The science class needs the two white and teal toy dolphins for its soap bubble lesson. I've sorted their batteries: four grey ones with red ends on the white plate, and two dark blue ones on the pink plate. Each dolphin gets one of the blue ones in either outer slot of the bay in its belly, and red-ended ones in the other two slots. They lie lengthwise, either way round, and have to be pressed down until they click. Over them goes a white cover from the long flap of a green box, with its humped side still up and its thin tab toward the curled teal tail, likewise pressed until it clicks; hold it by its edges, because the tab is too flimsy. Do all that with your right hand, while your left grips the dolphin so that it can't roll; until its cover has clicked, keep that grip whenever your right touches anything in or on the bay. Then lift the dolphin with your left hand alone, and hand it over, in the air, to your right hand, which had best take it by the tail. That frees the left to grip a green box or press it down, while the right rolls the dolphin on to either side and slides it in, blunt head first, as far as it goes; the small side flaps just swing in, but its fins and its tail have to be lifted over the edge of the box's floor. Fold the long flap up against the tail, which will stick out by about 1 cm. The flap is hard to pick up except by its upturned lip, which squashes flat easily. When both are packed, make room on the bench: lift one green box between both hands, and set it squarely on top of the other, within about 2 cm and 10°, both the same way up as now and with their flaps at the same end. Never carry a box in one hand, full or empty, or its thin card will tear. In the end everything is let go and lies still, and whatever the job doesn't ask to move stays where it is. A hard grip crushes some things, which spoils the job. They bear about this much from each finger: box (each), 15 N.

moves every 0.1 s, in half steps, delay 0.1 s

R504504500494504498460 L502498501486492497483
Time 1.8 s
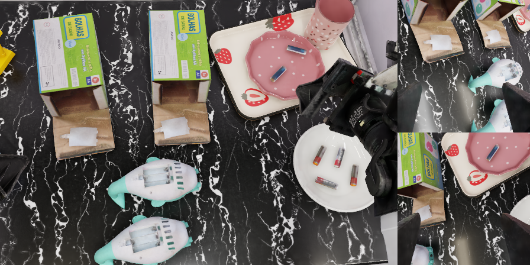C566 R570648336487547587593535495087 L441658304536539585585448488087

R507508498488506498460 L504496501472484494483
R511510498484508496460 L507494503460478491488
R513504499483510494478 L505488504458472493500
R515502499486512492482 L505498504456466492500
R518506498486512491493 L506508500454464491500
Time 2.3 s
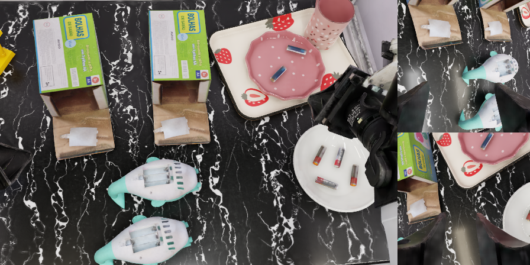C566 R571652335490556582594533489026 L445659305531556576583445507070

R522522498486514492500 L508520501454464491500
R527530497486514492500 L510524502453462493500
R527536497486514492500 L516526504455462494500
R529544496486514492500 L521524506456464492500
R532556495484512492500 L522528508456464492500
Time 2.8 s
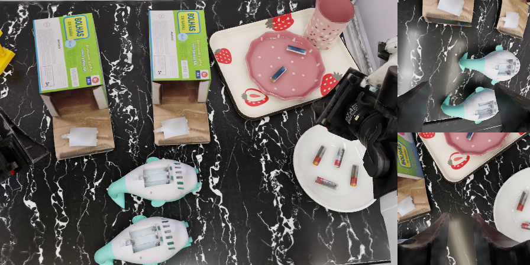C566 R574658335496563577594529481026 L450665307522578559578449538070

R532562495483512494500 L522532508456464492500
R534560496486512492500 L528532506456464492500
R535556498486512491500 L532534506456466492500
R536552501488512491500 L534534506456466492500
R537550505491510490500 L536534507454466491500
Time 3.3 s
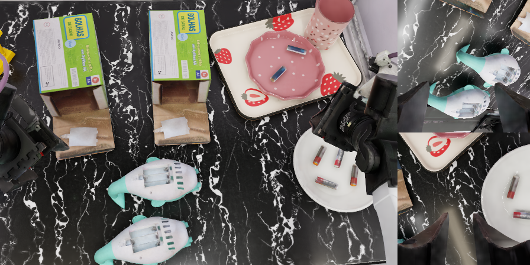C566 R578672332502573568593524472026 L456676311515592535565464567070

R538550506491510490500 L538534506455466489500
R537552505492510488500 L542534503453468489500
R537550505492510488500 L542532501453468489500
R537550505492510488500 L541532498451470488500
R539550504492510488500 L542528497451470488500
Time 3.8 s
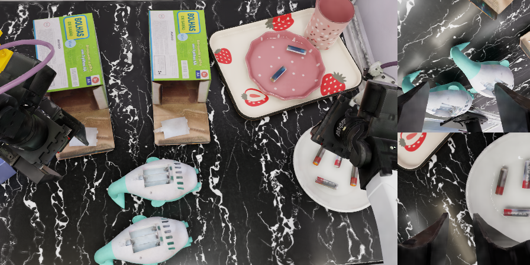C566 R582682332506578562592519466026 L463684314515598513551481584070

R539550504490510488500 L539528493449470487500
R539552504490510488500 L538524491449470489500
R537552503487510489500 L537522488449470489500
R537550503487510489500 L534518485447470488500
R535546503488510487500 L528516483446470490500
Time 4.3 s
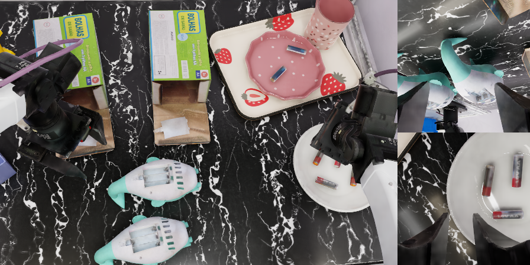C566 R587694331512584553590513459026 L471693316521597487535505594070

R529530502492508488500 L518504481458476493500
R525526501492508488500 L513500482460476493500
R523522502492508488500 L508496479462476494500
R521526501491510490500 L508496484460476493500
R519518501493508491500 L502496484467482496500
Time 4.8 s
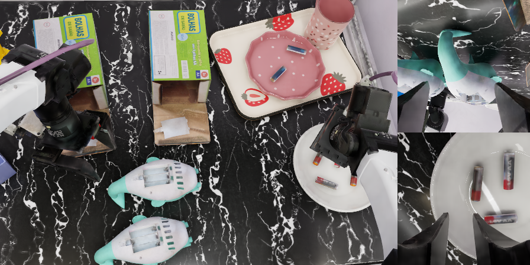C566 R589700331517587546589507456026 L474697316527592472525521595070

R519514501495508492500 L501494481470484495500
R516512502497508492500 L501490481472484496500
R516514502494508493500 L503490482468484494500
R516518502492510493500 L503494482465482495500
R516516502494510493500 L501494481467484496500
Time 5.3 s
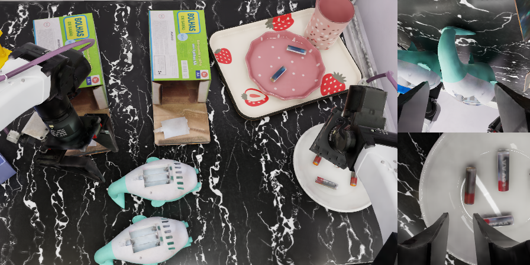C566 R590703330519589542588503453026 L476699315531588464520531593070

R514506503497508492500 L498488482473486498500
R512498507500506494500 L497482484479490499500
R511494506502506494500 L497480486484492498500
R510494508502506494500 L495482485485492499500
R508494507502506494500 L493484485485492501500
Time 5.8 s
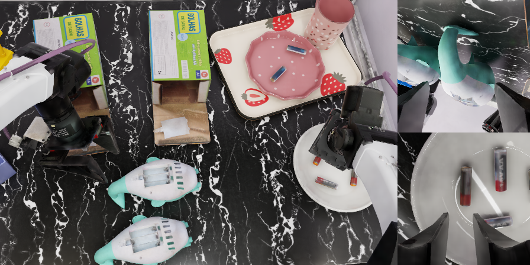C566 R591704330520589540588502452026 L476699315533586461518535592070

R508494507502504494500 L494486487487494501500
R508494507 L496488488489496500500
R504494506 L499492491494498500500
R502496507 L498498493
R500494506 L499502497
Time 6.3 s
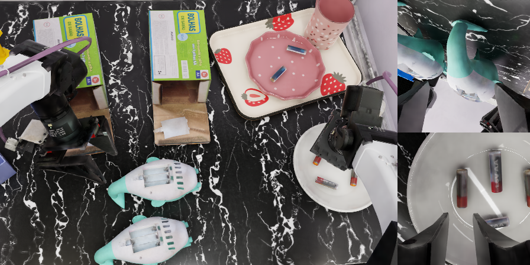C566 R592704330523589540587500450026 L476697313535584457515540590070

R500496506
R500494504
R501496503
hold
hold
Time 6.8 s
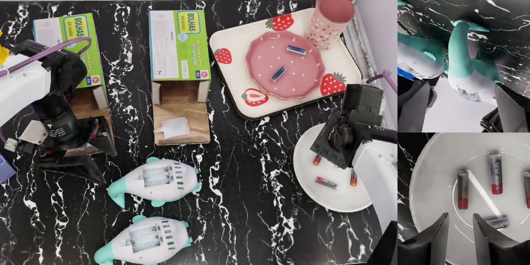C566 R592703331523588541587500451026 L475697313535583457515540590070

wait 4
R504518501 L505518487499500502500
R507534505 L510534474499500504500
R508544507 L517546466
R506548502 L524544471
R504542495 L528530483507502498500
R505538493 L527522491510500497500
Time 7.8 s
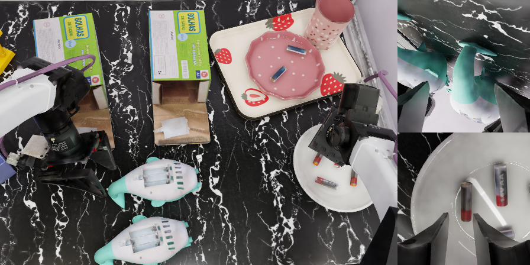C566 R593707334524588542587500450026 L476706307532583454513545589070

R503534493 L524516494508500497500
R504536489495500502500 L522514493508500497500
R503536486493498502500 L521510491508502497500
R503534486493498502500 L520508493506502496500
R501534485493498502500 L520506493506502496500
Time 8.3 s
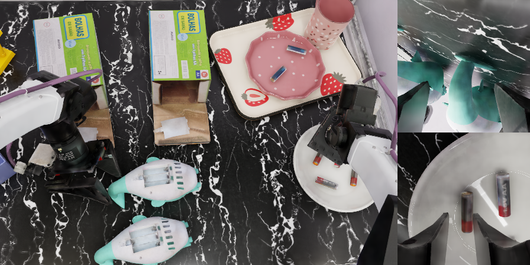C566 R594710336524587542587501450026 L478710305533583455512543589070

R500530483495498502500 L517500496506502496500
R500530483495498502500 L515498495
R500532483495498502500 L513494494
R500528483493498502500 L512492496503502497460
R499526480493498502500 L511492493503502497460
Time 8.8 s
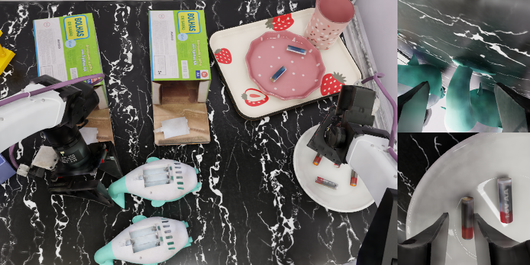C566 R594712337524587543586501450026 L479712306533584456512542590045

R500524478493498502500 L511492493503502497460
R499522480493498502500 L510492495503502497469
R499522480493498502500 L506490500503502497474
R500522478493498502500 L503490503504502500476
R500522478493498502500 L503490503503502499476
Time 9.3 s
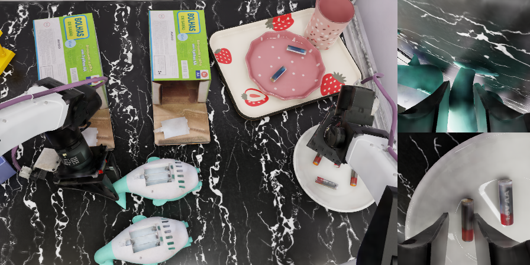C566 R594713336524587542586500450026 L480712304533583456512543590025

R497516484495498502500 L501490503503502499476
R498506495499498502492 L501490503
R495504496499498502492 L501492503
R496502499499498502494 L501492503
L503494503
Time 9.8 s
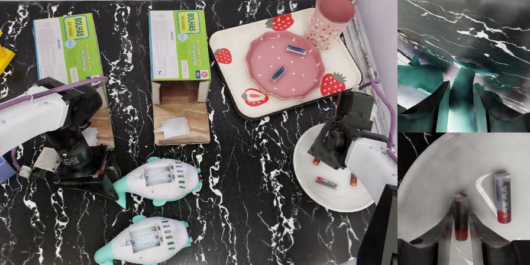C566 R594715334524588540587499451018 L480711305533584457513542590025

L501494503
L501494503
R497500501499500502482 L501496503
R497500501499500502482 L504496501
R497500501499500502487
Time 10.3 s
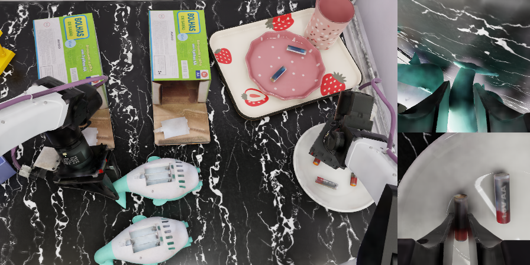C566 R595715334524588540587499451013 L480711305533584457513542590025

R497500501499502502487
R497500501499502502487
hold
hold
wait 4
R491474495502492501490
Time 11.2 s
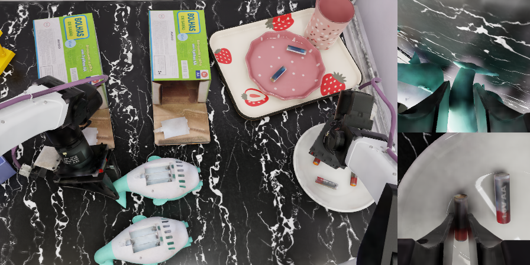C566 R595715334524589540587499451013 L480711305533584457513542590025

R487448489502482501490
R482436487499468502490
R482426491503454499490
R478424500508446497490
R475432499507440494490
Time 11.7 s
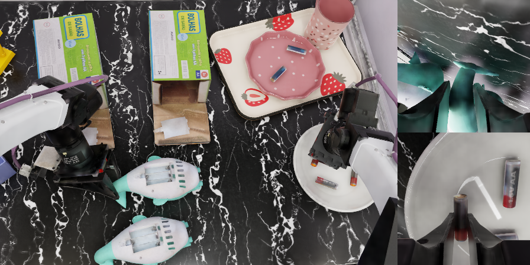C566 R590709332513590541593503464013 L480711305533584457513542590025

R466436494505438493490
R458436497507436494490
R446436495507436494490
R436436493508434495490
R429438490508436495490
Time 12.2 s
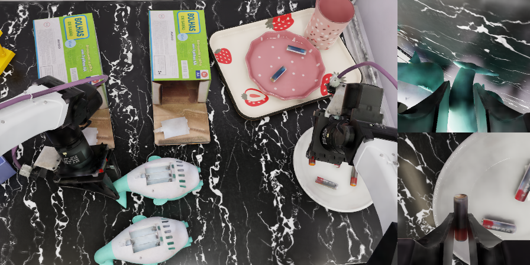C566 R582702330498591541600504496013 L480711305533584456513542590025

R425440489508436495490
R420442487508438495490
R415444487508438497490
R443454491510454497490
R443454491510456497490
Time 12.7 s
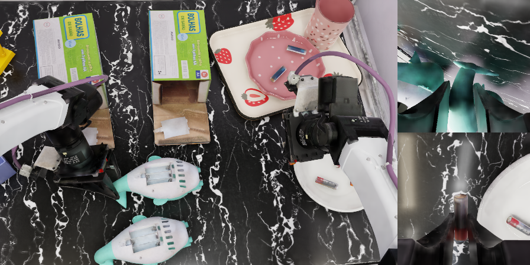C566 R565695326482591537595506532013 L480711305533584456513542590025

R438456489510456495490
R446456495512460496490
R432456493511456498490
R433458492511456498490
R443462493511462498490
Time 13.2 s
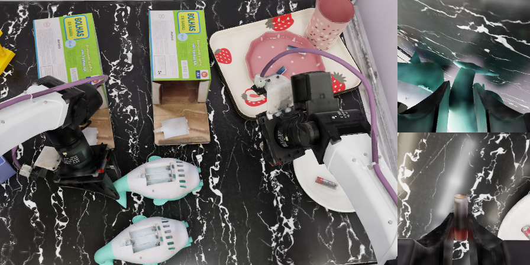C566 R554692324475591532586506550013 L480711305533584456513542590025

R431464491509458499490
R431468491507456498490
R440472494507462498490
R428476492507456498490
R427478489506456500490
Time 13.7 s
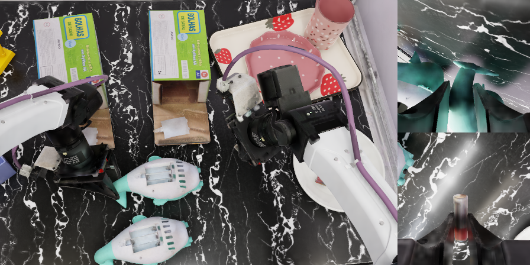C566 R541689321468591526573507568013 L480711305533584456513542590025

R436478493506460500490
R430478493506456500490
R429478490506454500490
R440478494506460500490
R431480489506456502490
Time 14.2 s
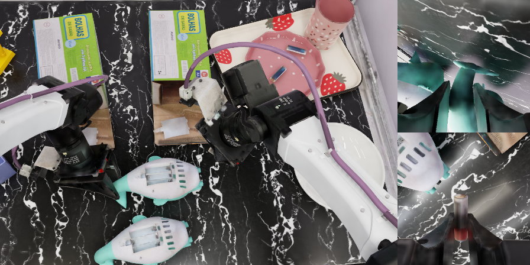C566 R526687319462591515553508585013 L480711305533584456513542590025

R431482489506452502490
R421482489506446502490
R418486486505442504490
R444486490505454504490
R455486489503456503490
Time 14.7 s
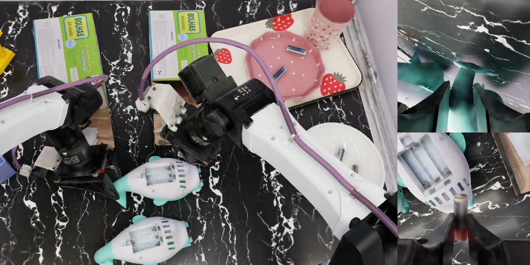C566 R512687317459591503529510595013 L480711305533584456513542590025

R460486491503458503490
R459486491505458504490
R464492488503456503490
R471490487503458503490
R475488493503460503490
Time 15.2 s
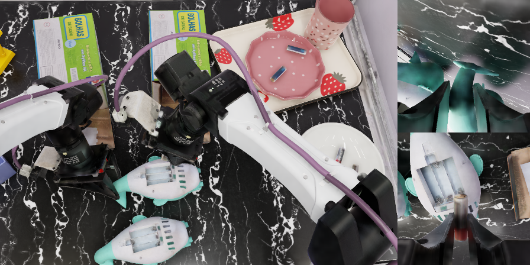C566 R506688316459591494512511599013 L480711305533584456513542590025

R478488492504464506490
R480490490502460505490
R481492488502456505490
R480494490502456505490
R487492489502464505490
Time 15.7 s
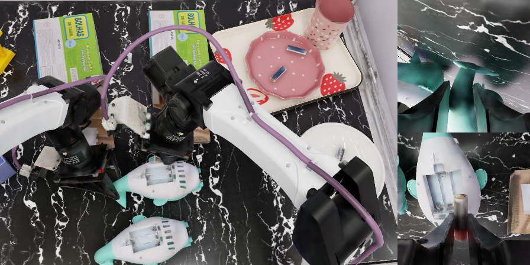C566 R503689316460591486493512599013 L480711305533584456513542590025

R493488489502474505490
R495484490502482505490
R494482493504486506490
R493484495504488506490
R493484495504490506490
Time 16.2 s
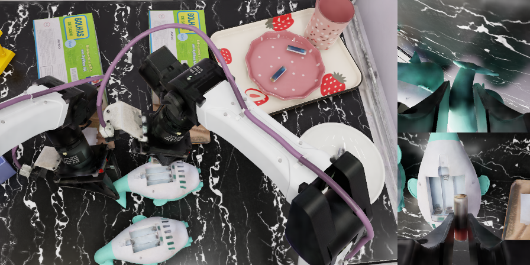C566 R503690316461590483486513598013 L480711305533584456513542590025

R495486496502492505490
R495488496503494503490
R499490497
R498492499
R500492500
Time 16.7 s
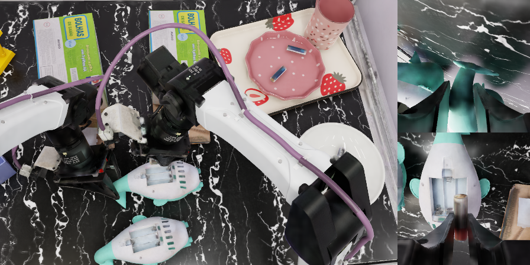C566 R502689315461590481481512598013 L480711305533584456513542590025

R502492501
R502492501
R502494501
R502494501
R502494501
R502496501
hold
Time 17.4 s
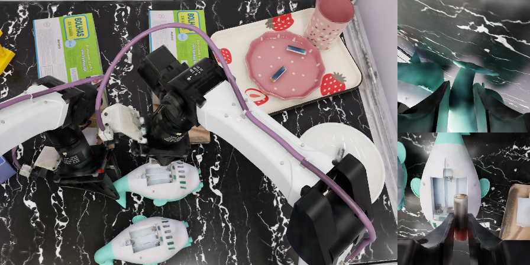C566 R502688315460590482481511598013 L480711305533584456513542590025

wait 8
R489520502497504501490
R478538502496506505490
R484548496493506502490
R492556488490504498490
R494544487492502499490
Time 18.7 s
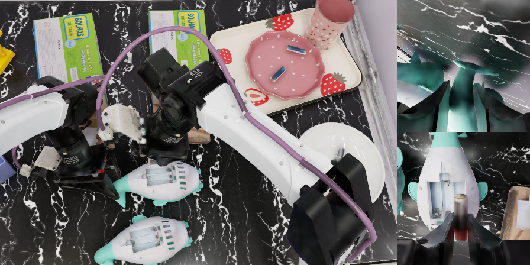C566 R501691315459590483484512598013 L480711305533584456513542590025

R493534491492500499490
R492526493494500500509
R490522492
R492522493
R492522493494500498500
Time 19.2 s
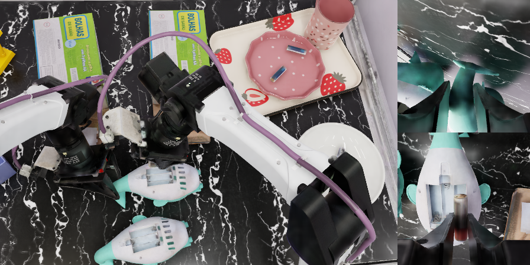C566 R501692315458589482484512598014 L480711305533584456513542590025

R495520492494500498500
R496518494494500498514
R500512496496500499509
R501506498498500499506
hold
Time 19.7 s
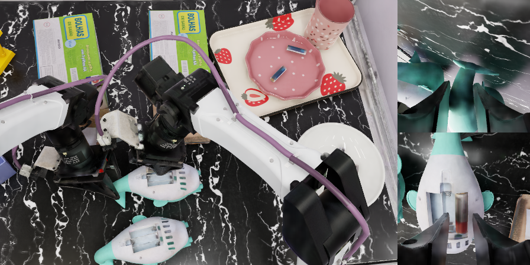C566 R500695314459589480484514598023 L480710305533584456513542590025

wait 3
R501494503
R501488503
R500478504
R500466506
R491468507500500506500
R487478506499502513500
R490488503498502510484
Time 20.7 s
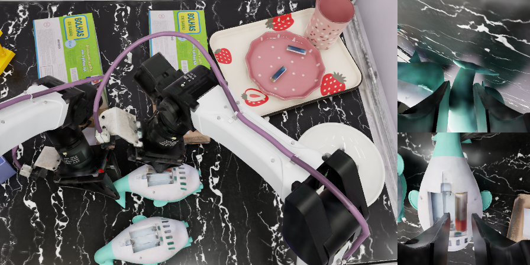C566 R499692314458588479483515597023 L480710305534583456513542590025

R495490502499502508484
R497490503500502504489
R499490504
R500490504
R502490505
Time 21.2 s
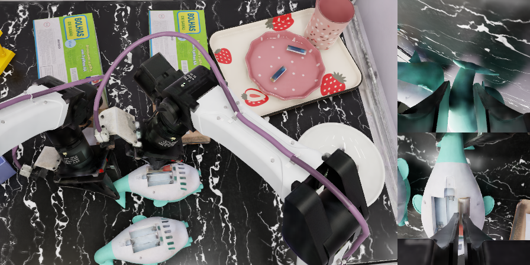C566 R498692313456587478483516597004 L480710305534583456513542590025

R500492504
R500492506503500503500
R496490509505500504500
R497498507505500504500
R500504504
R501508503
R502508501
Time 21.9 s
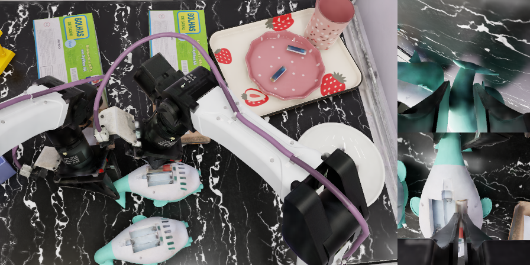C566 R498694313455587479483515597004 L480710305534583456513542590025

R502506501
R506508496500500500500
R506508496
R506506496
R511516493496500494500
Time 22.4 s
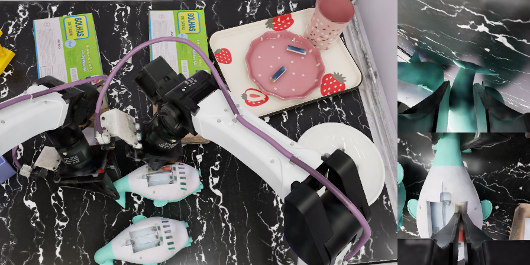C566 R498695313454586479483514597004 L480710305534583456513542590025

R517526489493500489500
R527542480488500481500
R536560473483500472500
R547574466479500464500
R555586461476500457500
R557580464478500457500
R557580464477500459500
R557578464479500460500
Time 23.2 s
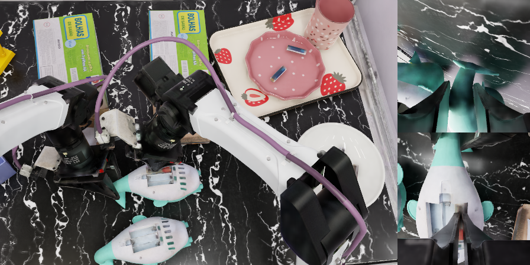C566 R498696313455587478484516597003 L480711305533584456513542590025

R557578464479500460500
R542556473487500474500
R526534487493500485500
R520520493497500490500
R513508499501500496500
R512510496
R511510493
R513510494
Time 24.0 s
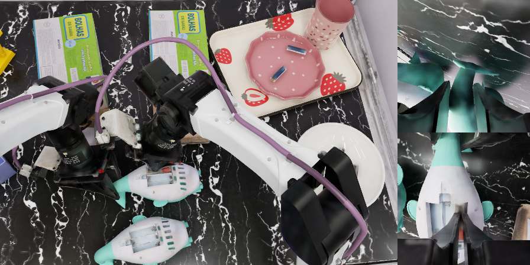C566 R498696313455586479484516597003 L480711305533584457513541590025

R514510492498498493500
R514510492498498493500
R513510494500498494500
R510510495
R510510495
R510510495498498493500
R510510497498500493500
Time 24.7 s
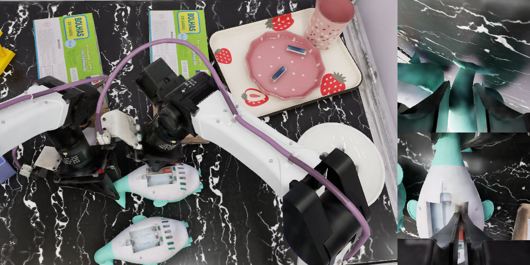C566 R498696313454586479484515598003 L480711305533584457513541590025

R510510497
R510508497
R508508497
R508508497
R508508497
R508508497
R508508497
R508508497
R508508497
R508508497
R508508497
R504476501498500499500
R499446508501500503500
R525436507503512499522
R544432513508524501522
R544438519511530504516
R558440518514530508500
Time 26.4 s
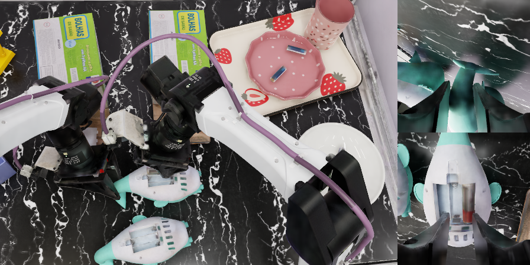C566 R508692312461590481493518598025 L480710305534583456514542590025

R559446520515528510500
R568462517514526509500
R547466522513520511500
R545468521513518511500
R547472522515514512500
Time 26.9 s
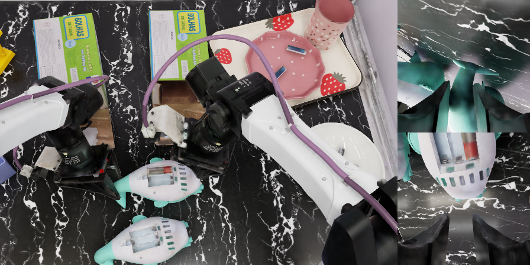C566 R522690312462591487506516599025 L480710305534583456514542590025

R563476520515516512500
R547472524517512513500
R546472526519510512500
R548476525519508512500
R566482523518510509500
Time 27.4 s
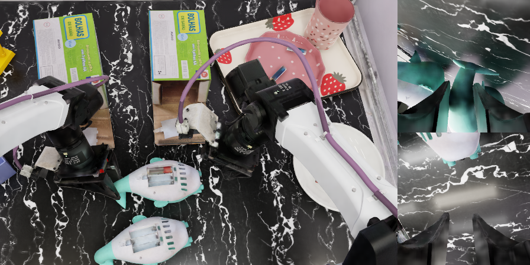C566 R536691311462592491516516598025 L480710305534583456514542590025

R552480526518508509500
R552480526518506509500
R553484524518504509500
R567488521519508507500
R553484524519506507500
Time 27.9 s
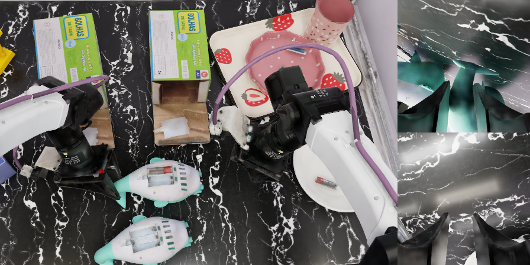C566 R551692312462593496525515596025 L480710305534583456514542590025

R552484526519506507500
R556488528519504505500
R572494525519508505500
R557490524519506505500
R556490528520506503500
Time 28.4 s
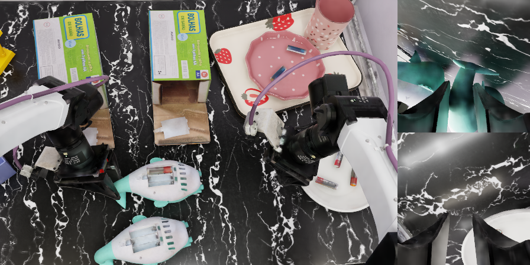C566 R566694312463593500533513593025 L480710305534583456514542590025

R560492529521506501500
R575498528521510501500
R564496529519508501500
R563500530520508499500
R563506532520508499500
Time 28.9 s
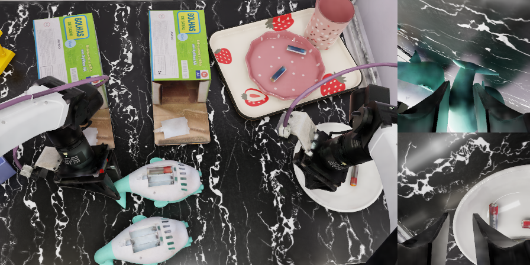C566 R579696311464593505540510591025 L480710305534583456514542590025

R569512533520510499500
R568512536520512499500
R555512540520510497500
R544510542521510495500
R538510540519512494500
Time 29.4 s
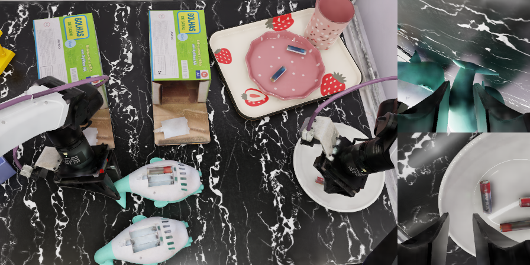C566 R590701311466594510548508587025 L480710305534583456514542590025

R534508541519512494500
R532506540519512494500
R530504539519512496500
R528502538519512496500
R527500540519512496500
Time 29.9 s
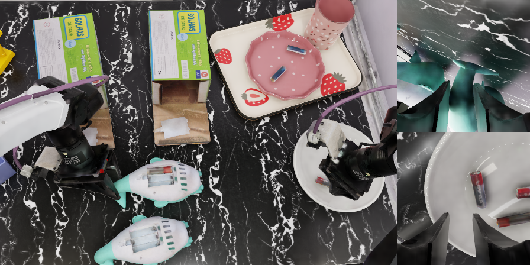C566 R594704311469594513552505585025 L480710305534583456514542590025

R526500538519512496500
R522498538516510497500
R518494537515508499500
R514492537515508499500
R512490537515506499500
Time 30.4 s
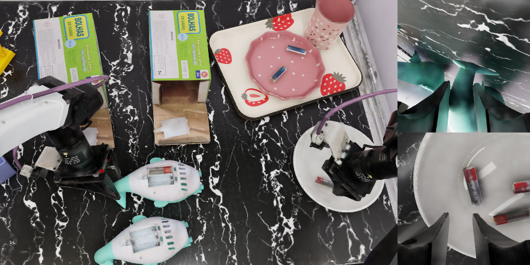C566 R596705311470594515554504584025 L480710305534583456514542590025

R512488537515506499500
R510488536515506499500
R509488533513506499500
R506488528513504501500
R502488522510502502500
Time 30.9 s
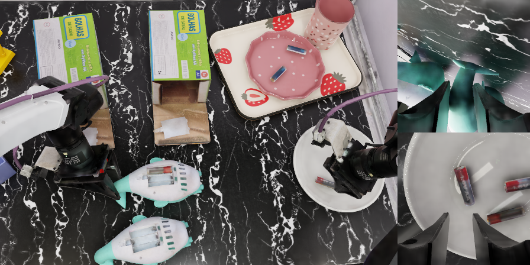C566 R597705314471594518556501583025 L480710305534583456514542590025

R500488517507502503500
R500490511
R499494504
hold
hold
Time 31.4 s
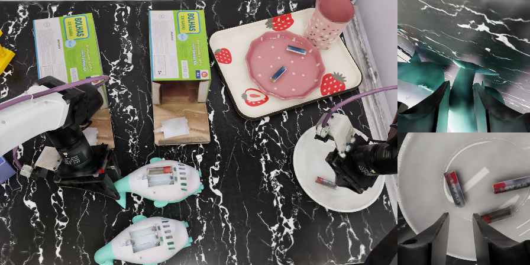C566 R597704316471593522557498582025 L480710305534583456514542590025

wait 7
R495510496498482499500
R492520493498468499500
R489530494499452497500
R487538495499444497500
R484542496498456499500
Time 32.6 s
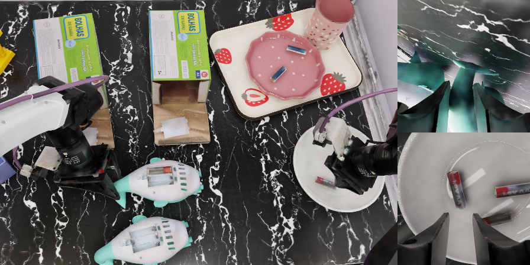C566 R597706316468593518545498589025 L480710305533584456514541590025

R484540496498468499500
R482536495498480499500
R485536494498486499500
R486536497498490499500
R486536497498492499500
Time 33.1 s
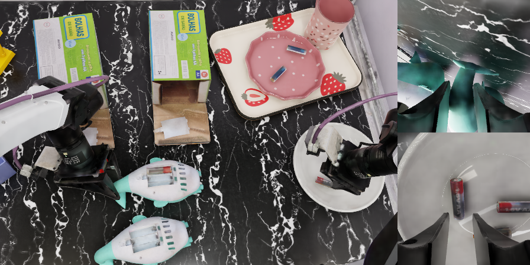C566 R596710316467593515536498593025 L480711305533584456514541590025

R486536497498492499500
R487536495498494499500
R489530496497494501500
R489526494496494500500
R489520494496494500492
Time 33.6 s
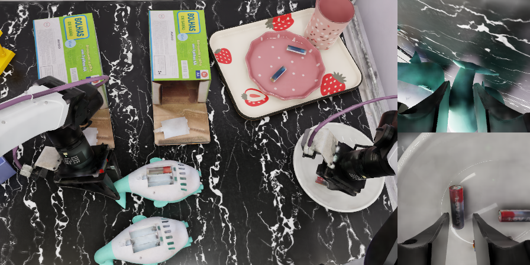C566 R595713316467593515535497594025 L480711305533584456514541590025

R489518494496494500492
R489516494498494499494
R489516494498494499500
R490516492
R496510494
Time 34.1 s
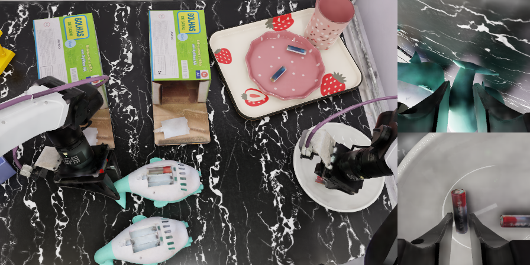C566 R594714316466593514534498594018 L480711305533584456514541590025

R501506498498498499482
R503502499498500499482
R503500499498500499487
R503500499498500499487
R503500499498500499487
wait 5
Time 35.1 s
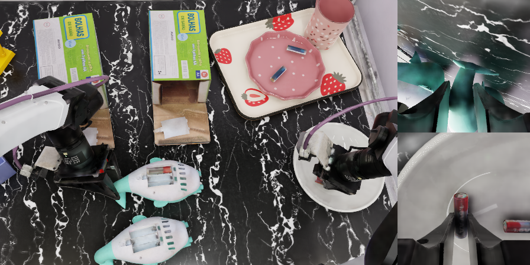C566 R594715316466593513533499594013 L480711305533584456514541590025

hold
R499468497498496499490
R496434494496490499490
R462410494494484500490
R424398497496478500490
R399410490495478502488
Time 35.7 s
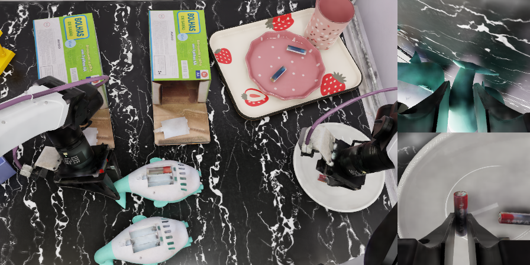C566 R591707317466594507525501597000 L480711305533584456514541590025

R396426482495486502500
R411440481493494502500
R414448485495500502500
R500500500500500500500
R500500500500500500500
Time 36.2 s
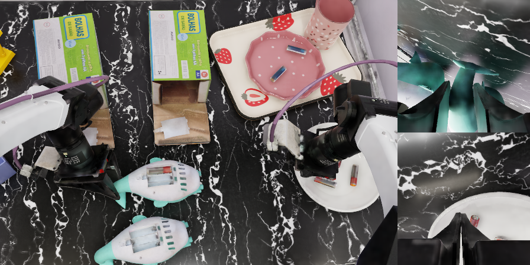C566 R573699315466594498509506599000 L480711305533584456514541590025

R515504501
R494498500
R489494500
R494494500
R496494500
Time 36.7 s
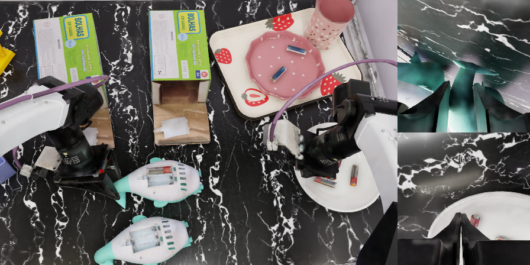C566 R576700315467594497511507599000 L480711305533584456514541590025

R496494500
R523500502506506502526
R550504504509512504526
R546504502509510504522
R554508503511512504500
R545508506511508504500
R547508507511508504500
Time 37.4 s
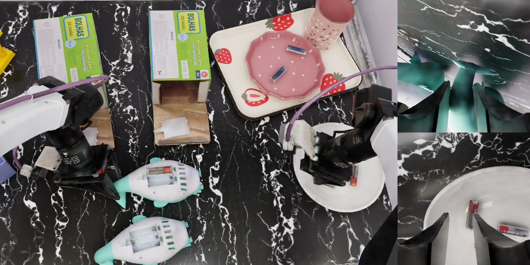C566 R585701315467594503519503598025 L480711305533584456514541590025

R534506506509508505500
R525506507509506505500
R519508507506504507500
R519510505506504507500
R520510503504506506500
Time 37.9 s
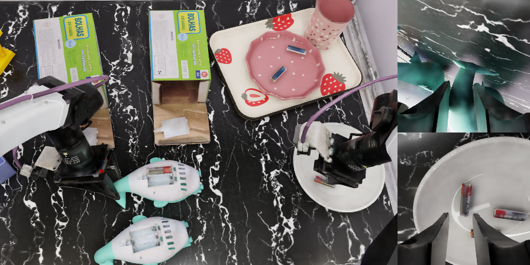C566 R591702316467594507522500597025 L480711305533584456514541590025

R517508506506504507500
R515506506506504507500
R515508506506504507500
R515506506506506507500
R508506507504504506500
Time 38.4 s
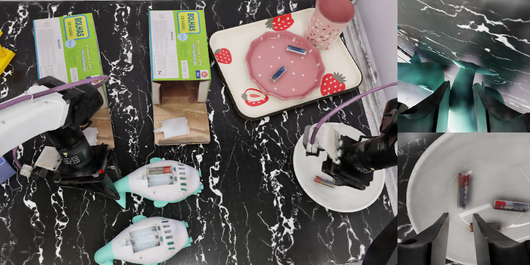C566 R595702316467594510525499597025 L480711305533584456514541590025

R503504508504504506500
R500504506504502506500
R498502506504502506500
R498502506504502506500
R498502506504502506500
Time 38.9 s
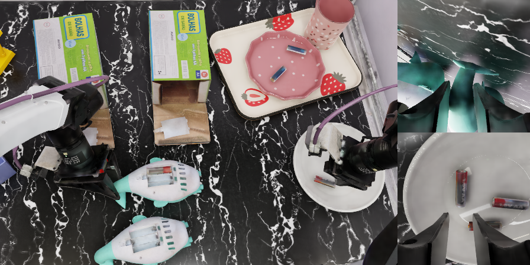C566 R595703316467594510525498597025 L480711305533584456514541590025

R499502504502502505500
hold
hold
hold
hold
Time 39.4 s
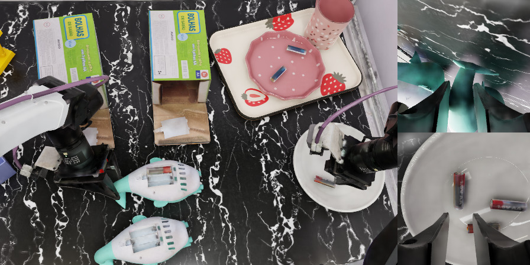C566 R595703317465593512526498597025 L480711305533584456514541590025

hold
R499520497498504499500
R500536496496508499500
R500542496494510500500
R498540499496510499500
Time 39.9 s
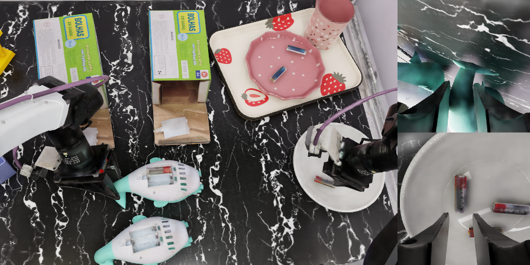C566 R594707315464593511526499596025 L480711305533584456514541590025

R498530506499508497500
R498524506500506496500
R498520506
R496520505
R495520502
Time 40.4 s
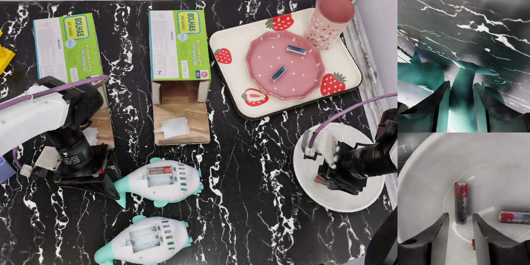C566 R595712316465593512529499596025 L480711305533584456514541590025

R492520503
R493520502
R495514502
R496508500
R497504501498502499492
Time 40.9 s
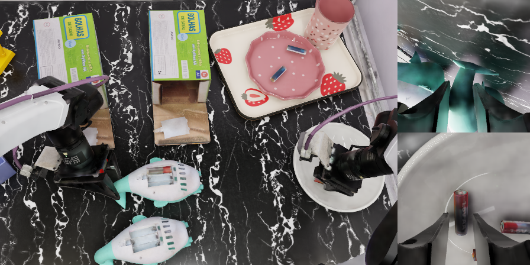C566 R594714316465593512529499596025 L480711305533584456514541590025

R496502499496502499492
R496502499496502499494
R496502499
hold
hold
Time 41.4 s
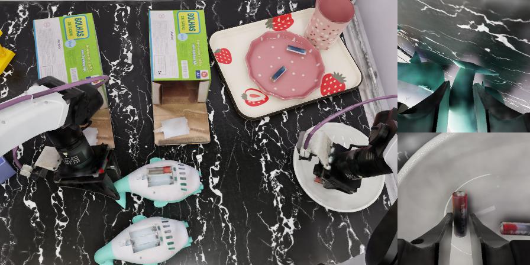C566 R593715317465593512530499595018 L480711305533584456514541590025

R501500498499500497482
R503502499499500497482
R503500499499500497487
R503500499499500497487
R503500499501500498487
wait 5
R497464497498494499490
R491428495496488499490
R452402492492482499490
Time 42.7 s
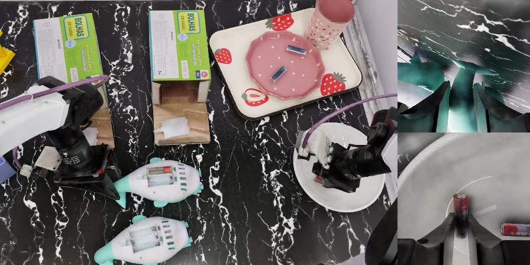C566 R593714315465593509530502595013 L480711305533584456514541590025

R413386499494476500490
R391404493495476502490
R393428483490484505490
R407444480489494507490
R436456489492500505490
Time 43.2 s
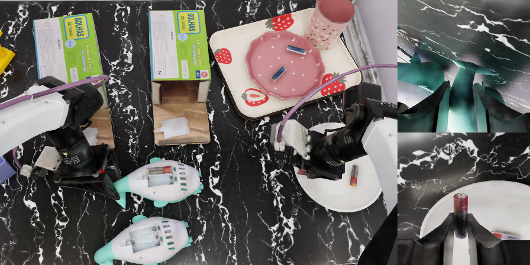C566 R574700315467594499512505599013 L480711305533584456514541590025

R433454496496500505490
R428452498499500504490
R410450500499498504490
R427454500
R429456501500502504490
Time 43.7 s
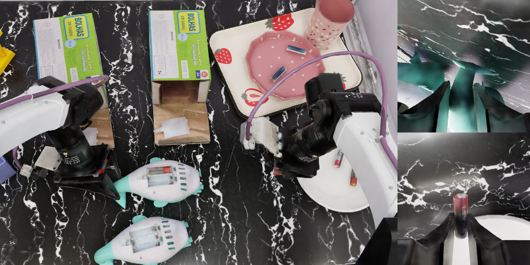C566 R560696314467594494506508599013 L480711305533584456514541590025

R427458500500502506490
R414456502500500506490
R425460501500500506490
R425466501498502506490
R423470501496502505490
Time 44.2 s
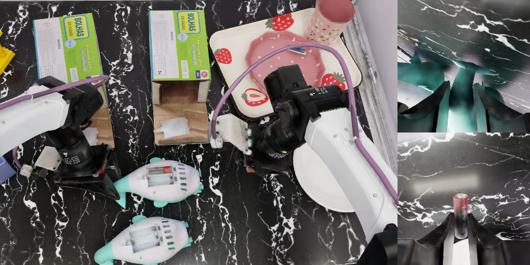C566 R547691314467594494503507600013 L480711305533584456514541590025

R408472499494498504490
R423474501496498505490
R425476501496500505490
R425476501496500505490
R409474504496498505490
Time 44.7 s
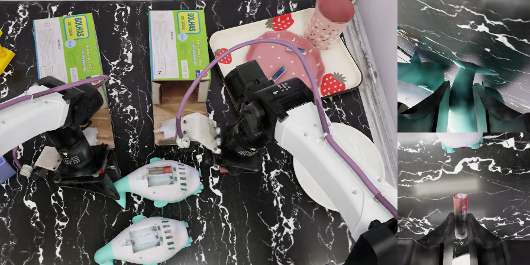C566 R534689313468594491499509600013 L480711305533584456514541590025

R423476501496498505490
R423478501496498505490
R423480501496498505490
R410480500496496505490
R420482497496496505490
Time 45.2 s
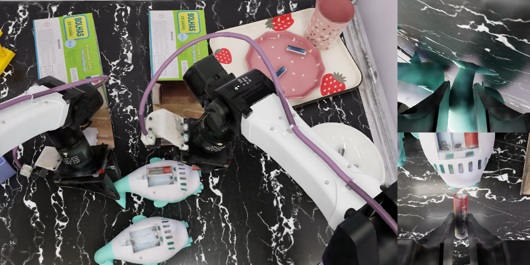C566 R518688312468594488494510599013 L480711305533584456514541590025

R435488497496496505490
R447490499496496505490
R451492501496494505490
R451492499496492505490
R458492499496494505490
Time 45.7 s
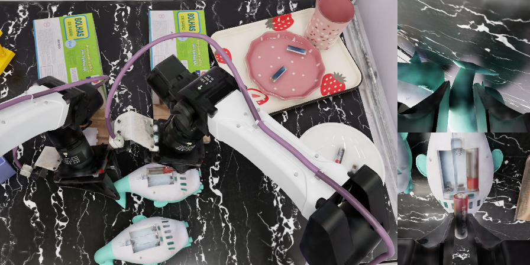C566 R509689312469594485489512599013 L480711305533584456514541590025

R464488499498496506490
R468488501498496506490
R468488499497496507490
R468488501497496507490
R468490501495496507490
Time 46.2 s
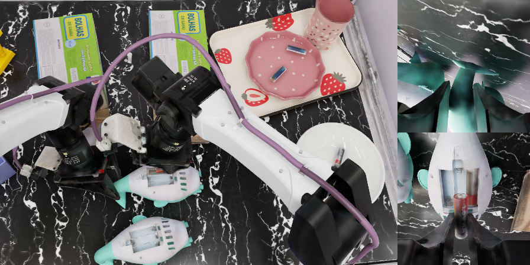C566 R505690311470594484486512598013 L480711305533584456514541590025

R472488500497496507490
R477486500497498507490
R484484498497498507490
R484484498497498507490
R485484499497498507490
R484484498497498507490
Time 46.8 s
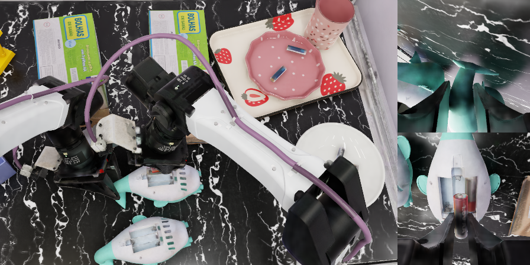C566 R503689312470594484485512598013 L480711305533584456514541590025

R485486499497498507490
R489492496496500505490
R495498496
R497502497
hold
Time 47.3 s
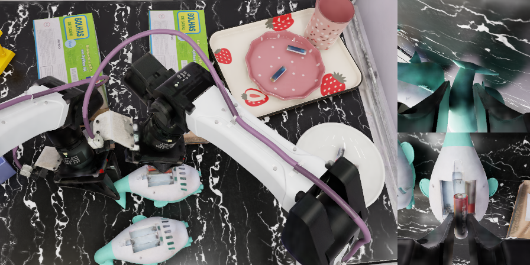C566 R501688311467593482485513598013 L480711305533584456514541590025

hold
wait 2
R496514500503500503490
R491530501504500506490
R498540495501500503490
R506542489500502500490
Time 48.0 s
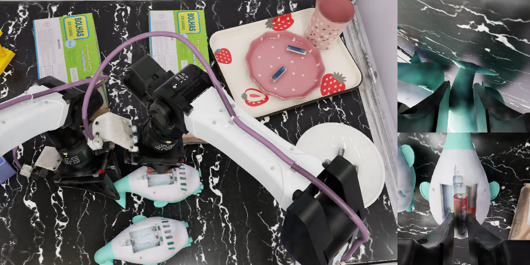C566 R501691311468593481484514598013 L480711305533584456514541590025

R505526493
R501514496
R500502500503500503508
hold
hold
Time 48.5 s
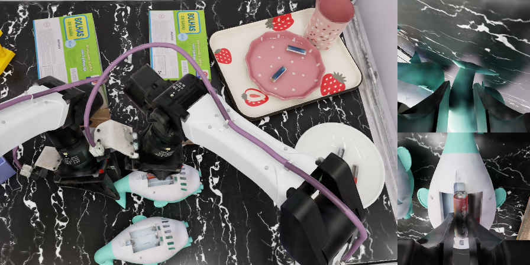C566 R501695310468593481485515598013 L480711305533584456514541590025

hold
hold
R503496499502500501514
R502492501504500501509
R501492503504500501507
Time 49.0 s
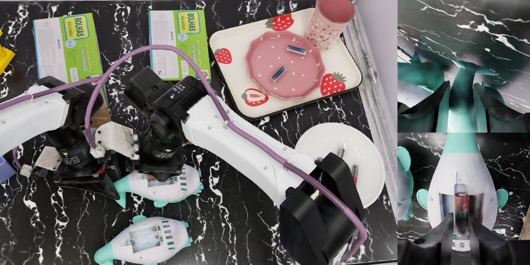C566 R501695309468593480485515598025 L480711305533584456514542590025

R500496504
hold
R504504501
R504504501
R504498501
R503494503
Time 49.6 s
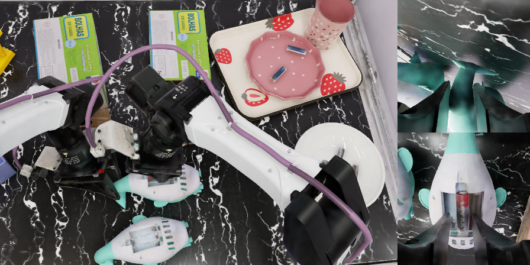C566 R501694310467592482485514598023 L480711305533584456514542590025

R503482503
R500470504
R493472508500500506500
R485482507499502513500
R489492502498502510485
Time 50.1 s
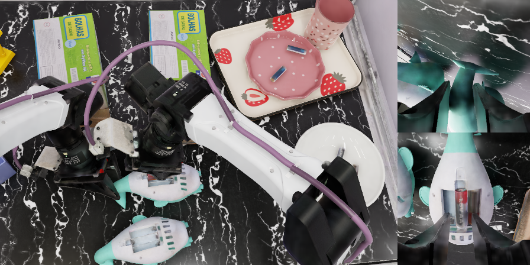C566 R501692310466592482485513598023 L480711305533584456514542590025

R490494498496502509485
R492492499497500507489
R494492498495500507500
R494494498496500505500
R494492498496500505500
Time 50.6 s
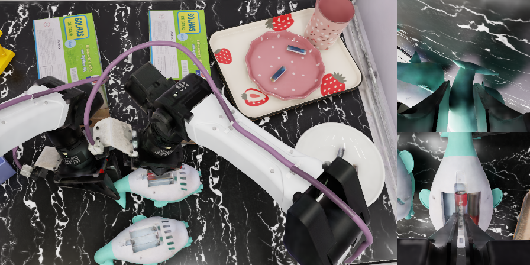C566 R500692310464592482484513598006 L480711305533584456514542590025

R496494499
R497494501
R498494506501502503500
R496494509
R497502507
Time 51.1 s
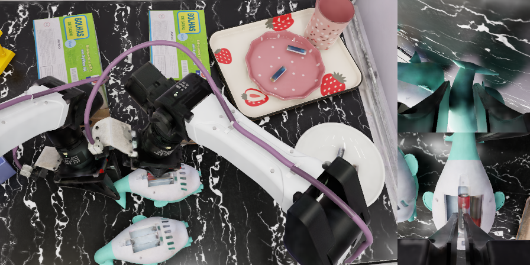C566 R499692309463591480484515598006 L480711305533584456514542590025

R498508506
R497512503
R499516502
R503520497
R504520495
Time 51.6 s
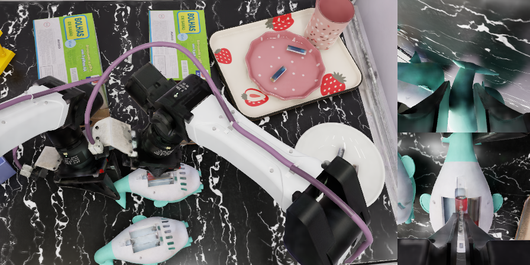C566 R499693310462591481484514598006 L480711305533584456514542590025

R503514497
R503510499
R507518494496500494500
R512526490493500489500
R522542483487500482500
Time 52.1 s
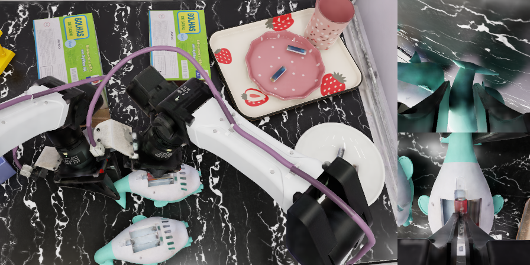C566 R499694310462591482484513598006 L480711305533584456514542590025

R529558475484500475500
R537572469480500469500
R546584464474500460500
R547580466476502463500
R546572468479502464500
R546572468479502464500
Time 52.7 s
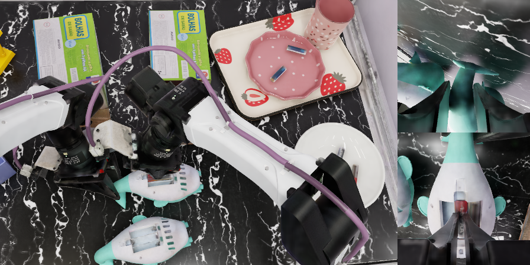C566 R499695310463591480484515598006 L480711305533584456514541590025

R546572468479500464500
R534552479486502475500
R521530489494502487500
R515520493497502492500
R509508499501502498500
R508510497
R507510494
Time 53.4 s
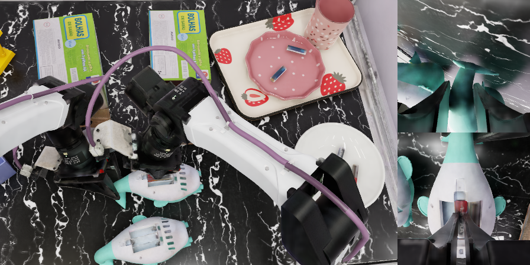C566 R499695309463591480484515598006 L480711305533584456514541590025

R507510494
R509510493
R509510493498500495500
R509510493498500495500
R507510494
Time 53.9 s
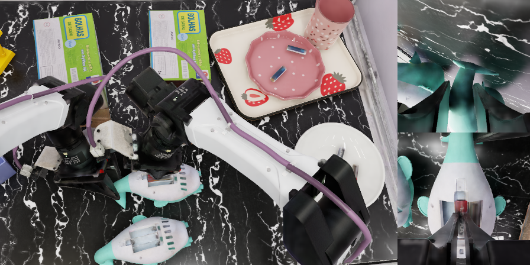C566 R499695309463591481484514598006 L480711305533584456514541590025

R506510496
R506510496
R507510498
R507510498
R507510498
R507510498
R505508498
R505508498
R505508498
R507508498
R502476505501500498500
R498446510501500503500
R504440512506516502520
R506436517512532507520
R515442529519546512514
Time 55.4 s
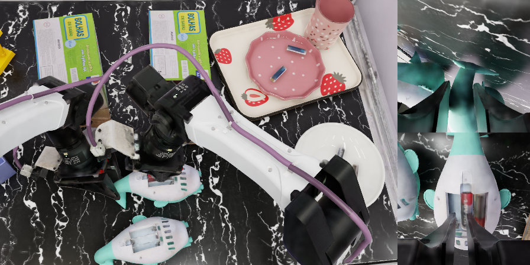C566 R502694308467592480490517598025 L480711305533584456514541590025

R525438535524554516500
R530436552527556519500
R534442564528558521500
R541452571526558521500
R548458576527558519500
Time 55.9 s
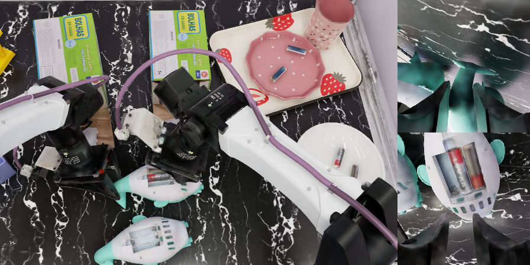C566 R516691311464593498527512596025 L480711305533584456514541590025

R548458582527556519500
R548458587527552519500
R529458575525538518500
R530462578526536516500
R533462581526538516500
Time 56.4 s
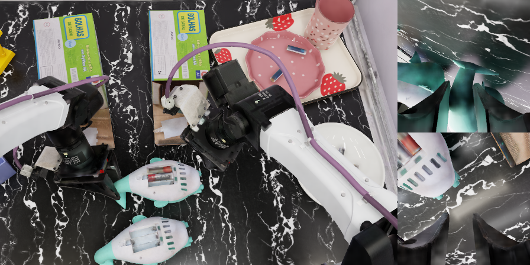C566 R527691320465593512552509585025 L480711305533584456514541590025

R529462575524534516500
R536462584527536514500
R539462590527538512500
R530462584525532512500
R536464591525536512500
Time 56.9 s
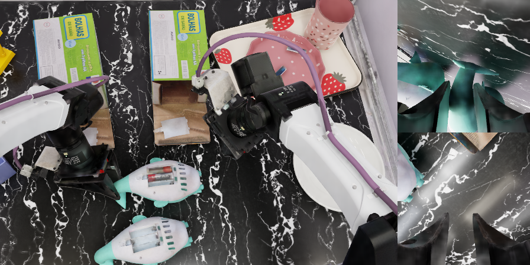C566 R538692328469592522571507570025 L480711305533584456514541590025

R538470598524538511500
R531472593524534509500
R536476601522536508500
R535472610525538507500
R528464607527534508500
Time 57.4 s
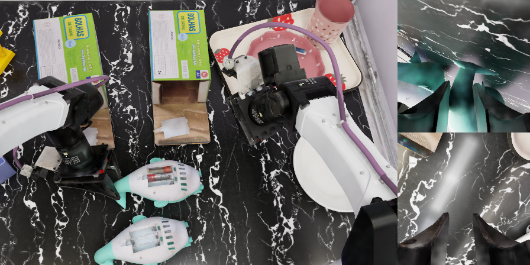C566 R548696337475593528586508551025 L480711305533584456514541590025

R533462617528538506500
R535462622528542506500
R528460613528536506500
R533464615528540504500
R536466619526544504500
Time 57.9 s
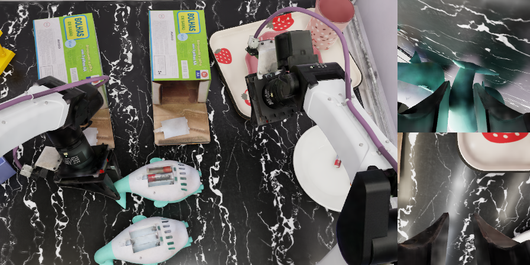C566 R555698348483593533595507529025 L480711305533584456514541590025

R525460608526534504500
R531464615527540502500
R534466613525544501500
R537468623526552499500
R542472625524558498500
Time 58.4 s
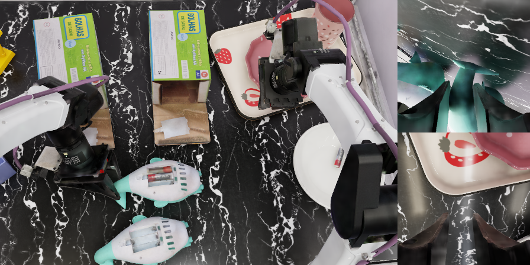C566 R561701359492593537600505508025 L480711305533584456514541590025

R542474616522560498500
R536470608522558498500
R528464585522544498500
R526466574520544497500
R523466569519544496500
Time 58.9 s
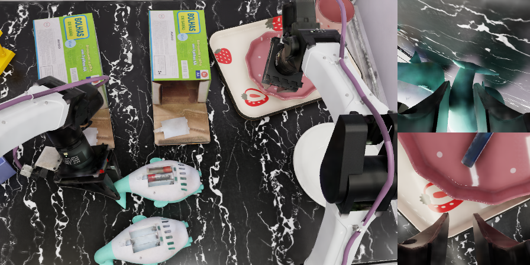C566 R566704371507592537597502476025 L480711305533584456514541590025

R521466570519540494500
R520470565517540494500
R517470556517538494500
R516468555517538494500
R511466549519530496500
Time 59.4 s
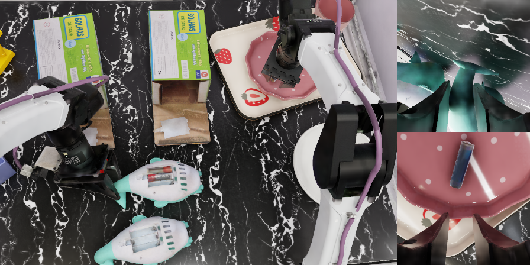C566 R569706376518592534589499455025 L480711305533584456514541590025

R511466549517534494500
R510468547517536494500
R509470550517538494500
R505470543517528494500
R501466537517516496500
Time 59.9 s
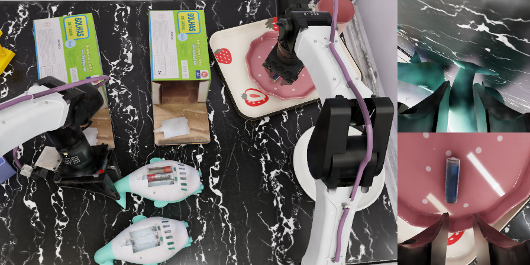C566 R571708378526592529580496440025 L480711305533584456514541590025

R497462535519508496500
R498458540519504496500
R497458542520502497500
R497458542520502497500
R497464537519500496500
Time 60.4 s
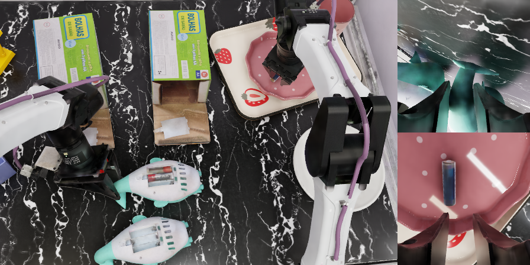C566 R571706379528591529577496437025 L480711305533584456514541590025

R498472529514500497500
R499480521511500500500
R500488511506500500500
R500496504
R502496501
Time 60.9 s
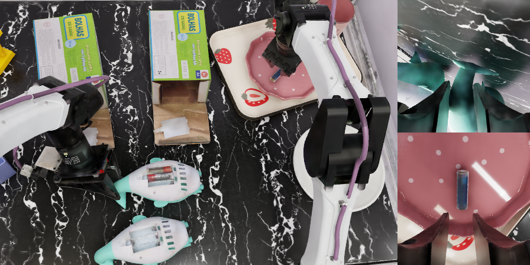C566 R571703383529589535577499437025 L480711305533584456514541590025

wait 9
R506514502500502500500
R511528504500506500500
R511532504
R511542504
R512550502
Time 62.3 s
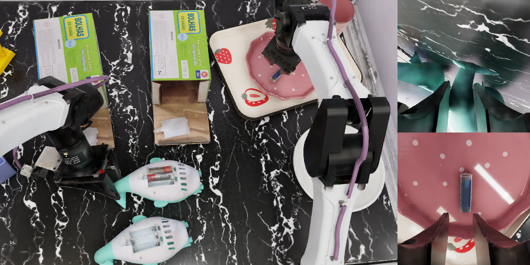C566 R570704384529589537577501436025 L480710305533584456514541590025

R514550503496504500500
R515554501494504500500
R515558499492504499500
R513564499492502499500
R511564498492502499500
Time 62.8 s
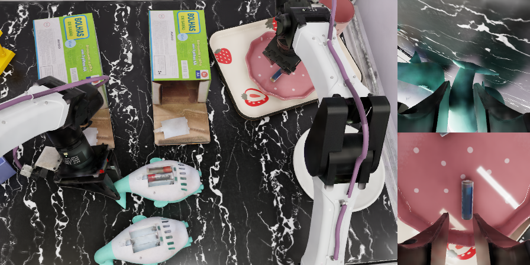C566 R572706386529588537577502436025 L480710305533584456514541590025

R511562498492502499500
R510556495492502499500
R511552493492502499500
R509548493492502499492
R510544491492502499492
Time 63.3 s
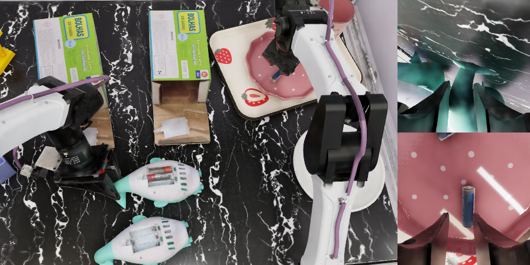C566 R572708387529588538576503435023 L480710305533584456514541590025

R510546491490502498494
R510544491490502498500
R508542490492500499500
R505528491494500500500
R504522491494500500482
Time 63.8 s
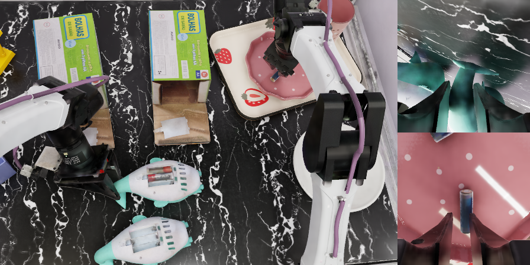C566 R573710387530588537576502435018 L480710305533584456514541590025

R502522488494500500482
R500522489493500502490
R497524486491498501500
R497524486491498501500
R497524486491498501500
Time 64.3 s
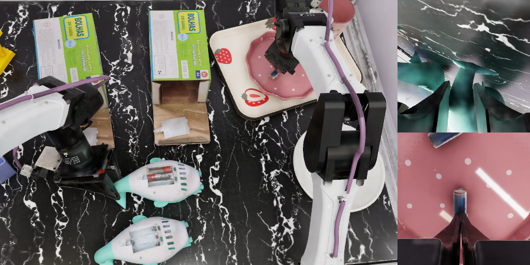C566 R573710387531588537576502435000 L480710305533584456514541590025

R497522486491498501500
R497522486491498501500
R497522486491498501500
R497522486493498502500
R497522486493498502500
R497522486491498501500
R497522486491498501500
R497522486491498501500
R497522486491498501500
R497522486491498501500
R497522486491498501500
R497522486491498501500
R497522486491498501500
R497522486491498501526
R497522486491498501526
R497522486491498501523
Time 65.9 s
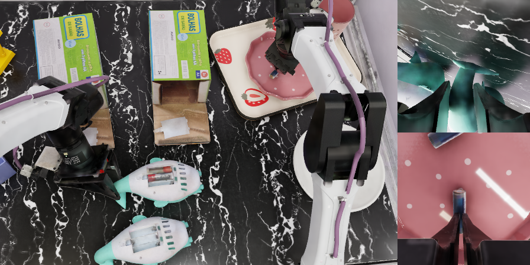C566 R574712387531588537575501434025 L480710305533584456514541590025

R496518488492498503500
R497502492
R495496496
R495496496
R489474489
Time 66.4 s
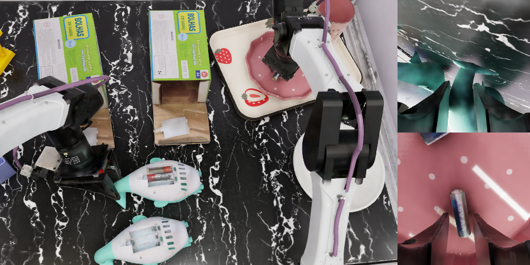C566 R574714386531588535575500434025 L480710305533584456514541590025

R485452484
R481430478
R476408474
R477410476
R481410488
R481410506512500502500
R480410514516500502500
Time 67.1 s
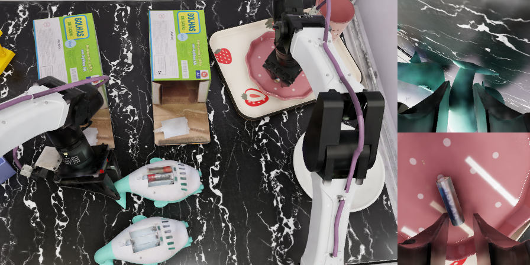C566 R574714380531591527575493434026 L480710305533584456514541590025

R480410520520498503500
R479414526523498502500
R482416530523498502500
R488426527520500503500
R495450518515500501500
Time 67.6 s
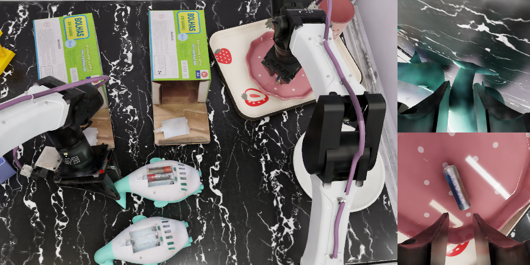C566 R571705382530590532576497435026 L480710305533584456514541590025

R502484505
R503510497
R504522495
R504522495
R504522495
R503522497
R503520497
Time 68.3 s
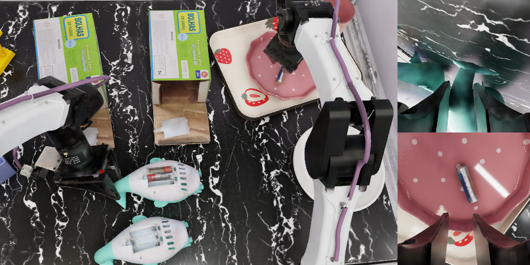C566 R571700383530589535576500435026 L480710305533584456514541590025

R503518499
R503516499
R502514501
R502512501
R502508501
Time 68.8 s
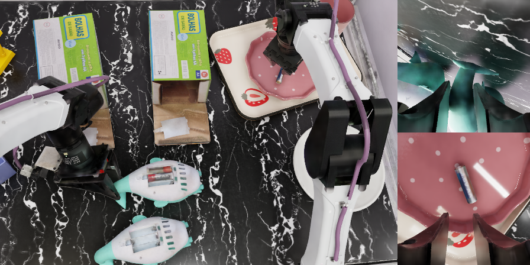C566 R571702382530589534576499435026 L480710305533584456514541590025

hold
hold
hold
R500502511505486504500
R499506521509472505500
R501510520509460505500
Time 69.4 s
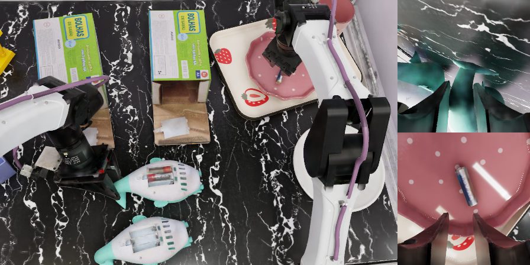C566 R570707382527590535580499440026 L480710305533584456514541590025

R507498520509452505500
R518488515508452501500
R522476510507452498500
R518476505505464498500
R509480510507474498500
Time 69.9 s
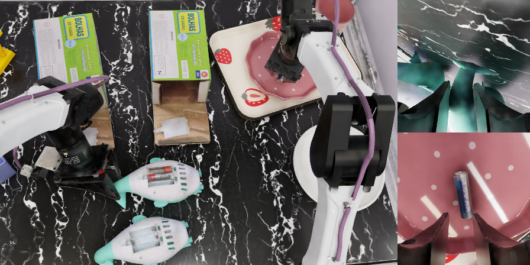C566 R574713382519591537591497459026 L480710305533584456514541590025

R502478518510484502500
R499478521512490502500
R499482519510494502500
R502488518507496503500
R503492516507496503500
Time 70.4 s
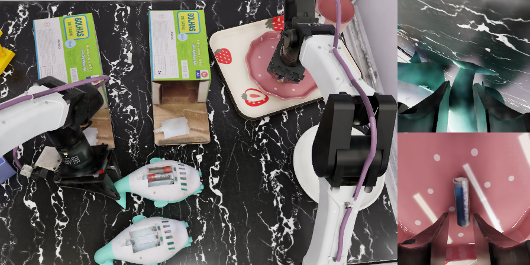C566 R574713383518590540593498463026 L480710305533584456514541590025

R503498514506496502500
R503504514506496502500
R503506510
R503506508
R502504505501498503492
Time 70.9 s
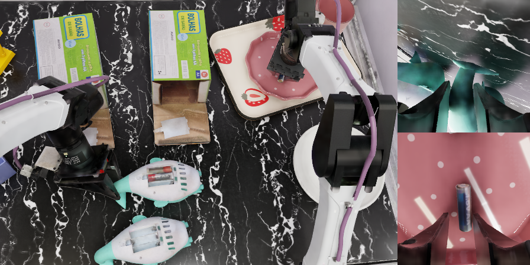C566 R574713385518589542593499464025 L480710305533584456514541590025

R502502505501498503492
R502500505501498503494
R502500505
R503500503
hold
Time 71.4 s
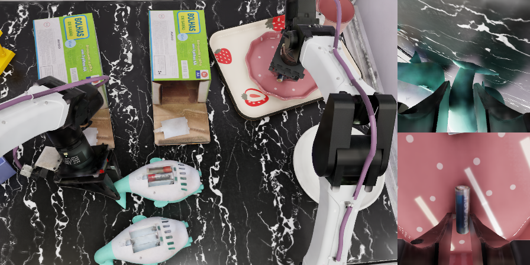C566 R575714385517589542593499464018 L480710305533584456514541590025

R499498502499498502482
R497498501500498500482
R497498501500500500487
R497498501500500500488
R497498501500500500488
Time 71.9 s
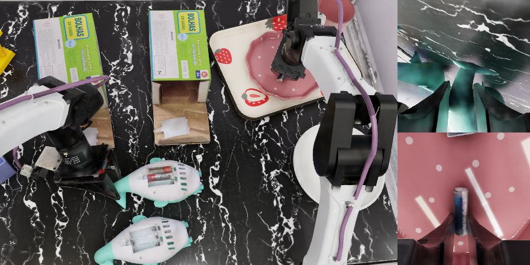C566 R575714385516589542594500465013 L480710305533584456514541590025

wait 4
R492472493499490502490
R487448482499482502490
R481436478499466502490
R474424473499454502490
R463416467503446503490
R457412462505442504490
R446418452505440504490
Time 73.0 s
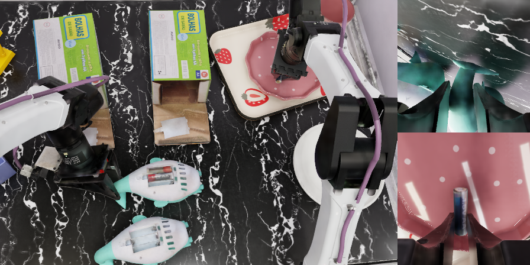C566 R571708381505591542599501487013 L480710305533584456514541590025

R435428441503438503490
R421438432500438504490
R416444428500440504490
R433450440503452503490
R437454440503456503490
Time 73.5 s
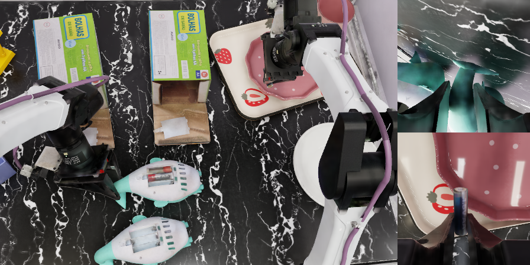C566 R558700371488591539597503523013 L480710305533584456514541590025

R439454436503456503490
R441458437503460503490
R433456430502458505490
R431456429504458506490
R433458428502460505490
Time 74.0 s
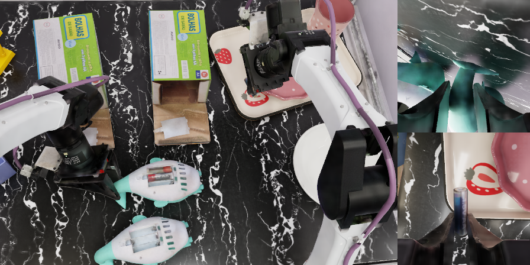C566 R547697361478591534589505545013 L480710305533584456514541590025

R432460425502460505490
R431462423502460505490
R434466420500460504490
R433466417500458504490
R433466417500458504490
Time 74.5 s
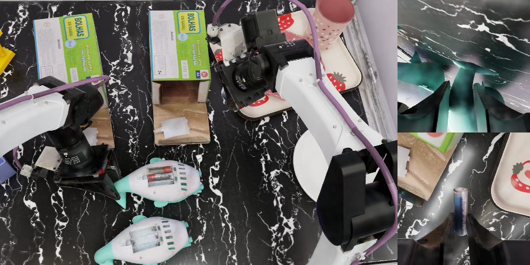C566 R536693350470591528578506563013 L480710305533584456514541590025

R438468416500460506490
R437470412500460506490
R438470410500458506490
R443472414500460506490
R441472413498458506490
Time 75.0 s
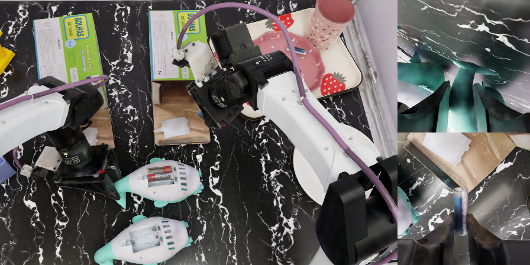C566 R523690337463591519560507580013 L480710305533584456514541590025

R443474412498458506490
R452478418498462506490
R451478415498458506490
R453476414498456506490
R464478426496462505490
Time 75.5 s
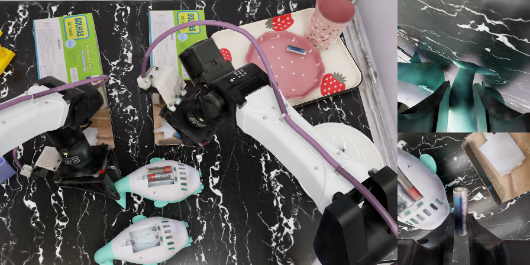C566 R512689325459591509539509592013 L480710305533584456514541590025

R467478428496460505490
R473476436497462507490
R471476442499462508490
R477474455499472508490
R479476460499472508490
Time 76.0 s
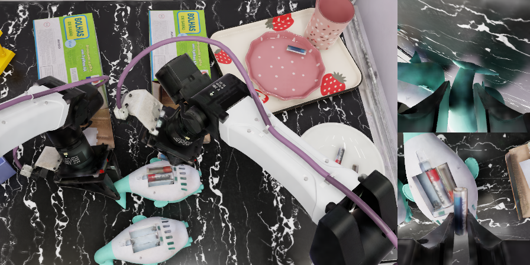C566 R506689315459591497519511598013 L480710305533584456514541590025

R483476466499472508490
R480478467499470508490
R481480465497470507490
R484484468497476507490
R486492469496472505490
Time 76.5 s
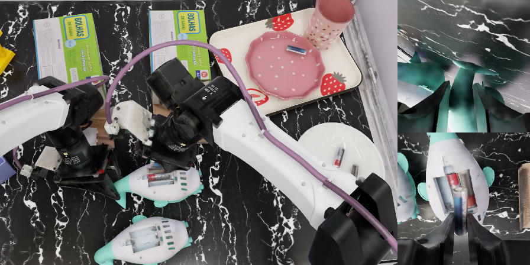C566 R504687312457590492505511599013 L480710305533584456514541590025

R488498470494468504490
R486500469492462503490
R489498472492468503490
R492496476494478504490
R496492477494486504490
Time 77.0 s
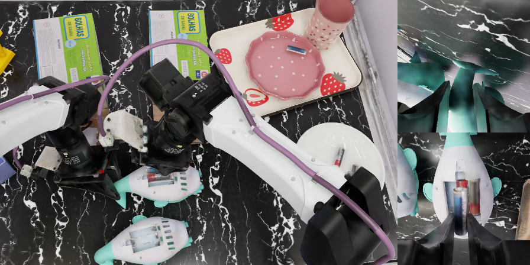C566 R502688310459590485489512599013 L480710305533584456514541590025

R497490480496492505490
R497490480494494504490
R496490481494494504490
R496490481496496505490
R496490488
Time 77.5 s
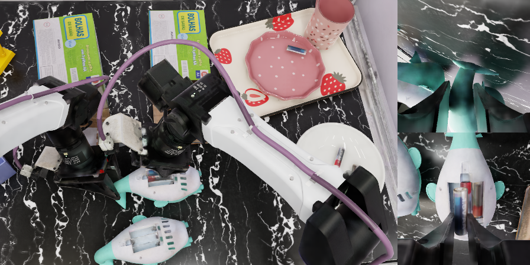C566 R502688308458589481486514598013 L480710305533584456514541590025

R498492493
R501492496
R503492499
R503494499
R504494500
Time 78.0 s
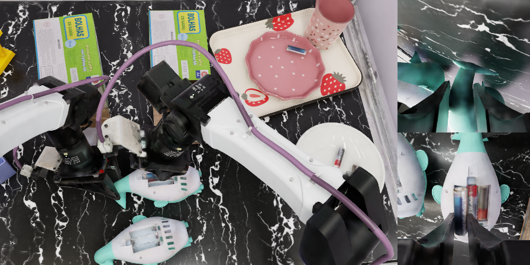C566 R501687308457588481485514598013 L480710305533584456514541590025

R504498500
R504504500
R504508500
R504508500
R503508499
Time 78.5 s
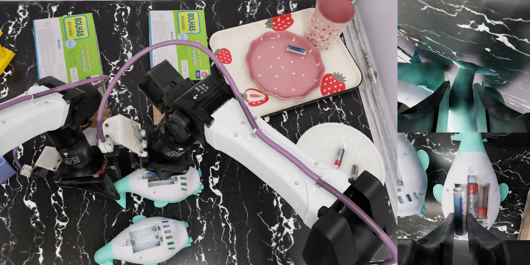C566 R502687307457588481485513598013 L480710305533584456514541590025

R502506501
R502504501
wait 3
R502520505500500500490
R503536508503500503490
R505544504501500503490
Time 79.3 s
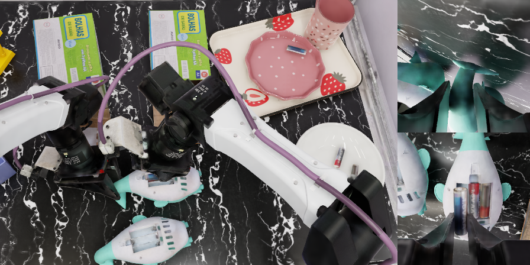C566 R503689306458589480485515598013 L480710305533584456514541590025

R502538501501498503490
R495514509504498506490
R491504512506498507490
R494502511504498506509
R497502507
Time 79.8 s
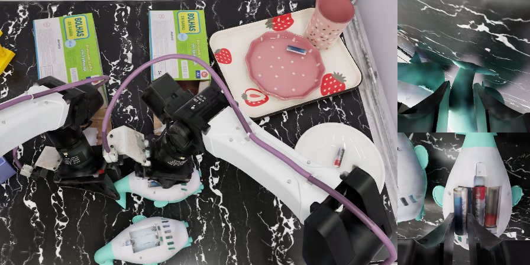C566 R503694306458589480485515598013 L480711305533584456514541590025

R498500506
R498500506
R496498505
R496498505501500503514
R496498505501500503509
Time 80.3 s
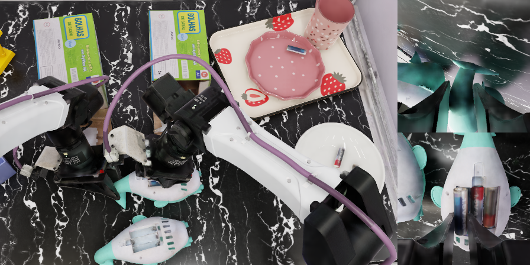C566 R503694306458588480484515598016 L480711305533584456514541590025

R499498504502500501506
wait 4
R500494500
R500490500
R501478503
R500466504
R485468505
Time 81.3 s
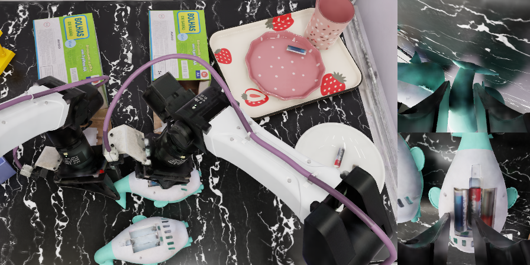C566 R503693306457588480484515598023 L480711305533584456514541590025

R473480505
R477492500500500500483
R484500498499502497483
R489504496497502497490
R488506498
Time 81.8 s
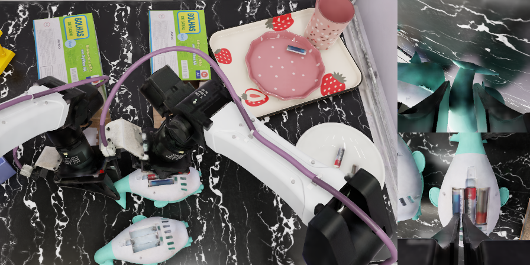C566 R501690307456588481484513598002 L480711305533584456514541590025

R490506498
R490506498
R489504500
R490502505500502500500
R494506504
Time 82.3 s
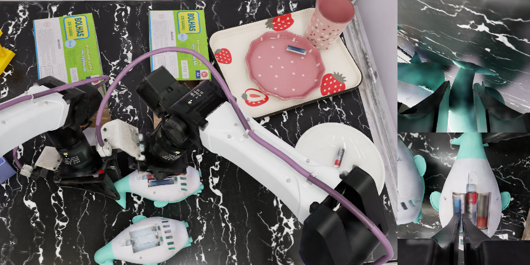C566 R500690307456588481484514598003 L480711305533584456514541590025

R500512500
R500516500
R501520498
R507526494
R510528491498498495500
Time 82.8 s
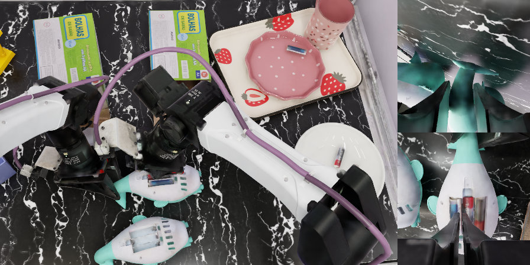C566 R499692308455588481485513598003 L480711305533584456514541590025

R510524491
R507518494
R512526492497500492500
R519534488495500490500
R529550481490500481500
R537562476487500474500
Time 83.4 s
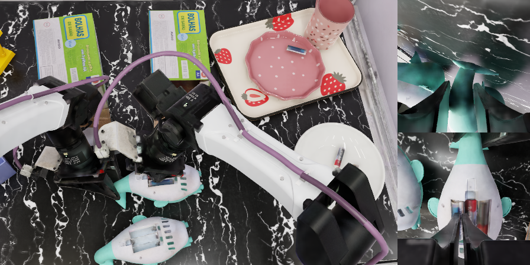C566 R499694307457588480485515598003 L480711305533584456514541590025

R546572468481500465500
R557580464479498460500
R555574463480498462500
R555572463481498465500
R555572463483498466500
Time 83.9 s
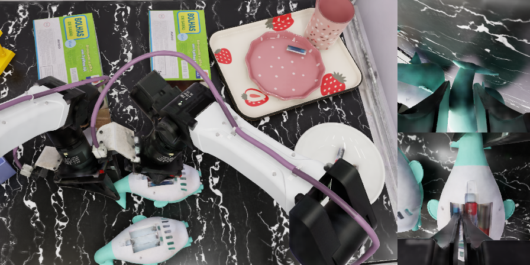C566 R499695307459588478486517597003 L480711305533584457514541590025

R555572463483496466500
R540552473490498477500
R525530484497498490500
R519518490500498496500
R512508496504498501500
R515508495
R515510493
R517510494
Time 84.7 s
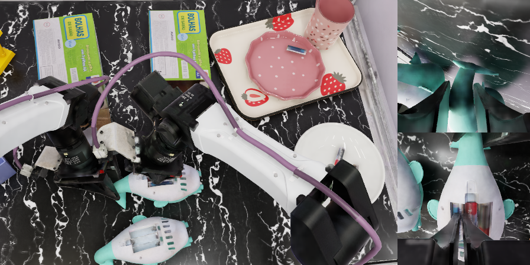C566 R499695307458588479486517598003 L480711305533584457514541590025

R515510493
R517510494
R517510494
R515510493
R514510497
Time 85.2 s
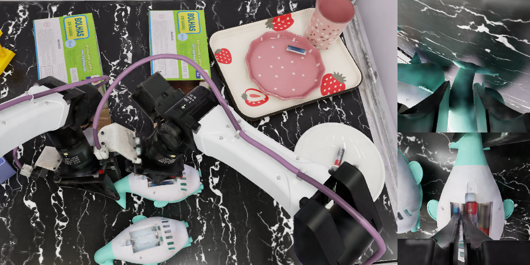C566 R499695307456588480485515598003 L480711304533584456514541590025

R512510496498498493500
R512510496498498493500
R512510496498498493500
R512510496498500495500
R510508495498500495500
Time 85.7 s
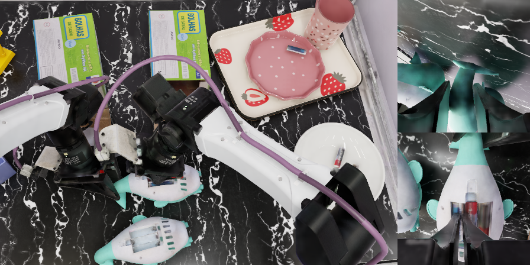C566 R499695307456588480484514598003 L480711304533584456514541590025

R508508495496500494500
R508508495496500494500
R508508495496500494500
R508510495496500494500
R508510495496500494500
R508510495496500494500
R506478502499500497500
R502446507500500500500
R511436534505498498540
R512430564509496499540
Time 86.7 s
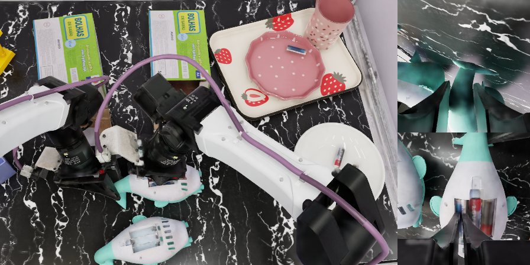C566 R501692306460589478483516597015 L481710304534583456513542590025

R514440589514494503540 L497502501
R520468593511494500514 L497502501
R524490590511492500509 L497502503
R519498591511490500500 L497502503
R509496572509490504500 L497502503
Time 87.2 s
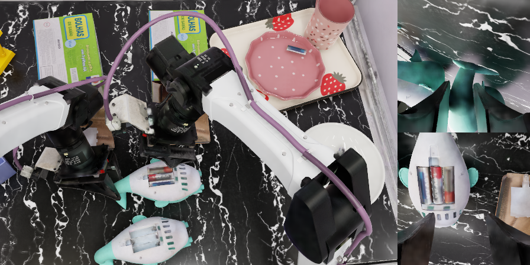C566 R507689323463591482482511598055 L481710304534583456513542590025

R505502572513490505500 L497502501
R504512574513490505500 L497502503
R501520582515490506500 L497502501
R499516577515494506500 L497502501
R496518561515494506500 L497502503
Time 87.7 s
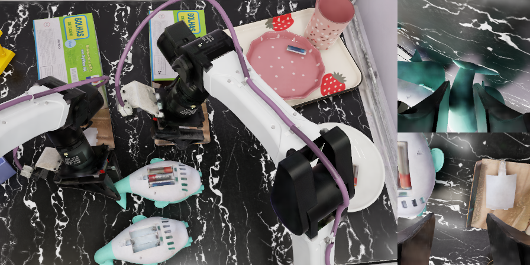C566 R511696333466592482477511597055 L481710304534583456514542590025

R487514551519494507500 L497502503
R482514549520492510500 L497502503
R483520545516494508500 L497502501
R485522539512496507500
R488518536511498506500
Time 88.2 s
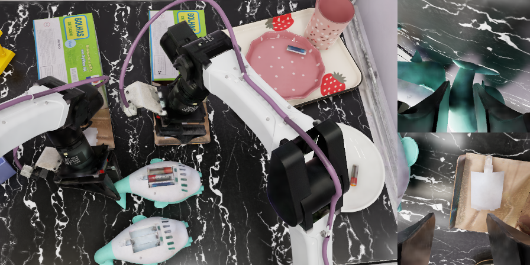C566 R510700337467593486473505596055 L481710304534583456514542590025

R489514534511500506500
R490510533511500506500
R488512532511500506500
R488514532511498506500
R489508528509500505500
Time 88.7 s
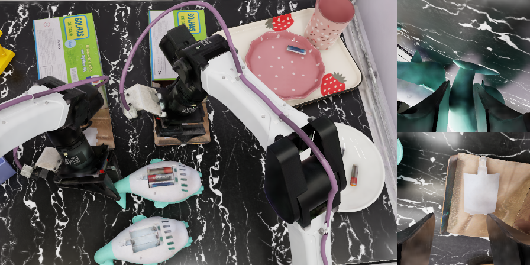C566 R511704339468594487471503596055 L481710304534583456514542590025

R488502525508500507500
R488496525508502507500
R489494524506502507500
R489494524506502507500
R490494522506502507500
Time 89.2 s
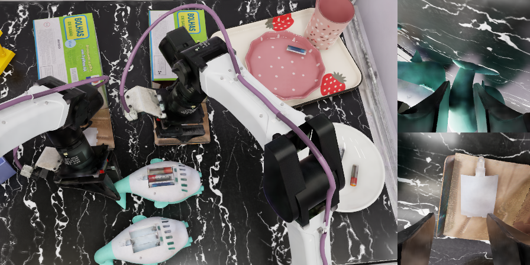C566 R511705339468594488471503596055 L481710304534583456514542590025

R488492521506502507500
R487490517506502507500
R487488512504500506500
R490490509
R492492503
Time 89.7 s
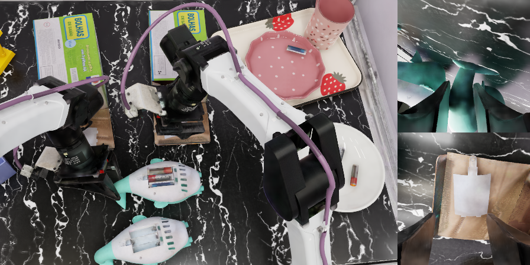C566 R510704342466594491472499596055 L481710304534583456514542590025

R496498499
R498502495
R500502496
R500502496
R501500496
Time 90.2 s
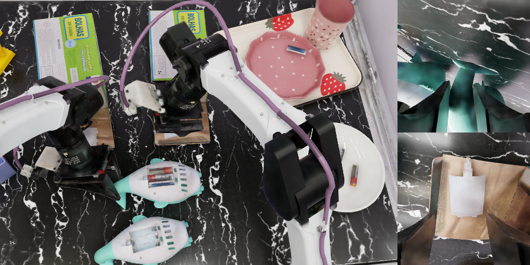C566 R509704342465593490471499596055 L480710304533583456514542590025

hold
hold
R497516503
R495528509
R492538510
R495532509
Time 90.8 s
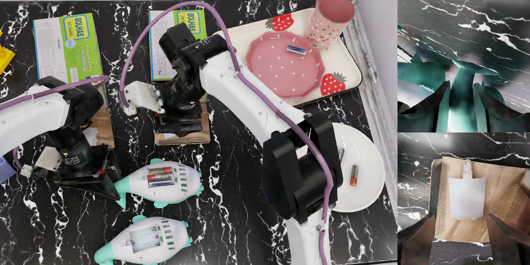C566 R509706342465593490471500596055 L480710304533583456514542590025

R494526504
R495520502
R494522500
R497526497
R497530492
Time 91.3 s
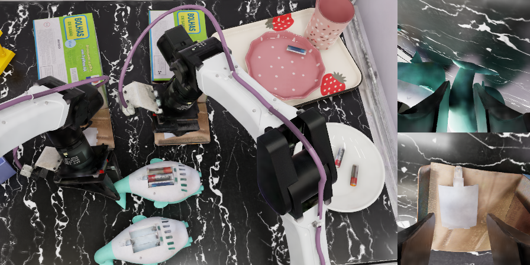C566 R508710344464593491472498596055 L480710304533583456514542590025

R497532490
R497528490
R498524489
R500518489
R501514487
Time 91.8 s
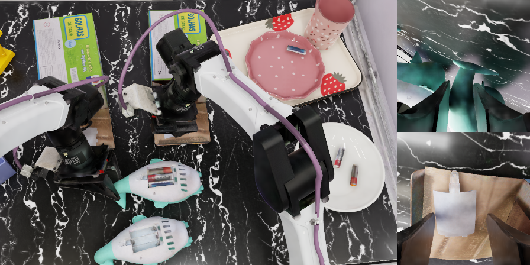C566 R507712345464593491472498596055 L480710304533583456514542590025

R501512487
R501512487497502497494
R501512487497502497494
R502510490497502497488
R500506494498502499488
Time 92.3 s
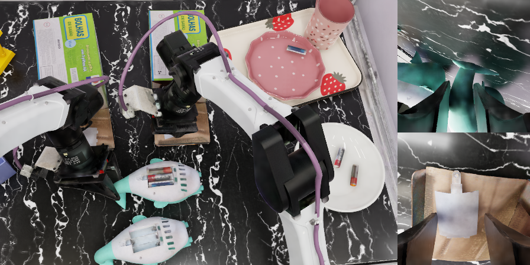C566 R508713344465593490472499596048 L480711304533583456514542590025

R500502496500500500488
R499502497500500500488
R499498497500500500494
R498496499500500500494
R498496499500500500494
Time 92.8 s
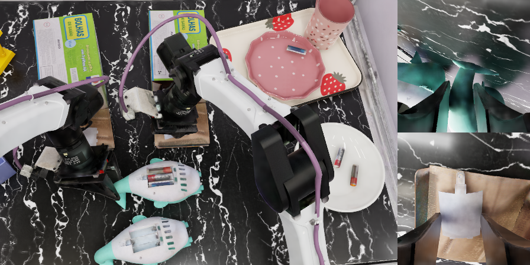C566 R508714343465593490473500596042 L480711304533584456514542590025

R499496502502500501504
R499496502
R499496502
R499496502
R500496500
R500496500
R500496500
R500494500
R500494500
R500494500
R500494500
R500496500
R505468498
R511440493
R512402475498504499500
R511370459496506499500
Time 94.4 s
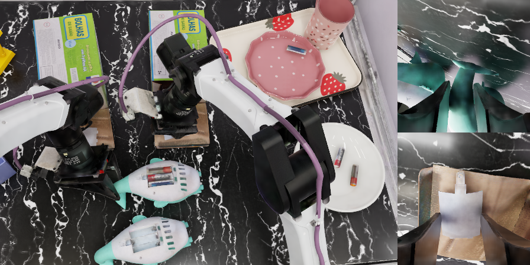C566 R509711342465593489473501596042 L480711304533584456514542590025

R504362433496508500500
R501370408494510500500
R497406394488510498500
R495442393485510494500
R494472408481510493500
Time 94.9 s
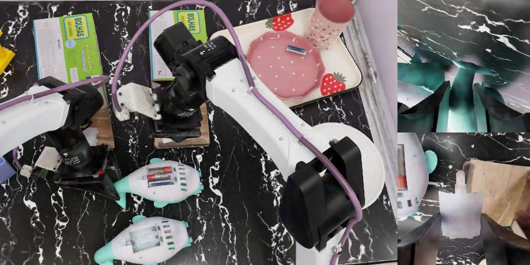C566 R507687326463593490476501597042 L480711304533584456514542590025

R498490433484510492500
R493502450486510492500
R491506460489510496500
R487508465489510496500
R487506472493508497500
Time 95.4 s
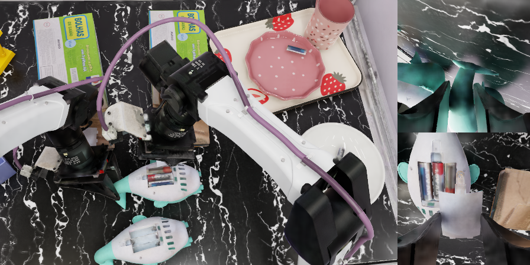C566 R505688316467593484481510598042 L480711304533584456514542590025

R486502480494508500500
R489504483494506500500
R489502485496506500500
R486502486497504501500
R486504486497504501500
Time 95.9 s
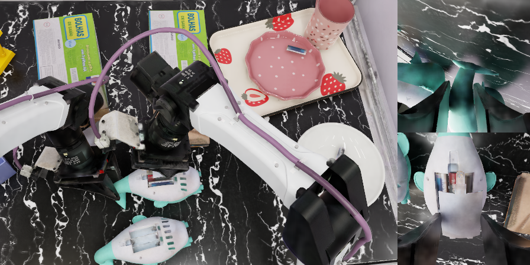C566 R503690312469593482484514598042 L480711304533584456514542590025

R486500491
R491496496
R493494502
R497494503
R497496503
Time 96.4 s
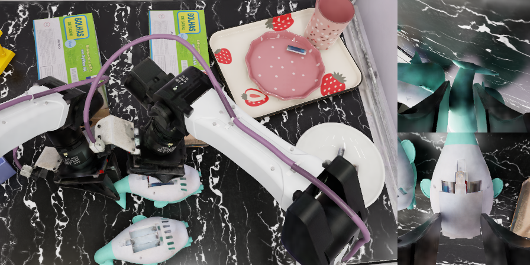C566 R502690310469593481485514598042 L480711304533584456514542590025

R497496503
R497494503
R497494503
R497496503
R497496503
R497498501
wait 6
R499506504499500502490
R496514505
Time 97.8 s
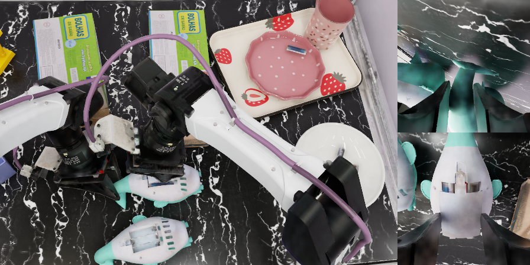C566 R501690311467593482485514598042 L480711304533584456514542590025

R497520503
R498524499
R505530493
R508530490
R507524492
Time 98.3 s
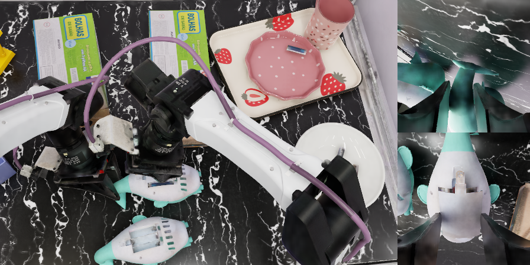C566 R501693310467593482484514598042 L480711304533584456514542590025

R504514495
R501504498
R501504498
R503506499501500498522
R503506499499500497522
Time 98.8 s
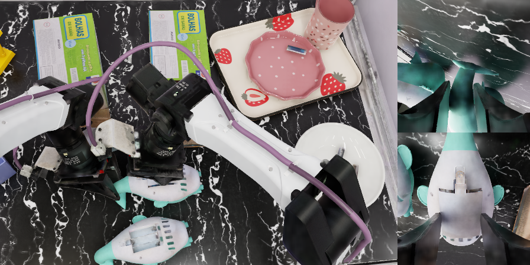C566 R502693310467593482484514598044 L480711304533584456514542590025

R503506499499500497519
R503504499
R503504499
R503504499
R504504500
R504492501
R503480503
R496474505500500506500
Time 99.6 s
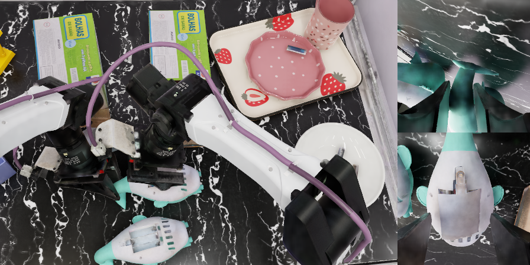C566 R502693310467593481485514598063 L480711304533584456514542590025

R489470507499502513500
R490478503498500510500
R492480503500500511500
R494480504502500507500
R493480506502500507500
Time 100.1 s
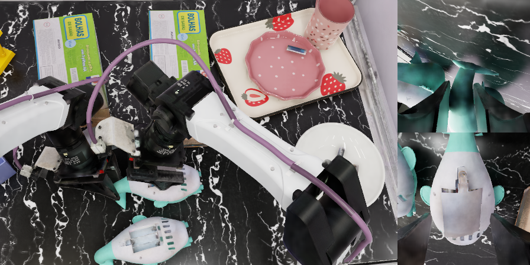C566 R501692310465592480484515598063 L480711304533584456514542590025

R494482504502500507500
R493482506502500507500
R493482506502500505500
R495484507
R497490503
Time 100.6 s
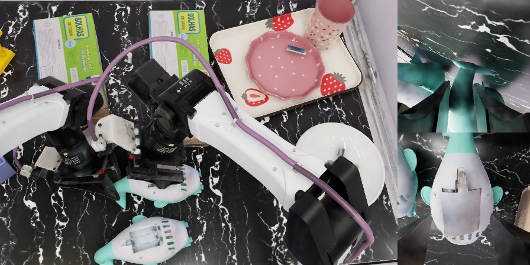C566 R500690311463591481484514598063 L480711304533584456514542590025

hold
hold
hold
hold
hold
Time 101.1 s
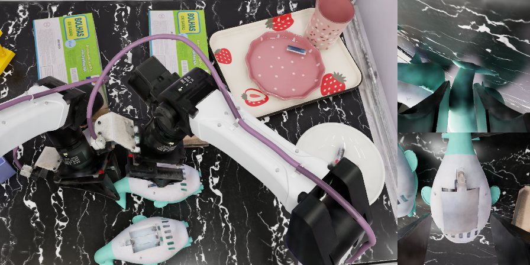C566 R500689310462591481484514598063 L480711304533584456514542590025

hold
R499502504502500501460
R496502505501500503460
R499508504501500503460
R502514501502500501475
R503518499502500501479
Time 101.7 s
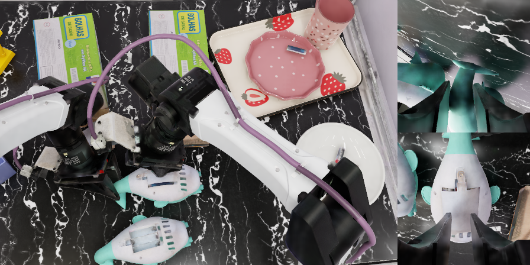C566 R500689311462591481485514598006 L480711304533584456514542590025

R501522496500500500494
R504524495
R504526495
R504522495
R501516496
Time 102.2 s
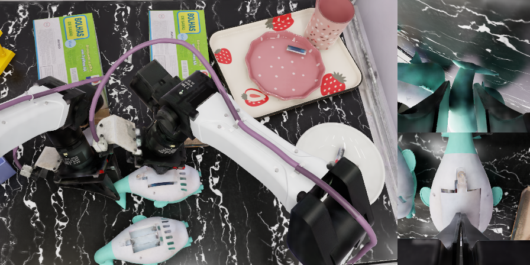C566 R501692310462591481485514598000 L480711304533584456514542590025

R504520495498500495500
R510530491495500492500
R517544483489500483500
R526560476485500477500
R535574470480498469500
R543586465477498464500
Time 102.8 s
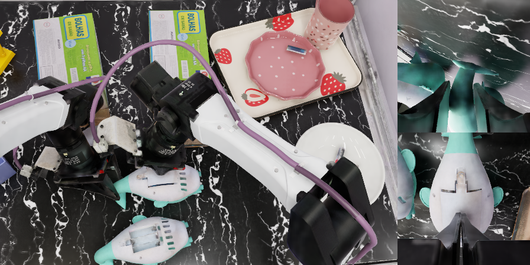C566 R501693310463591480485515598000 L480711304533584456514542590025

R542582467477498464500
R541574471482500468500
R541574471482500468500
R541574471482500468500
R529552481489500479500
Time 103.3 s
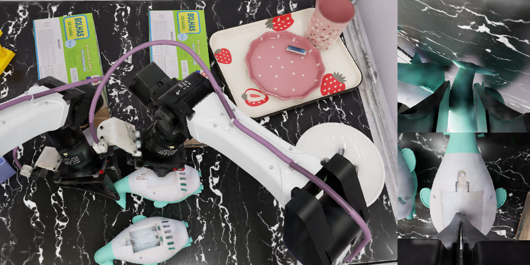C566 R501693310464591479485517597000 L480711304533584456514541590025

R516532491495500490500
R510522497500500494500
R504510501503500499500
R504512500
R505512498
R506512496
R506514496
R506514496
R506514496
R506512496
R506512496
R506512496
R505512498
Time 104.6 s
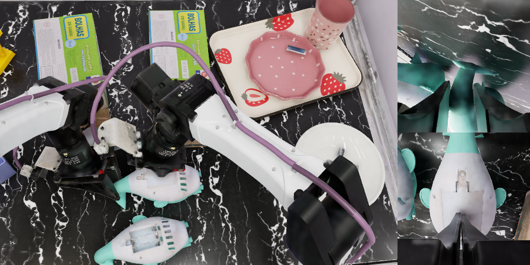C566 R501693310463591480485515598000 L480711304533584456514541590025

R507512498
R507512498
R506512500
R504512500
R504510500
R504510500
R504510500
R503510499
R503510499
R503510499
R503510499
R503510499
R503510499
R504510500 L500500500500500500540
R504510500 L500500500500500500540
R504510500 L500500500500500500538
R503506499
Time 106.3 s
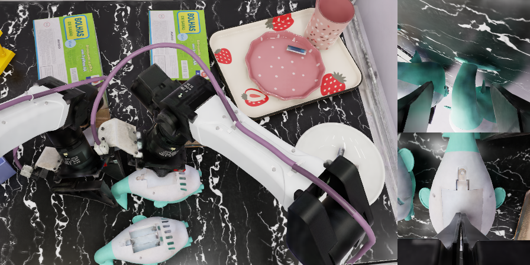C566 R501694310463591480485515598000 L481710304534583456514542590064

R501506498
R501506498
R503506499
R498474506499500502500 L488476515
R494444511502500505500 L477450528
R505438510505514510540 L471430538510508497522
R514432508508528518540 L468422539516516491522
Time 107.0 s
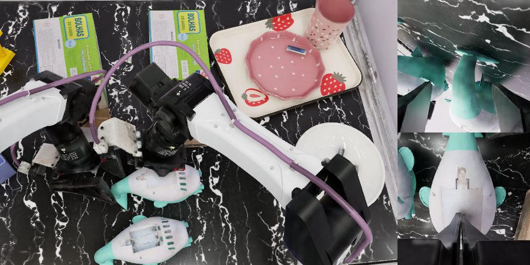C566 R503693309466592479487517598022 L479703310536584458514539591078

R519430507511542528538 L473434520523530490515
R514420508517552534508 L482448508526538487500
R498414510521554540505 L489458502529542485500
R486418510521554540500 L492458503532544484500
R480422507520556542500 L495454507535546486500
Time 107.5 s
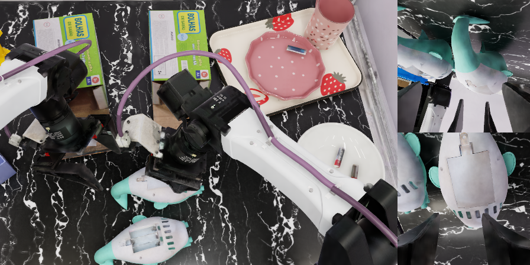C566 R510689306455589493513515598045 L477693312537586464535523591086

R478424507519558541500 L498450510537546486500
R475422503520558542500 L501448509539548487500
R470416501522558543500 L506448507538548489500
R468416499522556543500 L509452504536550490500
R466416494520556542500 L514452503537550493500
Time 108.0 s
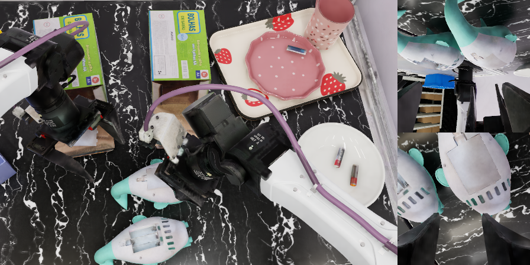C566 R512685301447583514543512589045 L477682314538589474558500582086

R467414496520556542500 L517456500537552493500
R468414494520558542500 L517458500537552493500
R471414493520560542500 L518462503536552494500
R472414494520560544500 L521464506536552494500
R477414498519562546500 L523470507536552496500
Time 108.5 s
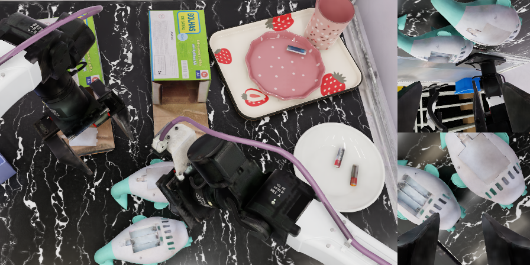C566 R511680295445577533564512576045 L481673314537591480576483563086

R481414499519564546500 L526478505536552496500
R483414500519564546500 L527488508534552500500
R485414501519564546500 L530496511534554500500
R488418504518566548500 L533502515534554500500
R493422506518568548500 L534514517532554501500
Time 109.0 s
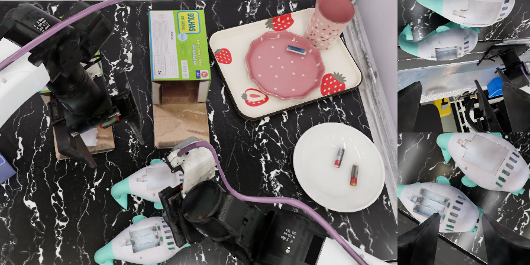C566 R509674290451566557584517552045 L486665312536593489590469530086

R499428508516568547500 L536526518528554504500
R503432510516568547500 L537530520528554504500
R505436515515568546500 L541532522531554503500
R504438517515568544500 L541532522531554503500
R502440518513552539500 L544536525532554501500
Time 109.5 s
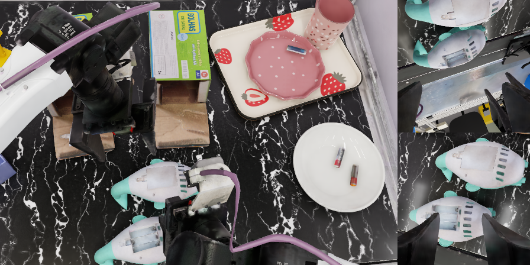C566 R510673288466557575594524525045 L491666311532594490595468497086

R497434518512536537500 L548538531534556500500
R497432518509522533500 L549544534532556499500
R492432514508514531500 L551546534533556498500
R489434511506510528500 L552548537533556498500
R488434510507508526500 L553550535533556498500
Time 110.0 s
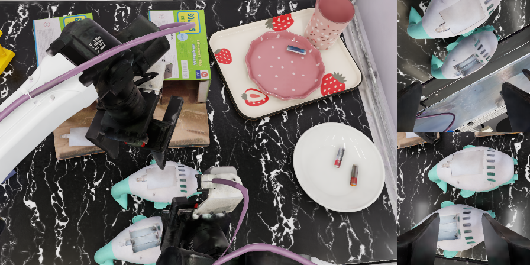C566 R511672289471553579595528516045 L496670310530595492590470467086

R490442509506506524500 L553552535531558497500
R496464505505504515500 L553554535531558497500
R497486503503502508500 L551556534529560496500
R494498500 L551556534529560496500
R493502497 L550556532527560495500
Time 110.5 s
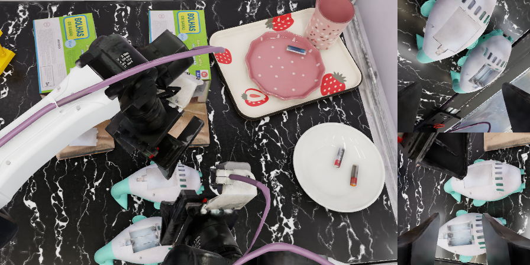C566 R510664291469547582592537513045 L502675311529596494571475434086

R494504498 L549560529526560495500
R495504496 L545560528523560496500
R497506497 L542558524521558495500
R499506497 L536554522516546497500
R500504500 L533552521514544497500
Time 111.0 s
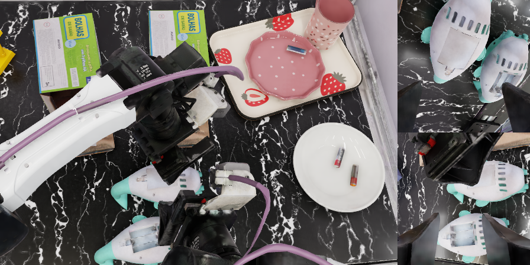C566 R510664290468547582592538514045 L505680312529595494549480415086

L533550519514544497500
L534548517512542496500
L536550513510546495500
L537552510511550493500
L534548511508542495500
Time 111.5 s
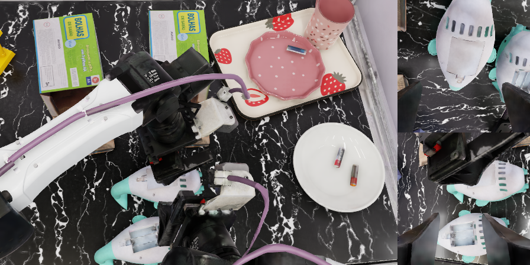C566 R510664290468547582592538514045 L506683313528596492526485405086

L533542508507530494500
L531536509504518495500
L531534509504512495500
L529534509501508496500
L529534507501508496500
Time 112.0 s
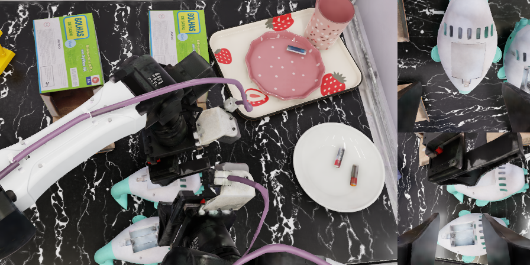C566 R510664290468547582592538514045 L507684313529595492518486403086

L526532505501506498500
L519522505
L511508504
L505498504
L499496502
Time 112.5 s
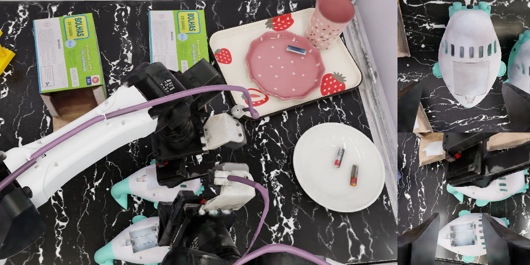C566 R510664290468547582592538514045 L510688313529595491515486402086

L497496501
L496496499
L496496499
L496496499
L496496499
L496496499
L497496497
L497496497
L505508487501500498500
L513520477
L519534477
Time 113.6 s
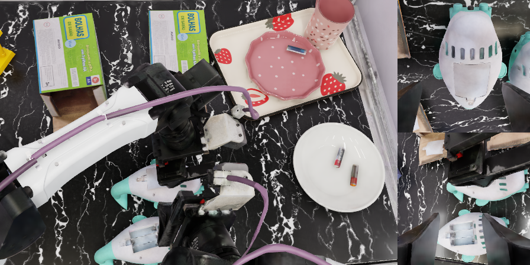C566 R510664290468547582592537514045 L509692312527596489515485402086

L532528489507500492500
L536526501511498489500
L535526509511496489500
L534528513511496489500
L531530509508496490500
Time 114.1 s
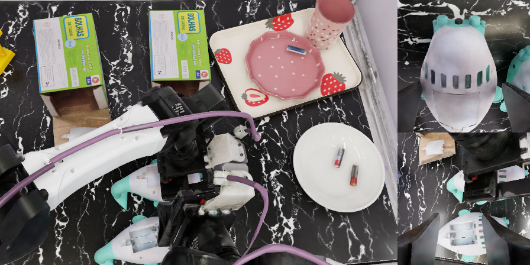C566 R510664290468547582592537514045 L513700309528596490514485402086

L526524504505496493500
L522524500504496495500
L517524500
L515530499
L513524501
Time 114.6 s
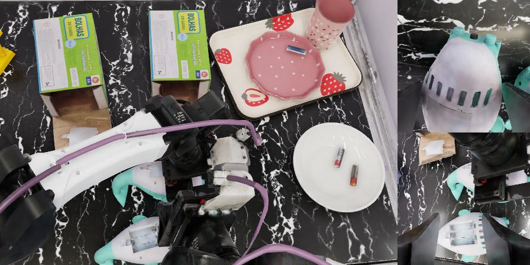C566 R510664290468547582592537514045 L515704310531595492514487402087

L505520498
L497520497
L491520496
L487518495
L487518495
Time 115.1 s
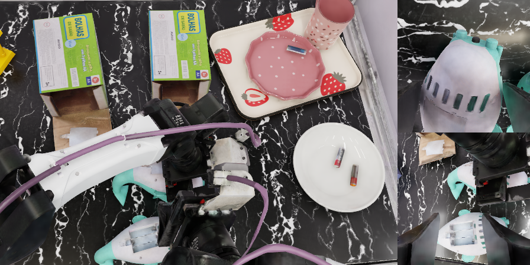C566 R510664290468547582592537514045 L516704310533594493514488402088

L488520493496500505500
L488520493495500507460
L489520494495500507460
L490518492495500507460
L490518492495500507490
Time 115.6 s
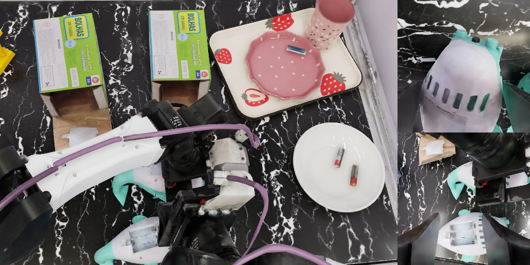C566 R510664290468547582592537514045 L516704309533594493514488402087

L490518492495500507490
L489518494495498507490
L489518494495498507490
L489518494496498505490
L489518494496500505490
L490518492496500505490
L490518492496500505490
L490518492496500505490
L490518492496500505490
L490518492496500505490
L490518492496500505490
L490518492496500505490
L490516492496500505490
L490518492496500505490
L490498492496500505490
L490478492496500505490
L489456502487490499490
L487434512479482492490
L489416541475472482490
L492398572475464471490
L502404567485472471490
L503406565485472471490
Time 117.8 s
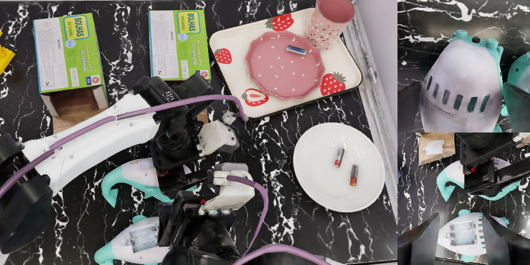C566 R510664290468547582592537514045 L510699316535592482527472408087

L504410557481474471490
L511420545483478472490
L509416555482474470490
L501412558478470468490
L510406559475466465490
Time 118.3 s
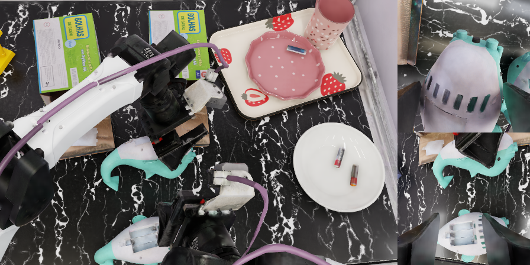C566 R510664290468547582592537514045 L508693325545586476537457418087

L513406556474462462490
L514410535469462463490
L525412520469462463490
L536414507467462462490
L544416504471462459490
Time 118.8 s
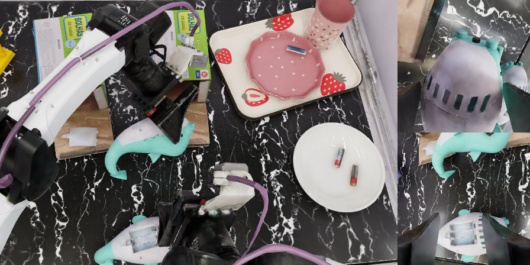C566 R510664290468547582592537514045 L508689333560575473549438438087

L547418501473460458490
L549402501479458454490
L549384506484456451490
L550386508484456451490
R500500511 L548384520494464453490
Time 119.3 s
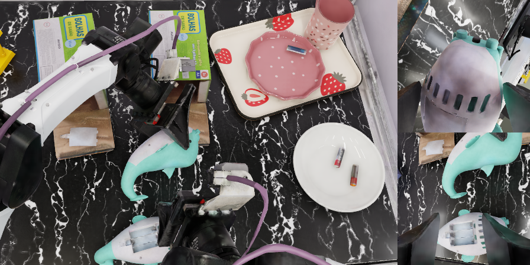C566 R510664290468547582592537514045 L512694326573562472556422474087

R499502521 L543376529504472455490
R499502525 L539372534511480455490
R497498525 L530374528514486458490
R493496519 L525378524514490463490
R493494519 L519382522515492465490
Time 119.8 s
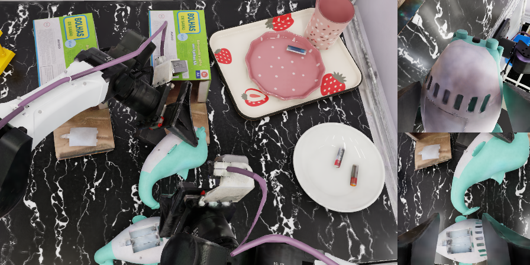C566 R510665294470548583592537513045 L515693327580556478554417486087

R494496517499496504500 L517382522515492465490
R494496517 L516384519515492465490
R494496511 L516382521517494466490
R493494506 L515382523521498467490
R493494502 L515382523522500470490
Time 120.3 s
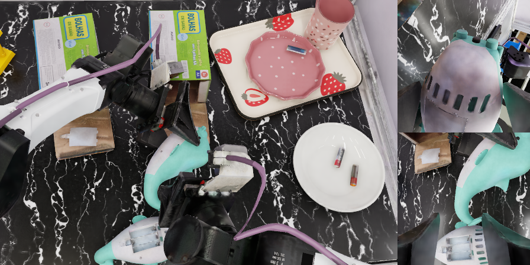C566 R510666297469548582592537513045 L516693327583553481552415492087

R496494500 L511384521522502470490
R497494501 L510384519522502470490
R497494501 L510390519521502472490
R497494501 L510408514519502477490
R498494499 L509438510515502484490
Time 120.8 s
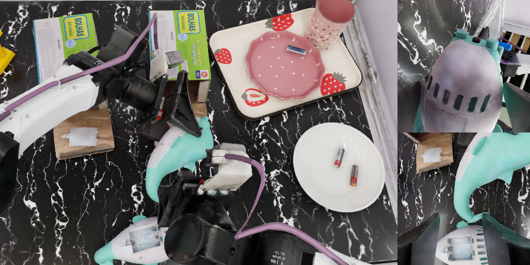C566 R509665297468548582592538514045 L516682329588545484544411487087

R500496500 L509470505509502493490
L505496504
L501510503
L500512500
L500514500
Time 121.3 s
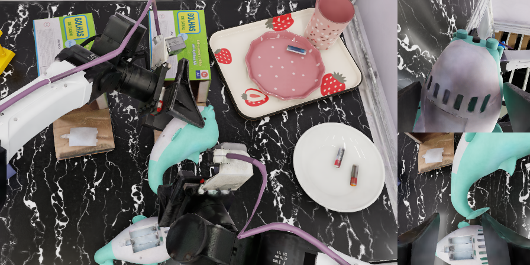C566 R509665297468548582591538514045 L517676330590542485539410483087

L500512500
L500512500
L500512500
L500512500
L500512500
L499512502
L499510502
L502508501
L502508501
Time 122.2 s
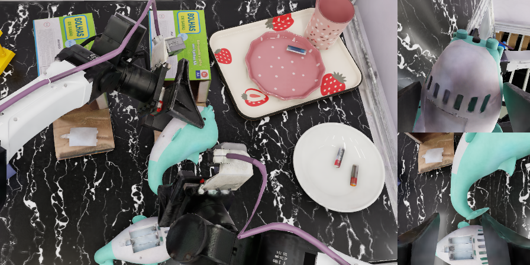C566 R509665297468548582591538514045 L517677330589543486540410483087

L502508501
L500508500
L500506500
L500504500
hold
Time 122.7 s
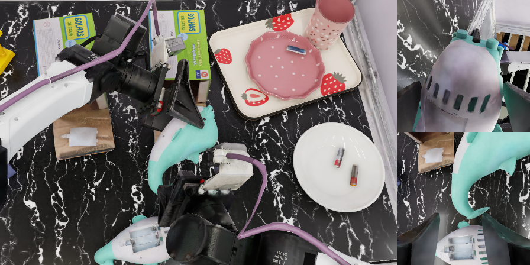C566 R509665297468548582591538514045 L517677330589543486541410483087

hold
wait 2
R492502505496504488500
R481506510493510474500
R473508515489514462500
R477508517487518456500
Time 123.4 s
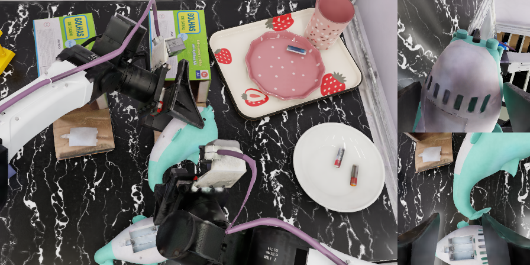C566 R504666299475555580595528511045 L517678330589543486541410483087

R492516516486522452500
R501506515488524453500
R506508519489524449500
R509512521490524447500
R521524523494520455500
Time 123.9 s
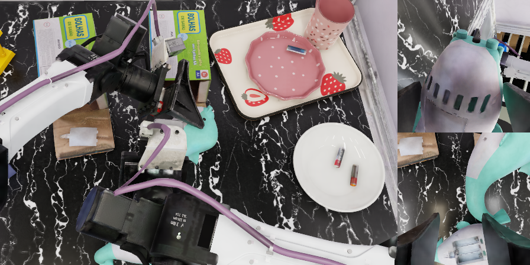C566 R496669302498566575600503500045 L517678330589543486541410483087

R531532527498516465500
R539534528500510477500
R532528527503508486500
R525524520504504489500
R518524515506502489500
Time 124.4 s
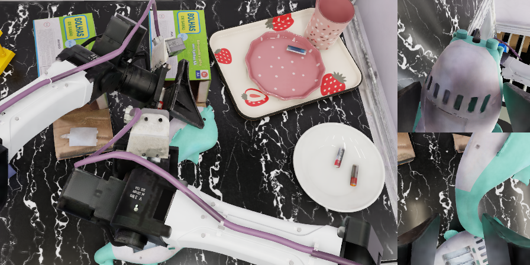C566 R499674306509568573600493494045 L517678330589543486541410483087

R511520515505500491500
R513522516505500491500
R514516514505500491500
R514514514505500493500
R512512513505500493500
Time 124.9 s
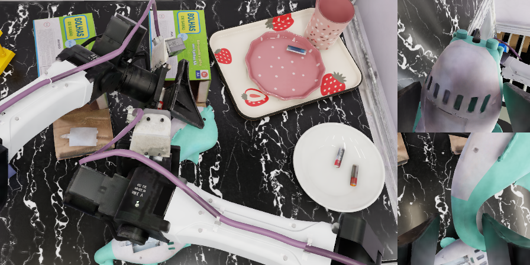C566 R500678308509568573600493494045 L517678330589543486541410483087

R514516514505500493500
R514516514505500493500
R512512509505500493500
R511506506505500493500
R511500504504500495500
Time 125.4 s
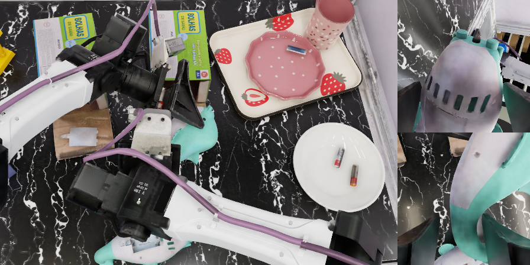C566 R500680309510568573600492494045 L517678330589543486541410483087

R509500504504500495500
R509500504504500495500
R511500504504500495460
R511500504504500495460
R503498503504502500466
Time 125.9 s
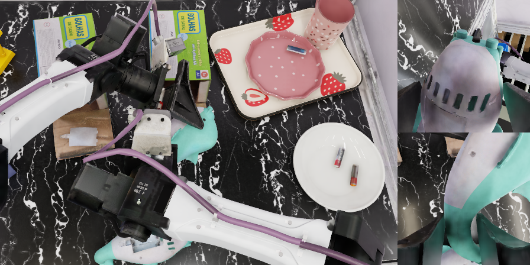C566 R501681310511567574599490495033 L517678330589543486541411482087

R503496503503502499467
R504496501503502499467
R504496501
R504496501
R504496501
R504496501
R502496501
R502496501
hold
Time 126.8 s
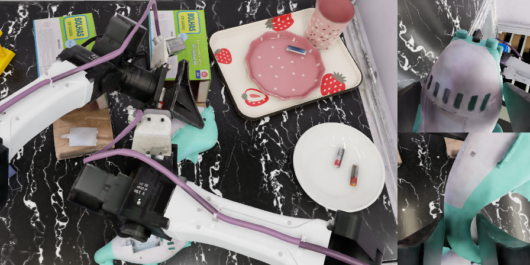C566 R501681310511566574599489495033 L517678330589543486541410482087

hold
hold
hold
hold
hold
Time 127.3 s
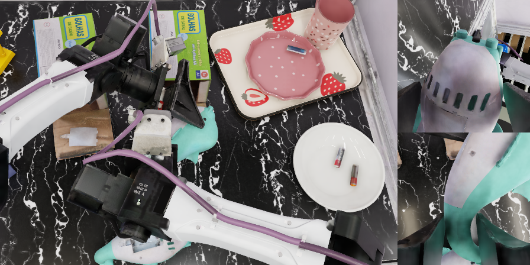C566 R501681310511566574599490494033 L517678330589543486541410483087

hold
hold
hold
L499500497500502500514
hold
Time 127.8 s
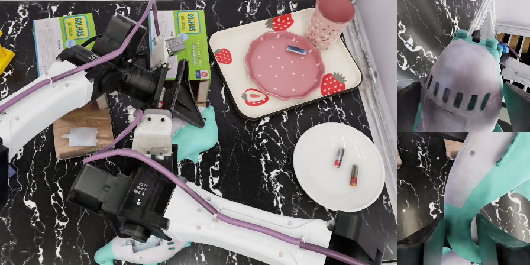C566 R501680310511566574599490494033 L517678330589543486541410483087

hold
hold
hold
hold
hold
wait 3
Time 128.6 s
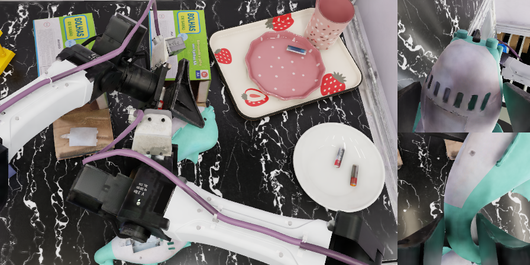C566 R501680310511566575599490494033 L517678330589543486541410483087

L496498511
L492494522
L483486534
R501504498 L473482543
R501506498 L449474545
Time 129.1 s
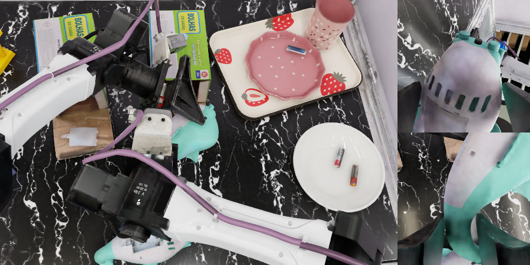C566 R501680310512565575599490493033 L516675332589543483541410486087

R500506496 L431472542507498498500
R500506496 L426478543522496504500
R500502496 L429490546536494513500
R504498501498486510490 L449502560551494519460
R508498507495474518490 L465500576562492521460
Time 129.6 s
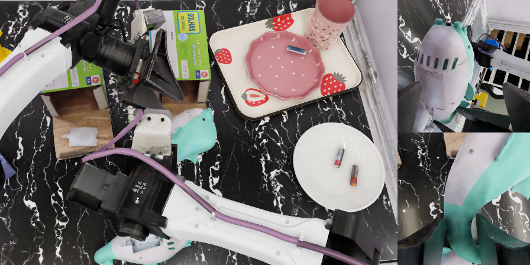C566 R501682310512567574599489495033 L506667338590541485539410482075

R513494516495464526490 L475508600570490524460
R505472527497460537490 L479526618570486529471
R485462529501466537490 L479540607556486528477
R478466530501464537490 L480562616550484527490
R475474531501462537490 L479576623547482528500
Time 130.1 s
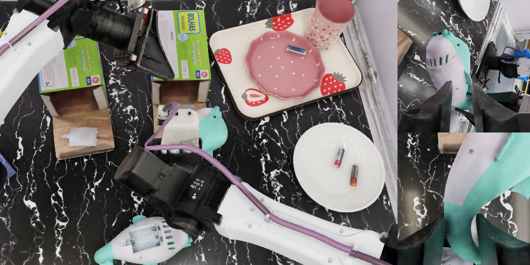C566 R510684313495572569599497511033 L506660349588547500542422454020

R481480527500464534490 L480570621545482528500
R487472534501464537490 L481564630551482528500
R478462535503458542490 L482556637556482528500
R473460532506460541490 L482552626552482526500
R473458532505458543490 L481560630554480527500
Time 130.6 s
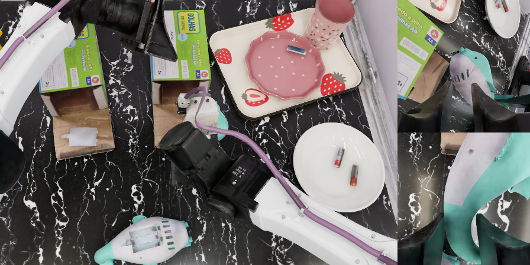C566 R516689317478577560597509524033 L507664364585551514548436439020

R469456531506452547490 L480566631558480528500
R462454526509458544490 L481556619553482524500
R464456523509456544490 L483554620559480525500
R453454516512450547490 L483550620564480524500
R449450515513456544490 L483552618574480526500
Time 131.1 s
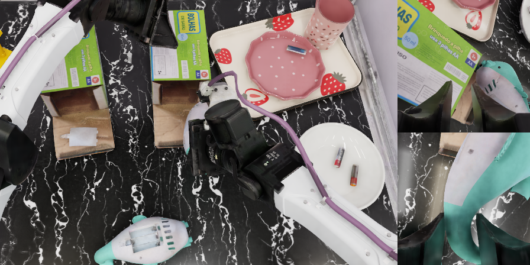C566 R519691320458577548589525538033 L507672376580553527554454430020

R453448516516468536490 L484550610577478527500
R450444513518476530490 L482542594580478526500
R450446513520480527490 L486510582586480522500
R454448515519484524490 L489486573576482518500
R458450516519486522490 L489496569559482514500
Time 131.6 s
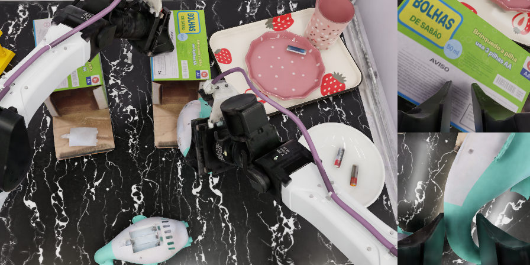C566 R518690321449574544584531545033 L506686382574552543559480422020

R464452516517490522490 L483506562543480510500
R470458517517492517490 L478514554533480508500
R477464515514496514490 L477520545529482509500
R485472511512498509490 L474522539522482510500
R491484507507500505490 L474522535517482511500
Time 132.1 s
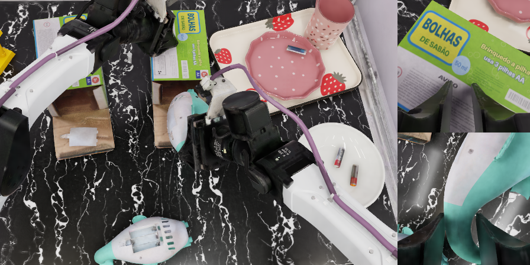C566 R514685322441567546579535550033 L508686386575545549559490420020

R496494505 L473522531515480512500
R499500502 L473526526512480513500
L473530522512480513500
L470534518510480514500
L469538514507480515500
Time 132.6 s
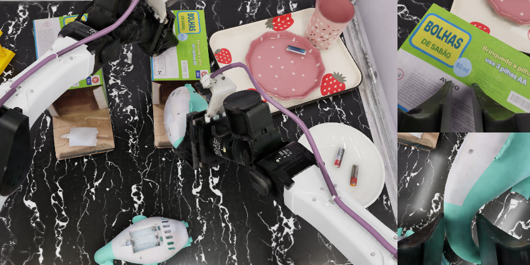C566 R514684323440565547578535551033 L508686386575543550559491420020

L469538514507480515500
L469538514505482515500
L469538514504482517500
L468538516503482516500
L468538516503482516500
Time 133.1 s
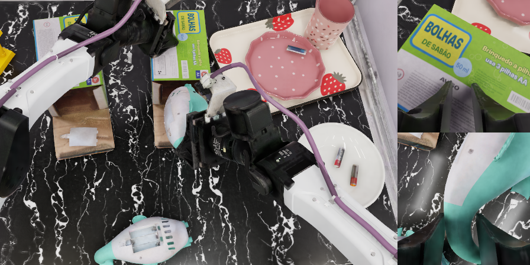C566 R514684323440565547578535551033 L508686386575543551559492420020

L468538516503482516500
L471536515503482514500
L471536515501482513500
L474536513498484512500
L477534510496486511500
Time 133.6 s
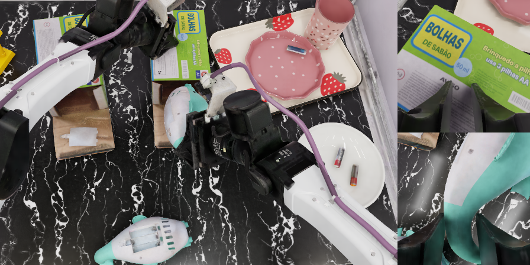C566 R514684323440565547578535551033 L508686386573543554561496421020

L477534510495486509500
L477534510495488509500
L478534509495488509500
L478532509495490509500
L478534509495490509500
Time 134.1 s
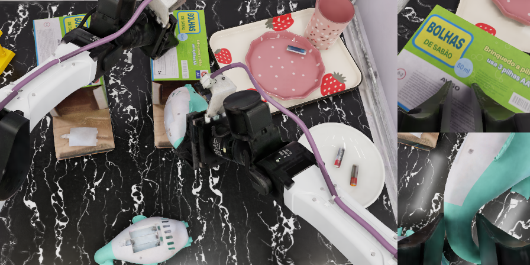C566 R514684323440566547579535551033 L508686386572543555562497421020

L478532509493490508500
L478532509493490508500
L478532509493490506500
L478532509493490506500
L478532509493490506500
L478532509493490506500
R493500519502498505490 L474546501488490510500
R487502536503496510490 L470562495482490513500
R486510548505498510490 L470562495482490513500
R488508553508498514490 L471560498482490513500
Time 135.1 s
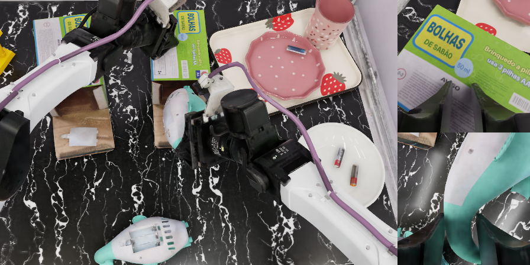C566 R513688325440567544578537550033 L508686386572543555562497422020

R494506551512500513490 L471558498484490513500
R494504549516500515490 L471558498484490513500
R492508544517500513490 L471558498484490513500
R495516537515500510490 L471558498484490513500
R498522533514500509490 L472558496482490513500
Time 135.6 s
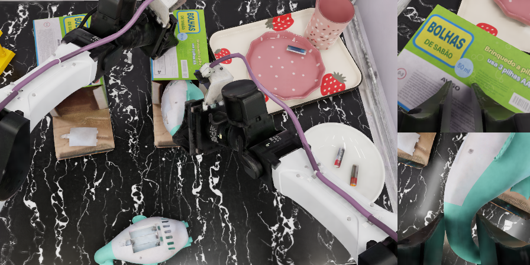C566 R511690332438562548578538550033 L508686386571543556562498422020

R500520534514502509490 L472558496483490511500
R501516537515504510490 L472558494483492511500
R499514536517504511490 L474558495483492511500
R500510539517504511490 L475558493481492510500
R498508540517504511490 L475556493481492510500
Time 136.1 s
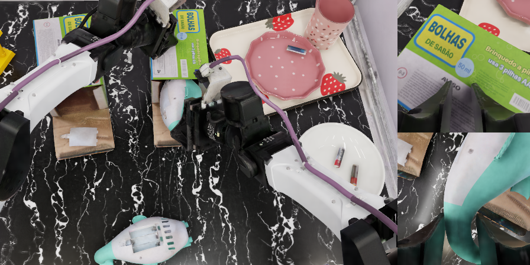C566 R511695337437558552577539551033 L507686387570543556563499422020

R499506542519504512490 L475558493481494510500
R499504542519506512490 L476558491481494510500
R500504545519506512490 L478556492481494510500
R502506546518506509490 L478556492481494510500
R501508548519506507490 L476558491481494510500
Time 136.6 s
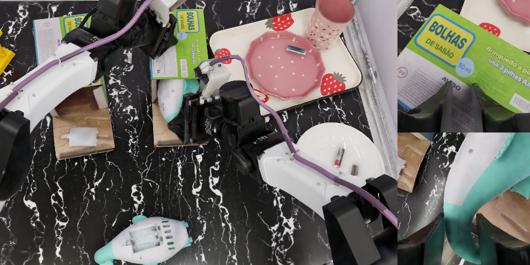C566 R509699343436553556576539551033 L507686387570543557564499423020

R503506555519508507490 L478558490481496510500
R500502556519506505490 L478558490481496510500
R497498559519506505490 L478556490481496510500
R494492562520504503490 L478558490481496510500
R494492560519504501490 L478558490481496510500
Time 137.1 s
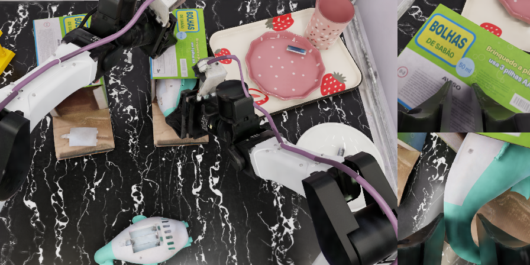C566 R508703350436549559577538551033 L507686387570543557564499423020

R497492548517502500490 L478558490481496510500
R500492539515502499490 L482548491485496507500
R501494532513502501490 L483542494487496506500
R501494530511500500490 L485536494487496506500
R502494529511500500490 L486530497490498505500
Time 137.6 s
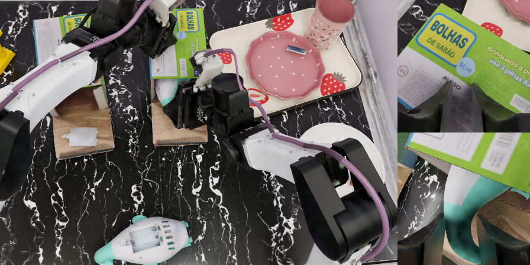C566 R506704356438547562578536551033 L507686387569543558564499424020

R501496526509500499490 L488526498490498503500
R502498522509498499490 L489520500492498503500
R501498520509498499490 L489518500493498502500
R503496516509498499490 L489518500493498502500
R504496512509498499490 L489518500493498502500
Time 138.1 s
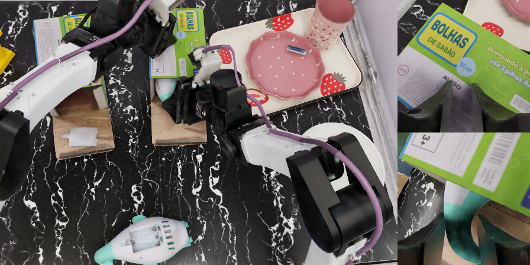C566 R506704357438547563578535551033 L506686387569543558565499424020

R504496512507498498490 L492518499493498502500
R504496512507498498490 L489518500493498502500
R504496512507498498490 L489518500493498502500
R505496510507498498490 L491518501493498502500
R504496506 L489518500493498502500
R504496506 L492518499493498502500
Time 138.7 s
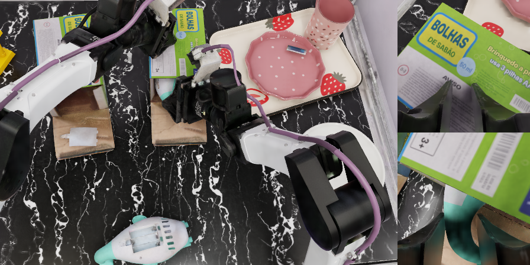C566 R506704359438546563578533553033 L506686387569544558565499424020

R503494503 L489518500493498502500
R499494502 L489518500493498502500
R497494501 L489518500493498502500
R496496499 L492518499493498502500
R498496499 L492518499493498502500
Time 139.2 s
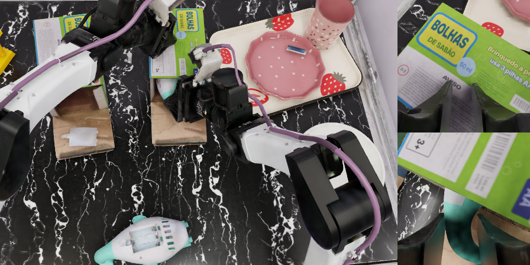C566 R507704359438546564578533553033 L506686387569544558565499424020

R498496499 L491518501493498502500
L489518500493498502500
L489518500493498502500
L492518499493498502500
R499500497499500502514 L492518499493498502500
R499498497499500502510 L491518501493498502500
R499500497500500500509 L490518498493498502500
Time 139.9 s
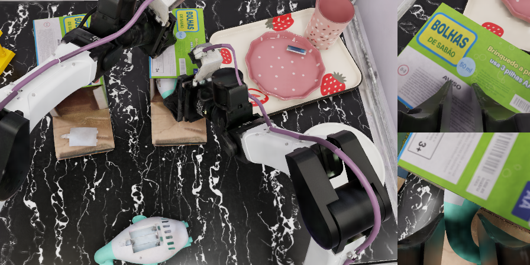C566 R506702360437542565577532554043 L506686388569544558565499424020

R503510493494502498500 L492518499493498502500
R504516489491502496500 L489518500493498502500
R506518489491502496500 L492518499493500502500
R510516491503500486500 L492518499493498502500
R512514492516498474500 L489518500493498502500
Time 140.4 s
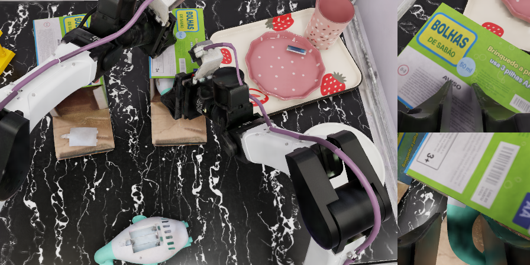C566 R506702360437542565577532555042 L506686388569544558565499424020

R512512490526492465500 L490518498493498502500
R513510488533490459500 L492518499493500502500
R511508487537488458500 L492518499493500502500
R513506488540488457500 L492518499493498502500
R513510488540488457500 L492518499493498502500
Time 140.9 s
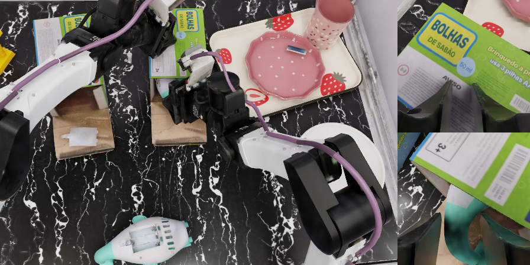C566 R506702360440542568577507564042 L506686388569544558565499424020

R515508489540488457500 L492518499493498502500
R514508490542488458500 L492518499493500502500
R514506490542488458500 L492518499493498502500
R512506492542488458500 L492518499493498502500
R510508491542488458500 L492518499493498502500
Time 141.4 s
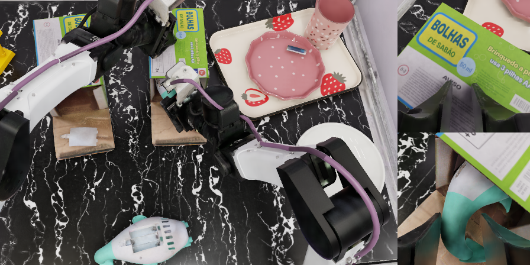C566 R507704358442539572568474569042 L506686388569544558565499424020

R511514489533490463500 L492518499493498502500
R513522488525492469500 L492518499493498502500
R516528487517494472500 L492518499493498502500
R516536487512494473500 L489518500493498502500
R515542484510496474500 L492518499493498502500
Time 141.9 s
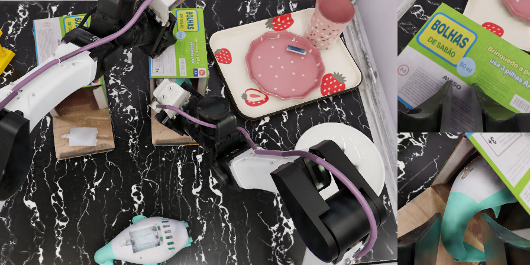C566 R507703357442535574556451567042 L506686388569544558565499424020

R515542484504498478500 L492518499493498502500
R514542486500500483500 L492518499493500502500
R514542486496502488500 L489518500493498502500
R514542486495502490500 L492518499493498502500
R514542486495502492500 L492518499493498502500
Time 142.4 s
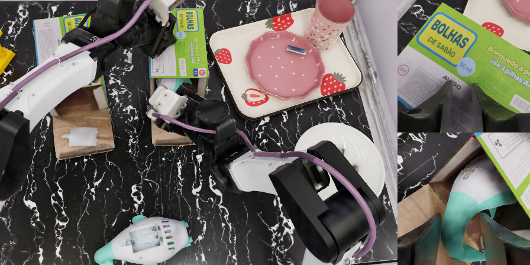C566 R507703357443534574553446566042 L506686388569544558565499424020

R514542486495502492500 L492518499493500502500
R511538487492502493500 L492518499493498502500
R505524491495502496500 L491518501493498502500
R499508497 L491518501493498502500
R499504497 L492518499493498502500
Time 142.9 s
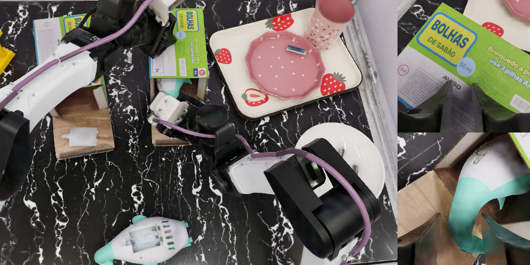C566 R509707356445538574552446566042 L506686388569544558565499424020

L492518499493498502500
L492518499493498502500
L491518501493498502500
L492518499493500502500
R506500500502492501500 L490524498492498503500
R511502500502484501500 L489528496490498505500
R511502500502486501500 L489530496490498505500
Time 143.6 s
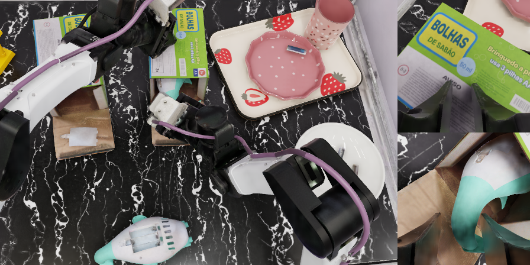C566 R510709355443538573550446568042 L506686388569544558565499424020

R507500503502488501500 L489528496490498505500
R499496502502492501460 L489528496490498505500
R496496499501494503460 L489528496490498505500
R498500499499496502472 L489528496490498505500
R498502499499496502475 L489528496490498505500
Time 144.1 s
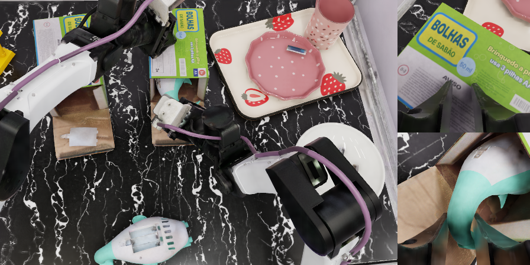C566 R510708355441537572548445568025 L506686388569544558565499424020

R498500499499496502475 L489528496490498505500
R498500499499496502475 L489528496490498505500
L489528496490498505500
L489528496490498505500
R498490499500500504490 L489528496490498505500
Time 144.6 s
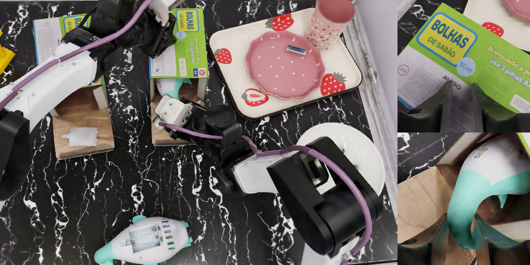C566 R510708355440537571548446569025 L506686388569544558565499424020

R496480500502504507490 L489528496490498505500
R495472502503504510490 L489528496490498505500
R494466504504506512490 L489528496490498505500
R498460506505508515490 L489528496490498505500
R498462506506508513490 L489528496490498505500
R499462508507506511490 L489528496490498505500
R499468508507506511490 L489528496490498505500
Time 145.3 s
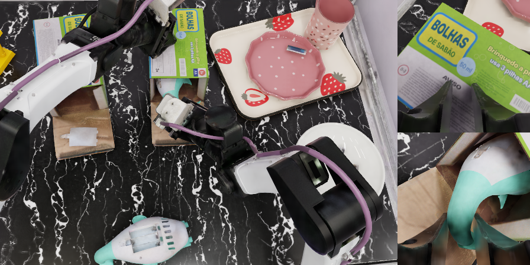C566 R510708355440536571550447569025 L506686388569544558565499424020

R499474508505506508490 L489528496490498505500
R497480507505506508490 L489528496490498505500
R498484510505506508490 L489528496490498505500
R498484510505506508490 L489528496490498505500
R498484510506506507490 L489528496490498505500
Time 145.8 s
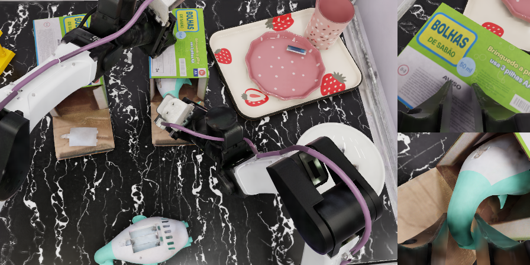C566 R510708355440535572551448568025 L506686388569544558565499424020

R499484508506506507490 L489528496490498505500
R499484508504506506490 L489528496490498505500
R501484509504506506490 L489528496490498505500
R501484509504506506490 L489528496490498505500
R501484509504506506490 L489528496490498505500
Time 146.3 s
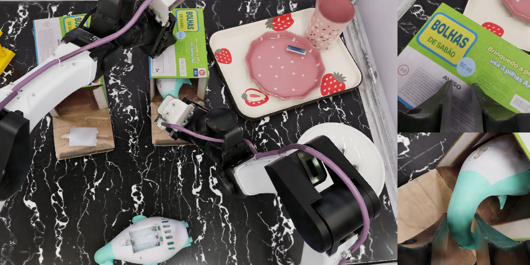C566 R510708355440534572552448568025 L506686388569544558565499424020

R499484508505504504490 L489528496490498505500
R500486506 L489528496490498505500
R500486506 L489528496490498505500
R500486506 L489528496490498505500
R500486506 L489528496490498505500
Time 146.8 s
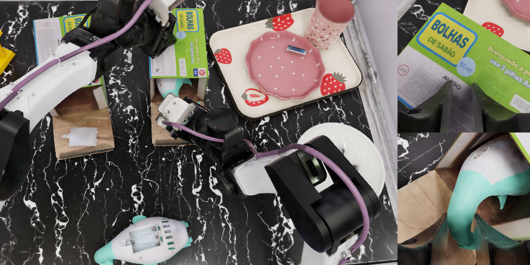C566 R510708355440534573553449568025 L506686388569544558565499424020

R498488506 L489528496490498505500
R496488505 L489528496490498505500
R495488502 L489528496490498505500
R495488502 L489528496490498505500
R495490502 L489528496490498505500
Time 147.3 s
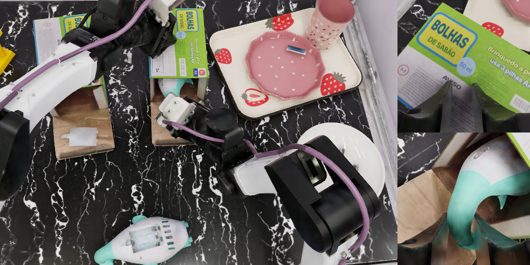C566 R510707356441533574554449567025 L506686388569544558565499424020

R497492503 L489528496490498505500
R497492501 L489528496490498505500
R497494501 L489528496490498505500
R497496501 L489528496490498505500
R499496502 L489528496490498505500
R499496502 L489528496490498505500
R497496501 L489528496490498505500
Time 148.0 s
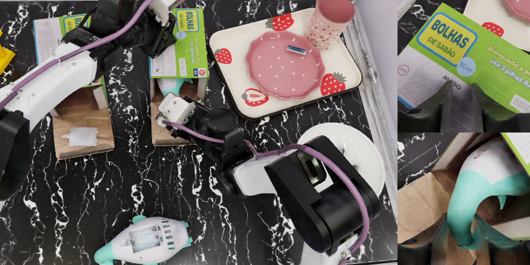C566 R510707356441532574554448566025 L506686388569544558565499424020

R497496501 L489528496490498505500
R497496501 L489528496490498505500
L489528496490498505500
R497496501 L489528496490498505500
L489528496490498505500
R489498511508510501490 L486542491487498506500
R482500519516522502490 L483556487482498508500
R480500531518524503490 L483558487482498508500
R487502544514522503490 L483556487482498508500
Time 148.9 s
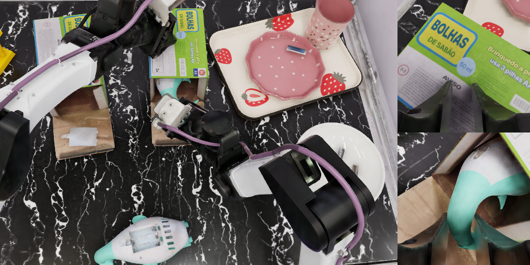C566 R507708357445529578557444560025 L506686388569544558565499424021

R497494554509516504490 L484556485482498508500
R498488555507510505490 L483556487482498508500
R502492552505508504490 L484556485482498508500
R501502548502506501490 L484556485482498508500
R502506546 L484556485482500508500
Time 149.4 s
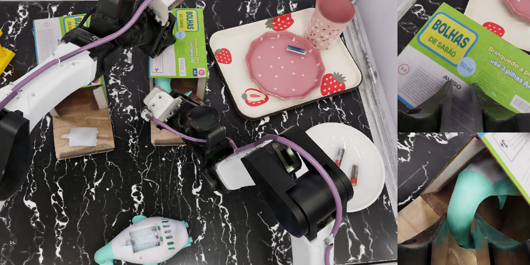C566 R504707364447525581560443557025 L506686388568544558565499424021

R503506542 L486556486482500508500
R506508530 L486556486482500508500
R507506522 L486556486482500508500
R503512510 L490536492488500504500
R496518505 L494516498493500502500
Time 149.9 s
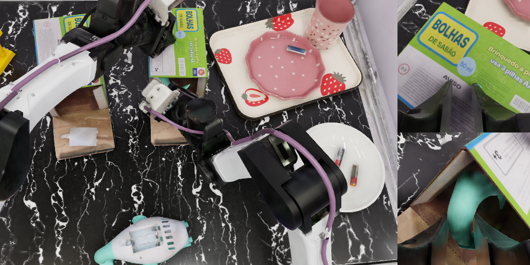C566 R504707367447524581560443556025 L506686388568544559566499425021

R498518506498504499514 L494516498493500502500
R502518507498504499508 L494518498493500502500
R503516508498504499507 L495518496493502502500
R508530501493504497500 L495518496493502502500
R513538501489506496500 L495518496493502502500
R515540501487506495500 L495518496493502502500
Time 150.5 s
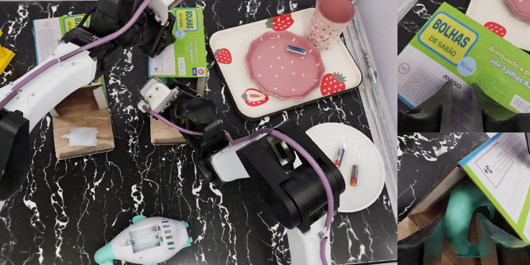C566 R502704368446519582561441554033 L506686388568544559566499425021

R513540501487506495500 L495518496493502502500
R521530484488506493500 L497516497493502502500
R527518468489504494500 L497516497494502500500
R527496446486498492519 L497516497
R527472429484492492519 L497516497
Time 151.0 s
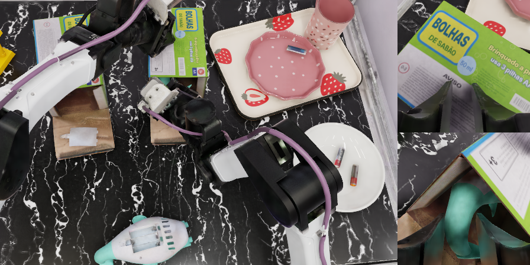C566 R505708366448524582560442555038 L506686388568545558565498424021

R522450429481482488514 L497516497
R517452434476472484500 L499516497
R522490429466464476500 L499516497
R533528423456460468500 L499516497
R547538421455458466500 L499516497
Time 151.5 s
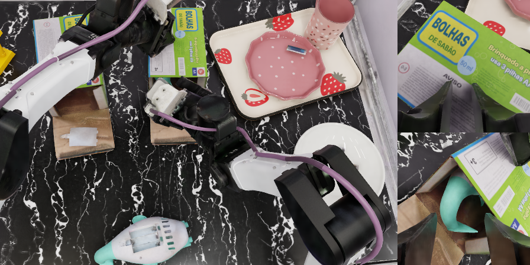C566 R508695358442533575550443565051 L505686388568544558565498424021

R547540415453456467500 L499516497
R543532414454454470500 L499516497
R541522415455452472500 L499516497
R539518414457452473500 L499516497
R534518415458456476500 L499516497
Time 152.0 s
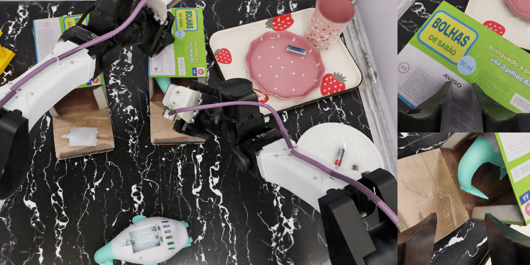C566 R518698350437559551524452584051 L505686388569544558565498424021

R527518416462462481500 L499516497
R523518421463464484500 L499516497
R521514427466468487500 L499516497
R518508436470470489500 L499516497
R514510439471474491500 L499514497
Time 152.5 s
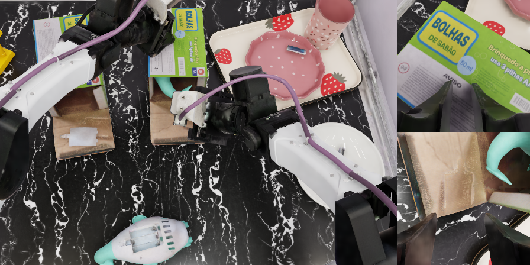C566 R522698344438571534505461592051 L505686388569544558565498424021

R513520438467472490500 L499514497
R514528441464472487500 L499516497
R513534443461470485500 L499516497
R511532442466476489500 L499516497
R509524443470482495500 L499516497
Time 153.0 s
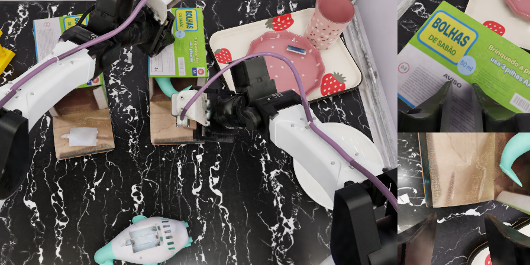C566 R524700342442579519491470595051 L505686388569544558565498424021

R508518445475488499500 L499516497
R504512455480492503500 L499516497
R502508460481494504500 L499516497
R502510462481496506500 L499516497
R500508466483496504500 L499516497
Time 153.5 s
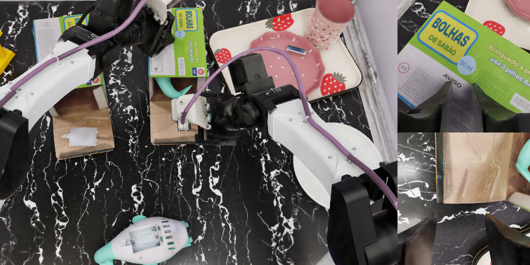C566 R525701339442580514488474596051 L505686388569544558565498424021

R500508472486498503500 L499516497
R499506480491498501500 L499516497
R501504487 L499516497
R502504494 L499516497
R501504498 L499516497
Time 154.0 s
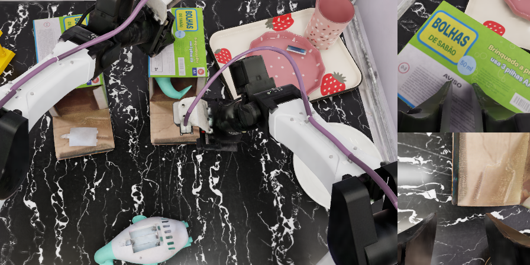C566 R525701336441580509487480597051 L505686388569544558565498424021

L499516497
L499516497
R492522503491504496500 L499516497
R483540506482508495500 L499516497
R482540508482508495500 L499516497
R479534511486510497500 L499516497
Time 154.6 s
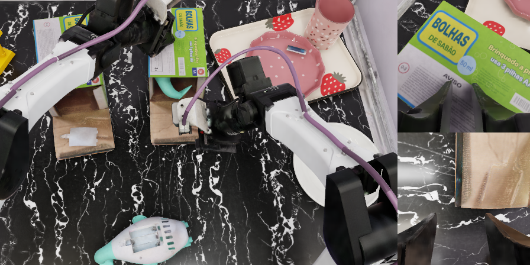C566 R524708336443582504488487598051 L505686388569544558565498424021

R477518510492508499500 L499516497
R475510514496506499500 L499516497
R475512516 L499516497
R477510515 L499516497
R479510516 L499516497
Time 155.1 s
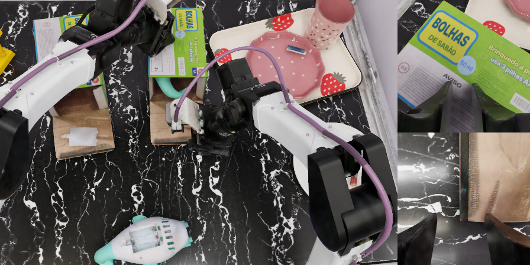C566 R522713335443582500490493599051 L505686388569544558565498424021

R483504517504504500500 L499516497
R484506515 L499516497
R484508513 L499516497
R482510513 L499516497
R485512511 L499516497
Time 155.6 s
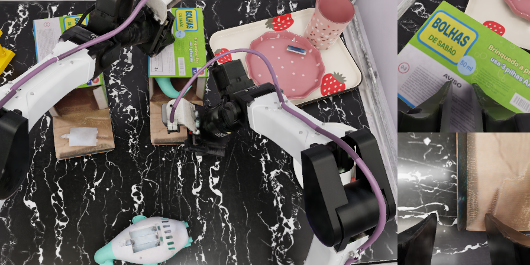C566 R520715336443582500490493599051 L505686388569544558565498424021

R488508510 L499516497
R492504510 L499516497
R493502508503504499494 L499516497
R493504506503504499494 L499516497
R494504504501504498489 L499516497
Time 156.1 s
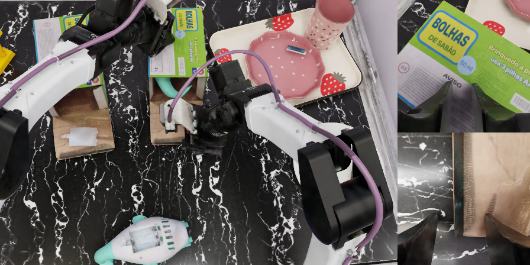C566 R519715337443582501491492599046 L505686388569544558565498424021

R496504505501504496489 L499516497
R497504501501502496489 L499516497
R499502502501502496489 L499516497
R500502500501502498491 L499516497
R501502498499500497494 L499516497
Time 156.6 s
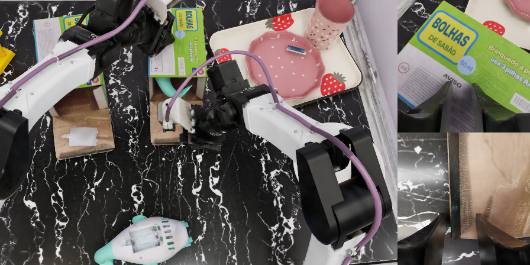C566 R518715337443582503492491599028 L505686388569544558565498424021

L499516497
L499516497
L499516497
L499516497
R503502499500500500494 L499516497
R503502499500500500494 L499516497
R503502499500500500489 L499516497
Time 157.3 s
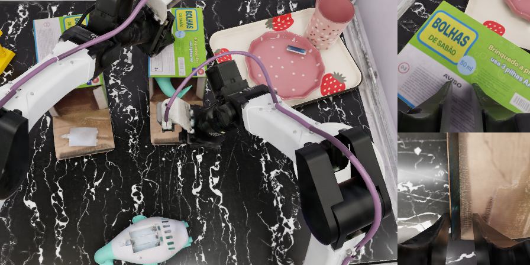C566 R518715337443582503492491599021 L505686388569544558565498424021

R503502499500500500489 L499516497
R503500499500500500490 L499516497
R502500501500500500492 L499516497
R502500501500500500495 L499516497
L499516497
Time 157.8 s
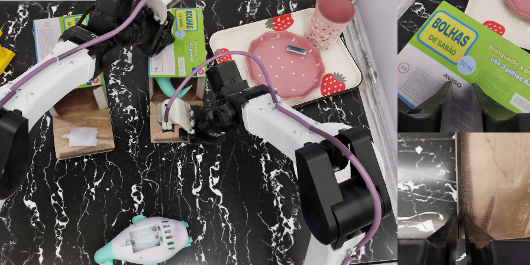C566 R519716337444583503492491599002 L505686388569544558565498424021

L499516497
L499516497
L499516497
L499516497
L499516497
L499516497
L499516497
L499516497
L499516497
L499514497
L499516497
L499516497
L499516497
L499516497
L499516497
L499516497
R498486495497498503500 L497530492492498503500
R500474489492498505500 L492546486487498506500
R499462491490498509500 L492546486489498507500
R495450490487498512500 L492544486489498507500
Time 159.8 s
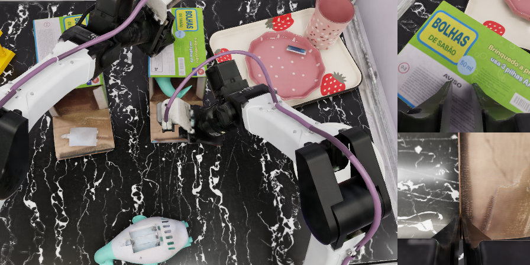C566 R519714337443582501492493599002 L505686388569544558565498424021

R496440494488498515500 L494544487489498507500
R496432500487498517500 L492546486489498507500
R495426509488498519500 L492546486489498507500
R494422517490498522500 L494544487489498507500
R495426526492498522500 L492544486489498507500
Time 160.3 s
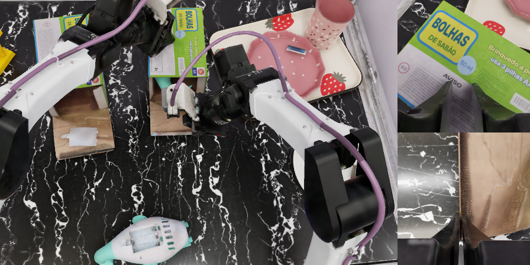C566 R518703340437578497492497600002 L505686388569544558565498424021

R492434531490496522500 L494544487489498507500
R492444538490496520500 L492546486489498507500
R493448542492496521500 L492546486489498507500
R494452551497498520500 L492544486489498507500
R493456559499498519500 L494546487489498507500
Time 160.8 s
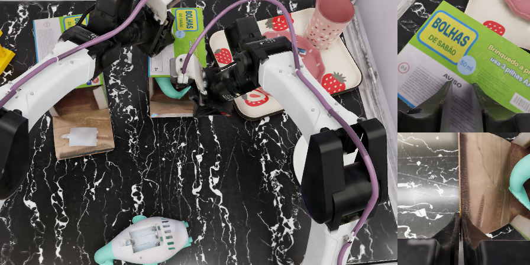C566 R518695347431572492492504600002 L505686388569544558565498424021

R493466547503498516500 L494544487489498507500
R494476545506498513500 L494544487489498507500
R496486539509498510500 L492544486489498507500
R496486545509498510500 L492544486489498507500
R495488547512498509500 L492544486489498507500
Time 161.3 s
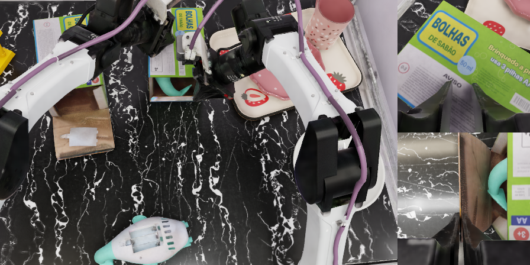C566 R517691353427567491493505600002 L505686388569544558565498424021

R496492539512498507500 L492546486489498507500
R496494533514498508500 L494546487489498507500
R496494533517498506500 L493540489490498505500
R496494533517498506500 L495534492492498505500
R496494533517498506500 L497528492494498504500
R496494533517498506500 L498522495495500502500
R495494530515498506500 L499516497497500501500
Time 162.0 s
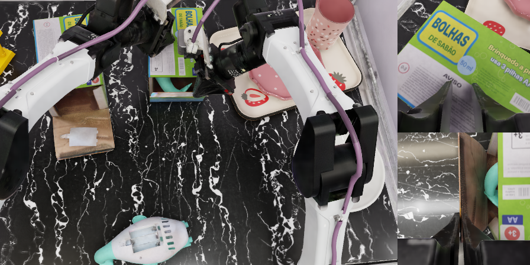C566 R517691354426566490493507599002 L505686388569544558565498424021

R495494530516498504500 L499516497
R496496528516498502500 L499516497
R496496526515498501500 L500516496
R497496525515498501500 L501516496
R499496521511500500500 L502516494
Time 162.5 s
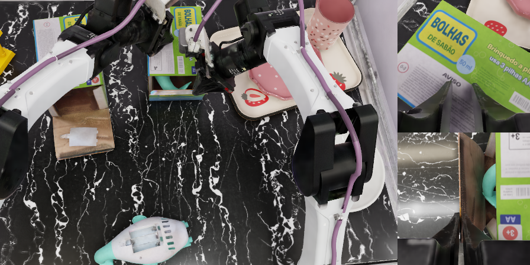C566 R517691356424565491491504600002 L504686389568544558565498424021

R499496515509500499500 L505516491
R500498511507500498500 L508516490
R501498509 L511516489
R502498507 L511516489
R502498507 L511516489
R500498506 L510516491
R500498504 L511516489
R500498504 L511516489
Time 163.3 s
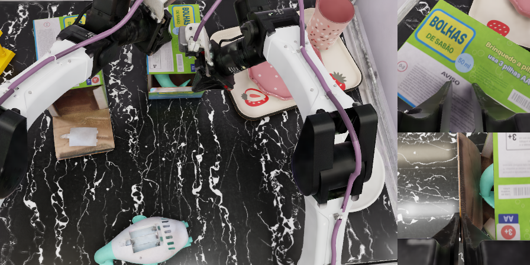C566 R517690357424565493491501600002 L504686389568544559566499425021

R500498504 L511516489
L511516489
L511516489
L511516487
L513516488
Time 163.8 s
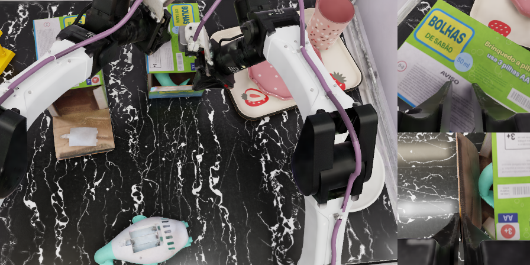C566 R517690358425565494491500600003 L504686389568544559566499425021

L513516488
L508536479488504504500
L502556473483504506500
L501558470481504506500
R499496504 L503558469481504506500
R498494510 L505560465480504507500
R498492516 L505562463478506507500
R497492518 L509564460476506506500
R495492513 L511564459476506506500
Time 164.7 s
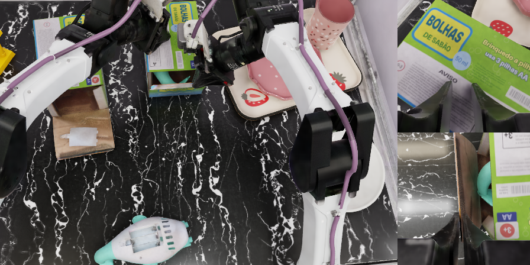C566 R517690360426567493491500600003 L503686390567544560567499426020

R495492507 L512564457476508506500
R496492505 L514564458476508506500
R497492503 L514562458478508507500
R497492503 L514554463481506506500
R497492503 L513548464483506504500
R497492503 L514542469485506505500
R497492501 L513538471486506503500
R497492501 L514532473489506502500
R497492501 L515526478490506503500
R496492500 L514522480493506502500
R497494501 L514522480493506502500
R496492500 L514522480493506502500
R498494499 L514522480491506501500
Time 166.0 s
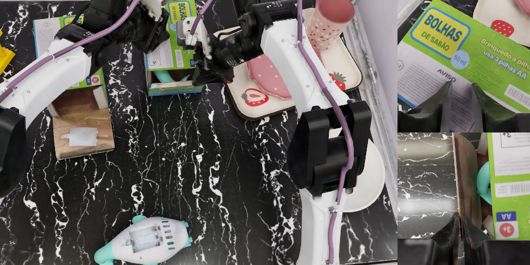C566 R517690362426567494491499600004 L502686390567544560567499426020

R498494493 L517524477491506501500
R500496489494502504500 L517524477491506501500
R500496489494502504500 L518522475491506501500
R499494491495502502500 L517522477491506501500
R499494491 L517522477491506501500
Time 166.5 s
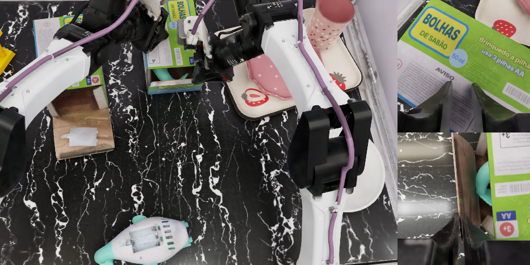C566 R516690362425565494491498600004 L502686390567544560567499426020

R499494491 L517522477491506501500
R499494491 L517522477491506501500
R499496491 L517522477491506501500
R499496491 L517522477491506501500
R499496491 L517522477491506501500
R500498496 L517522477491506501500
R499500497500500500500 L517522477491506501500
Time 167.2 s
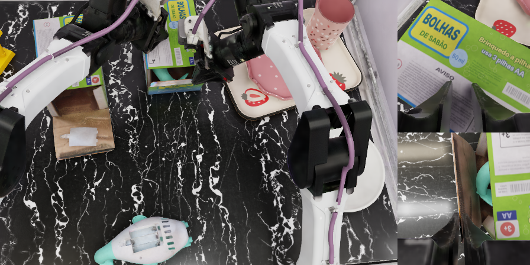C566 R516690362425565494492499600004 L502686390567544560567499426020

R500500500500500500513 L512500485496506500500
R500500500500500500513 L507478494501506498500
R501496498500500500510 L508452495
R502492490 L509430493
R502478488494498498500 L510410495501506498500
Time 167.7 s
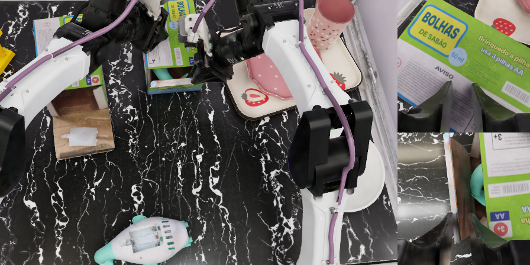C566 R515688365423563498492493599017 L501686389565549557567497426020

R506468483491498495500 L513392501507504494500
R516456470486498492500 L509386505501492492540
R526458454478500490500 L505380508498480489540
R535478443469508486509 L496376509494468487538
R538490439465514485509 L492374510495462485511
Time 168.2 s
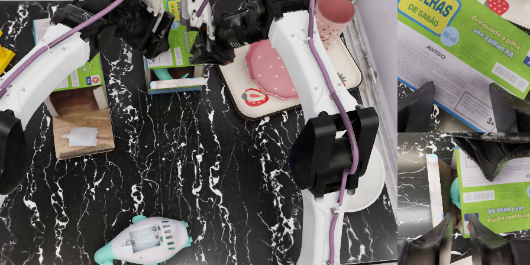C566 R515676368421561504493485599019 L498686385559563551572489431063

R538502439463524484506 L487374501495458485507
R539512442461534483500 L487370499497458484500
R544528446458540480500 L486364497503456482500
R548536458461544479500 L487362495505456481500
R559544462464548478500 L485366488507456481500
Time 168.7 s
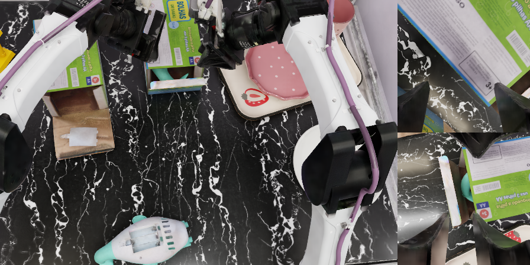C566 R519670363422561512510493599025 L489689375539582542589479460070

R551552466465538478500 L500354506521468478500
R541548471469526480500 L509348521532480478500
R529544479475516482500 L523346536541488477500
R524552475473510481500 L529344547548494475500
R523552472473508481500 L533340555553496473500
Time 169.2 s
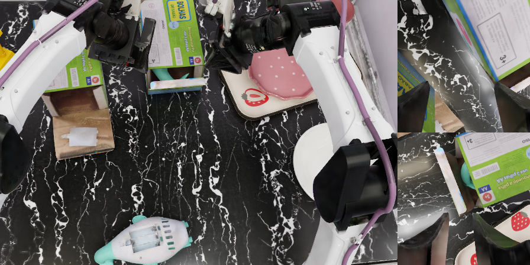C566 R522669363424562518520496598025 L485691370531588536593478472070

R524552471473508481500 L536338558556498472500
R522550470474506484500 L536342558555498474500
R517546472475504486500 L534358556550500476500
R527542468476514489500 L517392530530488482500
R541538464476524491500 L500430500511478487500
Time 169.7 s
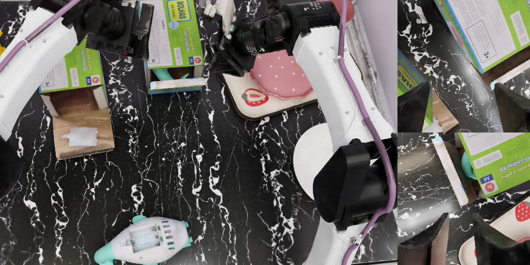C566 R525673361429568517524500597025 L486676372536581547593475472070

R555530463479534492500 L482468468493468491500
R565502469489538494500 L473494443480464497500
R567476476501538496500 L467514428471460498500
R545464487507528498500 L480516452479470499500
R546476485505526498500 L480522450477470498500
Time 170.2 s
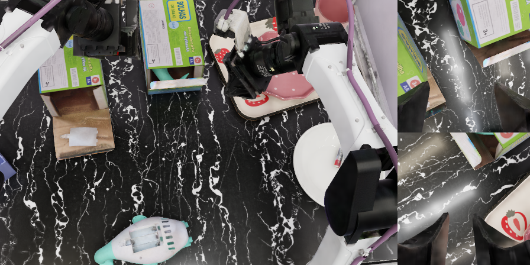C566 R537680354438575522544511589025 L480672361528585544596472494070

R549490482501528496500 L483524444477470500500
R544500480499524497500 L486522452481476499500
R555496478500526496500 L487520444478474500500
R559492480501528496500 L489520438478472500500
R551494479503524497500 L493522446481476499500
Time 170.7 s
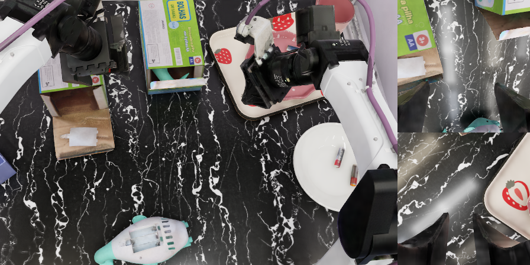C566 R547683349445579529560513579025 L475675349520592532595473517070

R558496477501526496500 L491526439478472500500
R562498477501526496500 L492526435477470500500
R553498479501522496500 L493526446480474501500
R561502474500526496500 L494528438476474502500
R564502473500526496500 L495530434476472502500
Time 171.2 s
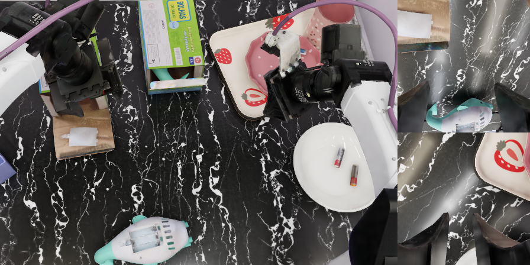C566 R558685345452581535572513569025 L473677337516596522591477534070

R555502474501522496500 L497532441478476500500
R562502472501524496500 L498532433476472502500
R564506471500526494500 L500532432475470499500
R554504476500522496500 L503530441477474498500
R562506472500524494500 L505532436473474498500
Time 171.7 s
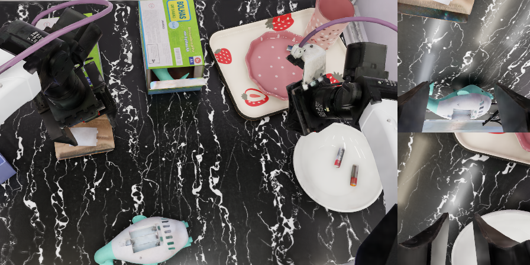C566 R570688339461584539583513555025 L470682324510599509584487552070

R564510471500526494500 L507532432471472498500
R554508471500520496500 L508532439473476498500
R562508472498524493500 L507534430470474499500
R564510471498526493500 L508532428468470499500
R551510472498522495500 L507530441473476498500
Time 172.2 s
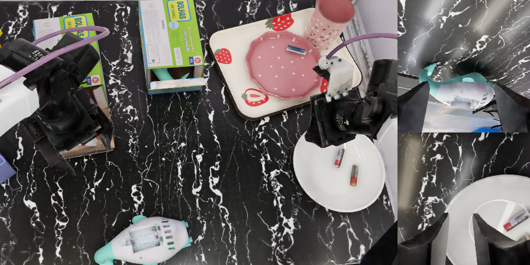C566 R584692333472586542592511538025 L469686311510599494573497568070

R559512469498524495500 L509530437471472498500
R562512472498526493500 L510532433468468499500
R571516465497532492500 L511538421462464498500
R579518461495536490500 L514536418458462499500
R570518467495536490500 L516534425456460498500
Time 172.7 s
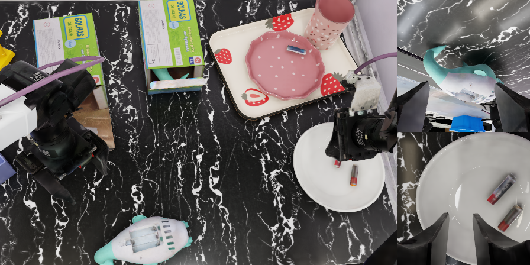C566 R595695328482589542597510520025 L469690300512597479560509579070

R564518471495534490500 L516532429456460498500
R543510482498524493500 L514524447467470498500
R538510484498524493500 L513520454467470498500
R534510485498524493500 L515516461468470499500
R529512485498522493500 L512518462468474499500
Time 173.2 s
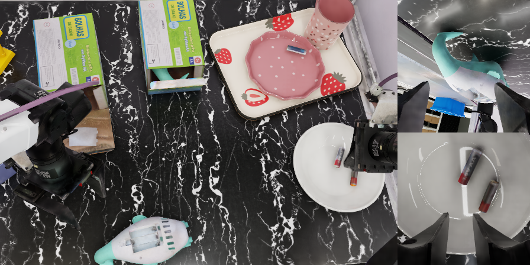C566 R605699323493591541600506502025 L471694291517592465544525586070

R529512485497524492500 L510518461468474499500
R525510490497522492500 L511518466468474499500
R522508491498522493500 L508518467468476499500
R521508491498520495500 L507516475473478498500
R519512490498520495500 L507516477470476499500
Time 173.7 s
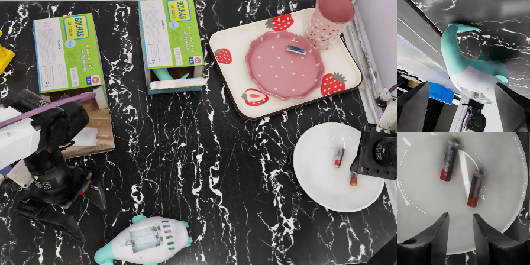C566 R609701321501592539599504489025 L472695285522587455533536587070

R518512492496522494500 L507518477468474499500
R516516491496524494500 L505520474466472500500
R514514492495520496500 L506520479468476501500
R508512495497514497500 L506518485475484499500
R506510496496508499500 L506518489481490499500
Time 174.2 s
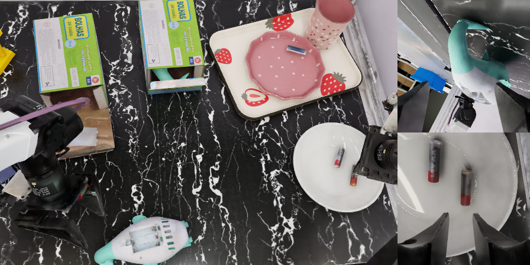C566 R611702320508593536597501477025 L472696283529581449523545586070

R503508497 L502518490483492500500
R501508498 L500518489485494501500
R501508498 L500518489485494501500
R501506498 L500518489485494501500
L501518492487496501500
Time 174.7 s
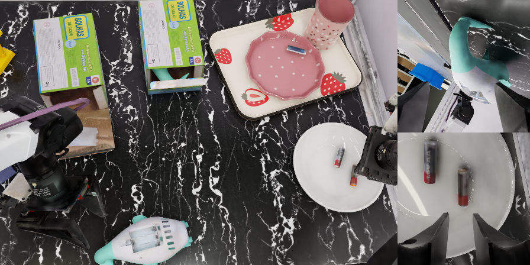C566 R612703320509593535597500475025 L472697282529579447521549585070

L501510498494496500500
L502504501
hold
hold
hold
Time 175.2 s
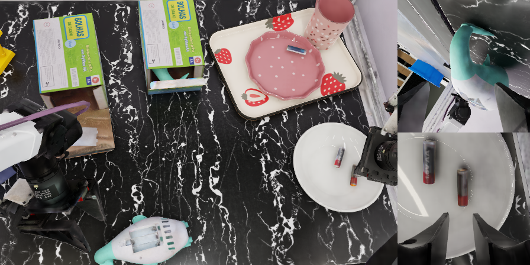C566 R612703320509593535597500475025 L472699281530578445520552583070

hold
R502520505 L507516481499502502500
R505538508 L515532467
R505540508 L515534465
R507532511 L520532469
R507516515505500498500 L522528483505500498500
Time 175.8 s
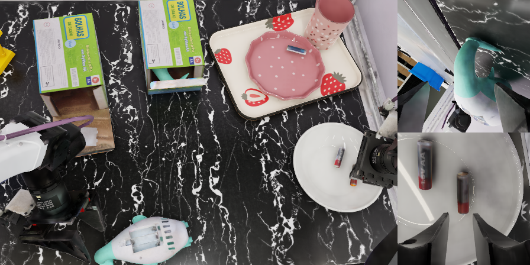C566 R612710320508594533597501475025 L473704276528577442519555582070

R509512516506500496500 L521528484505500498500
R507512511 L520522486505500498500
R505512510 L519518490506500496500
R503510508 L516514491505500498500
R503510508 L514514490
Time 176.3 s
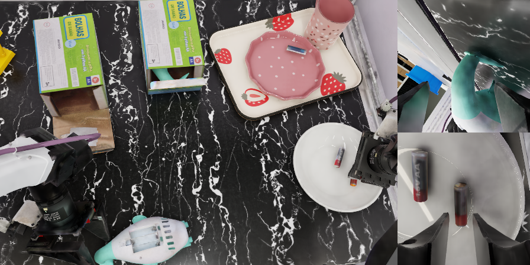C566 R613712321509593534597500475025 L475709273529577443518554582070

R502510507 L514510490
R502512507 L511506493
R502514507 L510502497
R502510507 L507498498503502497460
R500506504 L505498498503502497460
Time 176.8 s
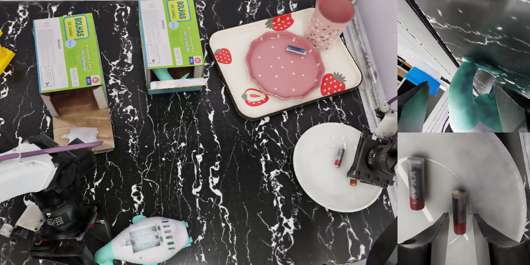C566 R613714322509593535597500475025 L476710272530578444517553583045

R499506502 L504498495501504496460
R499506502 L504496495501504498468
R499506502 L505496498503504499473
R499506502 L505498498503504499474
R499506502 L503498499503502499474
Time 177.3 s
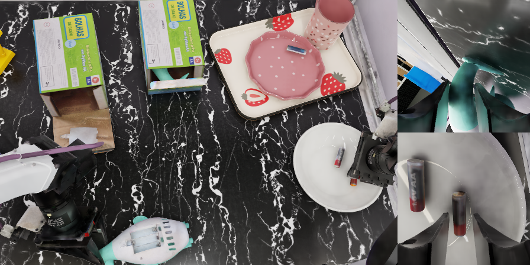C566 R613714322509593535597500474025 L477710272529577444518553583027

R499506502
R499506502500500500492 L501498503
R500506500500500500492
R501504498500500500495
R497502497
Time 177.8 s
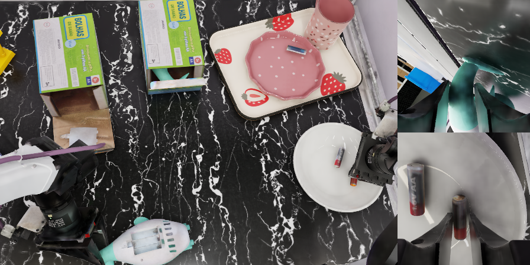C566 R613715323510593536597500474017 L477710272529578444518553583027

R497500497
R497502497
R498500495497500501482
R500500496497500501482
R499500497497500501487
R499500497497500501487
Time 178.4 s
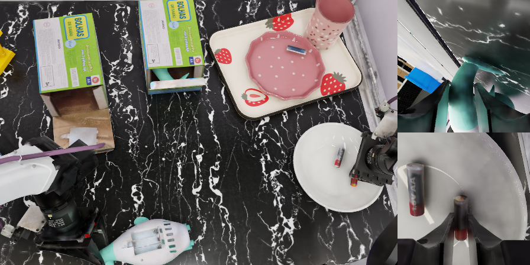C566 R613715323510593536597500474013 L477710272529578445518552583027

R499500497497500501487
hold
hold
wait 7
R495474492500490500490
R491448484502482501490
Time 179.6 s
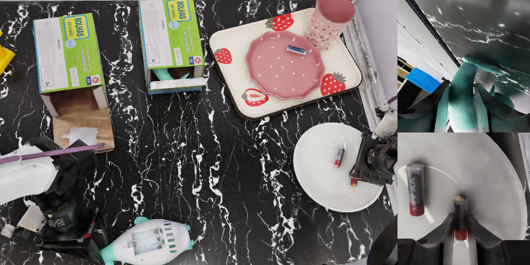C566 R613715322509594534597500475013 L477710272529578445518552583027

R486438482504468501490
R484430485509456499490
R480426497516446497490
R476428495518442498490
R462432488517438500490
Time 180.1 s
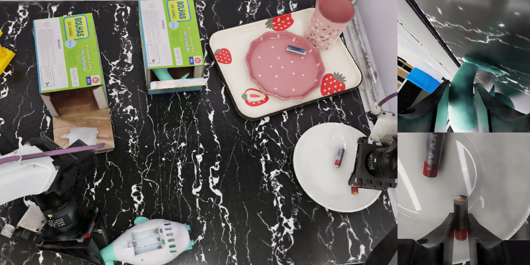C566 R608708315499595530600502499013 L477710272529578445518552583027

R454432485519438501490
R442434478519438501490
R432438472518436503490
R419446465516438504490
R410456460511440504490
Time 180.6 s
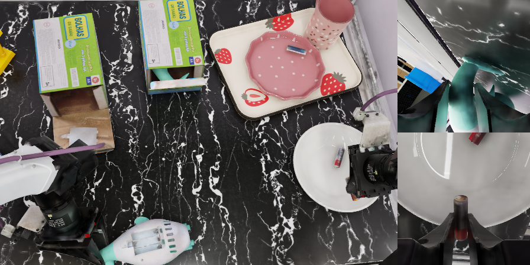C566 R600699310490594533596501529013 L477710272529578445518552583027

R422470464509452505490
R422474464509456505490
R420476463509458505490
R419478465509460505490
R415476466509460505490
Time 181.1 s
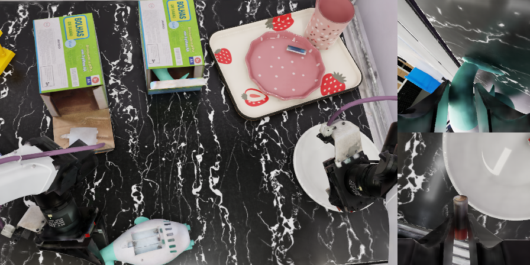C566 R585693301481594528583500556013 L477710272529578445518552583027

R413478465506462507490
R412480462506462507490
R410482462504464506490
R410482462504468506490
R410484462502472505490
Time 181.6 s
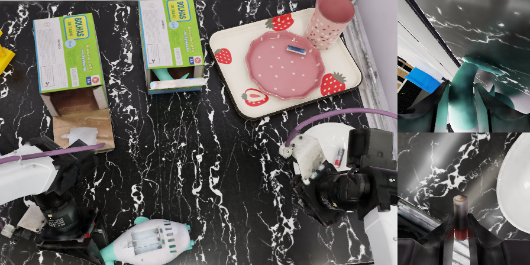C566 R570689295474594523566500575013 L477710272529578445518552583027

R439490475502484505490
R442490478502488505490
R437488480503488503490
R417484477505478504490
R434484488507486505490
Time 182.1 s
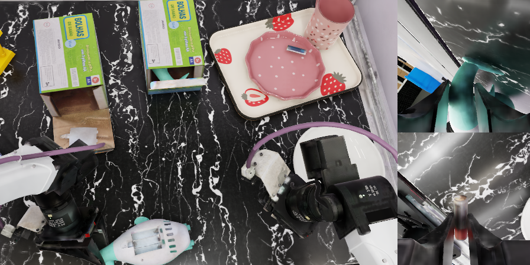C566 R556689287471595514549502587013 L477710272529578445518552583027

R435480497508490507490
R426478504508490507490
R403474502509480510490
R420474508510486512490
R419476512510490512490
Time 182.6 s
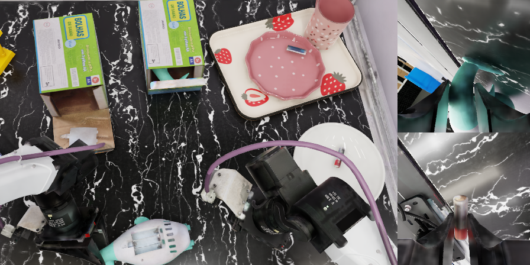C566 R544688282472596506533504594013 L477710272529578445518552583027

R412474512510488514490
R392472508510478514490
R410476511509484516490
R411478514509484516490
R405476513506482517490
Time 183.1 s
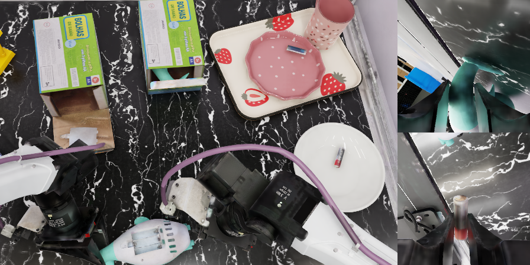C566 R532688281473596502522505597013 L477710272529578445518552583027

R389476511504474517490
R378480512503468516490
R380482512502466518490
R387482511501466520490
R398484509499464521490
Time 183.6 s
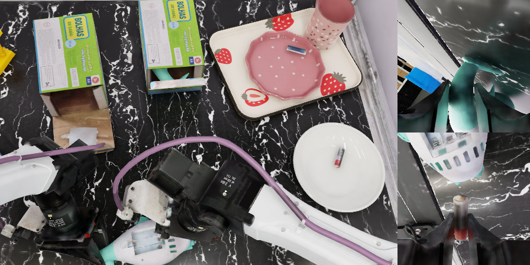C566 R515688282476597496506505600013 L477710272529578445518552583027

R412484507497466520490
R422482507497468520490
R432482504497472518490
R444482500497474518490
R453484499496476516490
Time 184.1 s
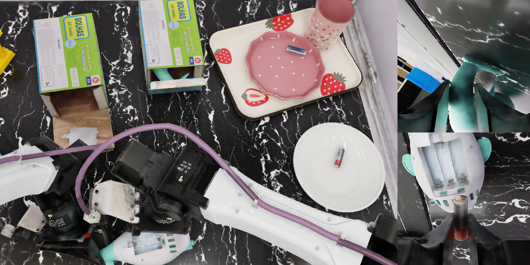C566 R504689284476596490490508599013 L477710272529578445518552583027

R460486498494474515490
R460486498492474514490
R462486498492474514490
R462486498492474514490
R467486498494478515490
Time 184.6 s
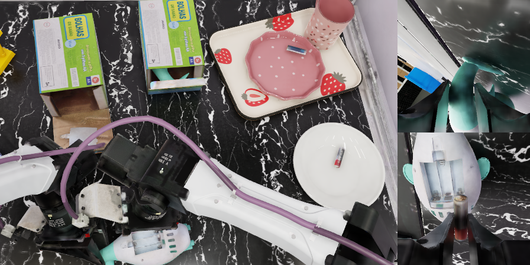C566 R501690285477596484479511597013 L477710272529578445518552583027

R474484496494484515490
R478482496496488516490
R478478496496492516490
R477478498496494516490
R477478498498496516490
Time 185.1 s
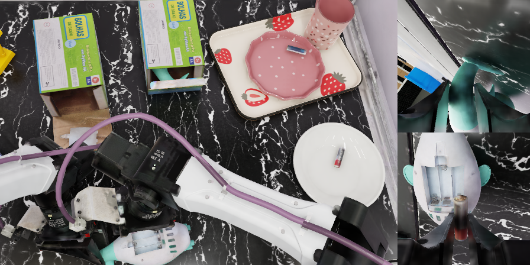C566 R500691284477596481474512596013 L477710272530578445518552583027

R481482499499496515490
R487486499498498510490
R491488501502498507490
R493488502502500507490
R495492502
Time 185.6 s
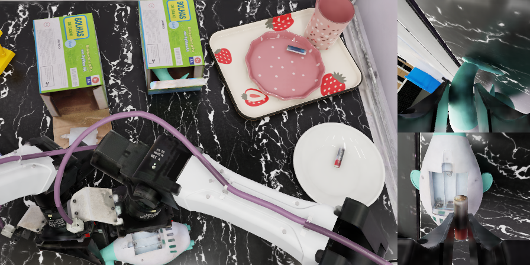C566 R498689283474594479471514595013 L477710272530578445518552583027

R499492504
R499494502
hold
hold
R504504501
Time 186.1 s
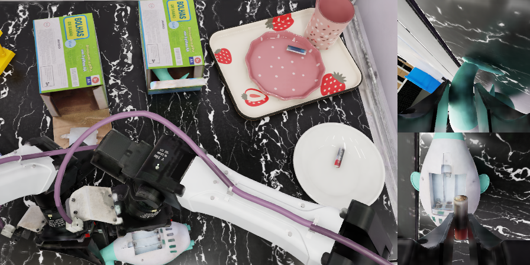C566 R497688284472594480471512595013 L477710272530578445518552583027

R504504501
R504504501
R504504501
R504504501
R504504501
R502504501
R503504499
R503504499
R492514499504502500490
R481524499507504503490
R479532494507504503490
R481534488506506502490
R488532487503504499490
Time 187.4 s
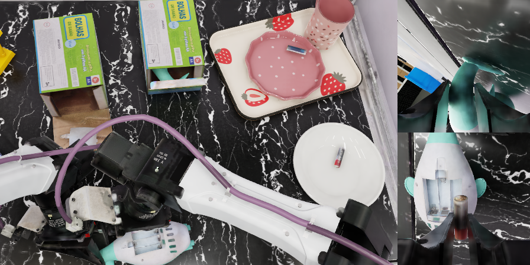C566 R496691284470594482472510596013 L477710272530578445518552583027

R496532488501504496490
R500522494501504496490
R500518496
R498512495503502497508
R498510495
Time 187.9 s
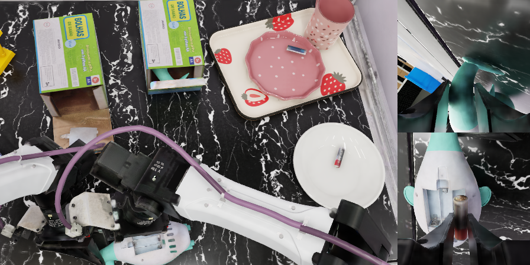C566 R495694283470594482474510596013 L477710272530578445518552583027

R500510496
R500508496
R501506496
R501506498501502498514
R503504499501500498509
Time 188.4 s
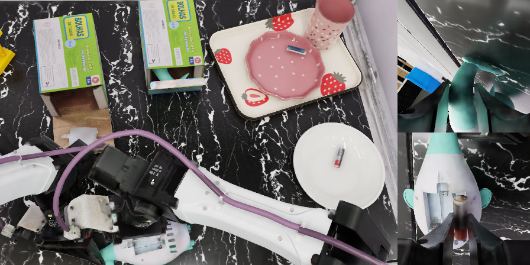C566 R495695282471594483474509596020 L477710272530578445518552583027

R500502500501500498506
hold
hold
hold
hold
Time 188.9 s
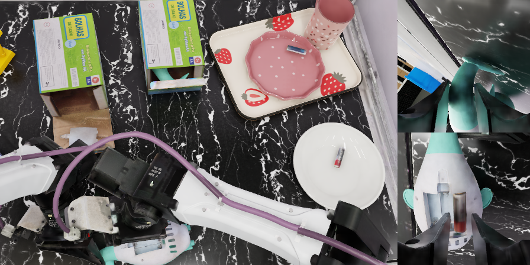C566 R496695282471594484474509596023 L477710272530578445518552583027

R499496502
R499490502
R497478501
R497466503
R490472503500500496500
R487486501502500488500
R493500497501500487484
R500504496500500489484
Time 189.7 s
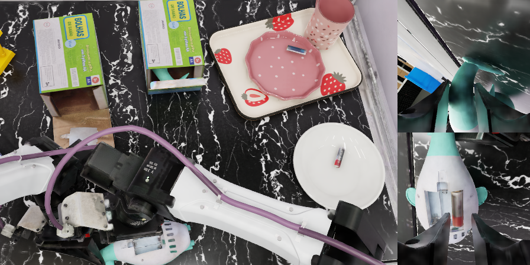C566 R493692282473595484474508596017 L477710272530578445518552583027

R507498498500500494490
R505492504
R501492503
R499492504
R496492505
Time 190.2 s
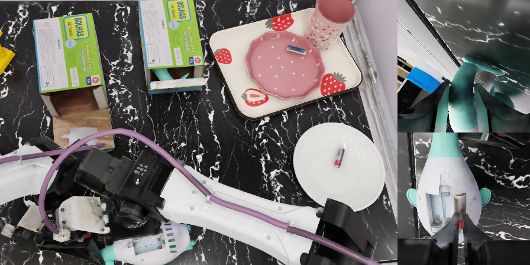C566 R494693282476596484474509596004 L477710272530578445519552583027

R494494504501500503500
R497506503
R500514500
R500520500
R500524500
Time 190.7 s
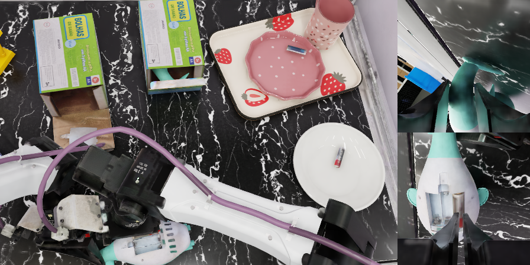C566 R493692282475596485474508596004 L477710272530578445519552583027

R505528498
R508530495497500497500
R508526497
R505520498
R510526495498500495500
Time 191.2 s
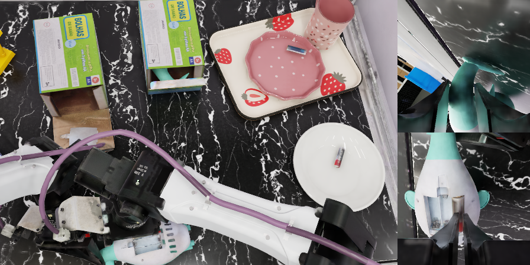C566 R493694282475596485474509596004 L477710272530578445519552583027

R515532495495500490500
R523546490494500483500
R531556486491500478500
R541560483489500472500
R548566480489500468500
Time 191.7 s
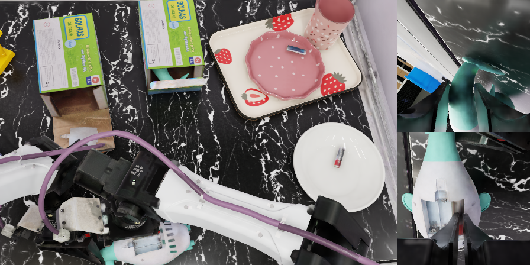C566 R494696282478596484474510596004 L477710272529578445518552583027

R546566479489500468500
R546564479488500470500
R546564479488500470500
R546564479488500470500
R534546485492500482500
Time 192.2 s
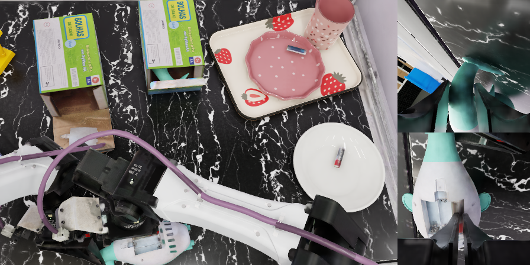C566 R494696282479596484475511596004 L477710272529578445518552583027

R521528491497500492500
R514520492497500497500
R510512495500500500500
R513512494
R513512494
R513512494
R513512494
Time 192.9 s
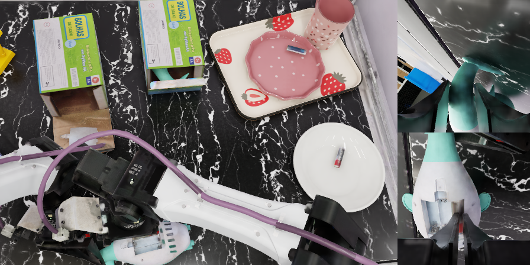C566 R494696282478596484475511596004 L477710272529578445518552583027

R513514494
R513514494
R510512495
R510512495
R508512495498500495500
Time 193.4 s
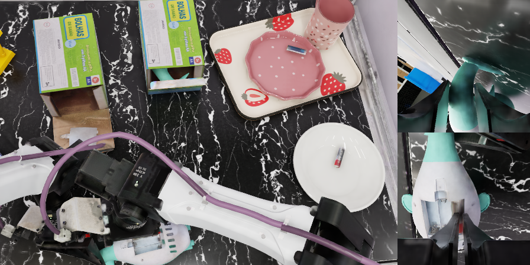C566 R494696282476596485474509596004 L477710272529578445518552583027

R510512495498500495500
R510512495498500495500
R510512495496500494500
R508512495496500494500
R508512495496500494500
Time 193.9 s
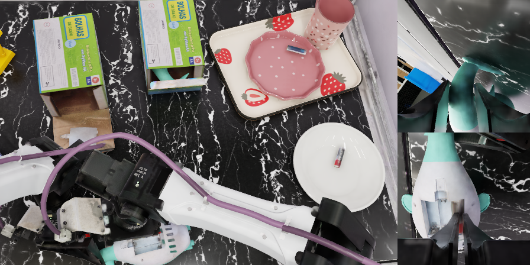C566 R494696282476596485474509596004 L477710272529578445518552583027

R508512495496500494500
R508512497496500494500
R508512497496500494500
R503482499497500497500
R497450503500500500500
R519438501507514503522
R536430501515528510522
R562442500518536513515
R577448501518540515500
R567460508516538515500
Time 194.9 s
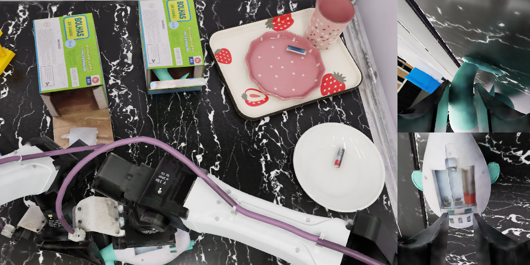C566 R505689280475597493487504599026 L477710272529578445518552583027

R566474518514538514500
R567484527513540511500
R573486532511540511500
R547480528510530512500
R546482530510528512500
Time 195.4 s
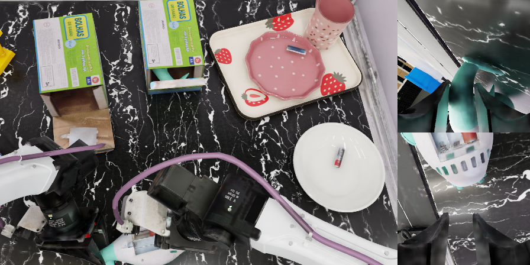C566 R521688281472596503509499600026 L477710272529578445518552583027

R553486531508528512500
R573492534507534509500
R553488531507526509500
R553488529507524509500
R559492531506524507500
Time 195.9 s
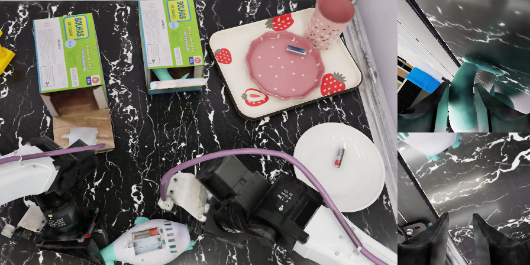C566 R532688285469594512527497596026 L477710272529578445518552583027

R576498535504528506500
R557492530506520507500
R554494527506516507500
R553496529503514508500
R568498536503520508500
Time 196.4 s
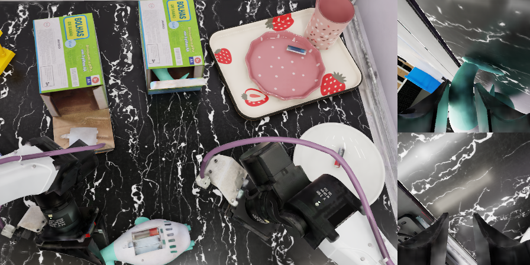C566 R547690291472594519547496588026 L477710272530578444518552583027

R549494529503514508500
R544496530503510508500
R547496533503512508500
R562498540505520508500
R570502548503524508500
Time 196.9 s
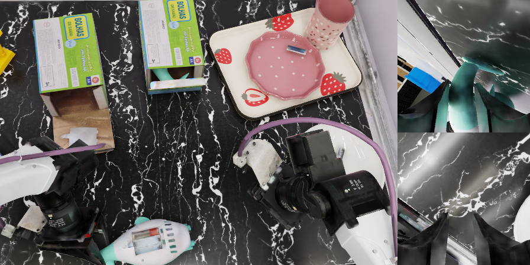C566 R562691297475594525566497575026 L477710272530578444518552583027

R566504551505522508500
R557504554506520507500
R558500561510522508500
R560498568512524507500
R554494565512522507500
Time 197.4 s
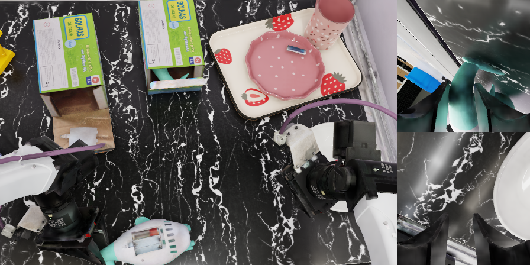C566 R576696303479594526581502559026 L477710272530578444518552583027

R560492574513528505500
R561488583516530504500
R552482577518526503500
R557482581519534501500
R561482583517540500500
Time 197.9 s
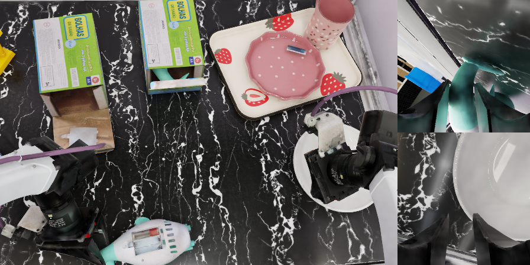C566 R584699309482594528589503545026 L477710272530578444518552583027

R572486587515550499500
R578490587513554499500
R574490581512556496500
R568488579513556494500
R554482567513544494500
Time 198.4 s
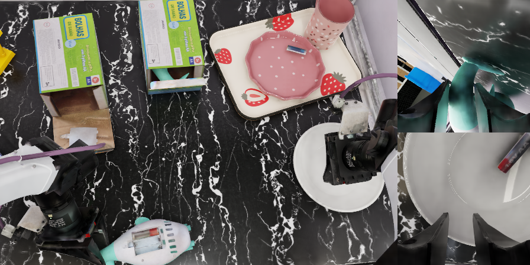C566 R595703319492595531599504513026 L477710272530578444518552583027

R548482559513544494500
R546482554513544494500
R545482551513540494500
R543484550512540492500
R542482548512540492500
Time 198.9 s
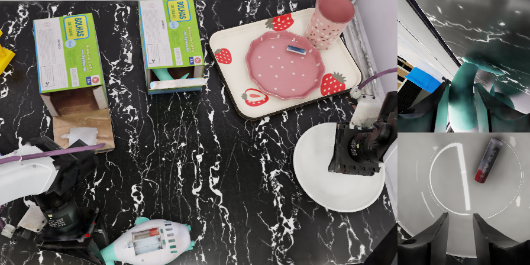C566 R598704323499595532600504493026 L477710272530578444518552583027

R539482549512540492500
R534480545512530492500
R532480544512532492500
R532482544512536492500
R534482545512538492500
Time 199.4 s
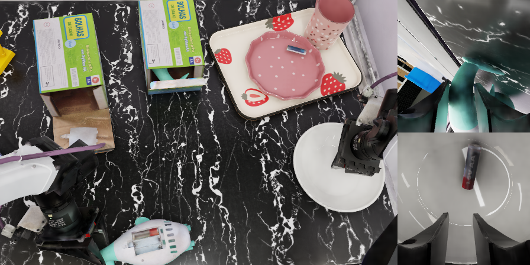C566 R601706324507595530597502474026 L477710272530578444518552583027

R531480544512530492500
R526478540512518492500
R522474538514510492500
R519474539513506494500
R518474537513504494500
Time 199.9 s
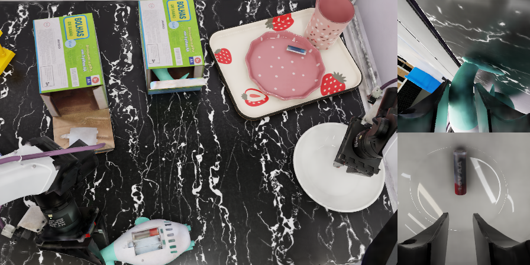C566 R603706325511595529593501463026 L477710272530578444518552583027

R518474537511502493500
R516478532511500493500
R512486519506500496500
R504496506
hold
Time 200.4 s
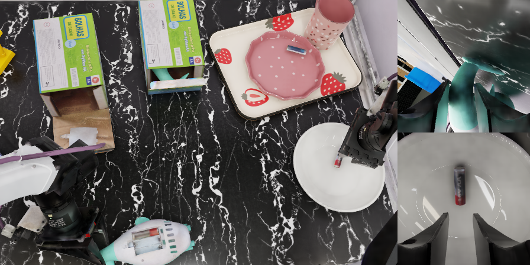C566 R605703330514593534592500462026 L477710272530578444518552583027

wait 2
R500520504
R500534511
R501542513500498500500
R500542511
R500538504
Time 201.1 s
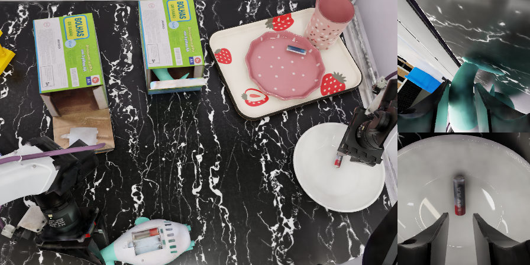C566 R606708333514593534592500462026 L477710272530578444518552583027

R496534499
R496534494
R494534493
R495534492
R495534492
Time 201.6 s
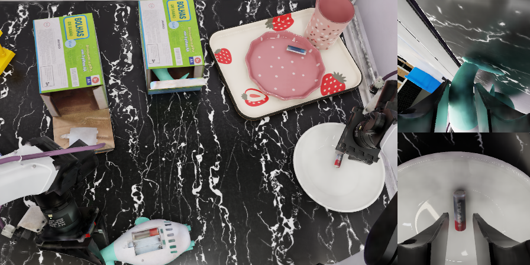C566 R607711334514593535592500462026 L477710272530578444518552583027

R493534491
R493528489
R492524486
R492518486496498500492
R492516486496498500492
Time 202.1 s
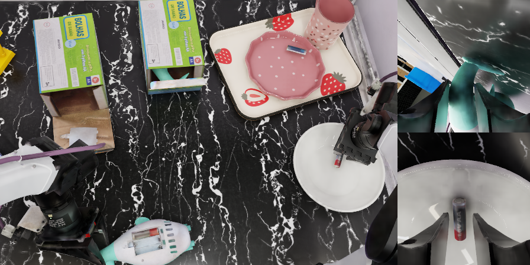C566 R607713335515592535592500462021 L477710272530578444518552583027

R491516484495498502494
R491516484
R493514485
R493510489
R495504496499498502482
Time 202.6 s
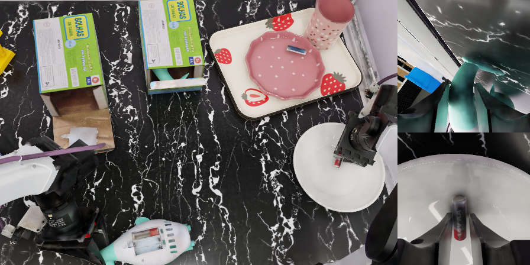C566 R606715333514593534592500462018 L477710272530578444518552583027

R498502499500498500482
R497500501500498500487
R497500501500498500487
R498500499500498500487
hold
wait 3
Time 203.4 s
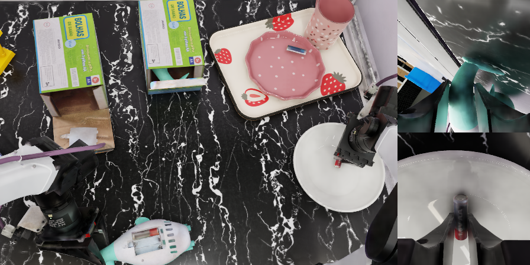C566 R606715333514593533593500463013 L477710272530578444518552583027

R494474493502490501490
R490450486502482501490
R484440481501466503490
R482434480503456503490
R477438481505448504490
R474444479505444504490
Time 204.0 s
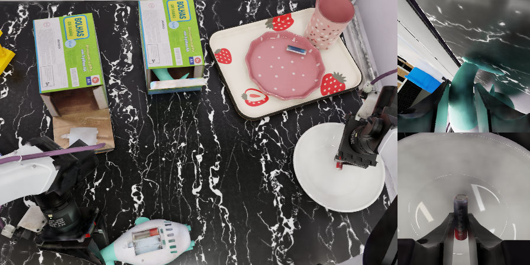C566 R603710330507594534598500481013 L477710272530578444518552583027

R467442475507442503490
R461442468507440503490
R449444459506440502490
R438452449503440503490
R427460438500440504490
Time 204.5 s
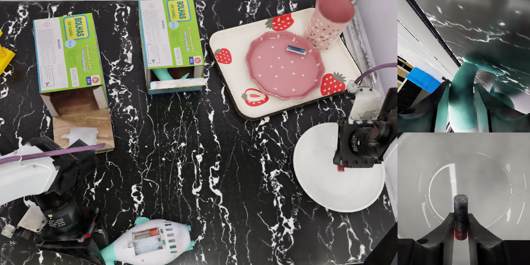C566 R595701324493592538598500518013 L477710272530578444518552583027

R418462435499440504490
R438472449499456504490
R436474450499460504490
R435476445499460504490
R436478448498464506490
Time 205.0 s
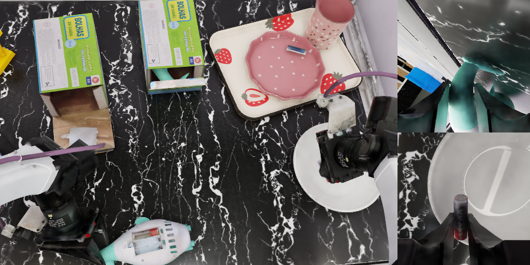C566 R585697317484592535590499543013 L477710272530578444518552583027

R431474446499464504490
R427474445499464504490
R428480443496464505490
R425478439495466502490
R426480442495468502490
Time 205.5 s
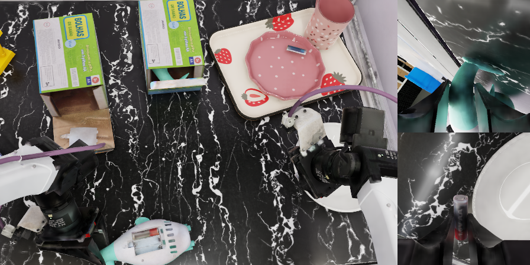C566 R571692309476592532576497564013 L477710272530578444518552583027

R423482439493468502490
R425484439493472502490
R428484441492476499490
R428486441492476499490
R454488457493488497490
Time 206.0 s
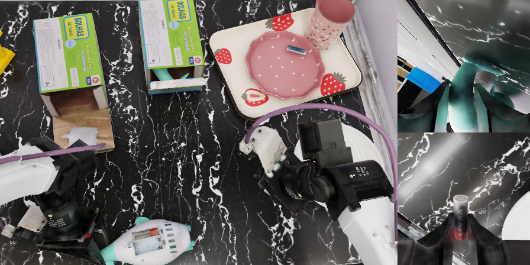C566 R554690299468592523554498584013 L477710272530578445518552583027

R455486461494492498490
R449484466497490497490
R431480461499484497490
R447478471498488499490
R445474481500492500490
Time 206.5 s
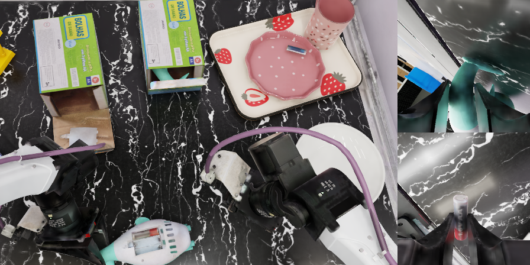C566 R541690290466593514537499593013 L477710272530578445518552583027

R437472487500490500490
R420472478500484500490
R433474485499488502490
R433476492501490503490
R427474494501488503490
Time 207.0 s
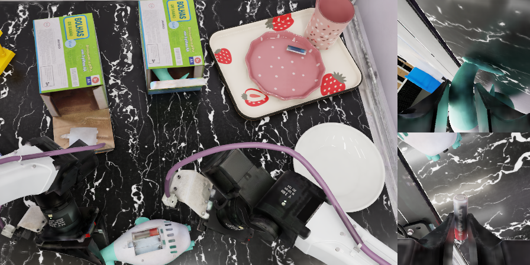C566 R530689284467594506524502597013 L477710272530578445518552583027

R412474490501482503490
R426476491502486505490
R427478496500486504490
R423478494500482504490
R411478492499478504490
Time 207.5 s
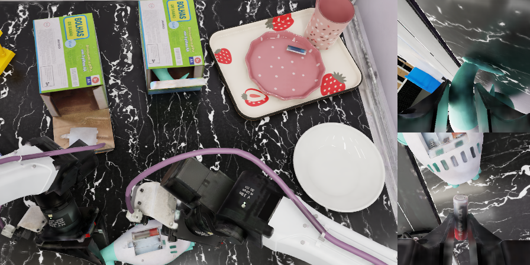C566 R515688281469595500507502600013 L477710272530578445518552583027

R414484491497474503490
R427484496496474505490
R437482497494476504490
R448482495494478504490
R460482493494482504490
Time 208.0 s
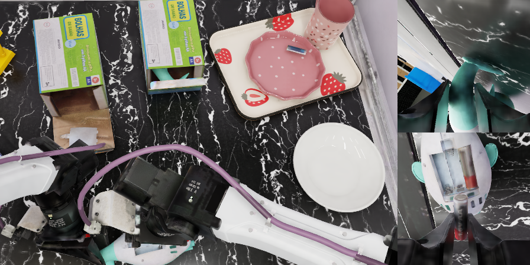C566 R503689280470595494493504600013 L477710272530578445518552583027

R471486493493482502490
R477488493493482502490
R479488494491480501490
R479490492491480501490
R479488492491480501490
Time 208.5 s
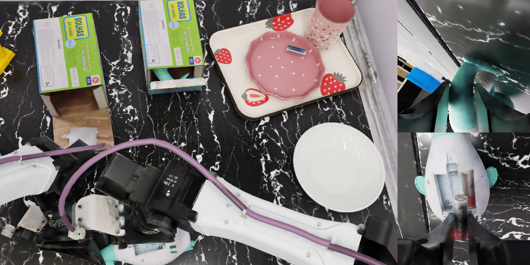C566 R499690280472595489483506598013 L477710272530578445518552583027

R481488493491480501490
R486486492493486502490
R492484493493490502490
R497482492495496502490
R496482494495498502490
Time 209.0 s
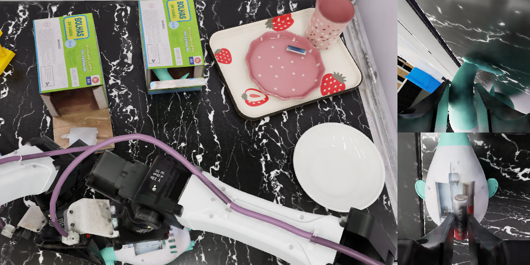C566 R497691280473595485475508596013 L477710272530578445518552583027

R496482494
R496482494
R495484496
R499490497
hold
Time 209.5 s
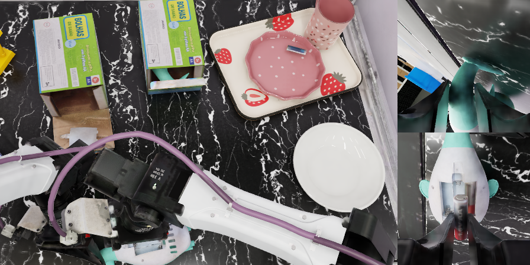C566 R496688279472594483474510596013 L477710272530578445518552583027

hold
hold
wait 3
R493518502503500503490
R487534499504500506490
R494546498503500503490
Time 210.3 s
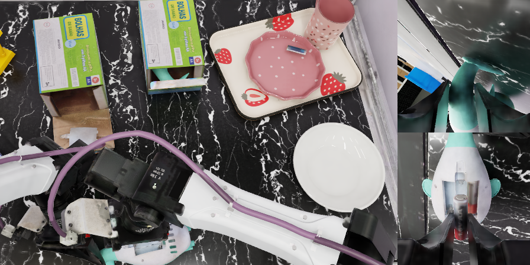C566 R496689279471594483474510596013 L477710272529578445518552583027

R505550493500500500490
R505534493
R501522496
R500512496502500501509
R500510496
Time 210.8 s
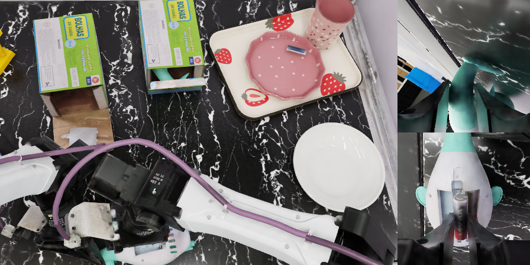C566 R496694279471594483474510596013 L477710272529578445518552583027

R502510494
R504510495
R504510495
R503506497500502500514
R500502500500502500509
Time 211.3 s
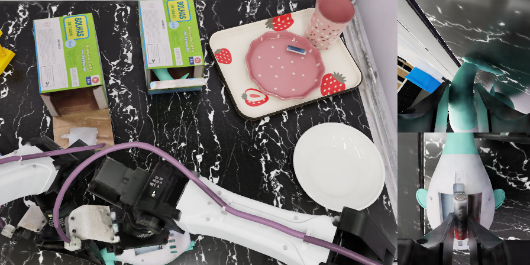C566 R497695278472594482473510596016 L477710272529578445518552583027

R499498502500502500506
hold
hold
hold
hold
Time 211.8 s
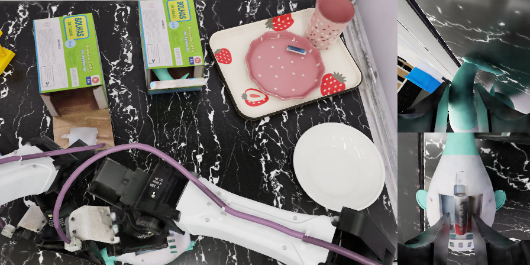C566 R496696278472594482474510596023 L477710272529578445518552583027

R501492503
R499488502
R499476504
R498464506
R490470505504500495500
R487484501504500489500
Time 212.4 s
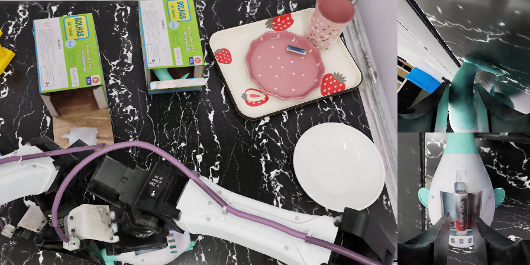C566 R495692278471594483474509596023 L477710272529578445518552583027

R492498499502500488485
R500508500501500487485
R508506501501500492490
R505498504
R500498504
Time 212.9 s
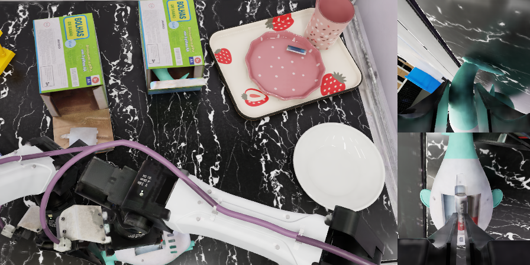C566 R495692278475595483474510596006 L477710272529578445518552583027

R500498504
R496496505
R493498506502500501500
R495506502
R500514500
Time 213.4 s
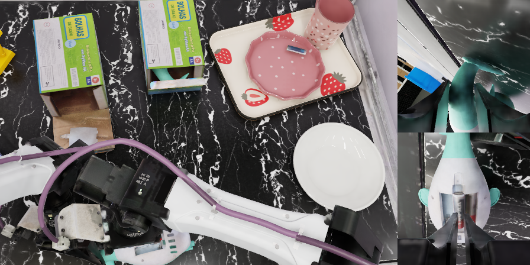C566 R494692279476596484474509596006 L477710272529578445518552583027

R500520500
R500524500
R503528497
R508530495499500497500
R507526494
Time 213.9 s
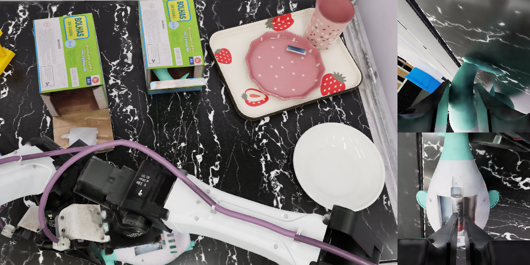C566 R494693279475596485474509596006 L477710272529578445518552583027

R506520496
R508522497498500495500
R513528494497500490500
R521542489494500483500
R531552486491500478500
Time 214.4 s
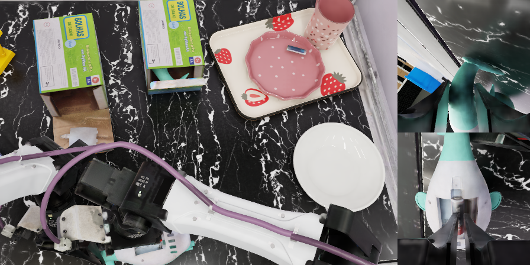C566 R495695278477596484475510596006 L477710272529578445518552583027

R541560483492498471500
R548564480489498466500
R548560482491498469500
R546560479490498470500
R546558479490498470500
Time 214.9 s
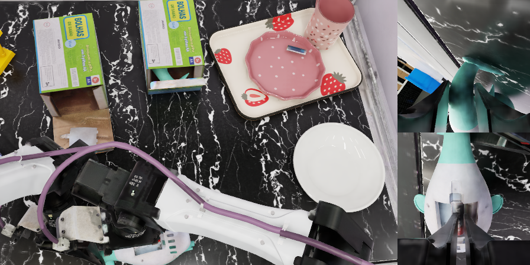C566 R494696278479596483475511596006 L477710272529578445519552583027

R546558479489498472500
R534542485494498483500
R521524489497498492500
R514516492499498497500
R508508495499498502500
R511508493
R513510494
R513510494
R513510494
R513510494
R513510494
R513510494
R510510495
R508510497
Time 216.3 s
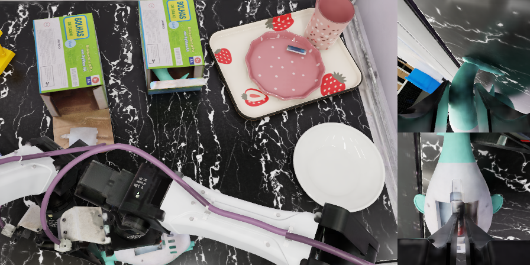C566 R495696278477596484475510596006 L477710272529578445519552583027

R508510497
R508510497
R508510497
R508510497
R508510497
R508510497
R508510497
R508510497
R508510497
R502478501499500497500
R497446503501500503500
R517434522510508508535
R532426540521516517535
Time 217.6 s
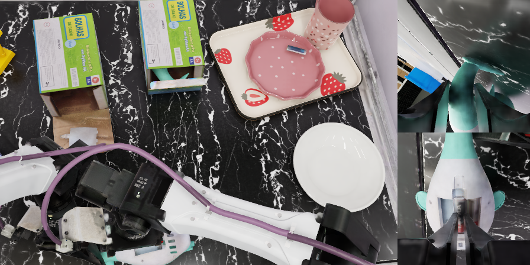C566 R496694278479596483475511596016 L477710271529577444518553583027

R531434542523518519525
R543444555523520519500 L500502504
R544458566521520519500 L500502504
R555474574518520515500 L500502504
R537474561517514513500
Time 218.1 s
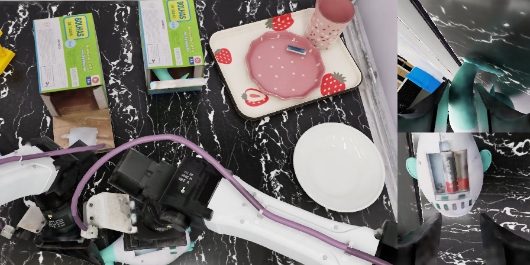C566 R508688285472596495486501599041 L477710271529577444518553583027

R532470563518510515500
R531472565518506515500
R546476575518508515500
R534474564516506515500
R530474563515504516500
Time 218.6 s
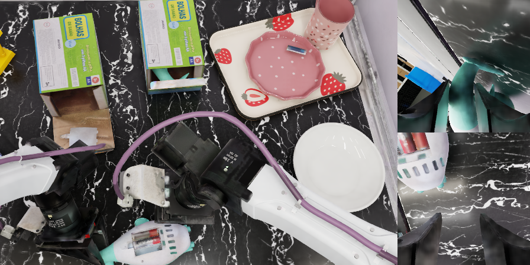C566 R519687296469595504496495600041 L477710271529577444518553583027

R530476563515502516500
R541478573513506516500
R530476563513504516500
R523476562513502516500
R525478563513500516500
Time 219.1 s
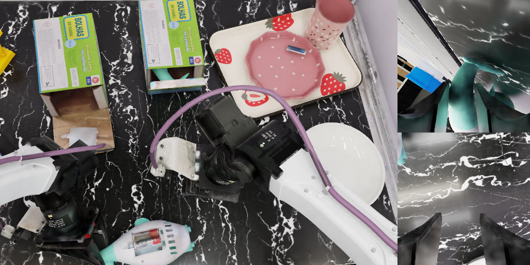C566 R528687306467594509503491600041 L477710271529577444518553583027

R536480575513504516500
R529480564512504513500
R525484565512500513500
R525486569512500513500
R535488584512502513500
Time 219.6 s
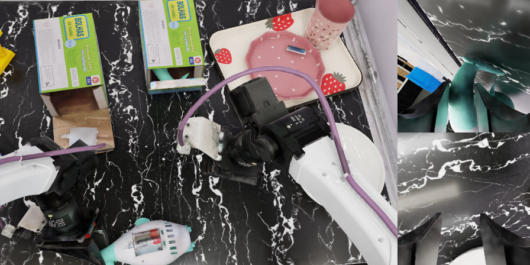C566 R538687316464592514509489599041 L477710272530578444519552583027

R526486574513504511500
R520480578515502512500
R519474586516502515500
R530474601518504515500
R525474586517504513500
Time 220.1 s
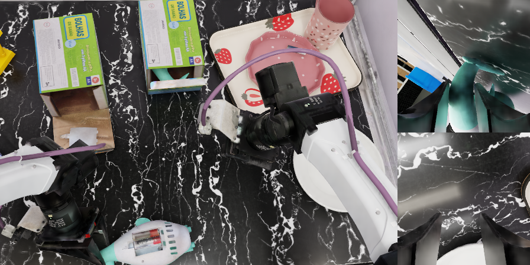C566 R546689326463591516516489598041 L477710272530578444519552583027

R523476586517502513500
R522476588517502513500
R531476604517506513500
R527478587515506510500
R527478587515506510500
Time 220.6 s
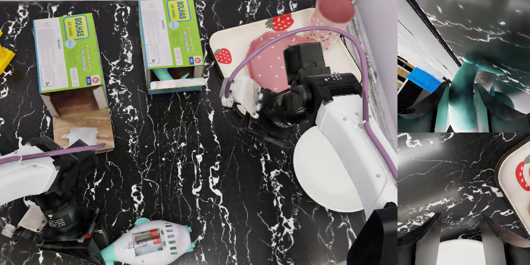C566 R554691338462590520523488597041 L477710272529578444519552583027

R526478589517504511500
R535480605517508511500
R529480588515506510500
R529482588516508508500
R528480590516508508500
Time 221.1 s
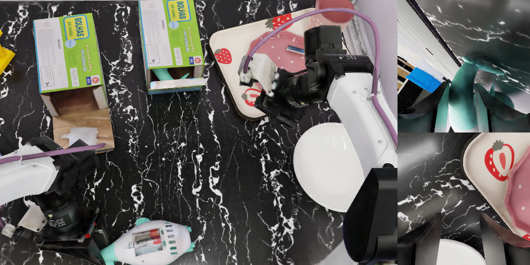C566 R561693349461589524529487595041 L477710272529578444519552583027

R537480606517510511500
R532482589516508508500
R533484587516510508500
R531484589514510508500
R537482606516512508500
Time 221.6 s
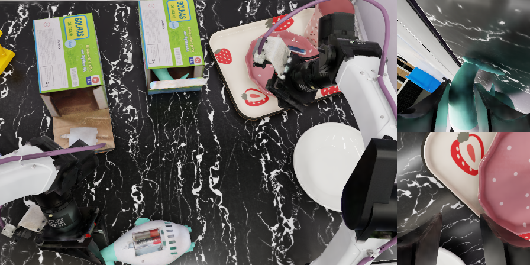C566 R567695361461588528535485593041 L477710272529578444519552583027

R531484587514512509500
R535490582512514509500
R535488584511518511500
R538488604514520509500
R532488580509518510500
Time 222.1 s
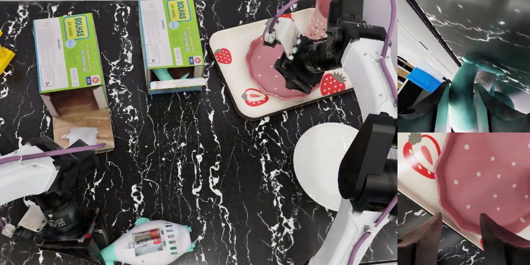C566 R574698376462586535542483589041 L477710272529578444519552583027

R533494577507520509500
R532492574507522509500
R532490580510524508500
R533494572508524507500
R526492550506520507500
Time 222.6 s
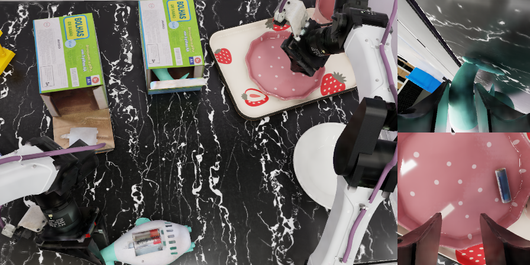C566 R579702388464584540553483583041 L477710272529578444519552583027

R525488546507520505500
R525486542507522503500
R525484546508522501500
R526488544508522501500
R523484541508518501500
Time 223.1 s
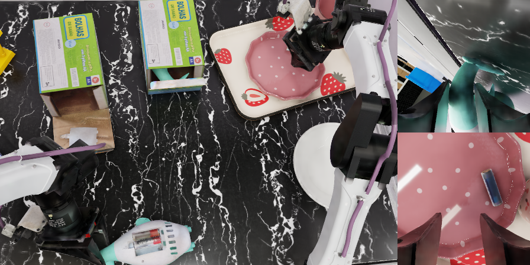C566 R581704392466585541559485579041 L477710272529578444519552583027

R524484539510516502500
R525480542511516500500
R526482540511516500500
R526482544511518500500
R524482537511516500500
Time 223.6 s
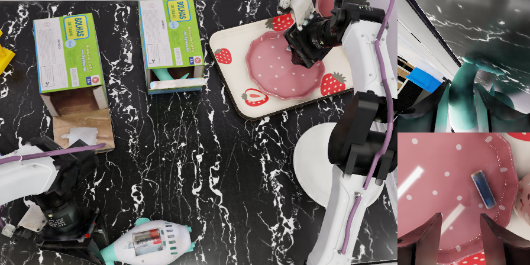C566 R582705394468585543564486576041 L477710272529578444519552583027

R521480534511512500500
R519478529511510500500
R519476529513508501500
R519476529513508501500
R519476529513506499500
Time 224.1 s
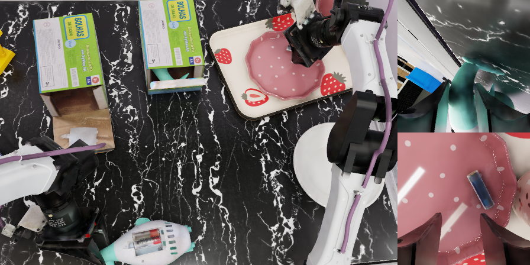C566 R583705396469584544567486573041 L477710272529578445519552583027

R516476525511506498500
R511482521509504499500
R502490511
hold
R497506497
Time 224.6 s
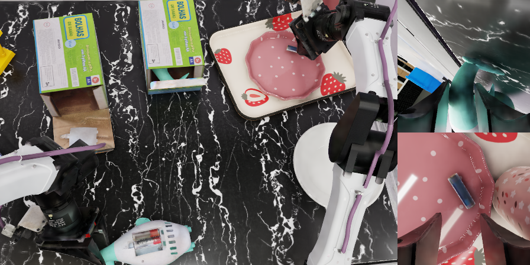C566 R585702399471582550568482571041 L477710272529578445519552583027

R497506497
R499506497
R497504497
R499504497
hold
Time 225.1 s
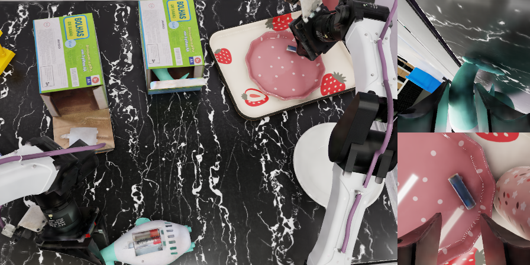C566 R585703399471582549569482571041 L477710272529578445519552583027

hold
R496516505
R495530513
R494530515
R494530517
R495520519
R497504520507500498500
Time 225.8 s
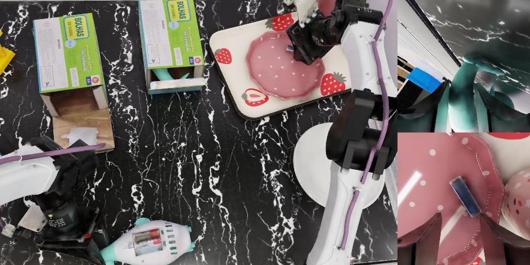C566 R585710399471584546569485571041 L477710272529578445519552583027

R496504522507500498500
R493504519505500498500
R491510518
R491506514
R489506513
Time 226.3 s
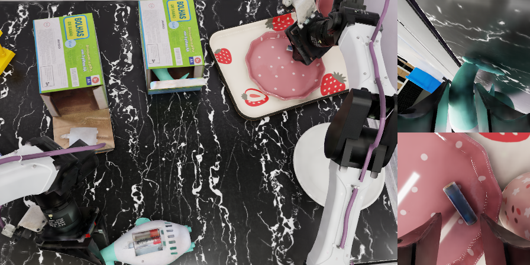C566 R586712401471583547569484570041 L477710272529578445519552583027

R488502515
R486504514
R486506514
R488506510
R486506508
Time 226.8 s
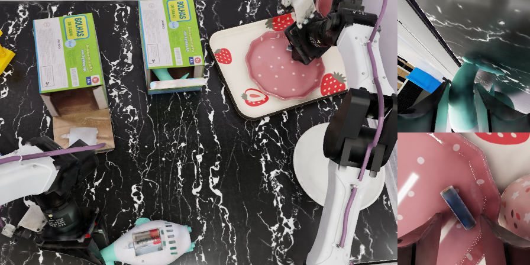C566 R585713402472583548569483570041 L477710272529578445519552583027

R486506508502498501488
R487506506500498500488
R487506506500498500492
R490506505
R491504501
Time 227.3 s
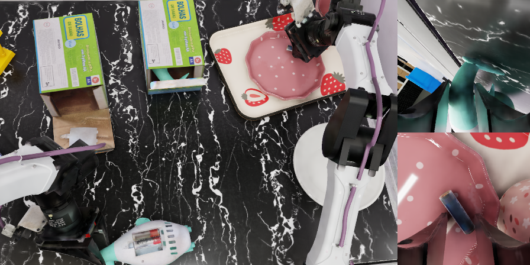C566 R584713404472582549569482570029 L477710272529578445519552583027

R494506498
R496506499499500502489
R497506497499500502489
R497504497499500502492
R501504496
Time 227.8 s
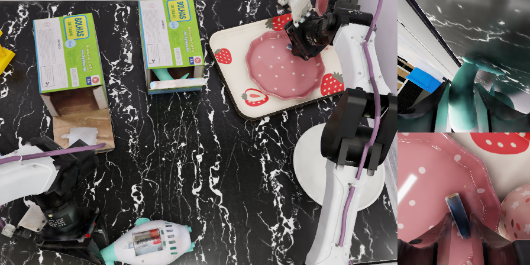C566 R584713404471582549569481570019 L477710272529578445519552583027

R502504494
R502504494
R502504494497500501480
R502504494497500501480
R502504494498500499486
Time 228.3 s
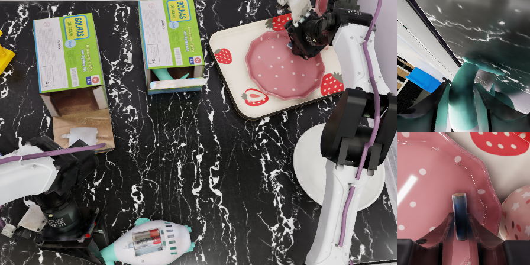C566 R583713404471582550569482570014 L477710272529578444519552583027

R502502494498500499486
R504502495498500499486
R503504493
R503504493
R503502493
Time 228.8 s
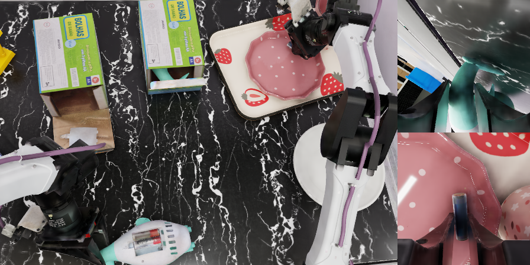C566 R583713404471582550569481570014 L477710272529578444519552583027

R502504494
R502502494
R502504494
R502502494
R502502494
R500502494
R500502494
R500502496
R501502496
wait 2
R493474478496494499490
R488448457494488500490
R470438437492480499490
R457428428493476502490
R443416436499470502490
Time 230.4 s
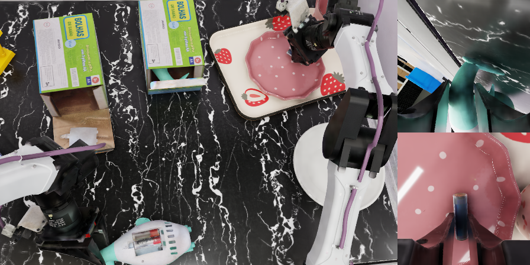C566 R582713392469588537564491576013 L477710272529578444519552583027

R446414467509474504490
R438410477516474504490
R435410475519476505490
R431410463519476505490
R441412482522480504490
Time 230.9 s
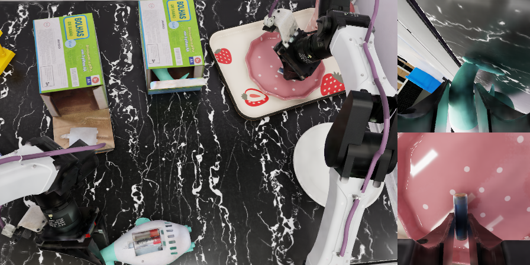C566 R573710380465590526555497583013 L477710272529578444519552583027

R439412486524480505490
R438418483523482507490
R434426466521480508490
R442428484522484508490
R438424487525484507490
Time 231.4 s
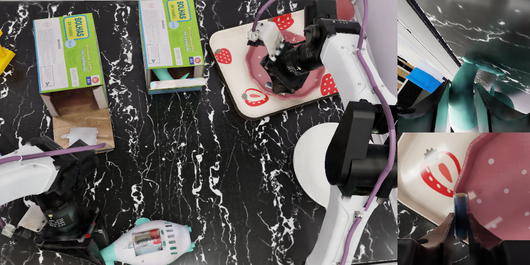C566 R564705367463591520547500588013 L477710272529578444519552583027

R437426485525484507490
R431432467522482508490
R440434484522486508490
R441432486524486509490
R438436483524486511490
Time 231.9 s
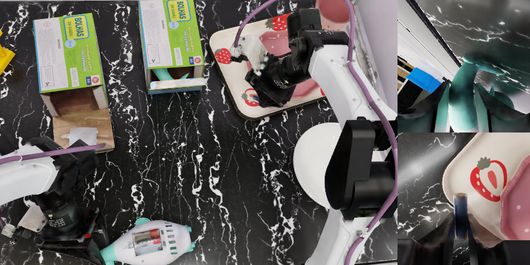C566 R555701358461591516539501592013 L477710272529578444519552583027

R432442464520486510490
R439442479522488510490
R437440480521488512490
R438442479521490512490
R432446464517490513490
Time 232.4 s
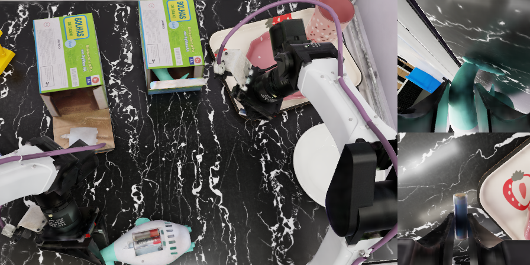C566 R546698345460591511530502595013 L477710272529578444519552583027

R436448476517492513490
R436446476518492513490
R439452468517494513490
R432454453515492512490
R439452470517494513490
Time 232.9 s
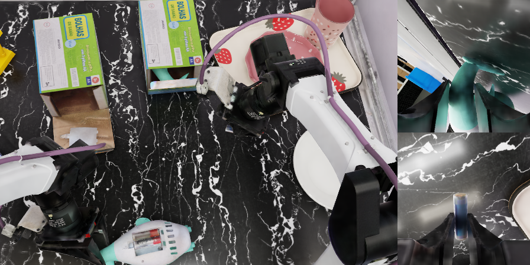C566 R538696333459591507523504597013 L477710272529578444519552583027

R439452475517494513490
R440456471514494514490
R435460456512492513490
R441460469515494512490
R442458467514494514490
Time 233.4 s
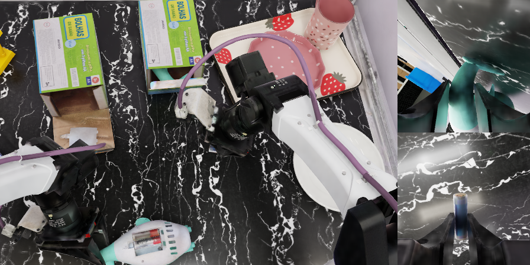C566 R529694321457590502515505599013 L477710272529578444519552583027

R443458465514496514490
R435462452512494513490
R442462467512494513490
R441462469512496513490
R443464465512496513490
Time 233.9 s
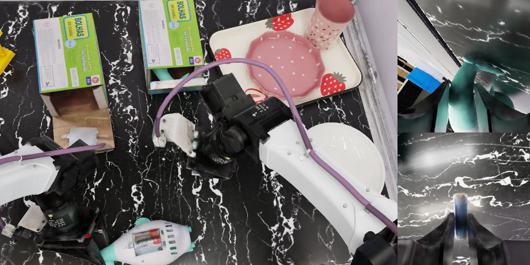C566 R521692310457590498508506599013 L477710272529578444519552583027

R436464450510494512490
R441464463511494515490
R441462465511494515490
R442466461510496514490
R434468447509492516490
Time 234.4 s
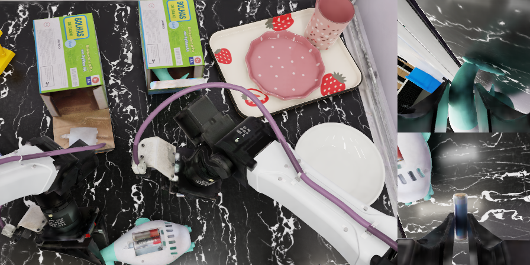C566 R515691299458591494501508600013 L477710272529578444519552583027

R439468458509494516490
R440466460508494518490
R439468464508494518490
R435468456507490520490
R435468456507488522490
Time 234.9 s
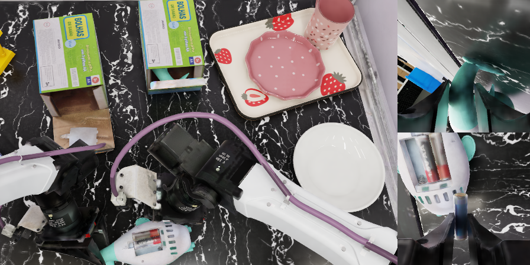C566 R508690285460591487492510599013 L477710272529578444519552583027

R448466480507496522490
R453470489507494522490
R453472489505492521490
R451472483505488521490
R451474483504488523490
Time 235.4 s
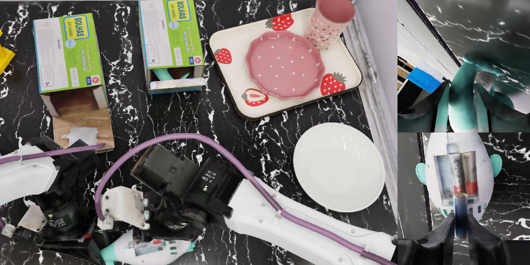C566 R505690279461591484485511598013 L477710272529578444519552583027

R451474488502488522490
R450476490502488522490
R451476488500488522490
R449478487500486522490
R450478490502488522490
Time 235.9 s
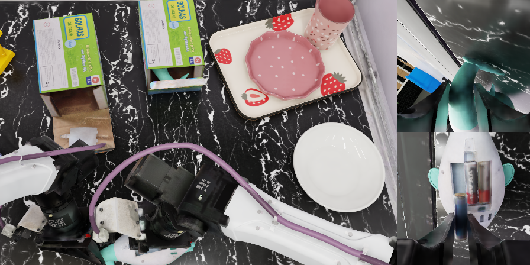C566 R504690276461590481481512597013 L477710272529578444519552583027

R452476497502490522490
R452474501504492523490
R456474505504494523490
R456474505504494523490
R456474505504494523490
R456474505505494521490
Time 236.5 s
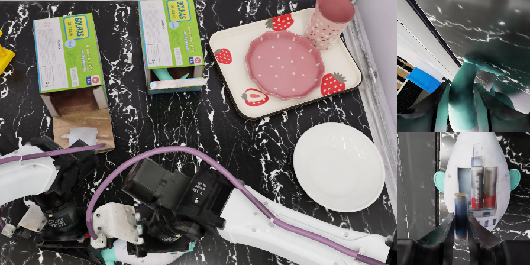C566 R503691275461590480479513597013 L477710272529578444519552583027

R460474504503494520490
R468478505504496517490
R476480508504498512490
R485486505503500508490
R494490504
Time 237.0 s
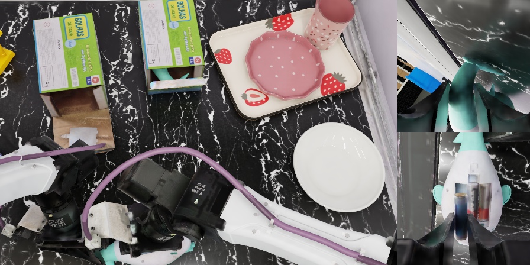C566 R498688275454586480475509596013 L477710272529578444519552583027

hold
R504498500
R504498500
R504498500
hold
R504498500
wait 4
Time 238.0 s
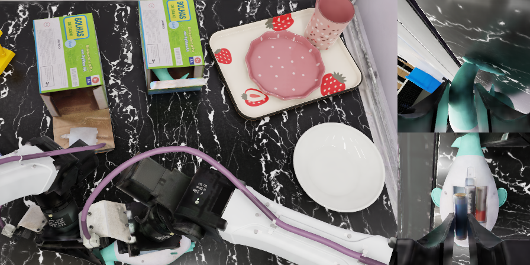C566 R497687275453586480475509597013 L477710272529578444519552583027

hold
hold
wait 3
R494516500499502502490
R487530499500502506490
R493542495499502504490
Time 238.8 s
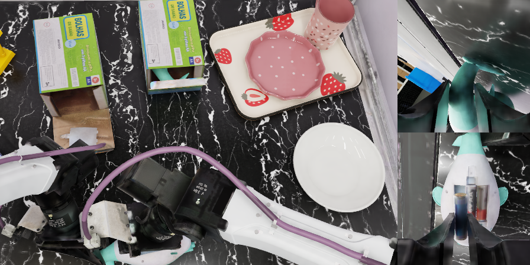C566 R497688276452586481475508597013 L477710272529578444519552583027

R504552491
R504538491
R500524494
R495510496497502501509
R496508494
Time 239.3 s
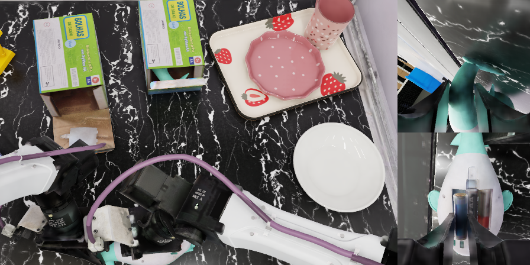C566 R498693275452586481475508597013 L477710272529578444519552583027

R498510493
R498510493
R500510496
R501510496498500499514
R503508497498500499509
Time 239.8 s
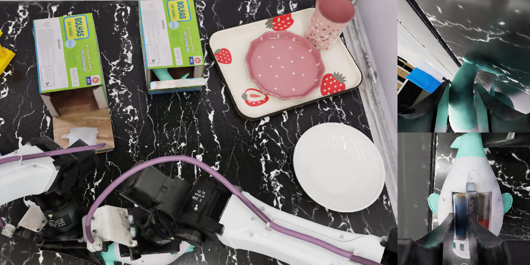C566 R497693275452585481476508597016 L477710272529578444519552583027

R501506496498500499506
R501504496
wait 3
R500496500
R500490500
R499478502
R499466504
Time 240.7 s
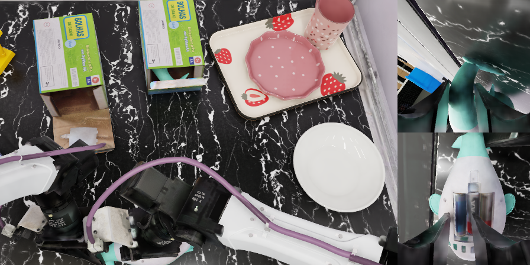C566 R497694274452585480476509597023 L477710272529578444519552583027

R503470503504498491500
R506476507506498483500
R513492505508498473500
R523508507509500465500
R507510509509500465500
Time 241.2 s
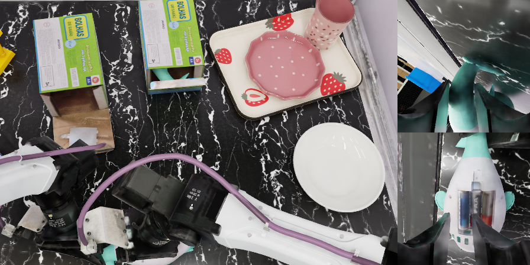C566 R498691273460589480475511596023 L477710272529578444519552583027

R488504510509498469500
R483498511510500478483
R496498511508502486483
R510498512506504489489
R510494514507504492500
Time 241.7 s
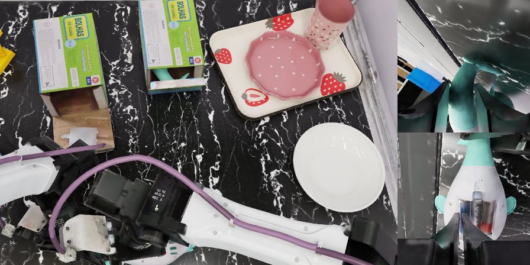C566 R495692273469593480474511596002 L477710272529578444519552583027

R507494515507504494500
R505494515507502494500
R504494512506502496500
R498498510
R497502507503500499500
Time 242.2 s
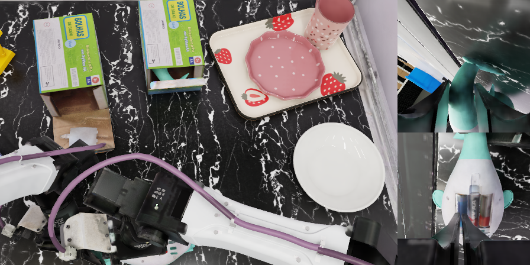C566 R496691274470594484475509596002 L477710272529578444519552583027

R497510503
R497514501
R497516501
R498522499
R503526499
R508532497499500497500
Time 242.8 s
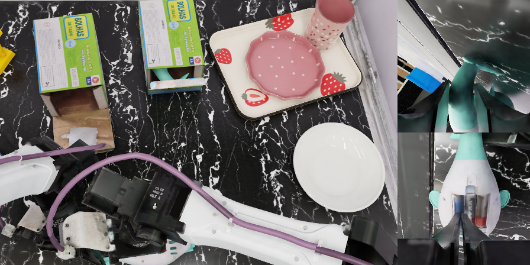C566 R495692275470594484475508597002 L477710272529578444519552583027

R508528497
R503520497
R506524496497500497500
R514532492495500492500
R524544488494500483500
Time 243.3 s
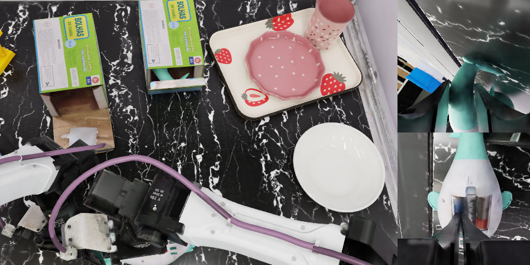C566 R496693275471594484476509597002 L477710272529578444519552583027

R535556486492500476500
R545560483490500470500
R555568480488498463500
R551560479489498466500
R553560479491498469500
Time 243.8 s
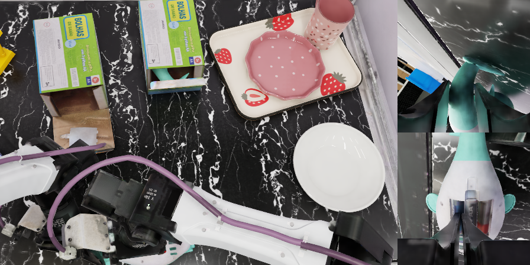C566 R496696275475595483477511597002 L477710272529578445520552583027

R553558479490498470500
R553558477490498470500
R536542484494498483500
R521524489496498494500
R514514490498498499500
R507506494499498504500
R509508493
R511508493
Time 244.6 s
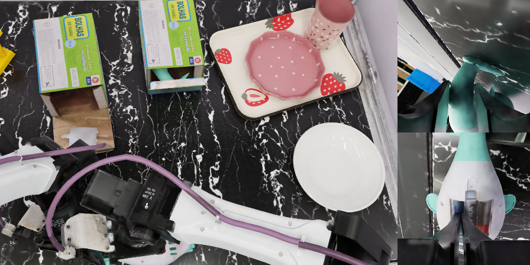C566 R496696275474595483477511597002 L477710272529578445519552583027

R511508493
R511508493
R511508493
R511508493
R508508495
R508508495
R508508495
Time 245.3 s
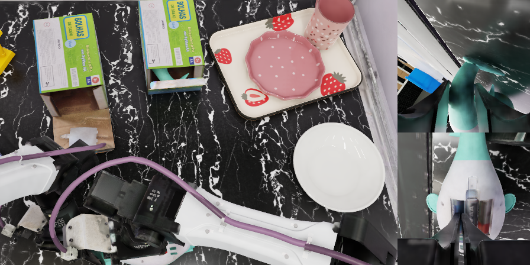C566 R496696274472595484476510597002 L477710272529578445519552583027

R508508495
R508508495
R506508496
R506508496
R506508496
R506508496
R505508498
R506508496
R506508496
R506508496
R505508498
R506508496
R500476500500498500500
R492446503500498504500
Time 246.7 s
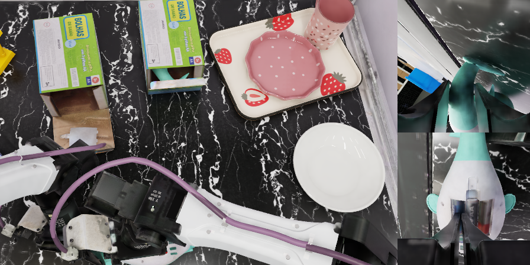C566 R496695274472595484476510597002 L477710272529578444519552583027

R505444532501502509540
R512446560503504516540
R517456585504506523540
R508460569506502524515
R506466562506498524510
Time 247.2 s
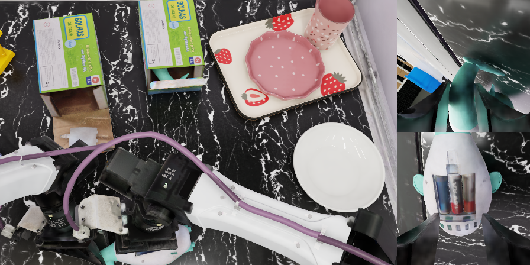C566 R502692284470594484482510598054 L477710272529578444518553583027

R506470564506498524500
R508472580505500526500
R504472570508500524500
R494474573510498525500
R484478575509496527500
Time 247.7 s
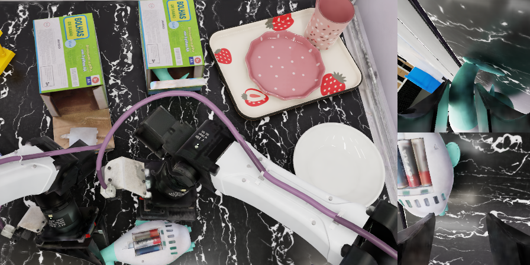C566 R507691295464592486485509598055 L477710272529578444518553583027

R483480590508498529500
R482480581509500522500
R468484584510500523500
R455482590512498526500
R450484605513500528500
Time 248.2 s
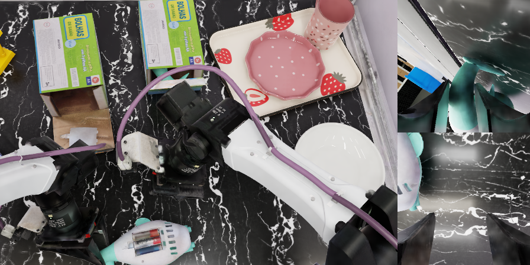C566 R508693306457589486486509599055 L477710272529578444518553583027

R457482591512502524500
R455484590512502524500
R445482588512500524500
R439484605513500526500
R428492605512502526500
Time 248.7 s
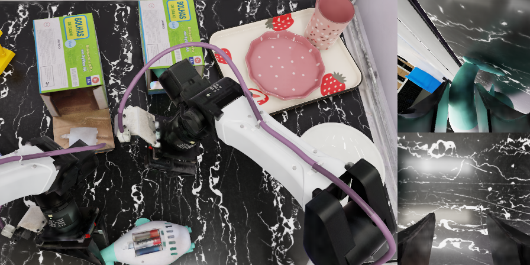C566 R503696320450586488489507599055 L477710272529578444519553583027

R422494599512504526500
R416490586512502524500
R404488568510502523500
R394486554509504521500
R397486540510504519500
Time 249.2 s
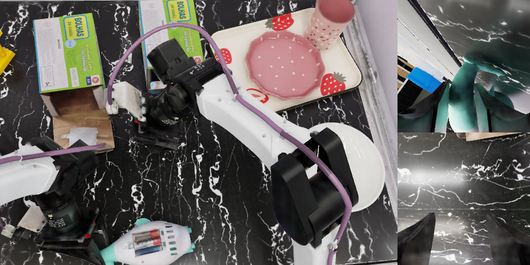C566 R493701333444583491491504599055 L477710272529578444519553583027

R388486526508504518500
R386486523509504516500
R395484529509506516500
R406486528510506514500
R421486528508506512500
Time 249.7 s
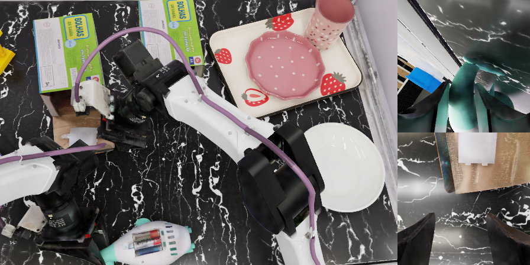C566 R477705333441580491490504599055 L477710272529578444519552583027

R429482529509506510500
R436480527509506510500
R444480524509506510500
R451480522509506510500
R452480525512504509500
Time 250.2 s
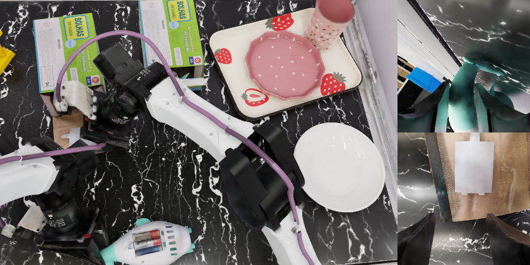C566 R470707333440580491491505599055 L477710272529578444519552583027

R452478525512504509500
R451478527512504509500
R453478523509504510500
R455478522509504510500
R464476523510504508500
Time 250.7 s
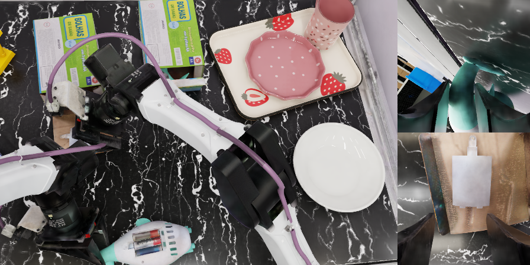C566 R466708333440580491491504600055 L477710272529578444519552583027

R466474521510504508500
R470472523512504509500
R471472521509502510500
R473474520509502510500
R473474520509502510500
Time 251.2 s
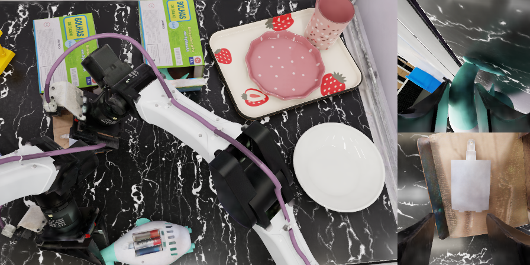C566 R465707334440579492492503600055 L477710272529578444519552583027

R474476518510502508500
R480482514506502507500
R488492508
hold
R504506501
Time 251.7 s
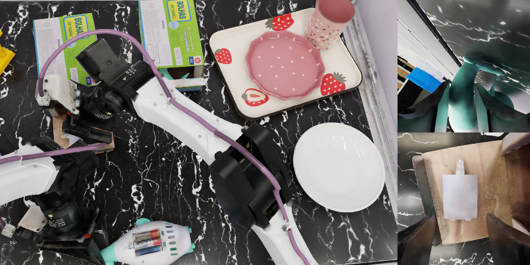C566 R462704336437577496492499600055 L477710272529578444519552583027

R504504500
R504502500
hold
R504500501
R504500500
R504500500
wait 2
R494514500
R485524501502500501500
R480530501
R480534501
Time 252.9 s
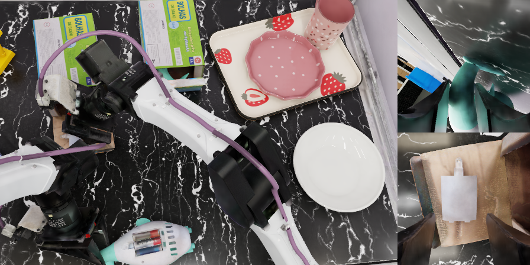C566 R461707337436577496493499600055 L477710272529578444519552583027

R481532495
R481528493
R484522492
R486522492
R490526492
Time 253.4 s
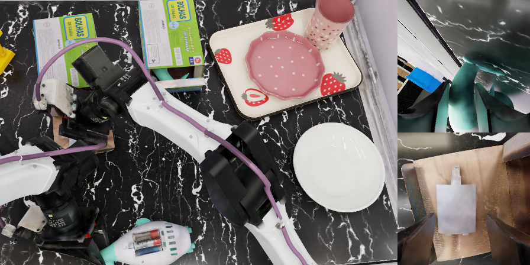C566 R459710337436577497493498600055 L477710272529578444519552583027

R491530490497500497500
R493528489
R495522490
R494512493
R493504495
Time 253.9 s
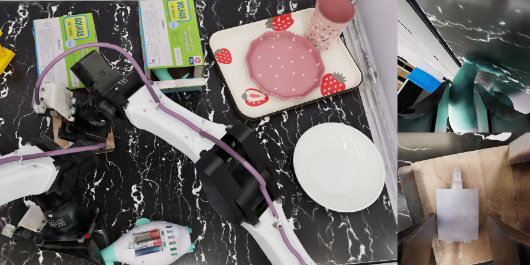C566 R458713336437578496493499600055 L477710272529578444519552583027

R495502496500498500494
R495502496500498500494
R495502496500500500488
R495502496500500500488
R496500499500500500488
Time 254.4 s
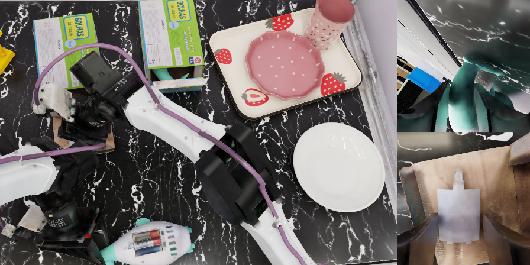C566 R458713336437578496493500600043 L477710272529578444519552583027

R497500501500500500488
R499498502500500500494
R499496502502500501494
R499496502502500501494
R499496502500500500504
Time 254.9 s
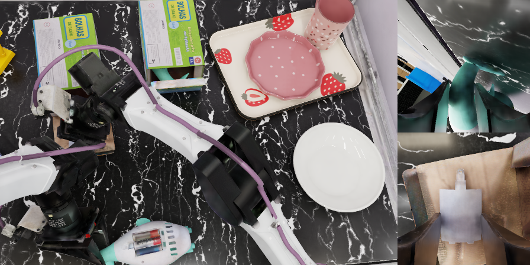C566 R458714336437578496493499600042 L477710272529578444519552583027

R499496502
R500496500
hold
hold
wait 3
R515480499
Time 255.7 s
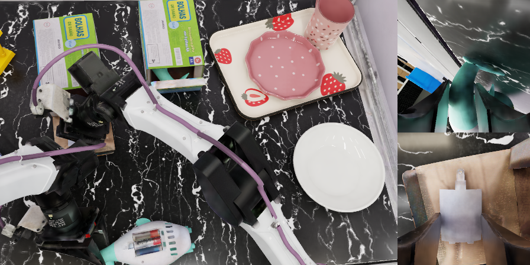C566 R458713336437578496493499600042 L477710272529578444519552583027

R528460500
R554442503
R576422503
R594412506504498506500
R597408509505496508500
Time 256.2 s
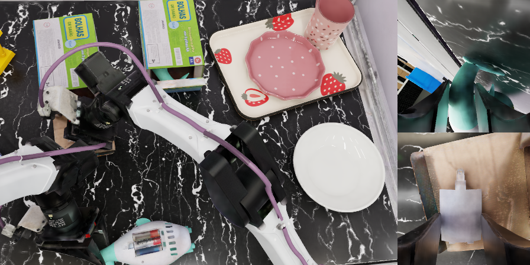C566 R466710335441580495494503600042 L477710272529578444519552583027

R588418505505494510500
R584436493503490508500
R585448483500488506500
R590452476499488504500
R565456482500490506500
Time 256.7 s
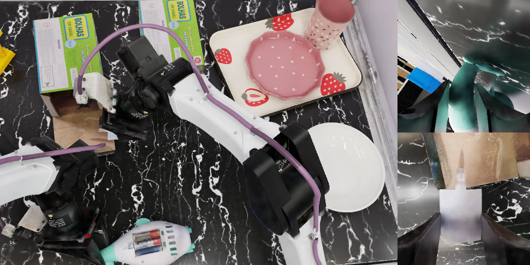C566 R483701336440580495494502600042 L477710272529578444519552583027

R558452466502490507500
R552450447502488507500
R560450431498488506500
R551444421500486506500
R541446415500488506500
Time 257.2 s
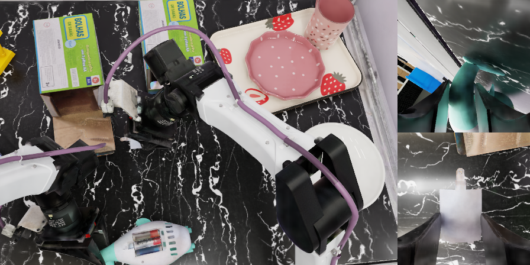C566 R494695328441580493491502600042 L477710272529578444519552583027

R534456406498488506500
R521470429496490505500
R513474421496490505500
R510478416495490502500
R515480399493490502500
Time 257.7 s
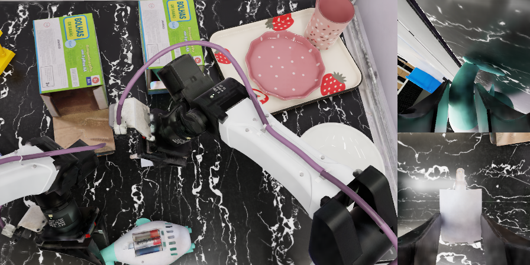C566 R499690315441580490487503599042 L477710272529578444519552583027

R509474397495490502500
R507478396495492502500
R508488405494494500500
R505498408492496499500
R503504420494498498500
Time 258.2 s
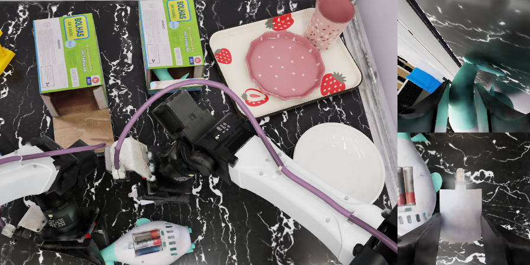C566 R499687294442580483479506598042 L477710272529578444519552583027

R500506427
R499502452
R496500464499502502500
R495502474
R495506473
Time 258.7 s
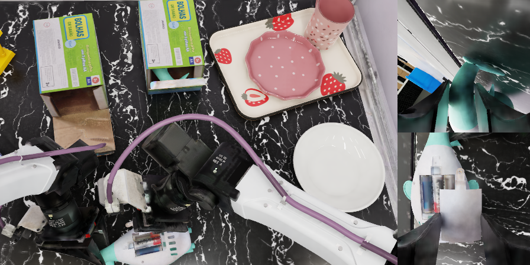C566 R499688285444580480478508597042 L477710272529578444519552583027

R496506471501500503500
R498500478
R496498481
R498500482501500503500
R498500482
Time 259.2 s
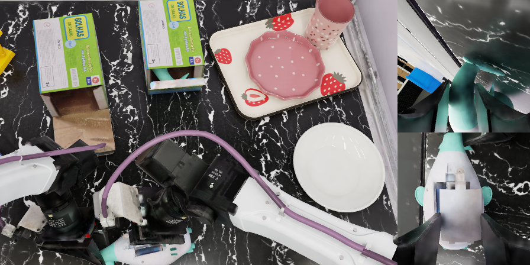C566 R498689280445581479477509597042 L477710272529578444519552583027

R498502482
R500500489
R501500492
hold
hold
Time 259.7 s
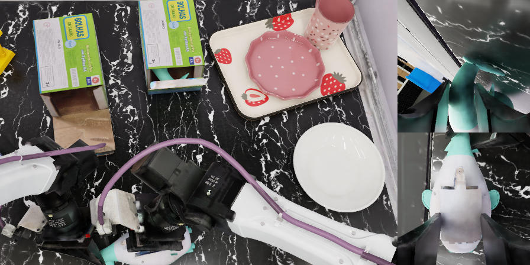C566 R497689279445581479477510597042 L477710272529578444519552583027

hold
R503498499
hold
hold
hold
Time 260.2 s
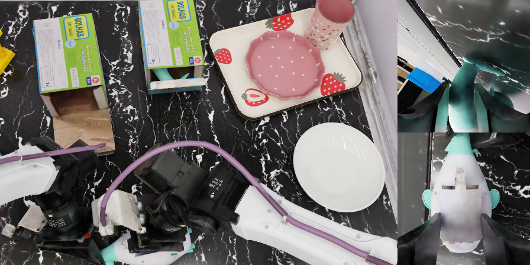C566 R498689278444580480477508597042 L477710272529578444519552583027

hold
hold
hold
R498508499500500500490
R497516497503502499490
R499522497
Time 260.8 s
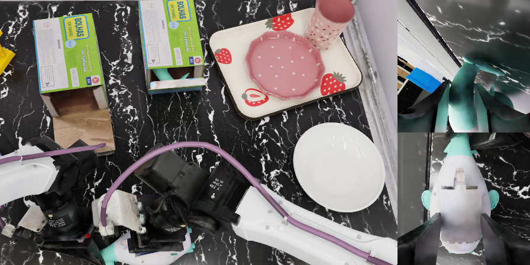C566 R497690278444580480477508597042 L477710272529578444519552583027

R498522499
R499518502
R499516502500500500490
R500512500
R500506500
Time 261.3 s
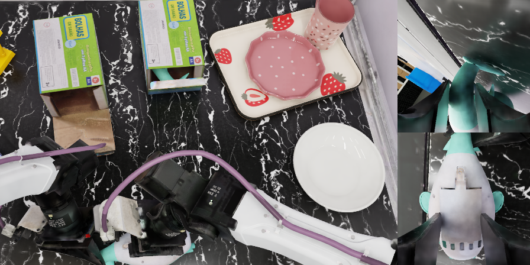C566 R498693278444581481477508597042 L477710272529578444519552583027

R500506500
R500504500
R500504500499500497522
R500504500499500497522
R500504500499500497519
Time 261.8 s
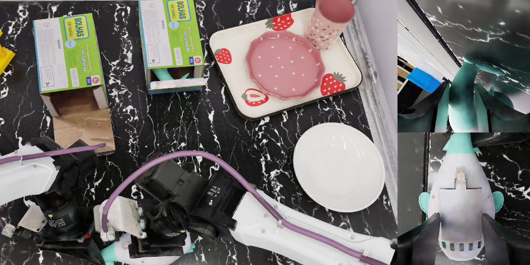C566 R498693278444581481477507597062 L477710272529578444519552583027

hold
hold
hold
hold
R499488502
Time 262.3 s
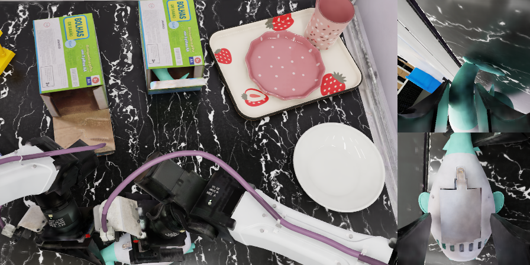C566 R498694278445581480477508597063 L477710272529578444519552583027

R499474502
R506476502502500488500
R514482503505500476500
R513490501507500471500
R515496499506500466500
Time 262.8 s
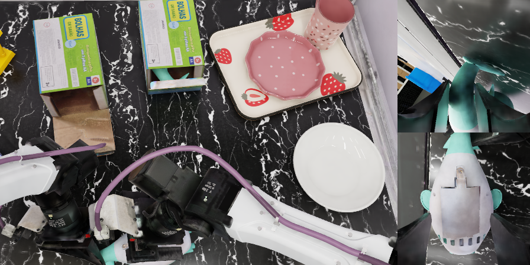C566 R498691278451585481477508597063 L477710272529578444519552583027

R509494499505500474500
R503490503505500482500
R499488504504500489500
R493488502504500491500
R491488501502500494500
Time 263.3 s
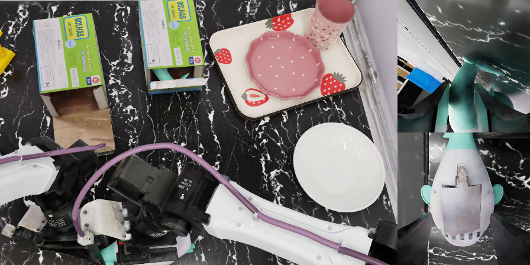C566 R497691278461591483477508597063 L477710272529578444519552583027

R496490500
R501492503
R501492503
R501492503
R499492504
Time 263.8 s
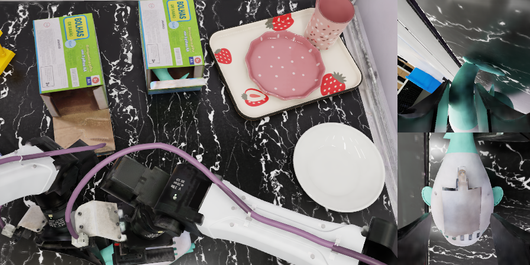C566 R497691277462591483477509597063 L477710272529578444519552583027

R499492502
R499494502
hold
hold
hold
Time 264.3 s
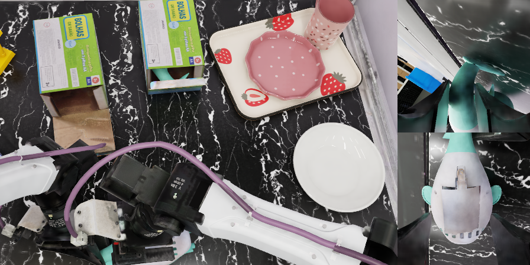C566 R497690278463591483477508597063 L477710272529578444519552583027

hold
hold
R497498503502500501460
R494498504501500503460
R495504502501500503460
R496512499502500501475
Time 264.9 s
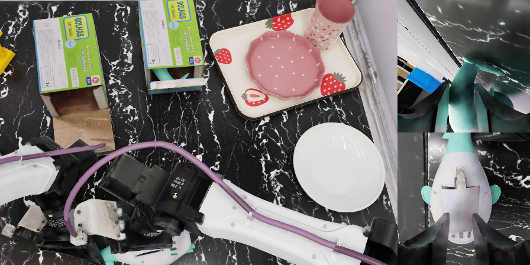C566 R496690278462591484477508597020 L477710272529578444519552583027

R496516499502500501479
R496520499502500501494
R501526496
R507532494499498497500
R509530493
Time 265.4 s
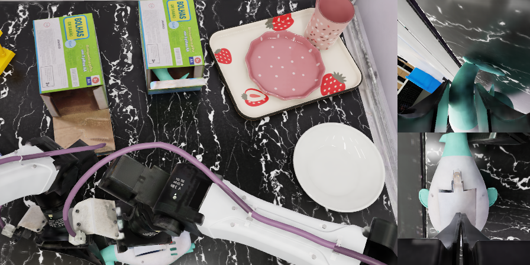C566 R496691278461591485478507597000 L477710272529578444519552583027

R507524494
R509528493496498494500
R517536489496498488500
R531552486493500478500
R543562482490500470500
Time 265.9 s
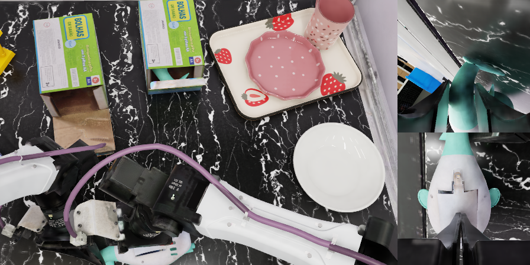C566 R496693278463592484478508597000 L477710272529578444519552583027

R556568476488500463500
R568578472487500456500
R563570475488498459500
R561568474489498462500
R561568474488498463500
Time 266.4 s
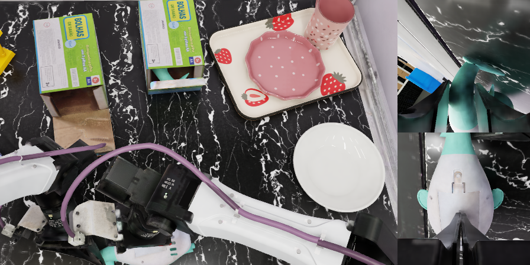C566 R496694278467593483479510597000 L477710272529578445519552583027

R561568474490498464500
R544550480493498478500
R525530486497498492500
R515518489498498499500
R507508492500498504500
R511510493
R511510493
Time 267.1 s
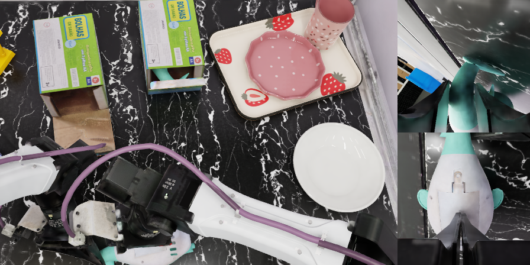C566 R496694278465592483479509597000 L477710272529578445519552583027

R511510493
R511510493
R511510493
R511510493
R511510493
R511510493
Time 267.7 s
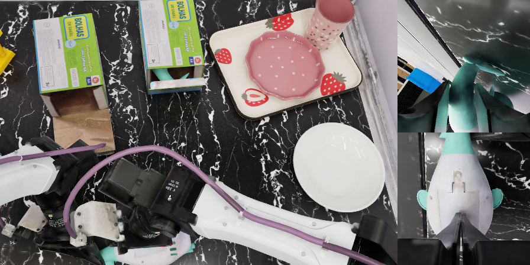C566 R496694278463592484478508597000 L477710272529578445519552583027

R509510493
R509510493498498495500
R509510493498498495500
R509510493498498495500
R508510495498498495500
R508510495
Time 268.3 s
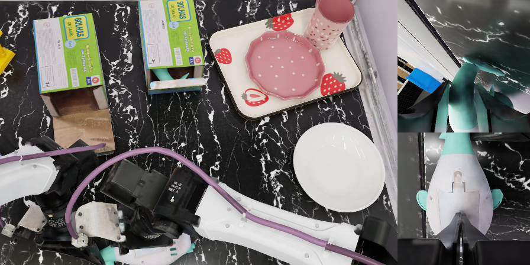C566 R496694278463592485478508597000 L477710272529578445519552583027

R507510494
R507510494
R507510494
R507510494
R507510494
R507510494
R507510494
R507510494
R507510494 L500500500500500500539
R507510494 L500500500500500500539
R507508494 L500500500500500500536
R507508494
R507508494
R507508494
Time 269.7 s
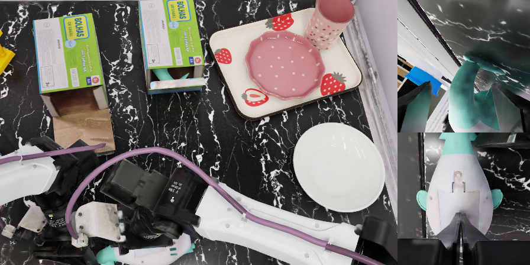C566 R496694278463591485478508597000 L477710272530578444518553583065

R507508494
R501478498498498499500 L489476517
R495446502499498502500 L478452535
R506438502498512512540 L472434551507514494522
R510432508498526523540 L469430554512526490522
R507428511500538534538 L469444535518542487515
R503420510501546543508 L471460519518550486500
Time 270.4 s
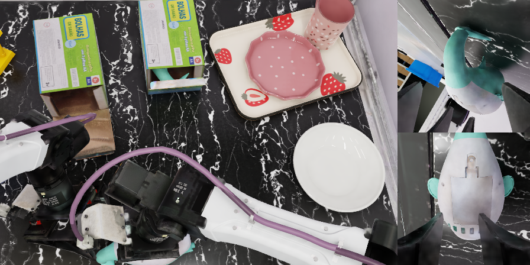C566 R503691275464592484484511598041 L475699282532579448525546585086

R485416511501550548505 L472474513518554486500
R476418508501552548500 L474478518520556486500
R466416504499554547500 L477478526523556485500
R464412504502556546500 L480478529525556484500
R461408502502556546500 L482480530525558484500
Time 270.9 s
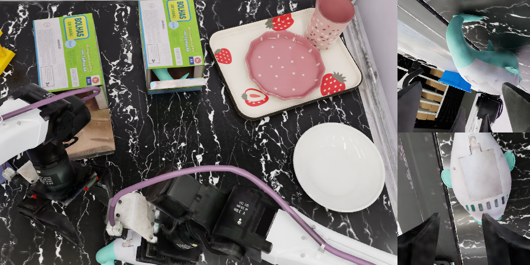C566 R505681272445583497512512599045 L474693287525583450557529577086

R458404497501556548500 L484480530525558486500
R458402497501558548500 L489482530525558486500
R458400497501560548500 L492482527525558486500
R460396500501562548500 L496484522525558486500
R461394502501564549500 L499484521525560486500
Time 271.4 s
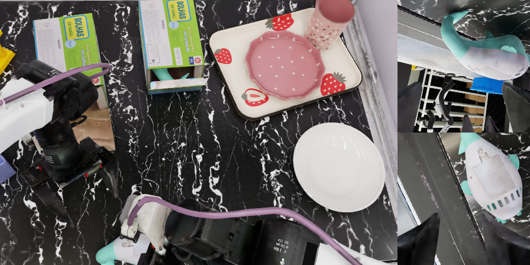C566 R503672266434575510532515594045 L473688293521587455577513562086

R462394505501564549500 L506488519525560486500
R464388506500566551500 L511488517526560487500
R465384508501566554500 L514492514526560488500
R466378511500568558500 L517492513526560488500
R469372514500570562500 L521494512526560487500
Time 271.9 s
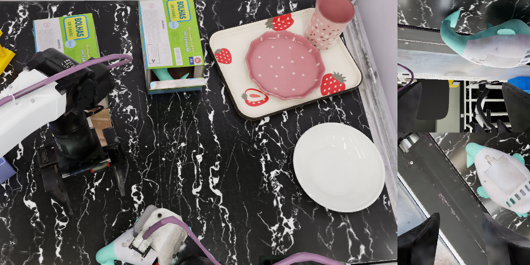C566 R501665260431565531555520581045 L477684295516591462595497532086

R472370517497570563500 L523498513526560487500
R477378521497570563500 L529500509528560487500
R482388525496570561500 L533500508528558487500
R486404527496570556500 L538502508529558485500
R489414528494570555500 L541504509530558483500
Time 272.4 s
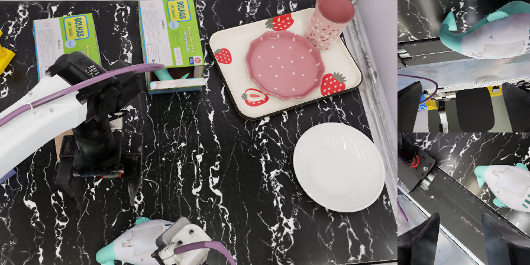C566 R499656258430551550570532564045 L483682293513594467599487503086

R493422529497556548500 L545508511532558484500
R494426532497542542500 L550510510532558482500
R495430530498528533500 L554512510533558480500
R493432525498520529500 L556512510533558480500
R492434521498516527500 L558514509533558480500
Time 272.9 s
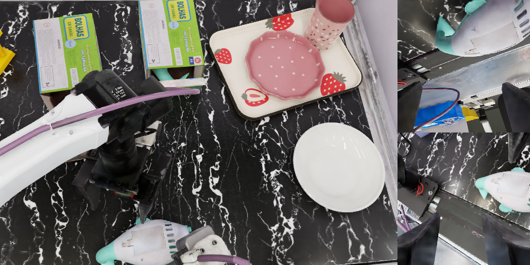C566 R499655259436545562577539551045 L489682288510596473593481469086

R491436518499514525500 L560512510534558479500
R492444516500512522500 L561514508534558477500
R496462511501508515500 L561514508533558476500
R498480506500504511500 L561514508533558476500
R499490502 L557514507533558476500
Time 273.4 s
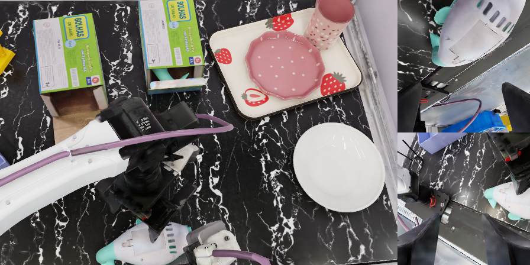C566 R498647261435539566575546547045 L497683284512597480576478438086

R498496499 L546512513527542480500
L542512514527542480500
R499506497 L538512512524540481500
R501508498 L534512511523538483500
R501508498 L535508509524540481500
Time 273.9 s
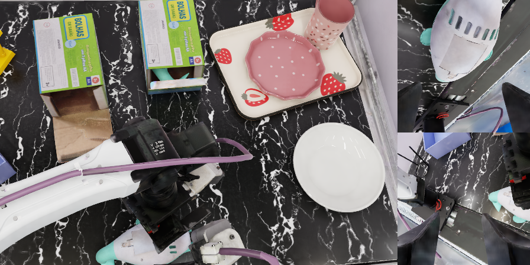C566 R497645261434537566574549546045 L501686282515598484557479421086

R501508498 L535506509523542479500
R501508498 L534504511523540479500
R501508498 L536500513524544475500
R501508498 L536498512527548474500
R501508498 L534494511524542475500
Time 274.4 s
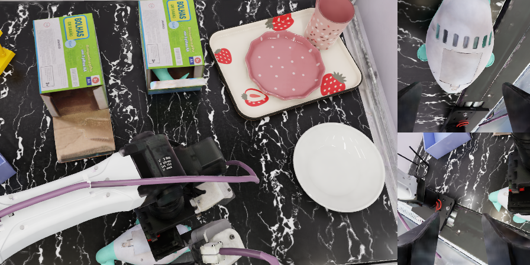C566 R497645261434537566574549546045 L503689280516598485537480409086

R500508500 L531488514522530476500
R500506500 L530486518519518479500
R500504500 L525486518515510482500
L526486516515508484500
L524486516514506486500
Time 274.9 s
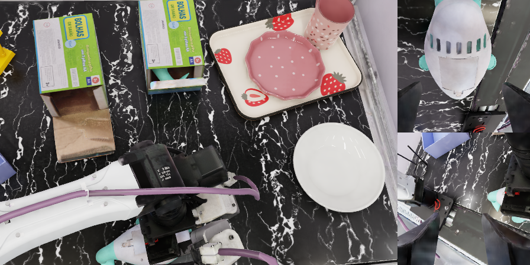C566 R498646261435537566574548546045 L505689280519597487526482405086

L521488512513506488500
L515492510510504491500
L511496506507502494500
L505502504
hold
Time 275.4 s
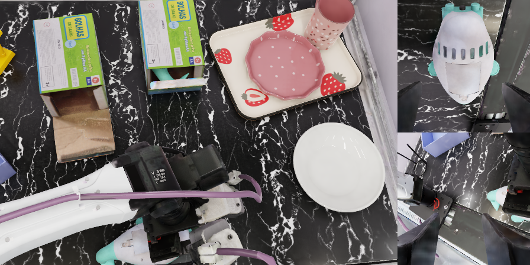C566 R498647261435538565574548547045 L507687282524597492523486404086

hold
hold
hold
L504518495
L511534493
L516550491
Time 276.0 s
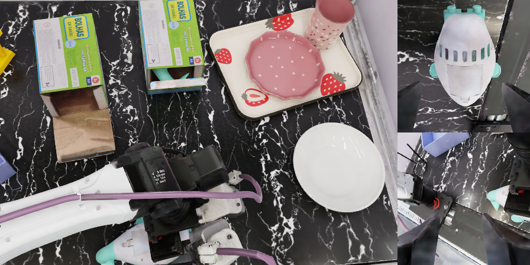C566 R498646261434538565574548547045 L507689282524597492523487404086

L520556493
L522562498
L523568500
L523570500
L522568500497496503500
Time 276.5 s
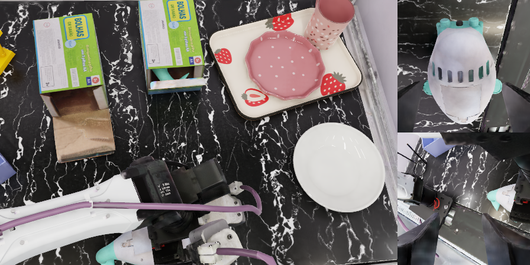C566 R498646261434538565574548547045 L510697280525596493521487403086

L518554498
L513548499
L511542498
L508544497497496503500
L505540498497496503500
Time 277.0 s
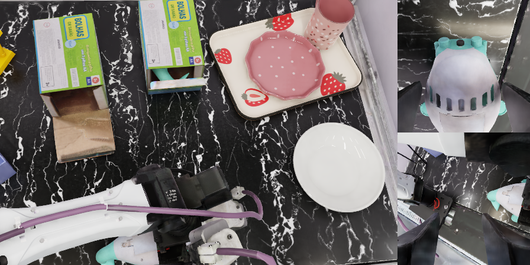C566 R498646261434538565574548547045 L512703280526596493521487403086

L498536495496496505500
L491530495496496505500
L486526492496496505500
L485522494496496505500
L491514496
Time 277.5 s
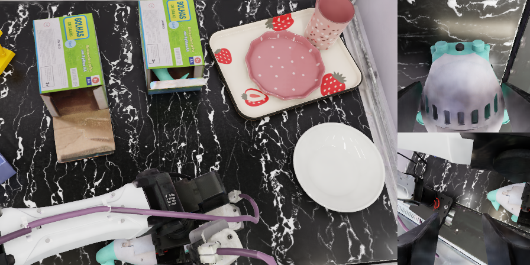C566 R498646261434538565574548547045 L510707279524597492522487403086

L498506499
L502504501498496499460
L502504501498496499460
L502504501498496499460
L503504499498498499460
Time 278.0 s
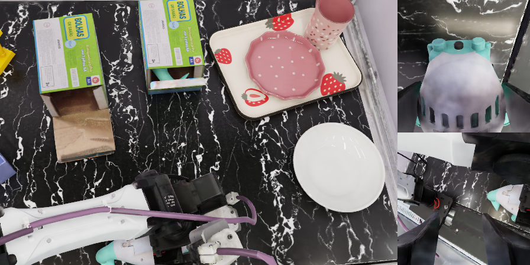C566 R498646261434538565574548547045 L510707279524597492522487403085

L503502499498498499460
hold
hold
hold
L501502498
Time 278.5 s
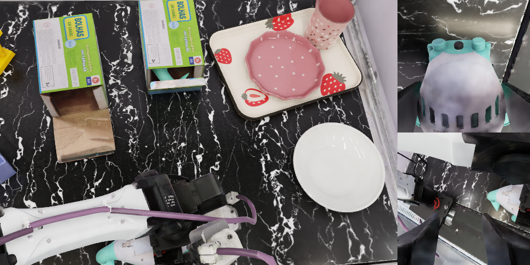C566 R498646261434538565574548547045 L510707279524597492522486403085

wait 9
L501484498
L501464498
L497446501493488495490
L495430507487478489490
L486418520483466483490
L478410535483460477490
L466412545481456476490
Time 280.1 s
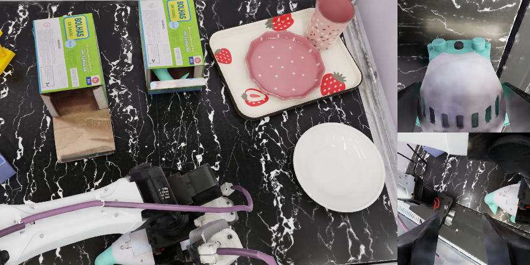C566 R498646261434538565574548547045 L509702281531594488533477409085

L455428545479458477490
L448442547476458478490
L445450550477460476490
L445450554478460474490
L448446557481462471490
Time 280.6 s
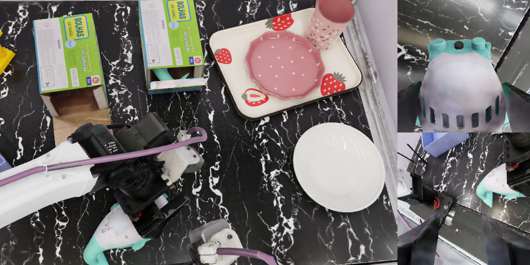C566 R498646261434538565574548547045 L497696292545588486555461426085

L450446558482462470490
L450450558482462470490
R487520517 L452454553482464470490
R475542533 L457456550482466470490
R473542532 L475460533486476475490
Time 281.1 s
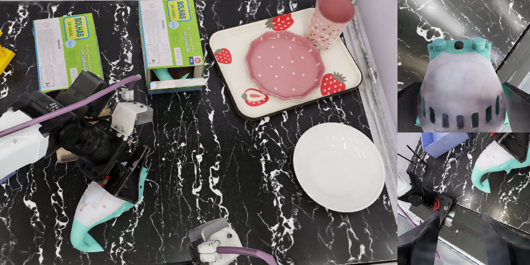C566 R497649264437538567576548545045 L485692305560580491566445449085

R462542528499494502500 L478460530486476475490
R450536524498490506500 L478462530487474474490
R455532517499490504500 L480466525488478476490
R452536525499490504500 L477468528486474475490
R444540524499488504500 L481464527487472474490
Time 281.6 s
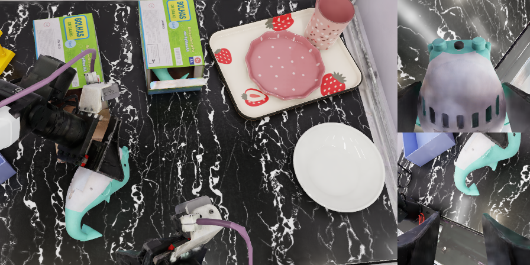C566 R493659273438538569577547543045 L479691312569573497568435466085

R452538518499490504500 L488466521488478476490
R452540525499490504500 L488466519488476476490
R451530518500488506500 L495464518490476477490
R452530520500490506500 L496464516490476477490
R461522513500490504500 L499462513493482480490
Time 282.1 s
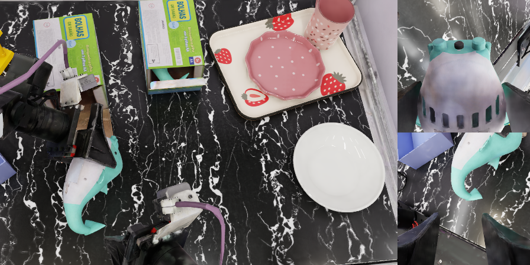C566 R487668280438539568577547543045 L475692315575566502566427484085

R464516506500490504500 L503458514497486480490
R466510504500490506500 L507456511499488480490
R469514508500492504500 L504458506498488482490
R474518507499492502500 L502460505497488484490
R475516503499492502500 L503460508499490485490
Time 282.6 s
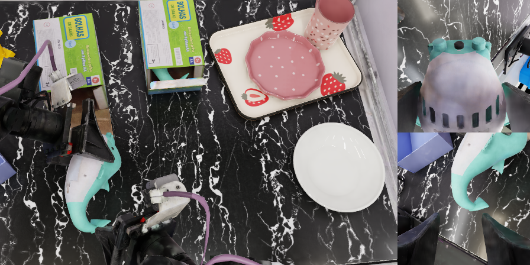C566 R483672283437538568576548544045 L474692317578563507563423493085

R478512502499492502500 L503460508499492485490
R478512502501492503500 L503462508499492485490
R480514503499492502500 L502462507499492485490
R480512501499494502500 L502462505501494485490
R481506499499494502500 L502460505502496488490
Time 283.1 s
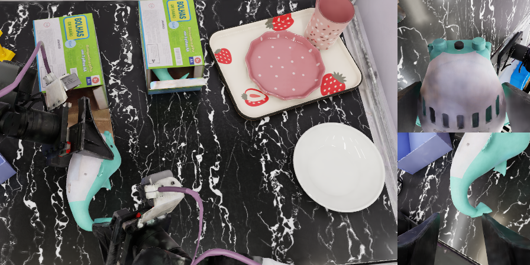C566 R482674285437538567576549544045 L474692317579561510561421499085

R485502494501494503500 L504460506504498489490
R487502495502494501500 L504460506504500489490
R489502494500494500500 L505462504504500489490
R489502494500494500500 L503468503504500491490
R491502495 L502476505504500495490
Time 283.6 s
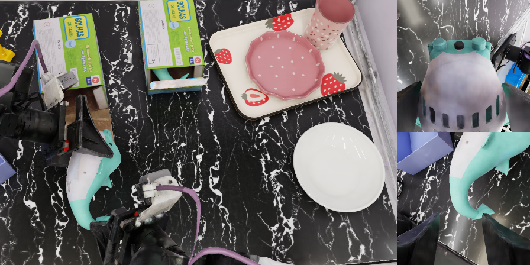C566 R481675285436538567575549545045 L474689317581558511558419499085

R493500495 L502484505
R494500498 L500492504
L500494506
L500496504
L500498504
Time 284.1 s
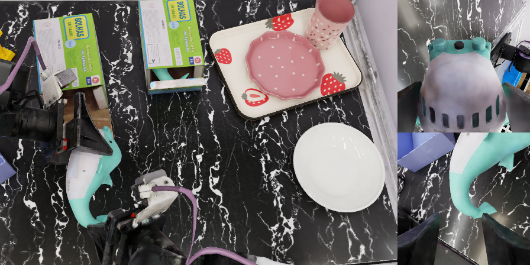C566 R480675284434538565574549546045 L474687318582556512557418497085

hold
hold
hold
hold
hold
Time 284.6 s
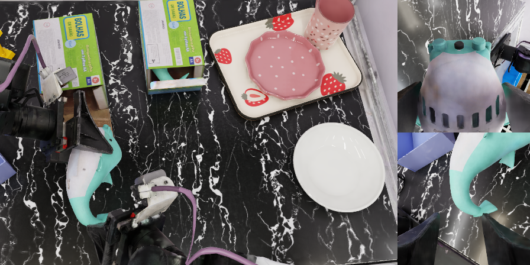C566 R480675284434538565574549546045 L474687318582556512557418497085

hold
R483508517
R466516532503500499500
R467516530
R460508526
R455490517503496508500
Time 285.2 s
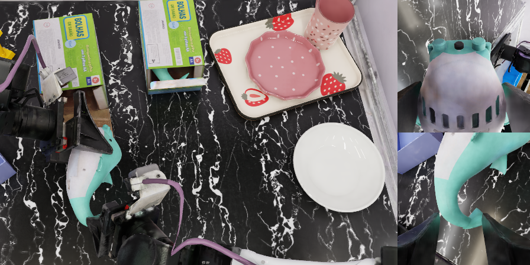C566 R477681289437540566577546545045 L474687318582556512557418497085

R460488515502498507500
R463492514502498507500
R469490509502498507500
R470492510502498507500
R476490508500498506500
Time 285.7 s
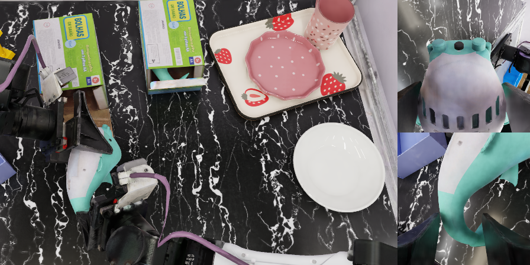C566 R472683292437539567576546545045 L474687318582557512557418497085

R478490507
R478494507
R476496506
R476498508
R480498507
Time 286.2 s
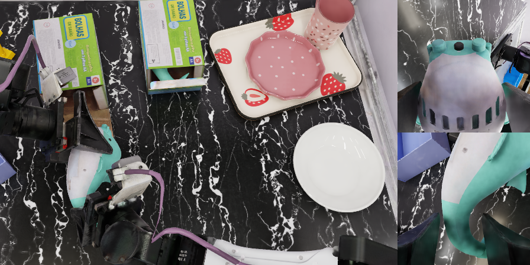C566 R469684293436539566575548545045 L474687318581557512558418497085

R485496505
R489494502
R491494501
R492494499
R494494500502498501460
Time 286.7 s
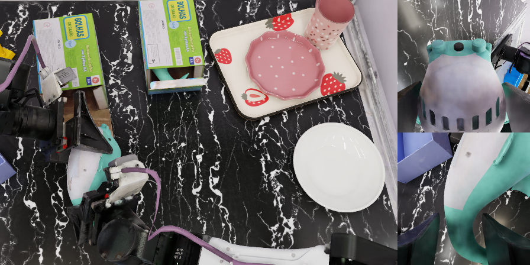C566 R468685294435538566575548546039 L474687318581557512558418498085

R496494500502498501460
R496492499502498501467
R496492499502500501467
R496492499501500503467
R496494499
R496494499
R496494499
R496494500
R496494500
R497494501
R497494501
R497494503
R497494501
R497494501
R497494501
R497494501
R497494501
R497494501 L501500498500500500514
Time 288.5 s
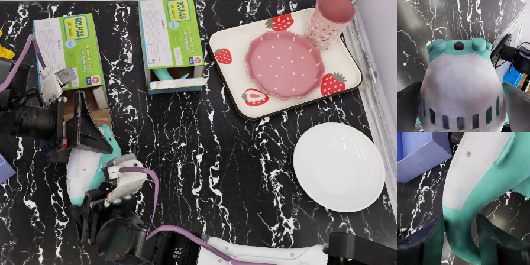C566 R468685294436538566575547546033 L474687318581557512557418497085

R497494501
R497494501
R497494501
R497494501
R497494501
R498494499
R497494501
R497494501
R497494501
R498494499 L491494507
R498494499 L482488514
R497494501 L466476517
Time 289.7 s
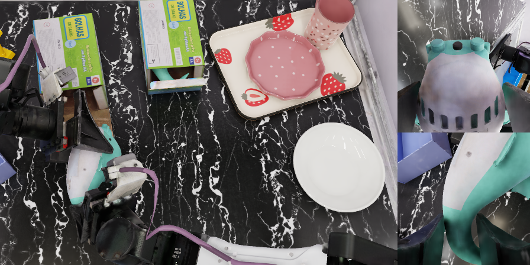C566 R468684294435538567575548546033 L474686319582556512557418498087

L453470516
R503508497 L436464512
R508518495497498490490 L422462503503502508500
R512522496497498490490 L426462504512506519500
R512520496497500490490 L433464507521508529500
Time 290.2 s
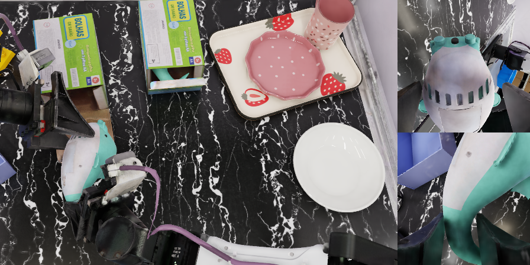C566 R467683294434536566574549546033 L463674323583554515555417494087

R504512512495490485490 L443472527526510538460
R498506527491482479490 L442484546530508546460
R494498528492482482490 L448500542523504541460
R490490539494482483490 L445520554519502541472
R485494533494478483490 L444532562514500542477
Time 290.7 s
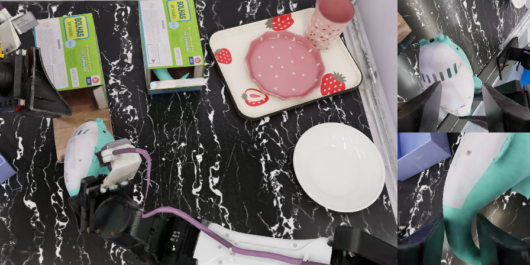C566 R467683299435545561575545548033 L460666330577559522563427476031

R485498533493476480490 L442528574516498542489
R485498539492478482490 L440526584520498544500
R488496543492478482490 L440528586520498542500
R485494539494476483490 L437530592522498543500
R485498533493474480490 L437538594522498545500
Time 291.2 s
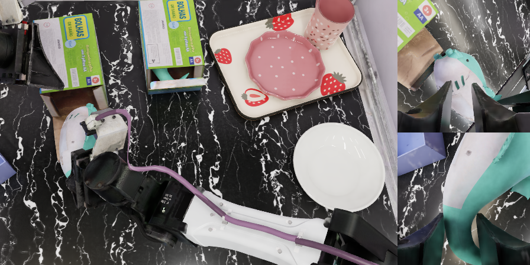C566 R464683307434556551575541553033 L456665346569566529572440465021

R488500525493472480490 L434540595522498545500
R492504522491470478490 L435540597522498545500
R496504511494478483490 L435544597523498545500
R501504503495484490490 L433548597523498545500
R504502495498490495490 L435548593524498543500
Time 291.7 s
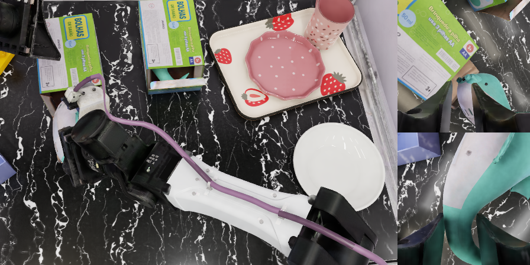C566 R463684312435565540572536559033 L451669362559572537579457456021

R500496496501492498490 L435550597532498546500
R497492501 L435554597535498550500
R494488504 L442546581531498544500
R494488504 L449554568531498544500
R496488505 L453560555529498543500
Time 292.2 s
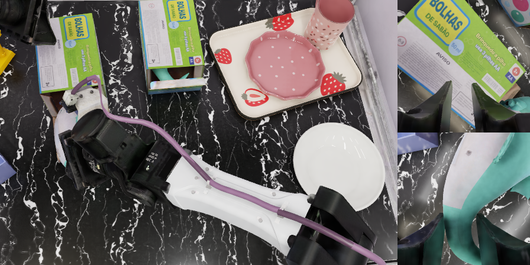C566 R463685311435567537571534562033 L445675375549574547583477450021

R496490505 L458560544526496540500
R498492506 L465552531520496533500
R496492505 L468532528520496527500
R497494503 L469524525517494523500
R497496501 L470522518514494520500
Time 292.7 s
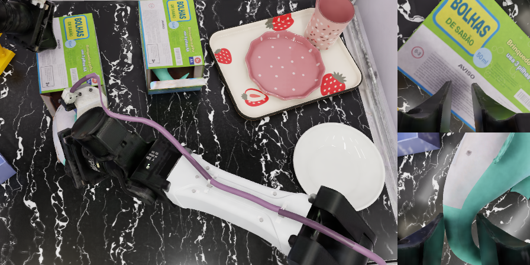C566 R463684312435566537570535562033 L443687378543574552584489447021

L470510517512492519500
L472506513510492519500
L471510502504492519500
L472514494501492520500
L474518490499492519500
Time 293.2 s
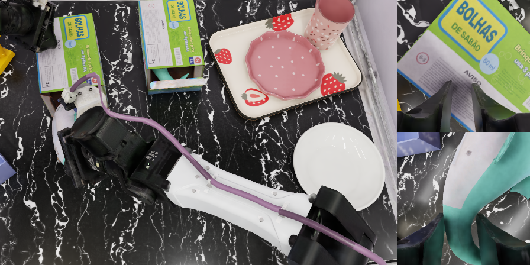C566 R463684312435566537570535562033 L443687380542573554584491447020

L473522486497492518500
L474522484497492518500
L474522484495492518500
L474522484495492519500
L473522486495492519500
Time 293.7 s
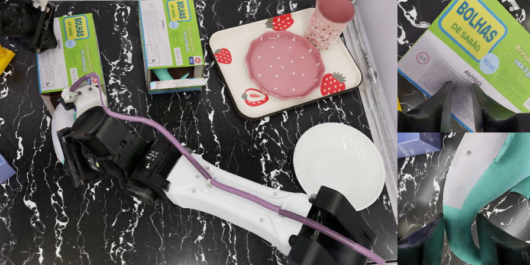C566 R463683312434565538570535562033 L443687380542572555584492447020

L473522486495492519500
L473522486493492519500
L473522486494492517500
L473522486492492514500
L475520486492494510500
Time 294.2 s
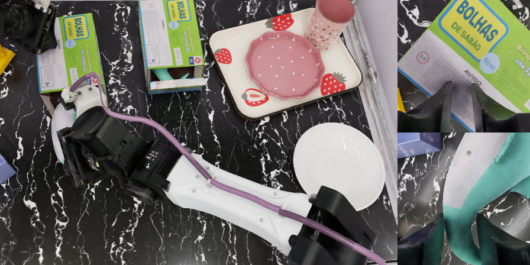C566 R463683312434565538570535562033 L443687379538573556585496447020

L483520489491496507500
L489520489492496505500
L489518489492498505500
L490518492492498503500
L490516492494498504500
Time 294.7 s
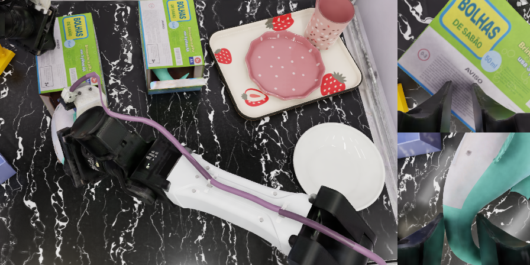C566 R463683312434565538570535562033 L443687379537574556585498447020

L490516492495498502500
L490516492495498502500
L490516492495498502500
L490516492495498502500
L490514492495498502500
L492516493495498502500
L492516493495498502500
L492516493495498502500
L492516493495498502500
L492516493495498502500
R499508513496502500490 L490534481486498503500
R497516525493502502490 L487554472479498505500
R490518539492504503490 L489552472479498505500
R483520549493504506490 L489552472479498505500
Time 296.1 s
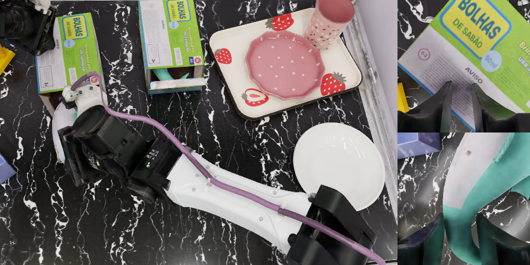C566 R463686315436567538572536560033 L442687379536574556585498448020

R480518548499504508490 L489552472479498505500
R477514543502500511490 L489552472479498505500
R478512541505500515490 L489552472479498505500
R480518542508500514490 L489552472479498505500
R484524541508502514490 L489552472479498505500
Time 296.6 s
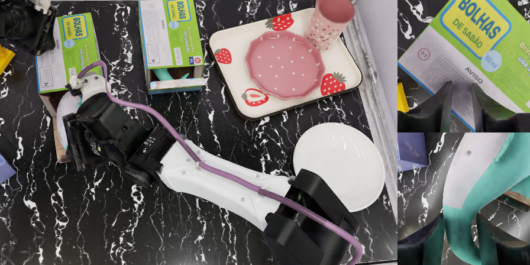C566 R461690322434564540572538558033 L442687379536574556585498448020

R486528542510504512490 L489552472480498503500
R487526544512504513490 L489552472480498503500
R486524548513506511490 L489552472480498503500
R487522551515506512490 L489552472480498503500
R488518555517506513490 L490552470480498503500
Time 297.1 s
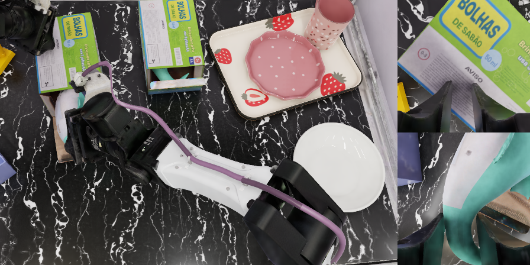C566 R459695327432559543571540558033 L442687379536574556585498448020

R491518558517506511490 L492550471480498503500
R492518561518506509490 L491550473480498503500
R490516560519506507490 L491550473480498503500
R490516556518504503490 L492550471480498503500
R486520565518506503490 L494550472480498501500
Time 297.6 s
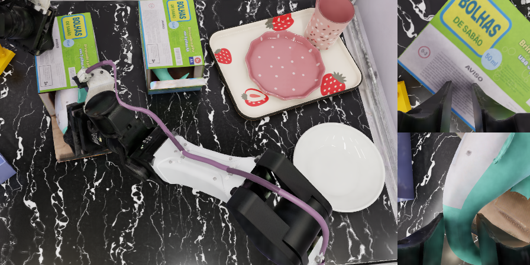C566 R457699333430553548571541558033 L441687379534575557586500449020

R485520573519506501490 L496550471479500499500
R485516578517506500490 L498550471479500499500
R487504568515504499490 L498550471479500499500
R485496550513502499490 L498550471479500499500
R488498538511500498490 L498542476484500498500
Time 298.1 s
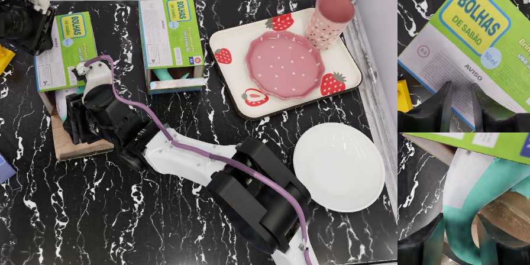C566 R454704343432551553573537558033 L441687379534575557586500449020

R489496528511498498490 L500536478485500499500
R490496526511498500490 L500532483488500498500
R491496529509498499490 L501526485488500498500
R491496529509498499490 L502522490491500496500
R491498531509500499490 L503516493493502497500
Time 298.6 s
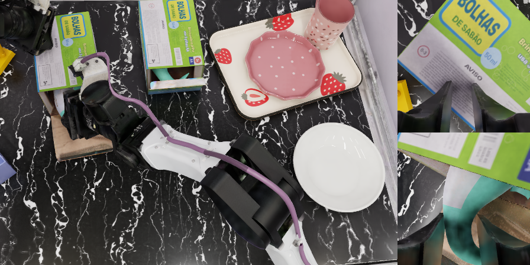C566 R453704346432550554573536559033 L441687379534575557586500449020

R493498525509498499490 L503514493495502496500
R494498521507498498490 L502514494495502496500
R497496518507498498490 L503516493494502498500
R498498516507498498490 L502516494494502498500
R499498515507498498490 L503516493495502496500
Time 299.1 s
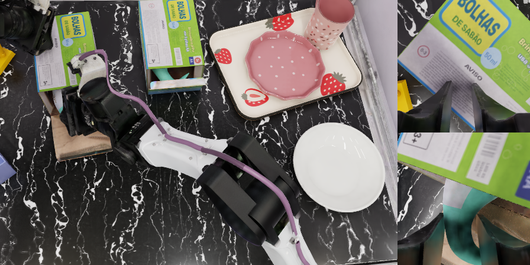C566 R452704347432549554573535559033 L441687379534575557586500449020

R499498515 L503516493495502496500
R499496515 L503514493495502496500
R498496510 L503516493494502498500
R498496506 L503516493494502498500
R497496501 L503516493495502496500
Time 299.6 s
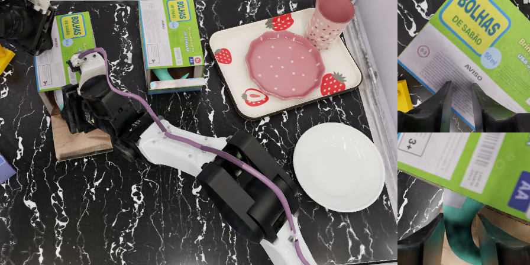C566 R452705349432548555573533561033 L441687379534575557586500449020

R496496499 L503516493495502496500
R496496499 L503516493494502498500
R496496499 L503516493494502498500
R496496499 L503516493494502498500
R497496497 L503516493493502495500
R497498497 L503516493493502495500
L502514494495502496500
L503516493494502498500
R499500497497500501514 L503516493494502498500
R501500498497502501509 L502516494495502496500
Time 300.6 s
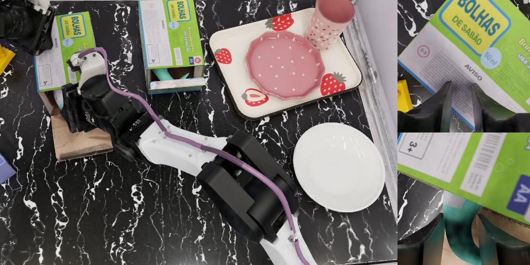C566 R452704350431547556572533561038 L441687379534575557586500449020

R501500498497502501509 L502516494494500498500
R505510493 L503516493494502498500
R511522489492500493500 L503516493493502497500
R512522492492500493500 L503516493495502496500
R514520492506498485500 L503516493495502496500
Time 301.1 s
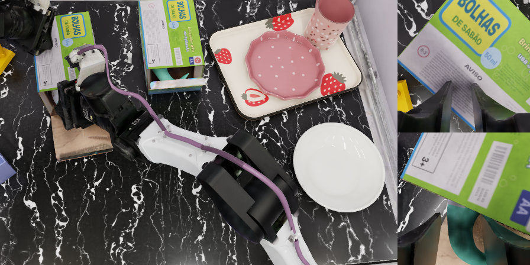C566 R451701351430544557571533562042 L441687379534575557586500449020

R515516493520494475500 L503516493493500497500
R516514491532490467500 L503516493493500497500
R518512487539486464500 L502516494494502498500
R515512482543484461500 L503516493495502496500
R515508482545482461500 L503516493493502497500
R515500484548482463500 L503516493493502497500
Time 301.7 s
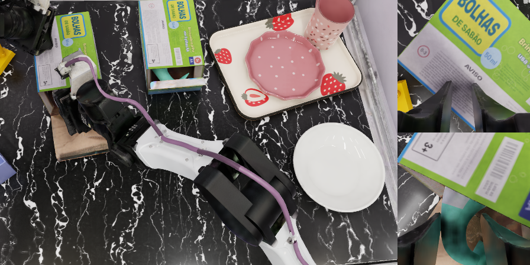C566 R452704350434544561570505572042 L441687379534575557586500449020

R515496489550482465500 L502514494494500498500
R517494489550482465500 L502516494494502498500
R514490490550482465500 L503516493493502497500
R512488490550482465500 L503516493493502497500
R513490488550480465500 L503516493495502496500
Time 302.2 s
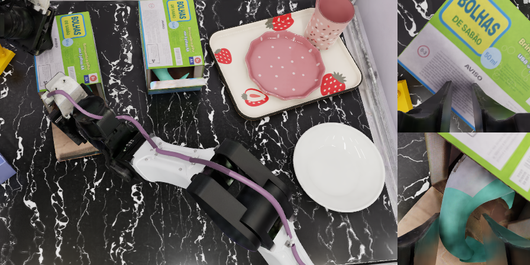C566 R453706348435540565559473576042 L441687379534575557586500449020

R513494488542482469500 L502516494495502496500
R514500486534486472500 L502516494493502497500
R513502488529488475500 L503516493493502497500
R514508486524488475500 L503516493494502498500
R513510483519490479500 L503514493495502496500
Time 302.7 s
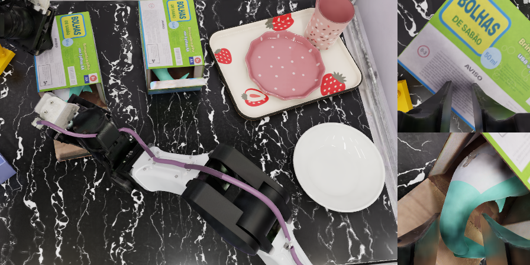C566 R454706347435537566547452574042 L441687379534575557586500449020

R512510485513494483500 L502516494493500497500
R511508487509496488500 L503516493493502497500
R509508488505498491500 L503516493494502498500
R509508488503498493500 L503514493495502496500
R509510488500498494500 L502516494493500497500
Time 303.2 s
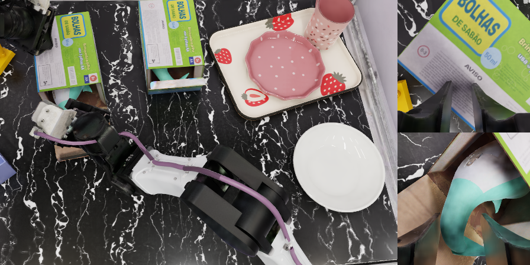C566 R455707347435537567544447572042 L441687379534575557586500449020

R509508488 L503516493493502497500
R505502493 L502514494494502498500
R501494496 L502516494495502496500
R501492498 L503516493493502495500
R500494500 L503516493493502497500
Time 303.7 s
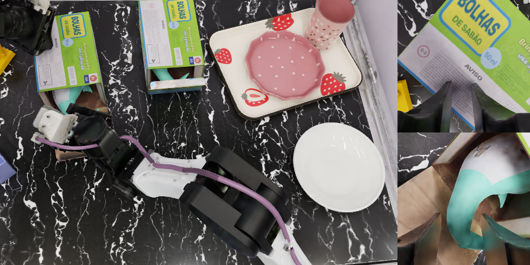C566 R455708346435538566542446573042 L441687379534575557586500449020

L503516493493502497500
L502514494495502496500
R503504499 L502516494494500498500
R503504499 L503516493493502497500
L503516493493502497500
L503514493495502496500
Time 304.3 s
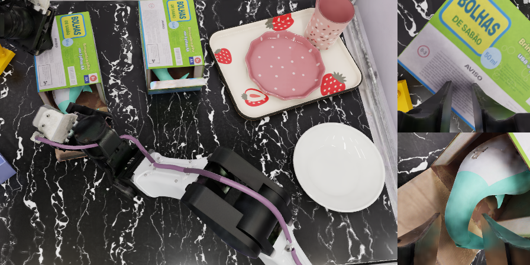C566 R456707346435538566542446573042 L441687379534575557586500449020

L503516493493502497500
L503516493494502498500
L502516494494502498500
R498504499 L502520490493500497500
R494506498500496500500 L501526487490500498500
R494504498 L501526487490500498500
R496506499 L502526488490500498500
R494504498499496502460 L502526488490500498500
R494504498499496502460 L501526487490500498500
R494504498499496502471 L501526487490500498500
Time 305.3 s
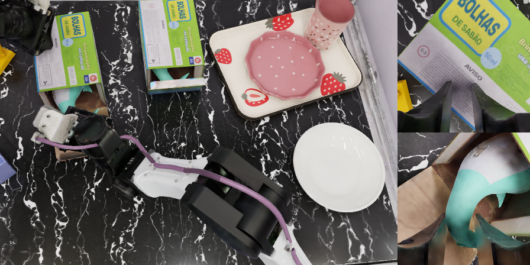C566 R456708345435538566542446573025 L441687379534575557586500449020

R494504498501496503476 L501526487491500496500
R496504499501498503476 L502526488490500498500
R496504499502498501476 L502526488490500498500
R496504500 L501526487490500498500
R496502500 L501526487490500498500
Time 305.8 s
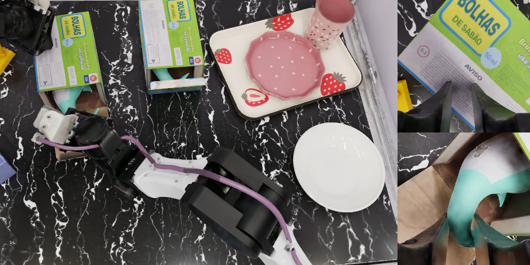C566 R456708345435538566542446573025 L441687379534575557586500449020

R495492502500500504490 L501524487491500496500
R494482504503502510490 L502526488490500498500
R494474504504504512490 L502526488490500498500
R493468506503506514490 L502526488490500498500
R491462507504506517490 L501524487490500498500
R491462507503506514490 L501526487491500496500
R492462505503506514490 L502526488490500498500
R492470505503506514490 L501526487490500498500
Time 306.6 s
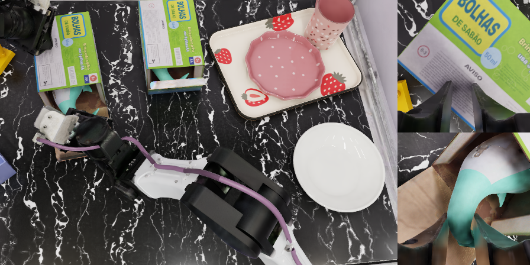C566 R456708345435537566543446573025 L441687379534575557586500449020

R492476505503506514490 L502526488490500498500
R492482505503506514490 L501526487490500498500
R492486505504504512490 L502526488490500498500
R492486505504504512490 L501526487491500496500
R491486507505504510490 L501526487490500498500
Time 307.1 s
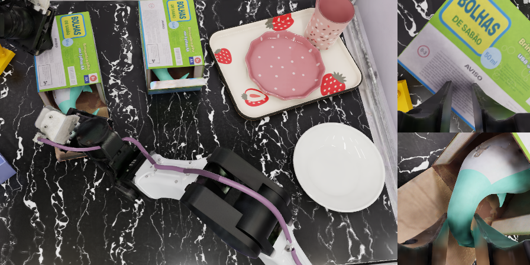C566 R456708345434536566544447573025 L441687379534575557586500449020

R491486507505504510490 L502526488490500498500
R491486507505504510490 L502526488490500498500
R491486507505504510490 L501526487490500498500
R491486507505504510490 L501526487490500498500
R492486505505504510490 L501526487490500498500
R493486506503504508490 L501526487490500498500
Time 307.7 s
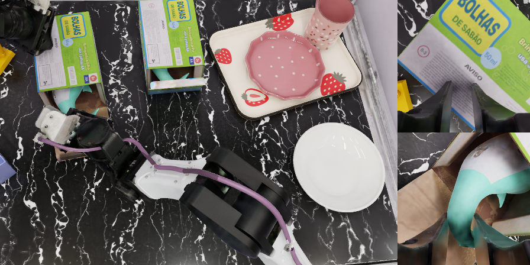C566 R455707345434534566545448572025 L441687379534575557586500449020

R496486505504504506490 L502526488490500498500
R498486506503504503490 L501526487490500498500
R500488506 L501526487490500498500
R502490507 L501526487490500498500
R500492506 L501526487490500498500
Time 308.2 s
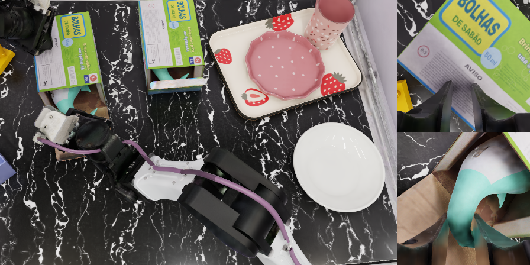C566 R455707345434533568547448571025 L441687379534575557586500449020

R499492504 L502526488490500498500
R499492504 L501526487490500498500
R497494503 L502526488490500498500
R497494503 L501526487490500498500
R497494503 L501526487490500498500
R497494503 L501526487490500498500
R497494503 L501524487491500496500
R497494501 L502526488491500496500
L501526487490500498500
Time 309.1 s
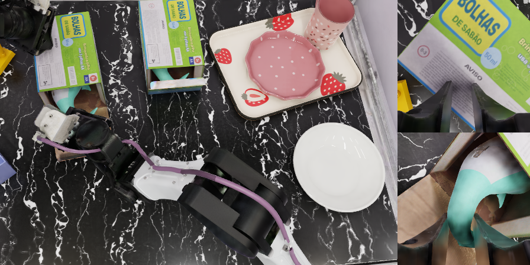C566 R454706346434532568548448571025 L441687379534575557586500449020

L501526487490500498500
L502526488490500498500
R492502510510508502490 L500534483486500497500
R485504518520518503490 L500542477484500498500
R482504530520518503490 L500542477484500498500
R485506533516512502490 L500542477484500498500
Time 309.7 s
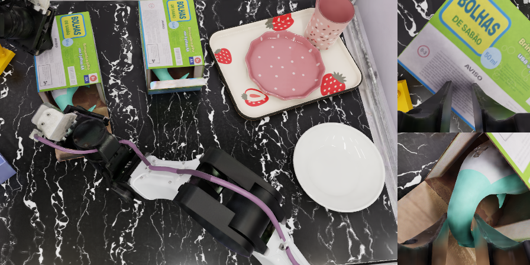C566 R452707348437527573553446565025 L441687379534575557586500449020

R492498538511506500490 L501548470479500499500
R494488545508504501490 L501554464475500497500
R494488543506502500490 L501554464475500497500
R498498544 L501554464475500497500
R501512537 L503554465475500497500
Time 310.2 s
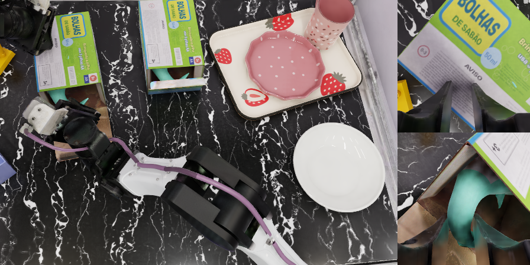C566 R449705354439523576556445562025 L441687379534575557586500449020

R498514533502500494490 L501554464475500497500
R499516521500498494490 L501554464475500497500
R501516513500496494490 L503554465475500497500
R500522504500496494490 L506534479484502496500
R497528497500498494490 L507514494495502496500
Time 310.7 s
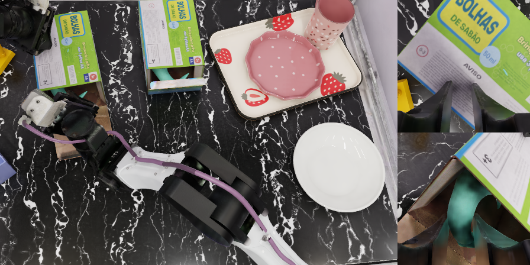C566 R448705356439522576556444561024 L441687379533575557586501449020

R497528497500498494514 L507514494495502496500
R498526499500498494509 L507516494493502495500
R502522501500498494508 L507516494493502495500
R507532498497498492500 L507516494493502495500
R512544496494498487500 L507516494493502495500
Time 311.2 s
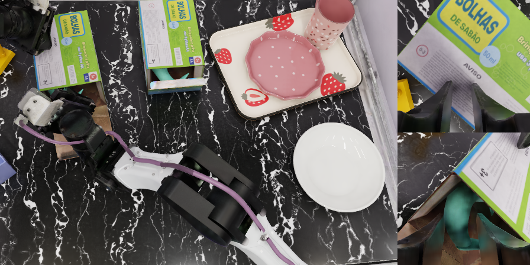C566 R446703357438518577558444560033 L441687379533575557586501449020

R512546496492498486500 L507516494493502495500
R512546496492498486500 L507514494493502495500
R523536483492498488500 L507516494493502495500
R532528472492498488500 L507516494493502495500
R536506450489494485519 L507516494493502495500
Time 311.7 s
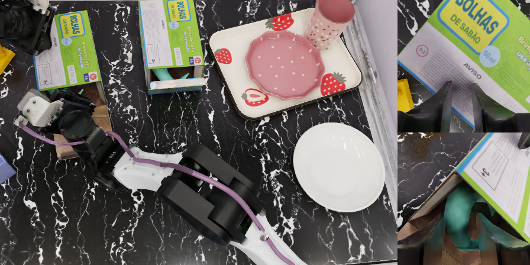C566 R447707356439521576555443560033 L441687379533575557586501449020

R529464436488490487519 L507516494493502495500
R524444432479480483513 L507516494493502495500
R518440434473470481500 L507516494493502495500
R523462434466462476500 L507516494493502495500
R536492434460460470500 L507516494493502495500
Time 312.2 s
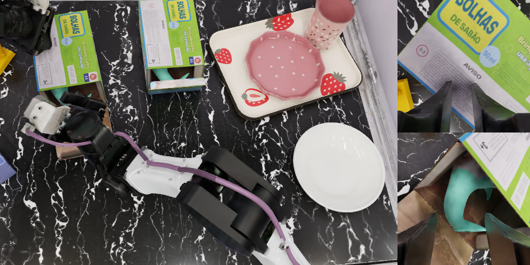C566 R452698348434532568545443569052 L441687379533575557586501449020

R551520432456458464500 L507516494493502495500
R563530434455458461500 L507516494493502495500
R569526432455458461500 L507516494493502495500
R566518427456456464500 L507516494493502495500
R561508425457456467500 L507516494493502495500
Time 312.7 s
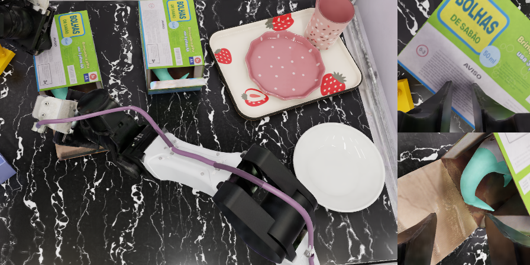C566 R461701341431558545518455587052 L441687379533575557586501449020

R550494431462458471500 L507514494493502495500
R540484440468464477500 L507516494493502495500
R536484443471468480500 L507516494493502495500
R534486444470470482500 L507516494493502495500
R532486450472472483500 L507516494493502495500
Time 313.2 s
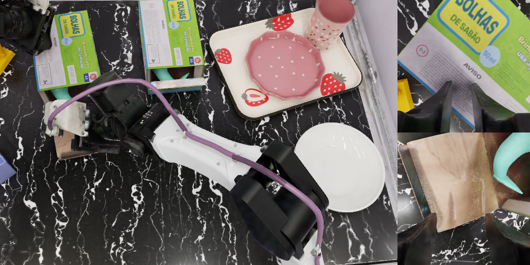C566 R467703335435573522496468595052 L441687379533575557586501449020

R528488455475476486500 L507514494493502495500
R528502455472474483500 L507516494493502495500
R528518453467472479500 L507516494493502495500
R528526455464472476500 L507516494493502495500
R530532456467478479500 L507514494493502495500
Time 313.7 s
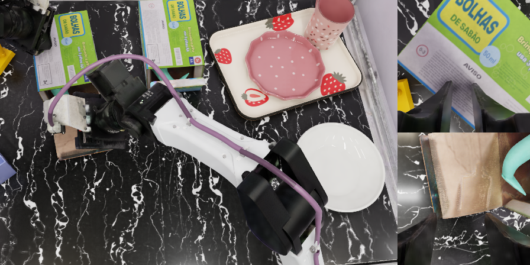C566 R468699334437578508482476595052 L441687379533575557586501449020

R531532452473486481500 L507516494493502495500
R528524453477490487500 L507516494493502495500
R519514462482492491500 L507514494493502495500
R513510466483494494500 L507516494493502495500
R512508468484496496500 L507516494493502495500
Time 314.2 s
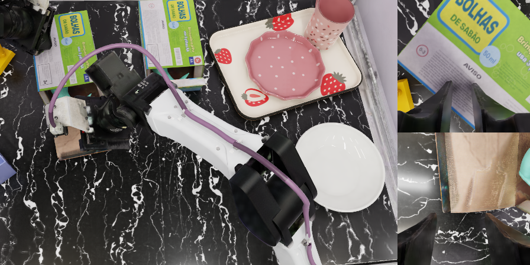C566 R471701332442582500476483596052 L441687379533575557586501449020

R510508474486496497500 L507516494493502495500
R508508479491498496500 L507516494493502495500
R508508486493500497500 L507516494493502495500
R505506493 L507516494493502495500
R503504497 L507514494493502495500
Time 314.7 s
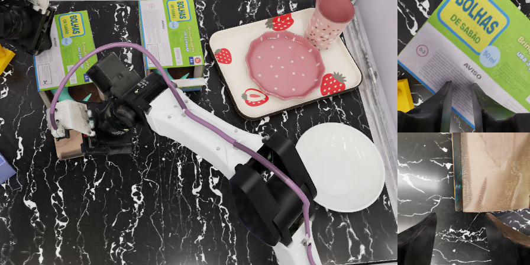C566 R472702329443582494474489596052 L441687379533575557586501449020

L507516494493502495500
L507516494493502495500
L507516494493502495500
L507516494493502495500
L507516494493502495500
L507516494493502495500
L507516494493502495500
L507516494493502495500
L507516494493502495500
L507516494493502495500
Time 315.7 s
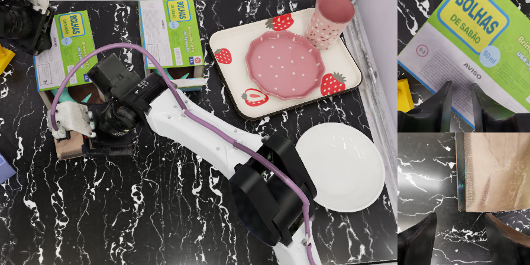C566 R472703328444582494474490596052 L441687379533575557586501449020

L507516494493502495500
R495520509500498500500 L507514494493502495500
R492538514498496499500 L507516494493502495500
R490548515 L507514494493502495500
R487548512497496501500 L507514494493502495500
R481528512500494504500 L507516494493502495500
R475512510503494508500 L507516494493502495500
R478504509503494508500 L507514494493502495500
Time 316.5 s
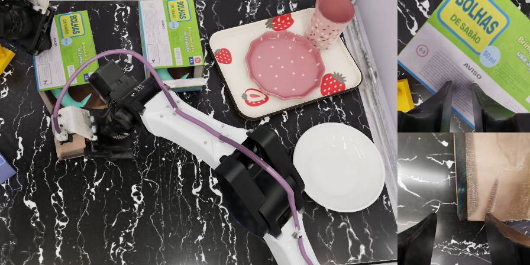C566 R472713329446584491474494596052 L441687379533575557586501449020

R476504506504494506500 L507516494493502495500
R477504504504494506500 L507516494493502495500
R478508502502494505500 L507516494493502495500
R476508502502494505500 L507514494493502495500
R478508502502494505500 L507516494493502495500
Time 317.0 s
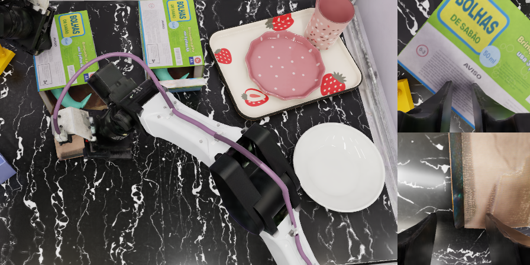C566 R471715330446583491474494596052 L441687379533575557586501449020

R478504502502494505500 L507516494493502495500
R480502503503496503500 L507514494493502495500
R482504502503496503494 L507516494493502495500
R484504503503496503494 L507516494493502495500
R484504503503496503489 L507516494493502495500
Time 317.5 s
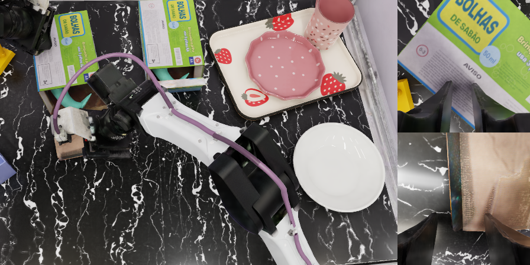C566 R470715331445583492474492596046 L441687379533575557586501449020

R487504499501496503489 L507516494493502495500
R488504498502496501489 L507514494493502495500
R491504495500496500489 L507516494493502495500
R495504492500496500491 L507516494493502495500
R497504492500496500494 L507516494493502495500
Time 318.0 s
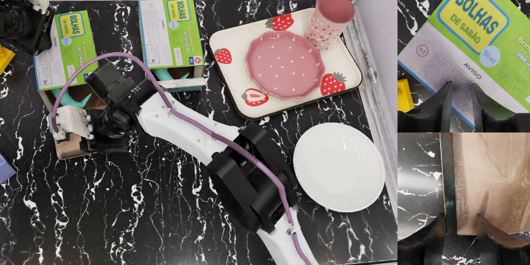C566 R469715331443582492474491596028 L441687379533575557586501449020

R498504493 L507516494493502495500
R500504494 L507516494493502495500
R502504494 L507516494493502495500
R502502494 L507516494493502495500
R503502497498500499494 L507516494493502495500
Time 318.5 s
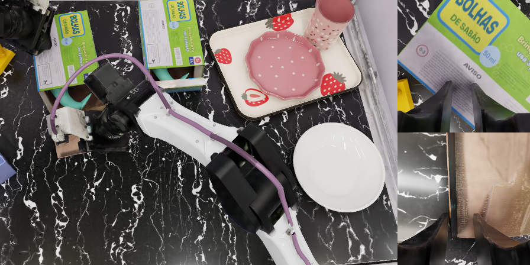C566 R468715331443582492473490596027 L441687379533575557586501449020

R503502497498500499494 L507516494493502495500
R503502497498500499489 L507514494493502495500
R503502497497500497489 L507516494493502495500
R505502498497502497490 L507516494493502495500
R504502500499502497492 L507514494493502495500
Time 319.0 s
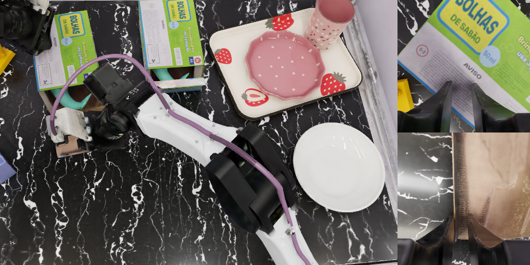C566 R468715331443582491472491596009 L441687379533575557586501449020

R505502498499502497494 L507516494493502495500
R504502500 L507516494493502495500
R503500503 L507516494493502495500
R504500506 L507516494493502495500
R504500506 L507516494493502495500
R502500505 L507514494493502495500
R502500505 L507516494493502495500
R502500505 L507516494493502495500
R502500505 L507516494493502495500
R502500505 L507516494493502495500
R503500503 L507516494493502495500
R503500503 L507516494493502495500
R503500503 L507516494493502495500
L507516494493502495500
L507516494493502495500
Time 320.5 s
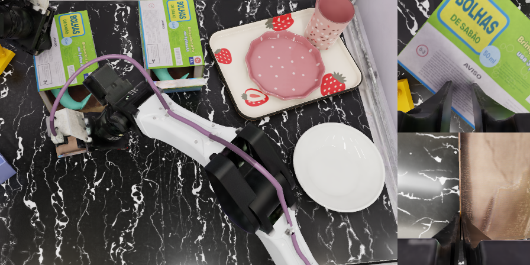C566 R468716330444582491472492596002 L441687379533575557586501449020

L507516494493502495500
L507514494493502495500
L507516494493502495500
R497484501500498506500 L506530485489502496500
R494470500497496514500 L505542476482502497500
R491456501497496520500 L505542476482502497500
R489444500495494524500 L505542476482502497500
R489426507495492530500 L504542478482502497500
R487408512495492537500 L504542478482502497500
R485392522497492542500 L504542478482502497500
R482378530499492547500 L504542478482502497500
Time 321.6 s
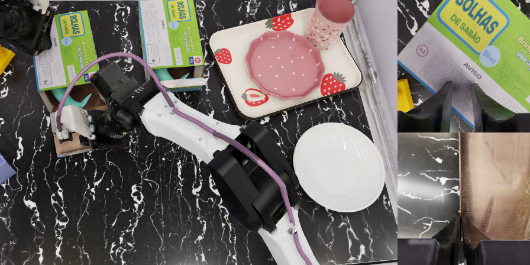C566 R468713330437577486472495596002 L441687379533575557586501449020

R479372543502490550500 L504542478482502497500
R477370555506492552500 L504542478482502497500
R475372567510492553500 L505550470480502497500
R470368580516492555500 L505556463475502497500
R469382576521494546500 L505556463475502497500
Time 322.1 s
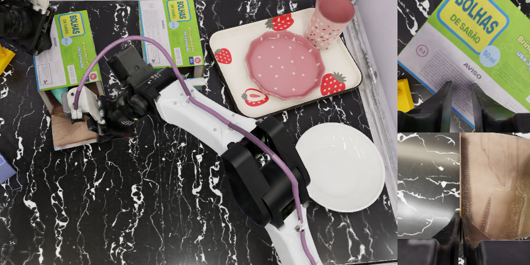C566 R468703333424561477471500596002 L440687379533575557586501449020

R469392589525494546500 L506560457472502496500
R468408595527496547500 L508566452469502497500
R471426600527498542500 L508566452469502497500
R476450598523498536500 L508564452469502497500
R481474572518498526500 L508564452469502497500
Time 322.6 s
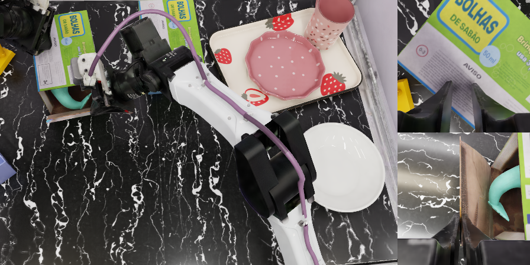C566 R464690345413546480472489595002 L440687379533575557586501449020

R489490547513498516500 L508564452470502495500
R493496525509498510500 L508564452469502497500
R493498525511500506500 L508566452469502497500
R493498525511500506500 L508564452469502497500
R495500519512500502500 L507556460474502496500
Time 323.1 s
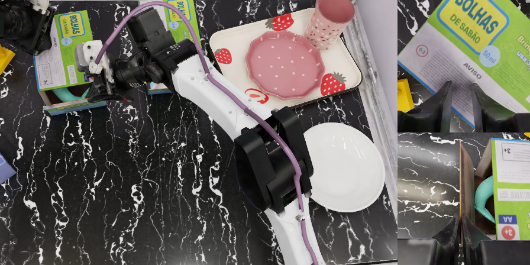C566 R464690347412543480472488595002 L440687379533575557586501449020

R495502513513500501500 L506548468478502496500
R497502507511502498500 L506544472480502497500
R497504507511502498500 L505542474482502497500
R497504507511502498500 L507538477484502496500
R497504507511502498500 L505534481486502497500
R499504508511502498500 L506528485489502496500
R499504508511502498500 L507524488491502496500
R499504508511502498500 L506520489491502495500
R497504507511502498500 L505520491491502495500
R497504507511502498500 L506520489491502495500
R497504507511502498500 L506520489491502495500
R499504508511502498500 L506520489491502495500
R499504508511502498500 L506520489491502495500
R499504508511502498500 L506520489491502495500
R497504507511502498500 L506520489491502495500
R497504507511502498500 L506520489491502495500
R497504507511502498500 L506520489491502495500
R499504508511502498500 L506520489491502495500
R499504508511502498500 L506520489491502495500
R499504508511502498500 L506520489491502495500
R499504508511502498500 L506520489491502495500
R499502504505500498500 L506520489491502495500
R500500500500500500500 L508520490491502495500
R499500497500500500515 L508500497496502494500
R499500497500500500515 L509478504500502494500
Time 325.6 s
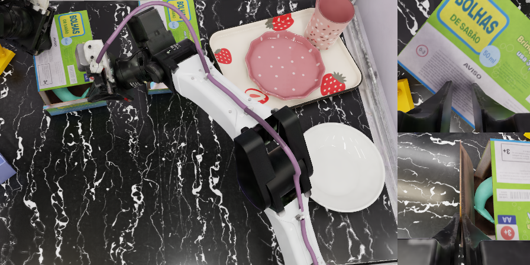C566 R464690348412544481473487595011 L440687379533575557586501449020

R500478496500500500511 L509454504500502494500
R500448489 L509430504500502494500
R510416485 L512412513505504491500
R518388481499496504500 L517392530517504489500
R530394482489506513538 L520394544526506488500
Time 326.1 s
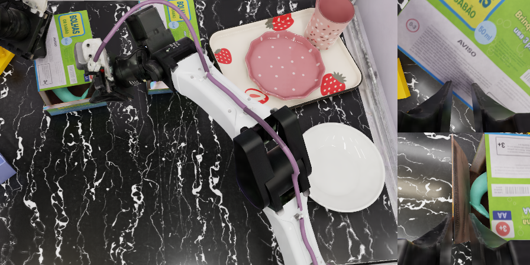C566 R464689349413546482474488596016 L439686372529584546587497451020

R542400486481518521538 L521404551530506488500
R551402489477528528527 L538422559534510485485
R546394496476532536500 L554432565537512482485
R543384506478532541500 L568432575539516481491
R545380506479532543500 L582430578543520478500
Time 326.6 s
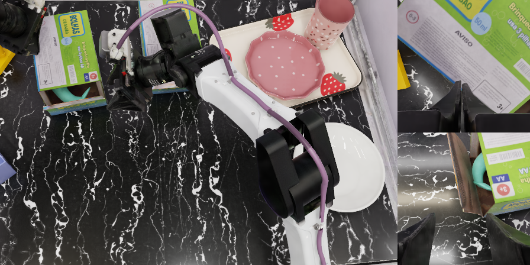C566 R475686350408540495495503600054 L438684371529585544587496451000

R552382509479532543500 L590426583545522477505
R560384510479530543500 L600420587549524473505
R539392504488518536500 L585412586550520474505
R543396506489518534500 L586408588550520474505
R522408493496506526500 L573406583550516474505
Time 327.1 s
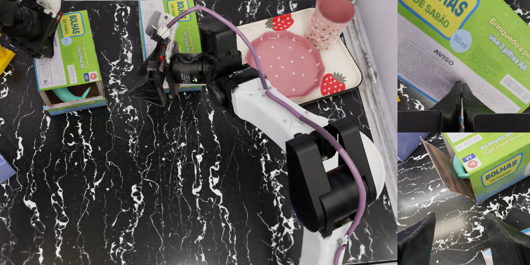C566 R488679356404524514520521596054 L446687373533584543584494445000

R541414494490512526500 L581408584549518473505
R556412504487518529500 L590410583549522472505
R577416512482524532500 L599414584547524471505
R557418507490518526500 L589412581547522473505
R529422498499508519500 L576410576546518475505
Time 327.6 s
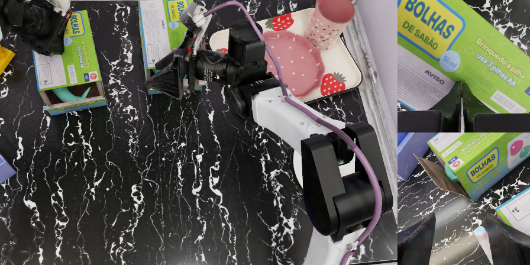C566 R500676361405516528532536587054 L452688376538581544581494441000

R529426498497510520500 L579412573544518474505
R545430506492516522500 L589414576545520472505
R544436504492514521500 L585414575545520472505
R559438518490522522500 L594416574546522470505
R562438523489526524500 L598420574546524470505
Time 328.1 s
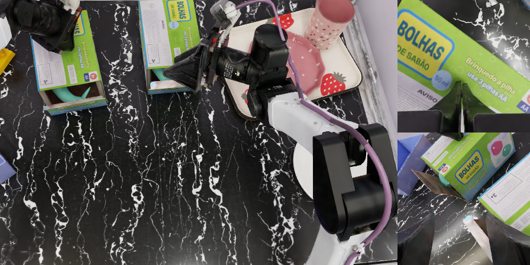C566 R507675364407512536537547580054 L455687378541579545579494439000

R544442513492518521500 L591420571543522471505
R550444521490522522500 L597422571543524471505
R551448528487524523500 L602424569541524471505
R559462537482530525500 L609426569541526471505
R566474546477534528500 L613428568541528471505
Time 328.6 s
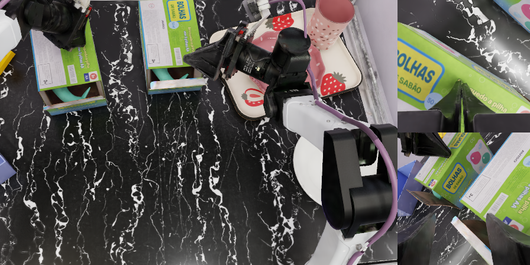C566 R519672372415506553545562565054 L463687382546576546575495434000

R560490551475536527500 L614430565540528468505
R552506554470536527500 L613434562540528468505
R543516555469536527500 L605442557537526469505
R540516558470536527500 L600446557537524471505
R534512562472538528500 L584438555538520474505
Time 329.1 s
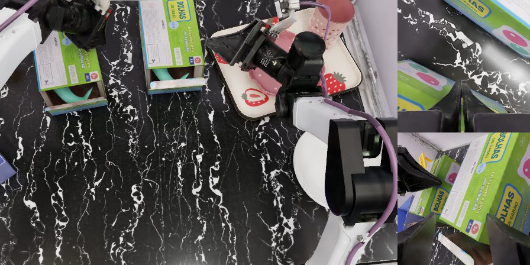C566 R529679381428509569548578540054 L472692383553573543569493428000

R530508567475538527500 L573434555540516474505
R522502571477540528500 L567436555540514474505
R517500573479540526500 L563442554540514474505
R508506569477540526500 L564450552537514476505
R502512567475540527500 L561458547533512476505
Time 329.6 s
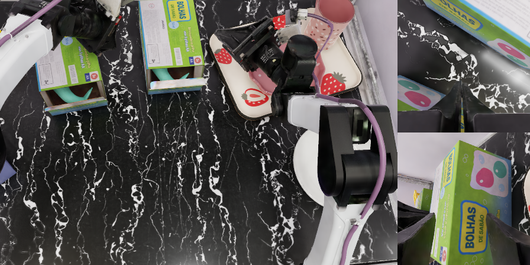C566 R535689393446516583543589511054 L476695385555571545567494426000

R486518559473538526500 L560462544530512477505
R476520553473538526500 L559468542529510479505
R472518547471538525500 L558472539527510478505
R473514543474538524500 L554472538525510479505
R479500533480530520500 L548470537522508481505
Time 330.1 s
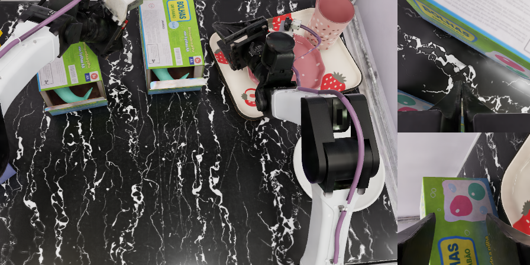C566 R533699402464527589531594483054 L480698386557568547566497425000

R481496527482528519500 L544472536520508480505
R479492522483524517500 L543474533520506482505
R477490521485524516500 L543472533520506482505
R475486514489518513500 L540472530520506482505
R475486510489516511500 L538470529518506481505
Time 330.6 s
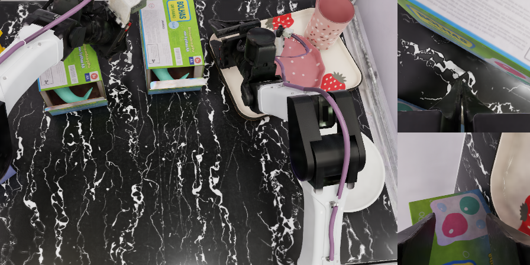C566 R531704406477537590519592467054 L481700387558567547565498424000

R478484509489514511500 L538468529518506481505
R477482510491514512500 L535462531518506481505
R473482509491514512500 L535462531518506481505
R471484508489514511500 L535462531518506481505
R474480507495510509500 L535464531517506483505
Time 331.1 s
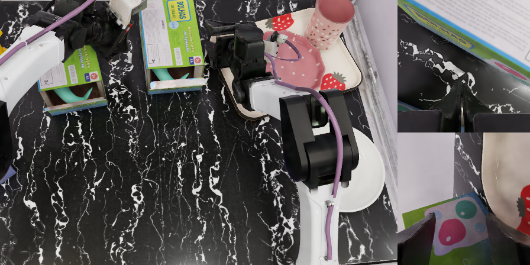C566 R529706407484542589511590459054 L481700387558566547565497424000

R481476506497506507500 L534464528517506483505
R485474505 L531466527516506487505
R487472506 L523468524515506489505
R485470505 L516468521515504493505
R485470505 L506462517514500497505
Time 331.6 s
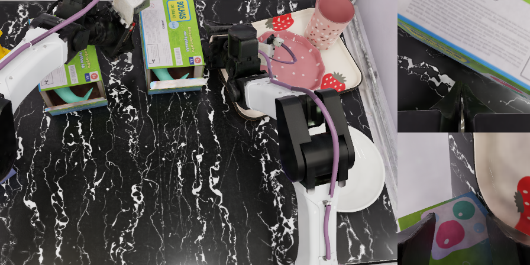C566 R528707407486545588508589456054 L485701388563562547563494422000

R485470505 L502454518514500497505
R486474503 L501458513513500499505
R491478501 L500460511511500500505
R496482500 L499464508509500499505
R500484500 L500466506506500500505
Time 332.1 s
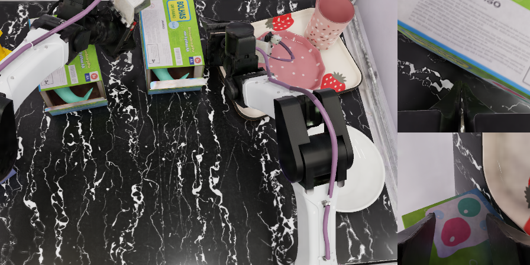C566 R526705407485544588508590456054 L486700390564560548563496422001

R502484501 L499470504506500500505
R501484503 L497476501504500500505
R501484503 L496484499502500501505
R501484503 L497494497
R501484503 L497504497
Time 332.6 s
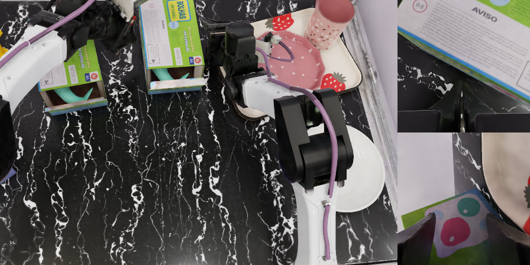C566 R526705407485545588508590456054 L486695391564557550563498422001

R501484503 L497510497
R502486501 L497510497
R502490501 L497510497
L497510497
L499508497
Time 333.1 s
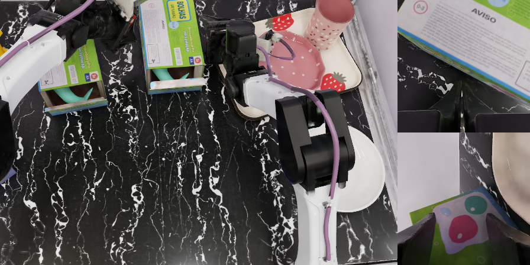C566 R526703408485543589507590458054 L486695391564558550563498422001

R499506497 L498508499
R498506499 L498506499
R498506499 L498506499
R500506500 L499506502
R500506500 L499504502
R500506500 L499504502
R498506499 L499504502
R498506499 L500504500
R498506499
R500506500
R500506500
R500506500
R500504500
R477504493500496500500 L518502505501500498500
R455504489500492500500 L538498508501502496500
R442502484499488502500 L550492504505506493500
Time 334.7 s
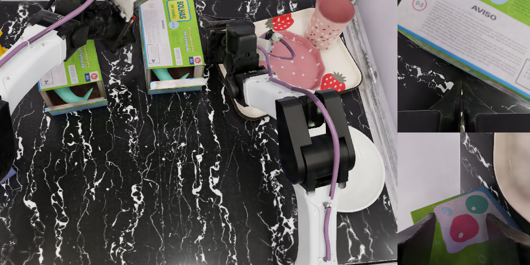C566 R526703407484543589507590458054 L486694391564558551563498422001

R431502480499482504500 L556494498504508491500
R434494483502482505500 L560502488500512489500
R434486483503480508500 L563494487502514488500
R433480485505480508500 L564490490503514486500
R434474488507480509500 L563484492505514487500
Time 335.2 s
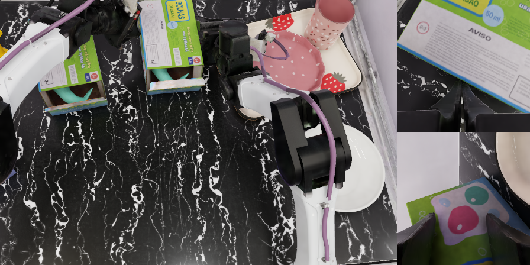C566 R522703406483543589508590458054 L488692392565556552563500422001

R434456488507480509500 L563468492505514487500
R434438488507480509500 L561450491505514487500
R429420484507480509500 L554434486512524481500
R425402482505480508500 L546422481517534472500
R420386478508478507500 L537412476522544465500
R412366477510478508500 L526396471528552461500
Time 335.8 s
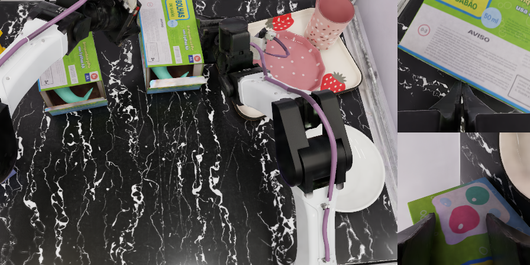C566 R522701406483546587508589455054 L488688392568553550560498420001

R413372480514480509500 L530402473525544467500
R414372478514480509500 L526388471530546466500
R422382475511482511500 L518390468527544468500
R442396478504488506500 L497400469523544468500
R458404482500492504500 L478410473520542469500
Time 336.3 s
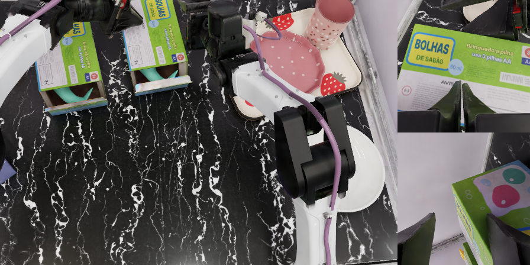C566 R510683404474540588509592461054 L490675389586535537540499408001

R458406480499494502500 L462412477518530468500
R453408476499494502500 L460406476519520467500
R449418472 L459408472520512465500
R448428474497496501500 L458412465516508463500
R448442474 L448420468518506464500
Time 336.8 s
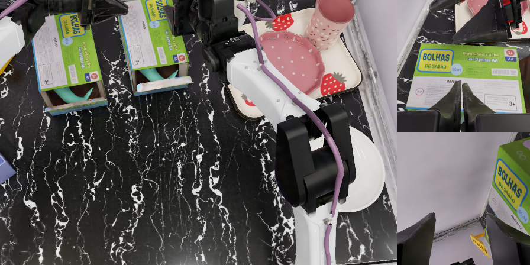C566 R501669402468538587508592463054 L481665387593517532532499405001

R445452475 L436430471517502466500
R442464474497502497500 L430442471514502475500
R436476476497500497500 L428450469510502485500
R436494478495500496500 L429456467507502492500
R436514482493502495500 L431464463506502496500
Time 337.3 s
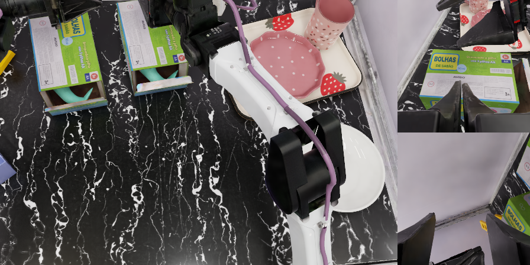C566 R486655397463534586507594466054 L466658384594501535535501406001

R435536486491502495500 L431478463501500496500
R433552485488504491500 L428492464
R431554485488502491500 L428500464496500499500
R433546485490502492500 L427502466
R433538485492502493500 L428500464496500499500
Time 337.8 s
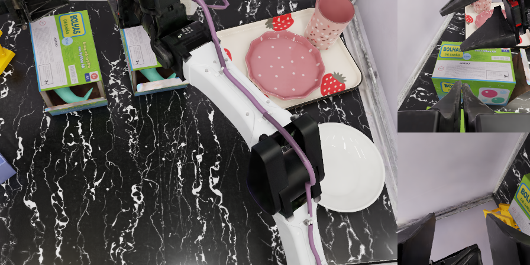C566 R472656393461535585508593465054 L453656380593500537537501407001

R435536486492504493500 L429496462498500499500
R437544485492504493500 L433502462498500499500
R438554483490504492500 L436506465497500501500
R449568487491504490500 L448520468
R458576493491504490500 L456534470496500500500
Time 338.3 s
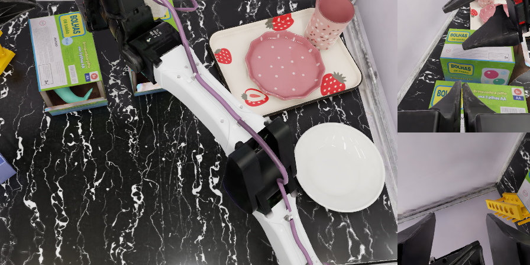C566 R458656389458534584508594466054 L439656377592500540540503408001

R475584497491506490500 L471548474494502498500
R487584501493506491500 L483552478
R494580504495506492500 L490550486
R499582504496506494500 L495558490
R501590503493506489500 L495562492488502498500
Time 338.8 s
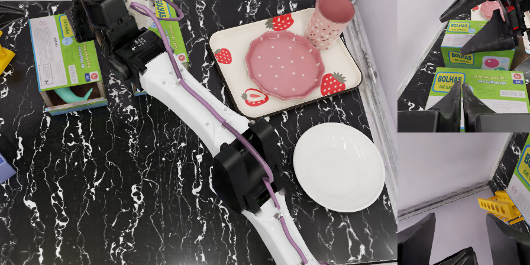C566 R455664389459537583509593464054 L436660374592500539539506408001

R503594499490504486500 L494566493482500495500
R514568508494508487500 L489554496482498495500
R524556516494512487500 L482546497482496495500
R533552521494514487500 L479542499484494496500
R532546523496514488500 L479540499484494496500
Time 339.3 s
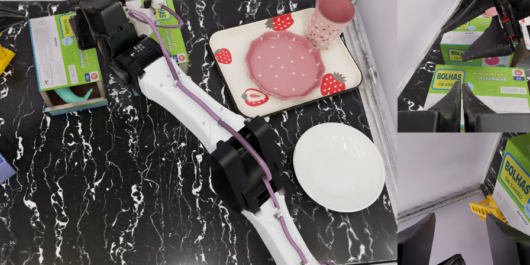C566 R456669389461539583511592462054 L435662374592500540540505408001

R531548520494514487500 L482540497484496496500
R535548522494514487500 L485538499484496496500
R536550522494514487500 L486538497485496494500
R538548525494514487500 L485536499487496495500
R538548523494514487500 L485536499487496495500
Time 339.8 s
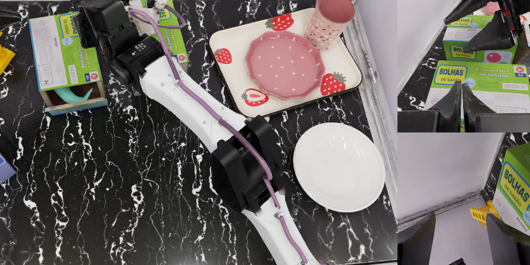C566 R458669391464539585511592462054 L433662374591500541541505409001

R535550522494514487500 L485538499487496495500
R530550518494512487500 L487538499485496494500
R525550514493510489500 L490538498485496494500
R522548510493508489500 L492540499484498496500
R520550510492508488500 L492540499484498496500
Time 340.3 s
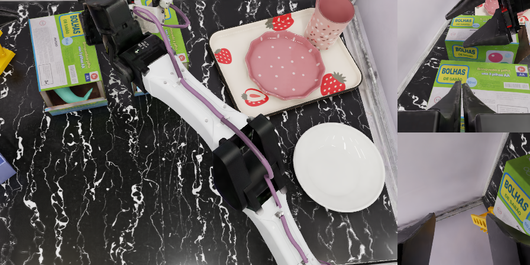C566 R460669392467539586510592462054 L432662374591500541541505409001

R520550510492508488500 L492540499484498496500
R520548510493508489500 L492538499487498495500
R518544509493508491500 L492534499489498496500
R512532507497506492500 L494530498491498496500
R507522503498502495500 L499516497494498498500
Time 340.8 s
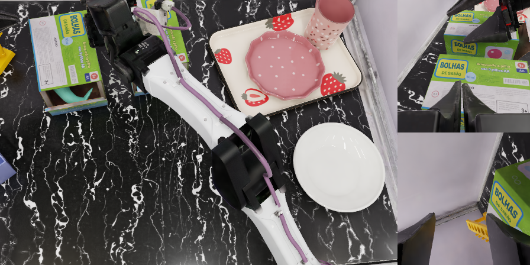C566 R463674394471542586512591460054 L431667374591501542542499409001

R501510498
L503496499
L502494501
R498496499 L502494501
R496492499 L502492501
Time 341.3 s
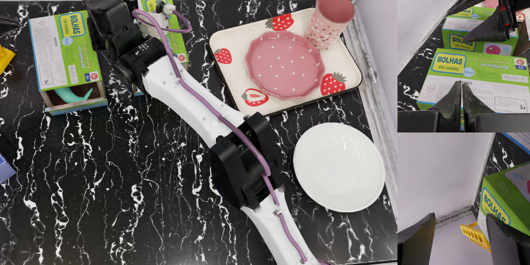C566 R463677394473544586514590458054 L431668374590501543543497410001

R498490499 L502492501
R496490499 L503494499
R496490499 L503494499
R498488499 L503494499
R496488499 L503494499
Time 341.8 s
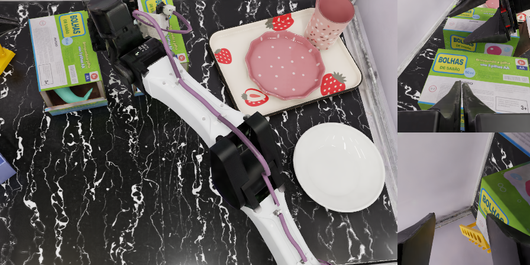C566 R463677394472544586514590459054 L431668374590501543543498410001

R498488499 L503496499
R498490499 L503496499
R498490499 L503496499
R521480484497492503493 L517498506495494507540
R546468470493484506493 L532500512491488512540
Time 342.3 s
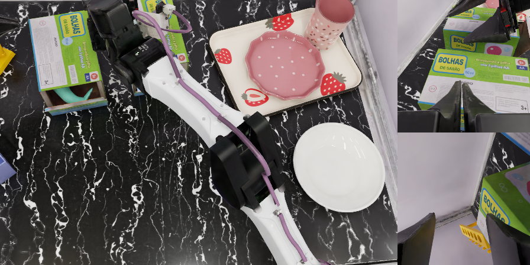C566 R463677393472544586514590459053 L430668374590501544544498410013

R567452459490476509495 L542500518487480518540
R553422473499480515500 L537492514492486516521
R546404470506480519500 L547494524491484518516
R538420457504476517500 L554498533491482518505
R547450437497472514500 L566500540490480520500
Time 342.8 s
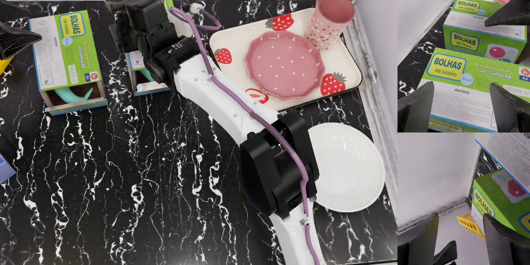C566 R477673388464548580515588454048 L439671377585513552553493415060

R530460449498476512500 L554492531494484515500
R539458455501480513500 L557488535497486514500
R546458453503480514500 L554488538497484514500
R558468438501478513500 L562486545496482516500
R541464454502482511500 L550486538498486512500
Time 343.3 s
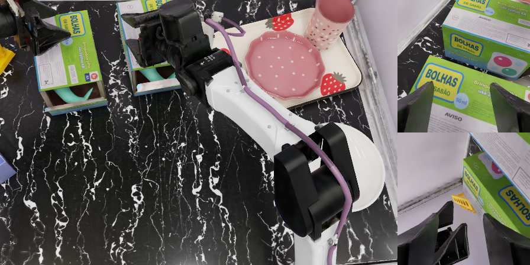C566 R487672377453550573517586452048 L452672382578523558560494421060

R542460458506482513500 L559500535494486511500
R541468454506480513500 L558516539489484511500
R555488440501478513500 L566524546487482512500
R544484457502482511500 L549526540488486508500
R543482459506482513500 L559532535486486510500
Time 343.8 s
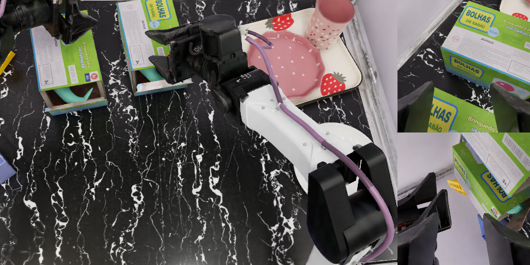C566 R500671369446549569516586452048 L467671388573530562566497425060

R542486456508480514500 L559534537485484511500
R554500441506476513500 L568530547485480511500
R542494458505482510500 L552524539488484510500
R541492460508480512500 L557530530485484511500
R540496457508478512500 L556534532482482513500
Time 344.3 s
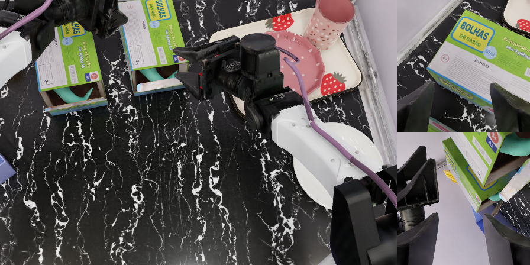C566 R512673362439545565515587454048 L481674393565540565572497430060

R552512447508476514500 L564536541481478516500
R541506460507482511500 L546534532484480513500
R540506462508480512500 L536546518482482514500
R537508458510478512500 L521554508480482514500
R548520452510476514500 L518552515482480514500
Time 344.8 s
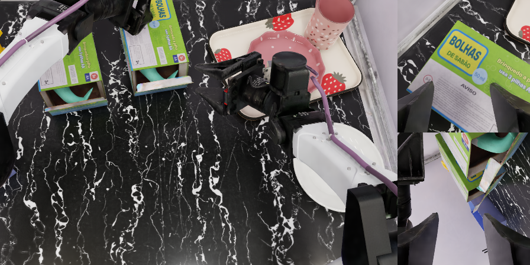C566 R521678355433542561514588456048 L490678397556549567578498437060

R540514462508480512500 L510544514487484512500
R535516464510478512500 L505546508490490509500
R530520460514474514500 L503546503492494503500
R541540454512472513500 L505544504
R533538463508478512500 L507542505
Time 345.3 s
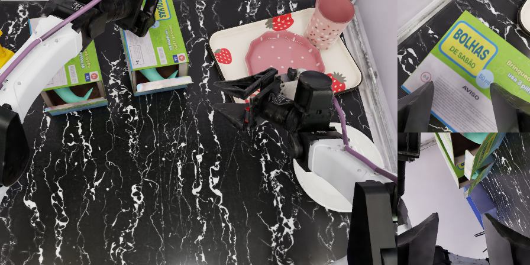C566 R532684350426535558512591461048 L490683399548555568582499443060

R519552462511472515500 L505556498492500503500
R504558456516464519500 L504558495490500505500
R501558458516464519500 L504556495490500505500
R502538467511474515500 L503570486485502505500
R498502478514482509500 L501584479480502507500
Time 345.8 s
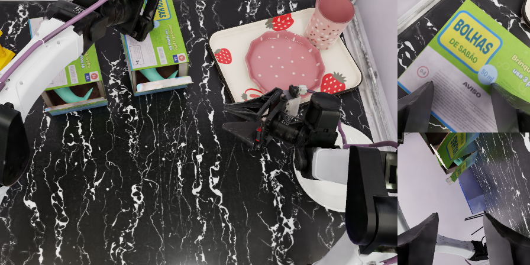C566 R537696345418526550509594466048 L489686398547557568583498444060

R493484485512486507500 L508584462478504507500
R492492486507488505500 L514586447476504506500
R494498487500490504500 L518586424476506508500
R494500487499492504500 L523584400473506509500
R495502490497494503500 L528582380472508511500
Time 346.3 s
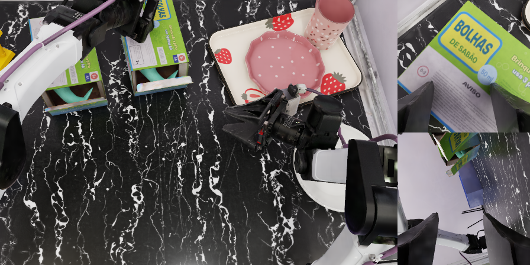C566 R536694344415522548509595471048 L489686396547554570584499445060

R497504492 L531582373470508510500
R498506495 L524582396470508510500
R500500500500500500500 L500500500500500500500
R500500500 L500500500
L494500504
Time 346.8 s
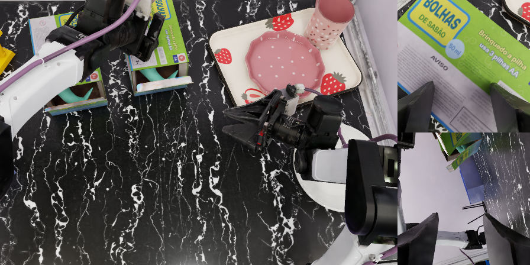C566 R536693343414522547509596472048 L492686387547555569583498444059

hold
R500488528498514495507 L499486502497502501460
R500476556494528487507 L497470501497502503460
R502476556494530487505 L495470502497502503460
R500464579496532488500 L486470508497502503484
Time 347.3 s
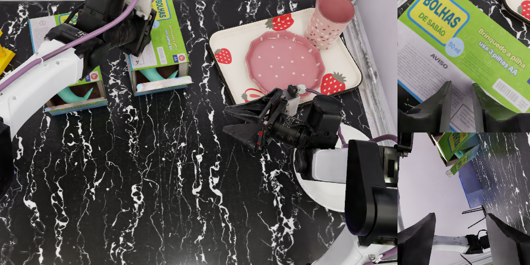C566 R536694346418526551510595469054 L492685386547557568583498444016

R499460592498532489500 L475478510497502503490
R498462608496534488500 L465480513494502504500
R498472585495528492500 L469486514497502503500
R497484582492528493500 L466488515494504504500
R495498586488530493500 L467498513493506506500
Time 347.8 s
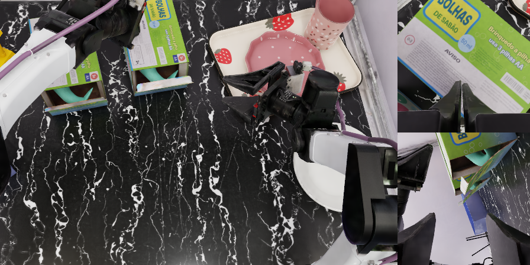C566 R535687360427529562512595470054 L487681387544560567584498446001

R491498603488532491500 L465500514491508507500
R492496583492526493500 L472508513492506505500
R492500583492526493500 L470518510489506507500
R490508584492528493500 L470526506489508507500
R483510602493532491500 L469524509489508507500
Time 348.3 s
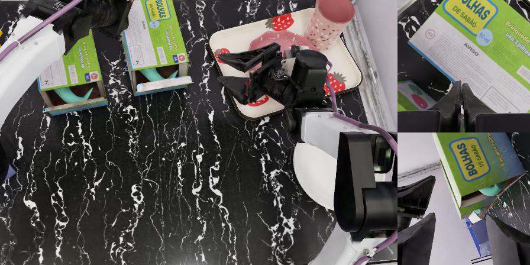C566 R533687374435534568513593466054 L481680388543564563584499445001

R487506580494526493500 L473520509492508505500
R485508578494528493500 L477520510492506503500
R486512582496530494500 L482524508494506504500
R478516598497532492500 L482526508495506502500
R481514574496526494500 L488524510495506502500
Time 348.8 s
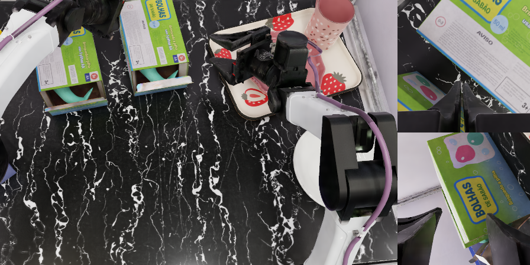C566 R528691388445538575514592464054 L477682389541569560583499445001

R479518571497528492500 L489526513497506501500
R481518572498532493500 L493528512
R477518583501534492500 L496530509
R478518569500530494500 L498530510
R483518556498530493500 L498534510
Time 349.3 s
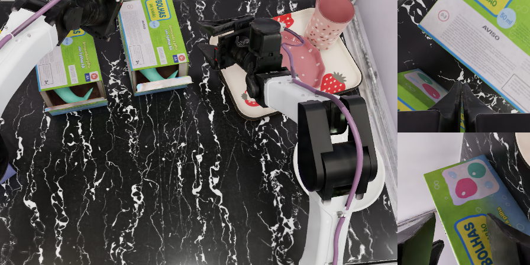C566 R521697399455541579515591461054 L476685389540570559583499444001

R490512550500530494500 L498530512
R492506548502530494500 L499528513
R491504541501528496500 L499526513
R493502536501524496500 L499524513
R496498533501522496500 L499520515
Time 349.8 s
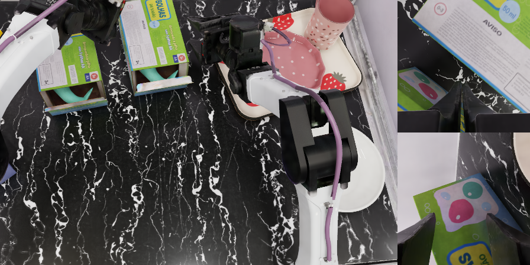C566 R518701405465544583515590459054 L475688388540571558583499444001

R499496532503520497500 L499520513
R499496532503520499500 L499518513
R496498528503520499500 L498520512
R495496526503518499500 L498520512
R497492520502516501500 L499516513
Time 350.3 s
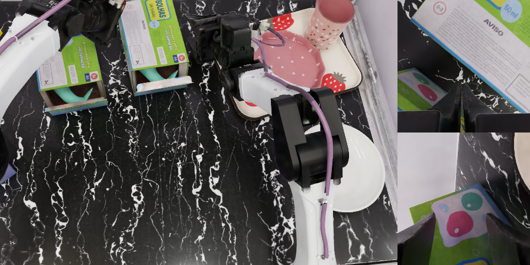C566 R517703408471544585515590459054 L475689388540571558583499444001

R500488517502514501500 L499514513
R504484517502512501500 L499512513
R503484516502512501500 L498512512
R503484516504510501500 L498514510
R501486513504510501500 L500516506
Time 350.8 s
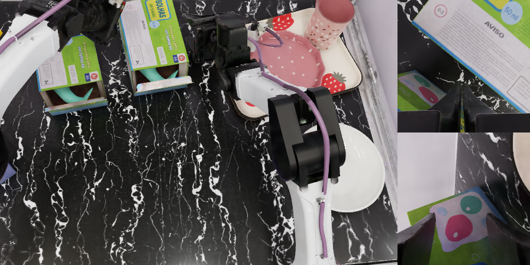C566 R517702409473544586514590458054 L475689390542569559582499443001

R500496506502506501500 L501514503
L503510499
hold
hold
L500496500
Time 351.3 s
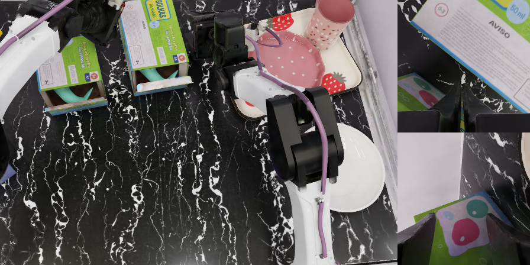C566 R517702410476543587512590458054 L475691390542570558582498442001

hold
L500496500
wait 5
R481498495 L512508502501498498500
R461500490 L524522505
R446498484501494503500 L535516505502500494500
R439498481500490504500 L544512504503504493500
R449500481499488504500 L548502499504506491500
R460500483499488504500 L553492496504508489500
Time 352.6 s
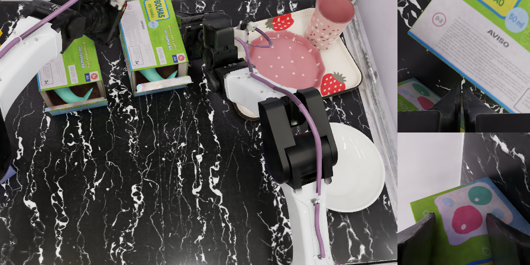C566 R510702408473543586513591459054 L477692391543568559582498442001

R473500470499488504500 L565490482505508487500
R482500457499488504500 L579486466506510485500
R492500441499488504500 L587484452505510487500
R501496430499488504500 L593466441505512487500
R505478425500486506500 L596444438510512485505
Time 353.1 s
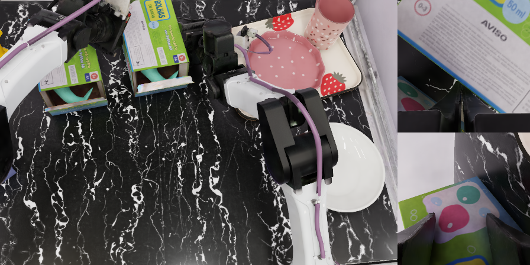C566 R512707403475545586513589457054 L479698387542570557582497443000

R504462427503486508500 L596438434510510485505
R501458423506484507500 L593438430512510485505
R500458421506484507500 L589440429512508485505
R496460415506484507500 L582442424513506483505
R495460412506484507500 L578442423513506483505
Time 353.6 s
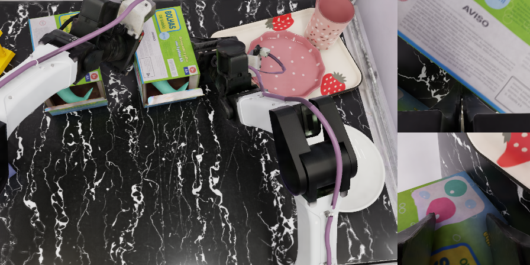C566 R520707392475546585513589456054 L487697375543570557581497442000

R493462410508484507500 L575442421513504483505
R492462407508484507500 L572442423513504483505
R492464407508484507500 L570442424513504483505
R492466407506482507500 L570444424513502483505
R490466407506482507500 L565444424513500483505
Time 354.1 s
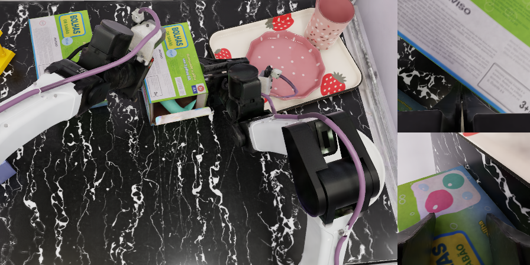C566 R525706377474546585513589456054 L492696360544570557581496442000

R490470407505482508500 L565446424513500483505
R489472406505482508500 L561446423512500481505
R487474405505480508500 L559446422512498481505
R486476403504480506500 L558448421512496481505
R486480403504478506500 L555448422512496481505
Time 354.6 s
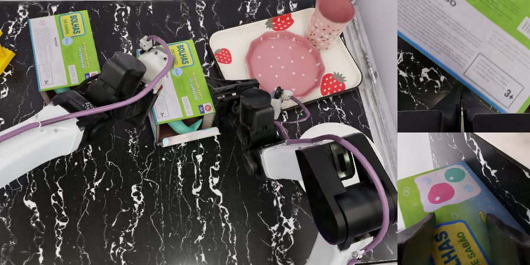C566 R529704362473544585514590458054 L497695343543569558582497443000

R484484400502478505500 L553452422510494480505
R483486399502478505500 L551452423510492480505
R481490397500476504500 L549454420508490479505
R479492396500476506500 L548456420508490479505
R479492396502474507500 L545456421508490479505
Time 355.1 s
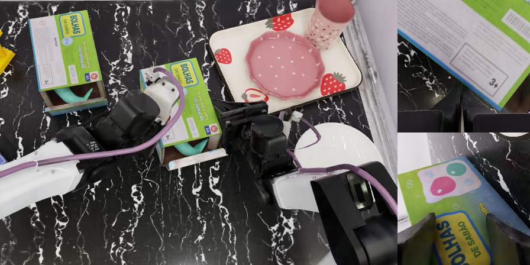C566 R532702349471544585515590459054 L501694329541568561584497446000

R478494395500474506500 L543458420505490481505
R474496415500476506500 L538460444505492481505
R476498444499482504500 L521474467503492486505
R480498469499486502500 L505484487503490493505
R487500478499490502500 L495492492501492498505
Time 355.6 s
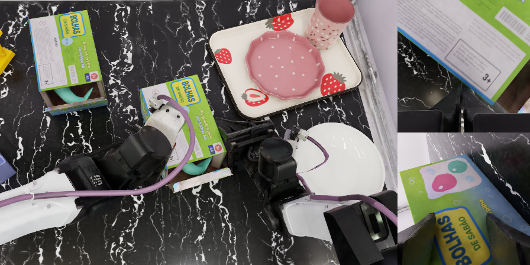C566 R533702340468543585515590460054 L503693319539568562586496450000

R493500480500494500500 L488498487499494502505
R494500483500496500500 L482502485498494506505
R501500485 L477502483498496506505
R507500488 L472500483500496504505
R511500489 L470496484501496503505
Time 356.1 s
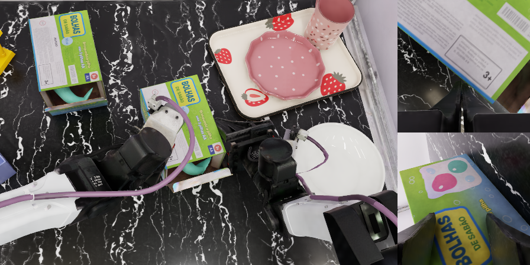C566 R533702340468543585515590460054 L501695318537570561587497450000

R516500491 L471490485502496501505
R518500492 L475484488504496500505
R520502493 L475486486503496499505
R512502490 L480490490502496501505
R507502488501494498500 L485490494502496501505
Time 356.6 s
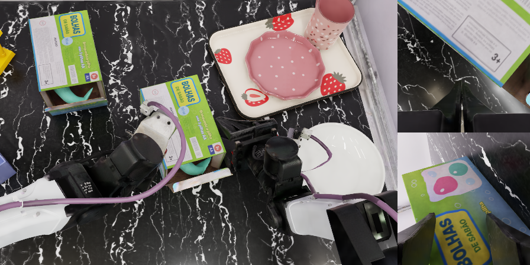C566 R536702341467543584514590460054 L499694316538569561587497450000

R503502486501494498500 L488490498502496501505
R505502487 L488490498502496501505
R507502488 L488490498502496501505
R507502488 L488490498502496501505
R506502489 L488492498502496501505
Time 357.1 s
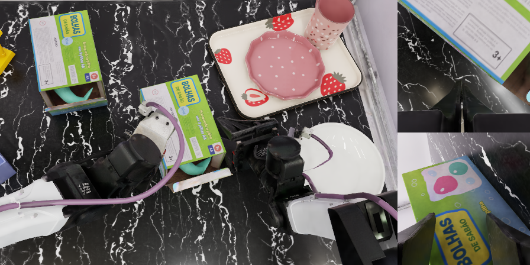C566 R536702341466543584515590460054 L499694315538569562587497450000

R504500491 L490496498502496501505
R502500494 L492500499501496503505
L496504500501498503505
L500502500499500502505
L503502499500500500505
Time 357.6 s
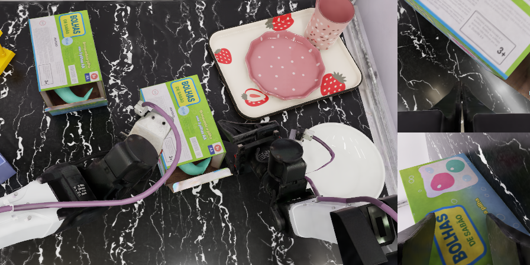C566 R536702339465543583516590460054 L497693315536569563588498452000

L503502499500500500505
L503500499500500500505
L503500499500500500505
R499498504504496501500 L496500499501492485540
R499498508505490504500 L490498498500484472540
R498498510506486507500 L487494499503476458540
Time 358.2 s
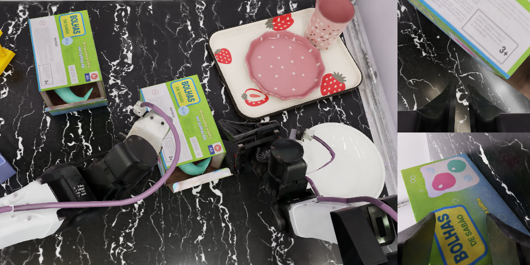C566 R537701340463540584515592463054 L495696313536569563589494455041

R494504511504482506500 L495480509505472448514
R488502510506480507500 L503472520509470442509
R485496511508478507500 L505472526508468439500
R483490517510476508500 L506476528508468439500
R484484520512476509500 L506474530508468439500
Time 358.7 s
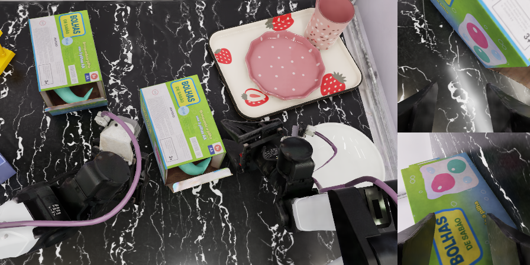C566 R537703341456538581515592464054 L491697313541560569591473470052

R483482521514476509500 L506472534511468438500
R484486520512476509500 L505470538511468438500
R483488517512476509500 L506468541513466437500
R483490517512476509500 L505466543513466437500
R484490515512476509500 L503472544511466438500
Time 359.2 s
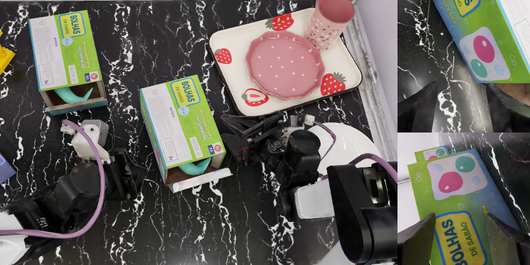C566 R536701344444531577514595472054 L490697316542544579581443488052

R485490516512476509500 L498480544510468440500
R485490516512476509500 L498480546509466442500
R485492516512476509500 L498478546510466440500
R484494513510476508500 L498474544510466440500
R484496513509476510500 L494472545511466438500
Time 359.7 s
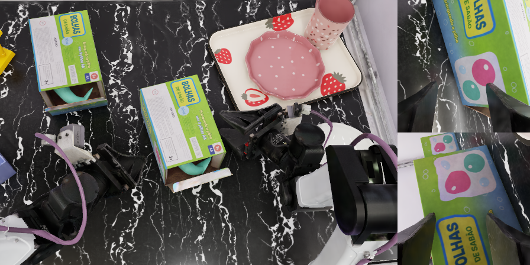C566 R535701346434524571511597478054 L488699322537532587563422502052

R485496511509476510500 L492472544512466440500
R485498511509476510500 L489472545512466440500
R486500510507478509500 L492474544512466440500
R486498510507478509500 L491474541510466440500
R488500510507478509500 L496476539510466440500
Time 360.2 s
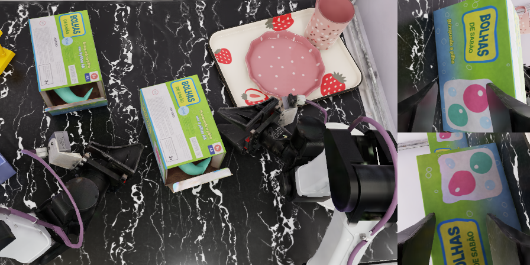C566 R534700348426518565510598484054 L487701327527522594539409510052

R488500510507478509500 L501474537513466438500
R488502510505478510500 L514474537513466438500
R488502510505478510500 L521476534513468438500
R481502506503480510500 L529474530512474447500
R478504502501482509500 L529478526509478459500
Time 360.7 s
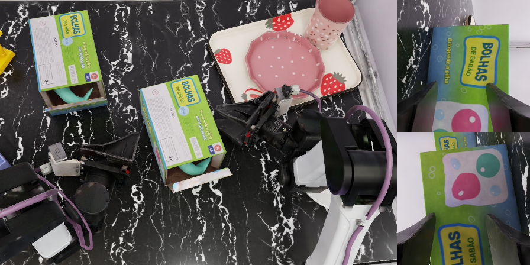C566 R532700350419511557507599492054 L488702332513514598508401513052

R475504497499486508500 L524484522507484471500
R474504495497488507500 L522488515505492481500
R474504495496492505500 L522496510504496489500
R471506493494492504500 L521500508502500494500
R472506489494490504500 L526498504501504496500
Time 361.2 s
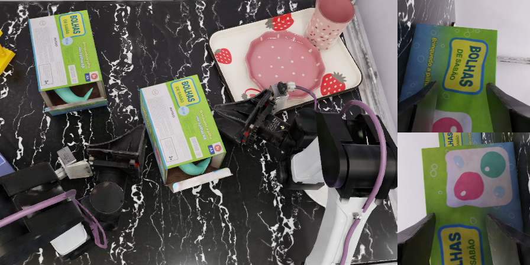C566 R530700349416508554505600494054 L491699334508509599495401510052

R475508488492490503500 L527496502503508497500
R479510488492490503500 L528498500503508497500
R481510488492490503500 L525500501503508499500
R481510488492490503500 L523500500503508499500
R480510490492490503500 L521500501501508498500
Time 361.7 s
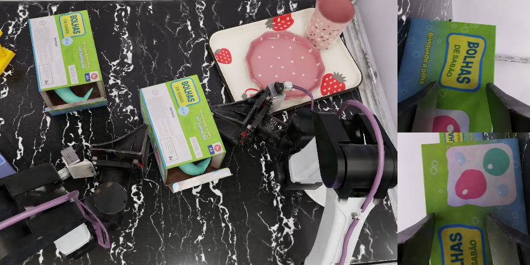C566 R529699348416507553505600494054 L492699334509509599494401509052

R480510490492490503500 L519500501501508498500
R480510490492490503500 L519500501501508498500
R482510491493492502500 L518500503502506501500
R484508492496492500500 L516500502
R486508491496494500500 L516500502502506501500
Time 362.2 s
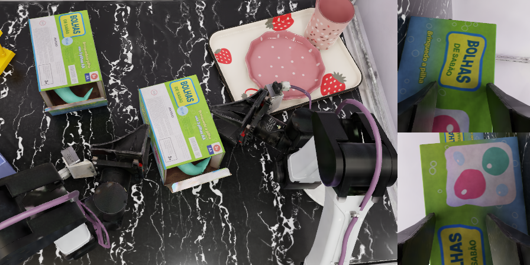C566 R529700349415507552504600493054 L492699334509509599493401509052

R486508491496494500500 L517498500501506498500
R487508489496494500500 L517498500500508500500
R487506489496494500500 L517498500500508500500
R490506488496494500500 L517498500500508500500
R488506487496494500500 L517498500501508498500
R488506487496494500500 L515498499501508498500
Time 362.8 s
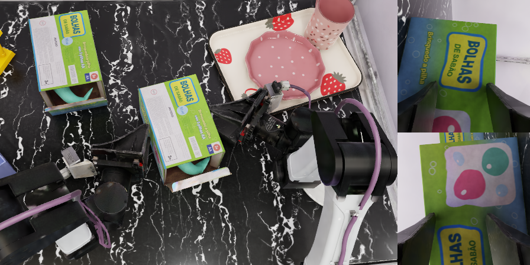C566 R528700349415507552504600493054 L492699335508508599494401509052

R488506487496494500500 L517498500501508498500
R488506487496494500500 L517498500501508498500
R488506487496494500500 L515498499501506498500
R483504483496492500491 L526492495501510498494
R479500477496488500491 L536486490500512496494
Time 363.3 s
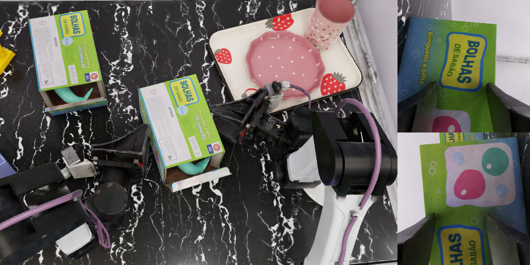C566 R528700349415507552504600493052 L492699335508508599494401508051

R473498469496484500493 L547480488502518494495
R468492460497478501500 L557470485504524489500
R462488454499474502500 L565460482506528485500
R458486448499470504500 L574450479509530482500
R458478448500470504500 L572442478510530480500
R460472448503470503500 L572432480510530478500
R457470445503468503500 L569430475510530478500
R455468443503464503500 L566428472510528478500
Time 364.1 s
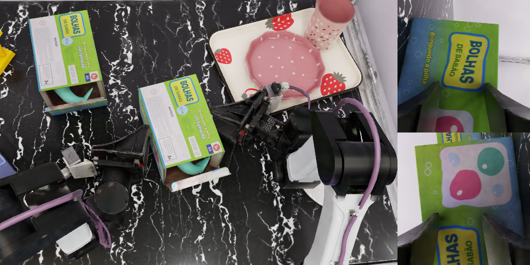C566 R528701349415508552504600491046 L492699335508509599495401509047

R451466437500460504500 L563426464510526478500
R447466431502456505500 L557428455511526476500
R445466424502450505500 L554430448509524476500
R444466417502446505500 L551432444509524476500
R445468415504444506500 L550432442510524474500
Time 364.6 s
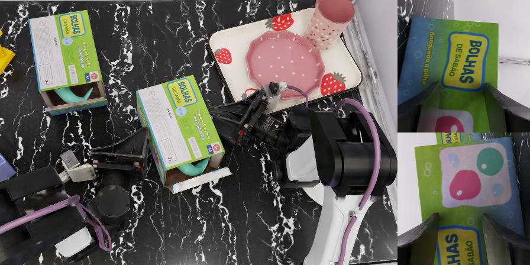C566 R527701348413509549504599489046 L491699332506509599496401509047

R448468412504444506500 L549436444510524474500
R449468410504442506500 L546438447508522473500
R449468408506442507500 L546440447508522473500
R450468406506440507500 L543442448508520473500
R453470403506440507500 L541444449506518472500
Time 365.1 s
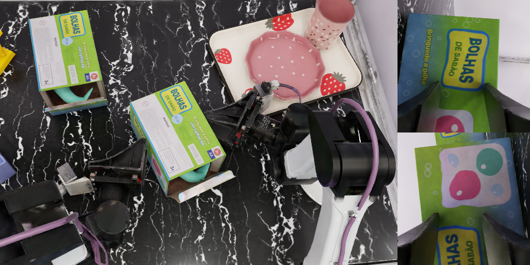C566 R524701345409508541504599489046 L491698325504509600496400509046

R456472402504440506500 L540446451506518472500
R457472400504440506500 L539448453504518472500
R459474399504438506500 L537452454504516472500
R462474398504438506500 L533452457504512472500
R463474394503438508500 L531454458502510471500
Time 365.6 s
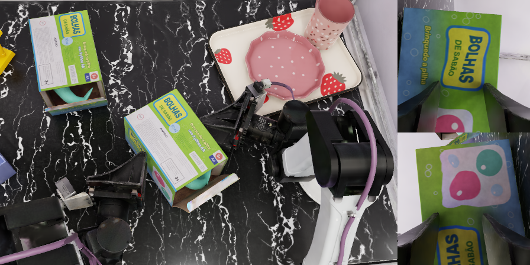C566 R522701341405508530505599490046 L492698317505509599495401509046

R466474391502438507500 L526456459502508473500
R468476387502436507500 L520458463502506473500
R470476386501436509500 L515462467500502472500
R473478389503438510500 L508466478502498473500
R477478391501440509500 L503470486501496475500
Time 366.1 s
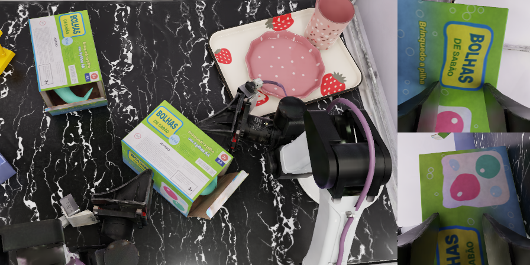C566 R520701338403508522506599490046 L496697308509510599493401510046

R479484396501444509500 L497476497500494477500
R483488399501446509500 L494478504501494479500
R486490403498450510500 L488484508502492484500
R487492405498454510500 L486488510502492490500
R489492410499456508500 L479492511502490494500
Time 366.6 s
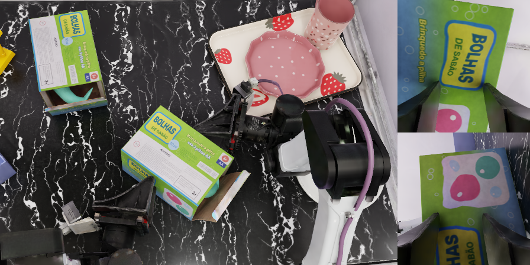C566 R519701337402509518507599491046 L497698307510510599490401511046

R492492414499458508500 L472496513501488496500
R493494418497460507500 L467498513501486498500
R493494418497460507500 L467498513501484498500
R494494421499462508500 L463500514502482501500
R496494426499464508500 L458502514502482505500
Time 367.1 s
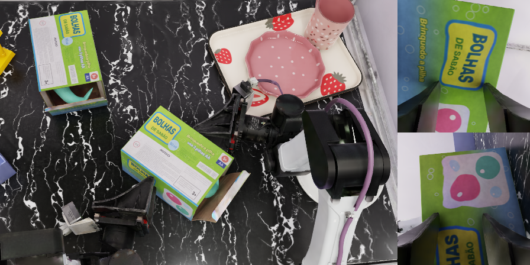C566 R519701337402508518507599491046 L496698307509510599489401511046

R499494429499466508500 L453502516502480507500
R498494431497468507500 L456502515502482505500
R498494433497468507500 L460500515502484505500
R497494435498470506500 L465500513501486503500
R498494437498472506500 L467500513501488503500
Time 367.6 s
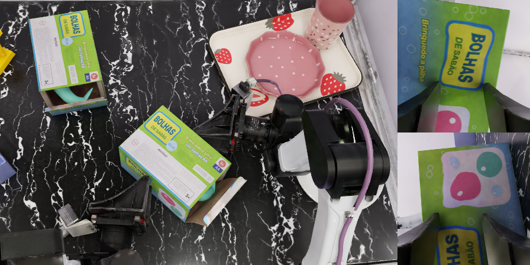C566 R519701336401508515506599492046 L494698307505510599490401510046

R498494437498472506500 L468500511501488503500
R498494437498472506500 L470498512501488503500
R497494439498472506500 L470498512501488503500
R497494439498472506500 L470498512501490503500
R497494439498472506500 L470498512501490503500
R497494439498472506500 L470500512501490503500
R497494439498472506500 L470498512501488503500
R497494439498472506500 L470498512501488503500
R497494439498472506500 L470498512501488503500
R497494439498472506500 L470498512501490503500
R500500500500500500500 L500500500500500500500
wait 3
L497500501
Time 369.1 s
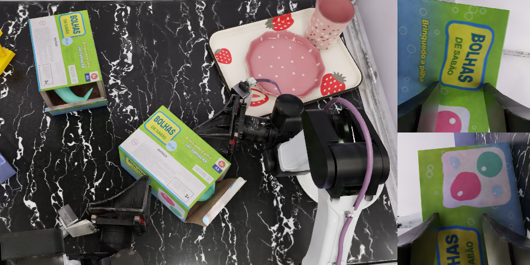C566 R519701336401508515506600492046 L494698307505510599490401510046

hold
R504498501 L486498491499502508500
R509498505 L476498478498506516500
R508496512503502499506 L472494477497512531500
R509496516505504498506 L470492478498516544500
R510498519506506496505 L470490484499516553500
R512498519504508495500 L464502487499518564500
R514498520503508497500 L462512488499518570500
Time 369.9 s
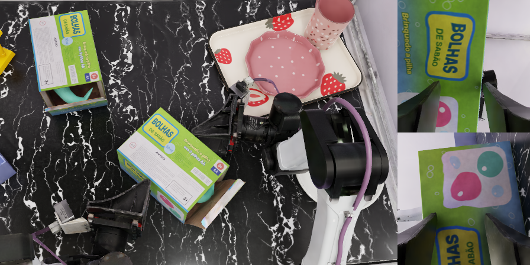C566 R518701335401508512507599492051 L495694304516512598506401511046

R513494522505510498500 L461516490501520571500
R513492522505510498500 L459524495500518573500
R513492522505510498500 L458528499502518574500
R513492522505510498500 L460530500505520572500
R511490521507510498500 L460532498505522572500
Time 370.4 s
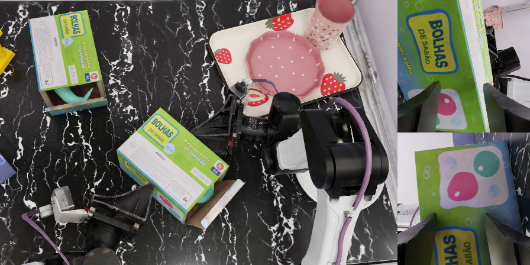C566 R518702335401508512507599491051 L495691302527516595537407505046

R508490518507508498500 L460534498507522571534
R509490516507508498500 L462532498508522569534
R508494514504506500500 L464532499511524568524
R503498508 L463532501511524566500
L465532502514524565500
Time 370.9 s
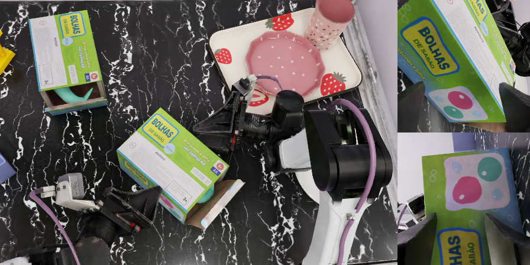C566 R520700337402509516508600494051 L495692302538521590566426489080

L467530502515526563500
L471530502518526560500
L473528503519526558500
L475526503522528555500
L478522507525528552500
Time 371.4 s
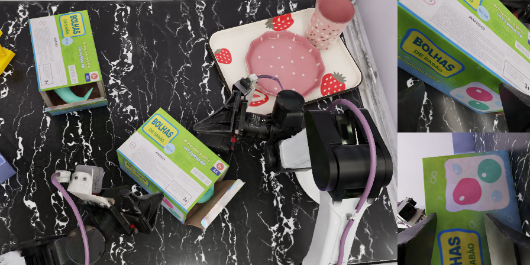C566 R520700337402509516508600495051 L496694303547525585580448470080

L479520509528528549500
L484516509530528546500
L486520510532528544500
R501504498 L486520510533528542500
R501504498 L487518512536526541500
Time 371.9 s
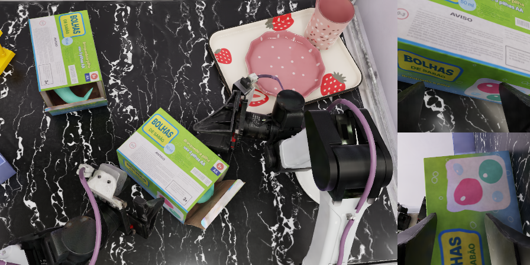C566 R520700338402508516508600495051 L497696304558525578581476447080

R501504498 L487514512536526539500
R499504497 L486508510528518528500
R499504497 L480504507520508516500
R501504498 L479500505512500507500
L474504505507496505500
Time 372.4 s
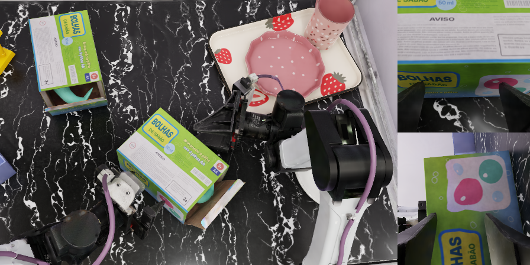C566 R520700338402508516508600495051 L499697305565523572575497434080

L473508505503494503500
L473510505501492503500
R499504497 L477508504501492503500
L485500505502494501500
L491496507
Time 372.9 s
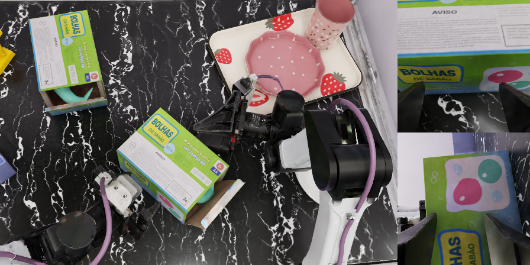C566 R520700337402509516508600494051 L496699304564524573575499434080

L493496506
L497496503
hold
hold
hold
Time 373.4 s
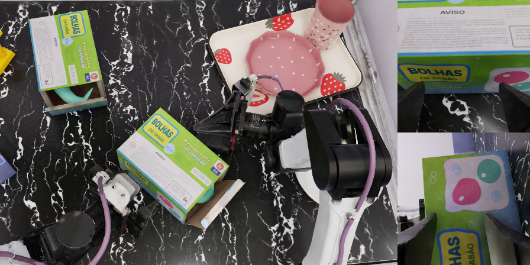C566 R520701337402509516508600494051 L495699305563524574577499436080

hold
hold
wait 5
R492500493 L506506496
R482500487 L510508495498502499500
R479500481500498500500 L513504499499502497500
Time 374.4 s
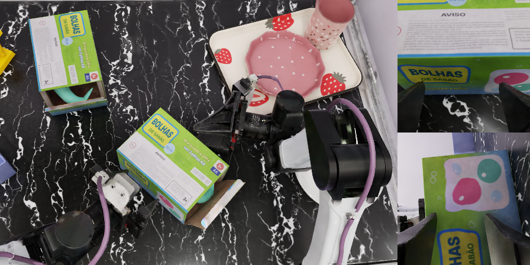C566 R519700337402508516508600494051 L495698305563523575577499436080

R479502475498496499500 L515498506500502496500
R483504472498494499500 L518490509503500493500
R487502472496492500500 L520480510504500491500
R487500465496488500500 L525468512506502485500
R486500458495484502500 L529458515508500484500
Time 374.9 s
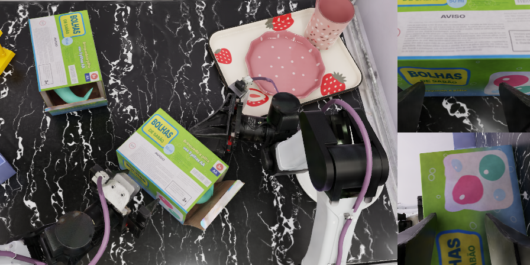C566 R517700335401508513507600494051 L496698306563521575577498436080

R485498454495482502500 L530448518512504481500
R486496452495480502500 L526442521512506479500
R486496452495482502500 L523440524515512478500
R486498452494482504500 L518440526517516479500
R485498449492482503500 L513442526519520479500
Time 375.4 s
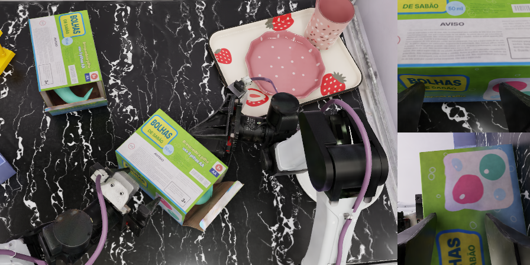C566 R517700335401508513507600495051 L496697307566520572574497433080

R486498448492482503500 L513440522520524480500
R484498447492482503500 L511440521520526482500
R484498447492482503500 L511440521522528483500
R483498449494482504500 L511442521522528483500
R483498449494482504500 L509442521523530483500
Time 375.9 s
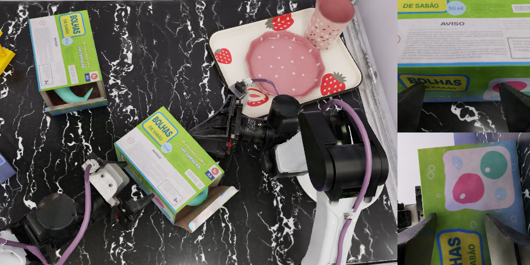C566 R517700334401508514507600494052 L493697309574519564566497425080

R483498449494482504500 L510444519525530486500
R482498452494484504500 L509446521525530486500
R483498455495484502500 L509448521524528488500
R483498459497486503500 L509450521524530488500
R482498463497486503500 L509452521524530488500
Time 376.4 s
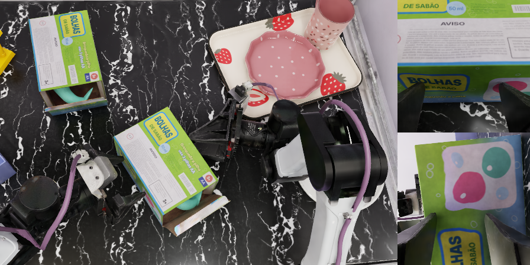C566 R517700331401507513506600493052 L490697310584518552553497415080

R484498464497488503500 L511456521523530490500
R484498468497488503500 L513458522523530490500
R487500472499490504500 L515460523522530491500
R488500476499492504500 L517460523522526493500
R489500479499492502500 L519460522520522493500
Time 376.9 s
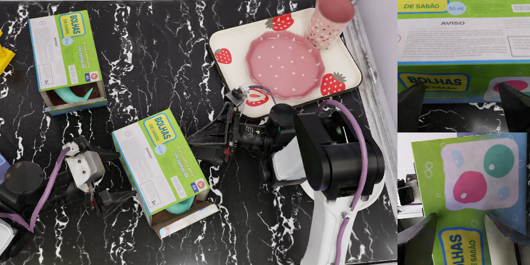C566 R516700330401505512504600493052 L487698311589516543544498410080

R490500481497494501500 L521466519517516494500
R492502486 L522470515515514495500
R495502490498498499500 L519480512510510495500
R497504492 L517486513508508497500
R498506495496500499500 L517490511507508498500
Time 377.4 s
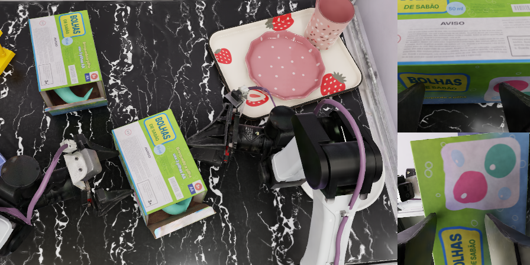C566 R516700329401505512504600493052 L486698312590516541541499409080

R498502495 L516496508504508500500
R497498497 L515500506502508501500
R497494497 L513506505499508502500
R497488497 L512512502497508503500
R497488497 L512512502497508503500
R497488497 L512512502497508503500
R497488497 L512512502497508503500
R497488497 L512512502495508502500
R497488497 L512512502495506502500
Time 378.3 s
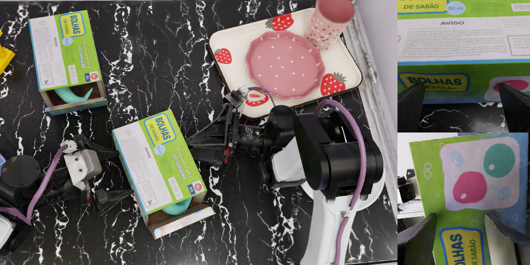C566 R516700329401506512505599491052 L486698311590516540541499409080

R499488497 L512512502495506502500
R498488499 L511510504497506503500
R498488499 L509506505
R496488499 L509504505
R496488499 L507504505
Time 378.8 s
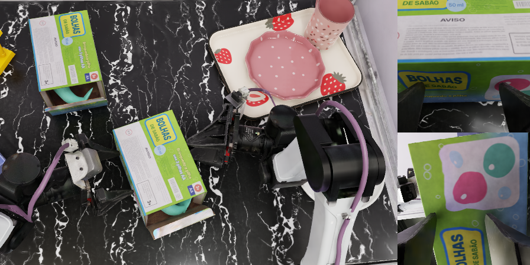C566 R516700329401506512505599489052 L486699312591517539540499408080

R496488499 L507504503
R496488499 L507504503
R496488499 L507504503
R496488499 L507504503
R496488499 L507504503
R496488499 L507504503
R496488499 L507504503
R496488499 L507504503
R491492484 L514480508508502495500
R487498467506496502500 L521454512518504487500
R482486463506494502500 L522434515522508487500
R479474460505490504500 L521416517527510485500
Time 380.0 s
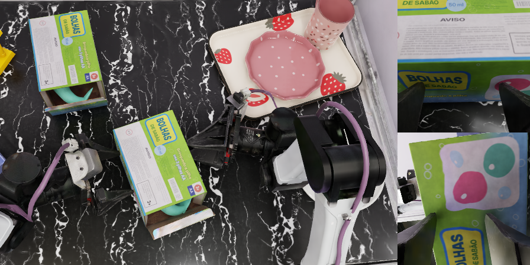C566 R516700328401506516505599491052 L486699312591517538539499408080

R473462458505488504500 L514406514527510485500
R465452457507490505500 L506396513527510485500
R455442460509492505500 L496390511528510487500
R449438459511492504500 L488390508528510487500
R443436457511492504500 L481394506528508489500
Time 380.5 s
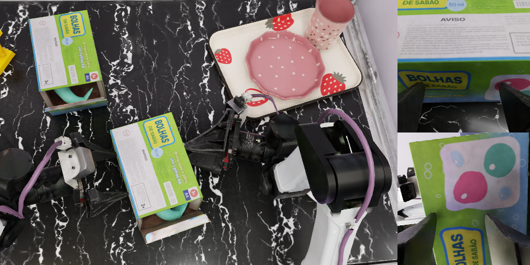C566 R514695324402506518504599489052 L483694309593517534535497406080

R440436456511492504500 L478396502527508491500
R437436457509492505500 L475400499524510492500
R436434459507492505500 L473402498523510496500
R437430463507492505500 L473402503520510497500
R440424467507494505500 L474402505520510497500
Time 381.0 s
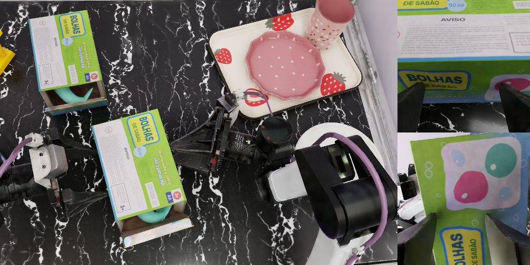C566 R506685321402505520504600492052 L475684307594515531532499405080

R440422471507494505500 L476402508518510498500
R441422475505492504500 L477406510515510499500
R440420484505490504500 L477408515515512499500
R437416491507490505500 L475408521515510499500
R435414497509488505500 L475412527515510499500
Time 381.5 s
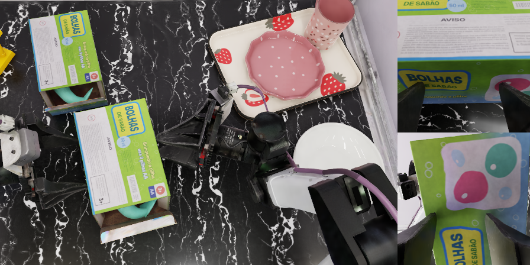C566 R500673321403505524503600491052 L468672308595515528528498404080

R434416500509488504500 L476416529515510499500
R431420506507488503500 L475424538513512499500
R429426512507488503500 L476430542511512500500
R425432517507486503500 L475438548511514498500
R421436522507484503500 L475444550511514498500
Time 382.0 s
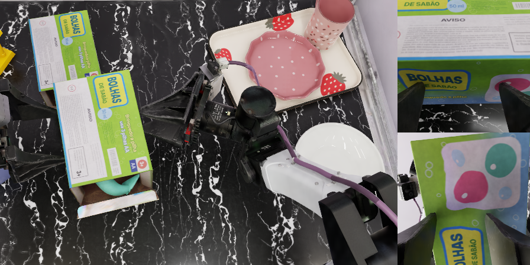C566 R492660330404504528502600492052 L460658318596514526526499404080

R415448528507482503500 L474454558510514497500
R411458532507482503500 L474464563508514497500
R426468510507482503500 L489474541508512497500
R422472507507480503500 L490478539508512495500
R418472507509478504500 L491476541509512493500
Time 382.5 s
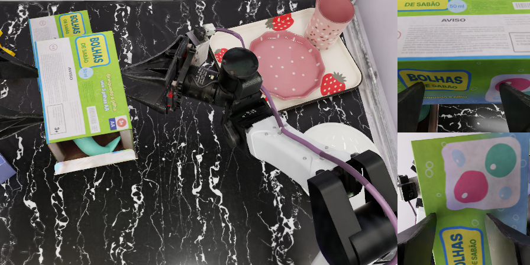C566 R485656342404505529503599490052 L453655330596515525526498403081

R422466507511478506500 L495472541510514491500
R419470512512478507500 L497474548511514489500
R415472509511476506500 L499478549509514488500
R418466501512476507500 L501472543509514486500
R414470506512476507500 L502474550510514485500
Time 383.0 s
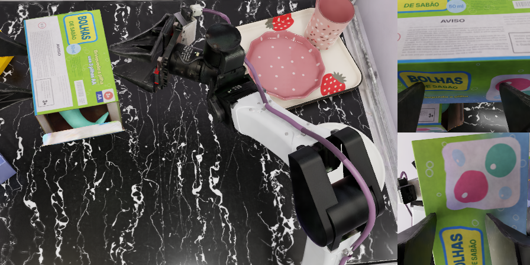C566 R478656355405506530503599490052 L446654343595517526527499404081

R413474503512476507500 L506478552508514484500
R415470498514476508500 L512476543509514482500
R414474502514474508500 L513480550509514482500
R411476503514474508500 L516482553507514481500
R415470493516474508500 L521478546508514479500
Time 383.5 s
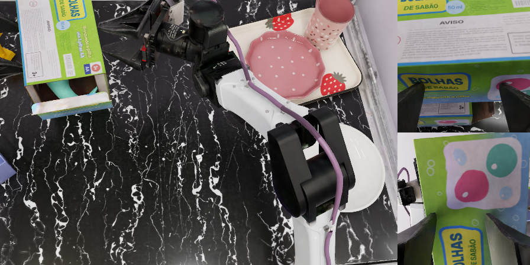C566 R472658368405507531503599489052 L440656356595518526527500404081

R415478493514474508500 L526486550508514479500
R413484493514472508500 L530492552506516479500
R408484499516472508500 L529492560508514479500
R409492498516470508500 L533500560506516479500
R415498481514470508500 L542508542504516478500
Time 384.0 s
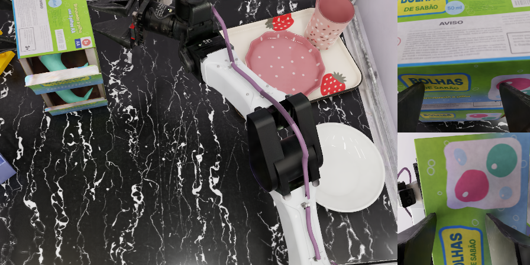C566 R466663382405507532503599489052 L434661370595518527527501404081

R418498469514470508500 L546508532504516478500
R429498452514470508500 L553510512504514478500
R435496441516470508500 L556508500504514478500
R445500441514472508500 L554508493503512482500
R453506450512476507500 L550512493501510485500
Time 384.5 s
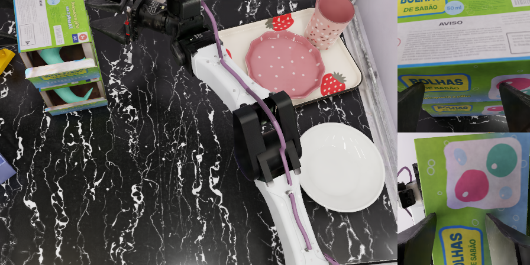C566 R464671387405508530505599487052 L431670375595518527527498404081

R453500450512476507500 L549502495503510486500
R463500462511482504500 L543494495504508491500
R470504472509486504500 L536492496502506494500
R476508478507488503500 L529496496503506497500
R477510481506490502500 L529498496503506497500
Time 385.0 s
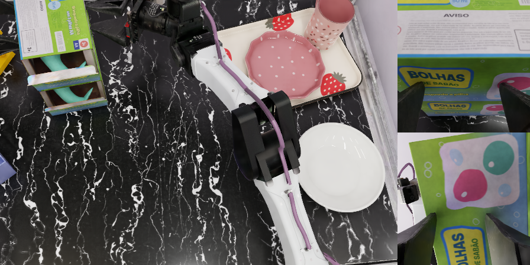C566 R464672387405508530504599488052 L431672375595516527528497404081

R482508485507490503500 L525498497503506499500
R485508490507492503500 L522498498
R489506494507494503500 L519498496502504501500
R493506497506496502500 L516498497
R497506503507498503500 L514500497500502500500
R500506506506498502500 L510500495
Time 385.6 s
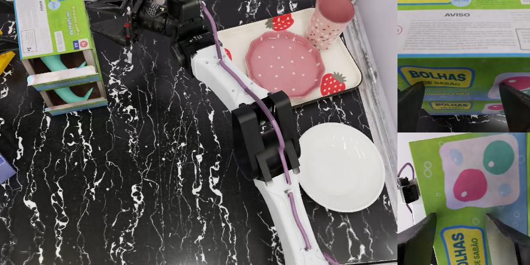C566 R464672386405508529504599488052 L431672375595517528528498404081

R500506506506498502500 L512500496
R499504508507500503500 L513498494
R499504508507500503500 L513498494
R499506508507500503500 L514496492
R499506508507500503500 L514496492
R499504508507500503500 L514496492
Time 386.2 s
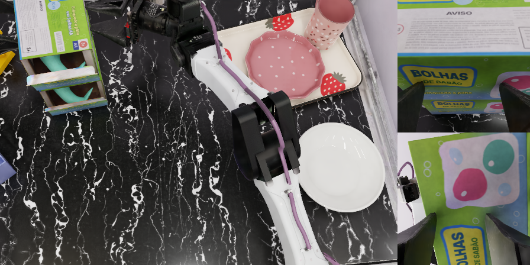C566 R464672386404508529504599488052 L431672375594517528528499404081

R499504508506500502500 L514496492
R499504508 L514498492
R499504508 L514496492
R499504508 L511496493
R499504508 L511492493
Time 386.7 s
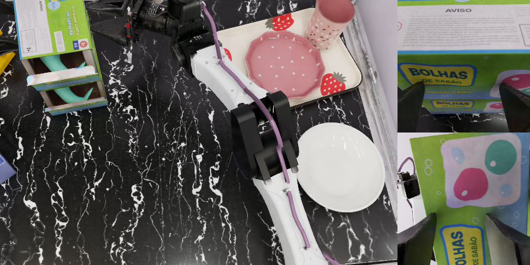C566 R464672386404505526503600491052 L431673375594518528528499404081

R499504508 L511490493
R499504508 L511490493
R515504510501508498500 L498492489496496499500
R533504510501512498500 L487494484496490499500
R555504506501518498500 L472494479498482499500
R576492503501524498500 L454488485504474501500
R600448501508532501500 L438480483509464504500
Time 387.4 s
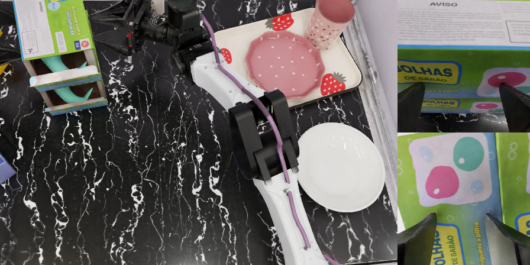C566 R466683383405511528507598483051 L433675369594517530531492405080

R617408508519540505500 L427476485513454505500
R600402519523536507500 L424474503514458508500
R606402530525538507500 L418468514516456508500
R603414533523538507500 L421472517514458508500
R605436523516538504500 L425488500509458505500
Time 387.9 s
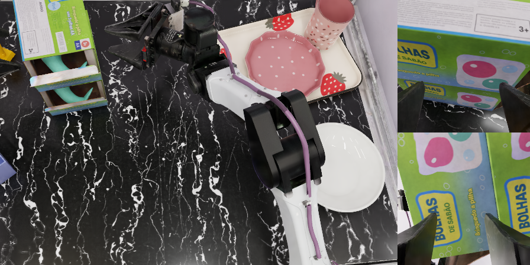C566 R477679378409511539505599484051 L429673361587517547548493413080

R588436527516532504500 L431486506509466505500
R582432527517530506500 L434480511511468506500
R577432527517528506500 L437482513509470505500
R580436522513526505500 L440490505505470504500
R576434525513526505500 L440490505505470504500
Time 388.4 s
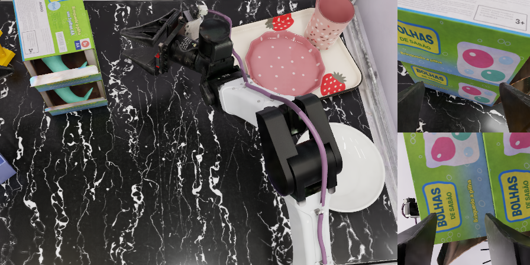C566 R482678377412511546504599485051 L426672359582517555557495418080

R574434524513526505500 L441488508506472507500
R572436523513526505500 L442490506506474507500
R571440522511524504500 L442490506507474505500
R571442522511524504500 L443494504505474504500
R567444525511522504500 L446494507505476504500
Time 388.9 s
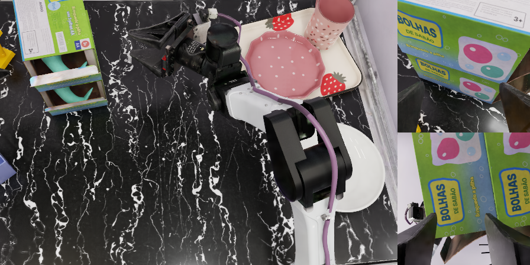C566 R486677376414511550504599486051 L424671357577517561563495422080

R563444526511520504500 L448492512505480504500
R557444526511518504500 L449492515505482504500
R555446525511518504500 L451494516505484504500
R553446524511518504500 L452494514505484504500
R553446524511518504500 L452494514505484504500
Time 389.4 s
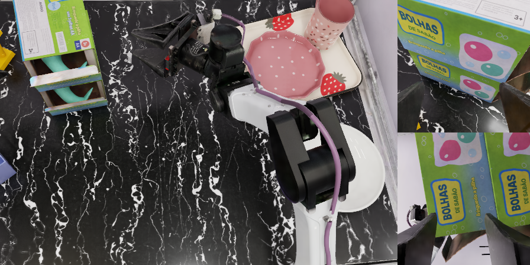C566 R488676376415510552503599486051 L423671357576517563564495424080

R547448522509516504500 L456496513505486504500
R530458516509510504500 L475496510503492503500
R511480504504504501500 L491498507
R497504497 L499500504
R493518495
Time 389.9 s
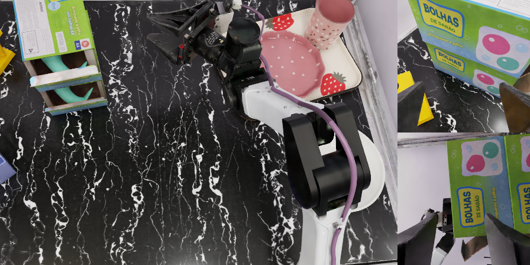C566 R495668380420505559500600492051 L418670358571517568569498428080

R493516497
R494514498
R498514499
R498514499
R498512499
R498512499
R498510499
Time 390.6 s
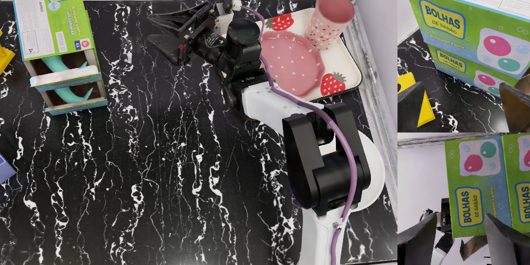C566 R495668380420506559501600491051 L417670358571517568569498428080

R498508499 L502504501
R497508501 L502504501
R497506501 L502504501
R497506501 L503504499
R497506501 L503504499
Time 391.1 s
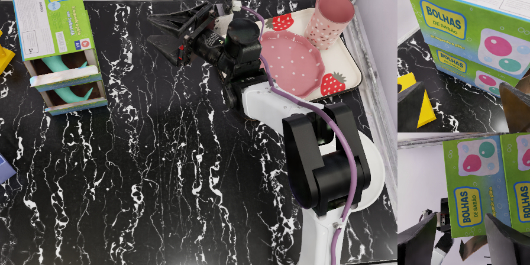C566 R495669380420506559501600491051 L417670358571517568569499428080

R497506501 L503502499
R498506499
R498504499
hold
hold
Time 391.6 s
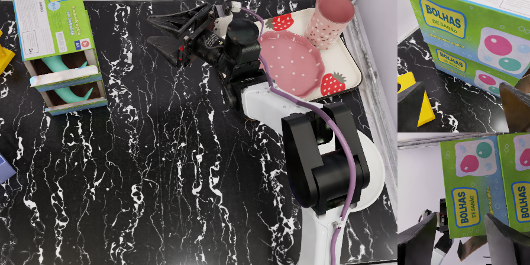C566 R495670380420507559501599490051 L417670358571517568569498428080

hold
hold
hold
hold
hold
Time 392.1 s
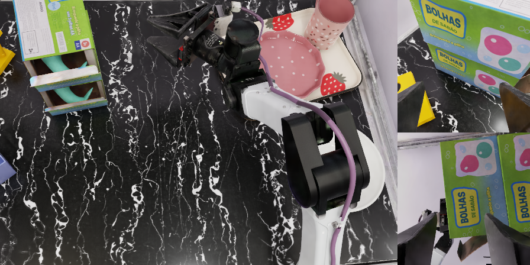C566 R495670380420507559501599490051 L417670358571517568569498428080

hold
hold
hold
hold
hold
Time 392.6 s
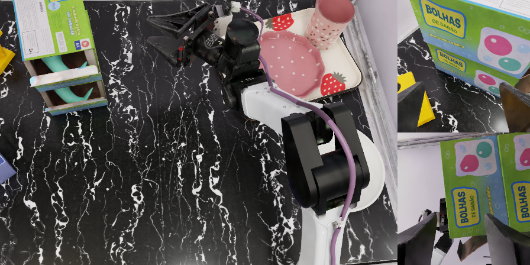C566 R495670380420507559501599490051 L417670358571517568569498428080

hold
hold
hold
hold
hold
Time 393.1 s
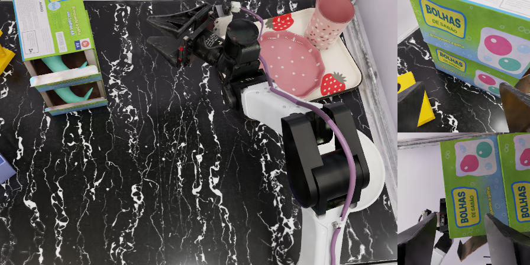C566 R495670380420507559501599490051 L417670358571517568569498428080

done
